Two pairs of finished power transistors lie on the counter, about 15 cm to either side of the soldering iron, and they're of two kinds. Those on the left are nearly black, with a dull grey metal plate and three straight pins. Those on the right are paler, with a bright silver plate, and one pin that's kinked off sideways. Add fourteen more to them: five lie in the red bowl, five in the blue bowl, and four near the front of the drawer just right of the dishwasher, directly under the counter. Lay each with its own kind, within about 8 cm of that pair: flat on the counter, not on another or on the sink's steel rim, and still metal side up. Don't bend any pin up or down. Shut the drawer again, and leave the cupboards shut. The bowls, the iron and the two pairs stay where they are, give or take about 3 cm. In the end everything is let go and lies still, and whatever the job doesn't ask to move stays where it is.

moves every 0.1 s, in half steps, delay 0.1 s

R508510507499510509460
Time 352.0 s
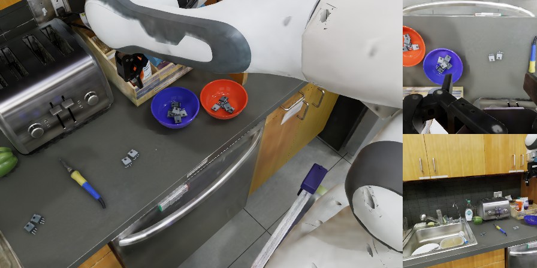C557 R480654384504600503426505433087e559577294

R516522516500520516460
R533544531499542534460
R548560537496558546460
R565570543494570554462
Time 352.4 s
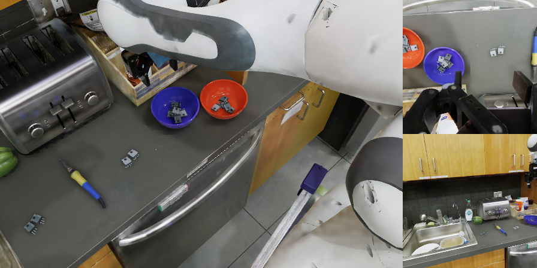C557 R482658388496600503419499441060e560577293

R575576541491578559472
R581578540486582559481
R583580541485582558491
R588582544481582556500
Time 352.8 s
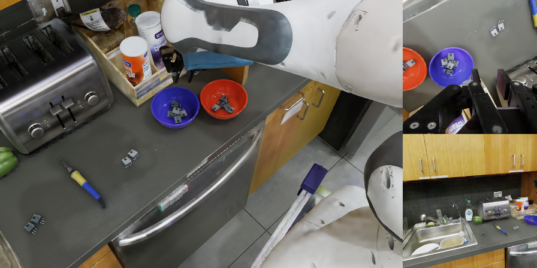C557 R493671396470595504407472475027e565577291

R591584546478582554500
R596584549477580551500
R602588555476578549500
R609592559476576542500
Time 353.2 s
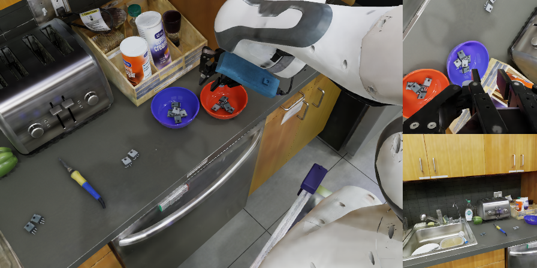C557 R507683403448585511417447518027e569578294

R612594562475574539500
R618596564478572534500
R623596567478570529500
R630594571483568525500
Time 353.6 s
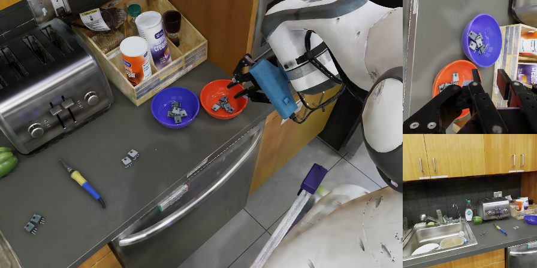C557 R525697410436573523445436554027e567578303

R634590573485564521500
R637588575489560519500
R641592575490558517500
R646600575495552516500
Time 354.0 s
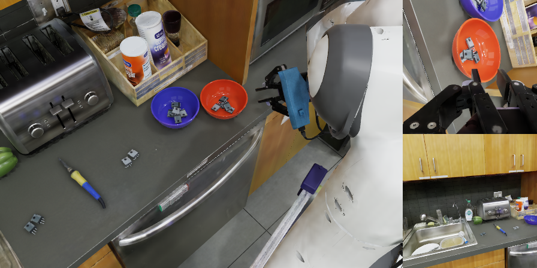C557 R544709418437566540478435573027e556580318

R650608576498548515500
R650620576503538511500
R645630577507528508500
R632640583516508496500
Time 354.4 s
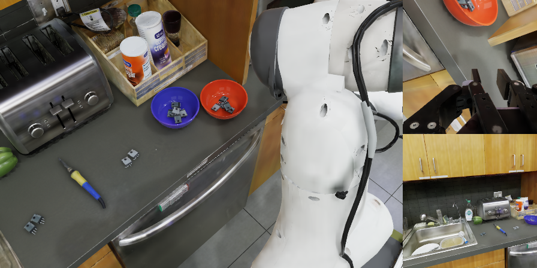C557 R565722426444561556503434575027e545590341

R621648586525492485500
R600650590535468467500
R583650592542452455500
R562630584539450456500
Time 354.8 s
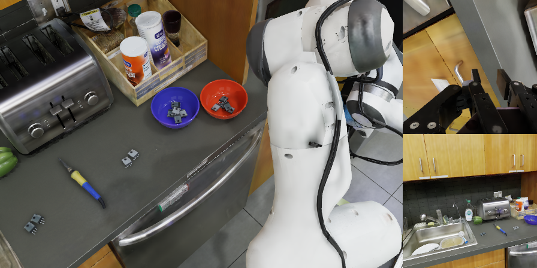C557 R583741436448559562494425566027e547610362

R549610575535454460500
R533578559526466471500
R524552546521474480500
R513526533515484490500
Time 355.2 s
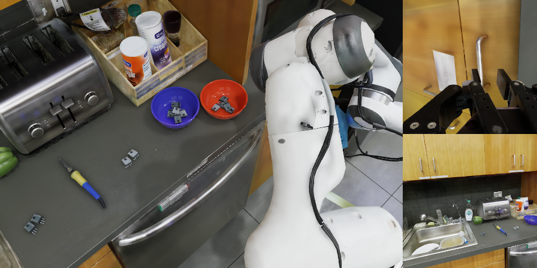C557 R590756444447561559465421550027e550628372

R509508524512492495500
R506500517509496501500
R505496515508500502500
R504494514508500502500
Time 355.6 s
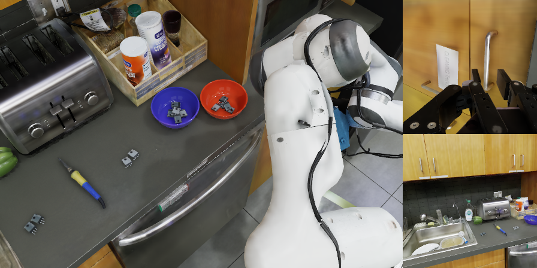C557 R591759446446562558459421546027e551632374

R504494514507500504500
R503496511505500503500
R503498506
hold
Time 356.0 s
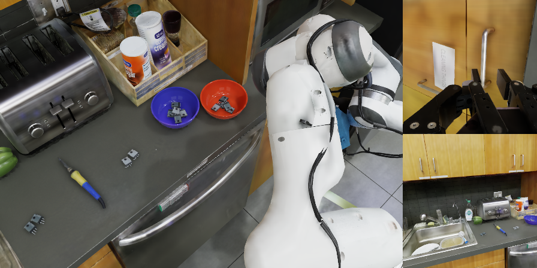C557 R591758447446560559460420544027e552632374

hold
hold
hold
hold
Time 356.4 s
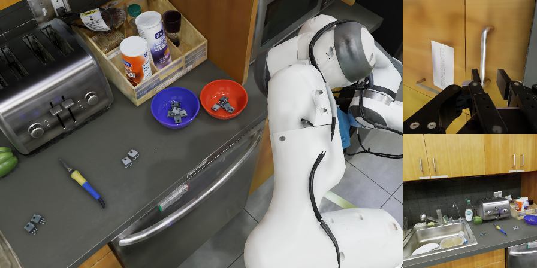C557 R591758448445559560461419544027e552633374

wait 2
R481516510
R460530521
R448542530
R447552536
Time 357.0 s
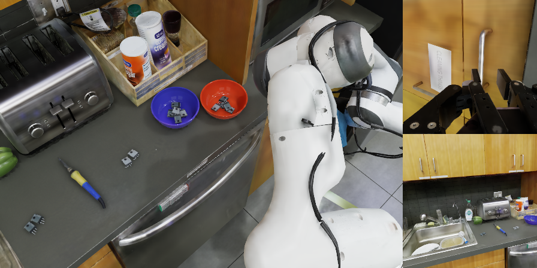C557 R588760449444557560462418543027e552634374

R460548532
R474542529497500494500
R490532522497502494500
R499524518496502495500
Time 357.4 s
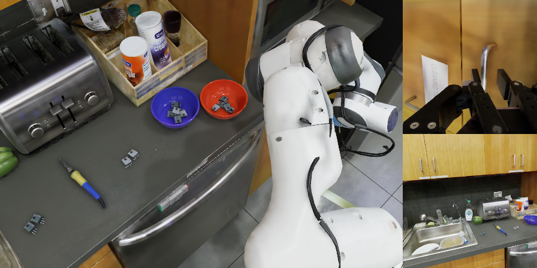C557 R580765454443557560462418542027e549637375

R505516512496504495500
R507512508496504495500
R508508507498504496473
R507506504498504496473
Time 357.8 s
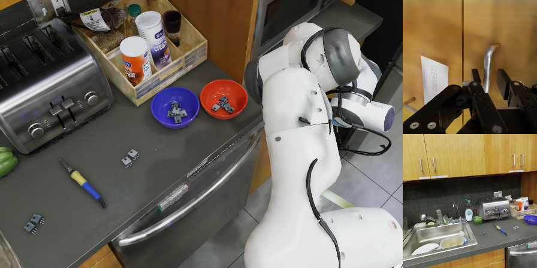C557 R580767455443557559461418542026e549639376

R507506504496504495476
R507508504496504495485
R504502505497504498492
R504502505497504498492
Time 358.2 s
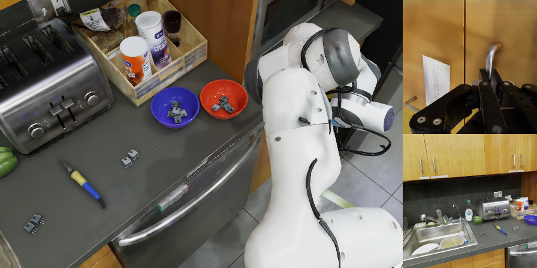C557 R580767455444558560461418542009e549639376

R504502505497504498492
R504502505
R504502505
R504502505
R504502505
R504502505
R504502505
R504502505
R504502505
R504502505
R504502505
R510500494
R519498483
R537498459
R557496438
R585496406
R609496380
R622496365
R628496359
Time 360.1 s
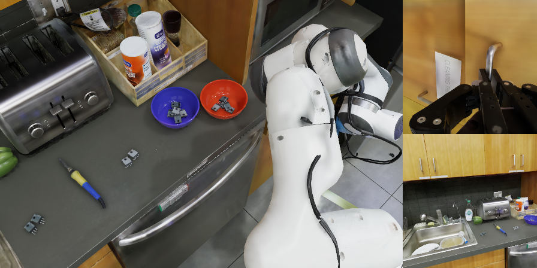C557 R587767447444557560461418542009e553639376

R625496360
R620496364
R614496372
R610496379
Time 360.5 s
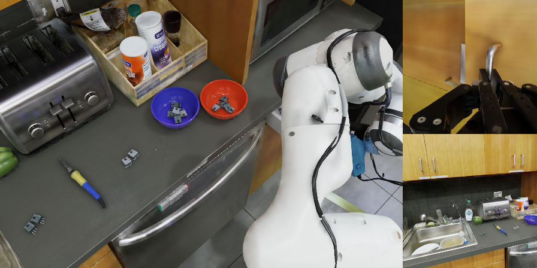C557 R604767429444557560462418543009e564638375

R592496396
R576498412
R556498435
R541498452
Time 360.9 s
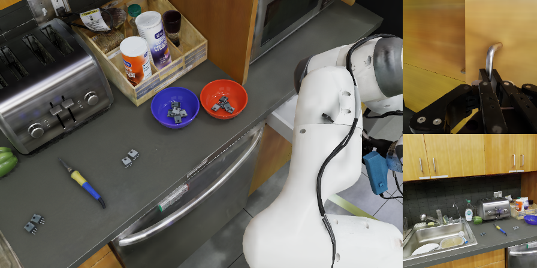C557 R616767416445558561462418543009e573639373

R526498467
R518498478
R514496480497498498519
R513496482497498498519
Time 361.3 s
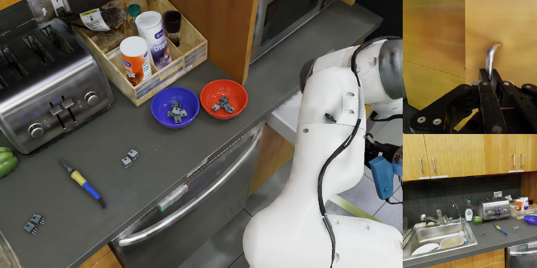C557 R618767413446558561462418543009e575639372

R513496482497498498519
R509498484496498500510
R514480476495496497500
R520464465494494494500
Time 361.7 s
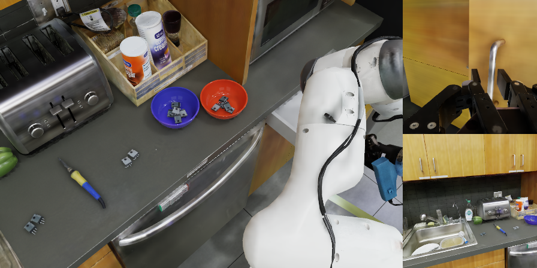C557 R620767411447559561461419544028e575639372

R515440474486488476500
R505420487479484460500
R484406504472478445500
R466400515465474436500
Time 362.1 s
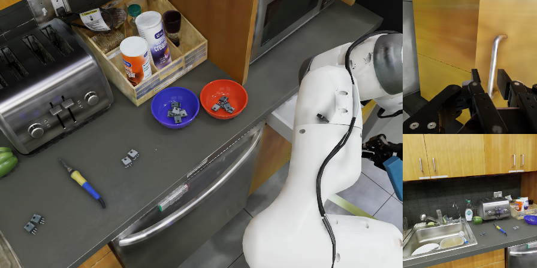C557 R627762407451569553449428547028e570635372

R451400520462468434500
R449406517459466435500
R447412520463458437500
R448420525463452439500
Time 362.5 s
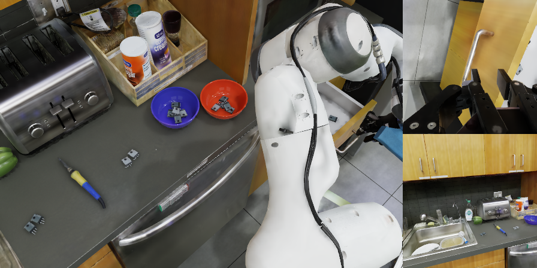C557 R623748411471591529420460544028e545623370

R437434545469436445500
R427444562473424452500
R416464585483410462500
R410478603490400473500
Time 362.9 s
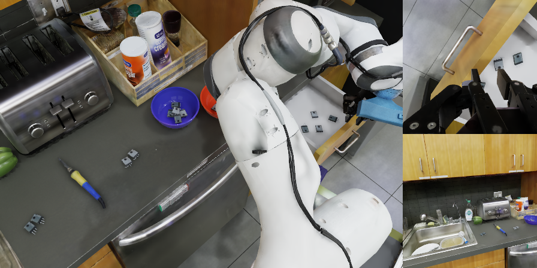C557 R612738419490599507402489516028e525621364

R422490598494408483500
R436500586495420488500
R460502565498442492500
R476504546499458495500
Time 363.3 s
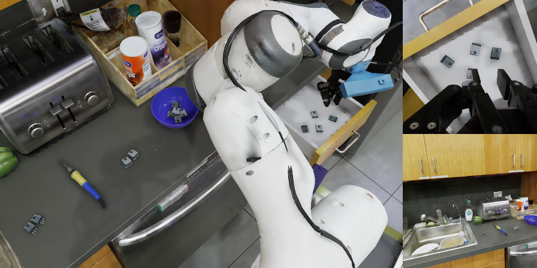C557 R599736432498600500404498473028e518621361

R487502530500476496500
R494502518501486498500
R497502512503492499500
R498502511
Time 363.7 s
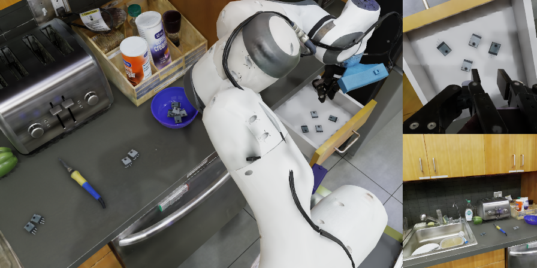C557 R597736436500600499408499460028e518623362

R498502511
R496502511
R495502509
R494500506
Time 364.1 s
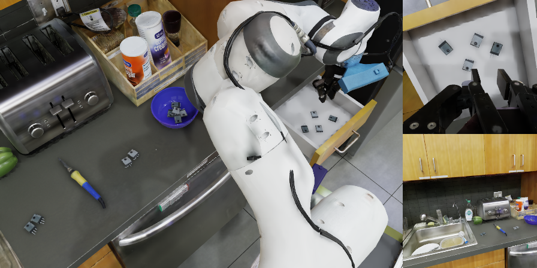C557 R598737436500600499409500459028e518623362

R495498504
R497496501
R497494501
R497494498
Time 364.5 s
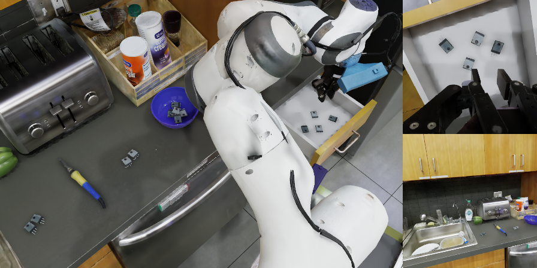C557 R598737437501600500409501458028e518623362

R496496500
R497498498
R498500496
R499502495
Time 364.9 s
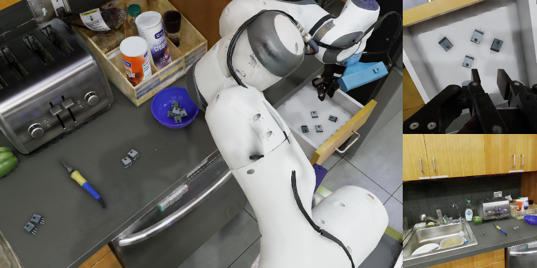C557 R597736437500600500409500458028e519622362

R500502496
R500502496
R500502496
R500502496
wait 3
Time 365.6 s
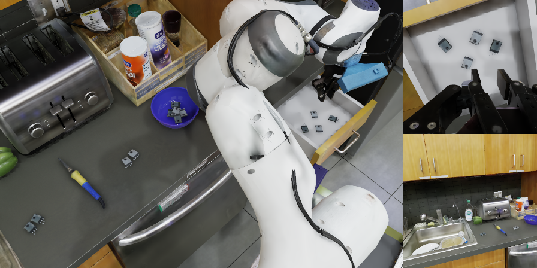C557 R597737437500600500409500459028e519622362

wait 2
R503520499500510500500
R505542496500522500500
R510580494500540500500
R517612494500556500500
R523616497501558498500
R529612498499554497500
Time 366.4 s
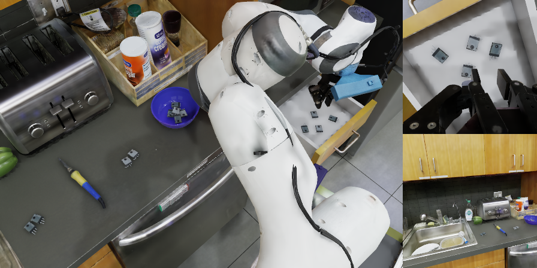C557 R597746435499600500403498474028e520624364

R527586506499540497500
R522564513499530497500
R519540518502520497500
R515526518504514498500
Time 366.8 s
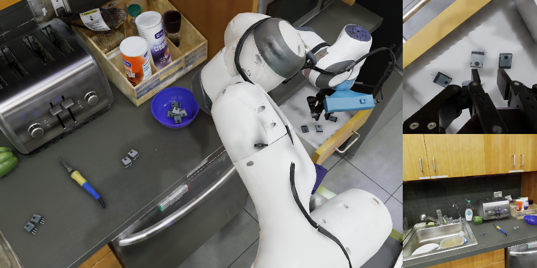C557 R599757432499600498400499491028e522630367

R513518517503510499500
R512516516503510499500
R513516514501508498500
R511516513501508498500
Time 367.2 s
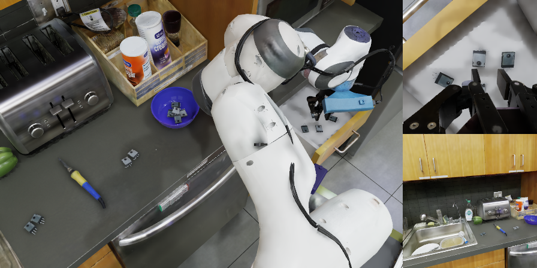C557 R599758433499600499400499493028e522632368

R510516510501506498500
R508514507
R505508503
hold
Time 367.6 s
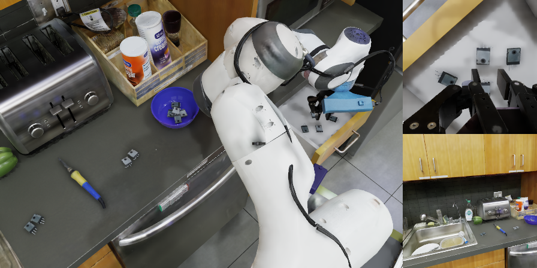C557 R600760435500600500400500496028e522634369

hold
R496494500
R497494498
R497494498
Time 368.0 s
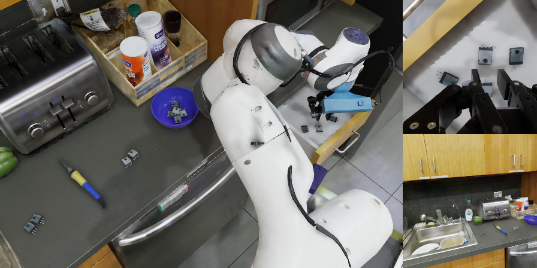C557 R601760435501600500400501497028e522635369

R498494496
R498494496
R498494496
R495496497
R495496497
R495496497
R495496497
R497498498
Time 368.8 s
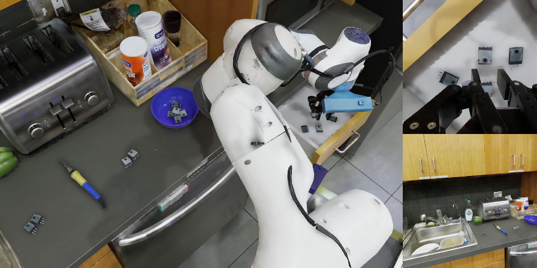C557 R601760435501600500400501497028e522635369

R498498496
R500500496
R500500496
R500500496
hold
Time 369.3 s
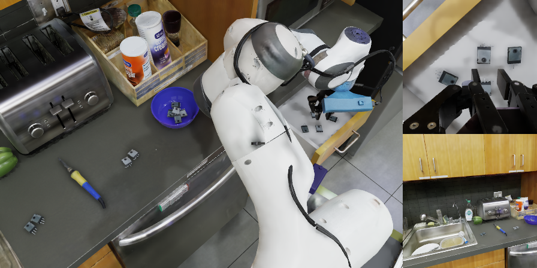C557 R600760435500600500400500497028e522635369

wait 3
R498522492500498500507
R497542485500498500507
R498556483500498500505
R504564489
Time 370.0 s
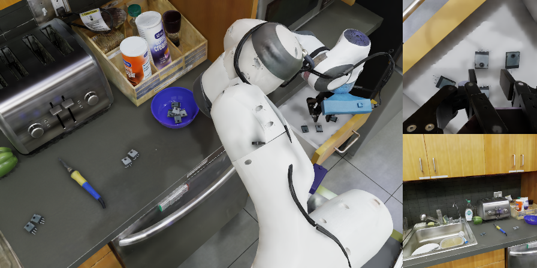C557 R599762433499600499400499496035e522635369

R513550498
R519536504503500495500
R520524509504500493500
R520518514504500493500
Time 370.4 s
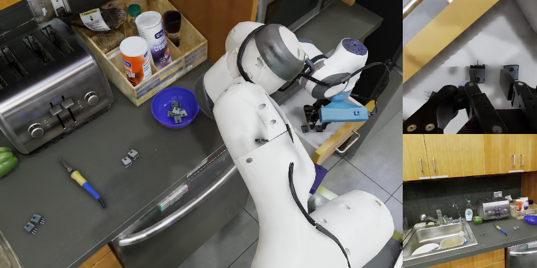C557 R598767430497600498400497496034e523636370

R519516515504500493500
R519518515504500493500
R515516513503500495500
R513514510
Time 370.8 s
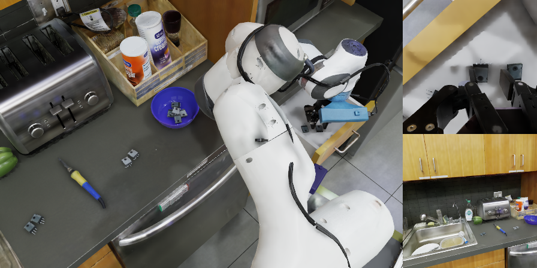C557 R599767431499600499400499496034e523637370

R509516508
R506516506
R502512504
R499506502
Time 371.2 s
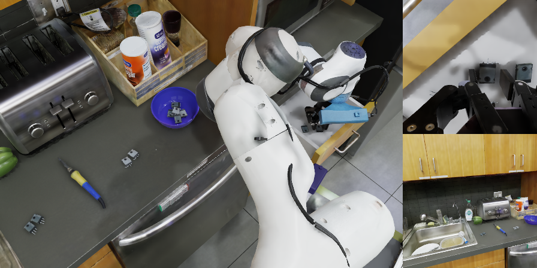C557 R600770432500600499400500496034e524639371

hold
R497496501
R497496501
R498496499
R498496499500500500466
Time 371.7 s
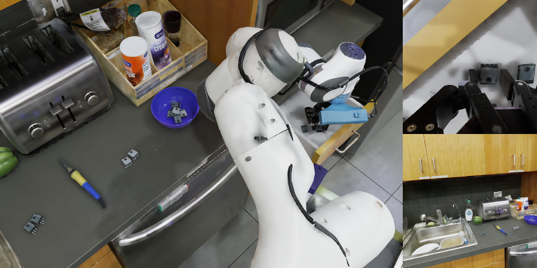C557 R600771432500600499400500496034e524640371

R498496499500500500466
R497496498500500500469
R498498496500500500478
R498474496500500500481
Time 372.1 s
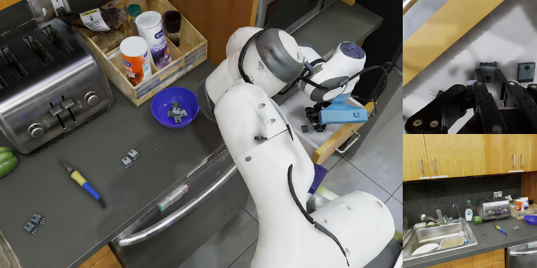C557 R600771433500600500400500496019e524640371

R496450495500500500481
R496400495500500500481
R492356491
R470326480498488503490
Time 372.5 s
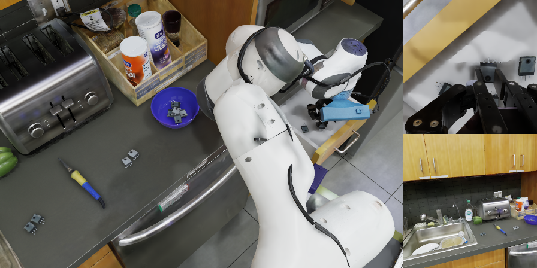C557 R602765434502600501400502495019e523637370

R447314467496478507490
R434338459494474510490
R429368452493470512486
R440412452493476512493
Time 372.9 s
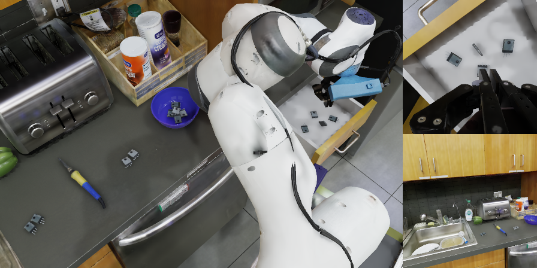C557 R600741436505600503401505485004e520623363

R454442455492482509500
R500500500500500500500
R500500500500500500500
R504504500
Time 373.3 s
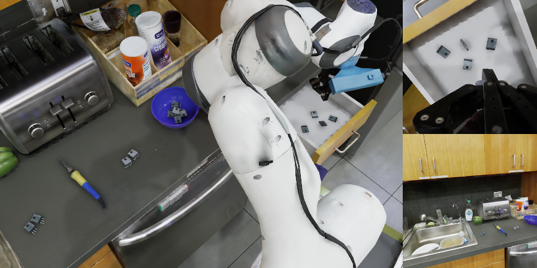C557 R595734434502600503403503477000e519615357

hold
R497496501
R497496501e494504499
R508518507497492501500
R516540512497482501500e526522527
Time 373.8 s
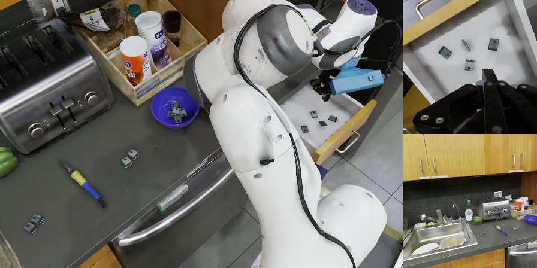C557 R596734434503600503403503477000e520615358

R535580523495468501500e551548552
R555614529494456503500
R563618532494456503500
R561610531495460501500
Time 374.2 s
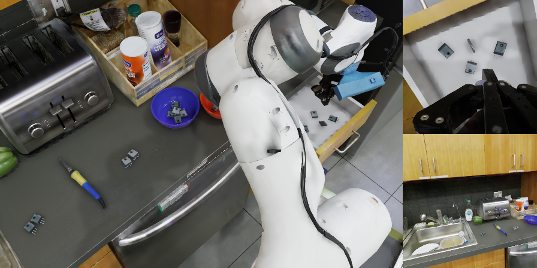C557 R599744436501600502407501462000e525619363

R546584529496470500500
R527560525498478499500
R511536520498486499500
R503520515500492500500
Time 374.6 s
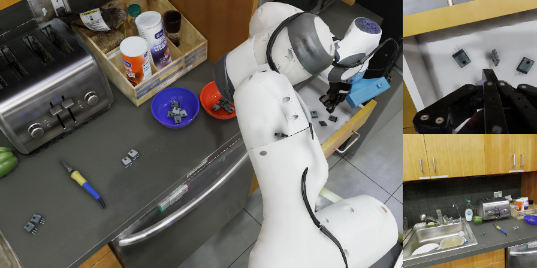C557 R606756439500600499414500449000e533628370

R501510510
R501506505
R502506501
R503508499
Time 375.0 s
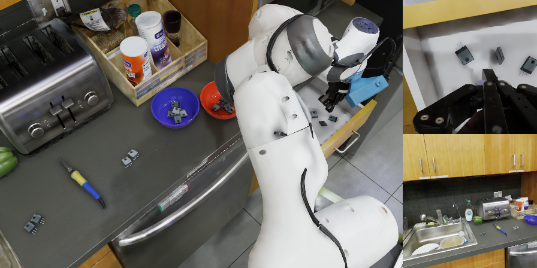C557 R606757441500600500415500447000e533630371

R501508498
R501506498
R498504499
hold
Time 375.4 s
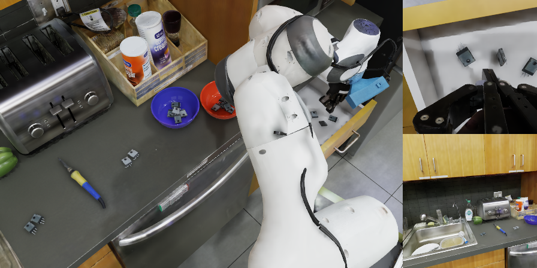C557 R607758440500600500415500447000e533630371

hold
hold
hold
hold
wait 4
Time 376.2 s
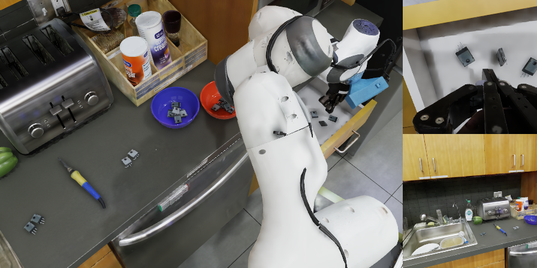C557 R607758440500600500415500447000e533631371

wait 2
R501508491500486500500
R499518481500472500500
R499532478500468500500
R498542476500472500500
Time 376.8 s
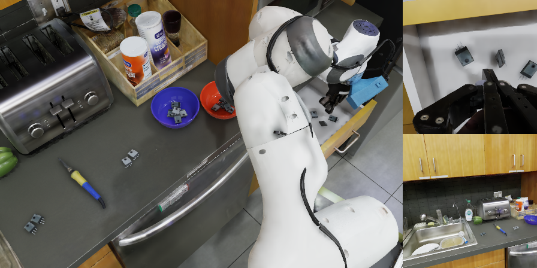C557 R606759440499600499420499440000e534631371

R502542480501482498500
R505538487503490495500
R509530492502496492500
R507522495502498492500
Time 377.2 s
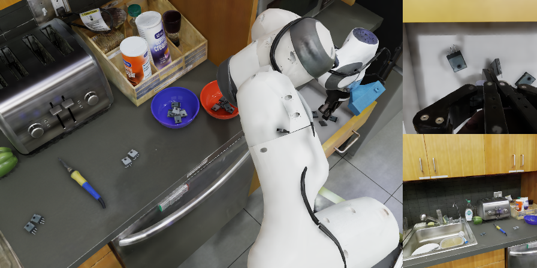C557 R605764437497600498425497433000e535632372

R508514498502498492500
R510510499503498495500
R506508497503500495500
R504506493503500495500
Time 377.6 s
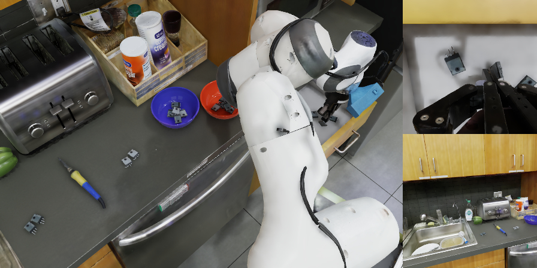C557 R605766437497600498426497433000e535633372

R500506488501500494500
R497506485502500492500
R495506481502500492500
R493504480502498492500
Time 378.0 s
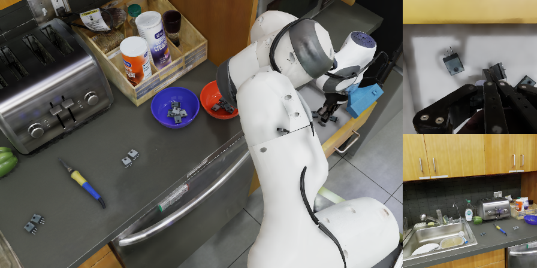C557 R604766436497600498426497433000e535633372

R494502483502498492500
R496498486503498495500
R500496488503500495500e497484494
R503496490503500495500
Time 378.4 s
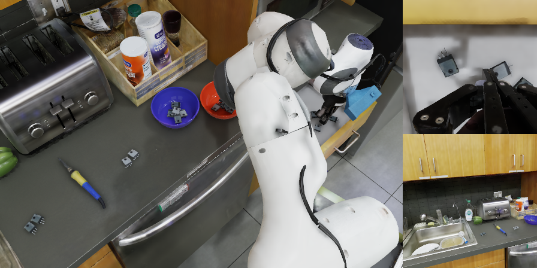C557 R603767435498600498426497433000e533633372

R502478492503506495500
R501460494503510495500
R493454496502540497500
R490454497500568496500
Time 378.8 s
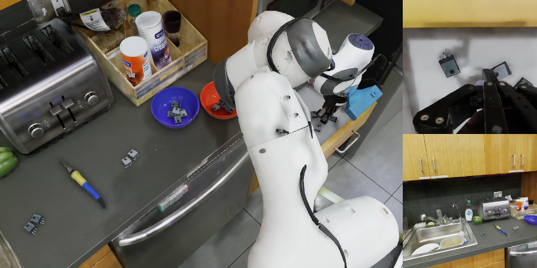C557 R604765435498600499424498435000e533632372

R484462495499592495527
R479474492498604496527
R480482491497594498525e477490489
R483488490497582501516e482492492
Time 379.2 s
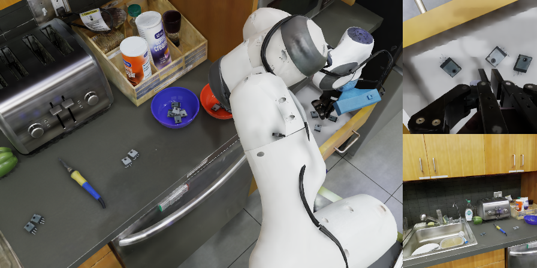C557 R602761437500600501404500471016e530630370

R490490490497560501506
R495490488497544501500
R497490489497528501500
R494490490497516501500
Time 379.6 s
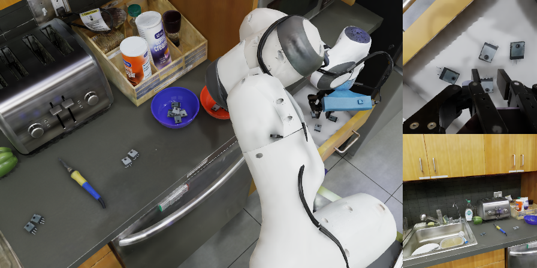C557 R601760437500600501400500499027e529630370

R494492490497510501500
R494492490497508501500
R494492490498506499500
R495492493
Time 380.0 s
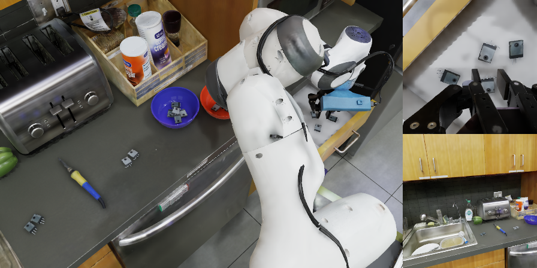C557 R601760437500600500400500504027e529629369

R494494494
R496496495
hold
hold
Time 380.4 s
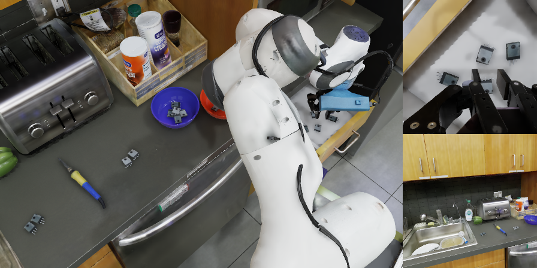C557 R600759436500600499400501505027e527629369

hold
hold
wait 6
R502506501494512503507
R501512498488526505507
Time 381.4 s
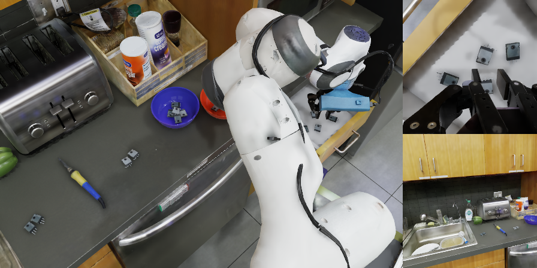C557 R600759435500600499400500506028e528629369

R503520499484536504506
R507526500481540501500
R513538498479536497500
R515548497480530495500
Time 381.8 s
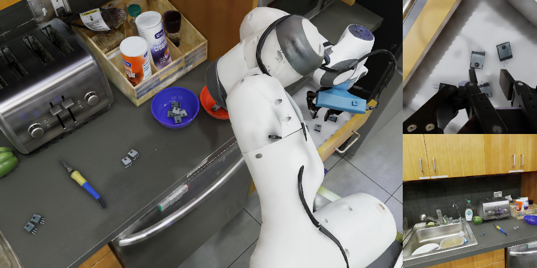C557 R598760435494600496403495523034e529630370

R515556497483518493500
R515560497486508492500
R513550498491504492500
R511536502492502493500
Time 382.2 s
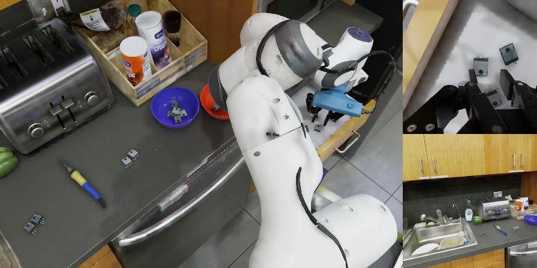C557 R599765433493599491405496532034e530634372

R509524505494500494500
R509518508496500495500
R508516507496500495500
R509516505496500495500
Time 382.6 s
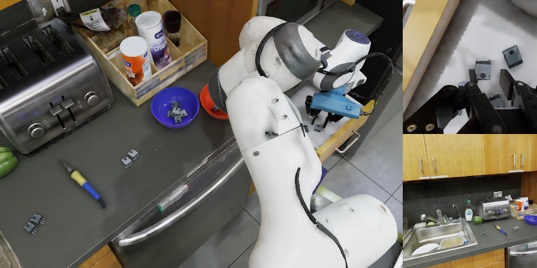C557 R599767433494599490405497532034e530637372

R508516502496500495500
R506512501496500495500
R505514499
R503514499
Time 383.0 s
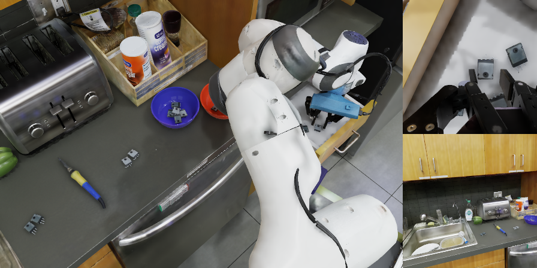C557 R600769434495599489406499533034e530639373

R501508498
R502504501
hold
hold
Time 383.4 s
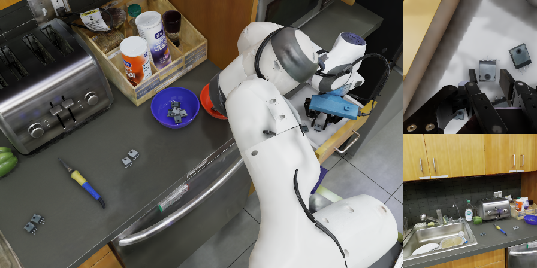C557 R600771434496599488405500533035e530640373

hold
hold
R499498497500500500466
R499498497500500500466
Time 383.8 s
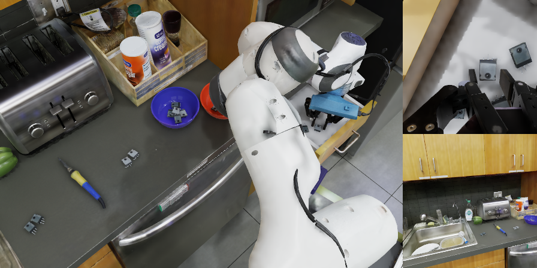C557 R600771434496599488405500533033e531640373

R499498497500500500468
R500500496500500500478
R500470496500500500481
R502442497500500500481
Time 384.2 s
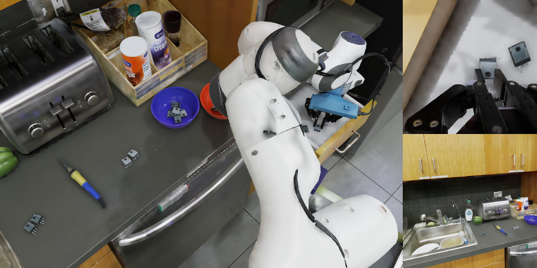C557 R600770434496599488405500532019e531640373

R498386499502494501481
R490336501502486504490e491380456
R466314494507452508490e484348435
R445314484513420514490
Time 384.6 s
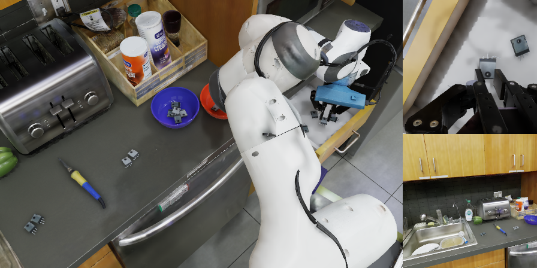C557 R603758436500599487404504527019e530634371

R433346473513408517490
R433380464513410514490
R447420464510430510490
R461448468509448508490
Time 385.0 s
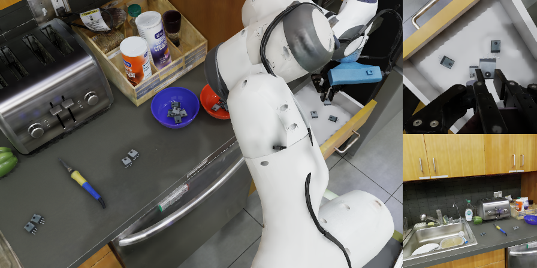C557 R597736436500600491401498487019e528616363

R476472474507468504490
R486484480506482501490
R492488486506490501490
R493490489504492500490e503478483
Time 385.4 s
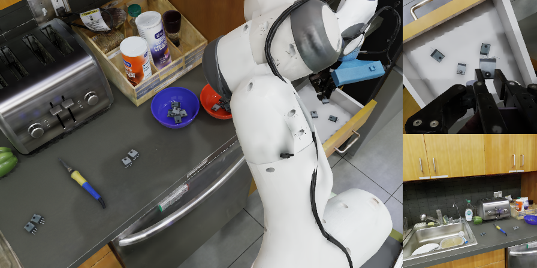C557 R594733434499600493404497473019e528610358

R493488492504494500490
R492488493504494500490
R490490494505496503490
R491492495
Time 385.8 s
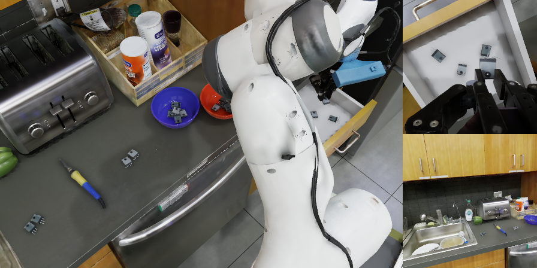C557 R594732433499600494404498470019e528609357

R495494497
hold
hold
R503502502
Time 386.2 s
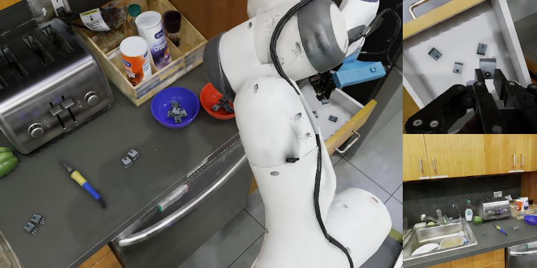C557 R593731433498600495405496470019e528607356

R503504502
R503504502
R503504502
R503504502
R503504502
R503504502
R503504502
R480496495499498497490
R454488487499496497490
R406476471499492497490
R366462457499490497490
R332454442499490497490
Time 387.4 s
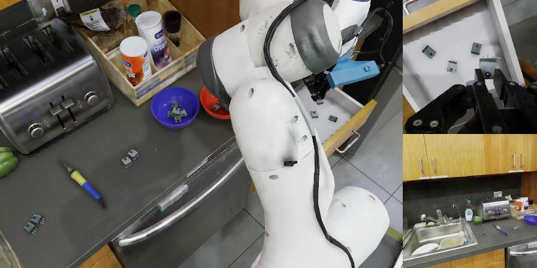C557 R587730432500600494406498466019e525605352

R314452434500490500490
R309458426502492501490e487412370
R311466423501492503490e505418376
R314476422500492504490
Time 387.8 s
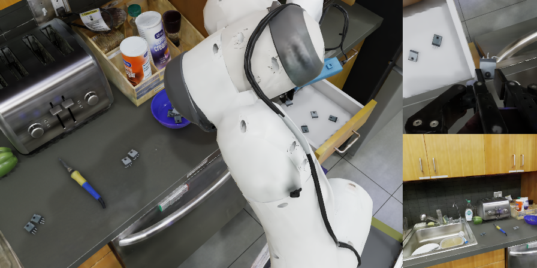C557 R561725425505600494409502458019e515598338

R316482423500492507490
R319488425500492504490
R321490426500492504490
R322492429499492502490e511470433
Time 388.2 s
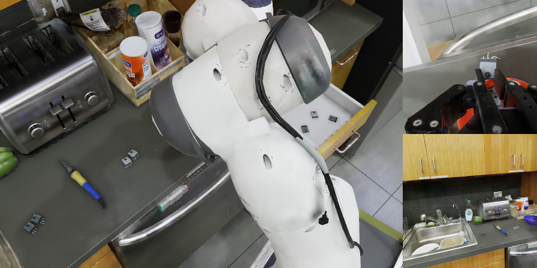C557 R532723416505600494413502452019e513591323

R324492433499492502490e508478442
R326492436499492502490
R324492437499492502490
R324492440497492501490
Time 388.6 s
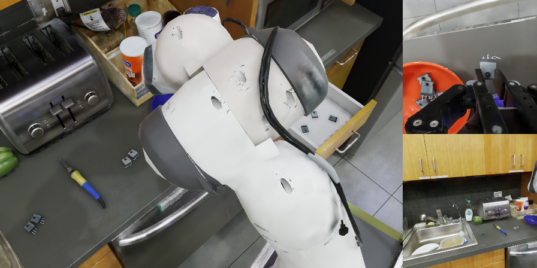C557 R505724406507600495416503445019e510590314

R321490445498490499490
R321490445497490498490
R323492446496492495490e459524479
R329500447495492493490e446536485
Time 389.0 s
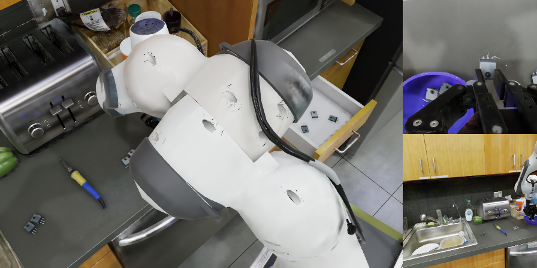C557 R477723397505600496421502439019e507591308

R333508449494492490490
R364522460494494490490
R392536472494498490490
R437542489493502492490
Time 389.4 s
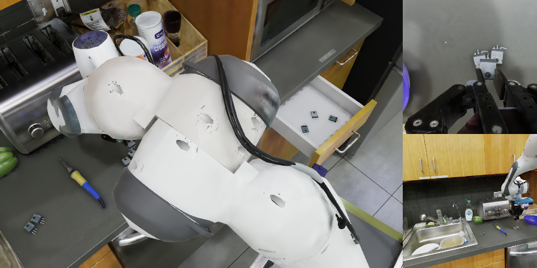C557 R452724388507600497426503433019e500595305

R467542497494504494490
R487530502493506496490
R493516500492508498490
R492506498493508500490
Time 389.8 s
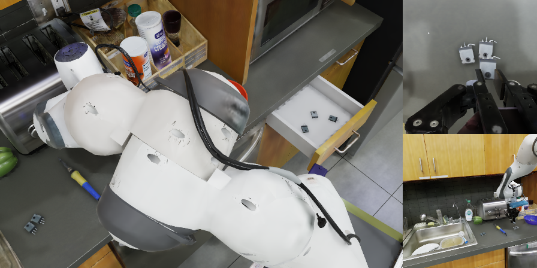C557 R447730388510599498427506432019e494600305

R491500495493506500490
R491500492492506502490
R492500491493506500490
R494500494493506500490
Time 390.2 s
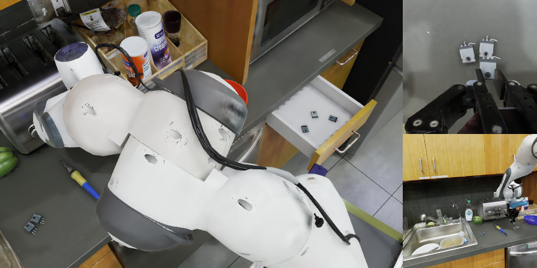C557 R446730388510599497426505433019e494601305

R498502496496504500490
hold
hold
hold
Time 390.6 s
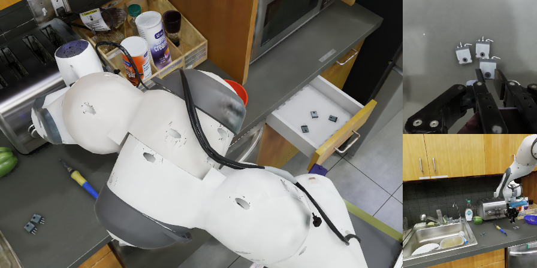C557 R446730387510599494425503434019e493602306

hold
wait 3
R498504511
R495510520497498501490
R491524539
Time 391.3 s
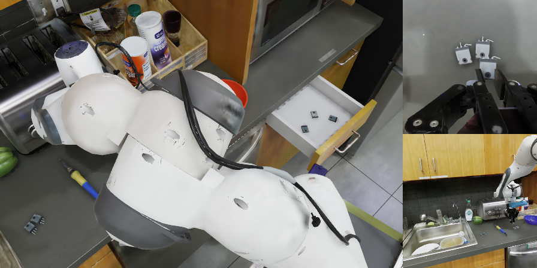C557 R446730387510599494425503434019e493602306

R489538554495496501490
R491546551495494501490
R492548542496494500490
R495542525497494501490
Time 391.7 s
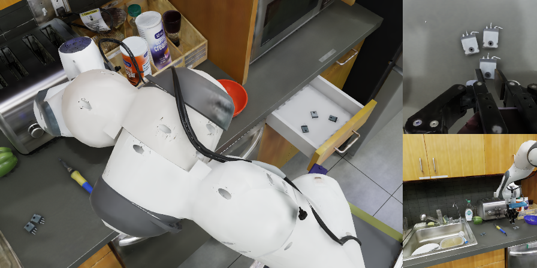C557 R445734393509599492424501435019e490606311

R493534512498494499490
R494524506499494502490
R495516504499494502490
R497508505499494502490
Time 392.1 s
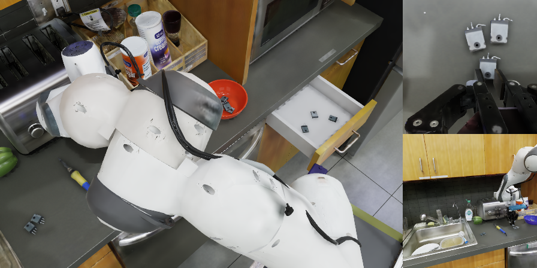C557 R444740395510599491424501435019e487610313

R499504506499494502490
R500502504499494502490
R500502504
R501502503499494502514
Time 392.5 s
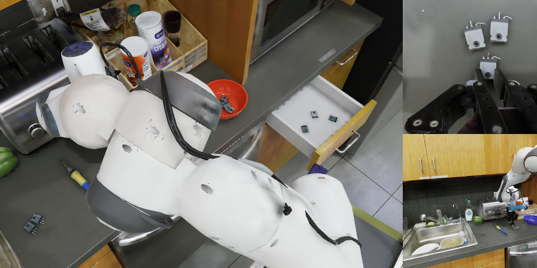C557 R444740395509599491424501435019e487611313

R501502503500496500508
R501502503500498500508
hold
R502476501
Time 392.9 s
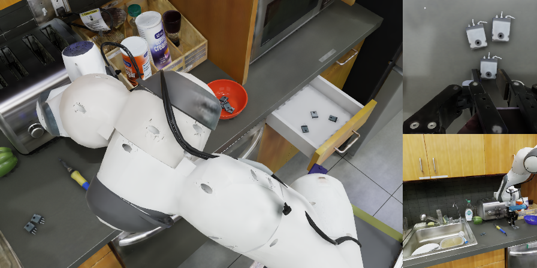C557 R444740395509599491426501433027e487611314

R503450502
R533414507502502501500
R563382511502506501500
R617392514503510499500
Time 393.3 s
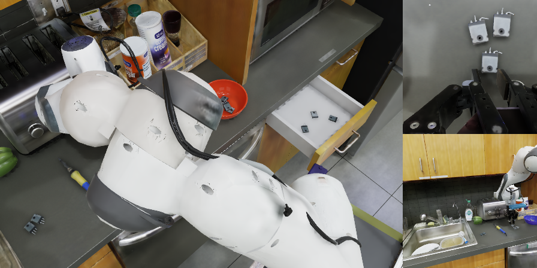C557 R444736398509599491425501434027e488609314

R661418510502516501500e603394497
R690454506500518500500e609400508
R700478505501520503500
R698488509504518505500
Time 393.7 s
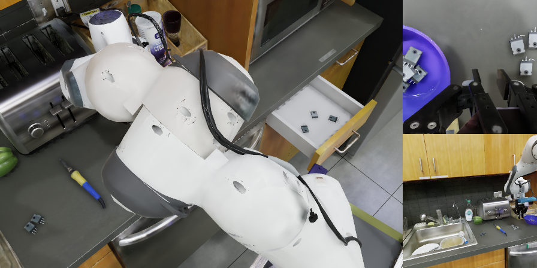C557 R465725404510599492420503440027e497600314

R693492510506518506500
R688492510506516506500
R683494511506516506500
R681494515506516506500
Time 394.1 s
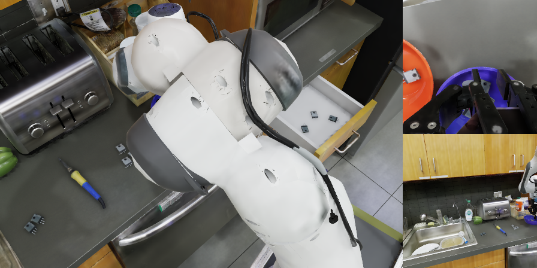C557 R494724410508599493414503449027e507593318

R680496517506518506500e594458529
R679498523506518506500e588466535
R676498528508516507500
R672500535508516507500
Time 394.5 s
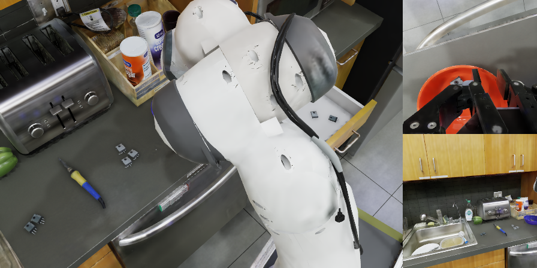C557 R522724415507600493409504459027e515590323

R668502542508516507500
R663508550508518507500
R657514563509518505500
R657520580508518502500
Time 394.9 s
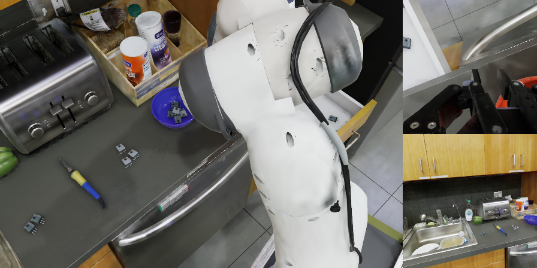C557 R550724421503600495405501468027e523590332

R658526587507518500500
R654536594504518498500e533570611
R652544597501518498500e541582616
R645564598500518500500
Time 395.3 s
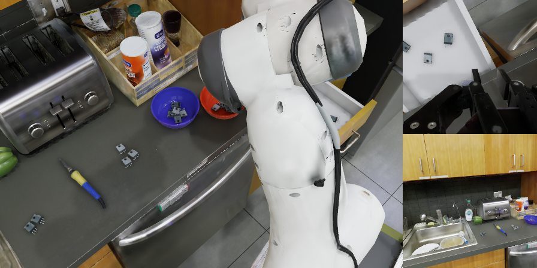C557 R574727433501600499403501478027e529597345

R640582597500518500500
R611618580500514500500
R583648564498510499500
R544648544
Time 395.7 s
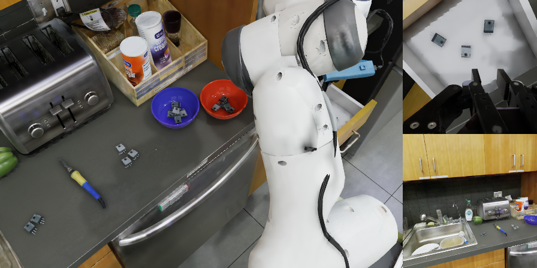C557 R594738444499600500401499487027e537610361

R520634530
R508594526
R505558524504498493500
R508524523506498494500
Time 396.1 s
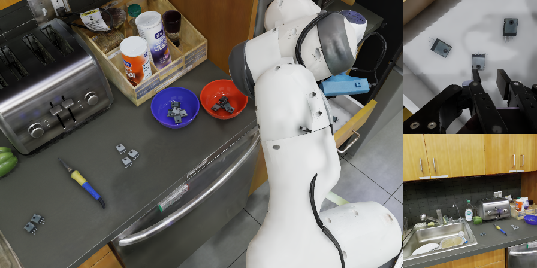C557 R597758446498600496401497489027e541625370

R509502521507500495500e508502502
R511492518507500495500
R511490513506500497500
R508490509505500496500
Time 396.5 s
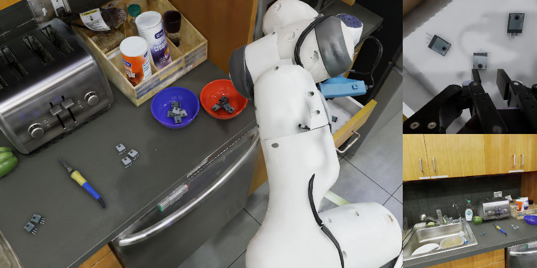C557 R597761448498600497401498488027e541628372

R507490508505500496500
R504490505
R502492501
R499492497
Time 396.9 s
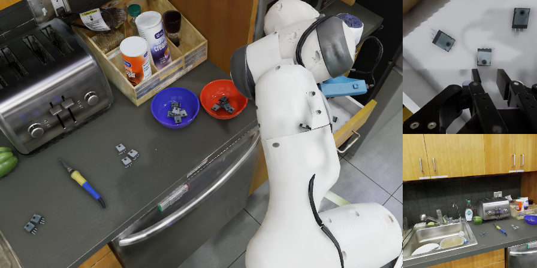C557 R599761450500600499401500488027e542628372

R499494495
R500494493
R501496491
R501498491
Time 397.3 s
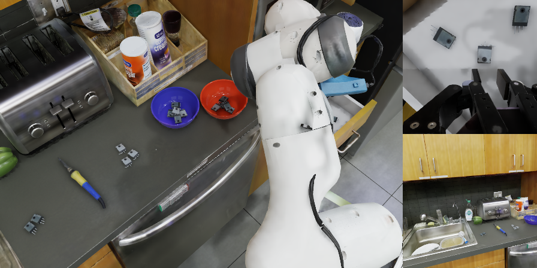C557 R599760450500600500401500488027e542627371

R500500493
hold
hold
hold
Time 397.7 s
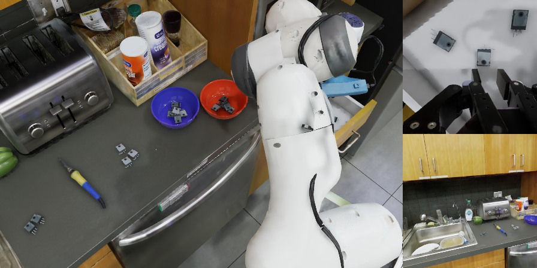C557 R599760449500600499401500488027e542627371

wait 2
R501506498505500499507
R501510494512500500507
R500518488515500502506
R497524485520500505500
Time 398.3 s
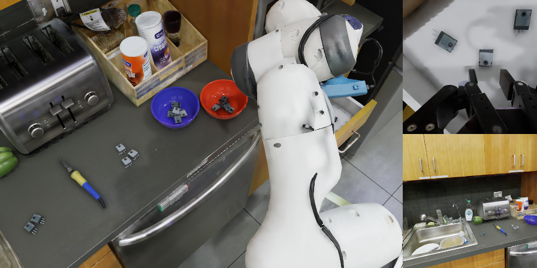C557 R599761449501600502401502488034e542626371

R498528487518498506500
R499532490515498506500
R499532497510498506500
R501534503509498505500
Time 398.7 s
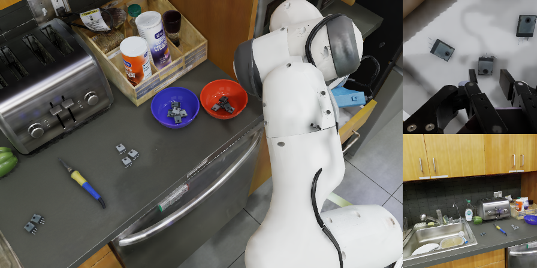C557 R599765447500600508401501489034e544626371

R501526505507498504500
R504520505
R506516506
R507514504
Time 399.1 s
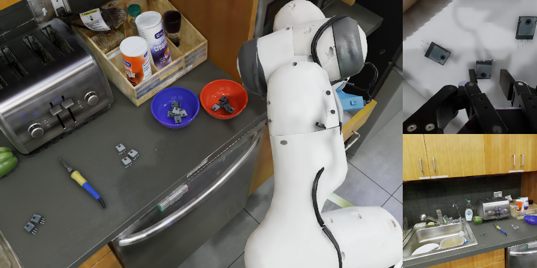C557 R598767446499599510401500489034e545626371

R507514504
R509514505
R509512505
R507510504
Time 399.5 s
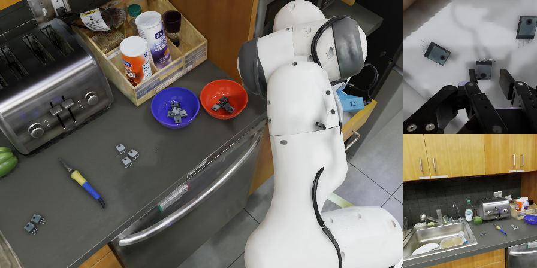C557 R598768446498599511401499489034e545626371

R505514507
R503516511
R503512511
R502508508
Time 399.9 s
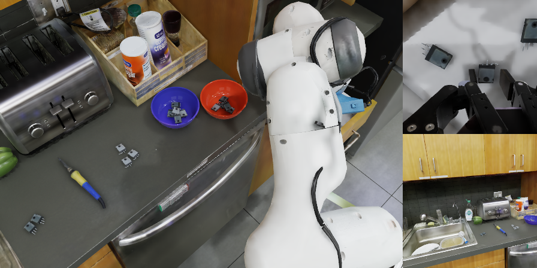C557 R598770446498599512401499488034e545628372

R502504508
R500500507
R500498507
R500498504
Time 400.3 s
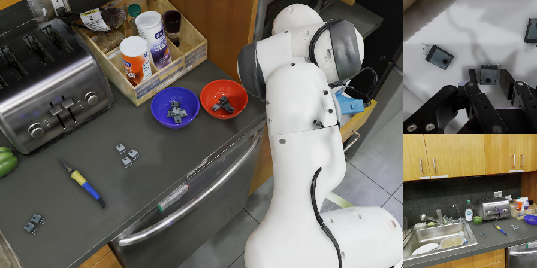C557 R599771447498599512401500488034e545629372

R500498504500500500466
R499500502500500500466
R499500502500500500468
R498502499500500500478
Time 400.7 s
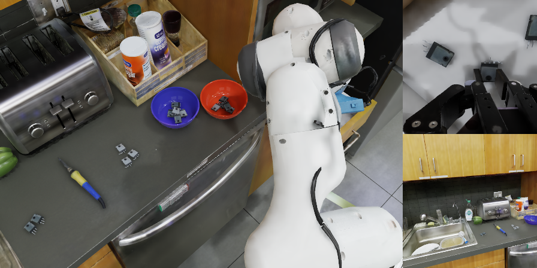C557 R599770447499599512401500488021e546629373

R499478497498500499481
R499452495498500499481
R498404492498500499481
R495360485
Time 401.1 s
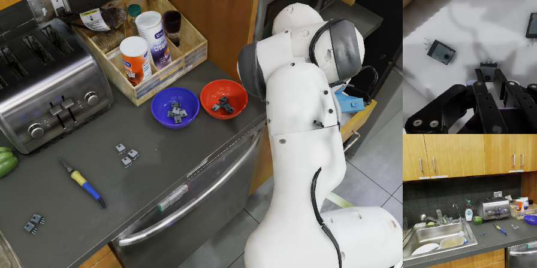C557 R600769448499599513401501488019e545628372

R473328471493488500490
R451316453489480503490
R440338444489476503490e480364407
R438368439486478504490e487382411
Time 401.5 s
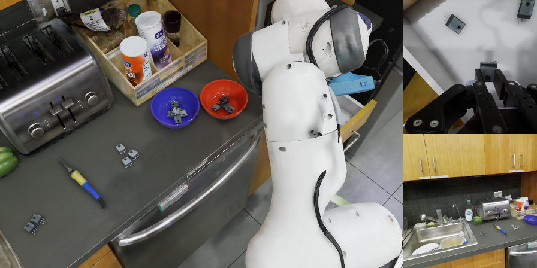C557 R600748451502599514402504480019e542617366

R448410438488484505490
R462440441488488505490
R476466447489494503490
R483480453489498503490
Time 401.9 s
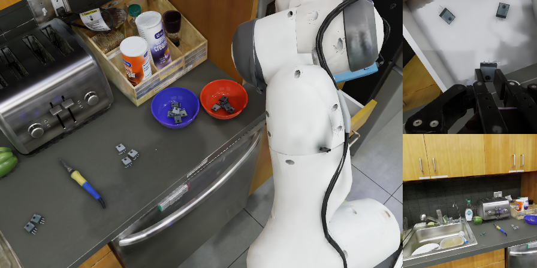C557 R594734449500599512404504471019e541606358

R486488460489500503490
R489488463492500502490
R490488466492502502490
R490488466492502502490
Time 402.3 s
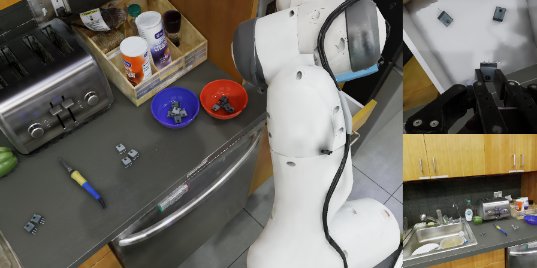C557 R593734447500599511405504469019e541604357

R488488472494502503490
R490488481
R494492490
R498496496
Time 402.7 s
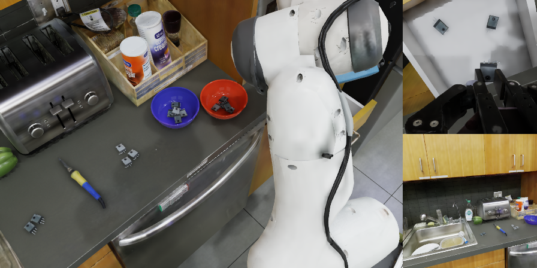C557 R592732443499600508405502470019e540602355

hold
R502504504
R502504504
R502504504
R502504504
R502504504
R502504504
R502504504
R502504504
R481496493501498498490
R457490482500496500490
R415476460500492500490
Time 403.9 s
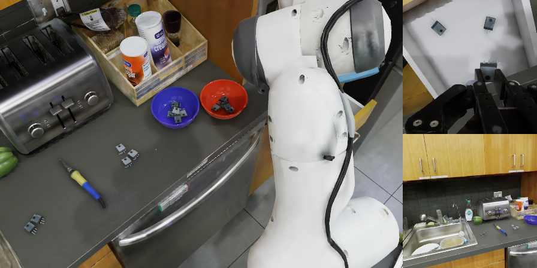C557 R591732443499600508405501470019e540601354

R378462439500488500490
R349452422503486499490
R333448413506484501490
R327454404507484504490
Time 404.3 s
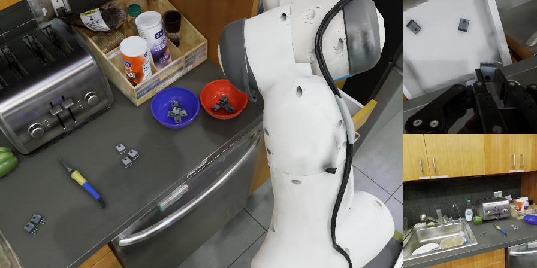C557 R574729437500600505407502464019e535596346

R328462398506484506490
R331472397506486506490
R332478398508486507490
R330484402507486508490
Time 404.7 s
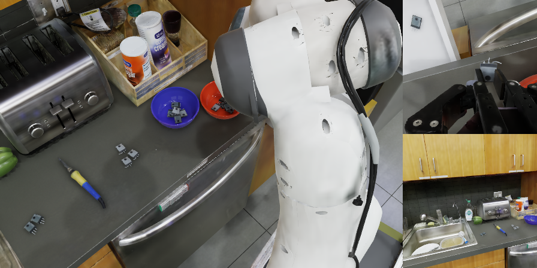C557 R549725424500600505410502456019e533587332

R329486403507484508490
R330488406507484508490
R334488408507484508490
R333488410507486508490
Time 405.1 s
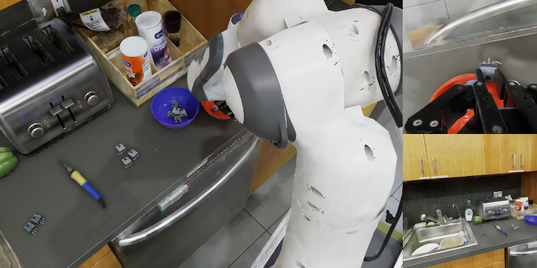C557 R523725411499600506414502448019e536582322

R332488412506486510490
R330490415504486509490
R331490416505484507490
R332496419505484507490
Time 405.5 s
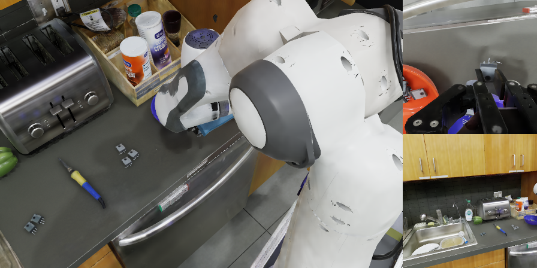C557 R497724397497600506419501442019e536581317

R333500422506484506490
R339518427504486505490
R343538437504488505490
R379564458505492503490e397538507
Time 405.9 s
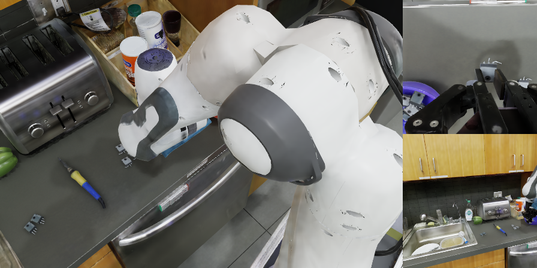C557 R473724383494600506425499434019e530581314

R413584479504494500490e392548518
R453580501
R479566516
R490540522
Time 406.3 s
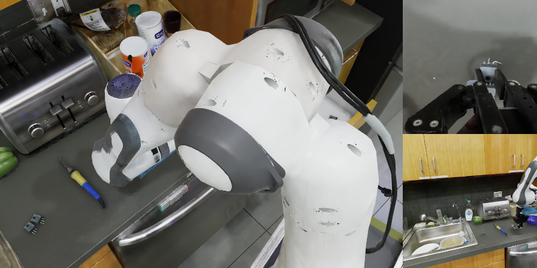C557 R460734376495600506427500432019e518586314

R491518520
R489504515501500505490
R489500512503498506490
R490500510501498505490
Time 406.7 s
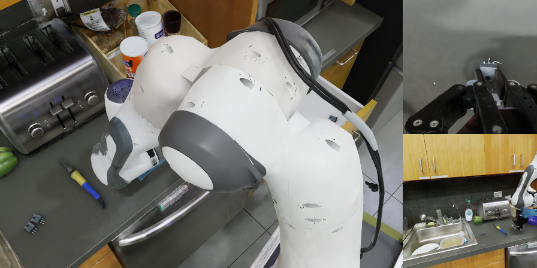C557 R460738378496600507426501432019e514588316

R491500508501498505490
R493502508
R496502507
R498502503
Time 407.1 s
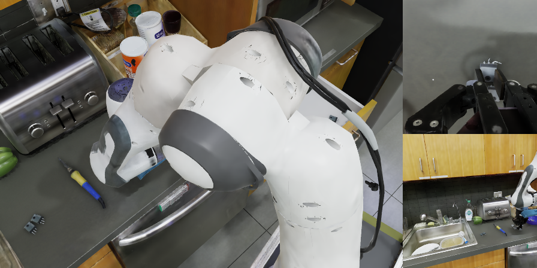C557 R459737378493600507427500432019e514588316

hold
hold
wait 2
R500504500503502502490
R500510500504502505490
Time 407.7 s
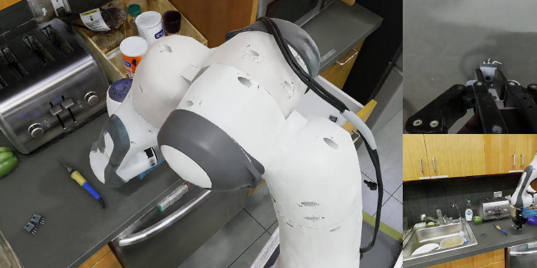C557 R459738379493599508427500432019e514589317

R501514498506502506490
R506516497505502503490
R510510494
R510504494
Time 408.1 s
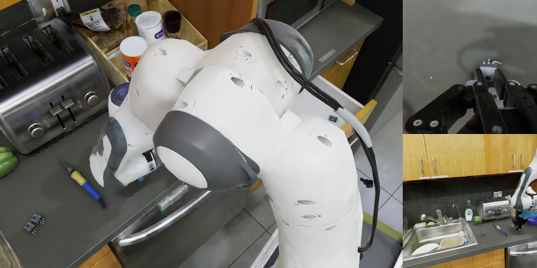C557 R458739380491599510426500433019e512589317

R508500493500500500514
R507498492499500502509
R507498492499500502509
R507498492
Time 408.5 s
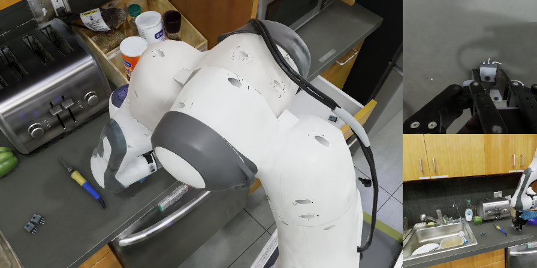C557 R458740380491599511426500433027e512590317

R507470495
R507444495
R534410508498498499500
R561386515498496496500
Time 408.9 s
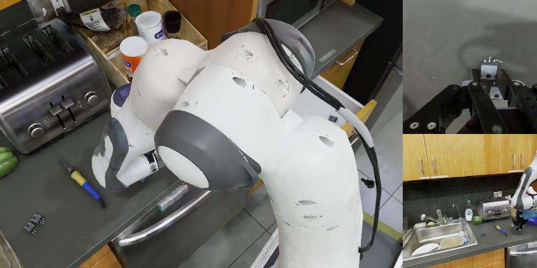C557 R459737381490599512426501432028e514588317

R608402528492494493500
R645426538491494492500
R670458545489492491500
R681478551490488490500
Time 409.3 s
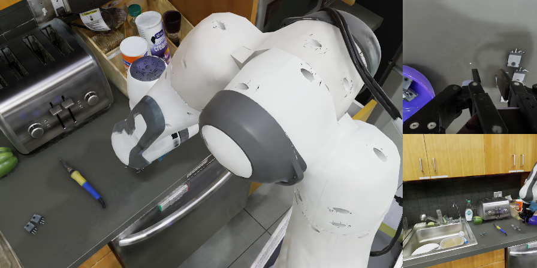C557 R472725388492599512428502430028e528582315

R680488556490486490500
R675490557490484490500
R671490560490484490500
R669490563490484490500
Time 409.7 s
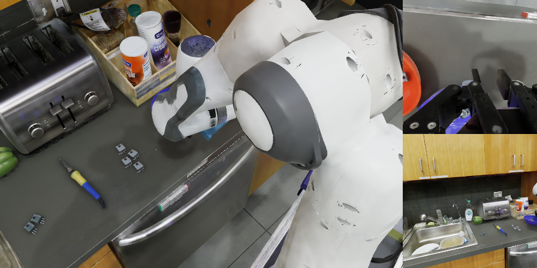C557 R499724398495600508432503427028e538580317

R668492565492484491500
R667492571492484491500
R666494576490486490500
R669500579490486490500
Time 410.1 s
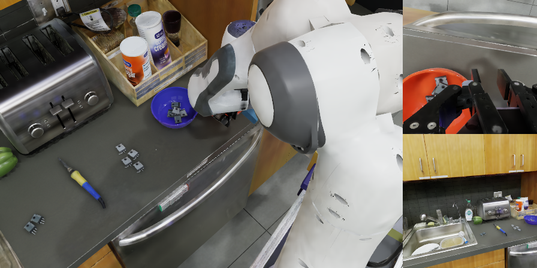C557 R525724407498600506438503422028e542580320

R669506584488486489500
R670512585489486487500
R672516586487486486500
R669520587487486486500
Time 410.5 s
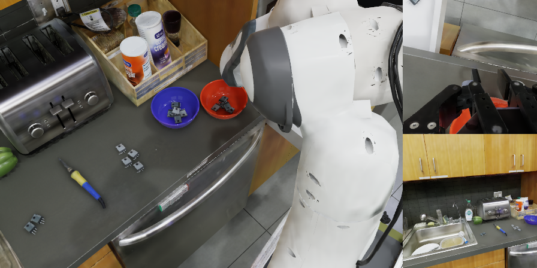C557 R551724418501600504443504418028e541583327

R667524587486486488500e490562610
R666526589487486490500e503570615
R667534587487486490500
R667540587486486492500
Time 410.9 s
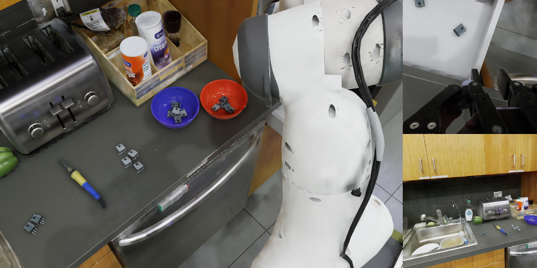C557 R577726428506600501449504414028e541590340

R659562585486486492500
R650582585486486492500
R617618573487490495500
R587648562489492496500
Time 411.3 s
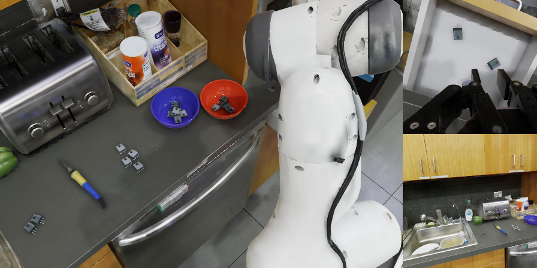C557 R601734437510600498454503411028e545601355

R547648546492494498500
R523636536494496499500e526608571
R509598533
R504564530
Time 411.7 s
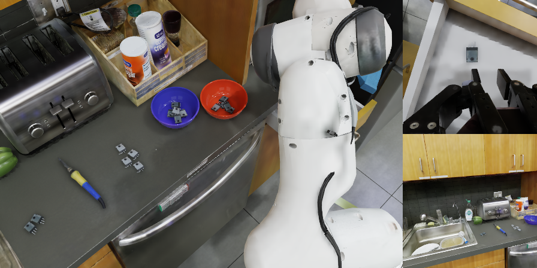C557 R609754440510599494456499410028e550617367

R505530528
R506510526
R505500524
R504500521
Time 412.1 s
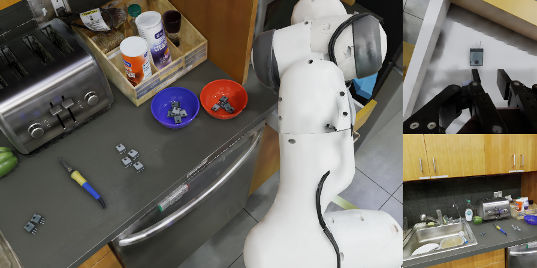C557 R609760442511599493457499410028e551622370

R502502517
R503502515
R502502513
R502504508
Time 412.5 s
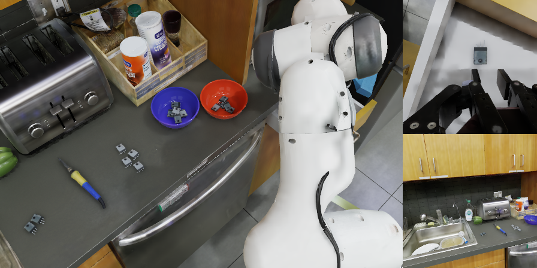C557 R609759443511599494457499410028e551622370

R501504503
hold
hold
hold
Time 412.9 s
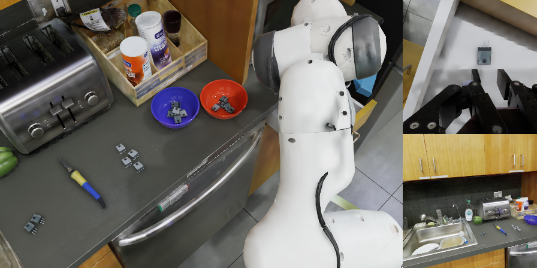C557 R610760444511599495457500410028e552623370

R498496499
R497496498
R497498498
R498498496
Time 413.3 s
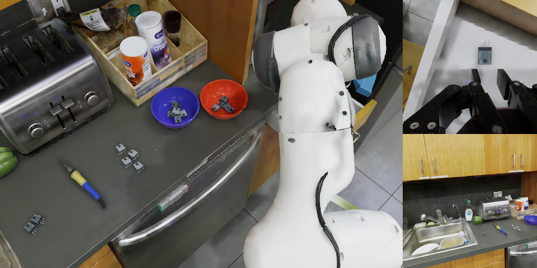C557 R610760444511599495457500410028e552623370

R498498496
R498498496
R499498497
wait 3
R506516497
R514536492
R518552492
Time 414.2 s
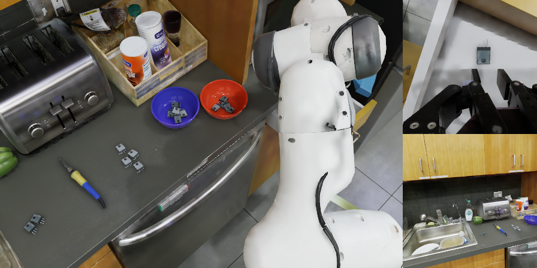C557 R609761444511599494457499410028e552624370

R520564493
R518552501
R516536509505496496500
R513522514506494497500
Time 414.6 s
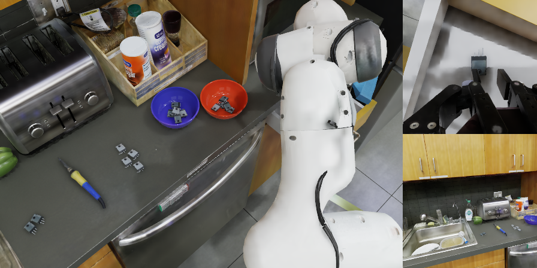C557 R611767441510599491455497411028e554627372

R509512517506494497500
R508510514506494497500
R509510512506496497500
R509510508504496498500
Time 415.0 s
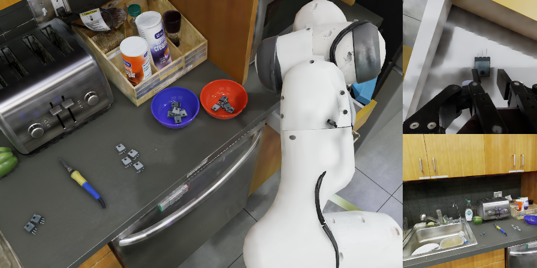C557 R611768442510599493456498410028e554628372

R507508504
R505512503
R504514505
R502510504
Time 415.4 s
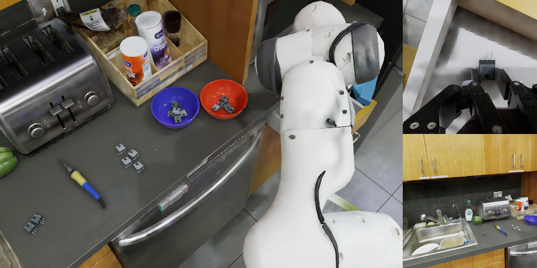C557 R612769442511599494457499410028e554629373

R502506501
hold
hold
hold
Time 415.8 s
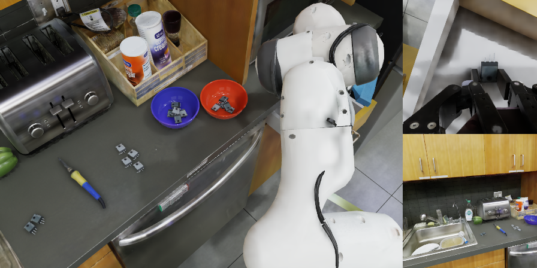C557 R613770443511599494458500409028e554630373

hold
R498500499500500500473
R498500499500500500473
R498500499500500500475
R498500499500500500481
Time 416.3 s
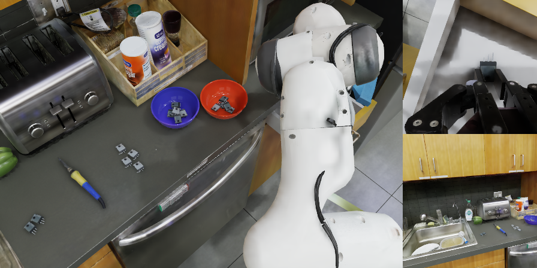C557 R613770443511599494458500409019e554630373

R497476498500500500481
R494450499500500500481
R489398498502502501490
R486350496501506503490
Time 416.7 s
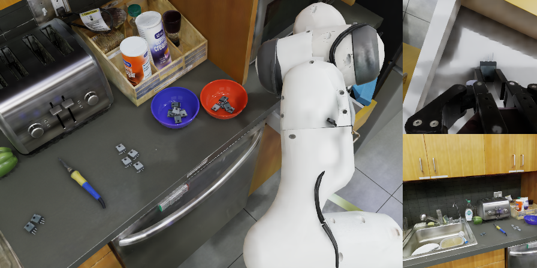C557 R613769444512599495458501409019e554629372

R468320479502528508490
R450310462505550515490
R442336448505560519490
R439366442504562521490e491382416
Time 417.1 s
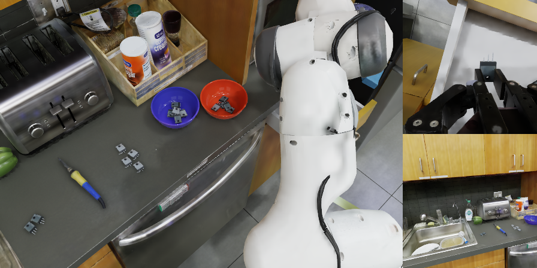C557 R612748447509600499447504415019e552617367

R449410445502550517490
R460438449499538513490
R471464455495524509490
R476478461494516506490
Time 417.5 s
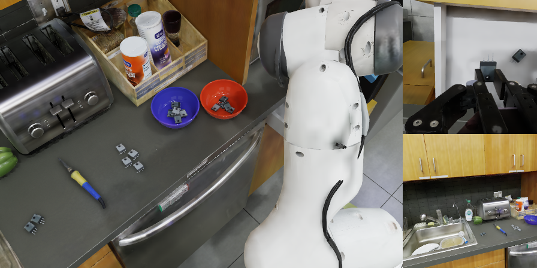C557 R607734444503600502430503429019e551606359

R481486468493510505490
R485486470494508503490
R486486473494506503490
R487484474494506503490
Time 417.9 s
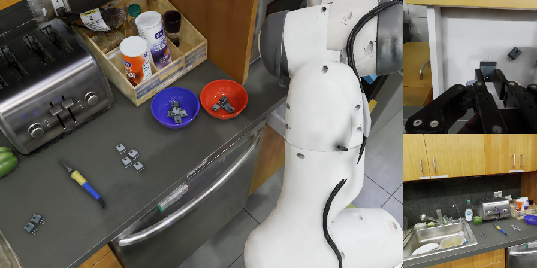C557 R606734443501600502428502431019e551604358

R487484479496504502490
R493486484
R497492489
R501496494
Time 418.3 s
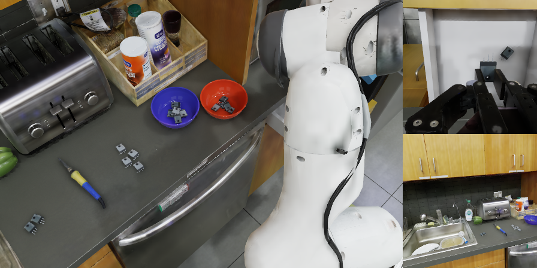C557 R604732441500600500426500433019e550603357

R504500498
R504502500
R503504502
R502504504
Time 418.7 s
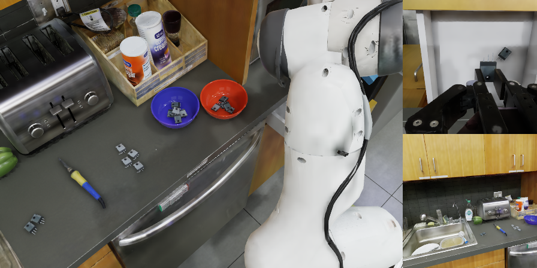C557 R604732440500600500426500433019e550602356

R502502504
R502502504
R502502504
R502502504
R501502505
R480494495
R458486485
R415470463498500499490
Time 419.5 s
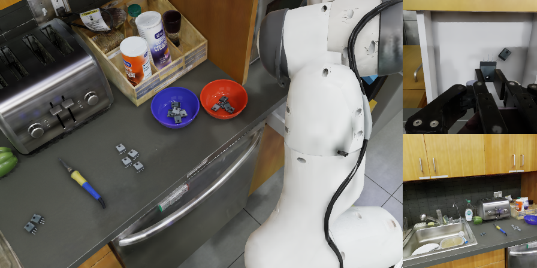C557 R603732440500600499426500433019e550601355

R379452441
R351442425
R335438414503500499490
R330452406
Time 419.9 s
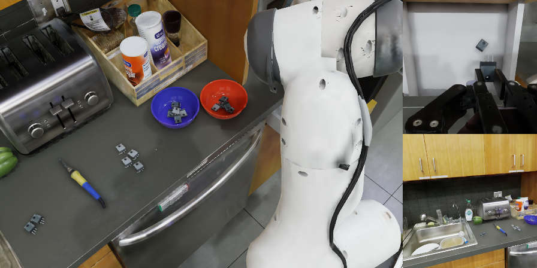C557 R587727434502600496426499432019e544595348

R329470401504502500490
R329486401
R332496403
R333500405505500503490
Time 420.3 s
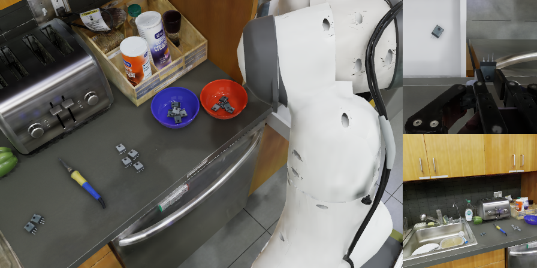C557 R561723422504600495426500432019e541586334

R335500409
R334500411503500502490
R332500414
R333500417
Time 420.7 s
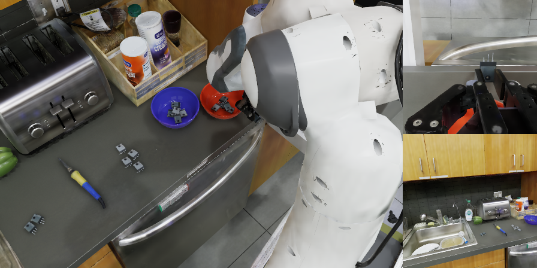C557 R536724409505600494427500432019e541582324

R333502417
R335502418502502504490
R337504419
R337504422
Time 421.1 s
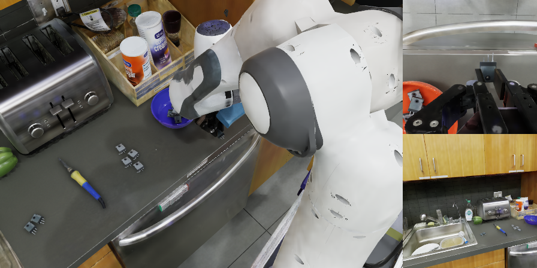C557 R510725396506600494427500432019e539581319

R337504422502502501490
R336506424
R333508426
R330512431497504501490
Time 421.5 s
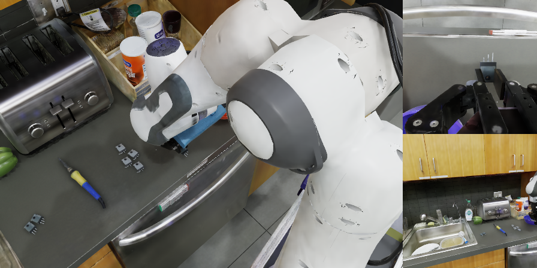C557 R486725383506600495427501431019e533581316

R327518432
R327520432494504499490
R326522429493504496490
R324522428493504496490
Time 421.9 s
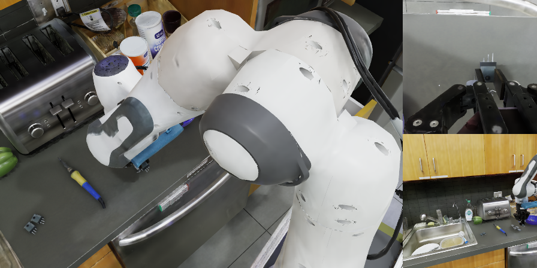C557 R461726371505600496427501432019e524583315

R324522428493504496490
R323522427493504496490
R323524427493504496490
R321524426493504496490e397572507
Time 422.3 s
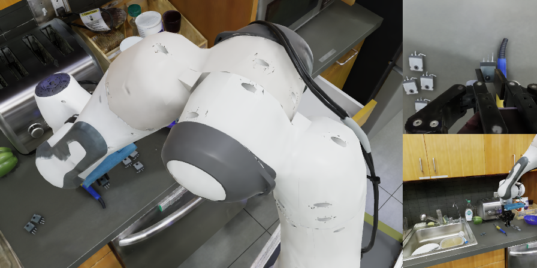C557 R436726360506600495427501432019e512589314

R319526425493504496490e394582508
R320526428491502495490
R324528433491502495490
R345528445493502496490
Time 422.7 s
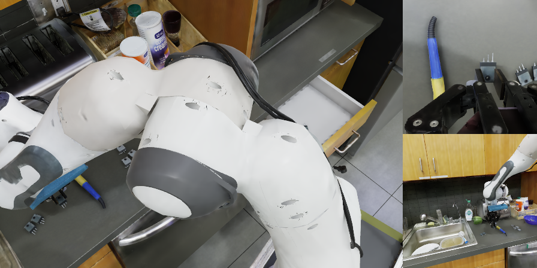C557 R412727347507600493427500432019e500597313

R366528452495502497490
R403526464495502497490
R429522475495502497490
R457516487495502497490
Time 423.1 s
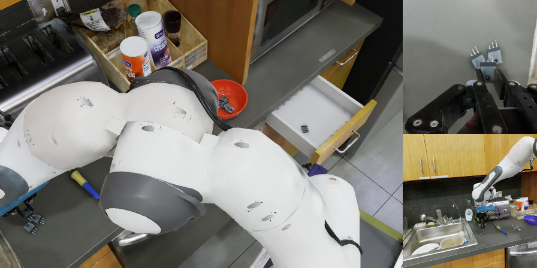C557 R394729341507599493426500432019e490607312

R473512491495502497490
R486510492495500497490
R491510492495500497490
R493510492495500497490
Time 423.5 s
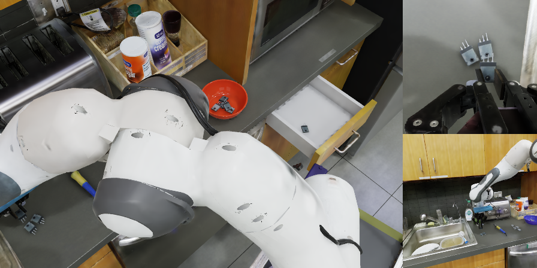C557 R391730340508599493426501432019e488610312

R493512492
R493510492
R493508492
R495504493
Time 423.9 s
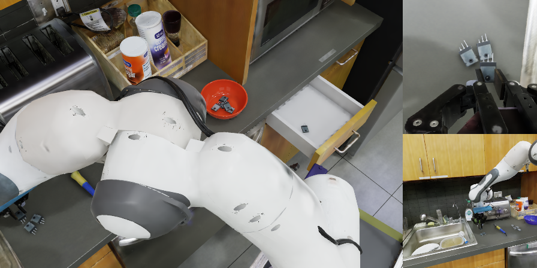C557 R390731340509599492426501433019e487611313

R498500496
hold
hold
hold
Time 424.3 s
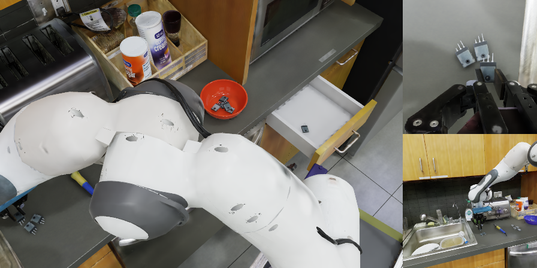C557 R390731339509599491426500433019e486612313

hold
hold
hold
hold
hold
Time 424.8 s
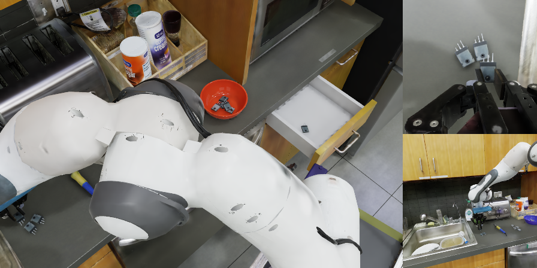C557 R390731339509599490426500432019e486612313

hold
R498506515
R495514529501502498490
R490530541502502497490
R484544548
R482550538
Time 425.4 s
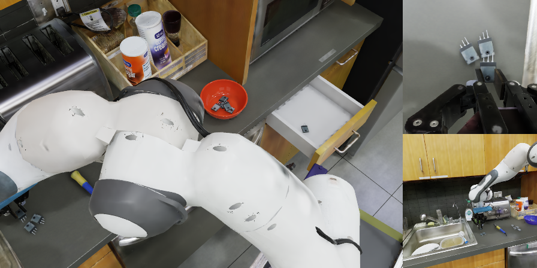C557 R390732342510599490426501433019e485613314

R483548525
R485538514
R486528508
R486516508
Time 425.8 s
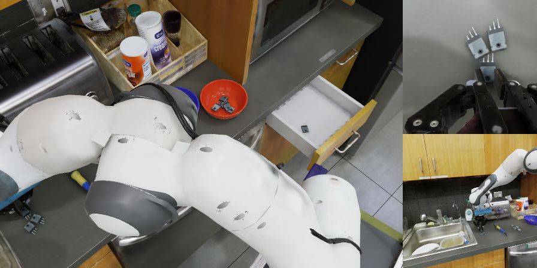C557 R390738345511599490426502433019e483618316

R487510506
R487508506
R489508507
R490508506504500500514
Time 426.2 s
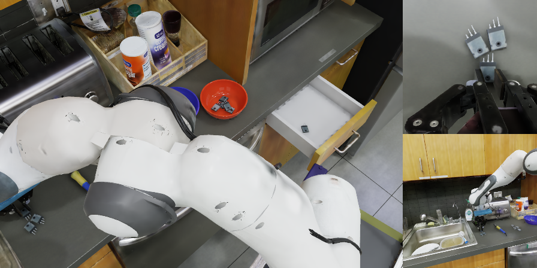C557 R389739345511599490426502433019e482619316

R493508505504500500508
R494506506504500500508
R495504504
R498476503
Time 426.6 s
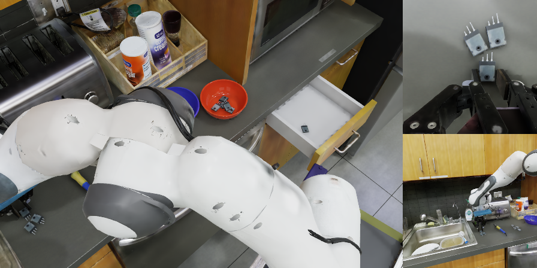C557 R388740345511599491426502433027e482620316

R501448503
R530414515503502499500
R566386526501506498500
R622398545499510497500
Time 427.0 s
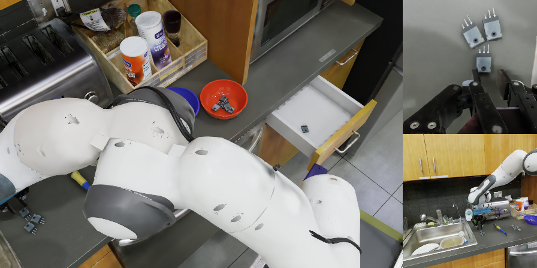C557 R387735347509599492426502433027e483618315

R667422555499512497500
R702454559498514496500
R713476559498514499500
R713488554499514502500
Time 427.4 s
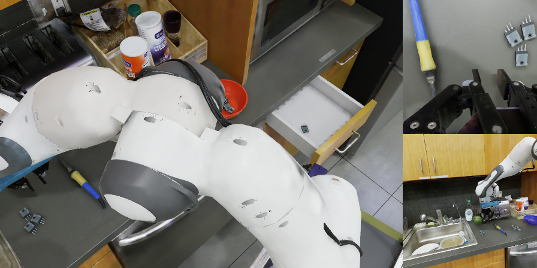C557 R404725359511599492421504438027e493605316

R712490549498512503500
R707488546500512504500
R703486544499512506500
R701486545500512507500
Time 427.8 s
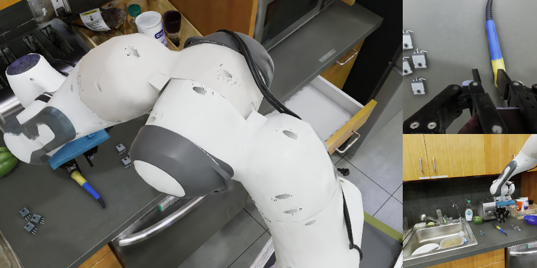C557 R431725371511599491416504445027e505595319

R698486545500512507500
R695486546501512505500
R692488544501512505500
R689488545501512505500
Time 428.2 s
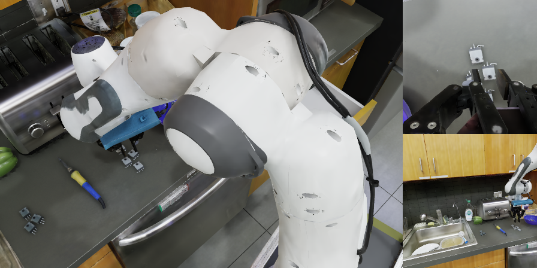C557 R458725383509599489412503453027e517588320

R686488546501510505500
R684490546501510505500
R681490547502510504500
R676492547502510504500
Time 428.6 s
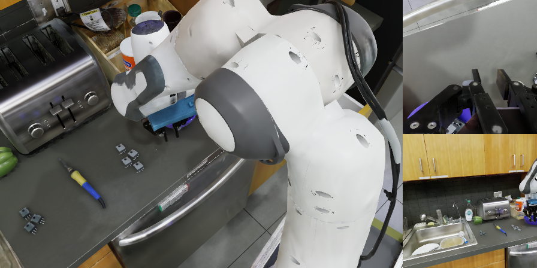C557 R485724394508599488408502460027e527584322

R674492547502510504500
R673494549502510504500
R672496551502510504500
R669498552502510504500
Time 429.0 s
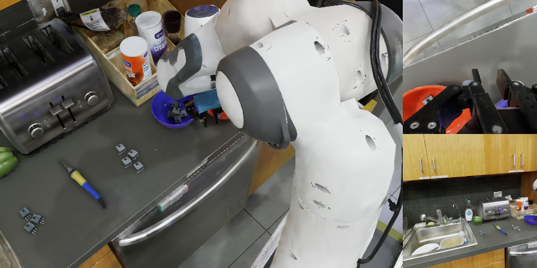C557 R512724405506599488406502467027e534583325

R667502555502512504500
R664508560502512504500
R661514566502512504500
R660524567501512503500
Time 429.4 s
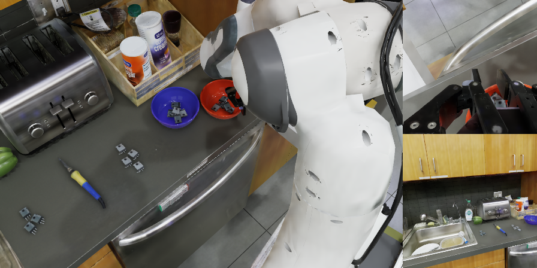C557 R539723414504599488403501474027e539584329

R661530570499512502500
R660540572497514501500
R660546572497514501500e521562600
R651570567495512501500e526578610
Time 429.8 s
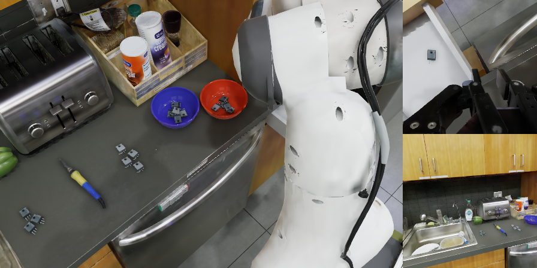C557 R564725425503599490402502482027e540589339

R641592561494512503500
R603630546493508505500
R568660535495506504500
R529660522495502504500
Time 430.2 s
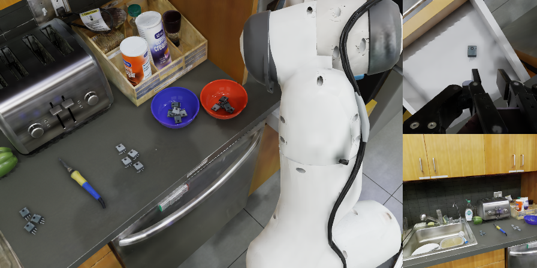C557 R586736433503599489401502488027e544601354

R507646516
R499606513
R497570512
R497534512505502503500
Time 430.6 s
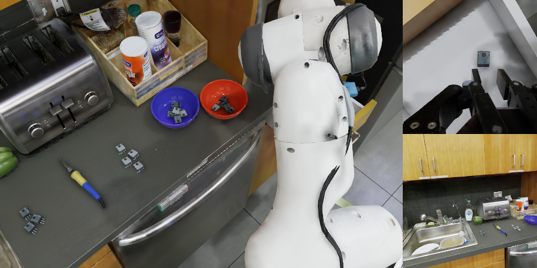C557 R589757434503599485401502488027e545614365

R499512509506502506500
R499502506506502506500
R496500502504502505500
R496502500504502505500
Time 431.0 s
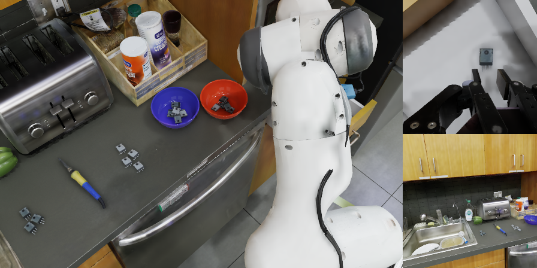C557 R589759436504599486401502488027e545617367

R495502497504502505500
R495502497
R498500496
R499498495
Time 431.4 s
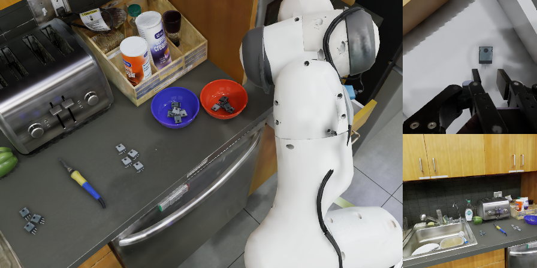C557 R589760436502599487401501489027e546617367

R497496494
R495494493
R495494493
R496494495
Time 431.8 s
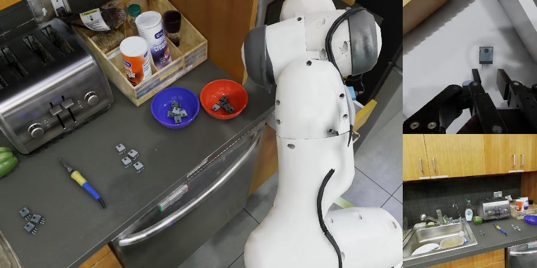C557 R589760436501599488401500489027e547617367

R498496496
hold
hold
hold
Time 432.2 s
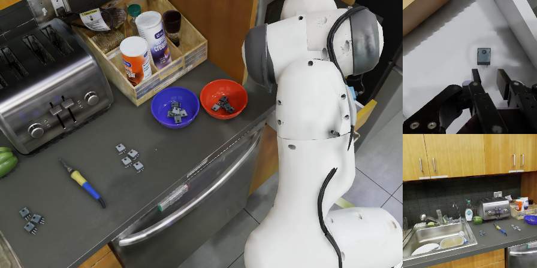C557 R588760435501599488401500489027e547616366

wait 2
R500520496498500499507
R502540489498500499507
R504556486498500499506
R505568487
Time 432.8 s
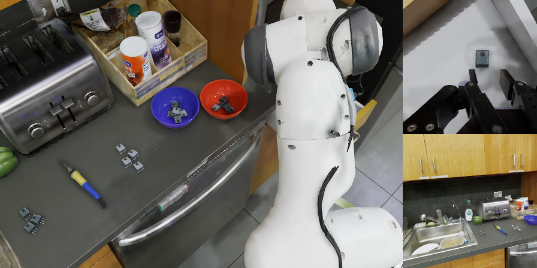C557 R588761434501599487401500489034e546616366

R508556493
R509540501
R510524506
R507514511
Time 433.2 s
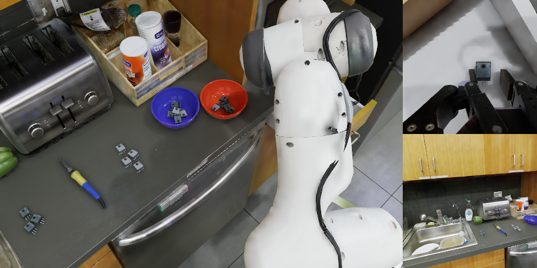C557 R588767432502599487401500489034e546619368

R507510511
R506508510
R503506506
R499504502
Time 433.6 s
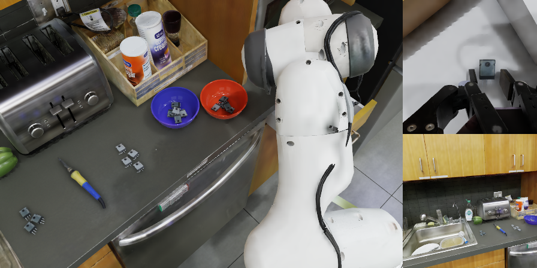C557 R589768433501599487401500489034e547621369

R498508499
R497512498
R499510497
R501506498
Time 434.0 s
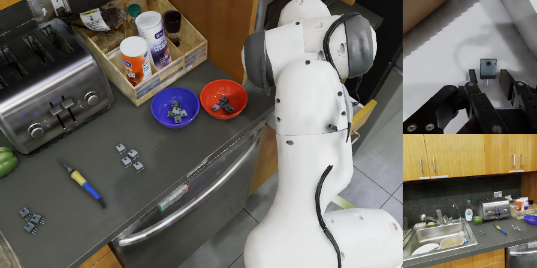C557 R589770433501599487401500489034e547622369

hold
hold
hold
hold
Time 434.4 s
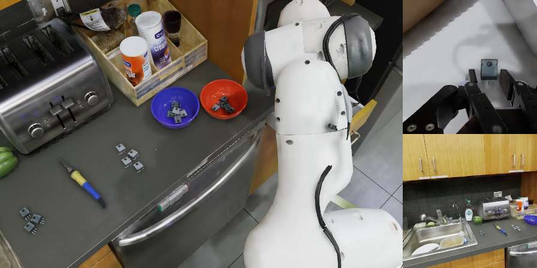C557 R589771433501599487401500489035e547623370

R499498497500500500466
R499498497500500500466
R499498497500500500468
R500500496500500500478
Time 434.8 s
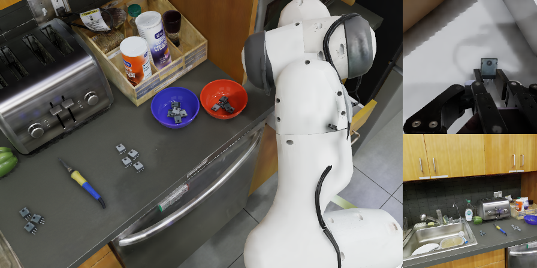C557 R589770434501599487401500489021e547622370

R498476496500500500481
R498452496500500500481
R496404500500500500481
R496358500
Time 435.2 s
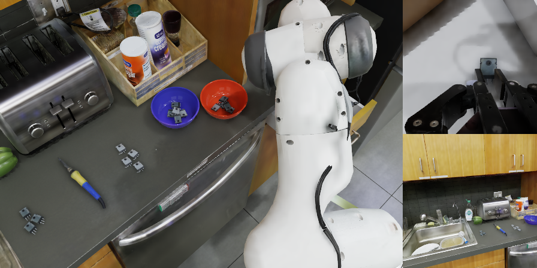C557 R589769434501599488401500489019e547621369

R479324485499488502490
R462308469501476503490
R453332454500472504490
R450360446500472504490
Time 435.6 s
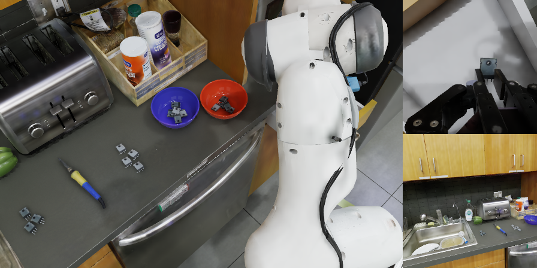C557 R588749438502600491401500483019e546610362

R460402445498478503490
R474432450496482502490
R486460457493488500490
R493476464494492499490
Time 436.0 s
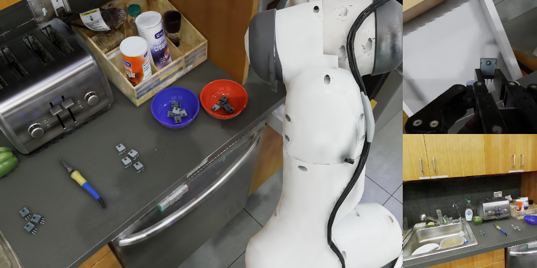C557 R582735435500600494404498473019e546599352

R499484469494496499490
R499486474495498497490
R500484477495498497490
R500482479495498497490
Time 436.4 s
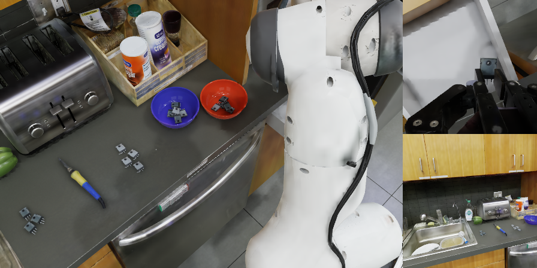C557 R582734433500600493404498472019e546597351

R498484483
R498486487
R498492492
R499498497
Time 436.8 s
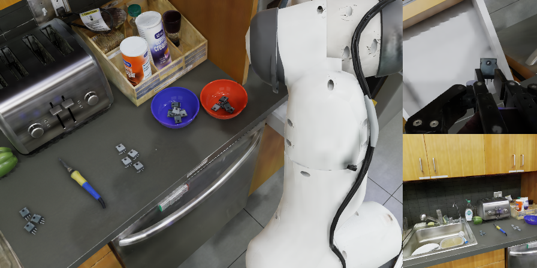C557 R582732431501600491405498470019e545596349

hold
hold
R501504503
R501504503
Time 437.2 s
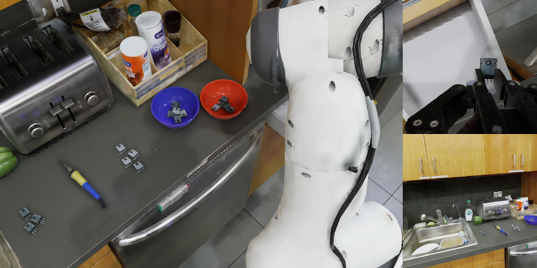C557 R582732431501600491404498471019e545595348

R501504503
R501504503
R501504503
R501504503
R501504503
R479496492500498500490
R456488484500496500490
R412476465501494498490
R374462446503492499490
R346452431504490500490
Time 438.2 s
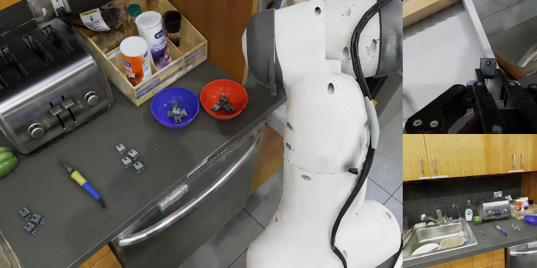C557 R575732429502599489405499469019e543594346

R333448422505488503490
R331454416507488504490
R334462415508488502490
R334472415508488502490
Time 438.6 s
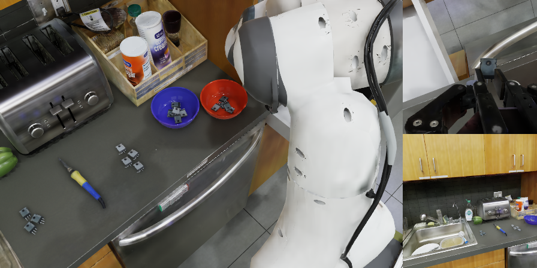C557 R550726419504599488407499463019e540587335

R332480419508488502490
R331486421507488504490
R332490423507490504490
R333492426507490504490
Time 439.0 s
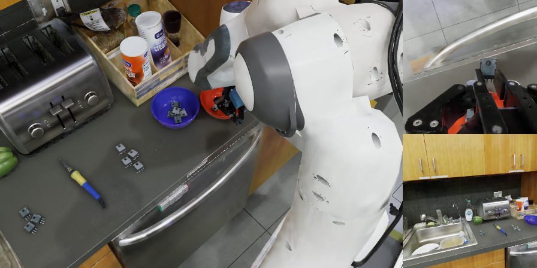C557 R524724407506599488410500457019e538583326

R333492429507490504490
R333492429507488504490
R334492431507488504490
R334494431505488503490
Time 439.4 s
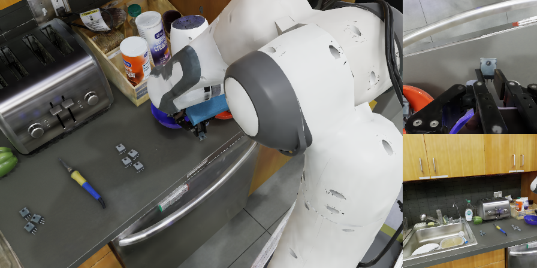C557 R498724395507599489412501452019e534582321

R332494435505490503490
R329494440505490503490
R327498444503490502490
R325504443500490500490
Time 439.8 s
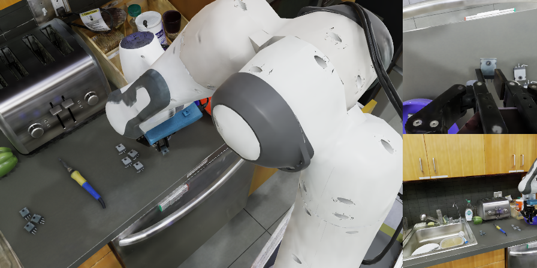C557 R474723383506599492416501446019e529583318

R323506442498490499490
R322508441497490498490
R318508439497490498490
R317508438496490500490
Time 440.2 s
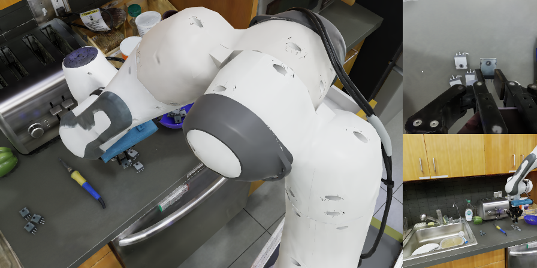C557 R449722372507600494420502440019e519586318

R315510437496490500490
R315514437494492499490
R313518436495492497490
R318538439495492497490
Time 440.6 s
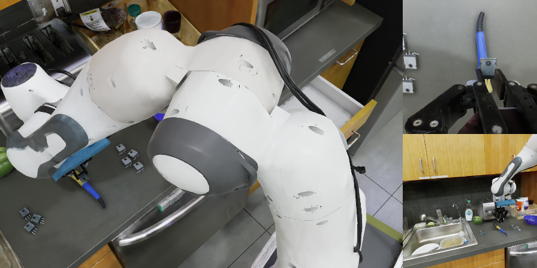C557 R424722362508600495424503436019e507593317

R322556441494490499490
R359578455494494499490
R396592472494496499490
R437580489
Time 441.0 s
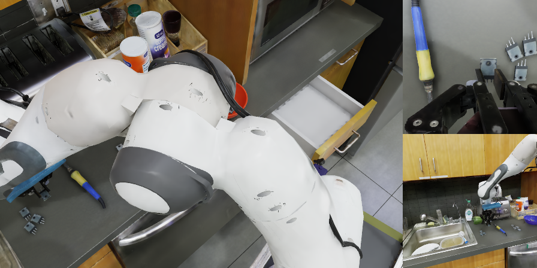C557 R402728352509599495427503432019e494604317

R462562499
R474534501
R477514500
R480502498
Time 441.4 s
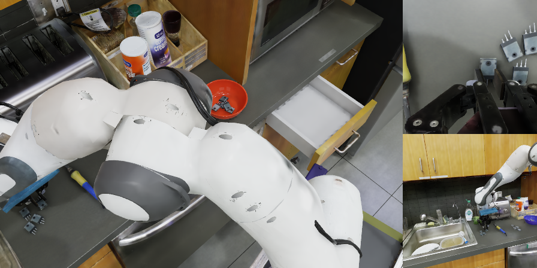C557 R398738352511599495428504431019e488612318

R483500497
R488502497
R489502496
R490504497
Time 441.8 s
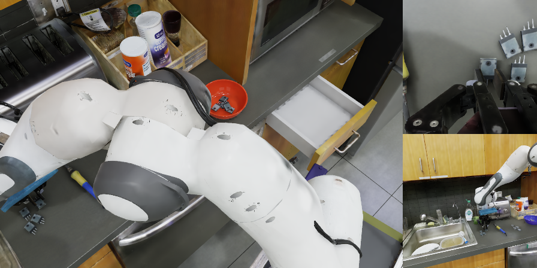C557 R397737352510599495427504431019e487613318

R493504496
R496502495
hold
hold
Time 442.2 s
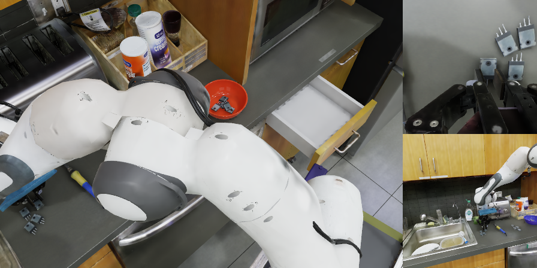C557 R396738352509599493426502433019e487614319

hold
hold
hold
hold
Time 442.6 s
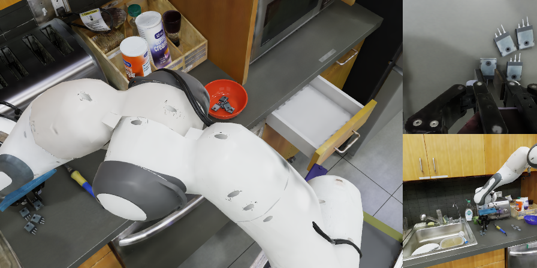C557 R395738351509599492427501432019e487614319

R502500501499512497490
R503502502499522497490
R503506502498548492490
R504508505498568487490
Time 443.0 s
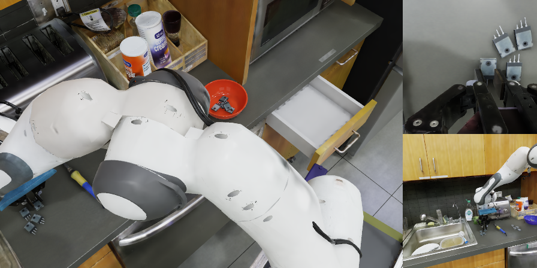C557 R396738351509599490424501435019e487614319

R503510506499570486490
R502510508501564487490
R500510507502550489490
R499508506503540490490
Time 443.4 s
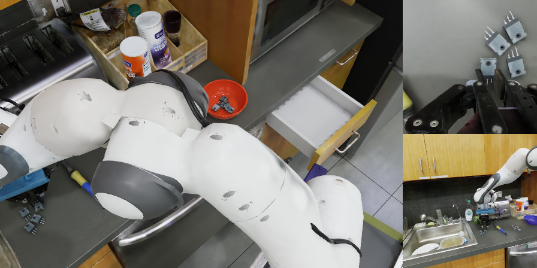C557 R397739351511598484408504461019e486616320

R499506506504528493490
R497504505504522493490
R498504503506516494490
R500504504505512496490
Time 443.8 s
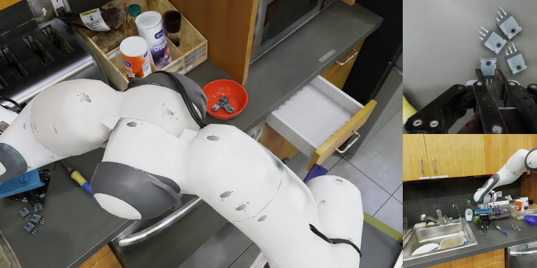C557 R397739351512598481404506473019e485617320

R500504504505508496490
R500502504505506496490
R500502504504506498490
hold
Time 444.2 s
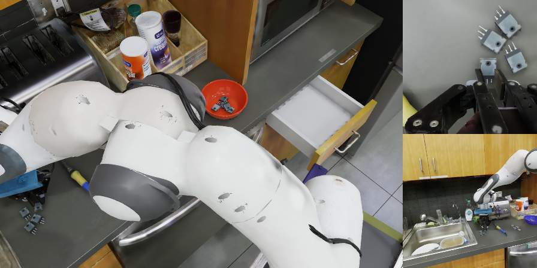C557 R397739351512598482403508476019e485617320

R499500502503502499514
R501500503502500501508
R501500503500500500508
hold
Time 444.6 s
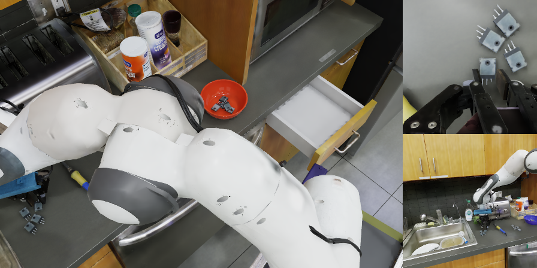C557 R397739351513598483403509477026e484618319

R502476501
R500450500
R528424512500498500500
R557402521501496503500
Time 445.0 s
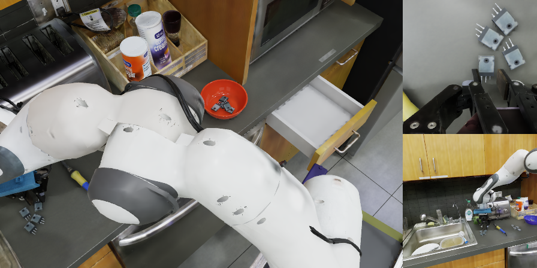C557 R396737352512598483403508477027e485616319

R610416541501492503500
R657438552501488503500
R691464558501484503500
R702482562503482506500
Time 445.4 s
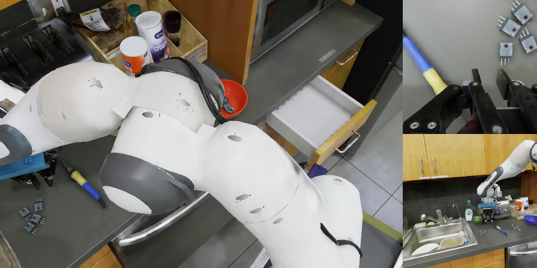C557 R406727360512598483403508477027e492607319

R703490560505482507500
R702490555505480507500
R697490552507480508500
R692488551506478510500
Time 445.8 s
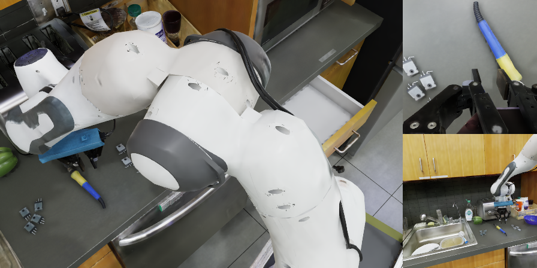C557 R433727372512598484404507473027e504597321

R690488550506478510500
R688488551506478510500
R687488553508478509500
R683488551508478509500
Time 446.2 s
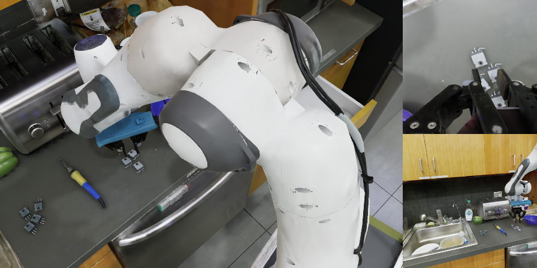C557 R460727383511598485406505467027e516589323

R681488551508478509500
R677488549508478509500
R675490553508478509500
R673490552507478508500
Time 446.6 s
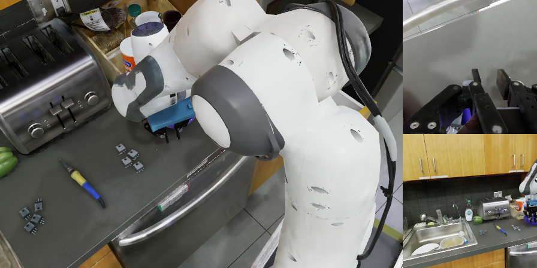C557 R486726394509599487408504462027e526585324

R671492553507478508500
R670492554509478508500
R669494552509476508500
R668496549509476508500
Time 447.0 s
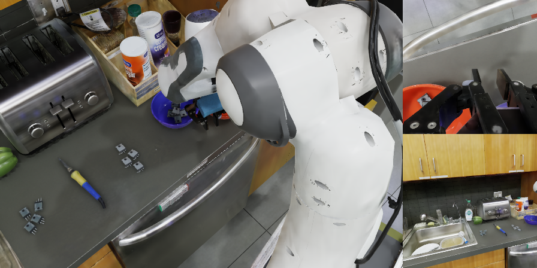C557 R513726404507599489410501457027e534584326

R670498538508476507500
R671502532509476505500
R670508522509478505500
R670512513510478506500
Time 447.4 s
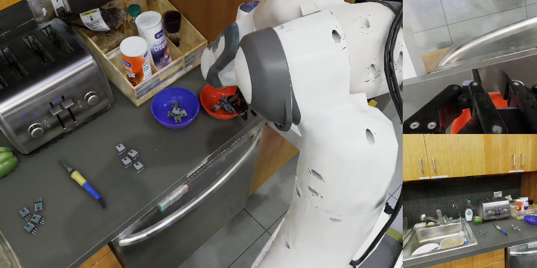C557 R540725412505599491413500451027e540584329

R670520502509478505500
R671524495508478507500
R670528483509480505500
R671530477509480505500
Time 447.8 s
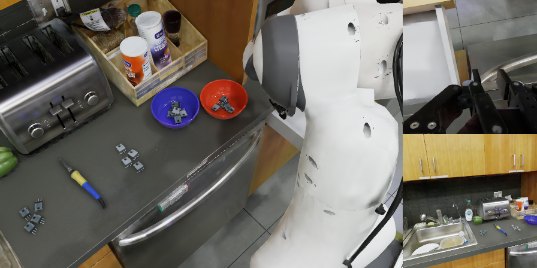C557 R567727413503600493416499445027e546584331

R669534468510480503500
R667538463510480503500
R667550463508480502500
R665560466508480502500
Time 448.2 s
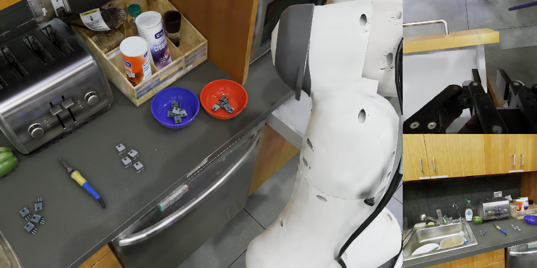C557 R593731408501600496419498441027e552587336

R654584478507480500500
R644608487507482500500
R606640501505484499500e580594602
R574666513504486498500
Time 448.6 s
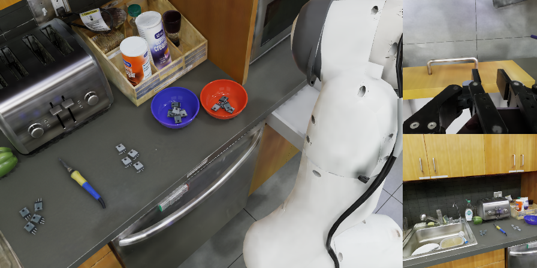C557 R616741403499600498423498437027e561593345

R539632516502488497500
R518588517502490497500
R508540518505492496500
R502508520506494497500
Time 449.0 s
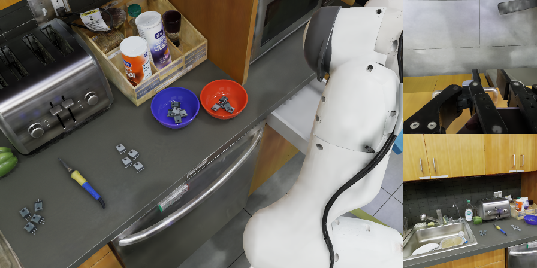C557 R623759402499600497424497435027e568605356

R504494514506494497500
R502492508506494497500
R501496503505494499500
R498496499
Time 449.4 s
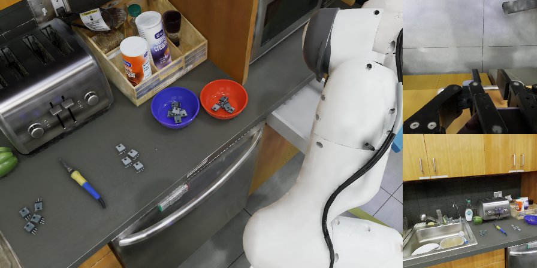C557 R624760405500600498425499434027e569607358

R497496494
R495496493
R494494494
R493496496
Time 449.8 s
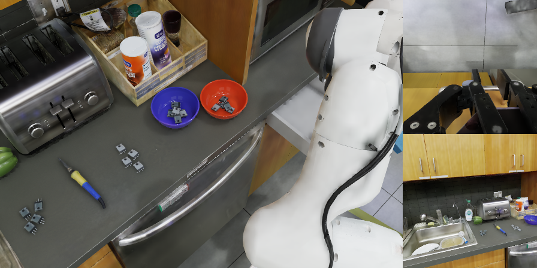C557 R624760405500600500426500432027e570606357

R495496497
R498498496
hold
hold
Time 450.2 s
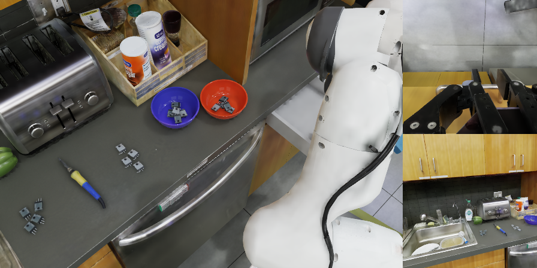C557 R623759405500600500426500432027e570606357

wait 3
R504530505
R508558507
R509566508
R514568508
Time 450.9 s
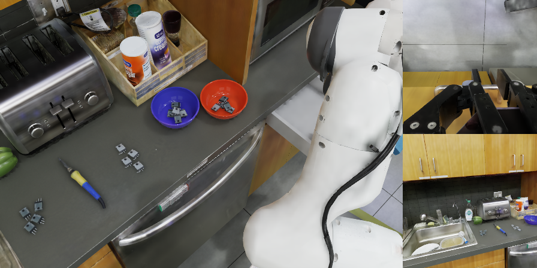C557 R623761404500600500426500432027e570606357

R516552512
R515536513
R513522514
R510516515
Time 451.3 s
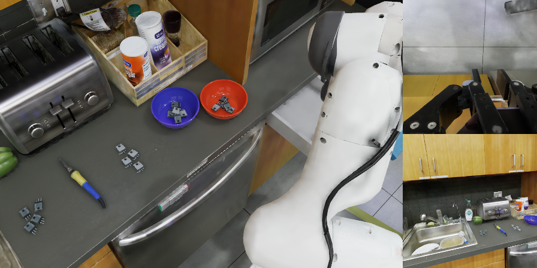C557 R623767404500600499426500432027e572610360

R509514512
R509516512
R508516509
R506514506
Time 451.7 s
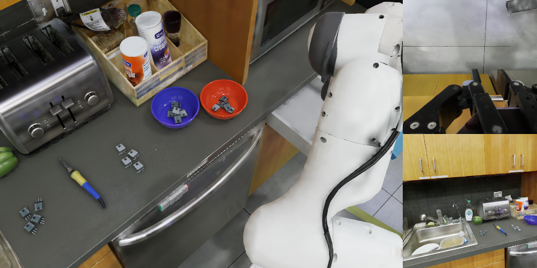C557 R624767405500600500426500432027e572611360

R503508502
hold
hold
R497496501
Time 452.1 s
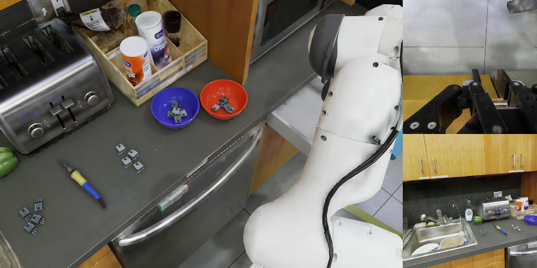C557 R625769405500600500426500432027e573613361

R498496499
R497496498
R497496498
R497496498
R497496498
R497496498
R497496498
R490496506
R483496513
R470496529
R458494540
R441496563507504508500
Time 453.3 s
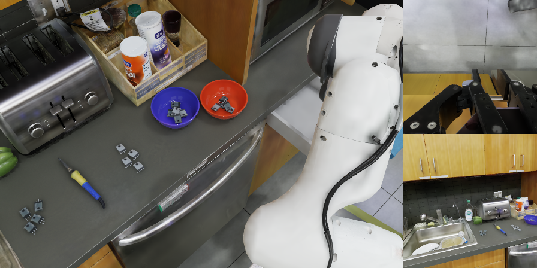C557 R623769407500600500427500431027e572613362

R425500577514504515500
R410502596521504524500
R400502609528502528500
R399502615530500529500
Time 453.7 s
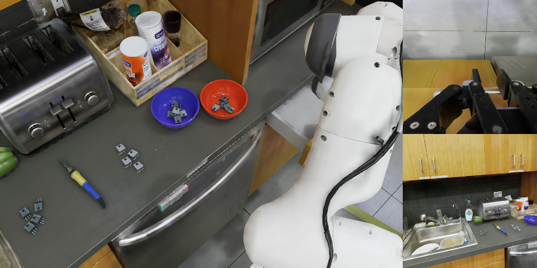C557 R614769416494600507426500433027e572614362

R402502614530500529500
R406506614531500527500
R410510615531502527500
R419514608528502523500
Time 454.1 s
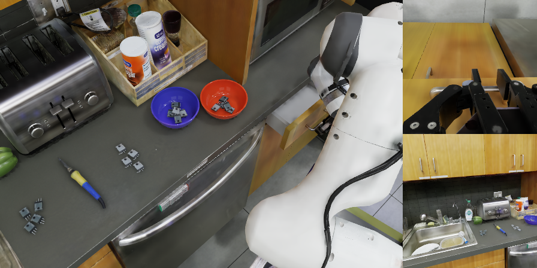C557 R599768431479596521426499432027e579615360

R426516600525502521500
R440516588519502515500
R448514578513502510500
R459514566509502505500
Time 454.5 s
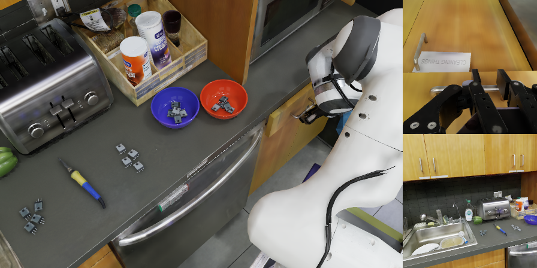C557 R588769442469590531427498432027e584619361

R465514556e499534518
R472514548
R478512543
R482512536
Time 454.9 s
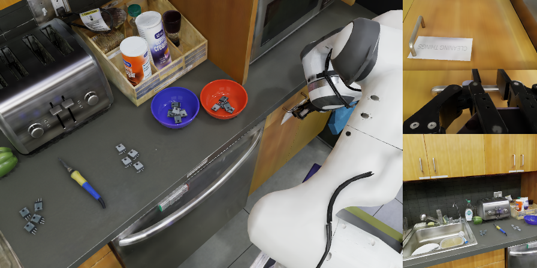C557 R583769448467588534427499431027e584622362

R486512531
R489512526
R491512523
R493512519
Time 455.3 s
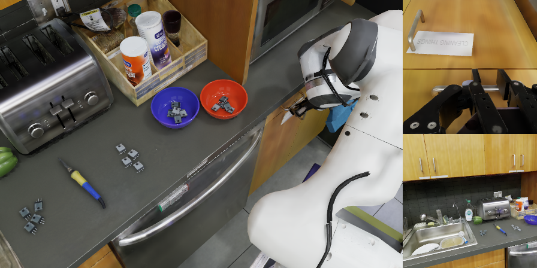C557 R582769450467588535427499431027e584623363

R493512519
R492512518
R491508516
R491504511
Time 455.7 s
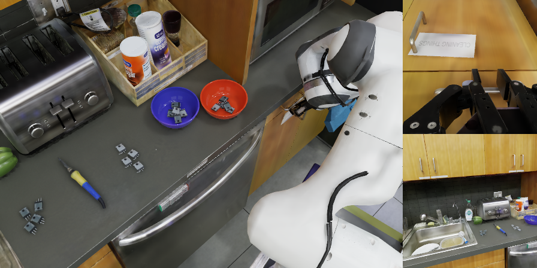C557 R582770451468588534426500433027e583624364

R492498509
R493494508
R494492506
R494492506
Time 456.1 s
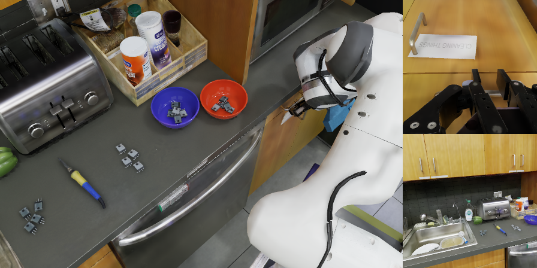C557 R582771452469589534426500433027e583625364

R494492506
R494492506
R494492506
R494492506
R494492506
R494492506
R499492495498500499500
R504490481
R513486457494500494500
R521480431491500492500
R518440409486500488500
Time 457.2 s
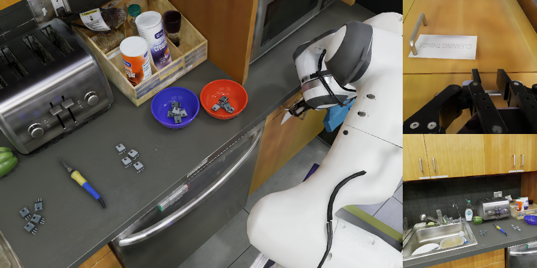C557 R582771452469589534426500433027e582624364

R514400388481498485500
R504358382479498481500
R491328379478498482500
R472314373476500486500
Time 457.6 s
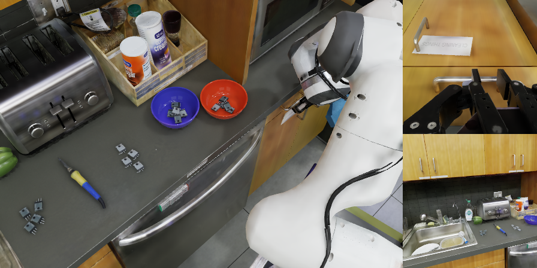C557 R582760447476592530426502433027e575613360

R460314366475504488500
R440336352474512489500
R422358344471518490500
R395402338472526493500
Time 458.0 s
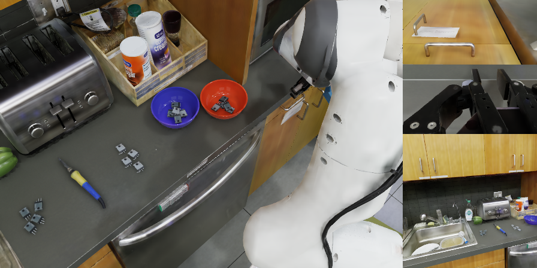C557 R574734440484596522425502434027e560594346

R376438338473532494500
R362472355475538495500
R357492376475542495500
R360498419476544493500
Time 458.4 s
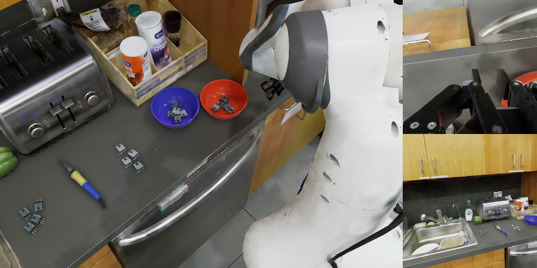C557 R551722427490598514416499446027e551584331

R364498456476546493500
R377496496477546491500
R388496530477544491500
R419502543480538491500
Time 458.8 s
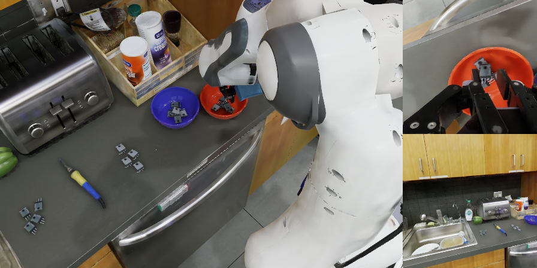C557 R524720424495599509406498466027e545583328

R446512550480530491500
R480522535482522492500
R501524522483516493500
R520524505488510493500
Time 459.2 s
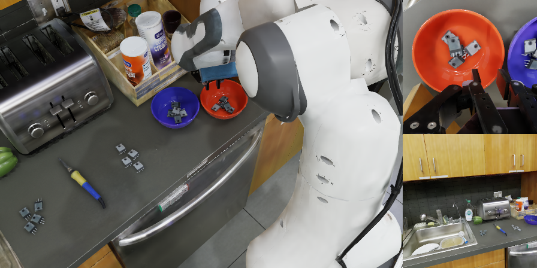C557 R510718432497600505402498480027e540587335

R531520490490504494500
R536516482490502494500
R537514475489500496500
R537514475489500496500
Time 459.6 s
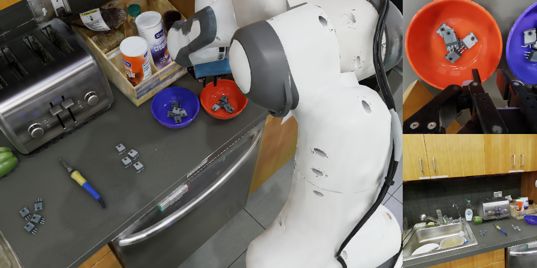C557 R508719435498600504401499483027e538589338

R537514475489500496500
R534512481492500498500
R529508487
R518506489
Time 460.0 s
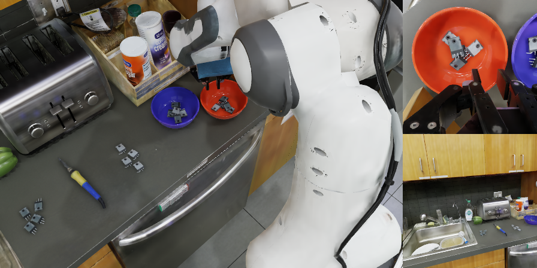C557 R511720433500600500401500484027e539589338

R508502491
R501500494
R498498496
R497496498
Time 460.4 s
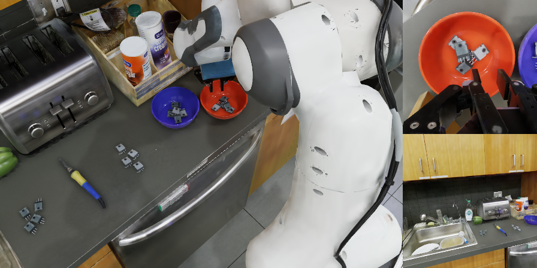C557 R513721432500600499401500484027e539589338

R497496498
R497496498
R497496498
R497496498
R497496498
R497498498
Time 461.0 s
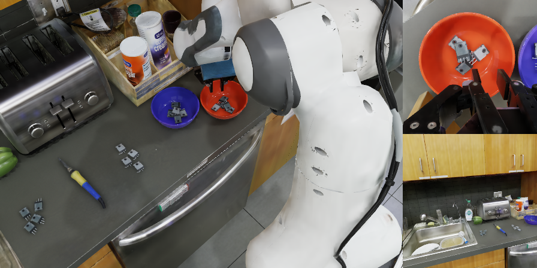C557 R513721432500600499401500483027e539589338

hold
hold
hold
hold
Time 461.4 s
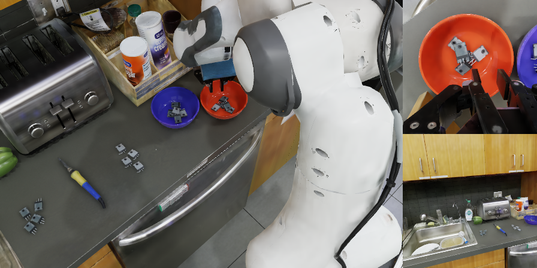C557 R513720431500600499401500483027e539588337

R498500503
R511510504499490495500
R523520504496478491500
R537530503495468485500
R548538505492462482500
R547538506491468483500
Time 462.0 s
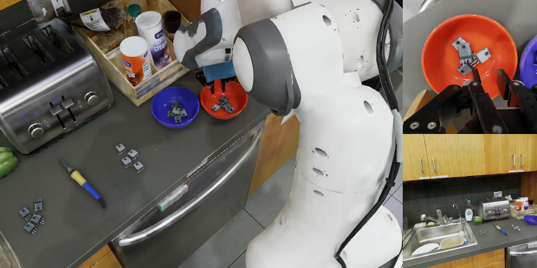C557 R515722431503600499404502473027e539589338

R540532507490474485500
R529522510493484489500
R521512512493490492500
R515506513494494494500
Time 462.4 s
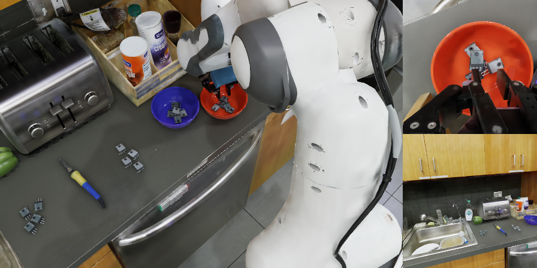C557 R518725430508600497408506462027e539590340

R515504513496496495500
R515506513496498495500
R515506513496498495500
R512506511496498495500
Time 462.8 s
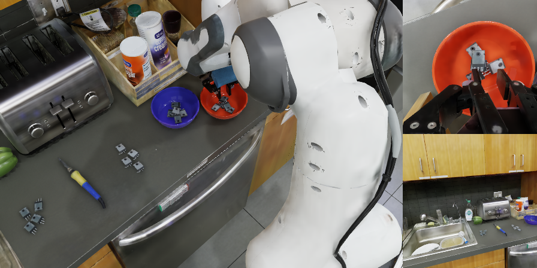C557 R519725430508600497408506461027e539590340

R508506509
R503504506
hold
hold
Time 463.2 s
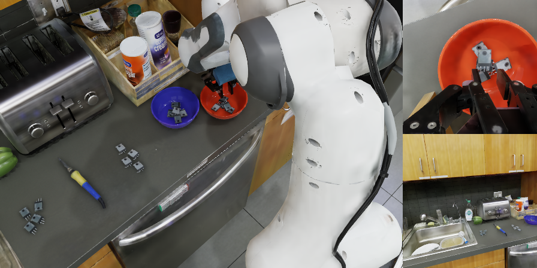C557 R521726432510599496409507460027e539591342

hold
R499496497
R499498497
R499498497
R499498497
R499498497
R499498497
R499498497
R503502488508500507507
R507508481515498513507
R511518474523498520506
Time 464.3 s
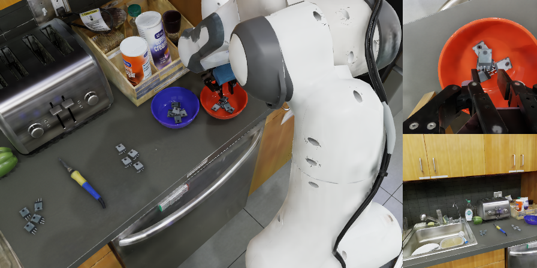C557 R521727432510599496409507460031e539591342

R513524466529498526500
R511530465525500524500
R507530467522502522500
R501530478516502516500
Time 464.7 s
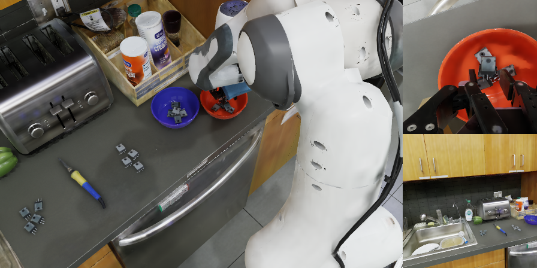C557 R523731430501600507409504458034e541590340

R497530489512502511500
R495520497508502507500
R495514501506502506500
R495508504506504506500
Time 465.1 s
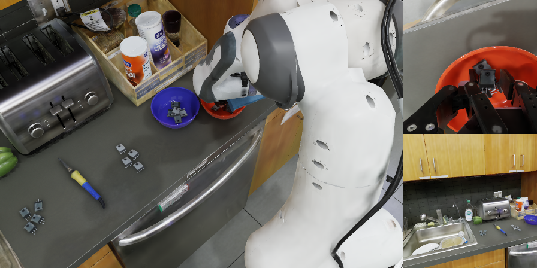C557 R523735427497599510409502458034e542590340

R495506504506504506500
R495506504506504506500
R496506502504504505500
R499506502
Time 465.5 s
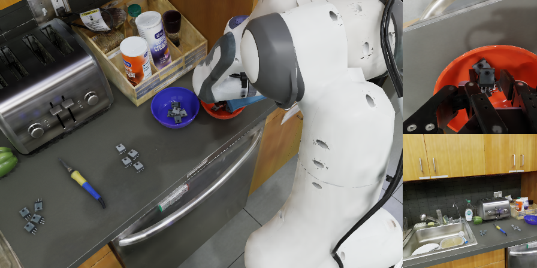C557 R523735427496599512409501459034e542590341

R499504502
R500508504
R498514503
R498512503
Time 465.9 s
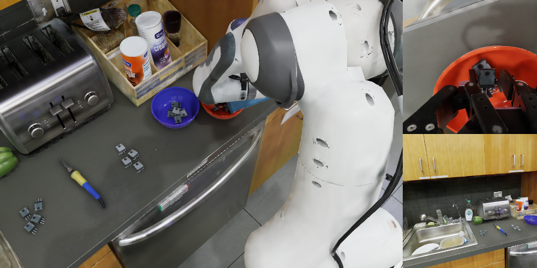C557 R523736428495599513408501460034e542590341

R499508502
R498504503
R500500504
R500498504
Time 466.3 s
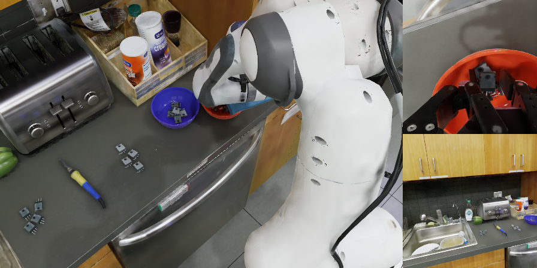C557 R523738427495599513408501460034e542591342

R500498504
R500498504500498500466
R498498503500498500466
R498498503500500500468
R498498503500500500478
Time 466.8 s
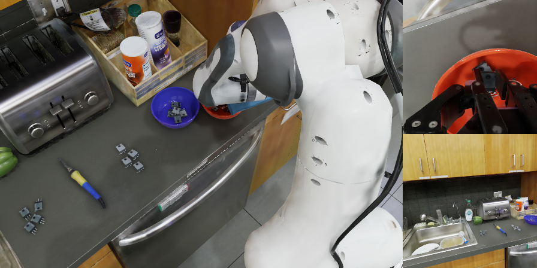C557 R523738428495599513409501459021e542591342

R499476502500500500481
R496454502500500500481
R485420494498496499481
R474394480495494497490
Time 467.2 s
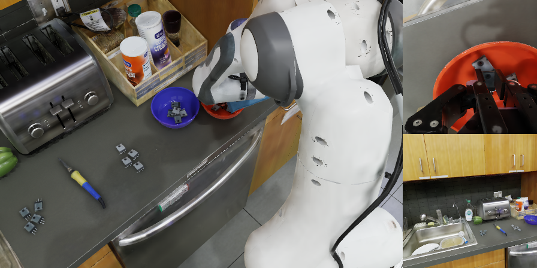C557 R522735429495599514409501459019e542590341

R458398462491488495490
R448416447491484492490
R457446447491486492490
R471470451492490493490
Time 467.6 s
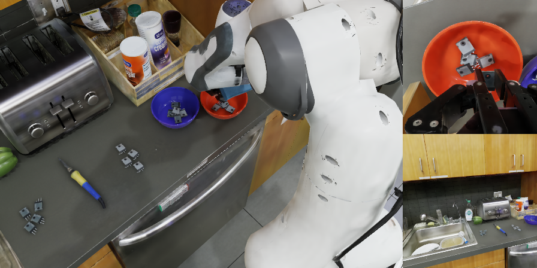C557 R515723428494599512411500454019e542586333

R493486461495496493490
R506492469495498493490
R513494473495500493490
R512492475497500494490
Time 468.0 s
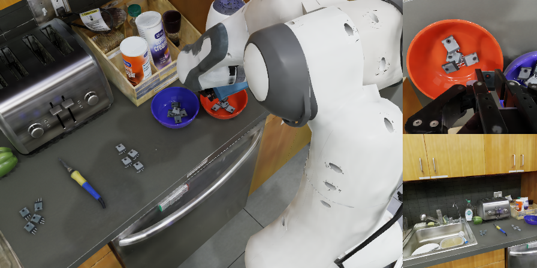C557 R511721425494599511413500451019e542585331

R513492478497500494490
R513492478497500494490
R511490481499502495490
R508492486
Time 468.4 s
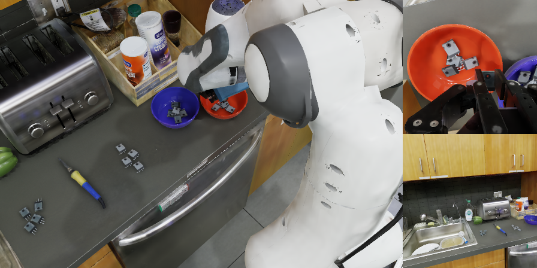C557 R512721423495599509413501450019e542584330

R505494491
R502498497
hold
R498502503
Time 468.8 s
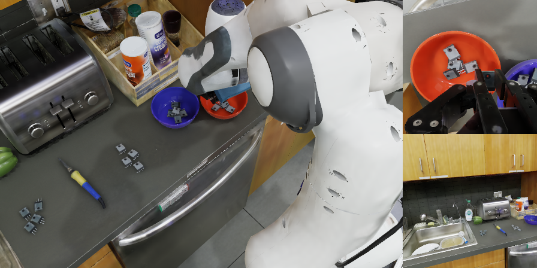C557 R513720422497599509413502451019e543583328

R498504503
R498504503
R498504503
R500504504
R500504504
R500504504
R498504503
R479504488
R461504471498498499490
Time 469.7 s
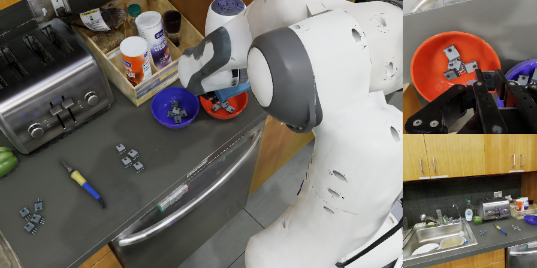C557 R513720421497600509413502451019e542583328

R427504439497496498490
R399504411497494498490
R378500388497492498490
R372494375498492496490
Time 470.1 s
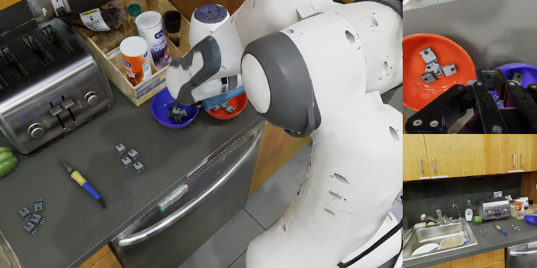C557 R502722414498600508414502449019e540583327

R372490370498494496490
R376488368498494496490
R379490370498494496490
R380490372498494496490
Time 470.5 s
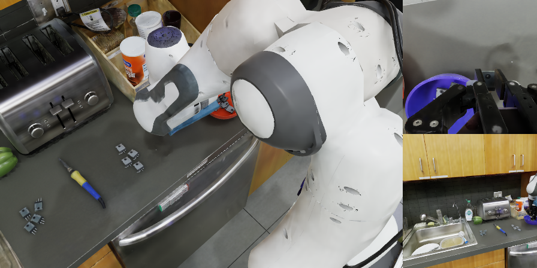C557 R481723396499600506416502445019e536582322

R380492375498494496490
R379492377496494495490
R377492380496492495490
R371494384496492495490
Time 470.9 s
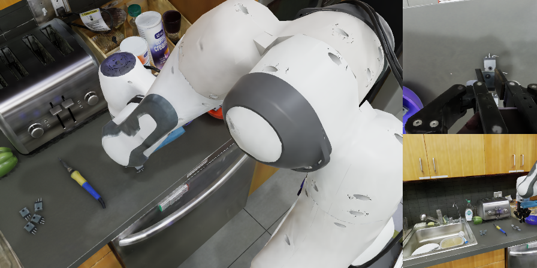C557 R462722376501600504419503442019e531582318

R365498387496492495490
R362504388496494495490
R359508388494494494490
R357510387493494496490
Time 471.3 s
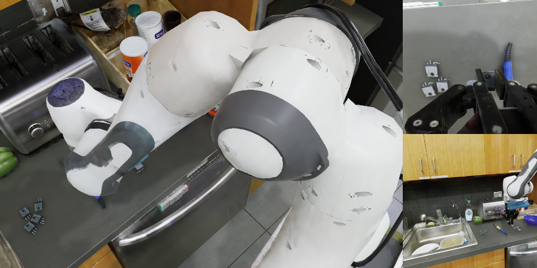C557 R443721358502600503421504438019e525583317

R355516388491494495490e412544516
R353520387491494495490e404552514
R357538392493494496490
R363554397493494496490
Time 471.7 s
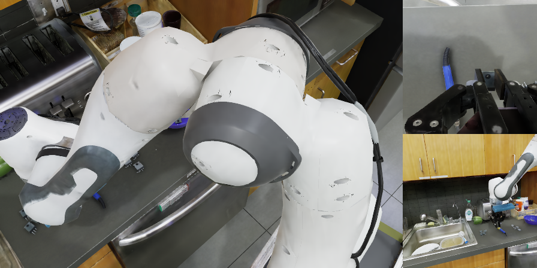C557 R423722339504600501424504435019e515588318

R396574428494496494490
R424586456496498495490
R453576485
R470560499
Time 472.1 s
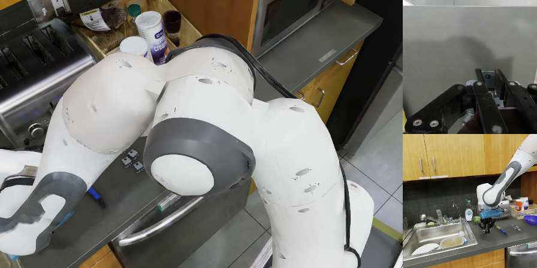C557 R410731327506600499426504433019e503596319

R477534503
R480514502
R480502498
R483498497
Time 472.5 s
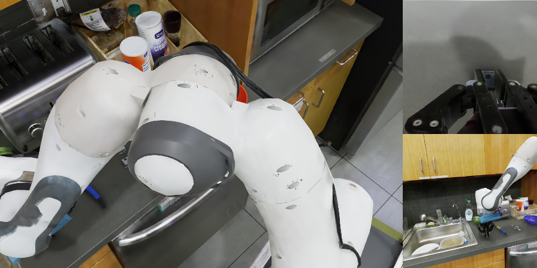C557 R409737327508600499426505433019e499601321

R484500495
R486500496
R488502497
R489502498
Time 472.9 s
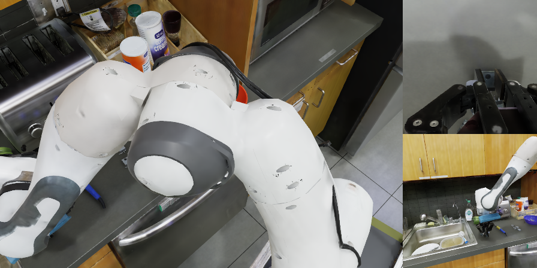C557 R408737327507600499426505433019e498601321

R494504499
R496504500
hold
hold
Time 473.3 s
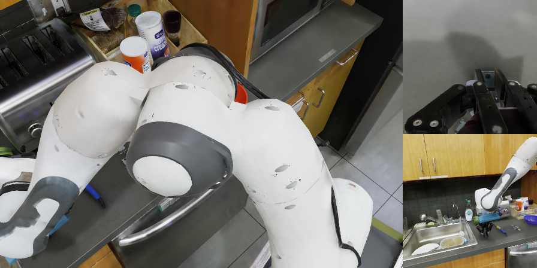C557 R407737327506600499426504433019e498602321

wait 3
R503504499
R503510499
R503512499
R503514499
R503510499
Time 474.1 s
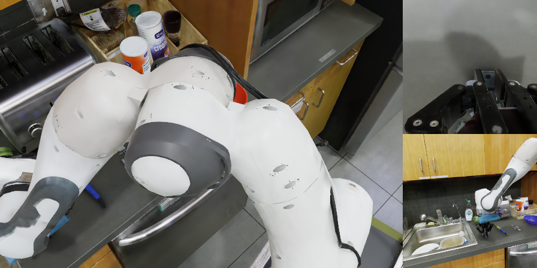C557 R406738327506600498425503433019e497602321

R501506498
R500502500500500500514
R500500500500500500508
R500500500500500500508
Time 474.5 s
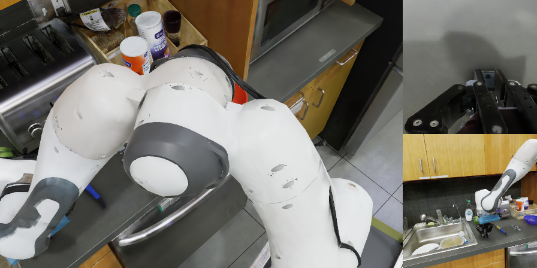C557 R407739327506600498425503433023e497603321

hold
R502476501
R503450502
R526416522500498500500
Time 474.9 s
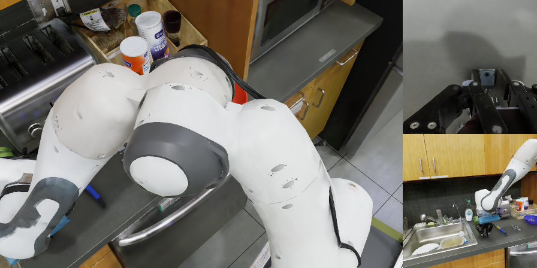C557 R406739327505600498425503433027e498602321

R554386538501496498500
R602398568500492496500
R642422589499488495500
R670454601499486495500
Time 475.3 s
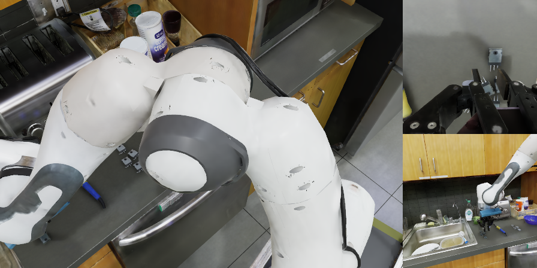C557 R409727335503600501426503433027e504596321

R682476605496486495500
R678486603497486498500
R672488602497486501500
R667488599499486502500
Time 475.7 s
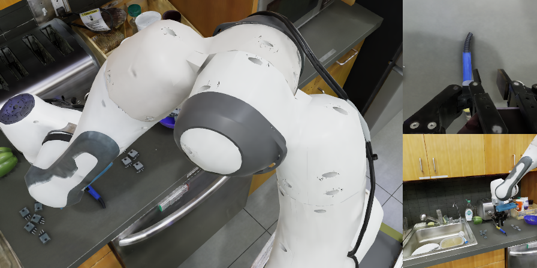C557 R431725354506600502430506429027e516589321

R662488599501484503500
R661486598501484503500
R658486598501484503500
R656488597501486503500
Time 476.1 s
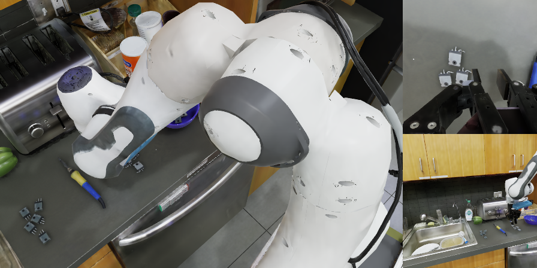C557 R453725373507600504434507425027e525585322

R653488598500486504500
R651490599500484504500
R648490600501484503500
R645490600501484503500
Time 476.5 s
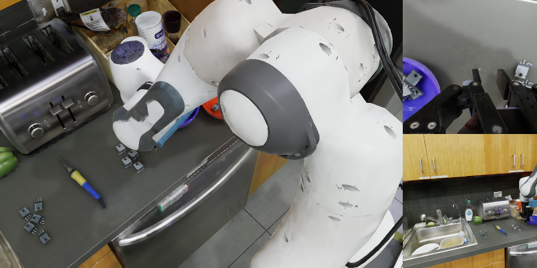C557 R475724391506600505439508422027e532583323

R644492599501484503500
R641492600501484503500
R639494604501486503500
R632496607500486504500
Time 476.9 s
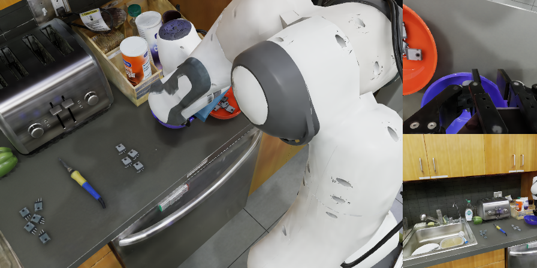C557 R498724408507600507443510418027e538583326

R626500610500486504500
R602514596498486503500
R580526581498488503500
R544536551498490503500
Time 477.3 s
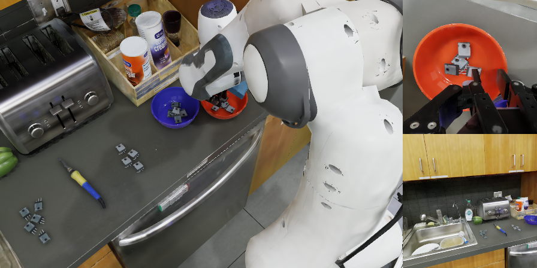C557 R518723424506599509448511416027e542585331

R518538529498492503500
R501528514497494505500
R496516507497496505500
R495506504
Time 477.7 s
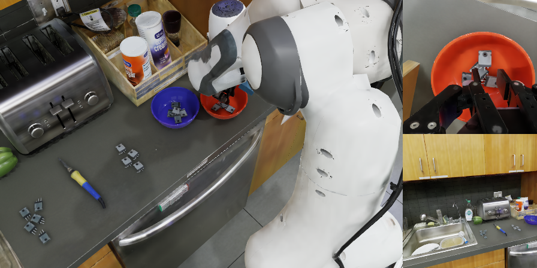C557 R522727428507599508450511414027e542588337

R496502502
hold
hold
hold
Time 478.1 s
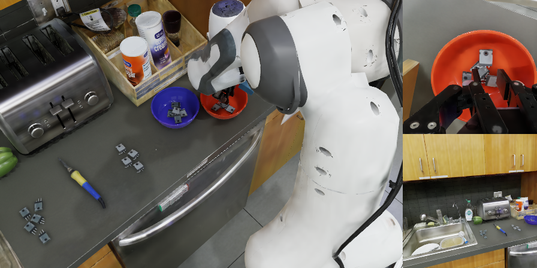C557 R522728429506600508450510414027e542588337

hold
hold
hold
hold
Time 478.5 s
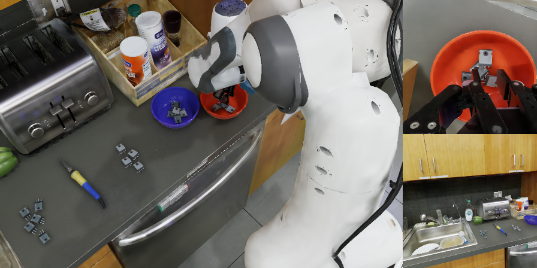C557 R522728429504600507450509414027e542588338

hold
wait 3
R512520495503500499500
R522542490
R526558487
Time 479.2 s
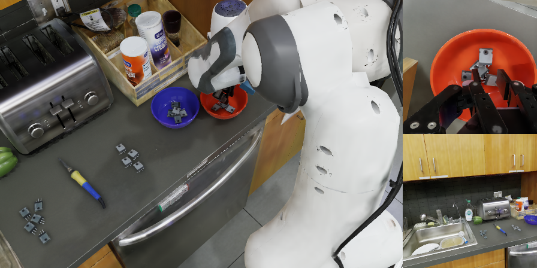C557 R522729429504600508450509414027e542589338

R528566484502498497500
R521546487
R515526490
R511508493
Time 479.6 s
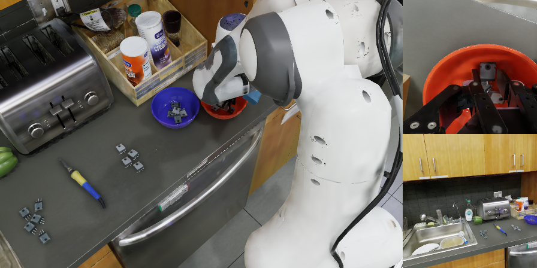C557 R524737428503600508450509414027e542591343

R510498494
R510494494
R508496493
R504496493
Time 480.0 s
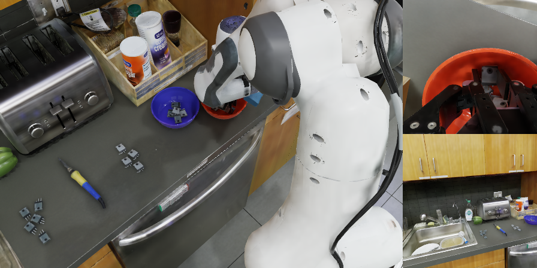C557 R525738428504600509451510413027e542592343

R501494491
R499500495
R501506498
R502506501
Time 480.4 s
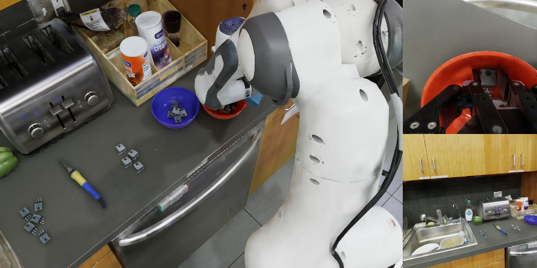C557 R525738427505599509452511413027e541592343

R502506501
R501506503
R501506503
R500504504
R500504504
R498504503500502500473
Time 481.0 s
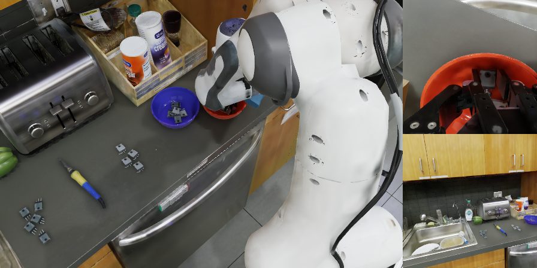C557 R526738427505599509452511413027e541592343

R498504503500502500473
R498504503500502500476
R498504503500500500482
R497476505500500500482
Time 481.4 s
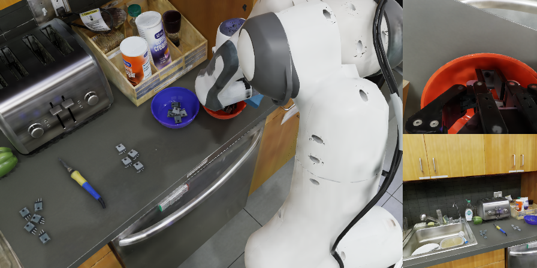C557 R526738427505599509451511414019e541592343

R494448506500500500482
R475412495499504502490
R455382481496506502490
R430390457494512503490
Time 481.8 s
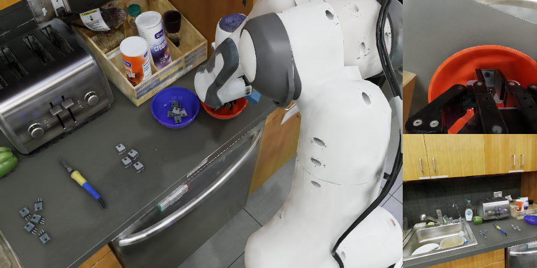C557 R524734429505599511450512414019e542590341

R412410437491516504490
R422444436490516506490
R443468439490512506490
R473484454491508504490
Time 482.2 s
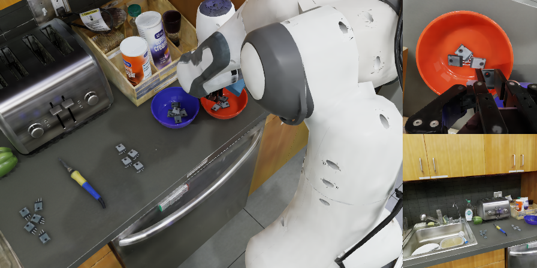C557 R512722425504599511446511417019e541585332

R493490468492506502490
R499490474492506502490
R500488477492504502490
R500488477492504502490
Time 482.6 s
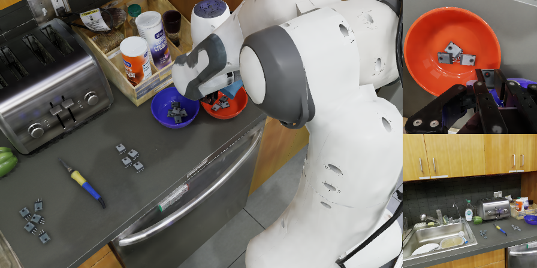C557 R510722423504599510444510418019e541585331

R500488477493502500490
R499486481
R498488487
R500494493
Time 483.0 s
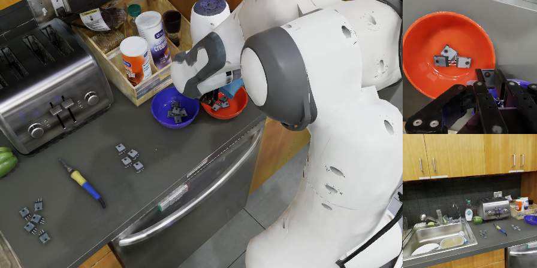C557 R510721421504600507442508419019e541584330

R502498497
R503502499
R503504502
R502504504
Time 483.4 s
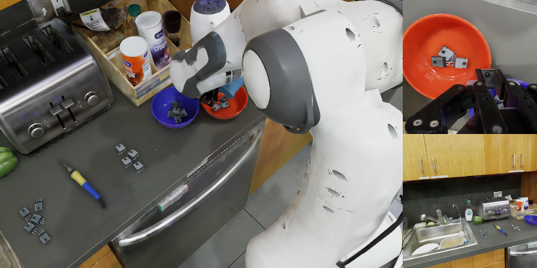C557 R510720419504600506442507419019e541584328

R500502504
R498502503
R498502503
R498502503
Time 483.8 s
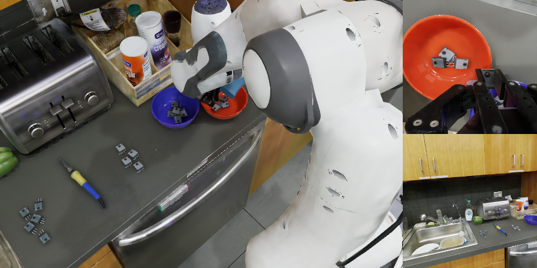C557 R510720419504600506443507418019e541584328

R498502503
R498502503
R476504490497504501490
R452506475496508500490
R408508447489514498490
R371510423486520496490
R343514409482526494490
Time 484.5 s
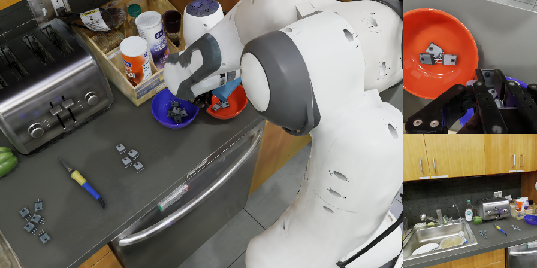C557 R503720415503600504441505419019e540584328

R331518404482528492490
R335534409483528490490
R343552416483528490490
R379574441486524492490
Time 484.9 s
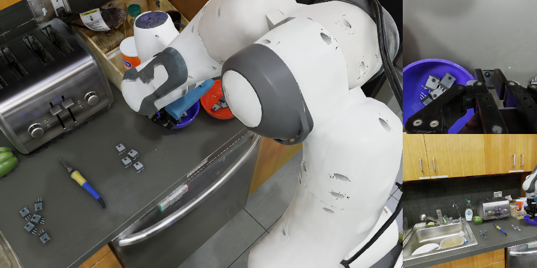C557 R479722399506600495433500426019e533585328

R413590463489520491490
R451584488492516493490
R476570505496512495490
R488544514499510497490
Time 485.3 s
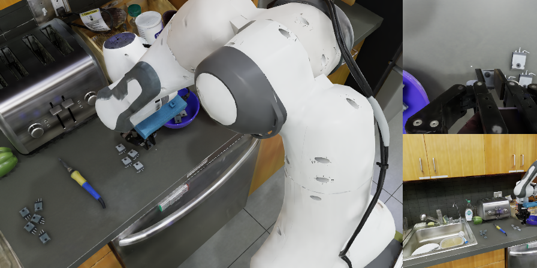C557 R466733390508599488428497430019e525590334

R490524517503508499490
R492512518505506499490
R493508517505506499490
R494508515505506499490
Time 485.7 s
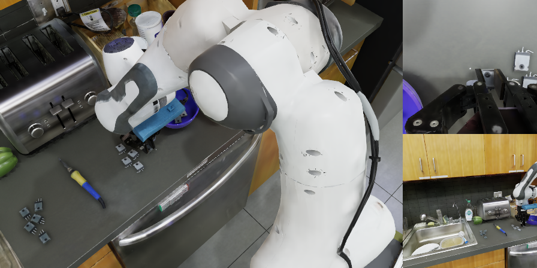C557 R466736390508599486427497431019e523593337

R495508513505506499490
R496510511
R497508510
R499506506
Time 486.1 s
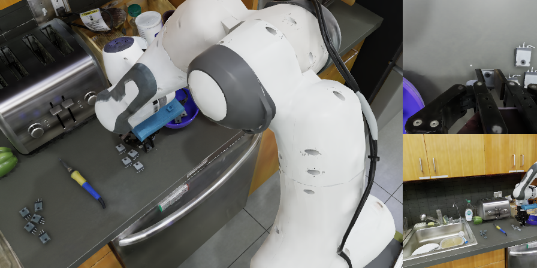C557 R465736391508599487425497433019e523593337

R500502504
hold
hold
hold
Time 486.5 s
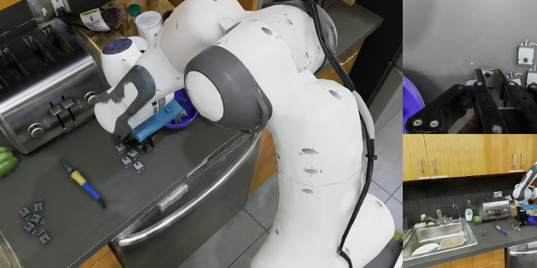C557 R465737392508599488425499433019e522594337

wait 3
R503504499
R503510499
R504514498
R501516498
R501514498
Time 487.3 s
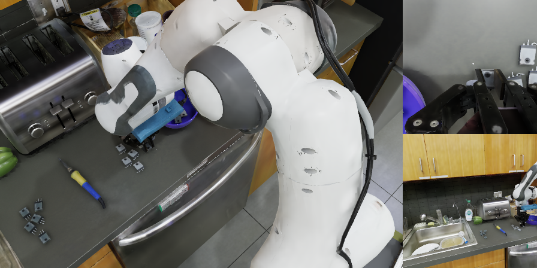C557 R465738392509599489426499433019e522594338

R501510498
R501504498500500500514
R501502498500500500509
R501502498500500500509
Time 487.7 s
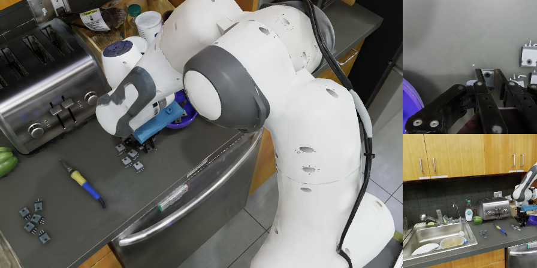C557 R465739392509599488426499433022e522595338

hold
R500474500
R502448501
R529414522502520497500
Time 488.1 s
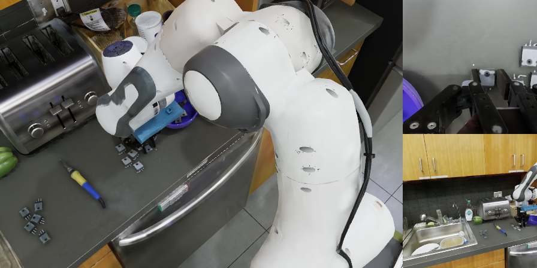C557 R465739393509599489426499433028e522594338

R558386540501538494500
R598398566503564490500
R625424584504582489500
R640456590504594489500
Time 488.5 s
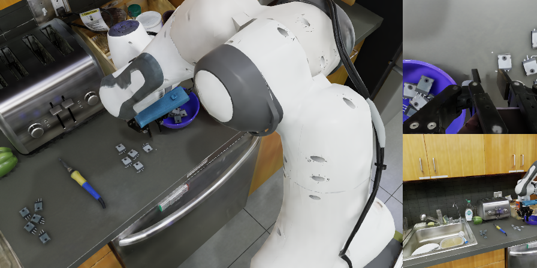C557 R472727402510599492414504449028e526590335

R641480591504598489500
R636490593504600489500
R630492594504600489500
R624496597504600489500
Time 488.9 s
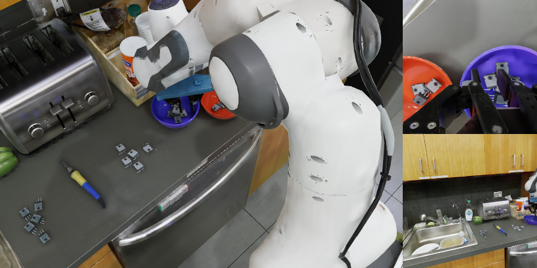C557 R495724418512599494401511496028e531589336

R621500598506600490500
R599514585505586491500
R580524569501572494500
R541532540497546498500
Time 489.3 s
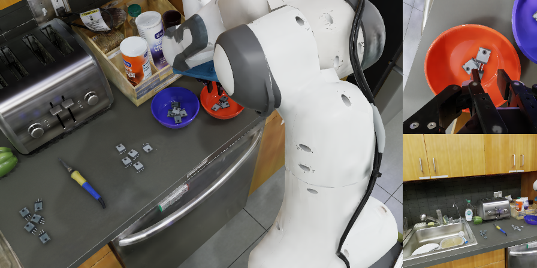C557 R515724433515599495411515542028e533592341

R514536520495528501500
R495526504494516503500
R489514498494510503500
R489504498495506504500
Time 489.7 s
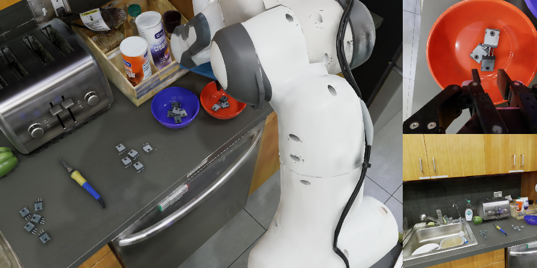C557 R520728437516598494418517555028e533596346

R488500497495504504500
R489498496494504506500
R490498494494504506500
R491500495495502504500
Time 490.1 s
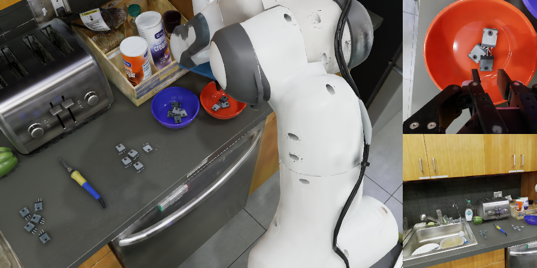C557 R519729438515599494419516556028e532596346

R494500494495500501500
R497500494
R498500496
hold
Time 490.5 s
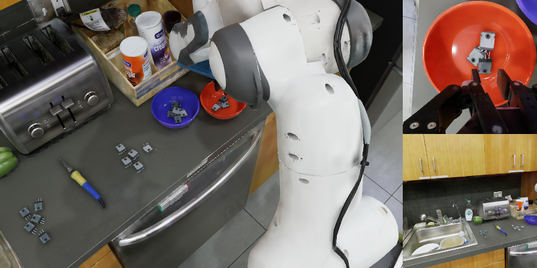C557 R518729437514599492420517557028e532596346

hold
hold
hold
R503520499509498496507
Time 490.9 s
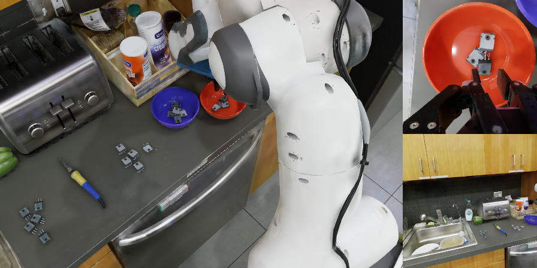C557 R518729437514599491419517556028e532597347

R504538498518496492507
R506552497522496490505
R510560494520496489500
R510542494517498491500
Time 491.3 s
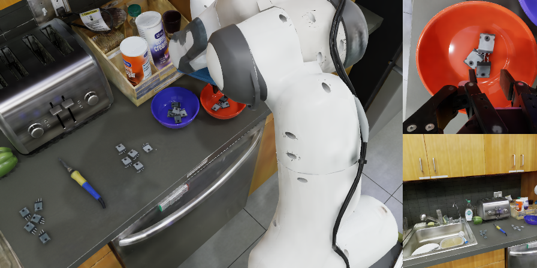C557 R518733437516599495418516555035e531597347

R510524499513500494500
R510506503512500495500
R509498505510500494500
R507496504509500496500
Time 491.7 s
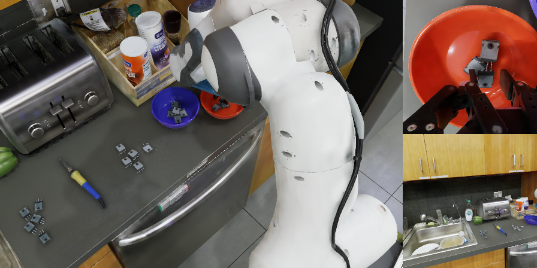C557 R518738436518598498418516555034e529599348

R506496501509500496500
R505498499508502498500
R503496495
R503502495
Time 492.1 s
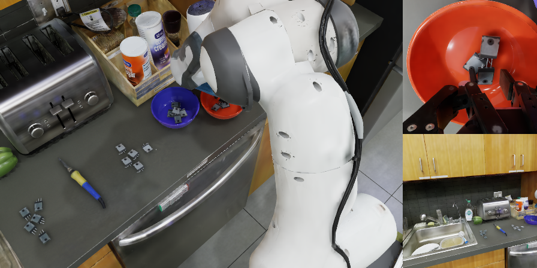C557 R519738437519598501418515556034e529599348

R504504498
R503504499
hold
hold
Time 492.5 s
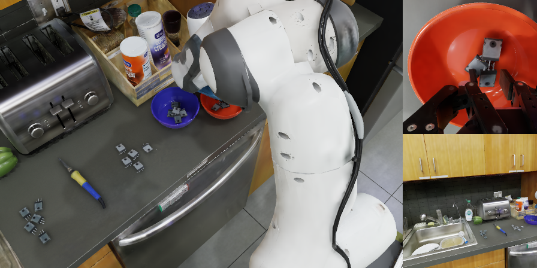C557 R519739436519598502419515556034e529599348

hold
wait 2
R499500502500500500466
R501500503500500500466
R501500503500500500469
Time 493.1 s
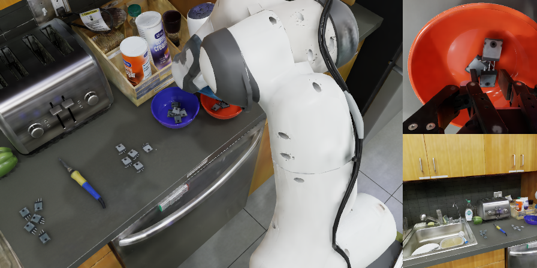C557 R520739436519598502419515556027e529599348

R499500502500500500479
R501474498498500499481
R500446496498500499481
R492416486494476503481
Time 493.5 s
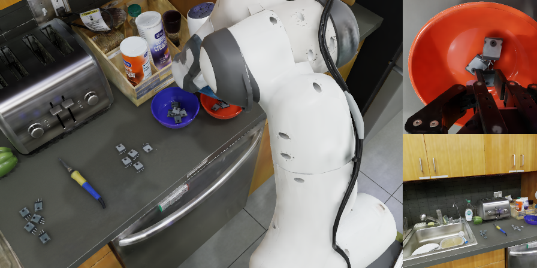C557 R519738437519598503419514556019e529598347

R485392475488454505490
R471402458482418508490
R463420444477394512490
R465448440479394513490
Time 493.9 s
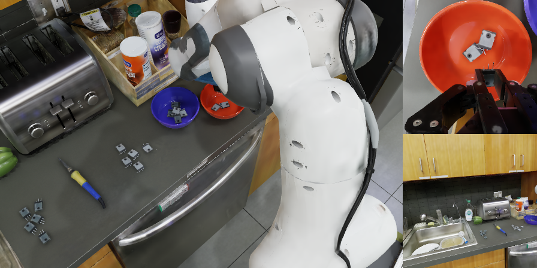C557 R516726437516599504407514535019e533593342

R470468444480404511490
R478482455483430509490
R482490464486450508490
R488492472489470507490
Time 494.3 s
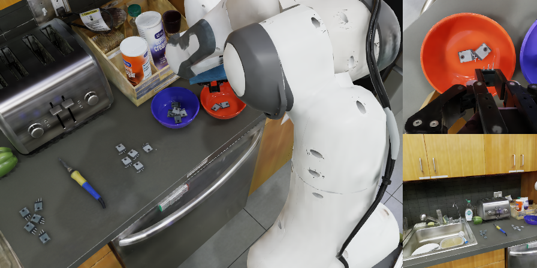C557 R512721432511599504401511490019e536589337

R492494477492482507490
R495494481493490505490
R496494484494494506490
R494494483494496506490
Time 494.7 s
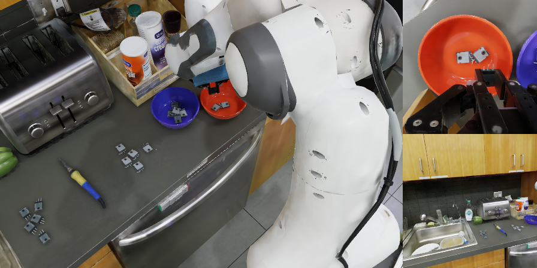C557 R511721430510599503402511481019e537589337

R493492484494498506490
R496492486495498504490
R499494490
R500496493
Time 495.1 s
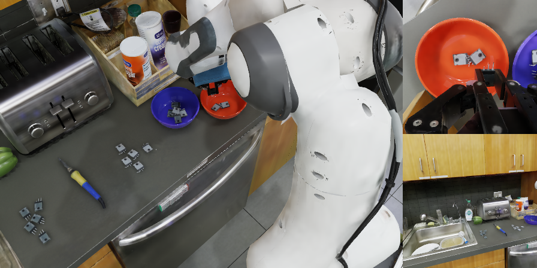C557 R511721429508600502402508480019e537588336

hold
hold
hold
hold
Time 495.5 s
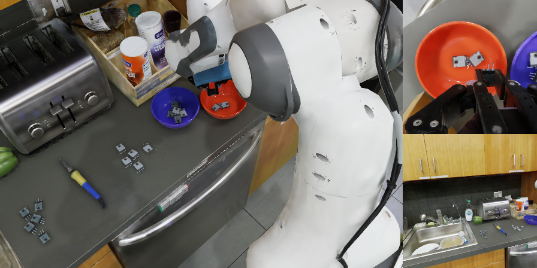C557 R511720428508600501403508479019e537588335

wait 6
R480502486502498501490
R461504471502496501490
R421504440504490505490
R391502416508486507490
R366498397511484509490
R357498384513484510490
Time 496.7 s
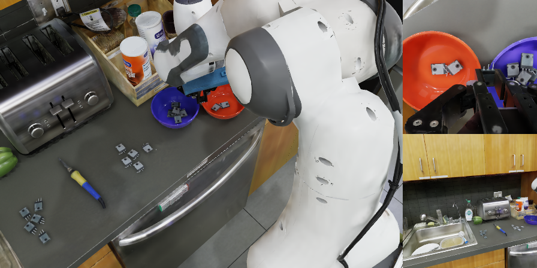C557 R500721420506600500404506473019e536587333

R357496380515484511490
R360496382516482509490
R363496386516482509490
R365498390516482509490
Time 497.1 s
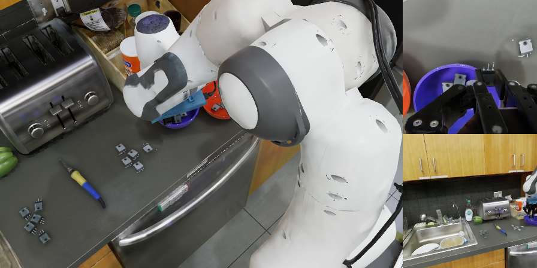C557 R477722402501600504407503463019e532584326

R364498391518482508490
R363500393518482508490
R362500392518482508490
R357500392516480509490
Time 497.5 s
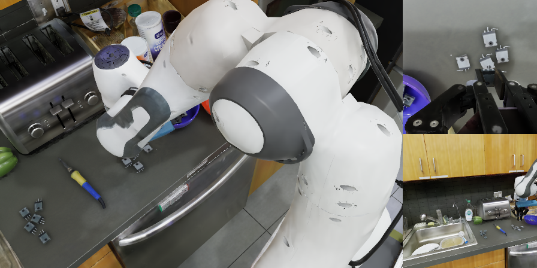C557 R456722384498600509411502454019e528584321

R354504392516480509490
R350508397515480511490
R343516400515482511490
R338522401513482510490
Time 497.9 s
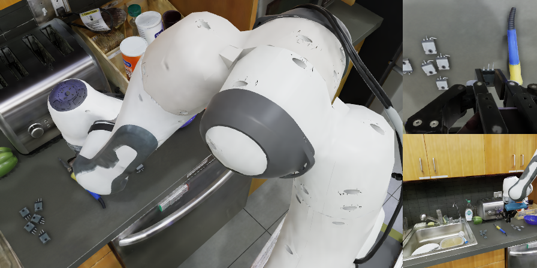C557 R437721366494599515417503445019e523585318

R338540404513482510490
R342558406513482510490
R373578431509486508490
R403592455508490507490
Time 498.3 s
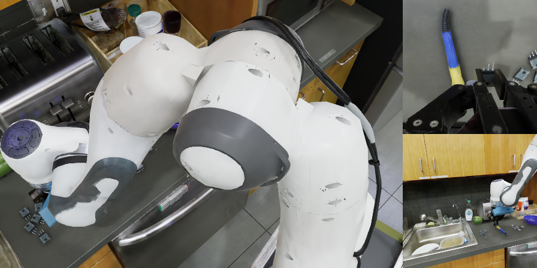C557 R417724350489597520422504437019e513589317

R436584486506496506490
R458570505503498506490
R469544510503500506490
R473524507503498506490e474520497
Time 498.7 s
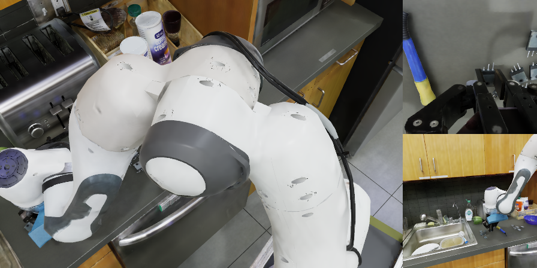C557 R410735346489597520424505435019e504596319

R475512504503498506490
R476506498503498506490
R479506497503498506490
R481508496501498505490
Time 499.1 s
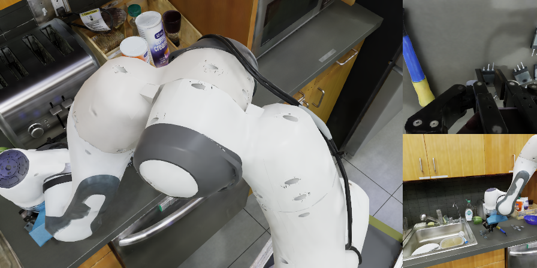C557 R409736347488597521424505435019e502597319

R485508498
R489508498
R493506500
R496502502
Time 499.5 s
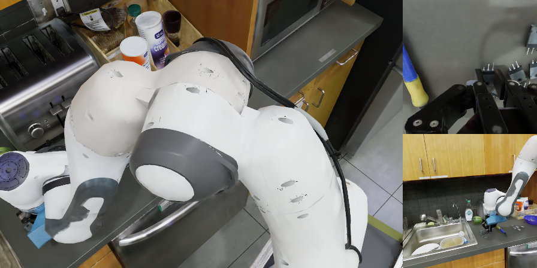C557 R407737346486597521424504435019e501598318

hold
hold
hold
hold
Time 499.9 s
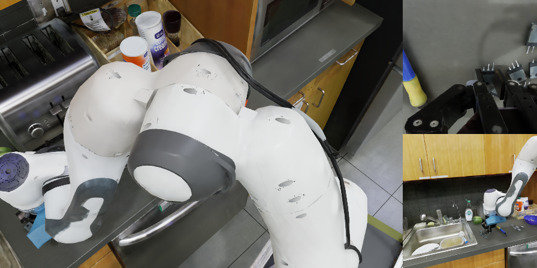C557 R407737346486597522425504435019e500598318

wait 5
R503504499
R503510499
R503514499
R503516499
R503514499
R501512498
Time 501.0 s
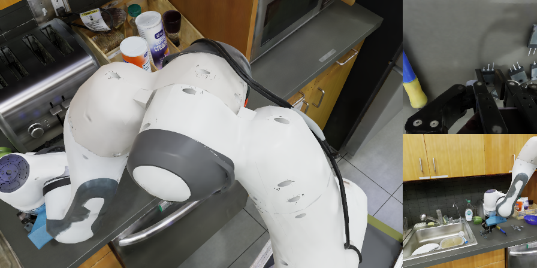C557 R407738346486597522425504435019e500598318

R498508499499500502514
R498506499499500502508
R498506499500500500508
R498506499
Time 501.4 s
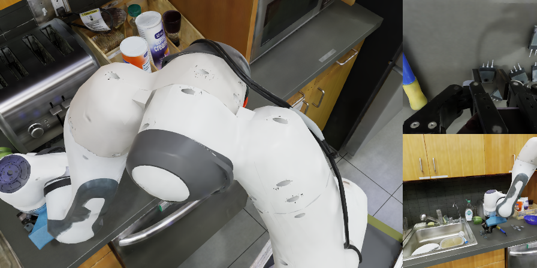C557 R407739346486597522424504435026e500599319

R500480500
R500454500
R522420518498512503500
R548390533494522503500
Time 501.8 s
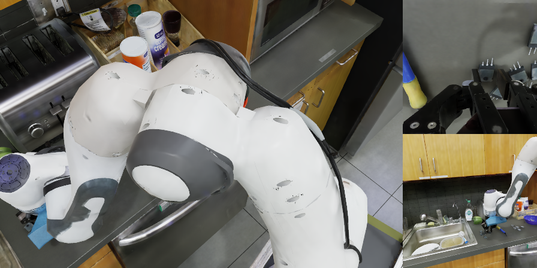C557 R407737347485596522424503435027e501598318

R598402559489540503500
R640424577486552501500
R668454586484558500500
R679476585481564501500
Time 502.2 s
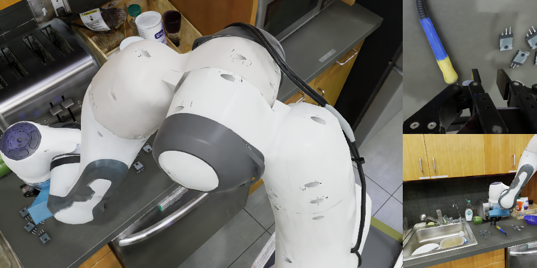C557 R415726358485597521413497451027e510591318

R676486583480568502500
R668488581481568505500
R661488582482568508500
R656486581484570507500
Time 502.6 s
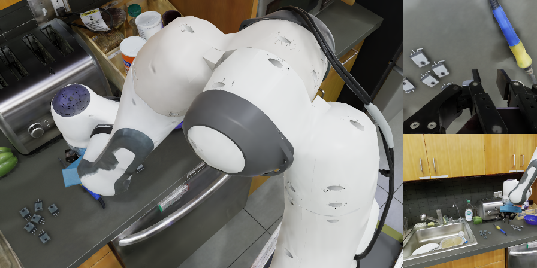C557 R439725374491598517402494483027e521586320

R654486582484570507500
R652486581486570508500
R649488582487570506500
R647490581485570505500
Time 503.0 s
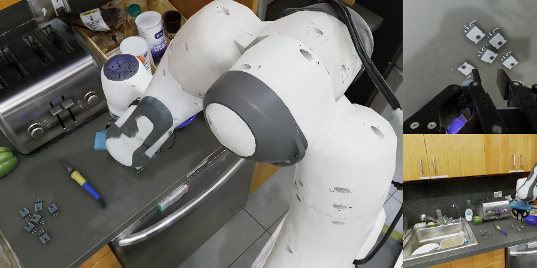C557 R461724390494599514402491518027e528584322

R646490580485570505500
R646490580484570504500
R644490579483570502500
R640488581483570502500
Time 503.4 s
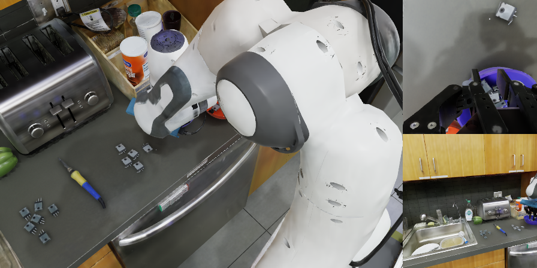C557 R484725406496599512415490551027e533584325

R634490584483570502500
R629494589483570502500
R625502591483570502500
R621508591484568500500
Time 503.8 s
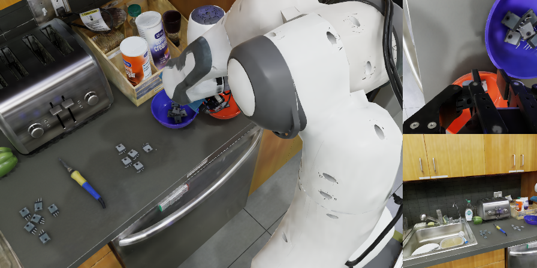C557 R507723420499600509438493578027e537584329

R595522576486556501500
R572534560487546502500
R534540533489530503500
R510540515489518503500
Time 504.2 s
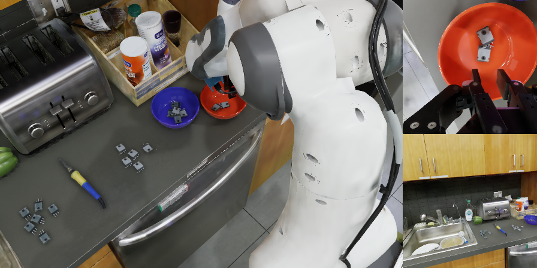C557 R524725432502600506462495592027e537588336

R492528502491510504500
R487514499493506505500
R486504496493504505500
R484498495494504506500
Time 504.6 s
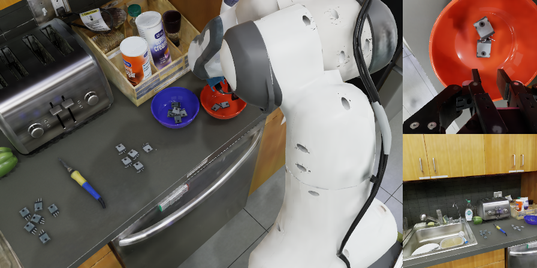C557 R526729434504600504466497594027e536591340

R485498494494502506500
R486498492494502506500
R489500491493502505500
R491500492494500503500
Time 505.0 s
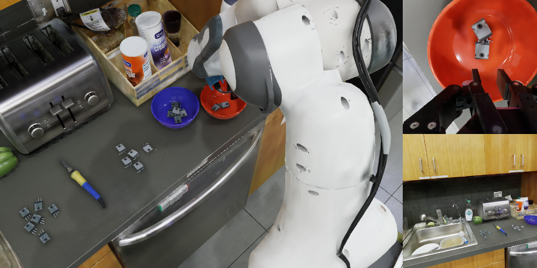C557 R525729434502600504468497595027e536591340

R495500497
hold
hold
R504502500
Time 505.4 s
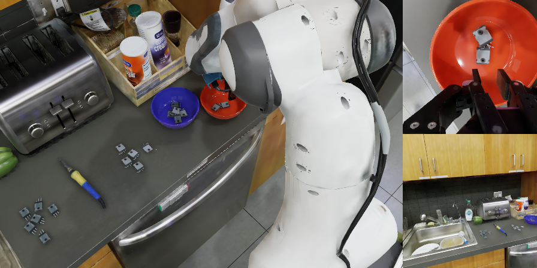C557 R524729433501600501468499595027e535591340

R504502500
hold
hold
hold
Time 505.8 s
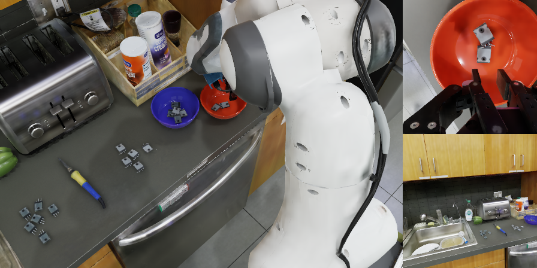C557 R524729433501600501468499595027e536591341

hold
R491520499503500502507
R483540497505498503507
R482556499506498501506
R487566502506498501500
R496550502507500500500
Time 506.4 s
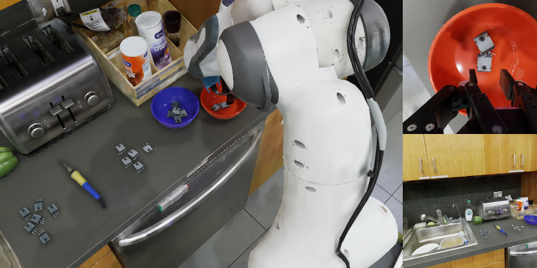C557 R522733433500600501467499594034e535593342

R500530504507500500500
R503512506507500500500
R500500507506500501500
R500496507506500501500
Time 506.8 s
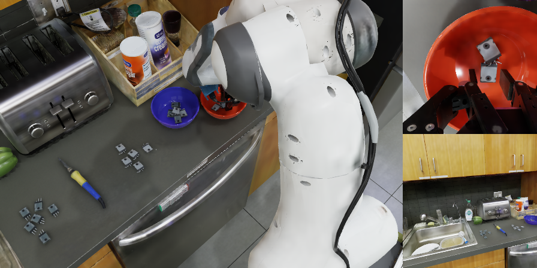C557 R522739432500600501467499594034e533595345

R500496507506500501500
R502498504
hold
R500506496
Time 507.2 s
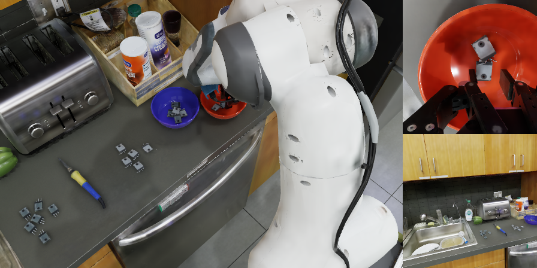C557 R522738434500600503467497594034e533595345

R500514496
R499512497
R499510497
R500506500
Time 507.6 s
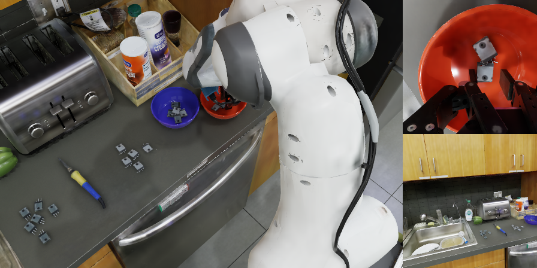C557 R521739433500600504467496594034e533595346

R500504500
R500504500
R500504500
R500504500500500500466
R500502500500500500466
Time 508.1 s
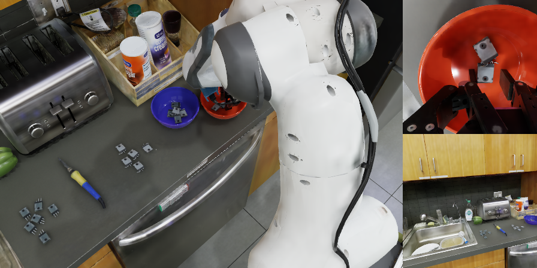C557 R521740433500600504467496594033e533596346

R500502500500500500468
R500502500500500500478
R501478498500500500481
R501454498500500500481
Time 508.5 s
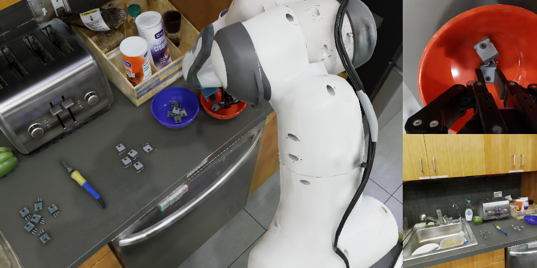C557 R521740433500600504467496594019e533595346

R497424494500486500481
R494396490498474499490
R488400477496438495490
R484412468495410493490
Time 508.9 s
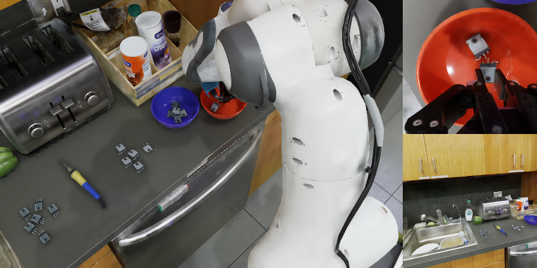C557 R520733435498600506459494591019e534593343

R482438459493388492490
R481456457493376492490
R484470456494372490490
R486474460494370490490
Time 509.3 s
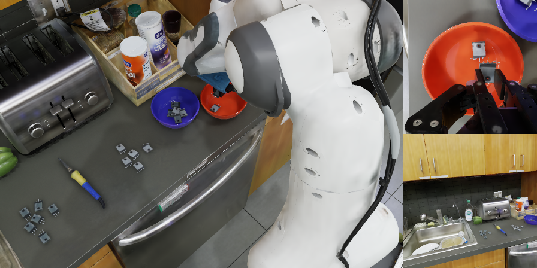C557 R515725432497600505418495557019e537589338

R486476460494370490490
R486474460494368490490
R488474461495372493490
R490474462495374493490
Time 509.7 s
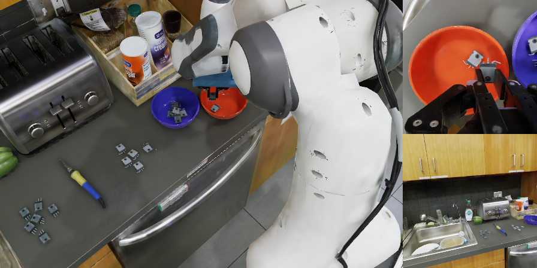C557 R510724429497600503400498495019e538588337

R496476467495392493490
R501476470496410491490
R507478476498436492490
R510480478498456492490
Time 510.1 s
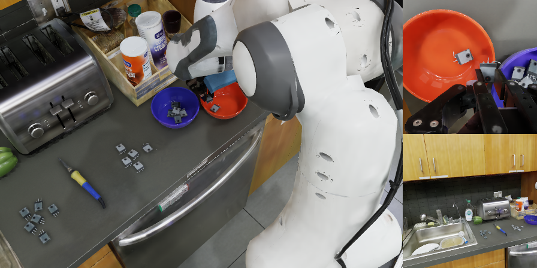C557 R506723426497600501417498445019e539587336

R515482481497474494490
R518482485497486494490
R518482485497492494490
R517482487497494494490
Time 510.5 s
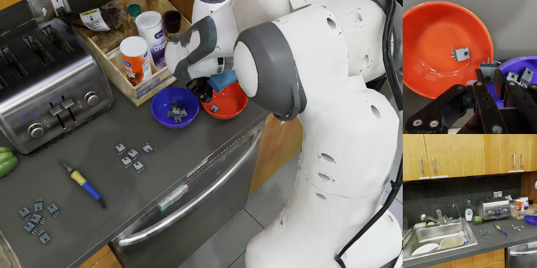C557 R506722425497600501425498434019e539587335

R515482486497496494490
R513484489499498495490
R509488492
R506494494
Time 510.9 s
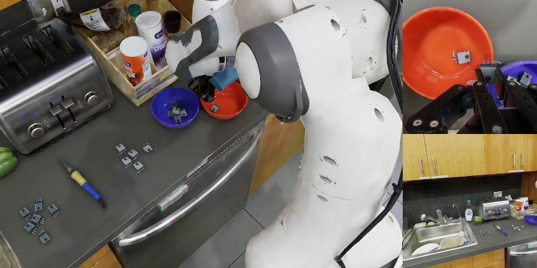C557 R507721424499600500426499432019e540586334

R502500497
hold
R499504502
R498504503
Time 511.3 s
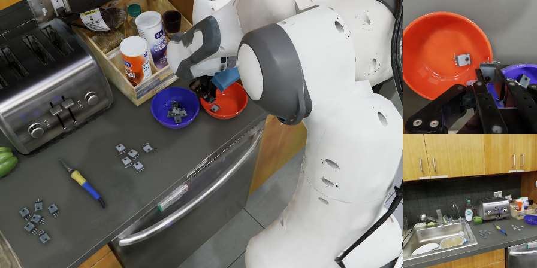C557 R508720423500600499427499432019e540586333

R498502503
R498502503
R498502503
R498502503
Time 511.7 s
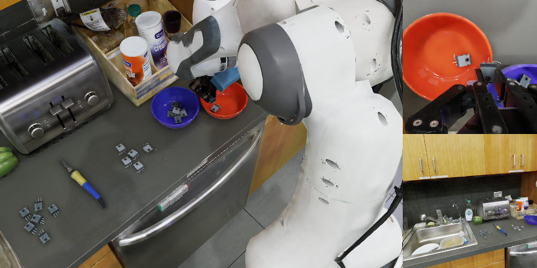C557 R508720423500600499426499433019e540586333

R498502503
R498502503
R475504488
R453504473
R410506443
R379508418
R356506398
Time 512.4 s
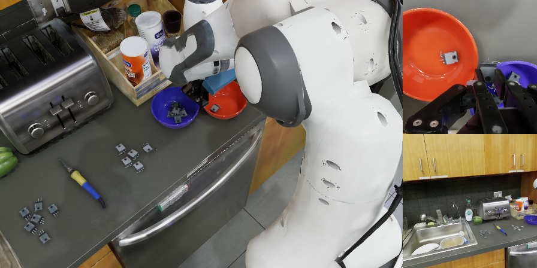C557 R501721419500600499426499433019e538586332

R347504388502500504490
R347502388
R351500390504502505490
R352504393504502505490
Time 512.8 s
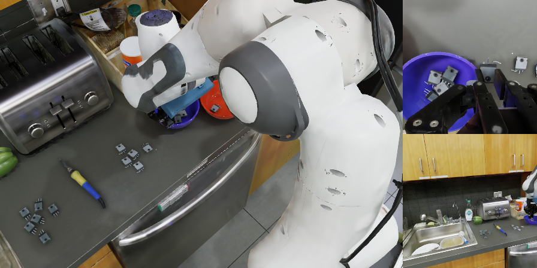C557 R476722402500600497426498433019e533585329

R353508394504502505490
R355528400504502505490
R356550405
R386576434
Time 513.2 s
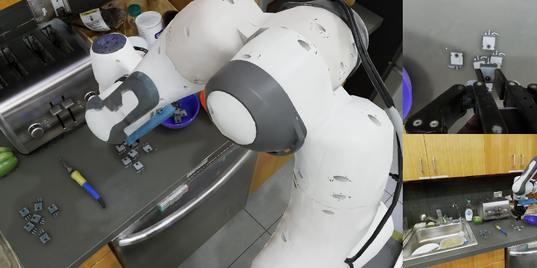C557 R454723384499600499426498433019e527586326

R415594460
R449586491
R472572509
R483546518
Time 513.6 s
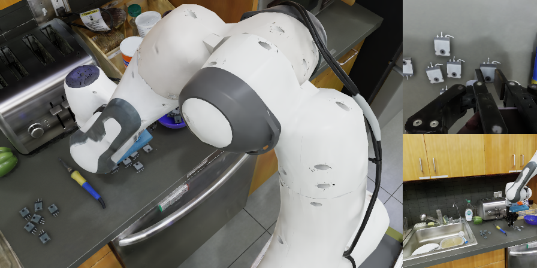C557 R443733375498600499426498433019e519591329

R487524518
R488510516
R489504515
R490504513
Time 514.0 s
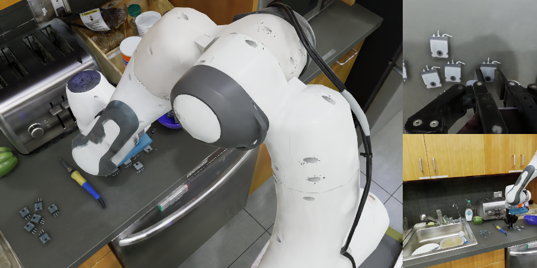C557 R442737376498600498426497433019e517593332

R491504511
R492506509
R494506506
R496506502
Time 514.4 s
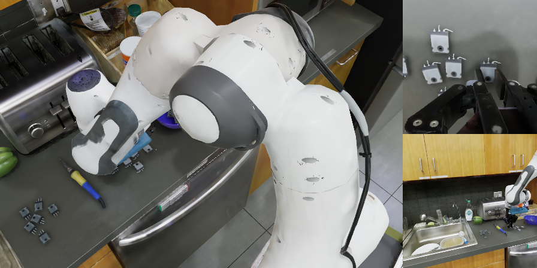C557 R442737377497600499426498433019e516593332

hold
hold
hold
hold
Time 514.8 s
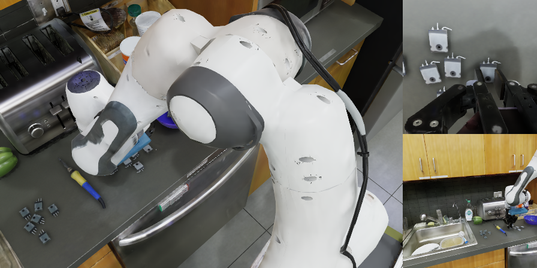C557 R441738377497600499426498433019e515594332

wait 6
R501504498
R501508498
R501512498
R501514498
R501512498
R500510500
R500506500500500500514
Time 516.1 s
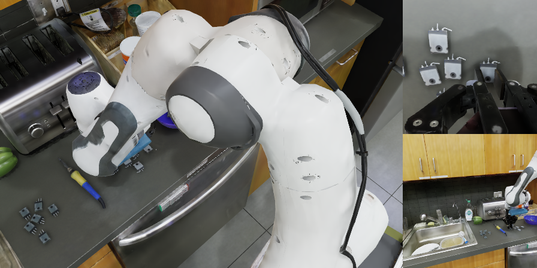C557 R441739377497600499426498433019e515594332

R500504500500500500508
R500504500500500500508
R500504500
R500480500
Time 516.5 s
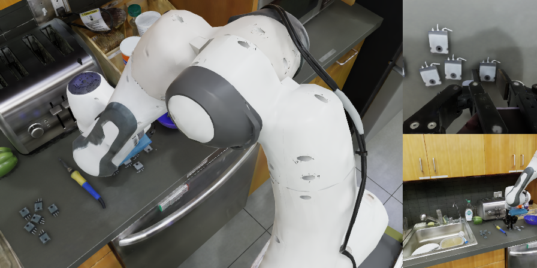C557 R441739377497600499426498433027e515594332

R500454500
R521418515497512501500
R546386529496522500500
R591394550491542499500
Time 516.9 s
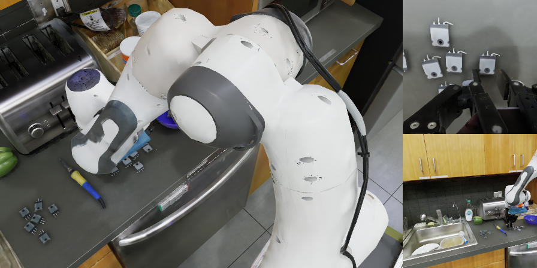C557 R441736379496600501424498435027e517593331

R627414569489558498500
R653448575487568499500
R664474576485572498500
R659488573485574498500
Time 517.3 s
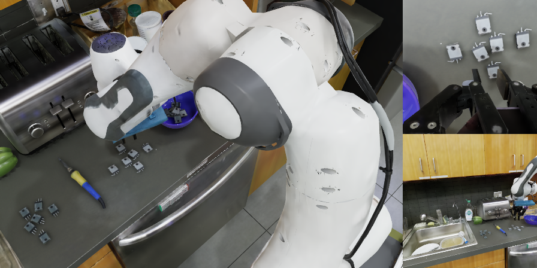C557 R456725394496600500409496458027e525588329

R652490572484574500500
R644488570484574500500
R642486571484574500500
R638484573482574499500
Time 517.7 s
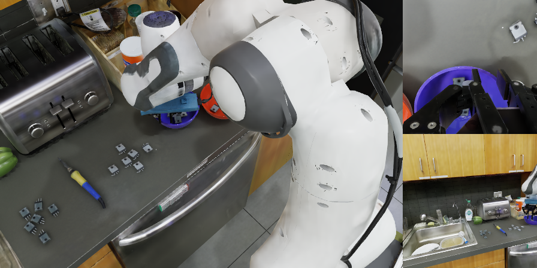C557 R480725409497600498400496494027e531587332

R632484579483574502500
R624488581483574502500
R620496584483572502500
R595508571483560502500
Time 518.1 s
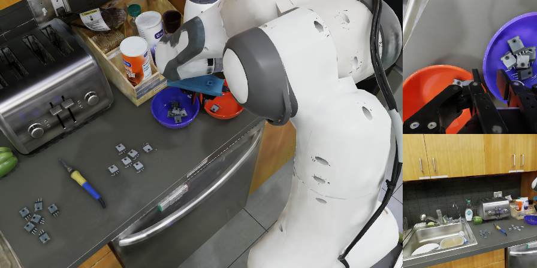C557 R503723422497600495405498531027e536588335

R573518558485550503500
R534526533486532504500
R508530514488520505500
R490520501490510506500
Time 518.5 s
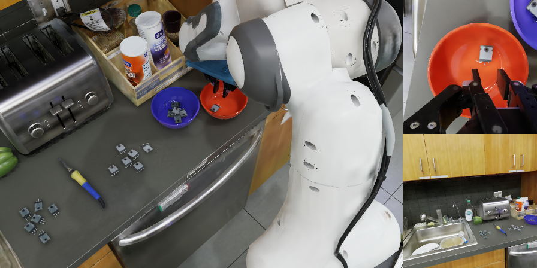C557 R517726432497600493415501553027e538591341

R486510496490506506500
R485500494492504507500
R485494494493504508500
R487494490492504507500
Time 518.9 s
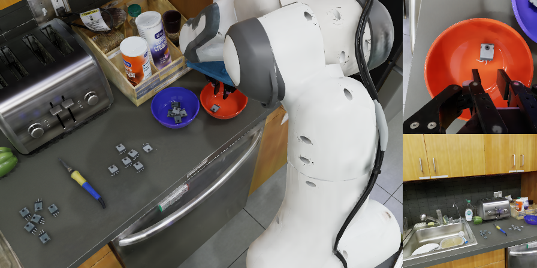C557 R517728433497600492416502555027e537593344

R487494490492504507500
R489494491494502506500
R491496495
R496500495
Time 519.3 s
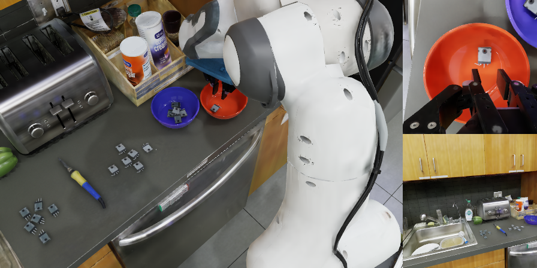C557 R516727432495599490417501556027e537593344

hold
hold
hold
hold
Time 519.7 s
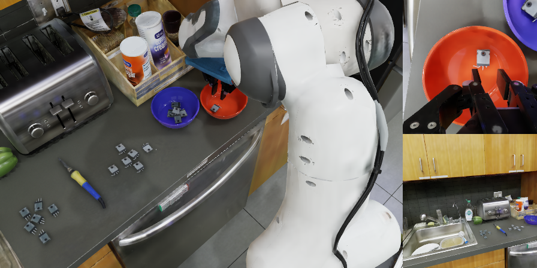C557 R515727432494599489417501556027e537593344

hold
hold
hold
R493522489
R485544478
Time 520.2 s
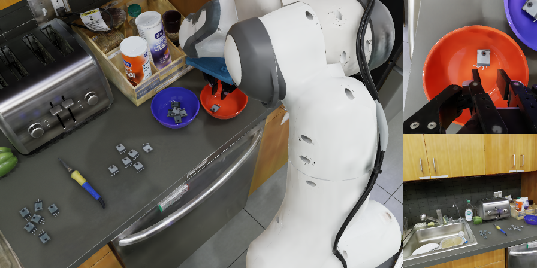C557 R515728432494599489417501556027e537593344

R485562475
R484574479
R492556491
R496536500
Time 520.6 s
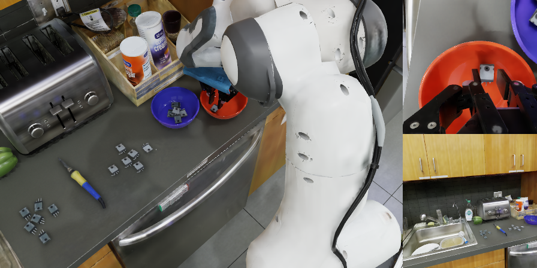C557 R513735427493599487417502556027e536595346

R499516506506500501500
R499504509506500501500
R499500509507500500500
R500500507507500500500
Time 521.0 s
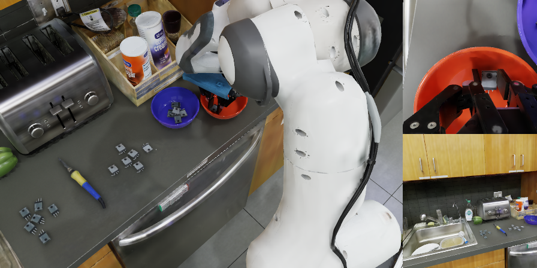C557 R513738427493599487417502556027e535596347

R501500505
hold
R499506497
R498512496
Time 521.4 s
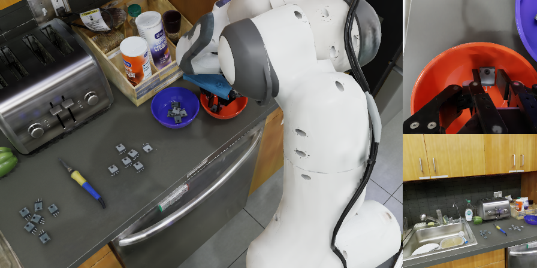C557 R513738428493599489417500556027e535596347

R498510496
R498508499
R498506499
R499504502
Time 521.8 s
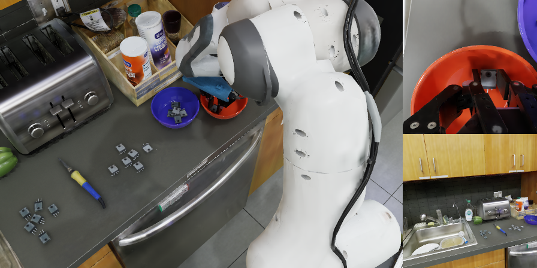C557 R513739428493599490417500556027e535596347

R499504502
R499504502
R499504502498500499473
R499504502500500500473
R499502502500500500476
R499502502500500500481
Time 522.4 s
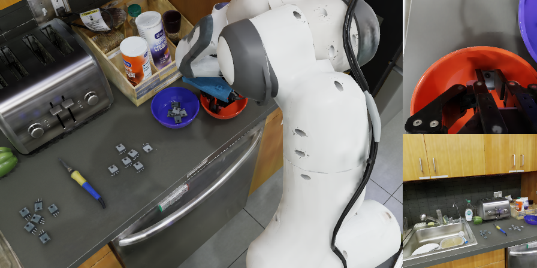C557 R513739427493599489417500555019e535596347

R502474504500500500481
R504446505500500500481
R495408497502484501490
R487374483502468501490
R473382463504448500490
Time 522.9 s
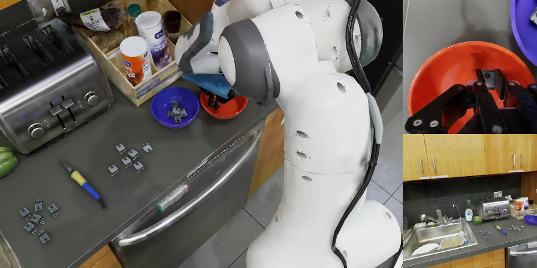C557 R511735429492599491415498553019e535595345

R463402448505436499490
R470438444504444498490
R483464446500454496490
R501480459499472495490
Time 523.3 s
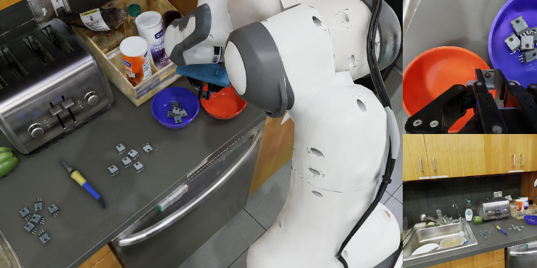C557 R504722426492600494404494529019e537589338

R513486473499484495490
R518486481499492495490
R519486483499494495490
R518484485499496495490
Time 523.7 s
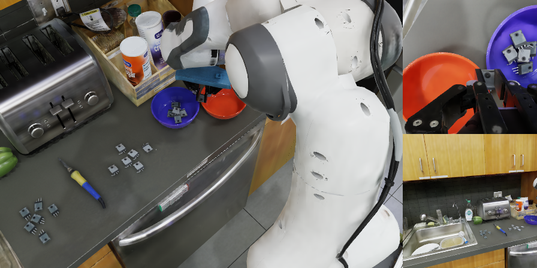C557 R503722424493600493402495521019e537588336

R517484487499496495490
R515484486
R511486488
R507492492
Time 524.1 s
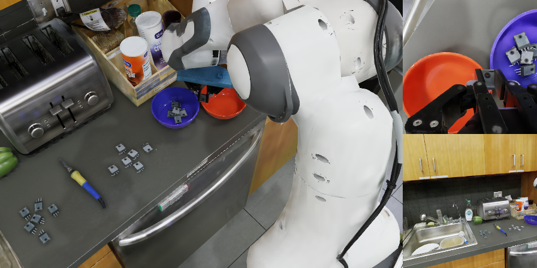C557 R504721423495600493402496519019e537587335

R502498497
hold
R497504501
R496504502
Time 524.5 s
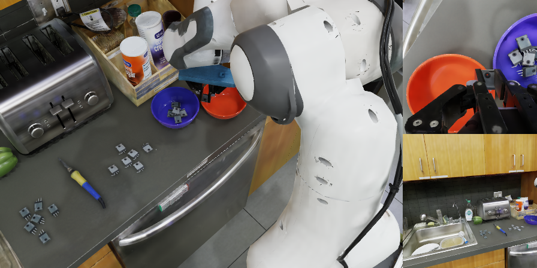C557 R505720422496600492402497519019e538587334

R496504502
R498504503
R498504503
R500504504
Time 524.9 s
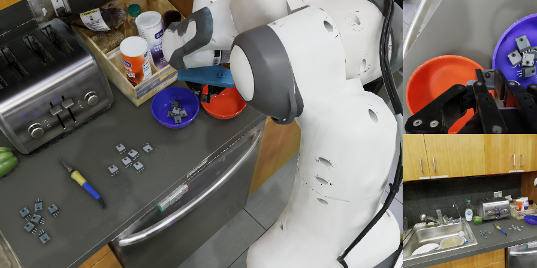C557 R505720422496600492402497519019e538587334

R500504504
R500504504
R485504487500488500490
R469504470501478498490
R441506438501456498490
R422506411501440498490
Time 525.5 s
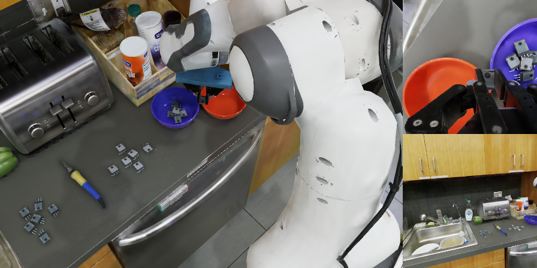C557 R503721420497600492401498514019e537587334

R406504388501426498490
R399500375501418498490
R399502372501414498490
R400508373500412500490
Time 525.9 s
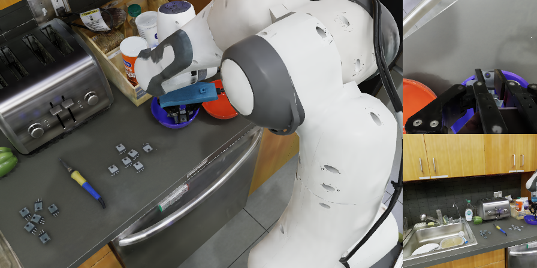C557 R488723404503599489402501480019e534586330

R408528380500416500490
R414546390499420502490
R438560423499440502490
R458574453501458503490
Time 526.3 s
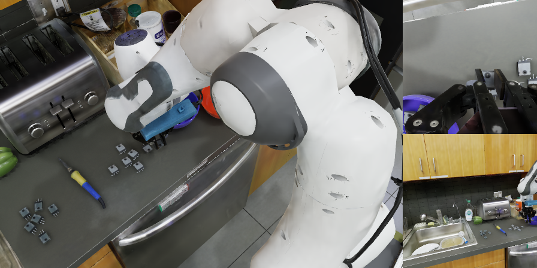C557 R473727385509599489417502444019e530586327

R480568483500476504490
R491558499501486505490
R494536506501490505490
R494518510503492506490
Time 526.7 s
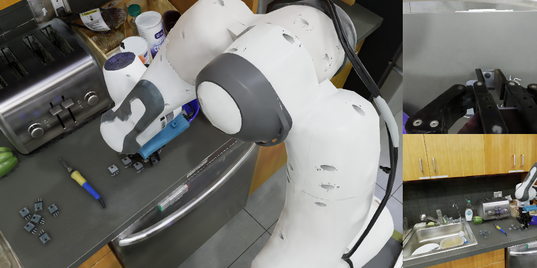C557 R470736380511599489424501435019e525588330

R495506513504494505490
R495500513504494505490
R495500513504496505490
R495500513504496505490
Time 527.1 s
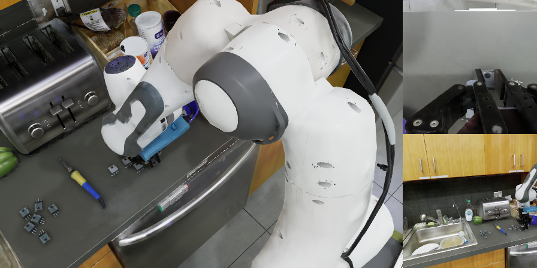C557 R470737380511599489425501434019e525589331

R497500510502496504490
R498502503
hold
R498502496
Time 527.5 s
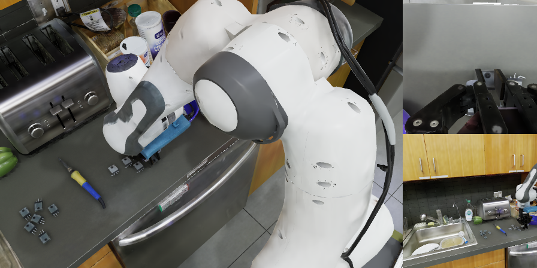C557 R470737382509599491426501432019e525589331

R499502495
R500502496
hold
hold
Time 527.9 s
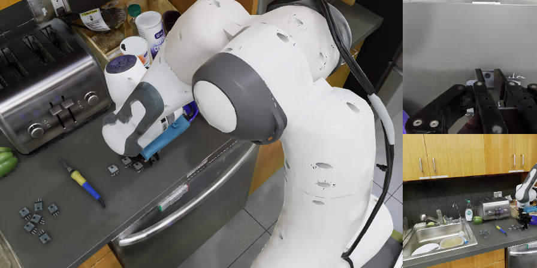C557 R470737382510599491427501432019e524589331

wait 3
R498506499
R498512499
R498514499
R498514499
R498510499
R498506499
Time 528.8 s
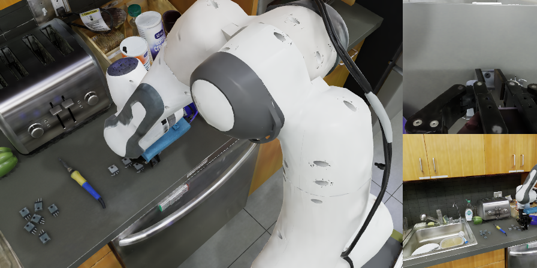C557 R470739381509599491427501432019e524590332

R499502502500502500514
R499500502500502500509
R499500502500502500509
hold
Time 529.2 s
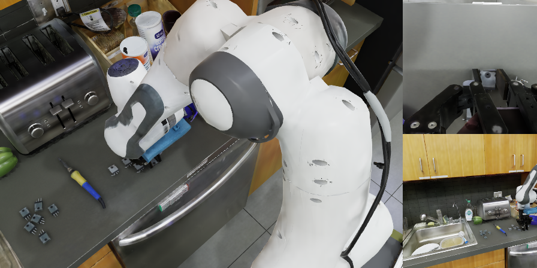C557 R470740381509599491427501432027e524590332

R497474501
R499450502
R508416526505512503500
R522388550510520503500
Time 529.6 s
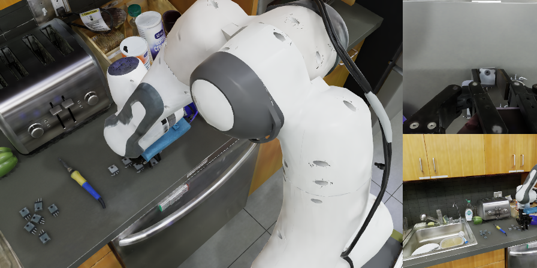C557 R469738382508599491426500433028e525589331

R546400589515538506500
R565422619518552508500
R576458636519560511500
R572484643521562515500
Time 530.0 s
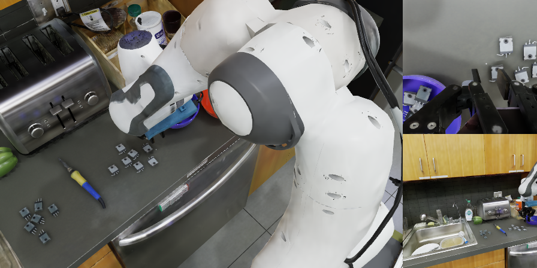C557 R474726396502600499415502447028e530585327

R555498624519554515500
R539506604515546513500
R521508572508534509500
R509508552505524507500
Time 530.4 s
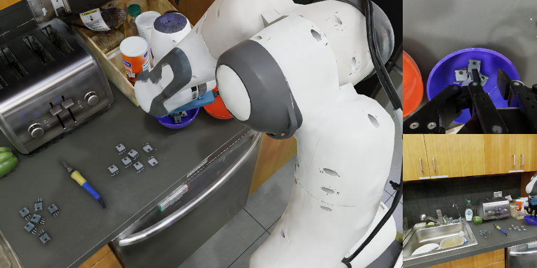C557 R484724414496599510404499471028e533586330

R501506531502516504500
R496504519501510503500
R496502511
R495500509
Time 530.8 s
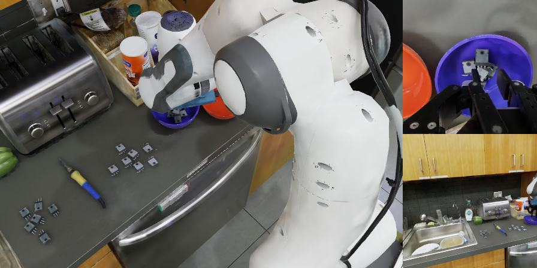C557 R485725418495599512403497478028e532587332

R496500507
R496502507
R497502505
R498502503
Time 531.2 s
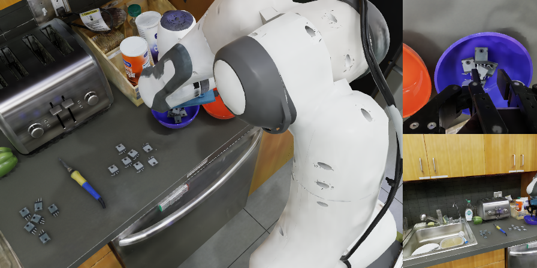C557 R485725419494599512402497479028e532587332

hold
hold
hold
hold
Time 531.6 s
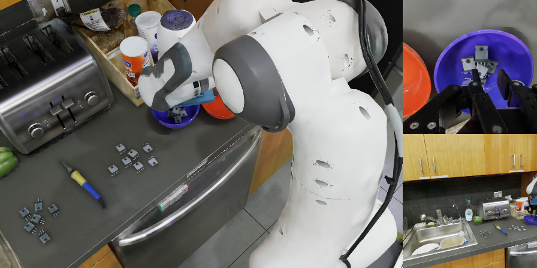C557 R484725420494599512402497480028e532588333

hold
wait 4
R505504491500500500507
R506510485500500500507
R508522479499500502505
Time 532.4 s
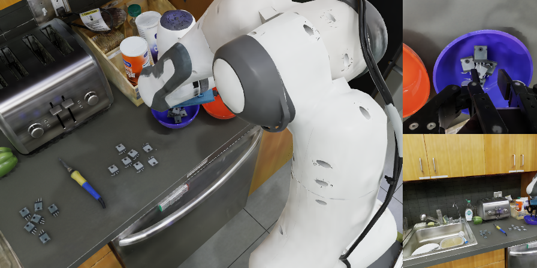C557 R484725419494599512402497480032e532588333

R509530473
R509540477
R505546484
R500550493
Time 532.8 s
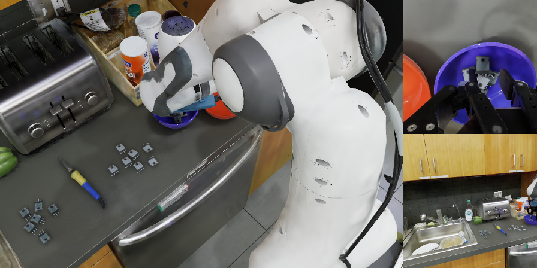C557 R485729416495599510402497480034e532588334

R498552499
R497540501
R496524502
R497512505
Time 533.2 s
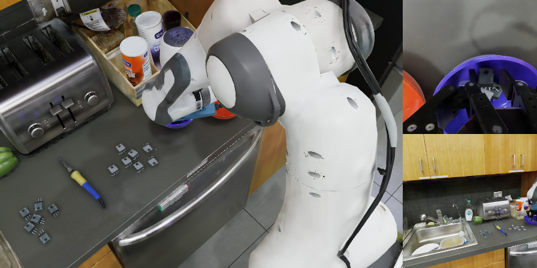C557 R486735415495599510402497480034e530590337

R497502505
R496500507
R497500505
R498502503
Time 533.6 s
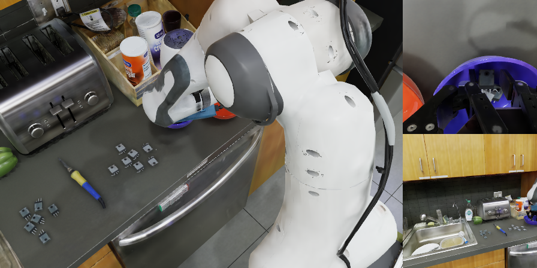C557 R485736416494599510402496480034e530591338

hold
R500510500
R501514498
R501512498
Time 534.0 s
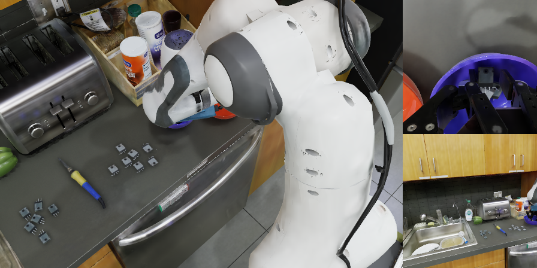C557 R485736416493599512402496480034e530591338

R501508498
hold
hold
hold
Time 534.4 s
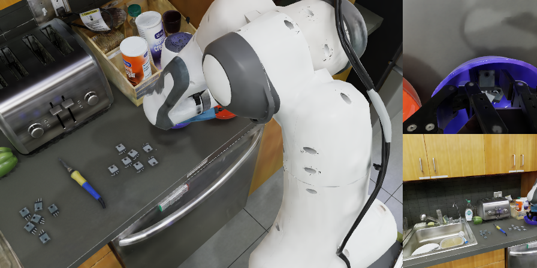C557 R485738416493599512402496480034e529592339

hold
R500498500500500500466
R500498500500500500466
R500498500500500500469
R500500500500500500479
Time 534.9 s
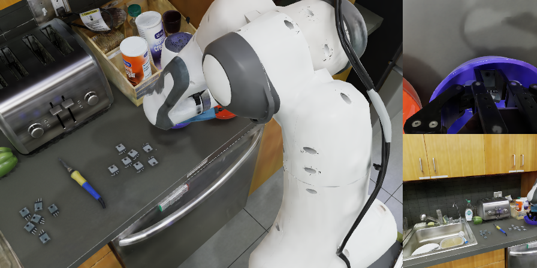C557 R485738416493599512402496480021e529592339

R499474502500498500481
R500448504500498500481
R488416497498488496481
R480390486494478494490
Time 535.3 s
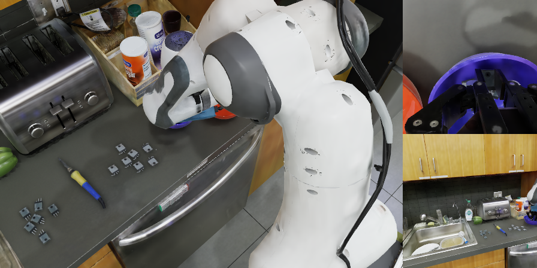C557 R484735417493599512402495480019e530591338

R454400455488450489490
R433422429485428482490
R432452421485424482490
R440474428485428482490
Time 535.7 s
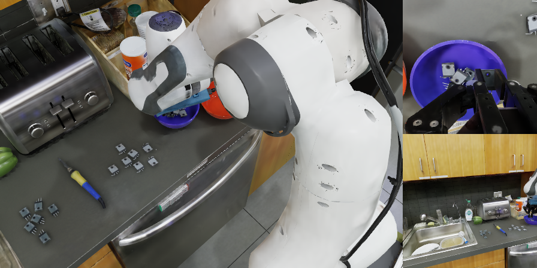C557 R476723412494600507409497459019e532587331

R464486451487444486490
R482490471491460488490
R499492490494474490490
R505494499498484492490
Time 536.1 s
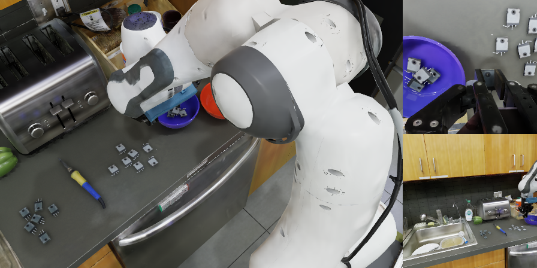C557 R468721403496600501422498437019e531586329

R508496502498490492490
R510496503498492492490
R510496503498494492490
R510496503498494492490
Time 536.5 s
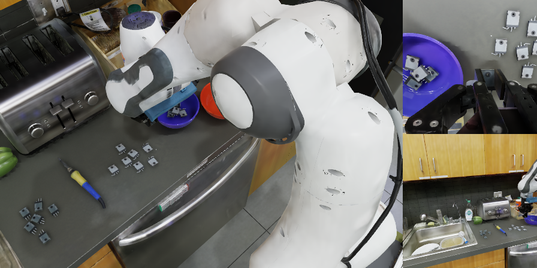C557 R468721403497600500425498434019e531586329

R507498504500496493490
R505500503
hold
hold
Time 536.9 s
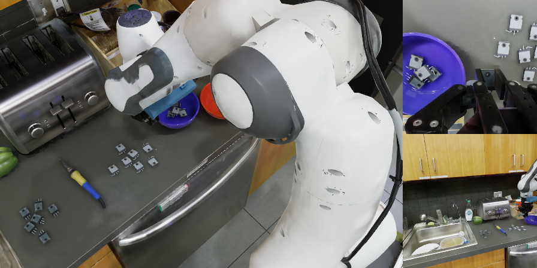C557 R469720403500600500427500432019e531586329

hold
hold
hold
hold
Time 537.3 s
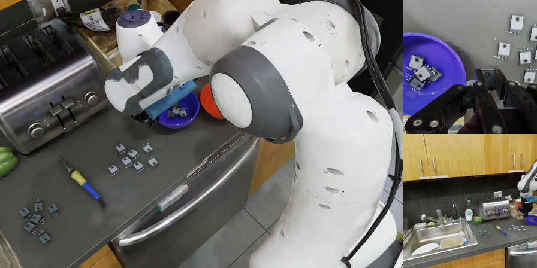C557 R469720403501600499427500432019e530586329

hold
R477500484498502499490
R456500468
R417502436493500496490
R386504409491500492490
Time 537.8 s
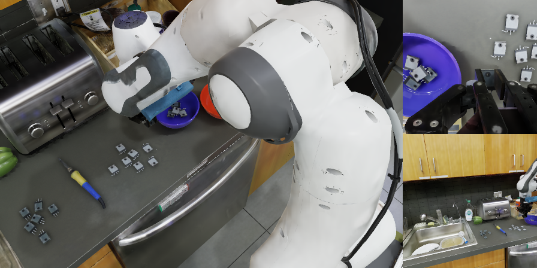C557 R466720401501600499426500433019e529587329

R362504392487500490490
R349506385485500489490
R347508386485500489490
R346510390485500489490
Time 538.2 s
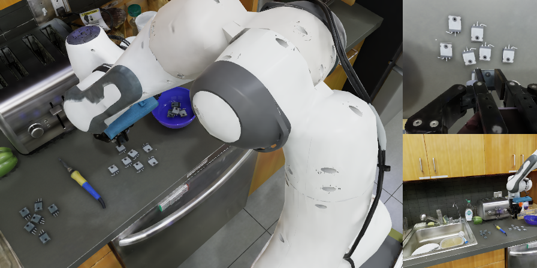C557 R447720384506600493426500433019e522589328

R347512393484502488490
R345514392484502488490
R343514393484502488490
R339514391484502488490
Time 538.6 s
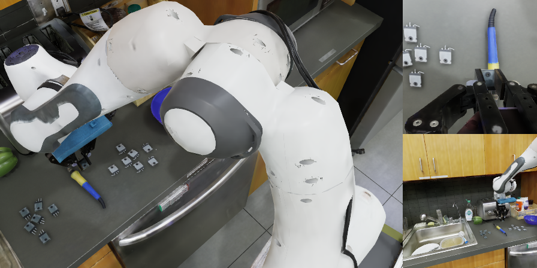C557 R426721366512598487426500433019e511596329

R337518390484502488490
R336520389483502490490
R340536393483502490490
R342550397483502490490
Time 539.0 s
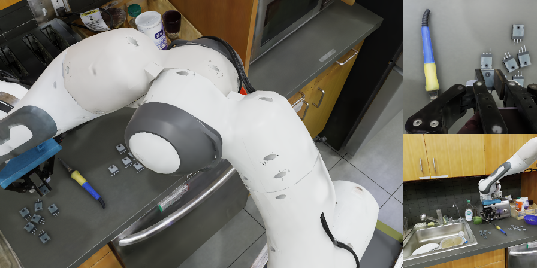C557 R404722349518596481426501433019e497608329

R372570421485502494490
R400586445486502496490
R436578475489502498490
R462560494493502500490
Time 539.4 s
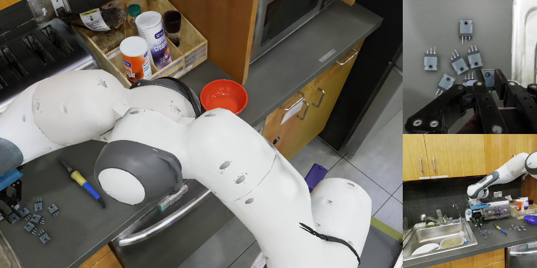C557 R388731336523594476426501433019e484625327

R476532502495502501490
R481508501
R486494496
R488492493
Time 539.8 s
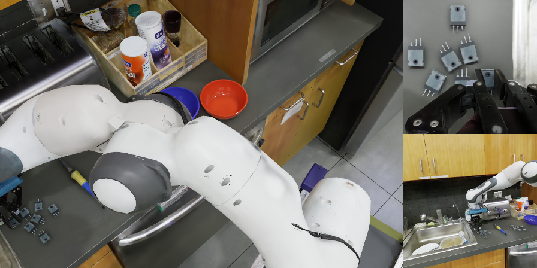C557 R386738337523594475425500434019e480634328

R491494492
R492496491
R493498492
R495500493
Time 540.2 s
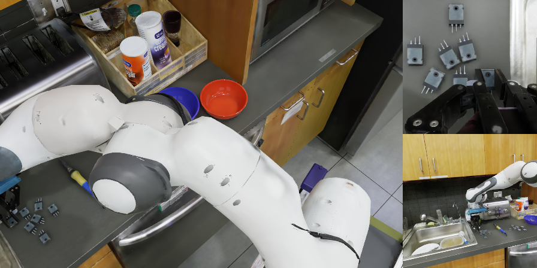C557 R385737337522594474425500434019e480634328

R498500496
hold
hold
hold
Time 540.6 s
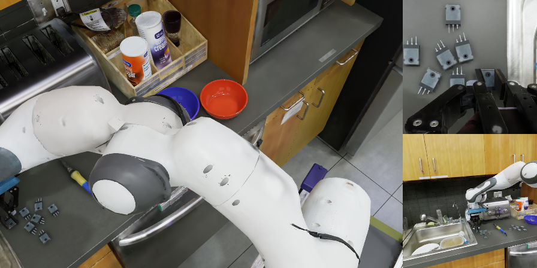C557 R384737336522594474425499434019e480635328

hold
R501504498
R501510498
R501512498
R500514500
R498510499
R497506501
R497502501499500502514
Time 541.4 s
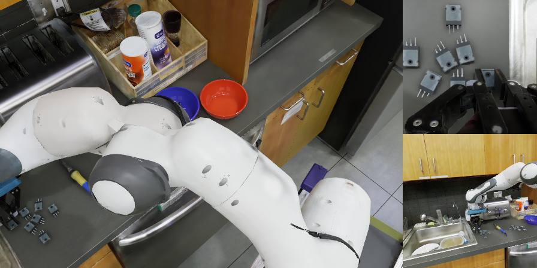C557 R385739336523594473425499434019e480636328

R495502501499500502508
R496502502499500502508
hold
R500478500
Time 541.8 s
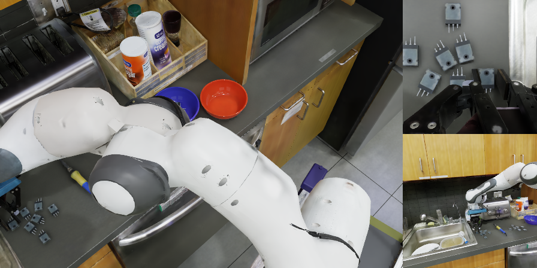C557 R384739336523594473425499434027e480636328

R500452500
R523420520503504502500
R549394540509510501500
R593406570515520497500
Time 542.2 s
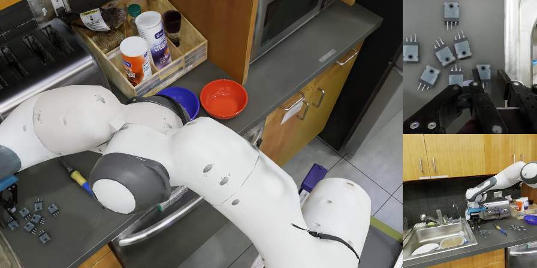C557 R383734337521594474425498434027e481633328

R632428591522528494500
R658462606526534494500
R672486614530536496500
R678498612532538497500
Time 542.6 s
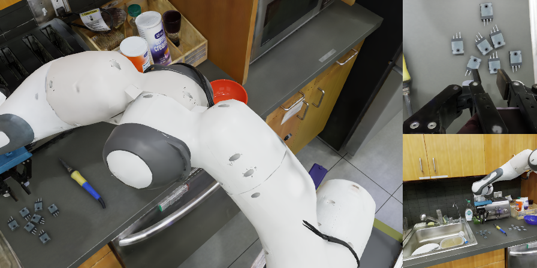C557 R395724352519596479418503443027e490618331

R680498612533538498500
R678496608534538501500
R676492607535538504500
R674490606534538506500
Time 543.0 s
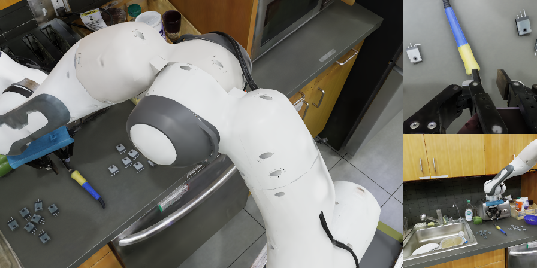C557 R416726371516598488409510460027e501605333

R673488605534538506500
R669488603531538506500
R666490601531538506500
R661490600530538508500
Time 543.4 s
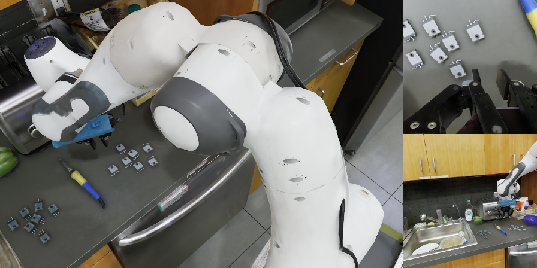C557 R437726389513599499403512479027e511597332

R659490601531538511500
R655490599528538512500
R653490595527538513500
R642490589524534514500
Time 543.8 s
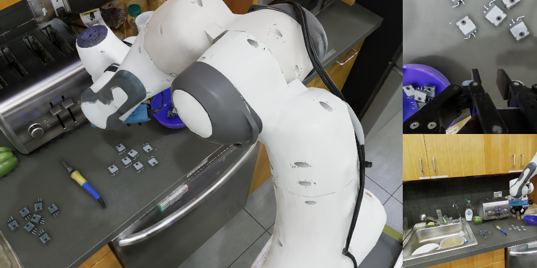C557 R459726408510599510401510499027e519593333

R633490582524532514500
R612490565521528512500
R593490551519524511500
R566490529513518510500
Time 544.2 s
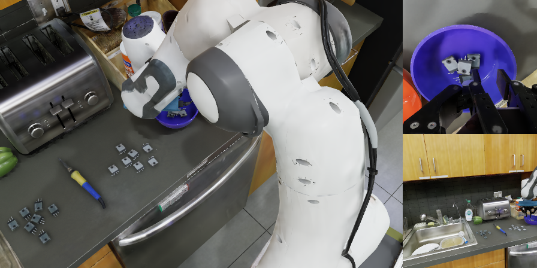C557 R477727423507598519401504515027e524591335

R547488515511512509500
R530488501508508507500
R518488492507506504500e507486481
R512490486505504503500e505486480
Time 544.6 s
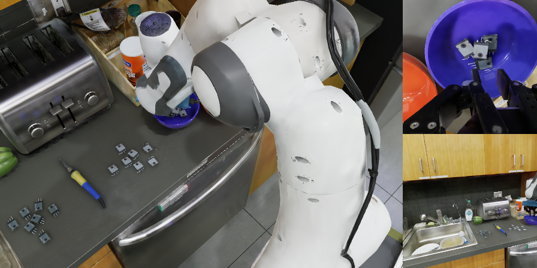C557 R483727428506597522402501520027e526591336

R510490483
R508490482
R510490483
R512492484
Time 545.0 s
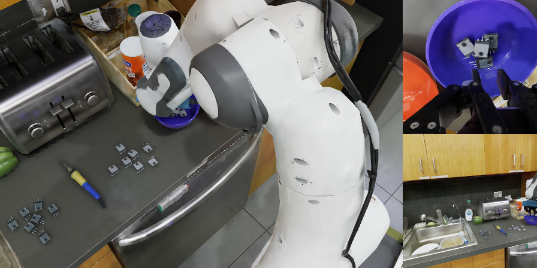C557 R483726428506597523402501521027e525591335

R508492486
R505494491
R500496496
hold
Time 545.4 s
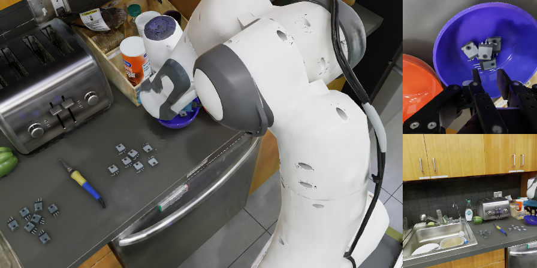C557 R485725426505597524402499522027e526590333

R498502503
R499504506
R499504506
R499504506
R499504506
R499504506
R499504506
R499504506
R496526500490500501507
R494548494480500502507
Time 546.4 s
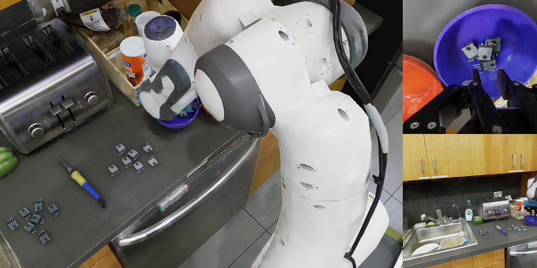C557 R485725426504597524402499522028e526590333

R492564493476500502506
R494572494476498502500
R492552498483498502500
R492530498487498502500
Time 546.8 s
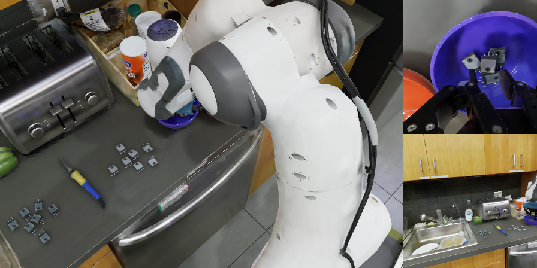C557 R485733425504598517403500523034e525593338

R491512495490498501500
R491500495492498502500
R493496492492498502500
R496496491492498502500
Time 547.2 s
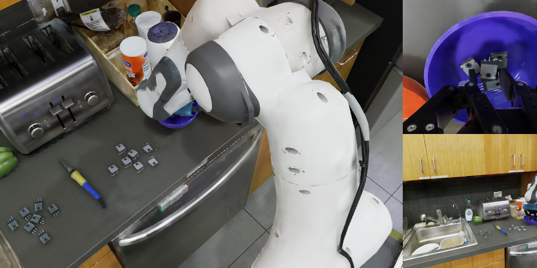C557 R484736426504599515403500522034e524595340

R497498494493498500500
R500498496
R499504497
R500512500
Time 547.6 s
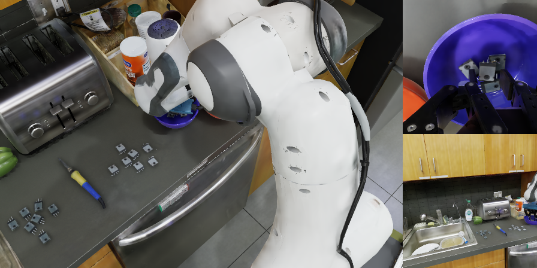C557 R484736425503599512402500522034e524595341

R500512500
R499510502
R499508502
R498506503
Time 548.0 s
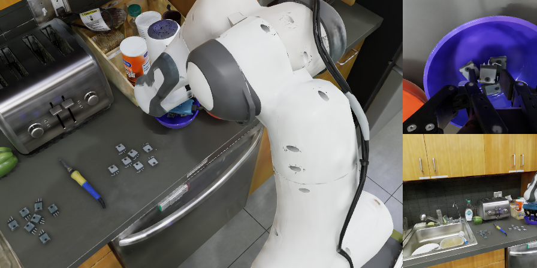C557 R484737425503599511402501521034e524595341

R498504503
R500504504
R501504503502502501466
R501504503502502501466
R499502502502500501468
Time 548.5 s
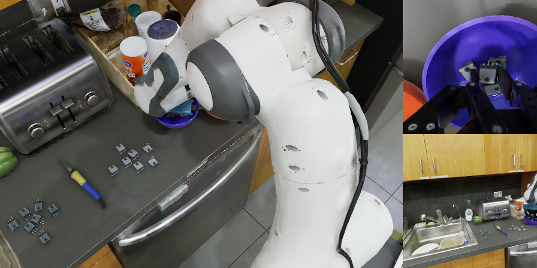C557 R484737425503599511402501521027e524596341

R499502502502500501478
R499478502502500501481
R500454500502500501481
R495424493500484500481
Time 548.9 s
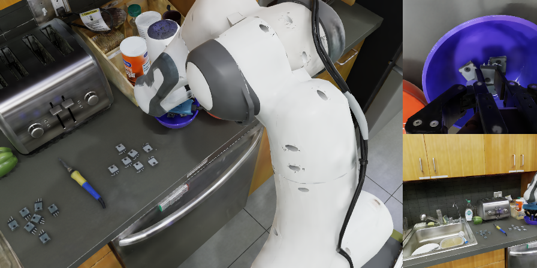C557 R483737425503599512402501522019e524595341

R491400479497468498490
R483404458489436496490
R475420439483408493490
R470444432482392494490
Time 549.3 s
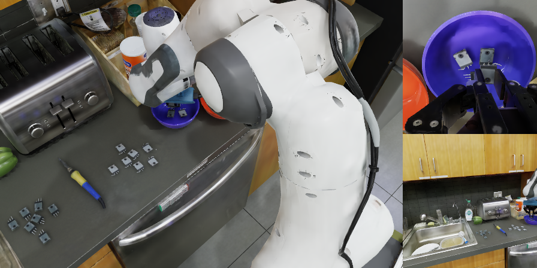C557 R480727424502599511400501502019e527592337

R471464430482388494490
R478478439486402496490
R484484447488418497490
R493484461490442497490
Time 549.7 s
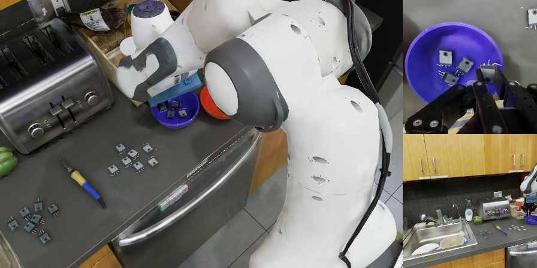C557 R474722416500600503413501452019e529589335

R501484470492458498490
R505484480497476498490
R508484486497486498490
R509484489498494499490
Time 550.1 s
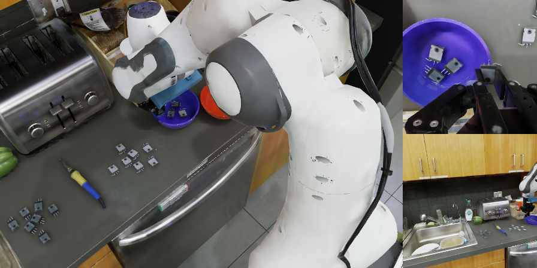C557 R473722413499600501425500434019e530589335

R509484489
R509484489
R509484489
R509484489
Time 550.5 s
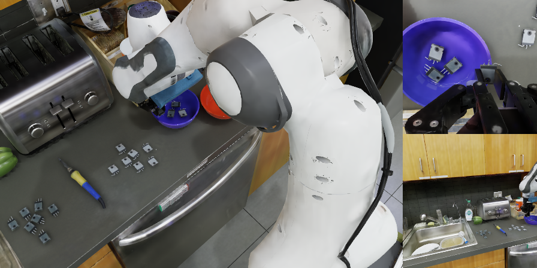C557 R473722413499600500426500433019e530589334

R508488491
R507494492
R506500494
R503504495
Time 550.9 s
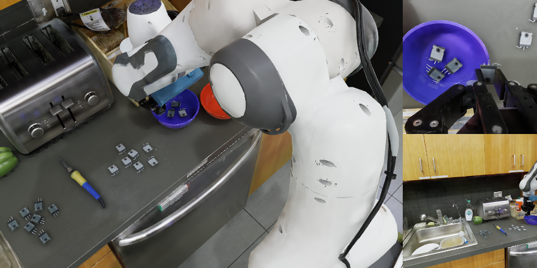C557 R474720412500600500426500433019e531588333

R501504498
hold
R498502503
R498500503
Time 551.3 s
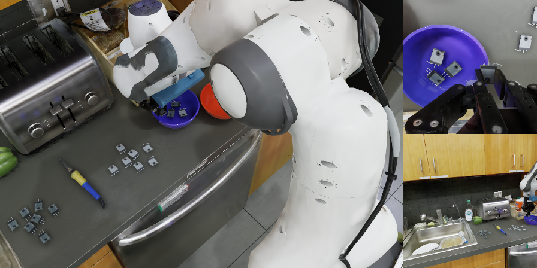C557 R474720411500600499426500433019e531588333

R498500503
R498500503
R498500503
R498500503
R498500503
R478504494
R460508486505500503490
R424520468508500507490
R398532452511502509490
R389560445514504508490
R393582445514504508490
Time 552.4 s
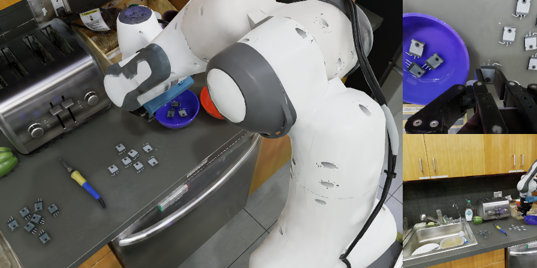C557 R464721407496600502427499432019e528588332

R426592464511504504490
R454594483506504501490
R481576501505502499490
R495558513505502499490
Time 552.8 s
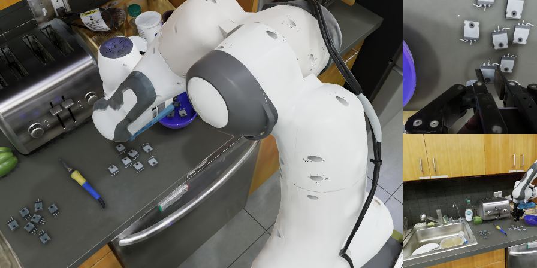C557 R452732399492600506426498432019e522592334

R497536517506502497490
R495522516505502496490
R492514514505502496490
R490512513
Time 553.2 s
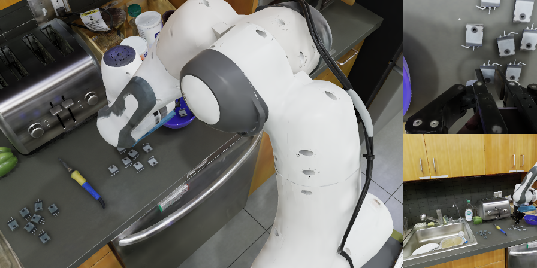C557 R453736399492600506426498433019e521594337

R493512512
R494514510
R495512509
R494510506
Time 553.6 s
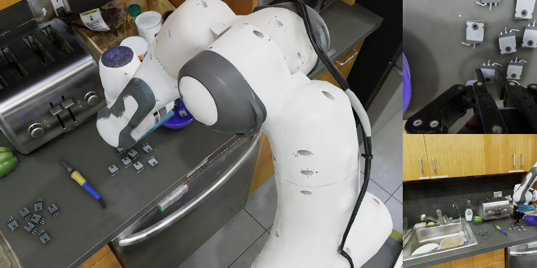C557 R452737400493600507426500433019e520595337

R497506505
hold
hold
hold
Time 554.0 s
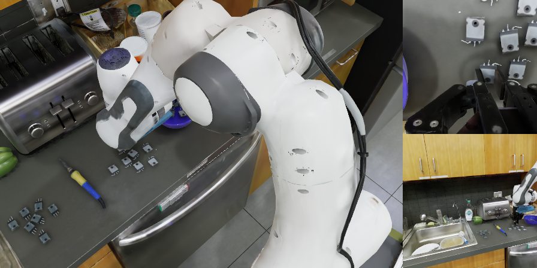C557 R452738401494600508426501433019e519596338

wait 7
R501502498
R502508497
R502512497
R502514497
R502514497
R502512497
R501510498500500500514
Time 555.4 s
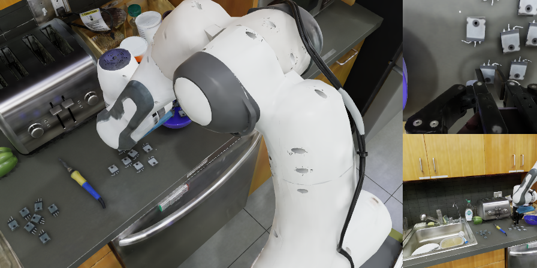C557 R452739401494600508426501433019e518596338

R501508498500500500508
R501508498500500500508
R503506499
R503476499
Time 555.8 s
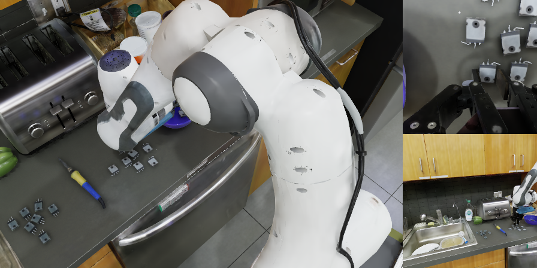C557 R452740401494600508426501433027e518596338

R502446501
R520408514500506500500
R541376526497510498500
R589394549491522495500
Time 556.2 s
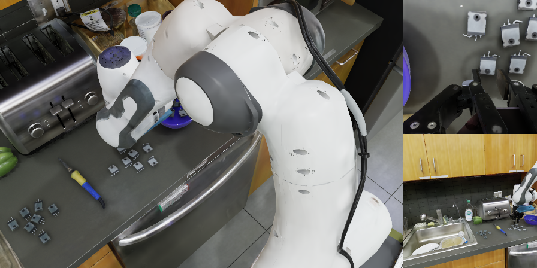C557 R452735403493599510425501434027e520595337

R624422569485530494500
R646464583483534493500
R653494591482534492500
R628508579482530494500
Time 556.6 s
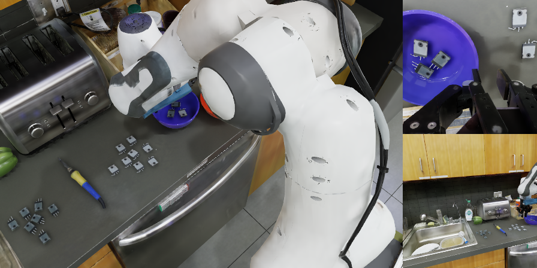C557 R469725415498600508416503446027e528590335

R598510566484524495500
R556508544487516499500
R528506528488510500500
R505502512487504502500
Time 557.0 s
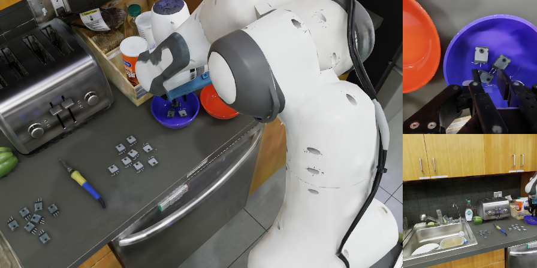C557 R487726426502600505409504459027e531591339

R495498501489502503500
R492496498490500501500
R490494497490498501500
R491494495490498501500
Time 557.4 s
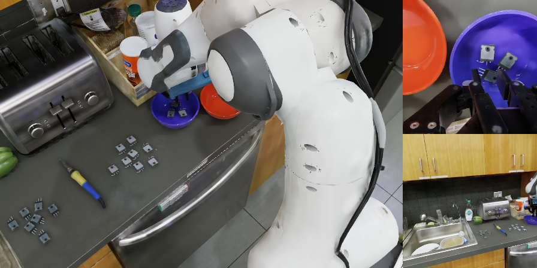C557 R488727427502600504408504460027e531592340

R491494495492498502500
R492496498494498503500
R493498496
R495500497
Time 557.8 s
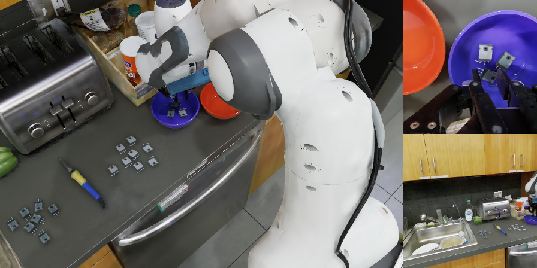C557 R487726427502600502408502460027e531592341

hold
hold
hold
hold
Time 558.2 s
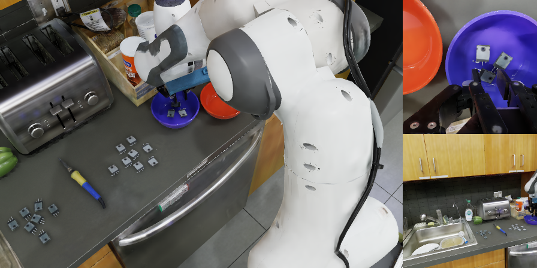C557 R487726427501600501409501459027e531593341

hold
R507504492
R510510483
R513520473
R516528465
R514536469
R512542475
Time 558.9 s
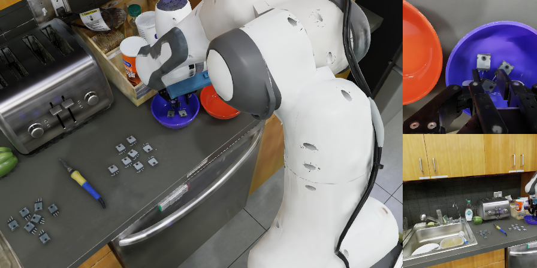C557 R488729424502600499409501459027e530593341

R507546483
R505550491
R502538497
R502524501
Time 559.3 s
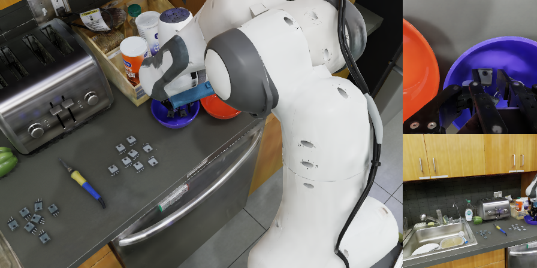C557 R489735421502600498409501459027e530594342

R501510503
R501502503505502503500
hold
hold
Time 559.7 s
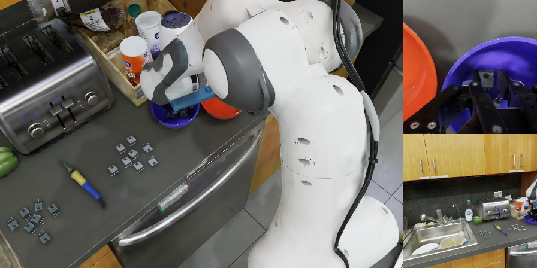C557 R489737422501600499409501459027e529595344

R502498497
R502496497
R499502497
R500508500
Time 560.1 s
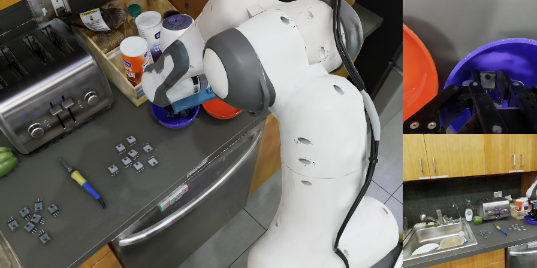C557 R489738422501600500409501459027e529595344

R500506500
R500506500
R499504502
R499504502
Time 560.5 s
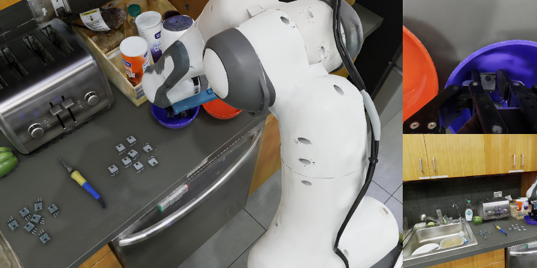C557 R490738421501600500409501460027e530595344

R499504502
R499504502
R499504502500500500473
R497504501500500500473
R497504501500500500476
R497504501500500500481
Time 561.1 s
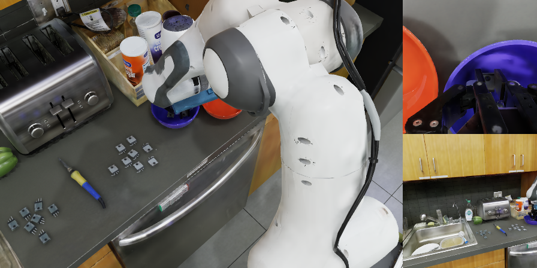C557 R490738421500600500409501460019e530595344

R497476501500500500481
R496450502500500500481
R483414493500496500490
R473382479498490499490
R441392438497472498490
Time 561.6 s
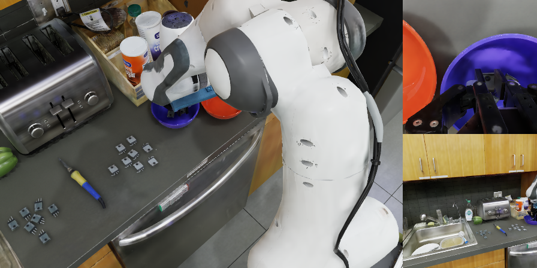C557 R488734422499600502409500459019e530593342

R415412400495456497490
R413442387495450497490
R425466387496452495490
R459478416497462494490
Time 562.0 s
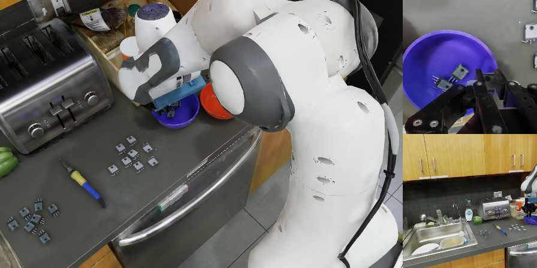C557 R473723411498600501417499445019e531588334

R483482442497472494490
R505484471499480495490
R516484484499486495490
R519484490499490495490
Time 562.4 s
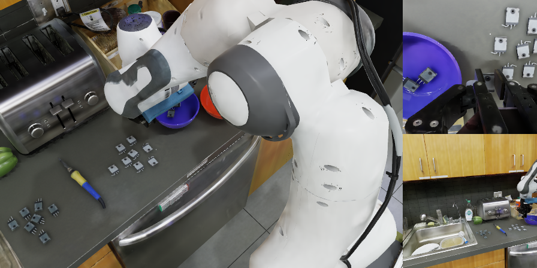C557 R467722403498600500424498436019e530587331

R518484492499492495490
R518482492499492495490
R517482494499494495490
R516484493500494496490
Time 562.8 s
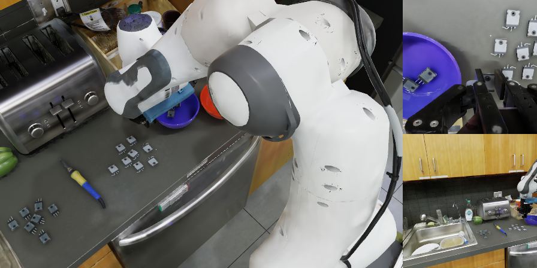C557 R467722403498600499425498434019e530587330

R514488496
R508494498
R504500498
hold
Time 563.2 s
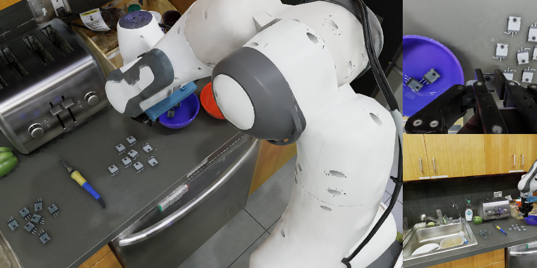C557 R469720402500600500426499433019e531586328

R497504501
R495504501
R496502502
R496502502
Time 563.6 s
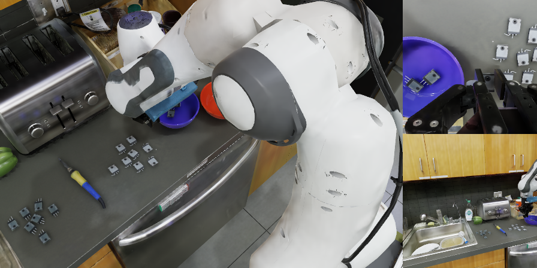C557 R470720402500600500426500432019e531586328

R496502502
R498502503
R498502503
R496502502
R496502502
R496502502
R485504478
R477506452
R457514403
R444520361
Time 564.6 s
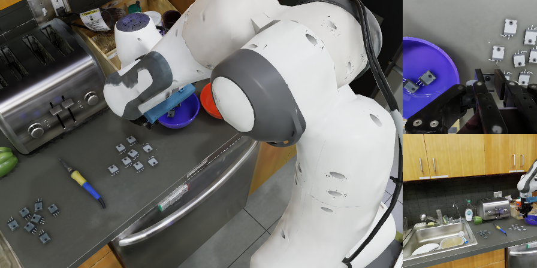C557 R468721399500600499427500432019e530585327

R437534338
R440544329505504503490
R460560366505506503490
R478572406505506503490
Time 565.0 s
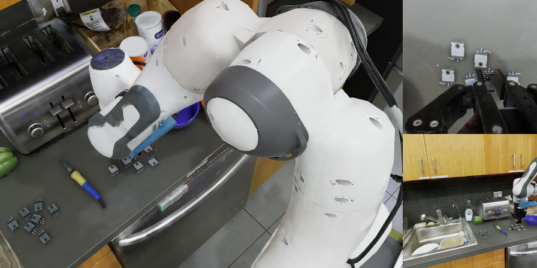C557 R457727376501600498427499431019e527585324

R494564455505506503490
R499556486502504504490
R500538500
R498522503
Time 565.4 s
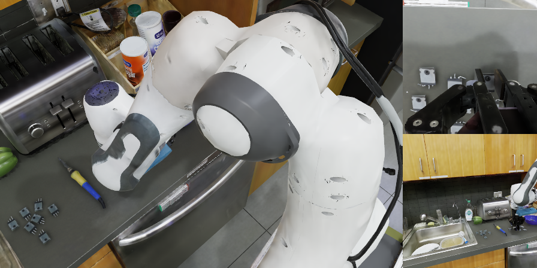C557 R456736367501600499427500432019e523587324

R495508504
R495502504
R495500504
R495500504
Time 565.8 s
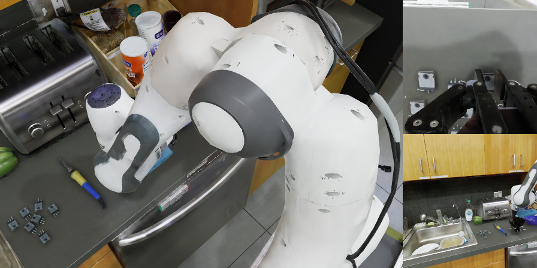C557 R456737367501600499427500432019e522587325

R496502502
hold
hold
hold
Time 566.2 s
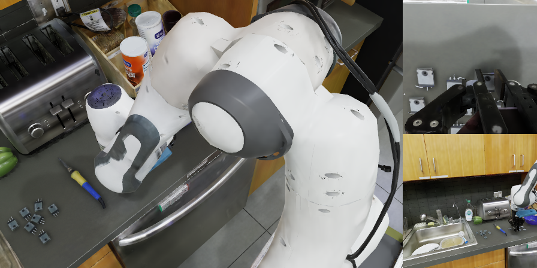C557 R455737368500600500426500433019e522588325

hold
hold
hold
hold
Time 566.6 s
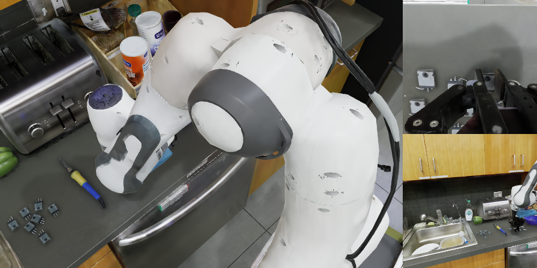C557 R456738368499600500426500433019e522588326

hold
R498504499
R498510499
R500512500
R500514500
R500512500
R500508500
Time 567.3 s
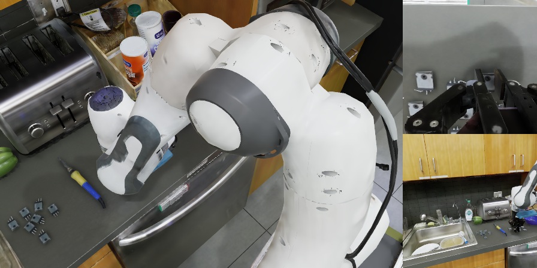C557 R456739367499600500426500433019e521588326

R499504502500502500514
R499500502500502500508
R499500502500500500508
hold
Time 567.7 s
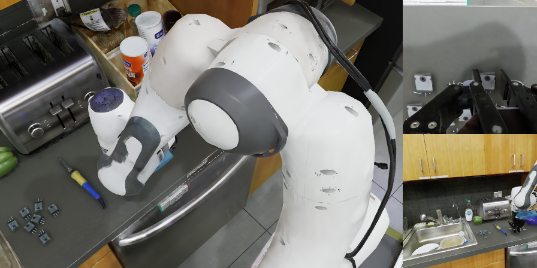C557 R456740367499600500426499433026e521589327

R499476502
R499452502
R499408502
R503368499
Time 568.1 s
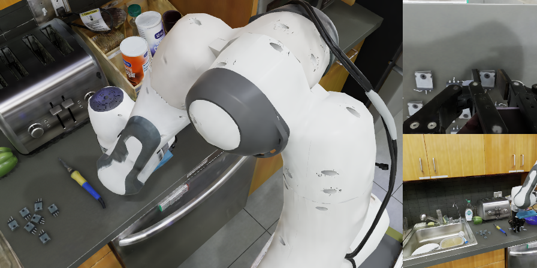C557 R455738368499600501426499433027e522588325

R514364512498508496500
R524376526498514496500
R544424565495530497500
R558468596492544498500
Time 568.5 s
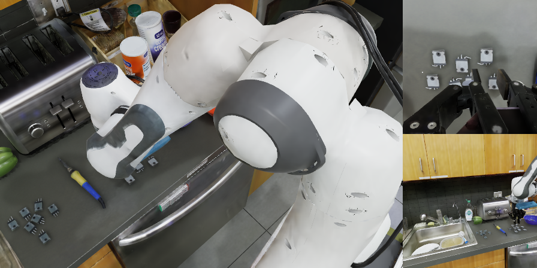C557 R456722372499600503422501437027e529583318

R568502625492556498500
R568518641490564497500
R563526647490568497500
R554530649489568498500
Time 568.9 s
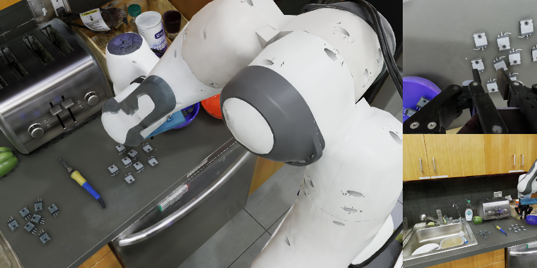C557 R467720391499600504408501460027e532583322

R548530648489568498500
R546530644489566498500
R535526622491556499500
R524522602491548499500
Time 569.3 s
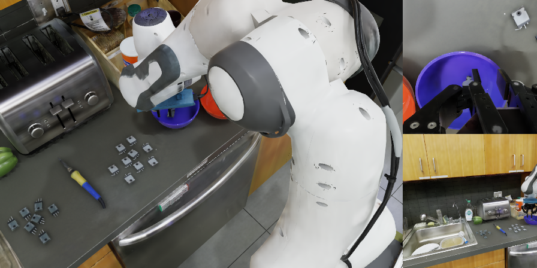C557 R478724414501600503400501493027e530588333

R509516568491534499500
R498510543491524499500
R491504520490514501500
R488500505490508501500
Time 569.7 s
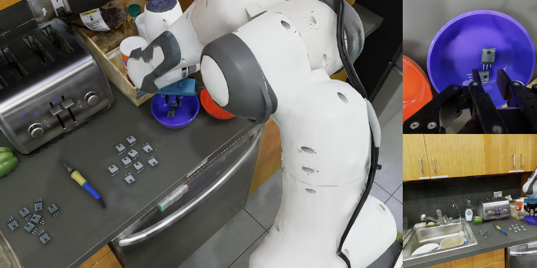C557 R482726426502600503400501509027e528593340

R489498498490506501500
R491496495493504500500
R492496493493504500500
R492496493493502500500
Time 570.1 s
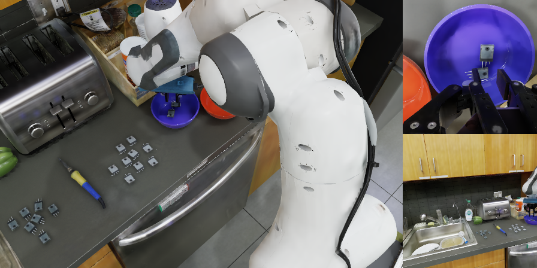C557 R482727427501600503401501512027e528594341

R491496495493502500500
R493498496
R494500499
hold
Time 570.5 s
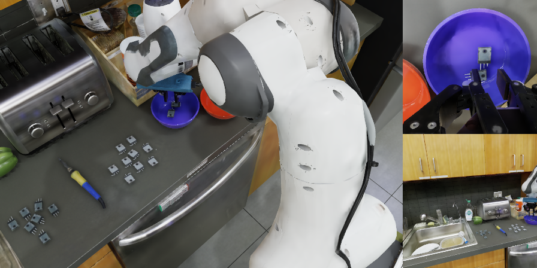C557 R481726426501600500401501514027e528594341

hold
hold
hold
hold
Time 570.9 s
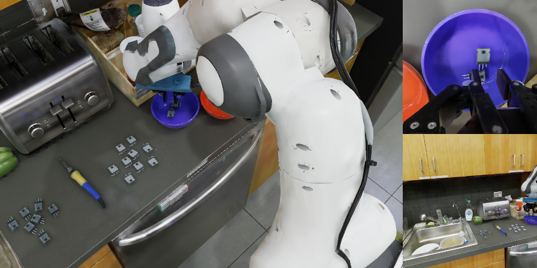C557 R480726426501600499401502513027e527594341

hold
hold
hold
R498522487500500500507
R496546475501500503507
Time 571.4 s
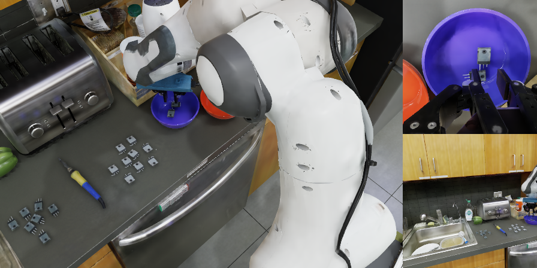C557 R480726426501600499401502513028e527594341

R494566471501500503506
R494576474
R496558484
R495536493
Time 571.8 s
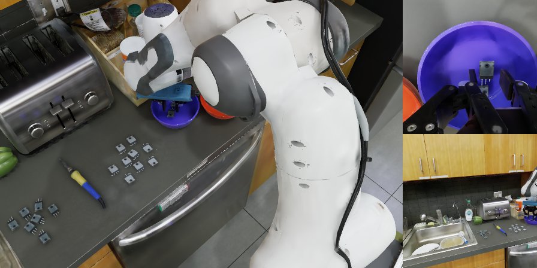C557 R480734423502600497401502512034e525596343

R495514497
R494504499505502503500
R494500499505502503500
R494500499505502503500
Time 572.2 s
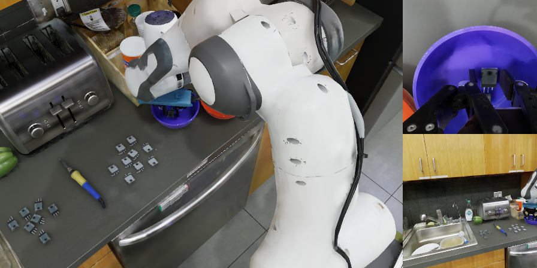C557 R480737422502600497401502512034e524598344

R497500498
R499500495
R499506495
R499510497
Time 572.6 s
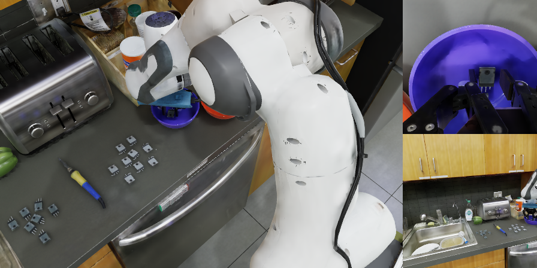C557 R480738422501600499401501512034e524598344

R501508498
R500506500
R499504502
R499504502
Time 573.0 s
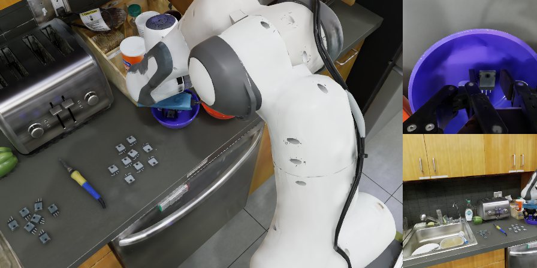C557 R480738422500600499401501512034e524598344

R501504503
R501504503
R501502503500500500466
R501502503500500500466
R501502503500500500468
R501502503500500500478
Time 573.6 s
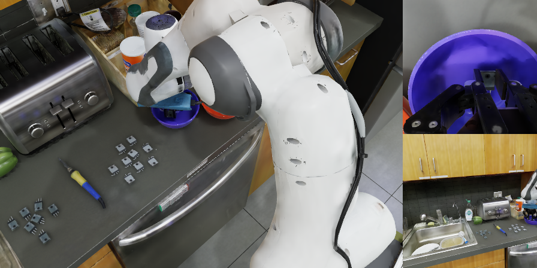C557 R480738422500600499401501513021e524598344

R501480503500500500481
R503458502500500500481
R502426501500490500481
R500394496500480500490
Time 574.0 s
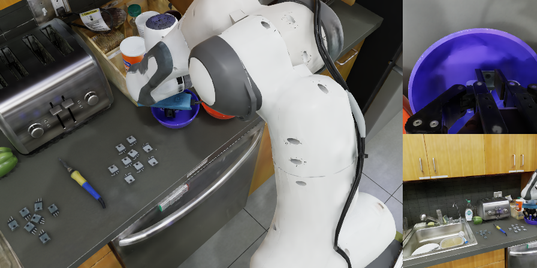C557 R479737422500600500401500513019e525597343

R493394480498446499490
R488406465498414496490
R487434455498394496490
R487458451497388494490
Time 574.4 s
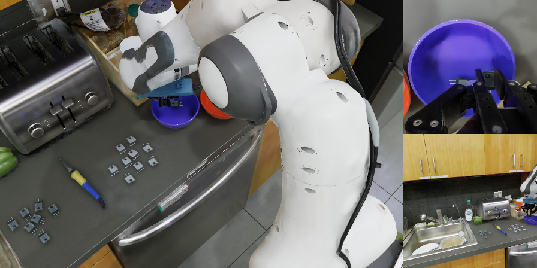C557 R475725422498600501401498488019e528592339

R494474455497402494490
R501480462497416494490
R507482472499438495490
R515482479499454495490
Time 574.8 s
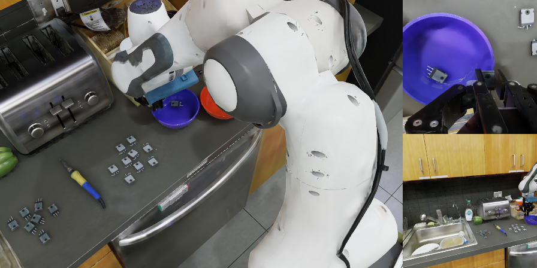C557 R471723417497600500416498446019e529591337

R518480485499470495490
R519482488499480495490
R519482490499488495490
R519484490500490493490
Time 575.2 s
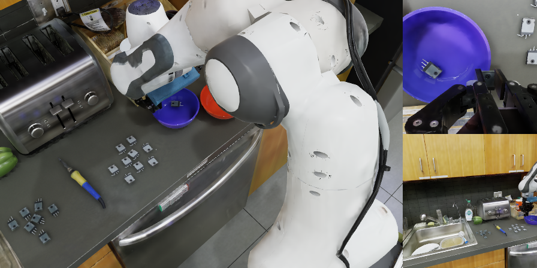C557 R470722416497600500423498436019e529590336

R519484490500492493490
R519484490499492495490
R517484491499494495490
R513488494
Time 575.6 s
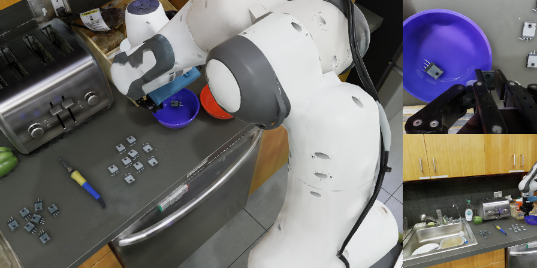C557 R471722415499600500425499434019e530590336

R507492495
R502498497
hold
R499504502
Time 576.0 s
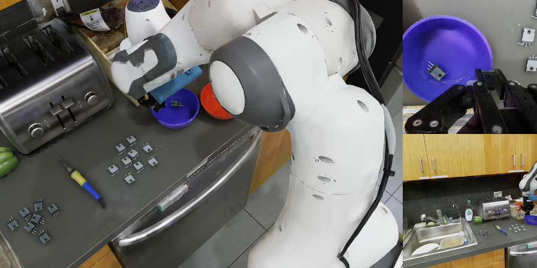C557 R473720414500600500426500433019e530589334

R498504503
R498504503
R498504503
R498504503
R498504503
R498504503
R498504503
R482504483
R466504462
R434504422
R411504391
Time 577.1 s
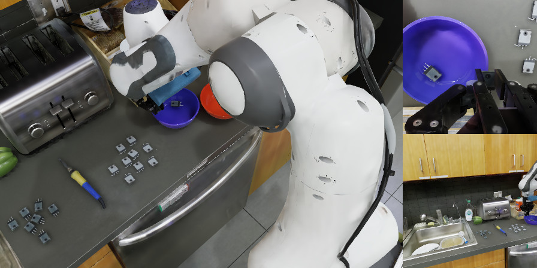C557 R471720412500600499427500432019e530589334

R394502364
R388498354504504500490
R389494352506506501490
R391492353508506502490
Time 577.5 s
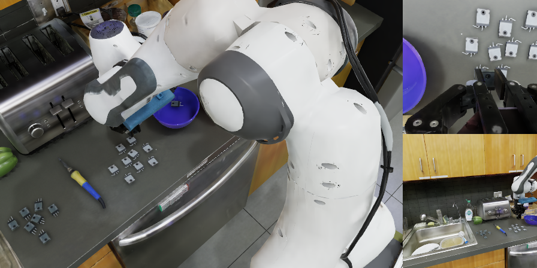C557 R455722392502600497428499431019e525588330

R393494354508506502490
R393494357507506504490
R392496359505506503490
R391498361505506503490
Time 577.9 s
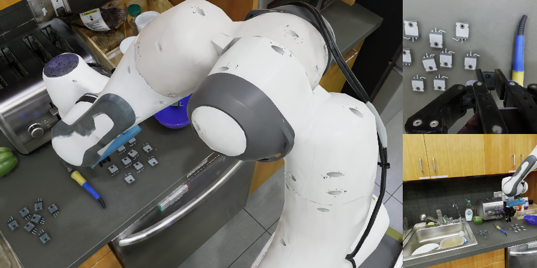C557 R438722369502600499427501431019e520588324

R386502362505506503490
R379504363503506502490
R374512362502506501490
R374518362502506501490
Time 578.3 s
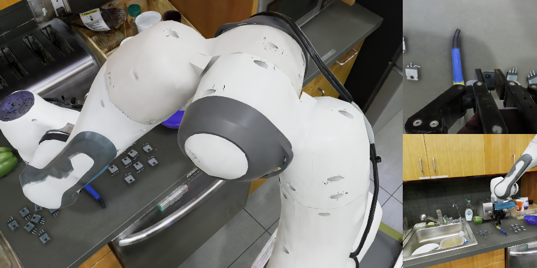C557 R422721347501600501427501431019e515589319

R380538368501506498490
R383554374499506497490
R408574407499506497490
R431586439499506497490
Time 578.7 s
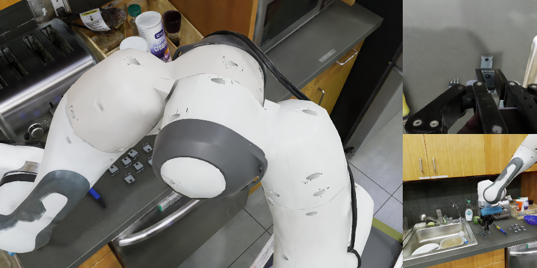C557 R406725326500600501427501431019e505594317

R458578473502506497490
R470564496501506498490
R476538505502506501490
R479518504502506504490
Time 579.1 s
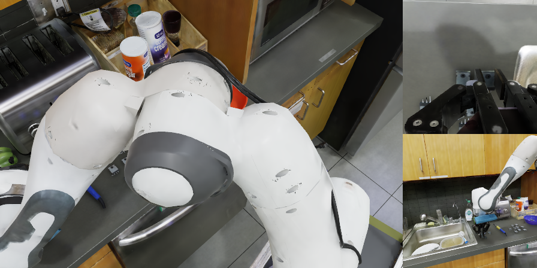C557 R402736320503600500427502432019e497601318

R480506502502506504490
R482502499502504504490
R483502497502504504490
R485504498502504504490
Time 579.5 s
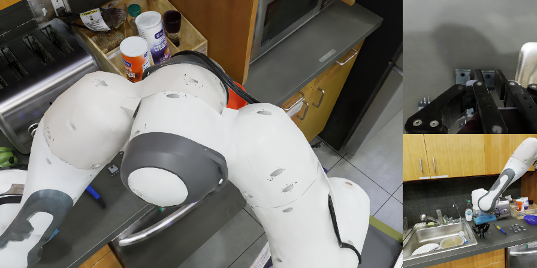C557 R401737321503600500427502432019e496603318

R488506497
R489506498
R494504499
hold
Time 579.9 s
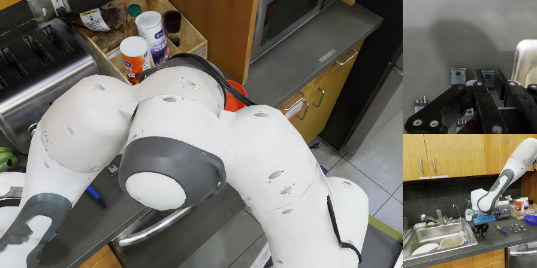C557 R400737320502600501426502433019e495603317

hold
hold
hold
hold
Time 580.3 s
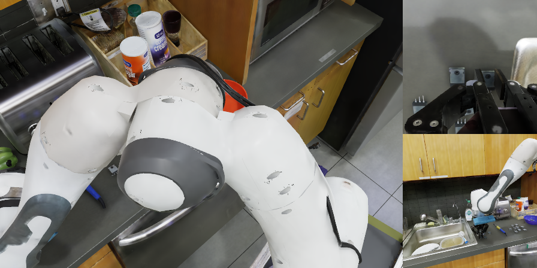C557 R399738321501600501425502433019e495604317

hold
R502506501
R502512501
R502514501
R502516501
R503512499
R501506498
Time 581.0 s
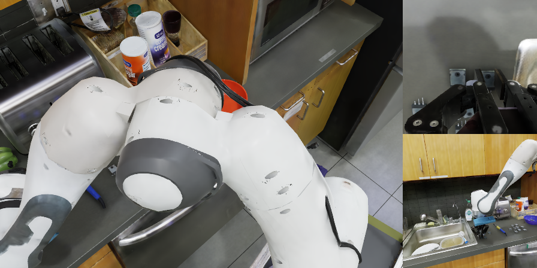C557 R399739321501600501426502433019e494604318

R500502500500500500514
R500500500500500500508
R500500500500500500508
hold
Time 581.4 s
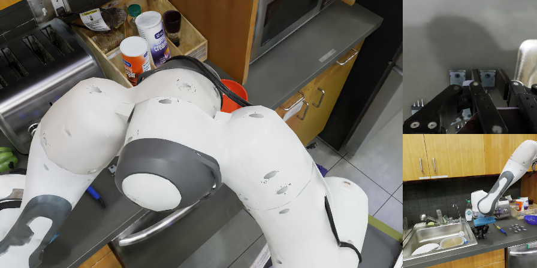C557 R400740321501600501426502433026e494604318

R500476500
R502450501
R519416523500496500500
R542386543500490500500
R580398581498482499500
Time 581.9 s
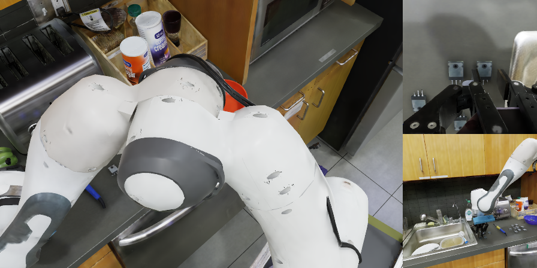C557 R398735323499600502426501433027e496602318

R617420609497474498500
R641454628498470496500
R649478630497468498500
R643488624495466501500
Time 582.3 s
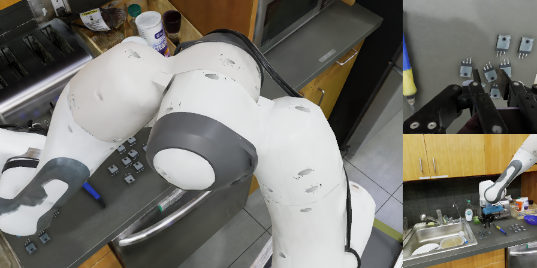C557 R408725342499600504433502426027e506595320

R636492620495466504500
R631490620495466504500
R629488621497466505500
R626488622497464505500
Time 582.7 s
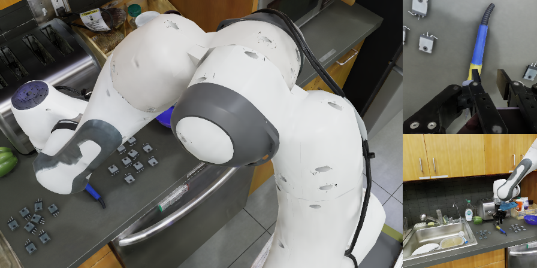C557 R427725364498600504445502416027e516591325

R623488622499464506500
R622488624499466506500
R621488623500466507500
R618490624500466507500
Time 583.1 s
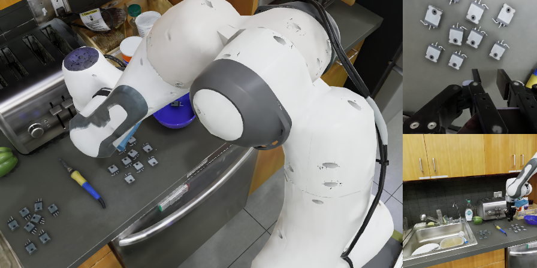C557 R444725386496600504460501409027e524589330

R615490625500466507500
R612492625500464507500
R606492628500464507500
R598494631500466507500
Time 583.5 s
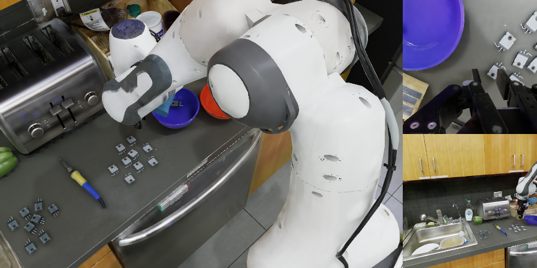C557 R462724407493600504475503403027e530589335

R592500632499466509500
R575512610498472508500
R558520591496476507500
R531526555495482504500
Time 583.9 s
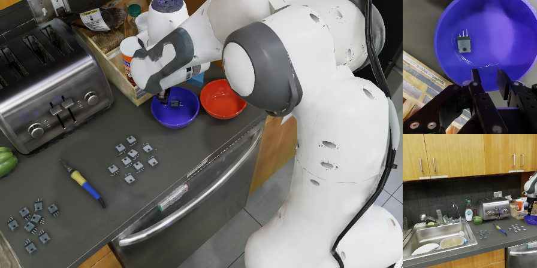C557 R478723427491599507488506401027e536592341

R510528527494486503500
R496520507494490503500
R492510498494494503500
R495502497494496503500
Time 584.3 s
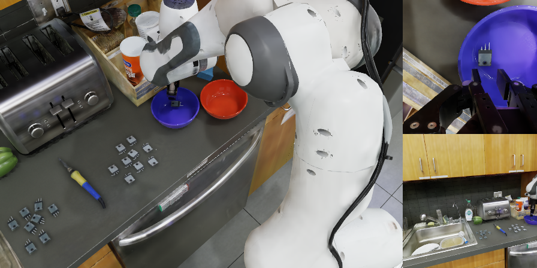C557 R481727432490599506493505400027e537595346

R495498497496496502500
R496496495496496502500
R496496495496496502500
R497498494495496501500
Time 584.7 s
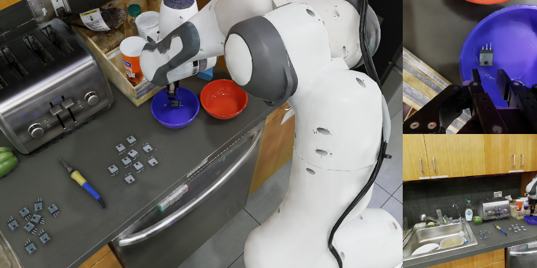C557 R481728433490599505494505400027e537595347

R497498494
R498498496
hold
hold
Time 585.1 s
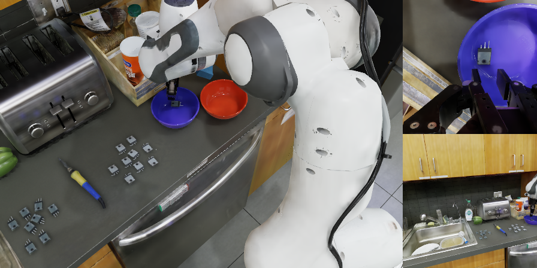C557 R481727432489599503496503400027e537595347

hold
hold
hold
hold
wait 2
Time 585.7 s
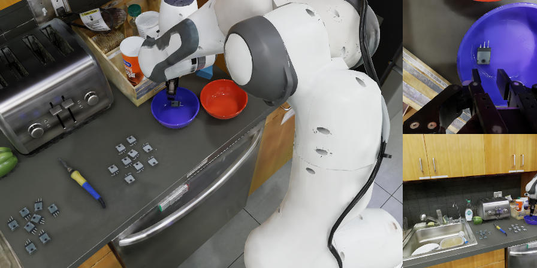C557 R480727432489599503496502400027e537596347

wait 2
R508522498503500502500
R514544496506500501500
R515560497508500502500
R514568499509500501500
R511550502509500501500
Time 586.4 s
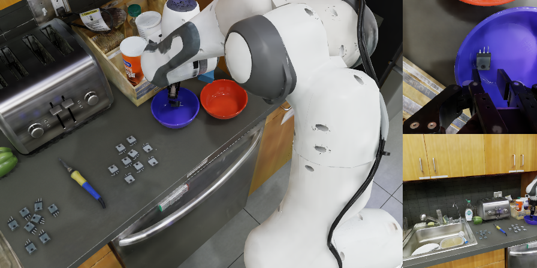C557 R481732431488599503495502400027e537597349

R509530505510498499500
R506512506508498498500
R506502506508498498500
R507500504508498498500
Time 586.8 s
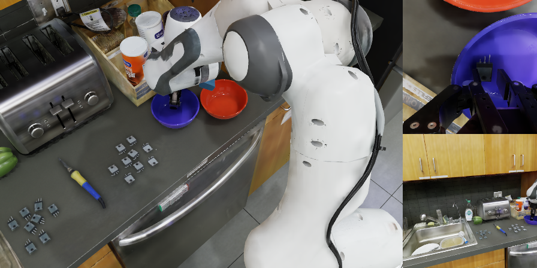C557 R482737431487599503494502400027e536600351

R507500504508498498500
R508500502508498498500
R505500499
R504506498
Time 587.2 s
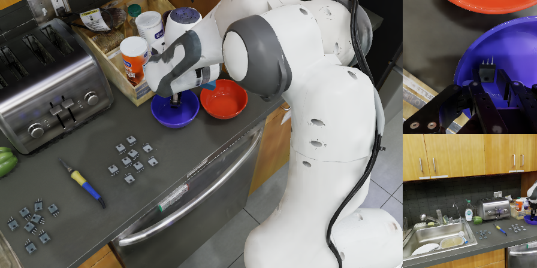C557 R482737432488599506496505400027e536600351

R501508498
R500506500
R500504500
R500506500
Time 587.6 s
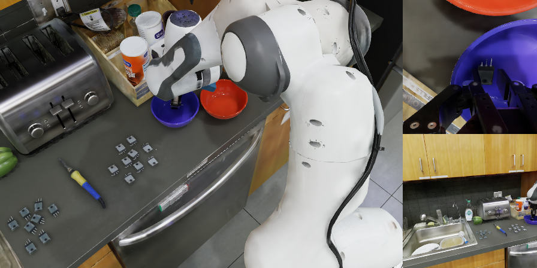C557 R482738432488599507497506400027e536600351

R500506500
R500506500
R500504500
R500504500498504499473
R500504500498502499473
R500506500498502499476
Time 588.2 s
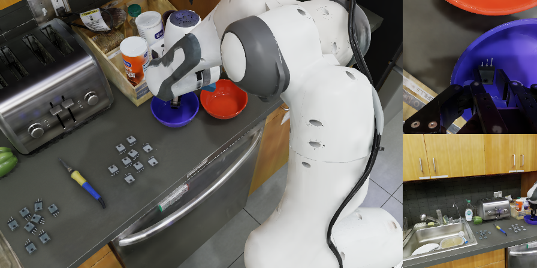C557 R482738432488599507496507400022e536600351

R500506500498500499481
R502482497498500499481
R501458494498500499481
R495420481498506499490
R488384470496512500490
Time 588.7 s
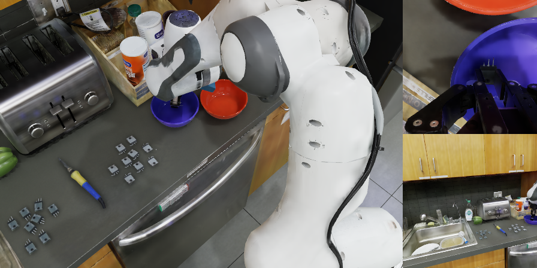C557 R482737432488599507495507400019e536599350

R473382447492526498490
R459396428489538496490
R460428426488536497490
R466454434489530498490
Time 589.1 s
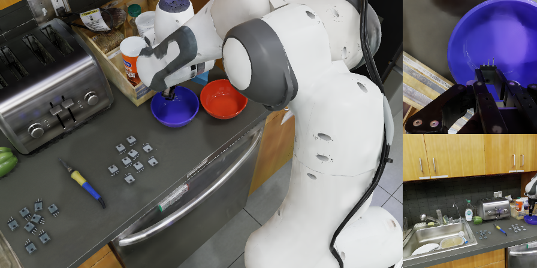C557 R478725429491599507483506402019e535593344

R486472457491520499490
R502480473493512500490
R507482483495506501490
R506482485495504501490
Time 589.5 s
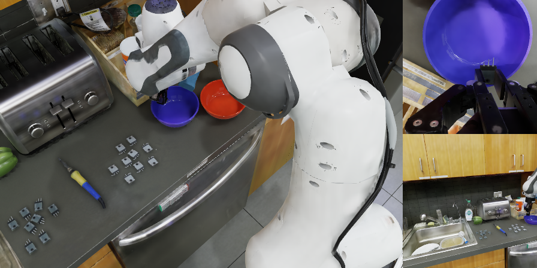C557 R474723424492599506474504404019e534591340

R502480485
R500478484
R501480487
R500484488
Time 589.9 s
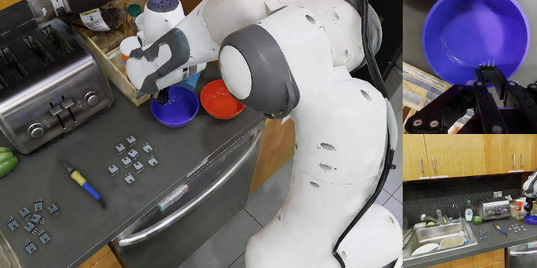C557 R475722423492600505471503404019e534591339

R499490490
R499498495
hold
R499504502
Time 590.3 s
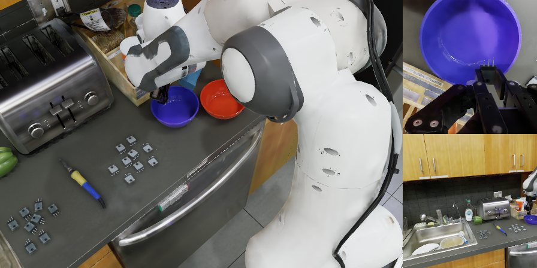C557 R475720422492600504471502404019e535589338

R500504504
R500504504
R500504504
R500504504
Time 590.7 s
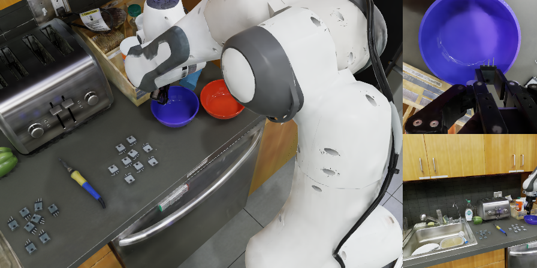C557 R475720421492600504472502404019e535589338

R500504504
R500504504
R498504503
R498502503
R496502502
R496502502
R495500504
R497500505
R497500505
R497500505
R498500503
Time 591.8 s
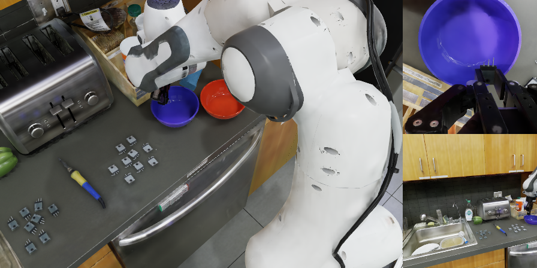C557 R475720422492600504472501404019e535590338

hold
hold
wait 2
R484500479501504498490
R469500459501508498490
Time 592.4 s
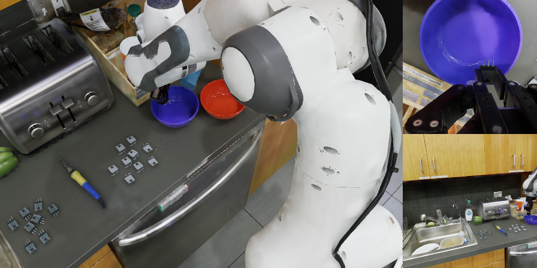C557 R475720422491600504472502404019e534590338

R439502418501516498490
R418504383503522499490
R403502356504528498490
R402498342506530497490
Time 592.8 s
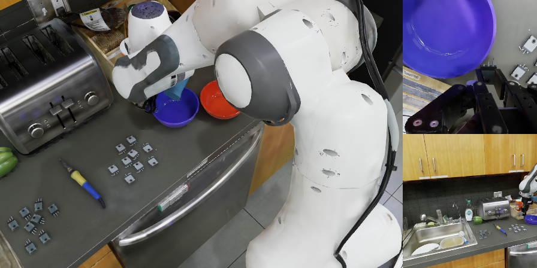C557 R464722412491600503466499406019e531590336

R406492339507532495490
R411490342509532496490
R415492344509532496490
R414492349508532498490
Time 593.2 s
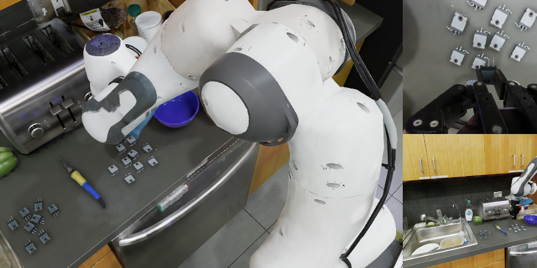C557 R446723388492600504454500411019e525588329

R413494350508532498490
R411496354510532499490
R410500356508532498490
R408506356507534500490
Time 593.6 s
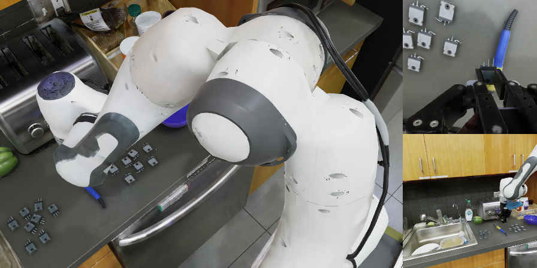C557 R430723364493600507442501419019e519588323

R405526364507532500490
R405546373506532497490
R428568409506524494490
R450584446506520494490
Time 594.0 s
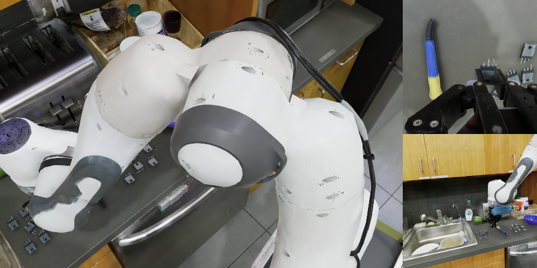C557 R415725341492599508431501428019e512590318

R476578486506514494490
R491564508507510495490
R494538515505506499490
R495516513507504500490
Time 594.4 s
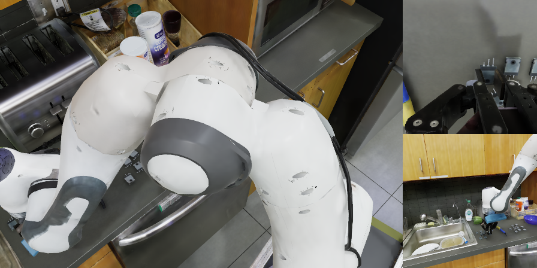C557 R411736335496600508427503432019e503596319

R495504509506502501490
R498498508506502501490
R500498507506502501490
R501500505506502501490
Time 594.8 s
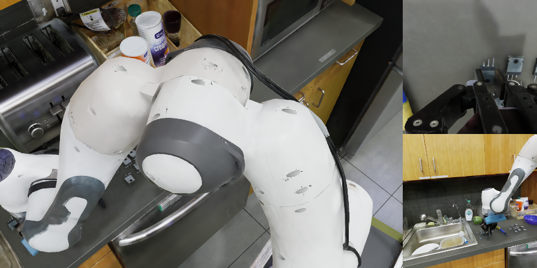C557 R410737336496600509426503432019e502598320

R501500505506502501490
hold
hold
hold
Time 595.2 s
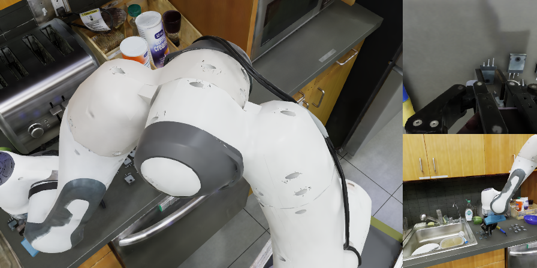C557 R410737337496599511426504433019e502598319

hold
R504498500
R504498500
R504498498
R504498498
R504504498
R504510498
R503512499
R503514499
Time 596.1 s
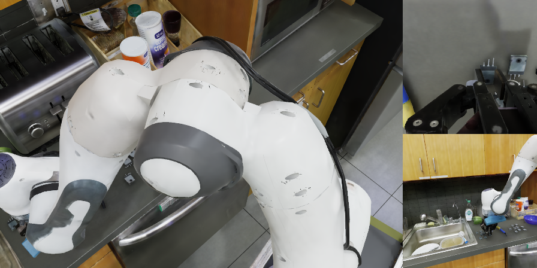C557 R411738337495599511426504433019e502598319

R500512500
R498510499
R496508500500500500514
R496506500500500500509
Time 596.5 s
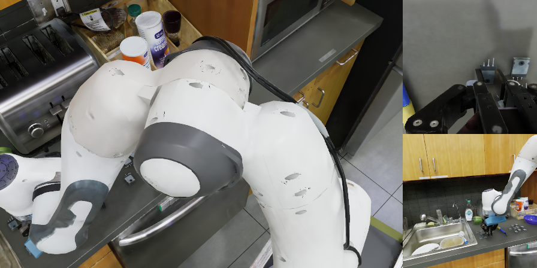C557 R411739337495599512426504433019e502598319

R496506500500500500509
R496506500
R497478510498500499500
R495452520497500498500
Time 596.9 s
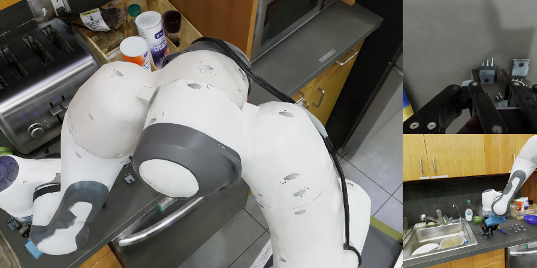C557 R411739337495599512426504433028e502598319

R499402538491500495500
R505358551488498493500
R512322560484498491500
R517306558483496490500
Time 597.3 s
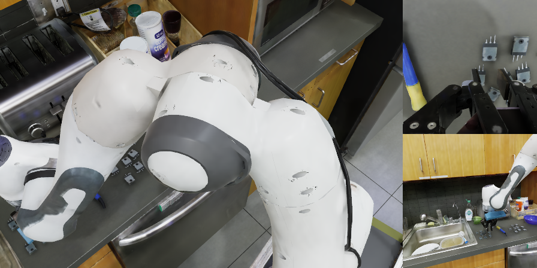C557 R409729343495599510425503434028e505595320

R519326543483496490500
R518354529482494492500
R516400509483494493500
R513434498485494494500
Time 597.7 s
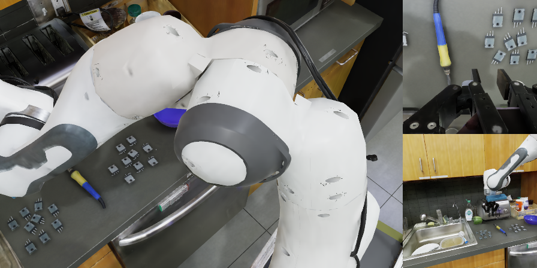C557 R410705353498600506424502435028e515589318

R511464488487494495500
R512480484489494496500
R510486483489496496500
R510486483489496496500
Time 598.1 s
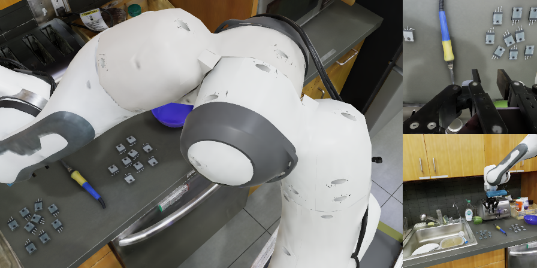C557 R410700354498600504425501434028e516588318

R510486483489496496500
R510486483490496497500
R507486488492496498500
R507490492
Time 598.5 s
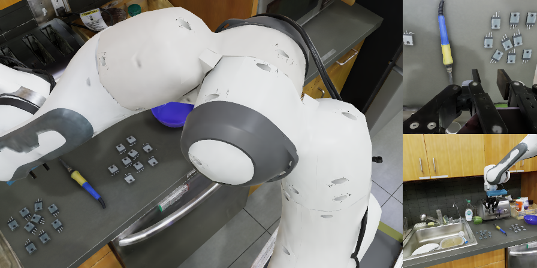C557 R411699353499600501425500433028e516588318

R505492496
R504496498
hold
hold
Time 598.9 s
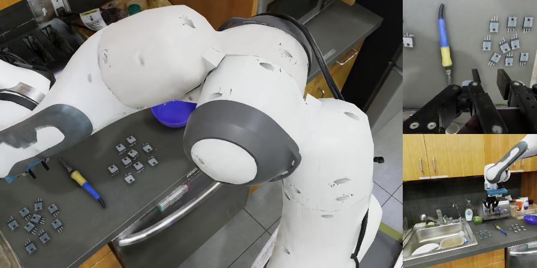C557 R411698352500600499426499433028e517587318

hold
hold
hold
hold
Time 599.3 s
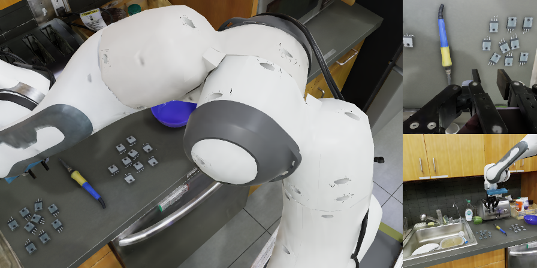C557 R411698352500600499426499433028e517587318

hold
hold
hold
hold
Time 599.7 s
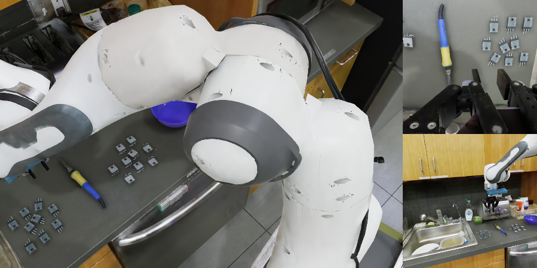C557 R411698352500600499426499433028e517587318

hold
hold
hold
hold
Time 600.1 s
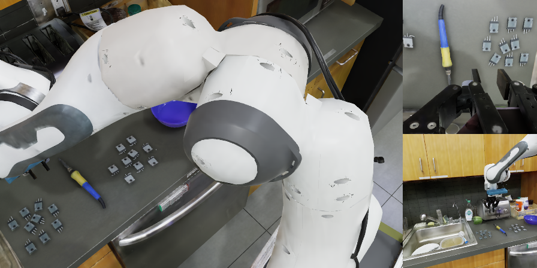C557 R412698352500600499426500433028e517587318

done
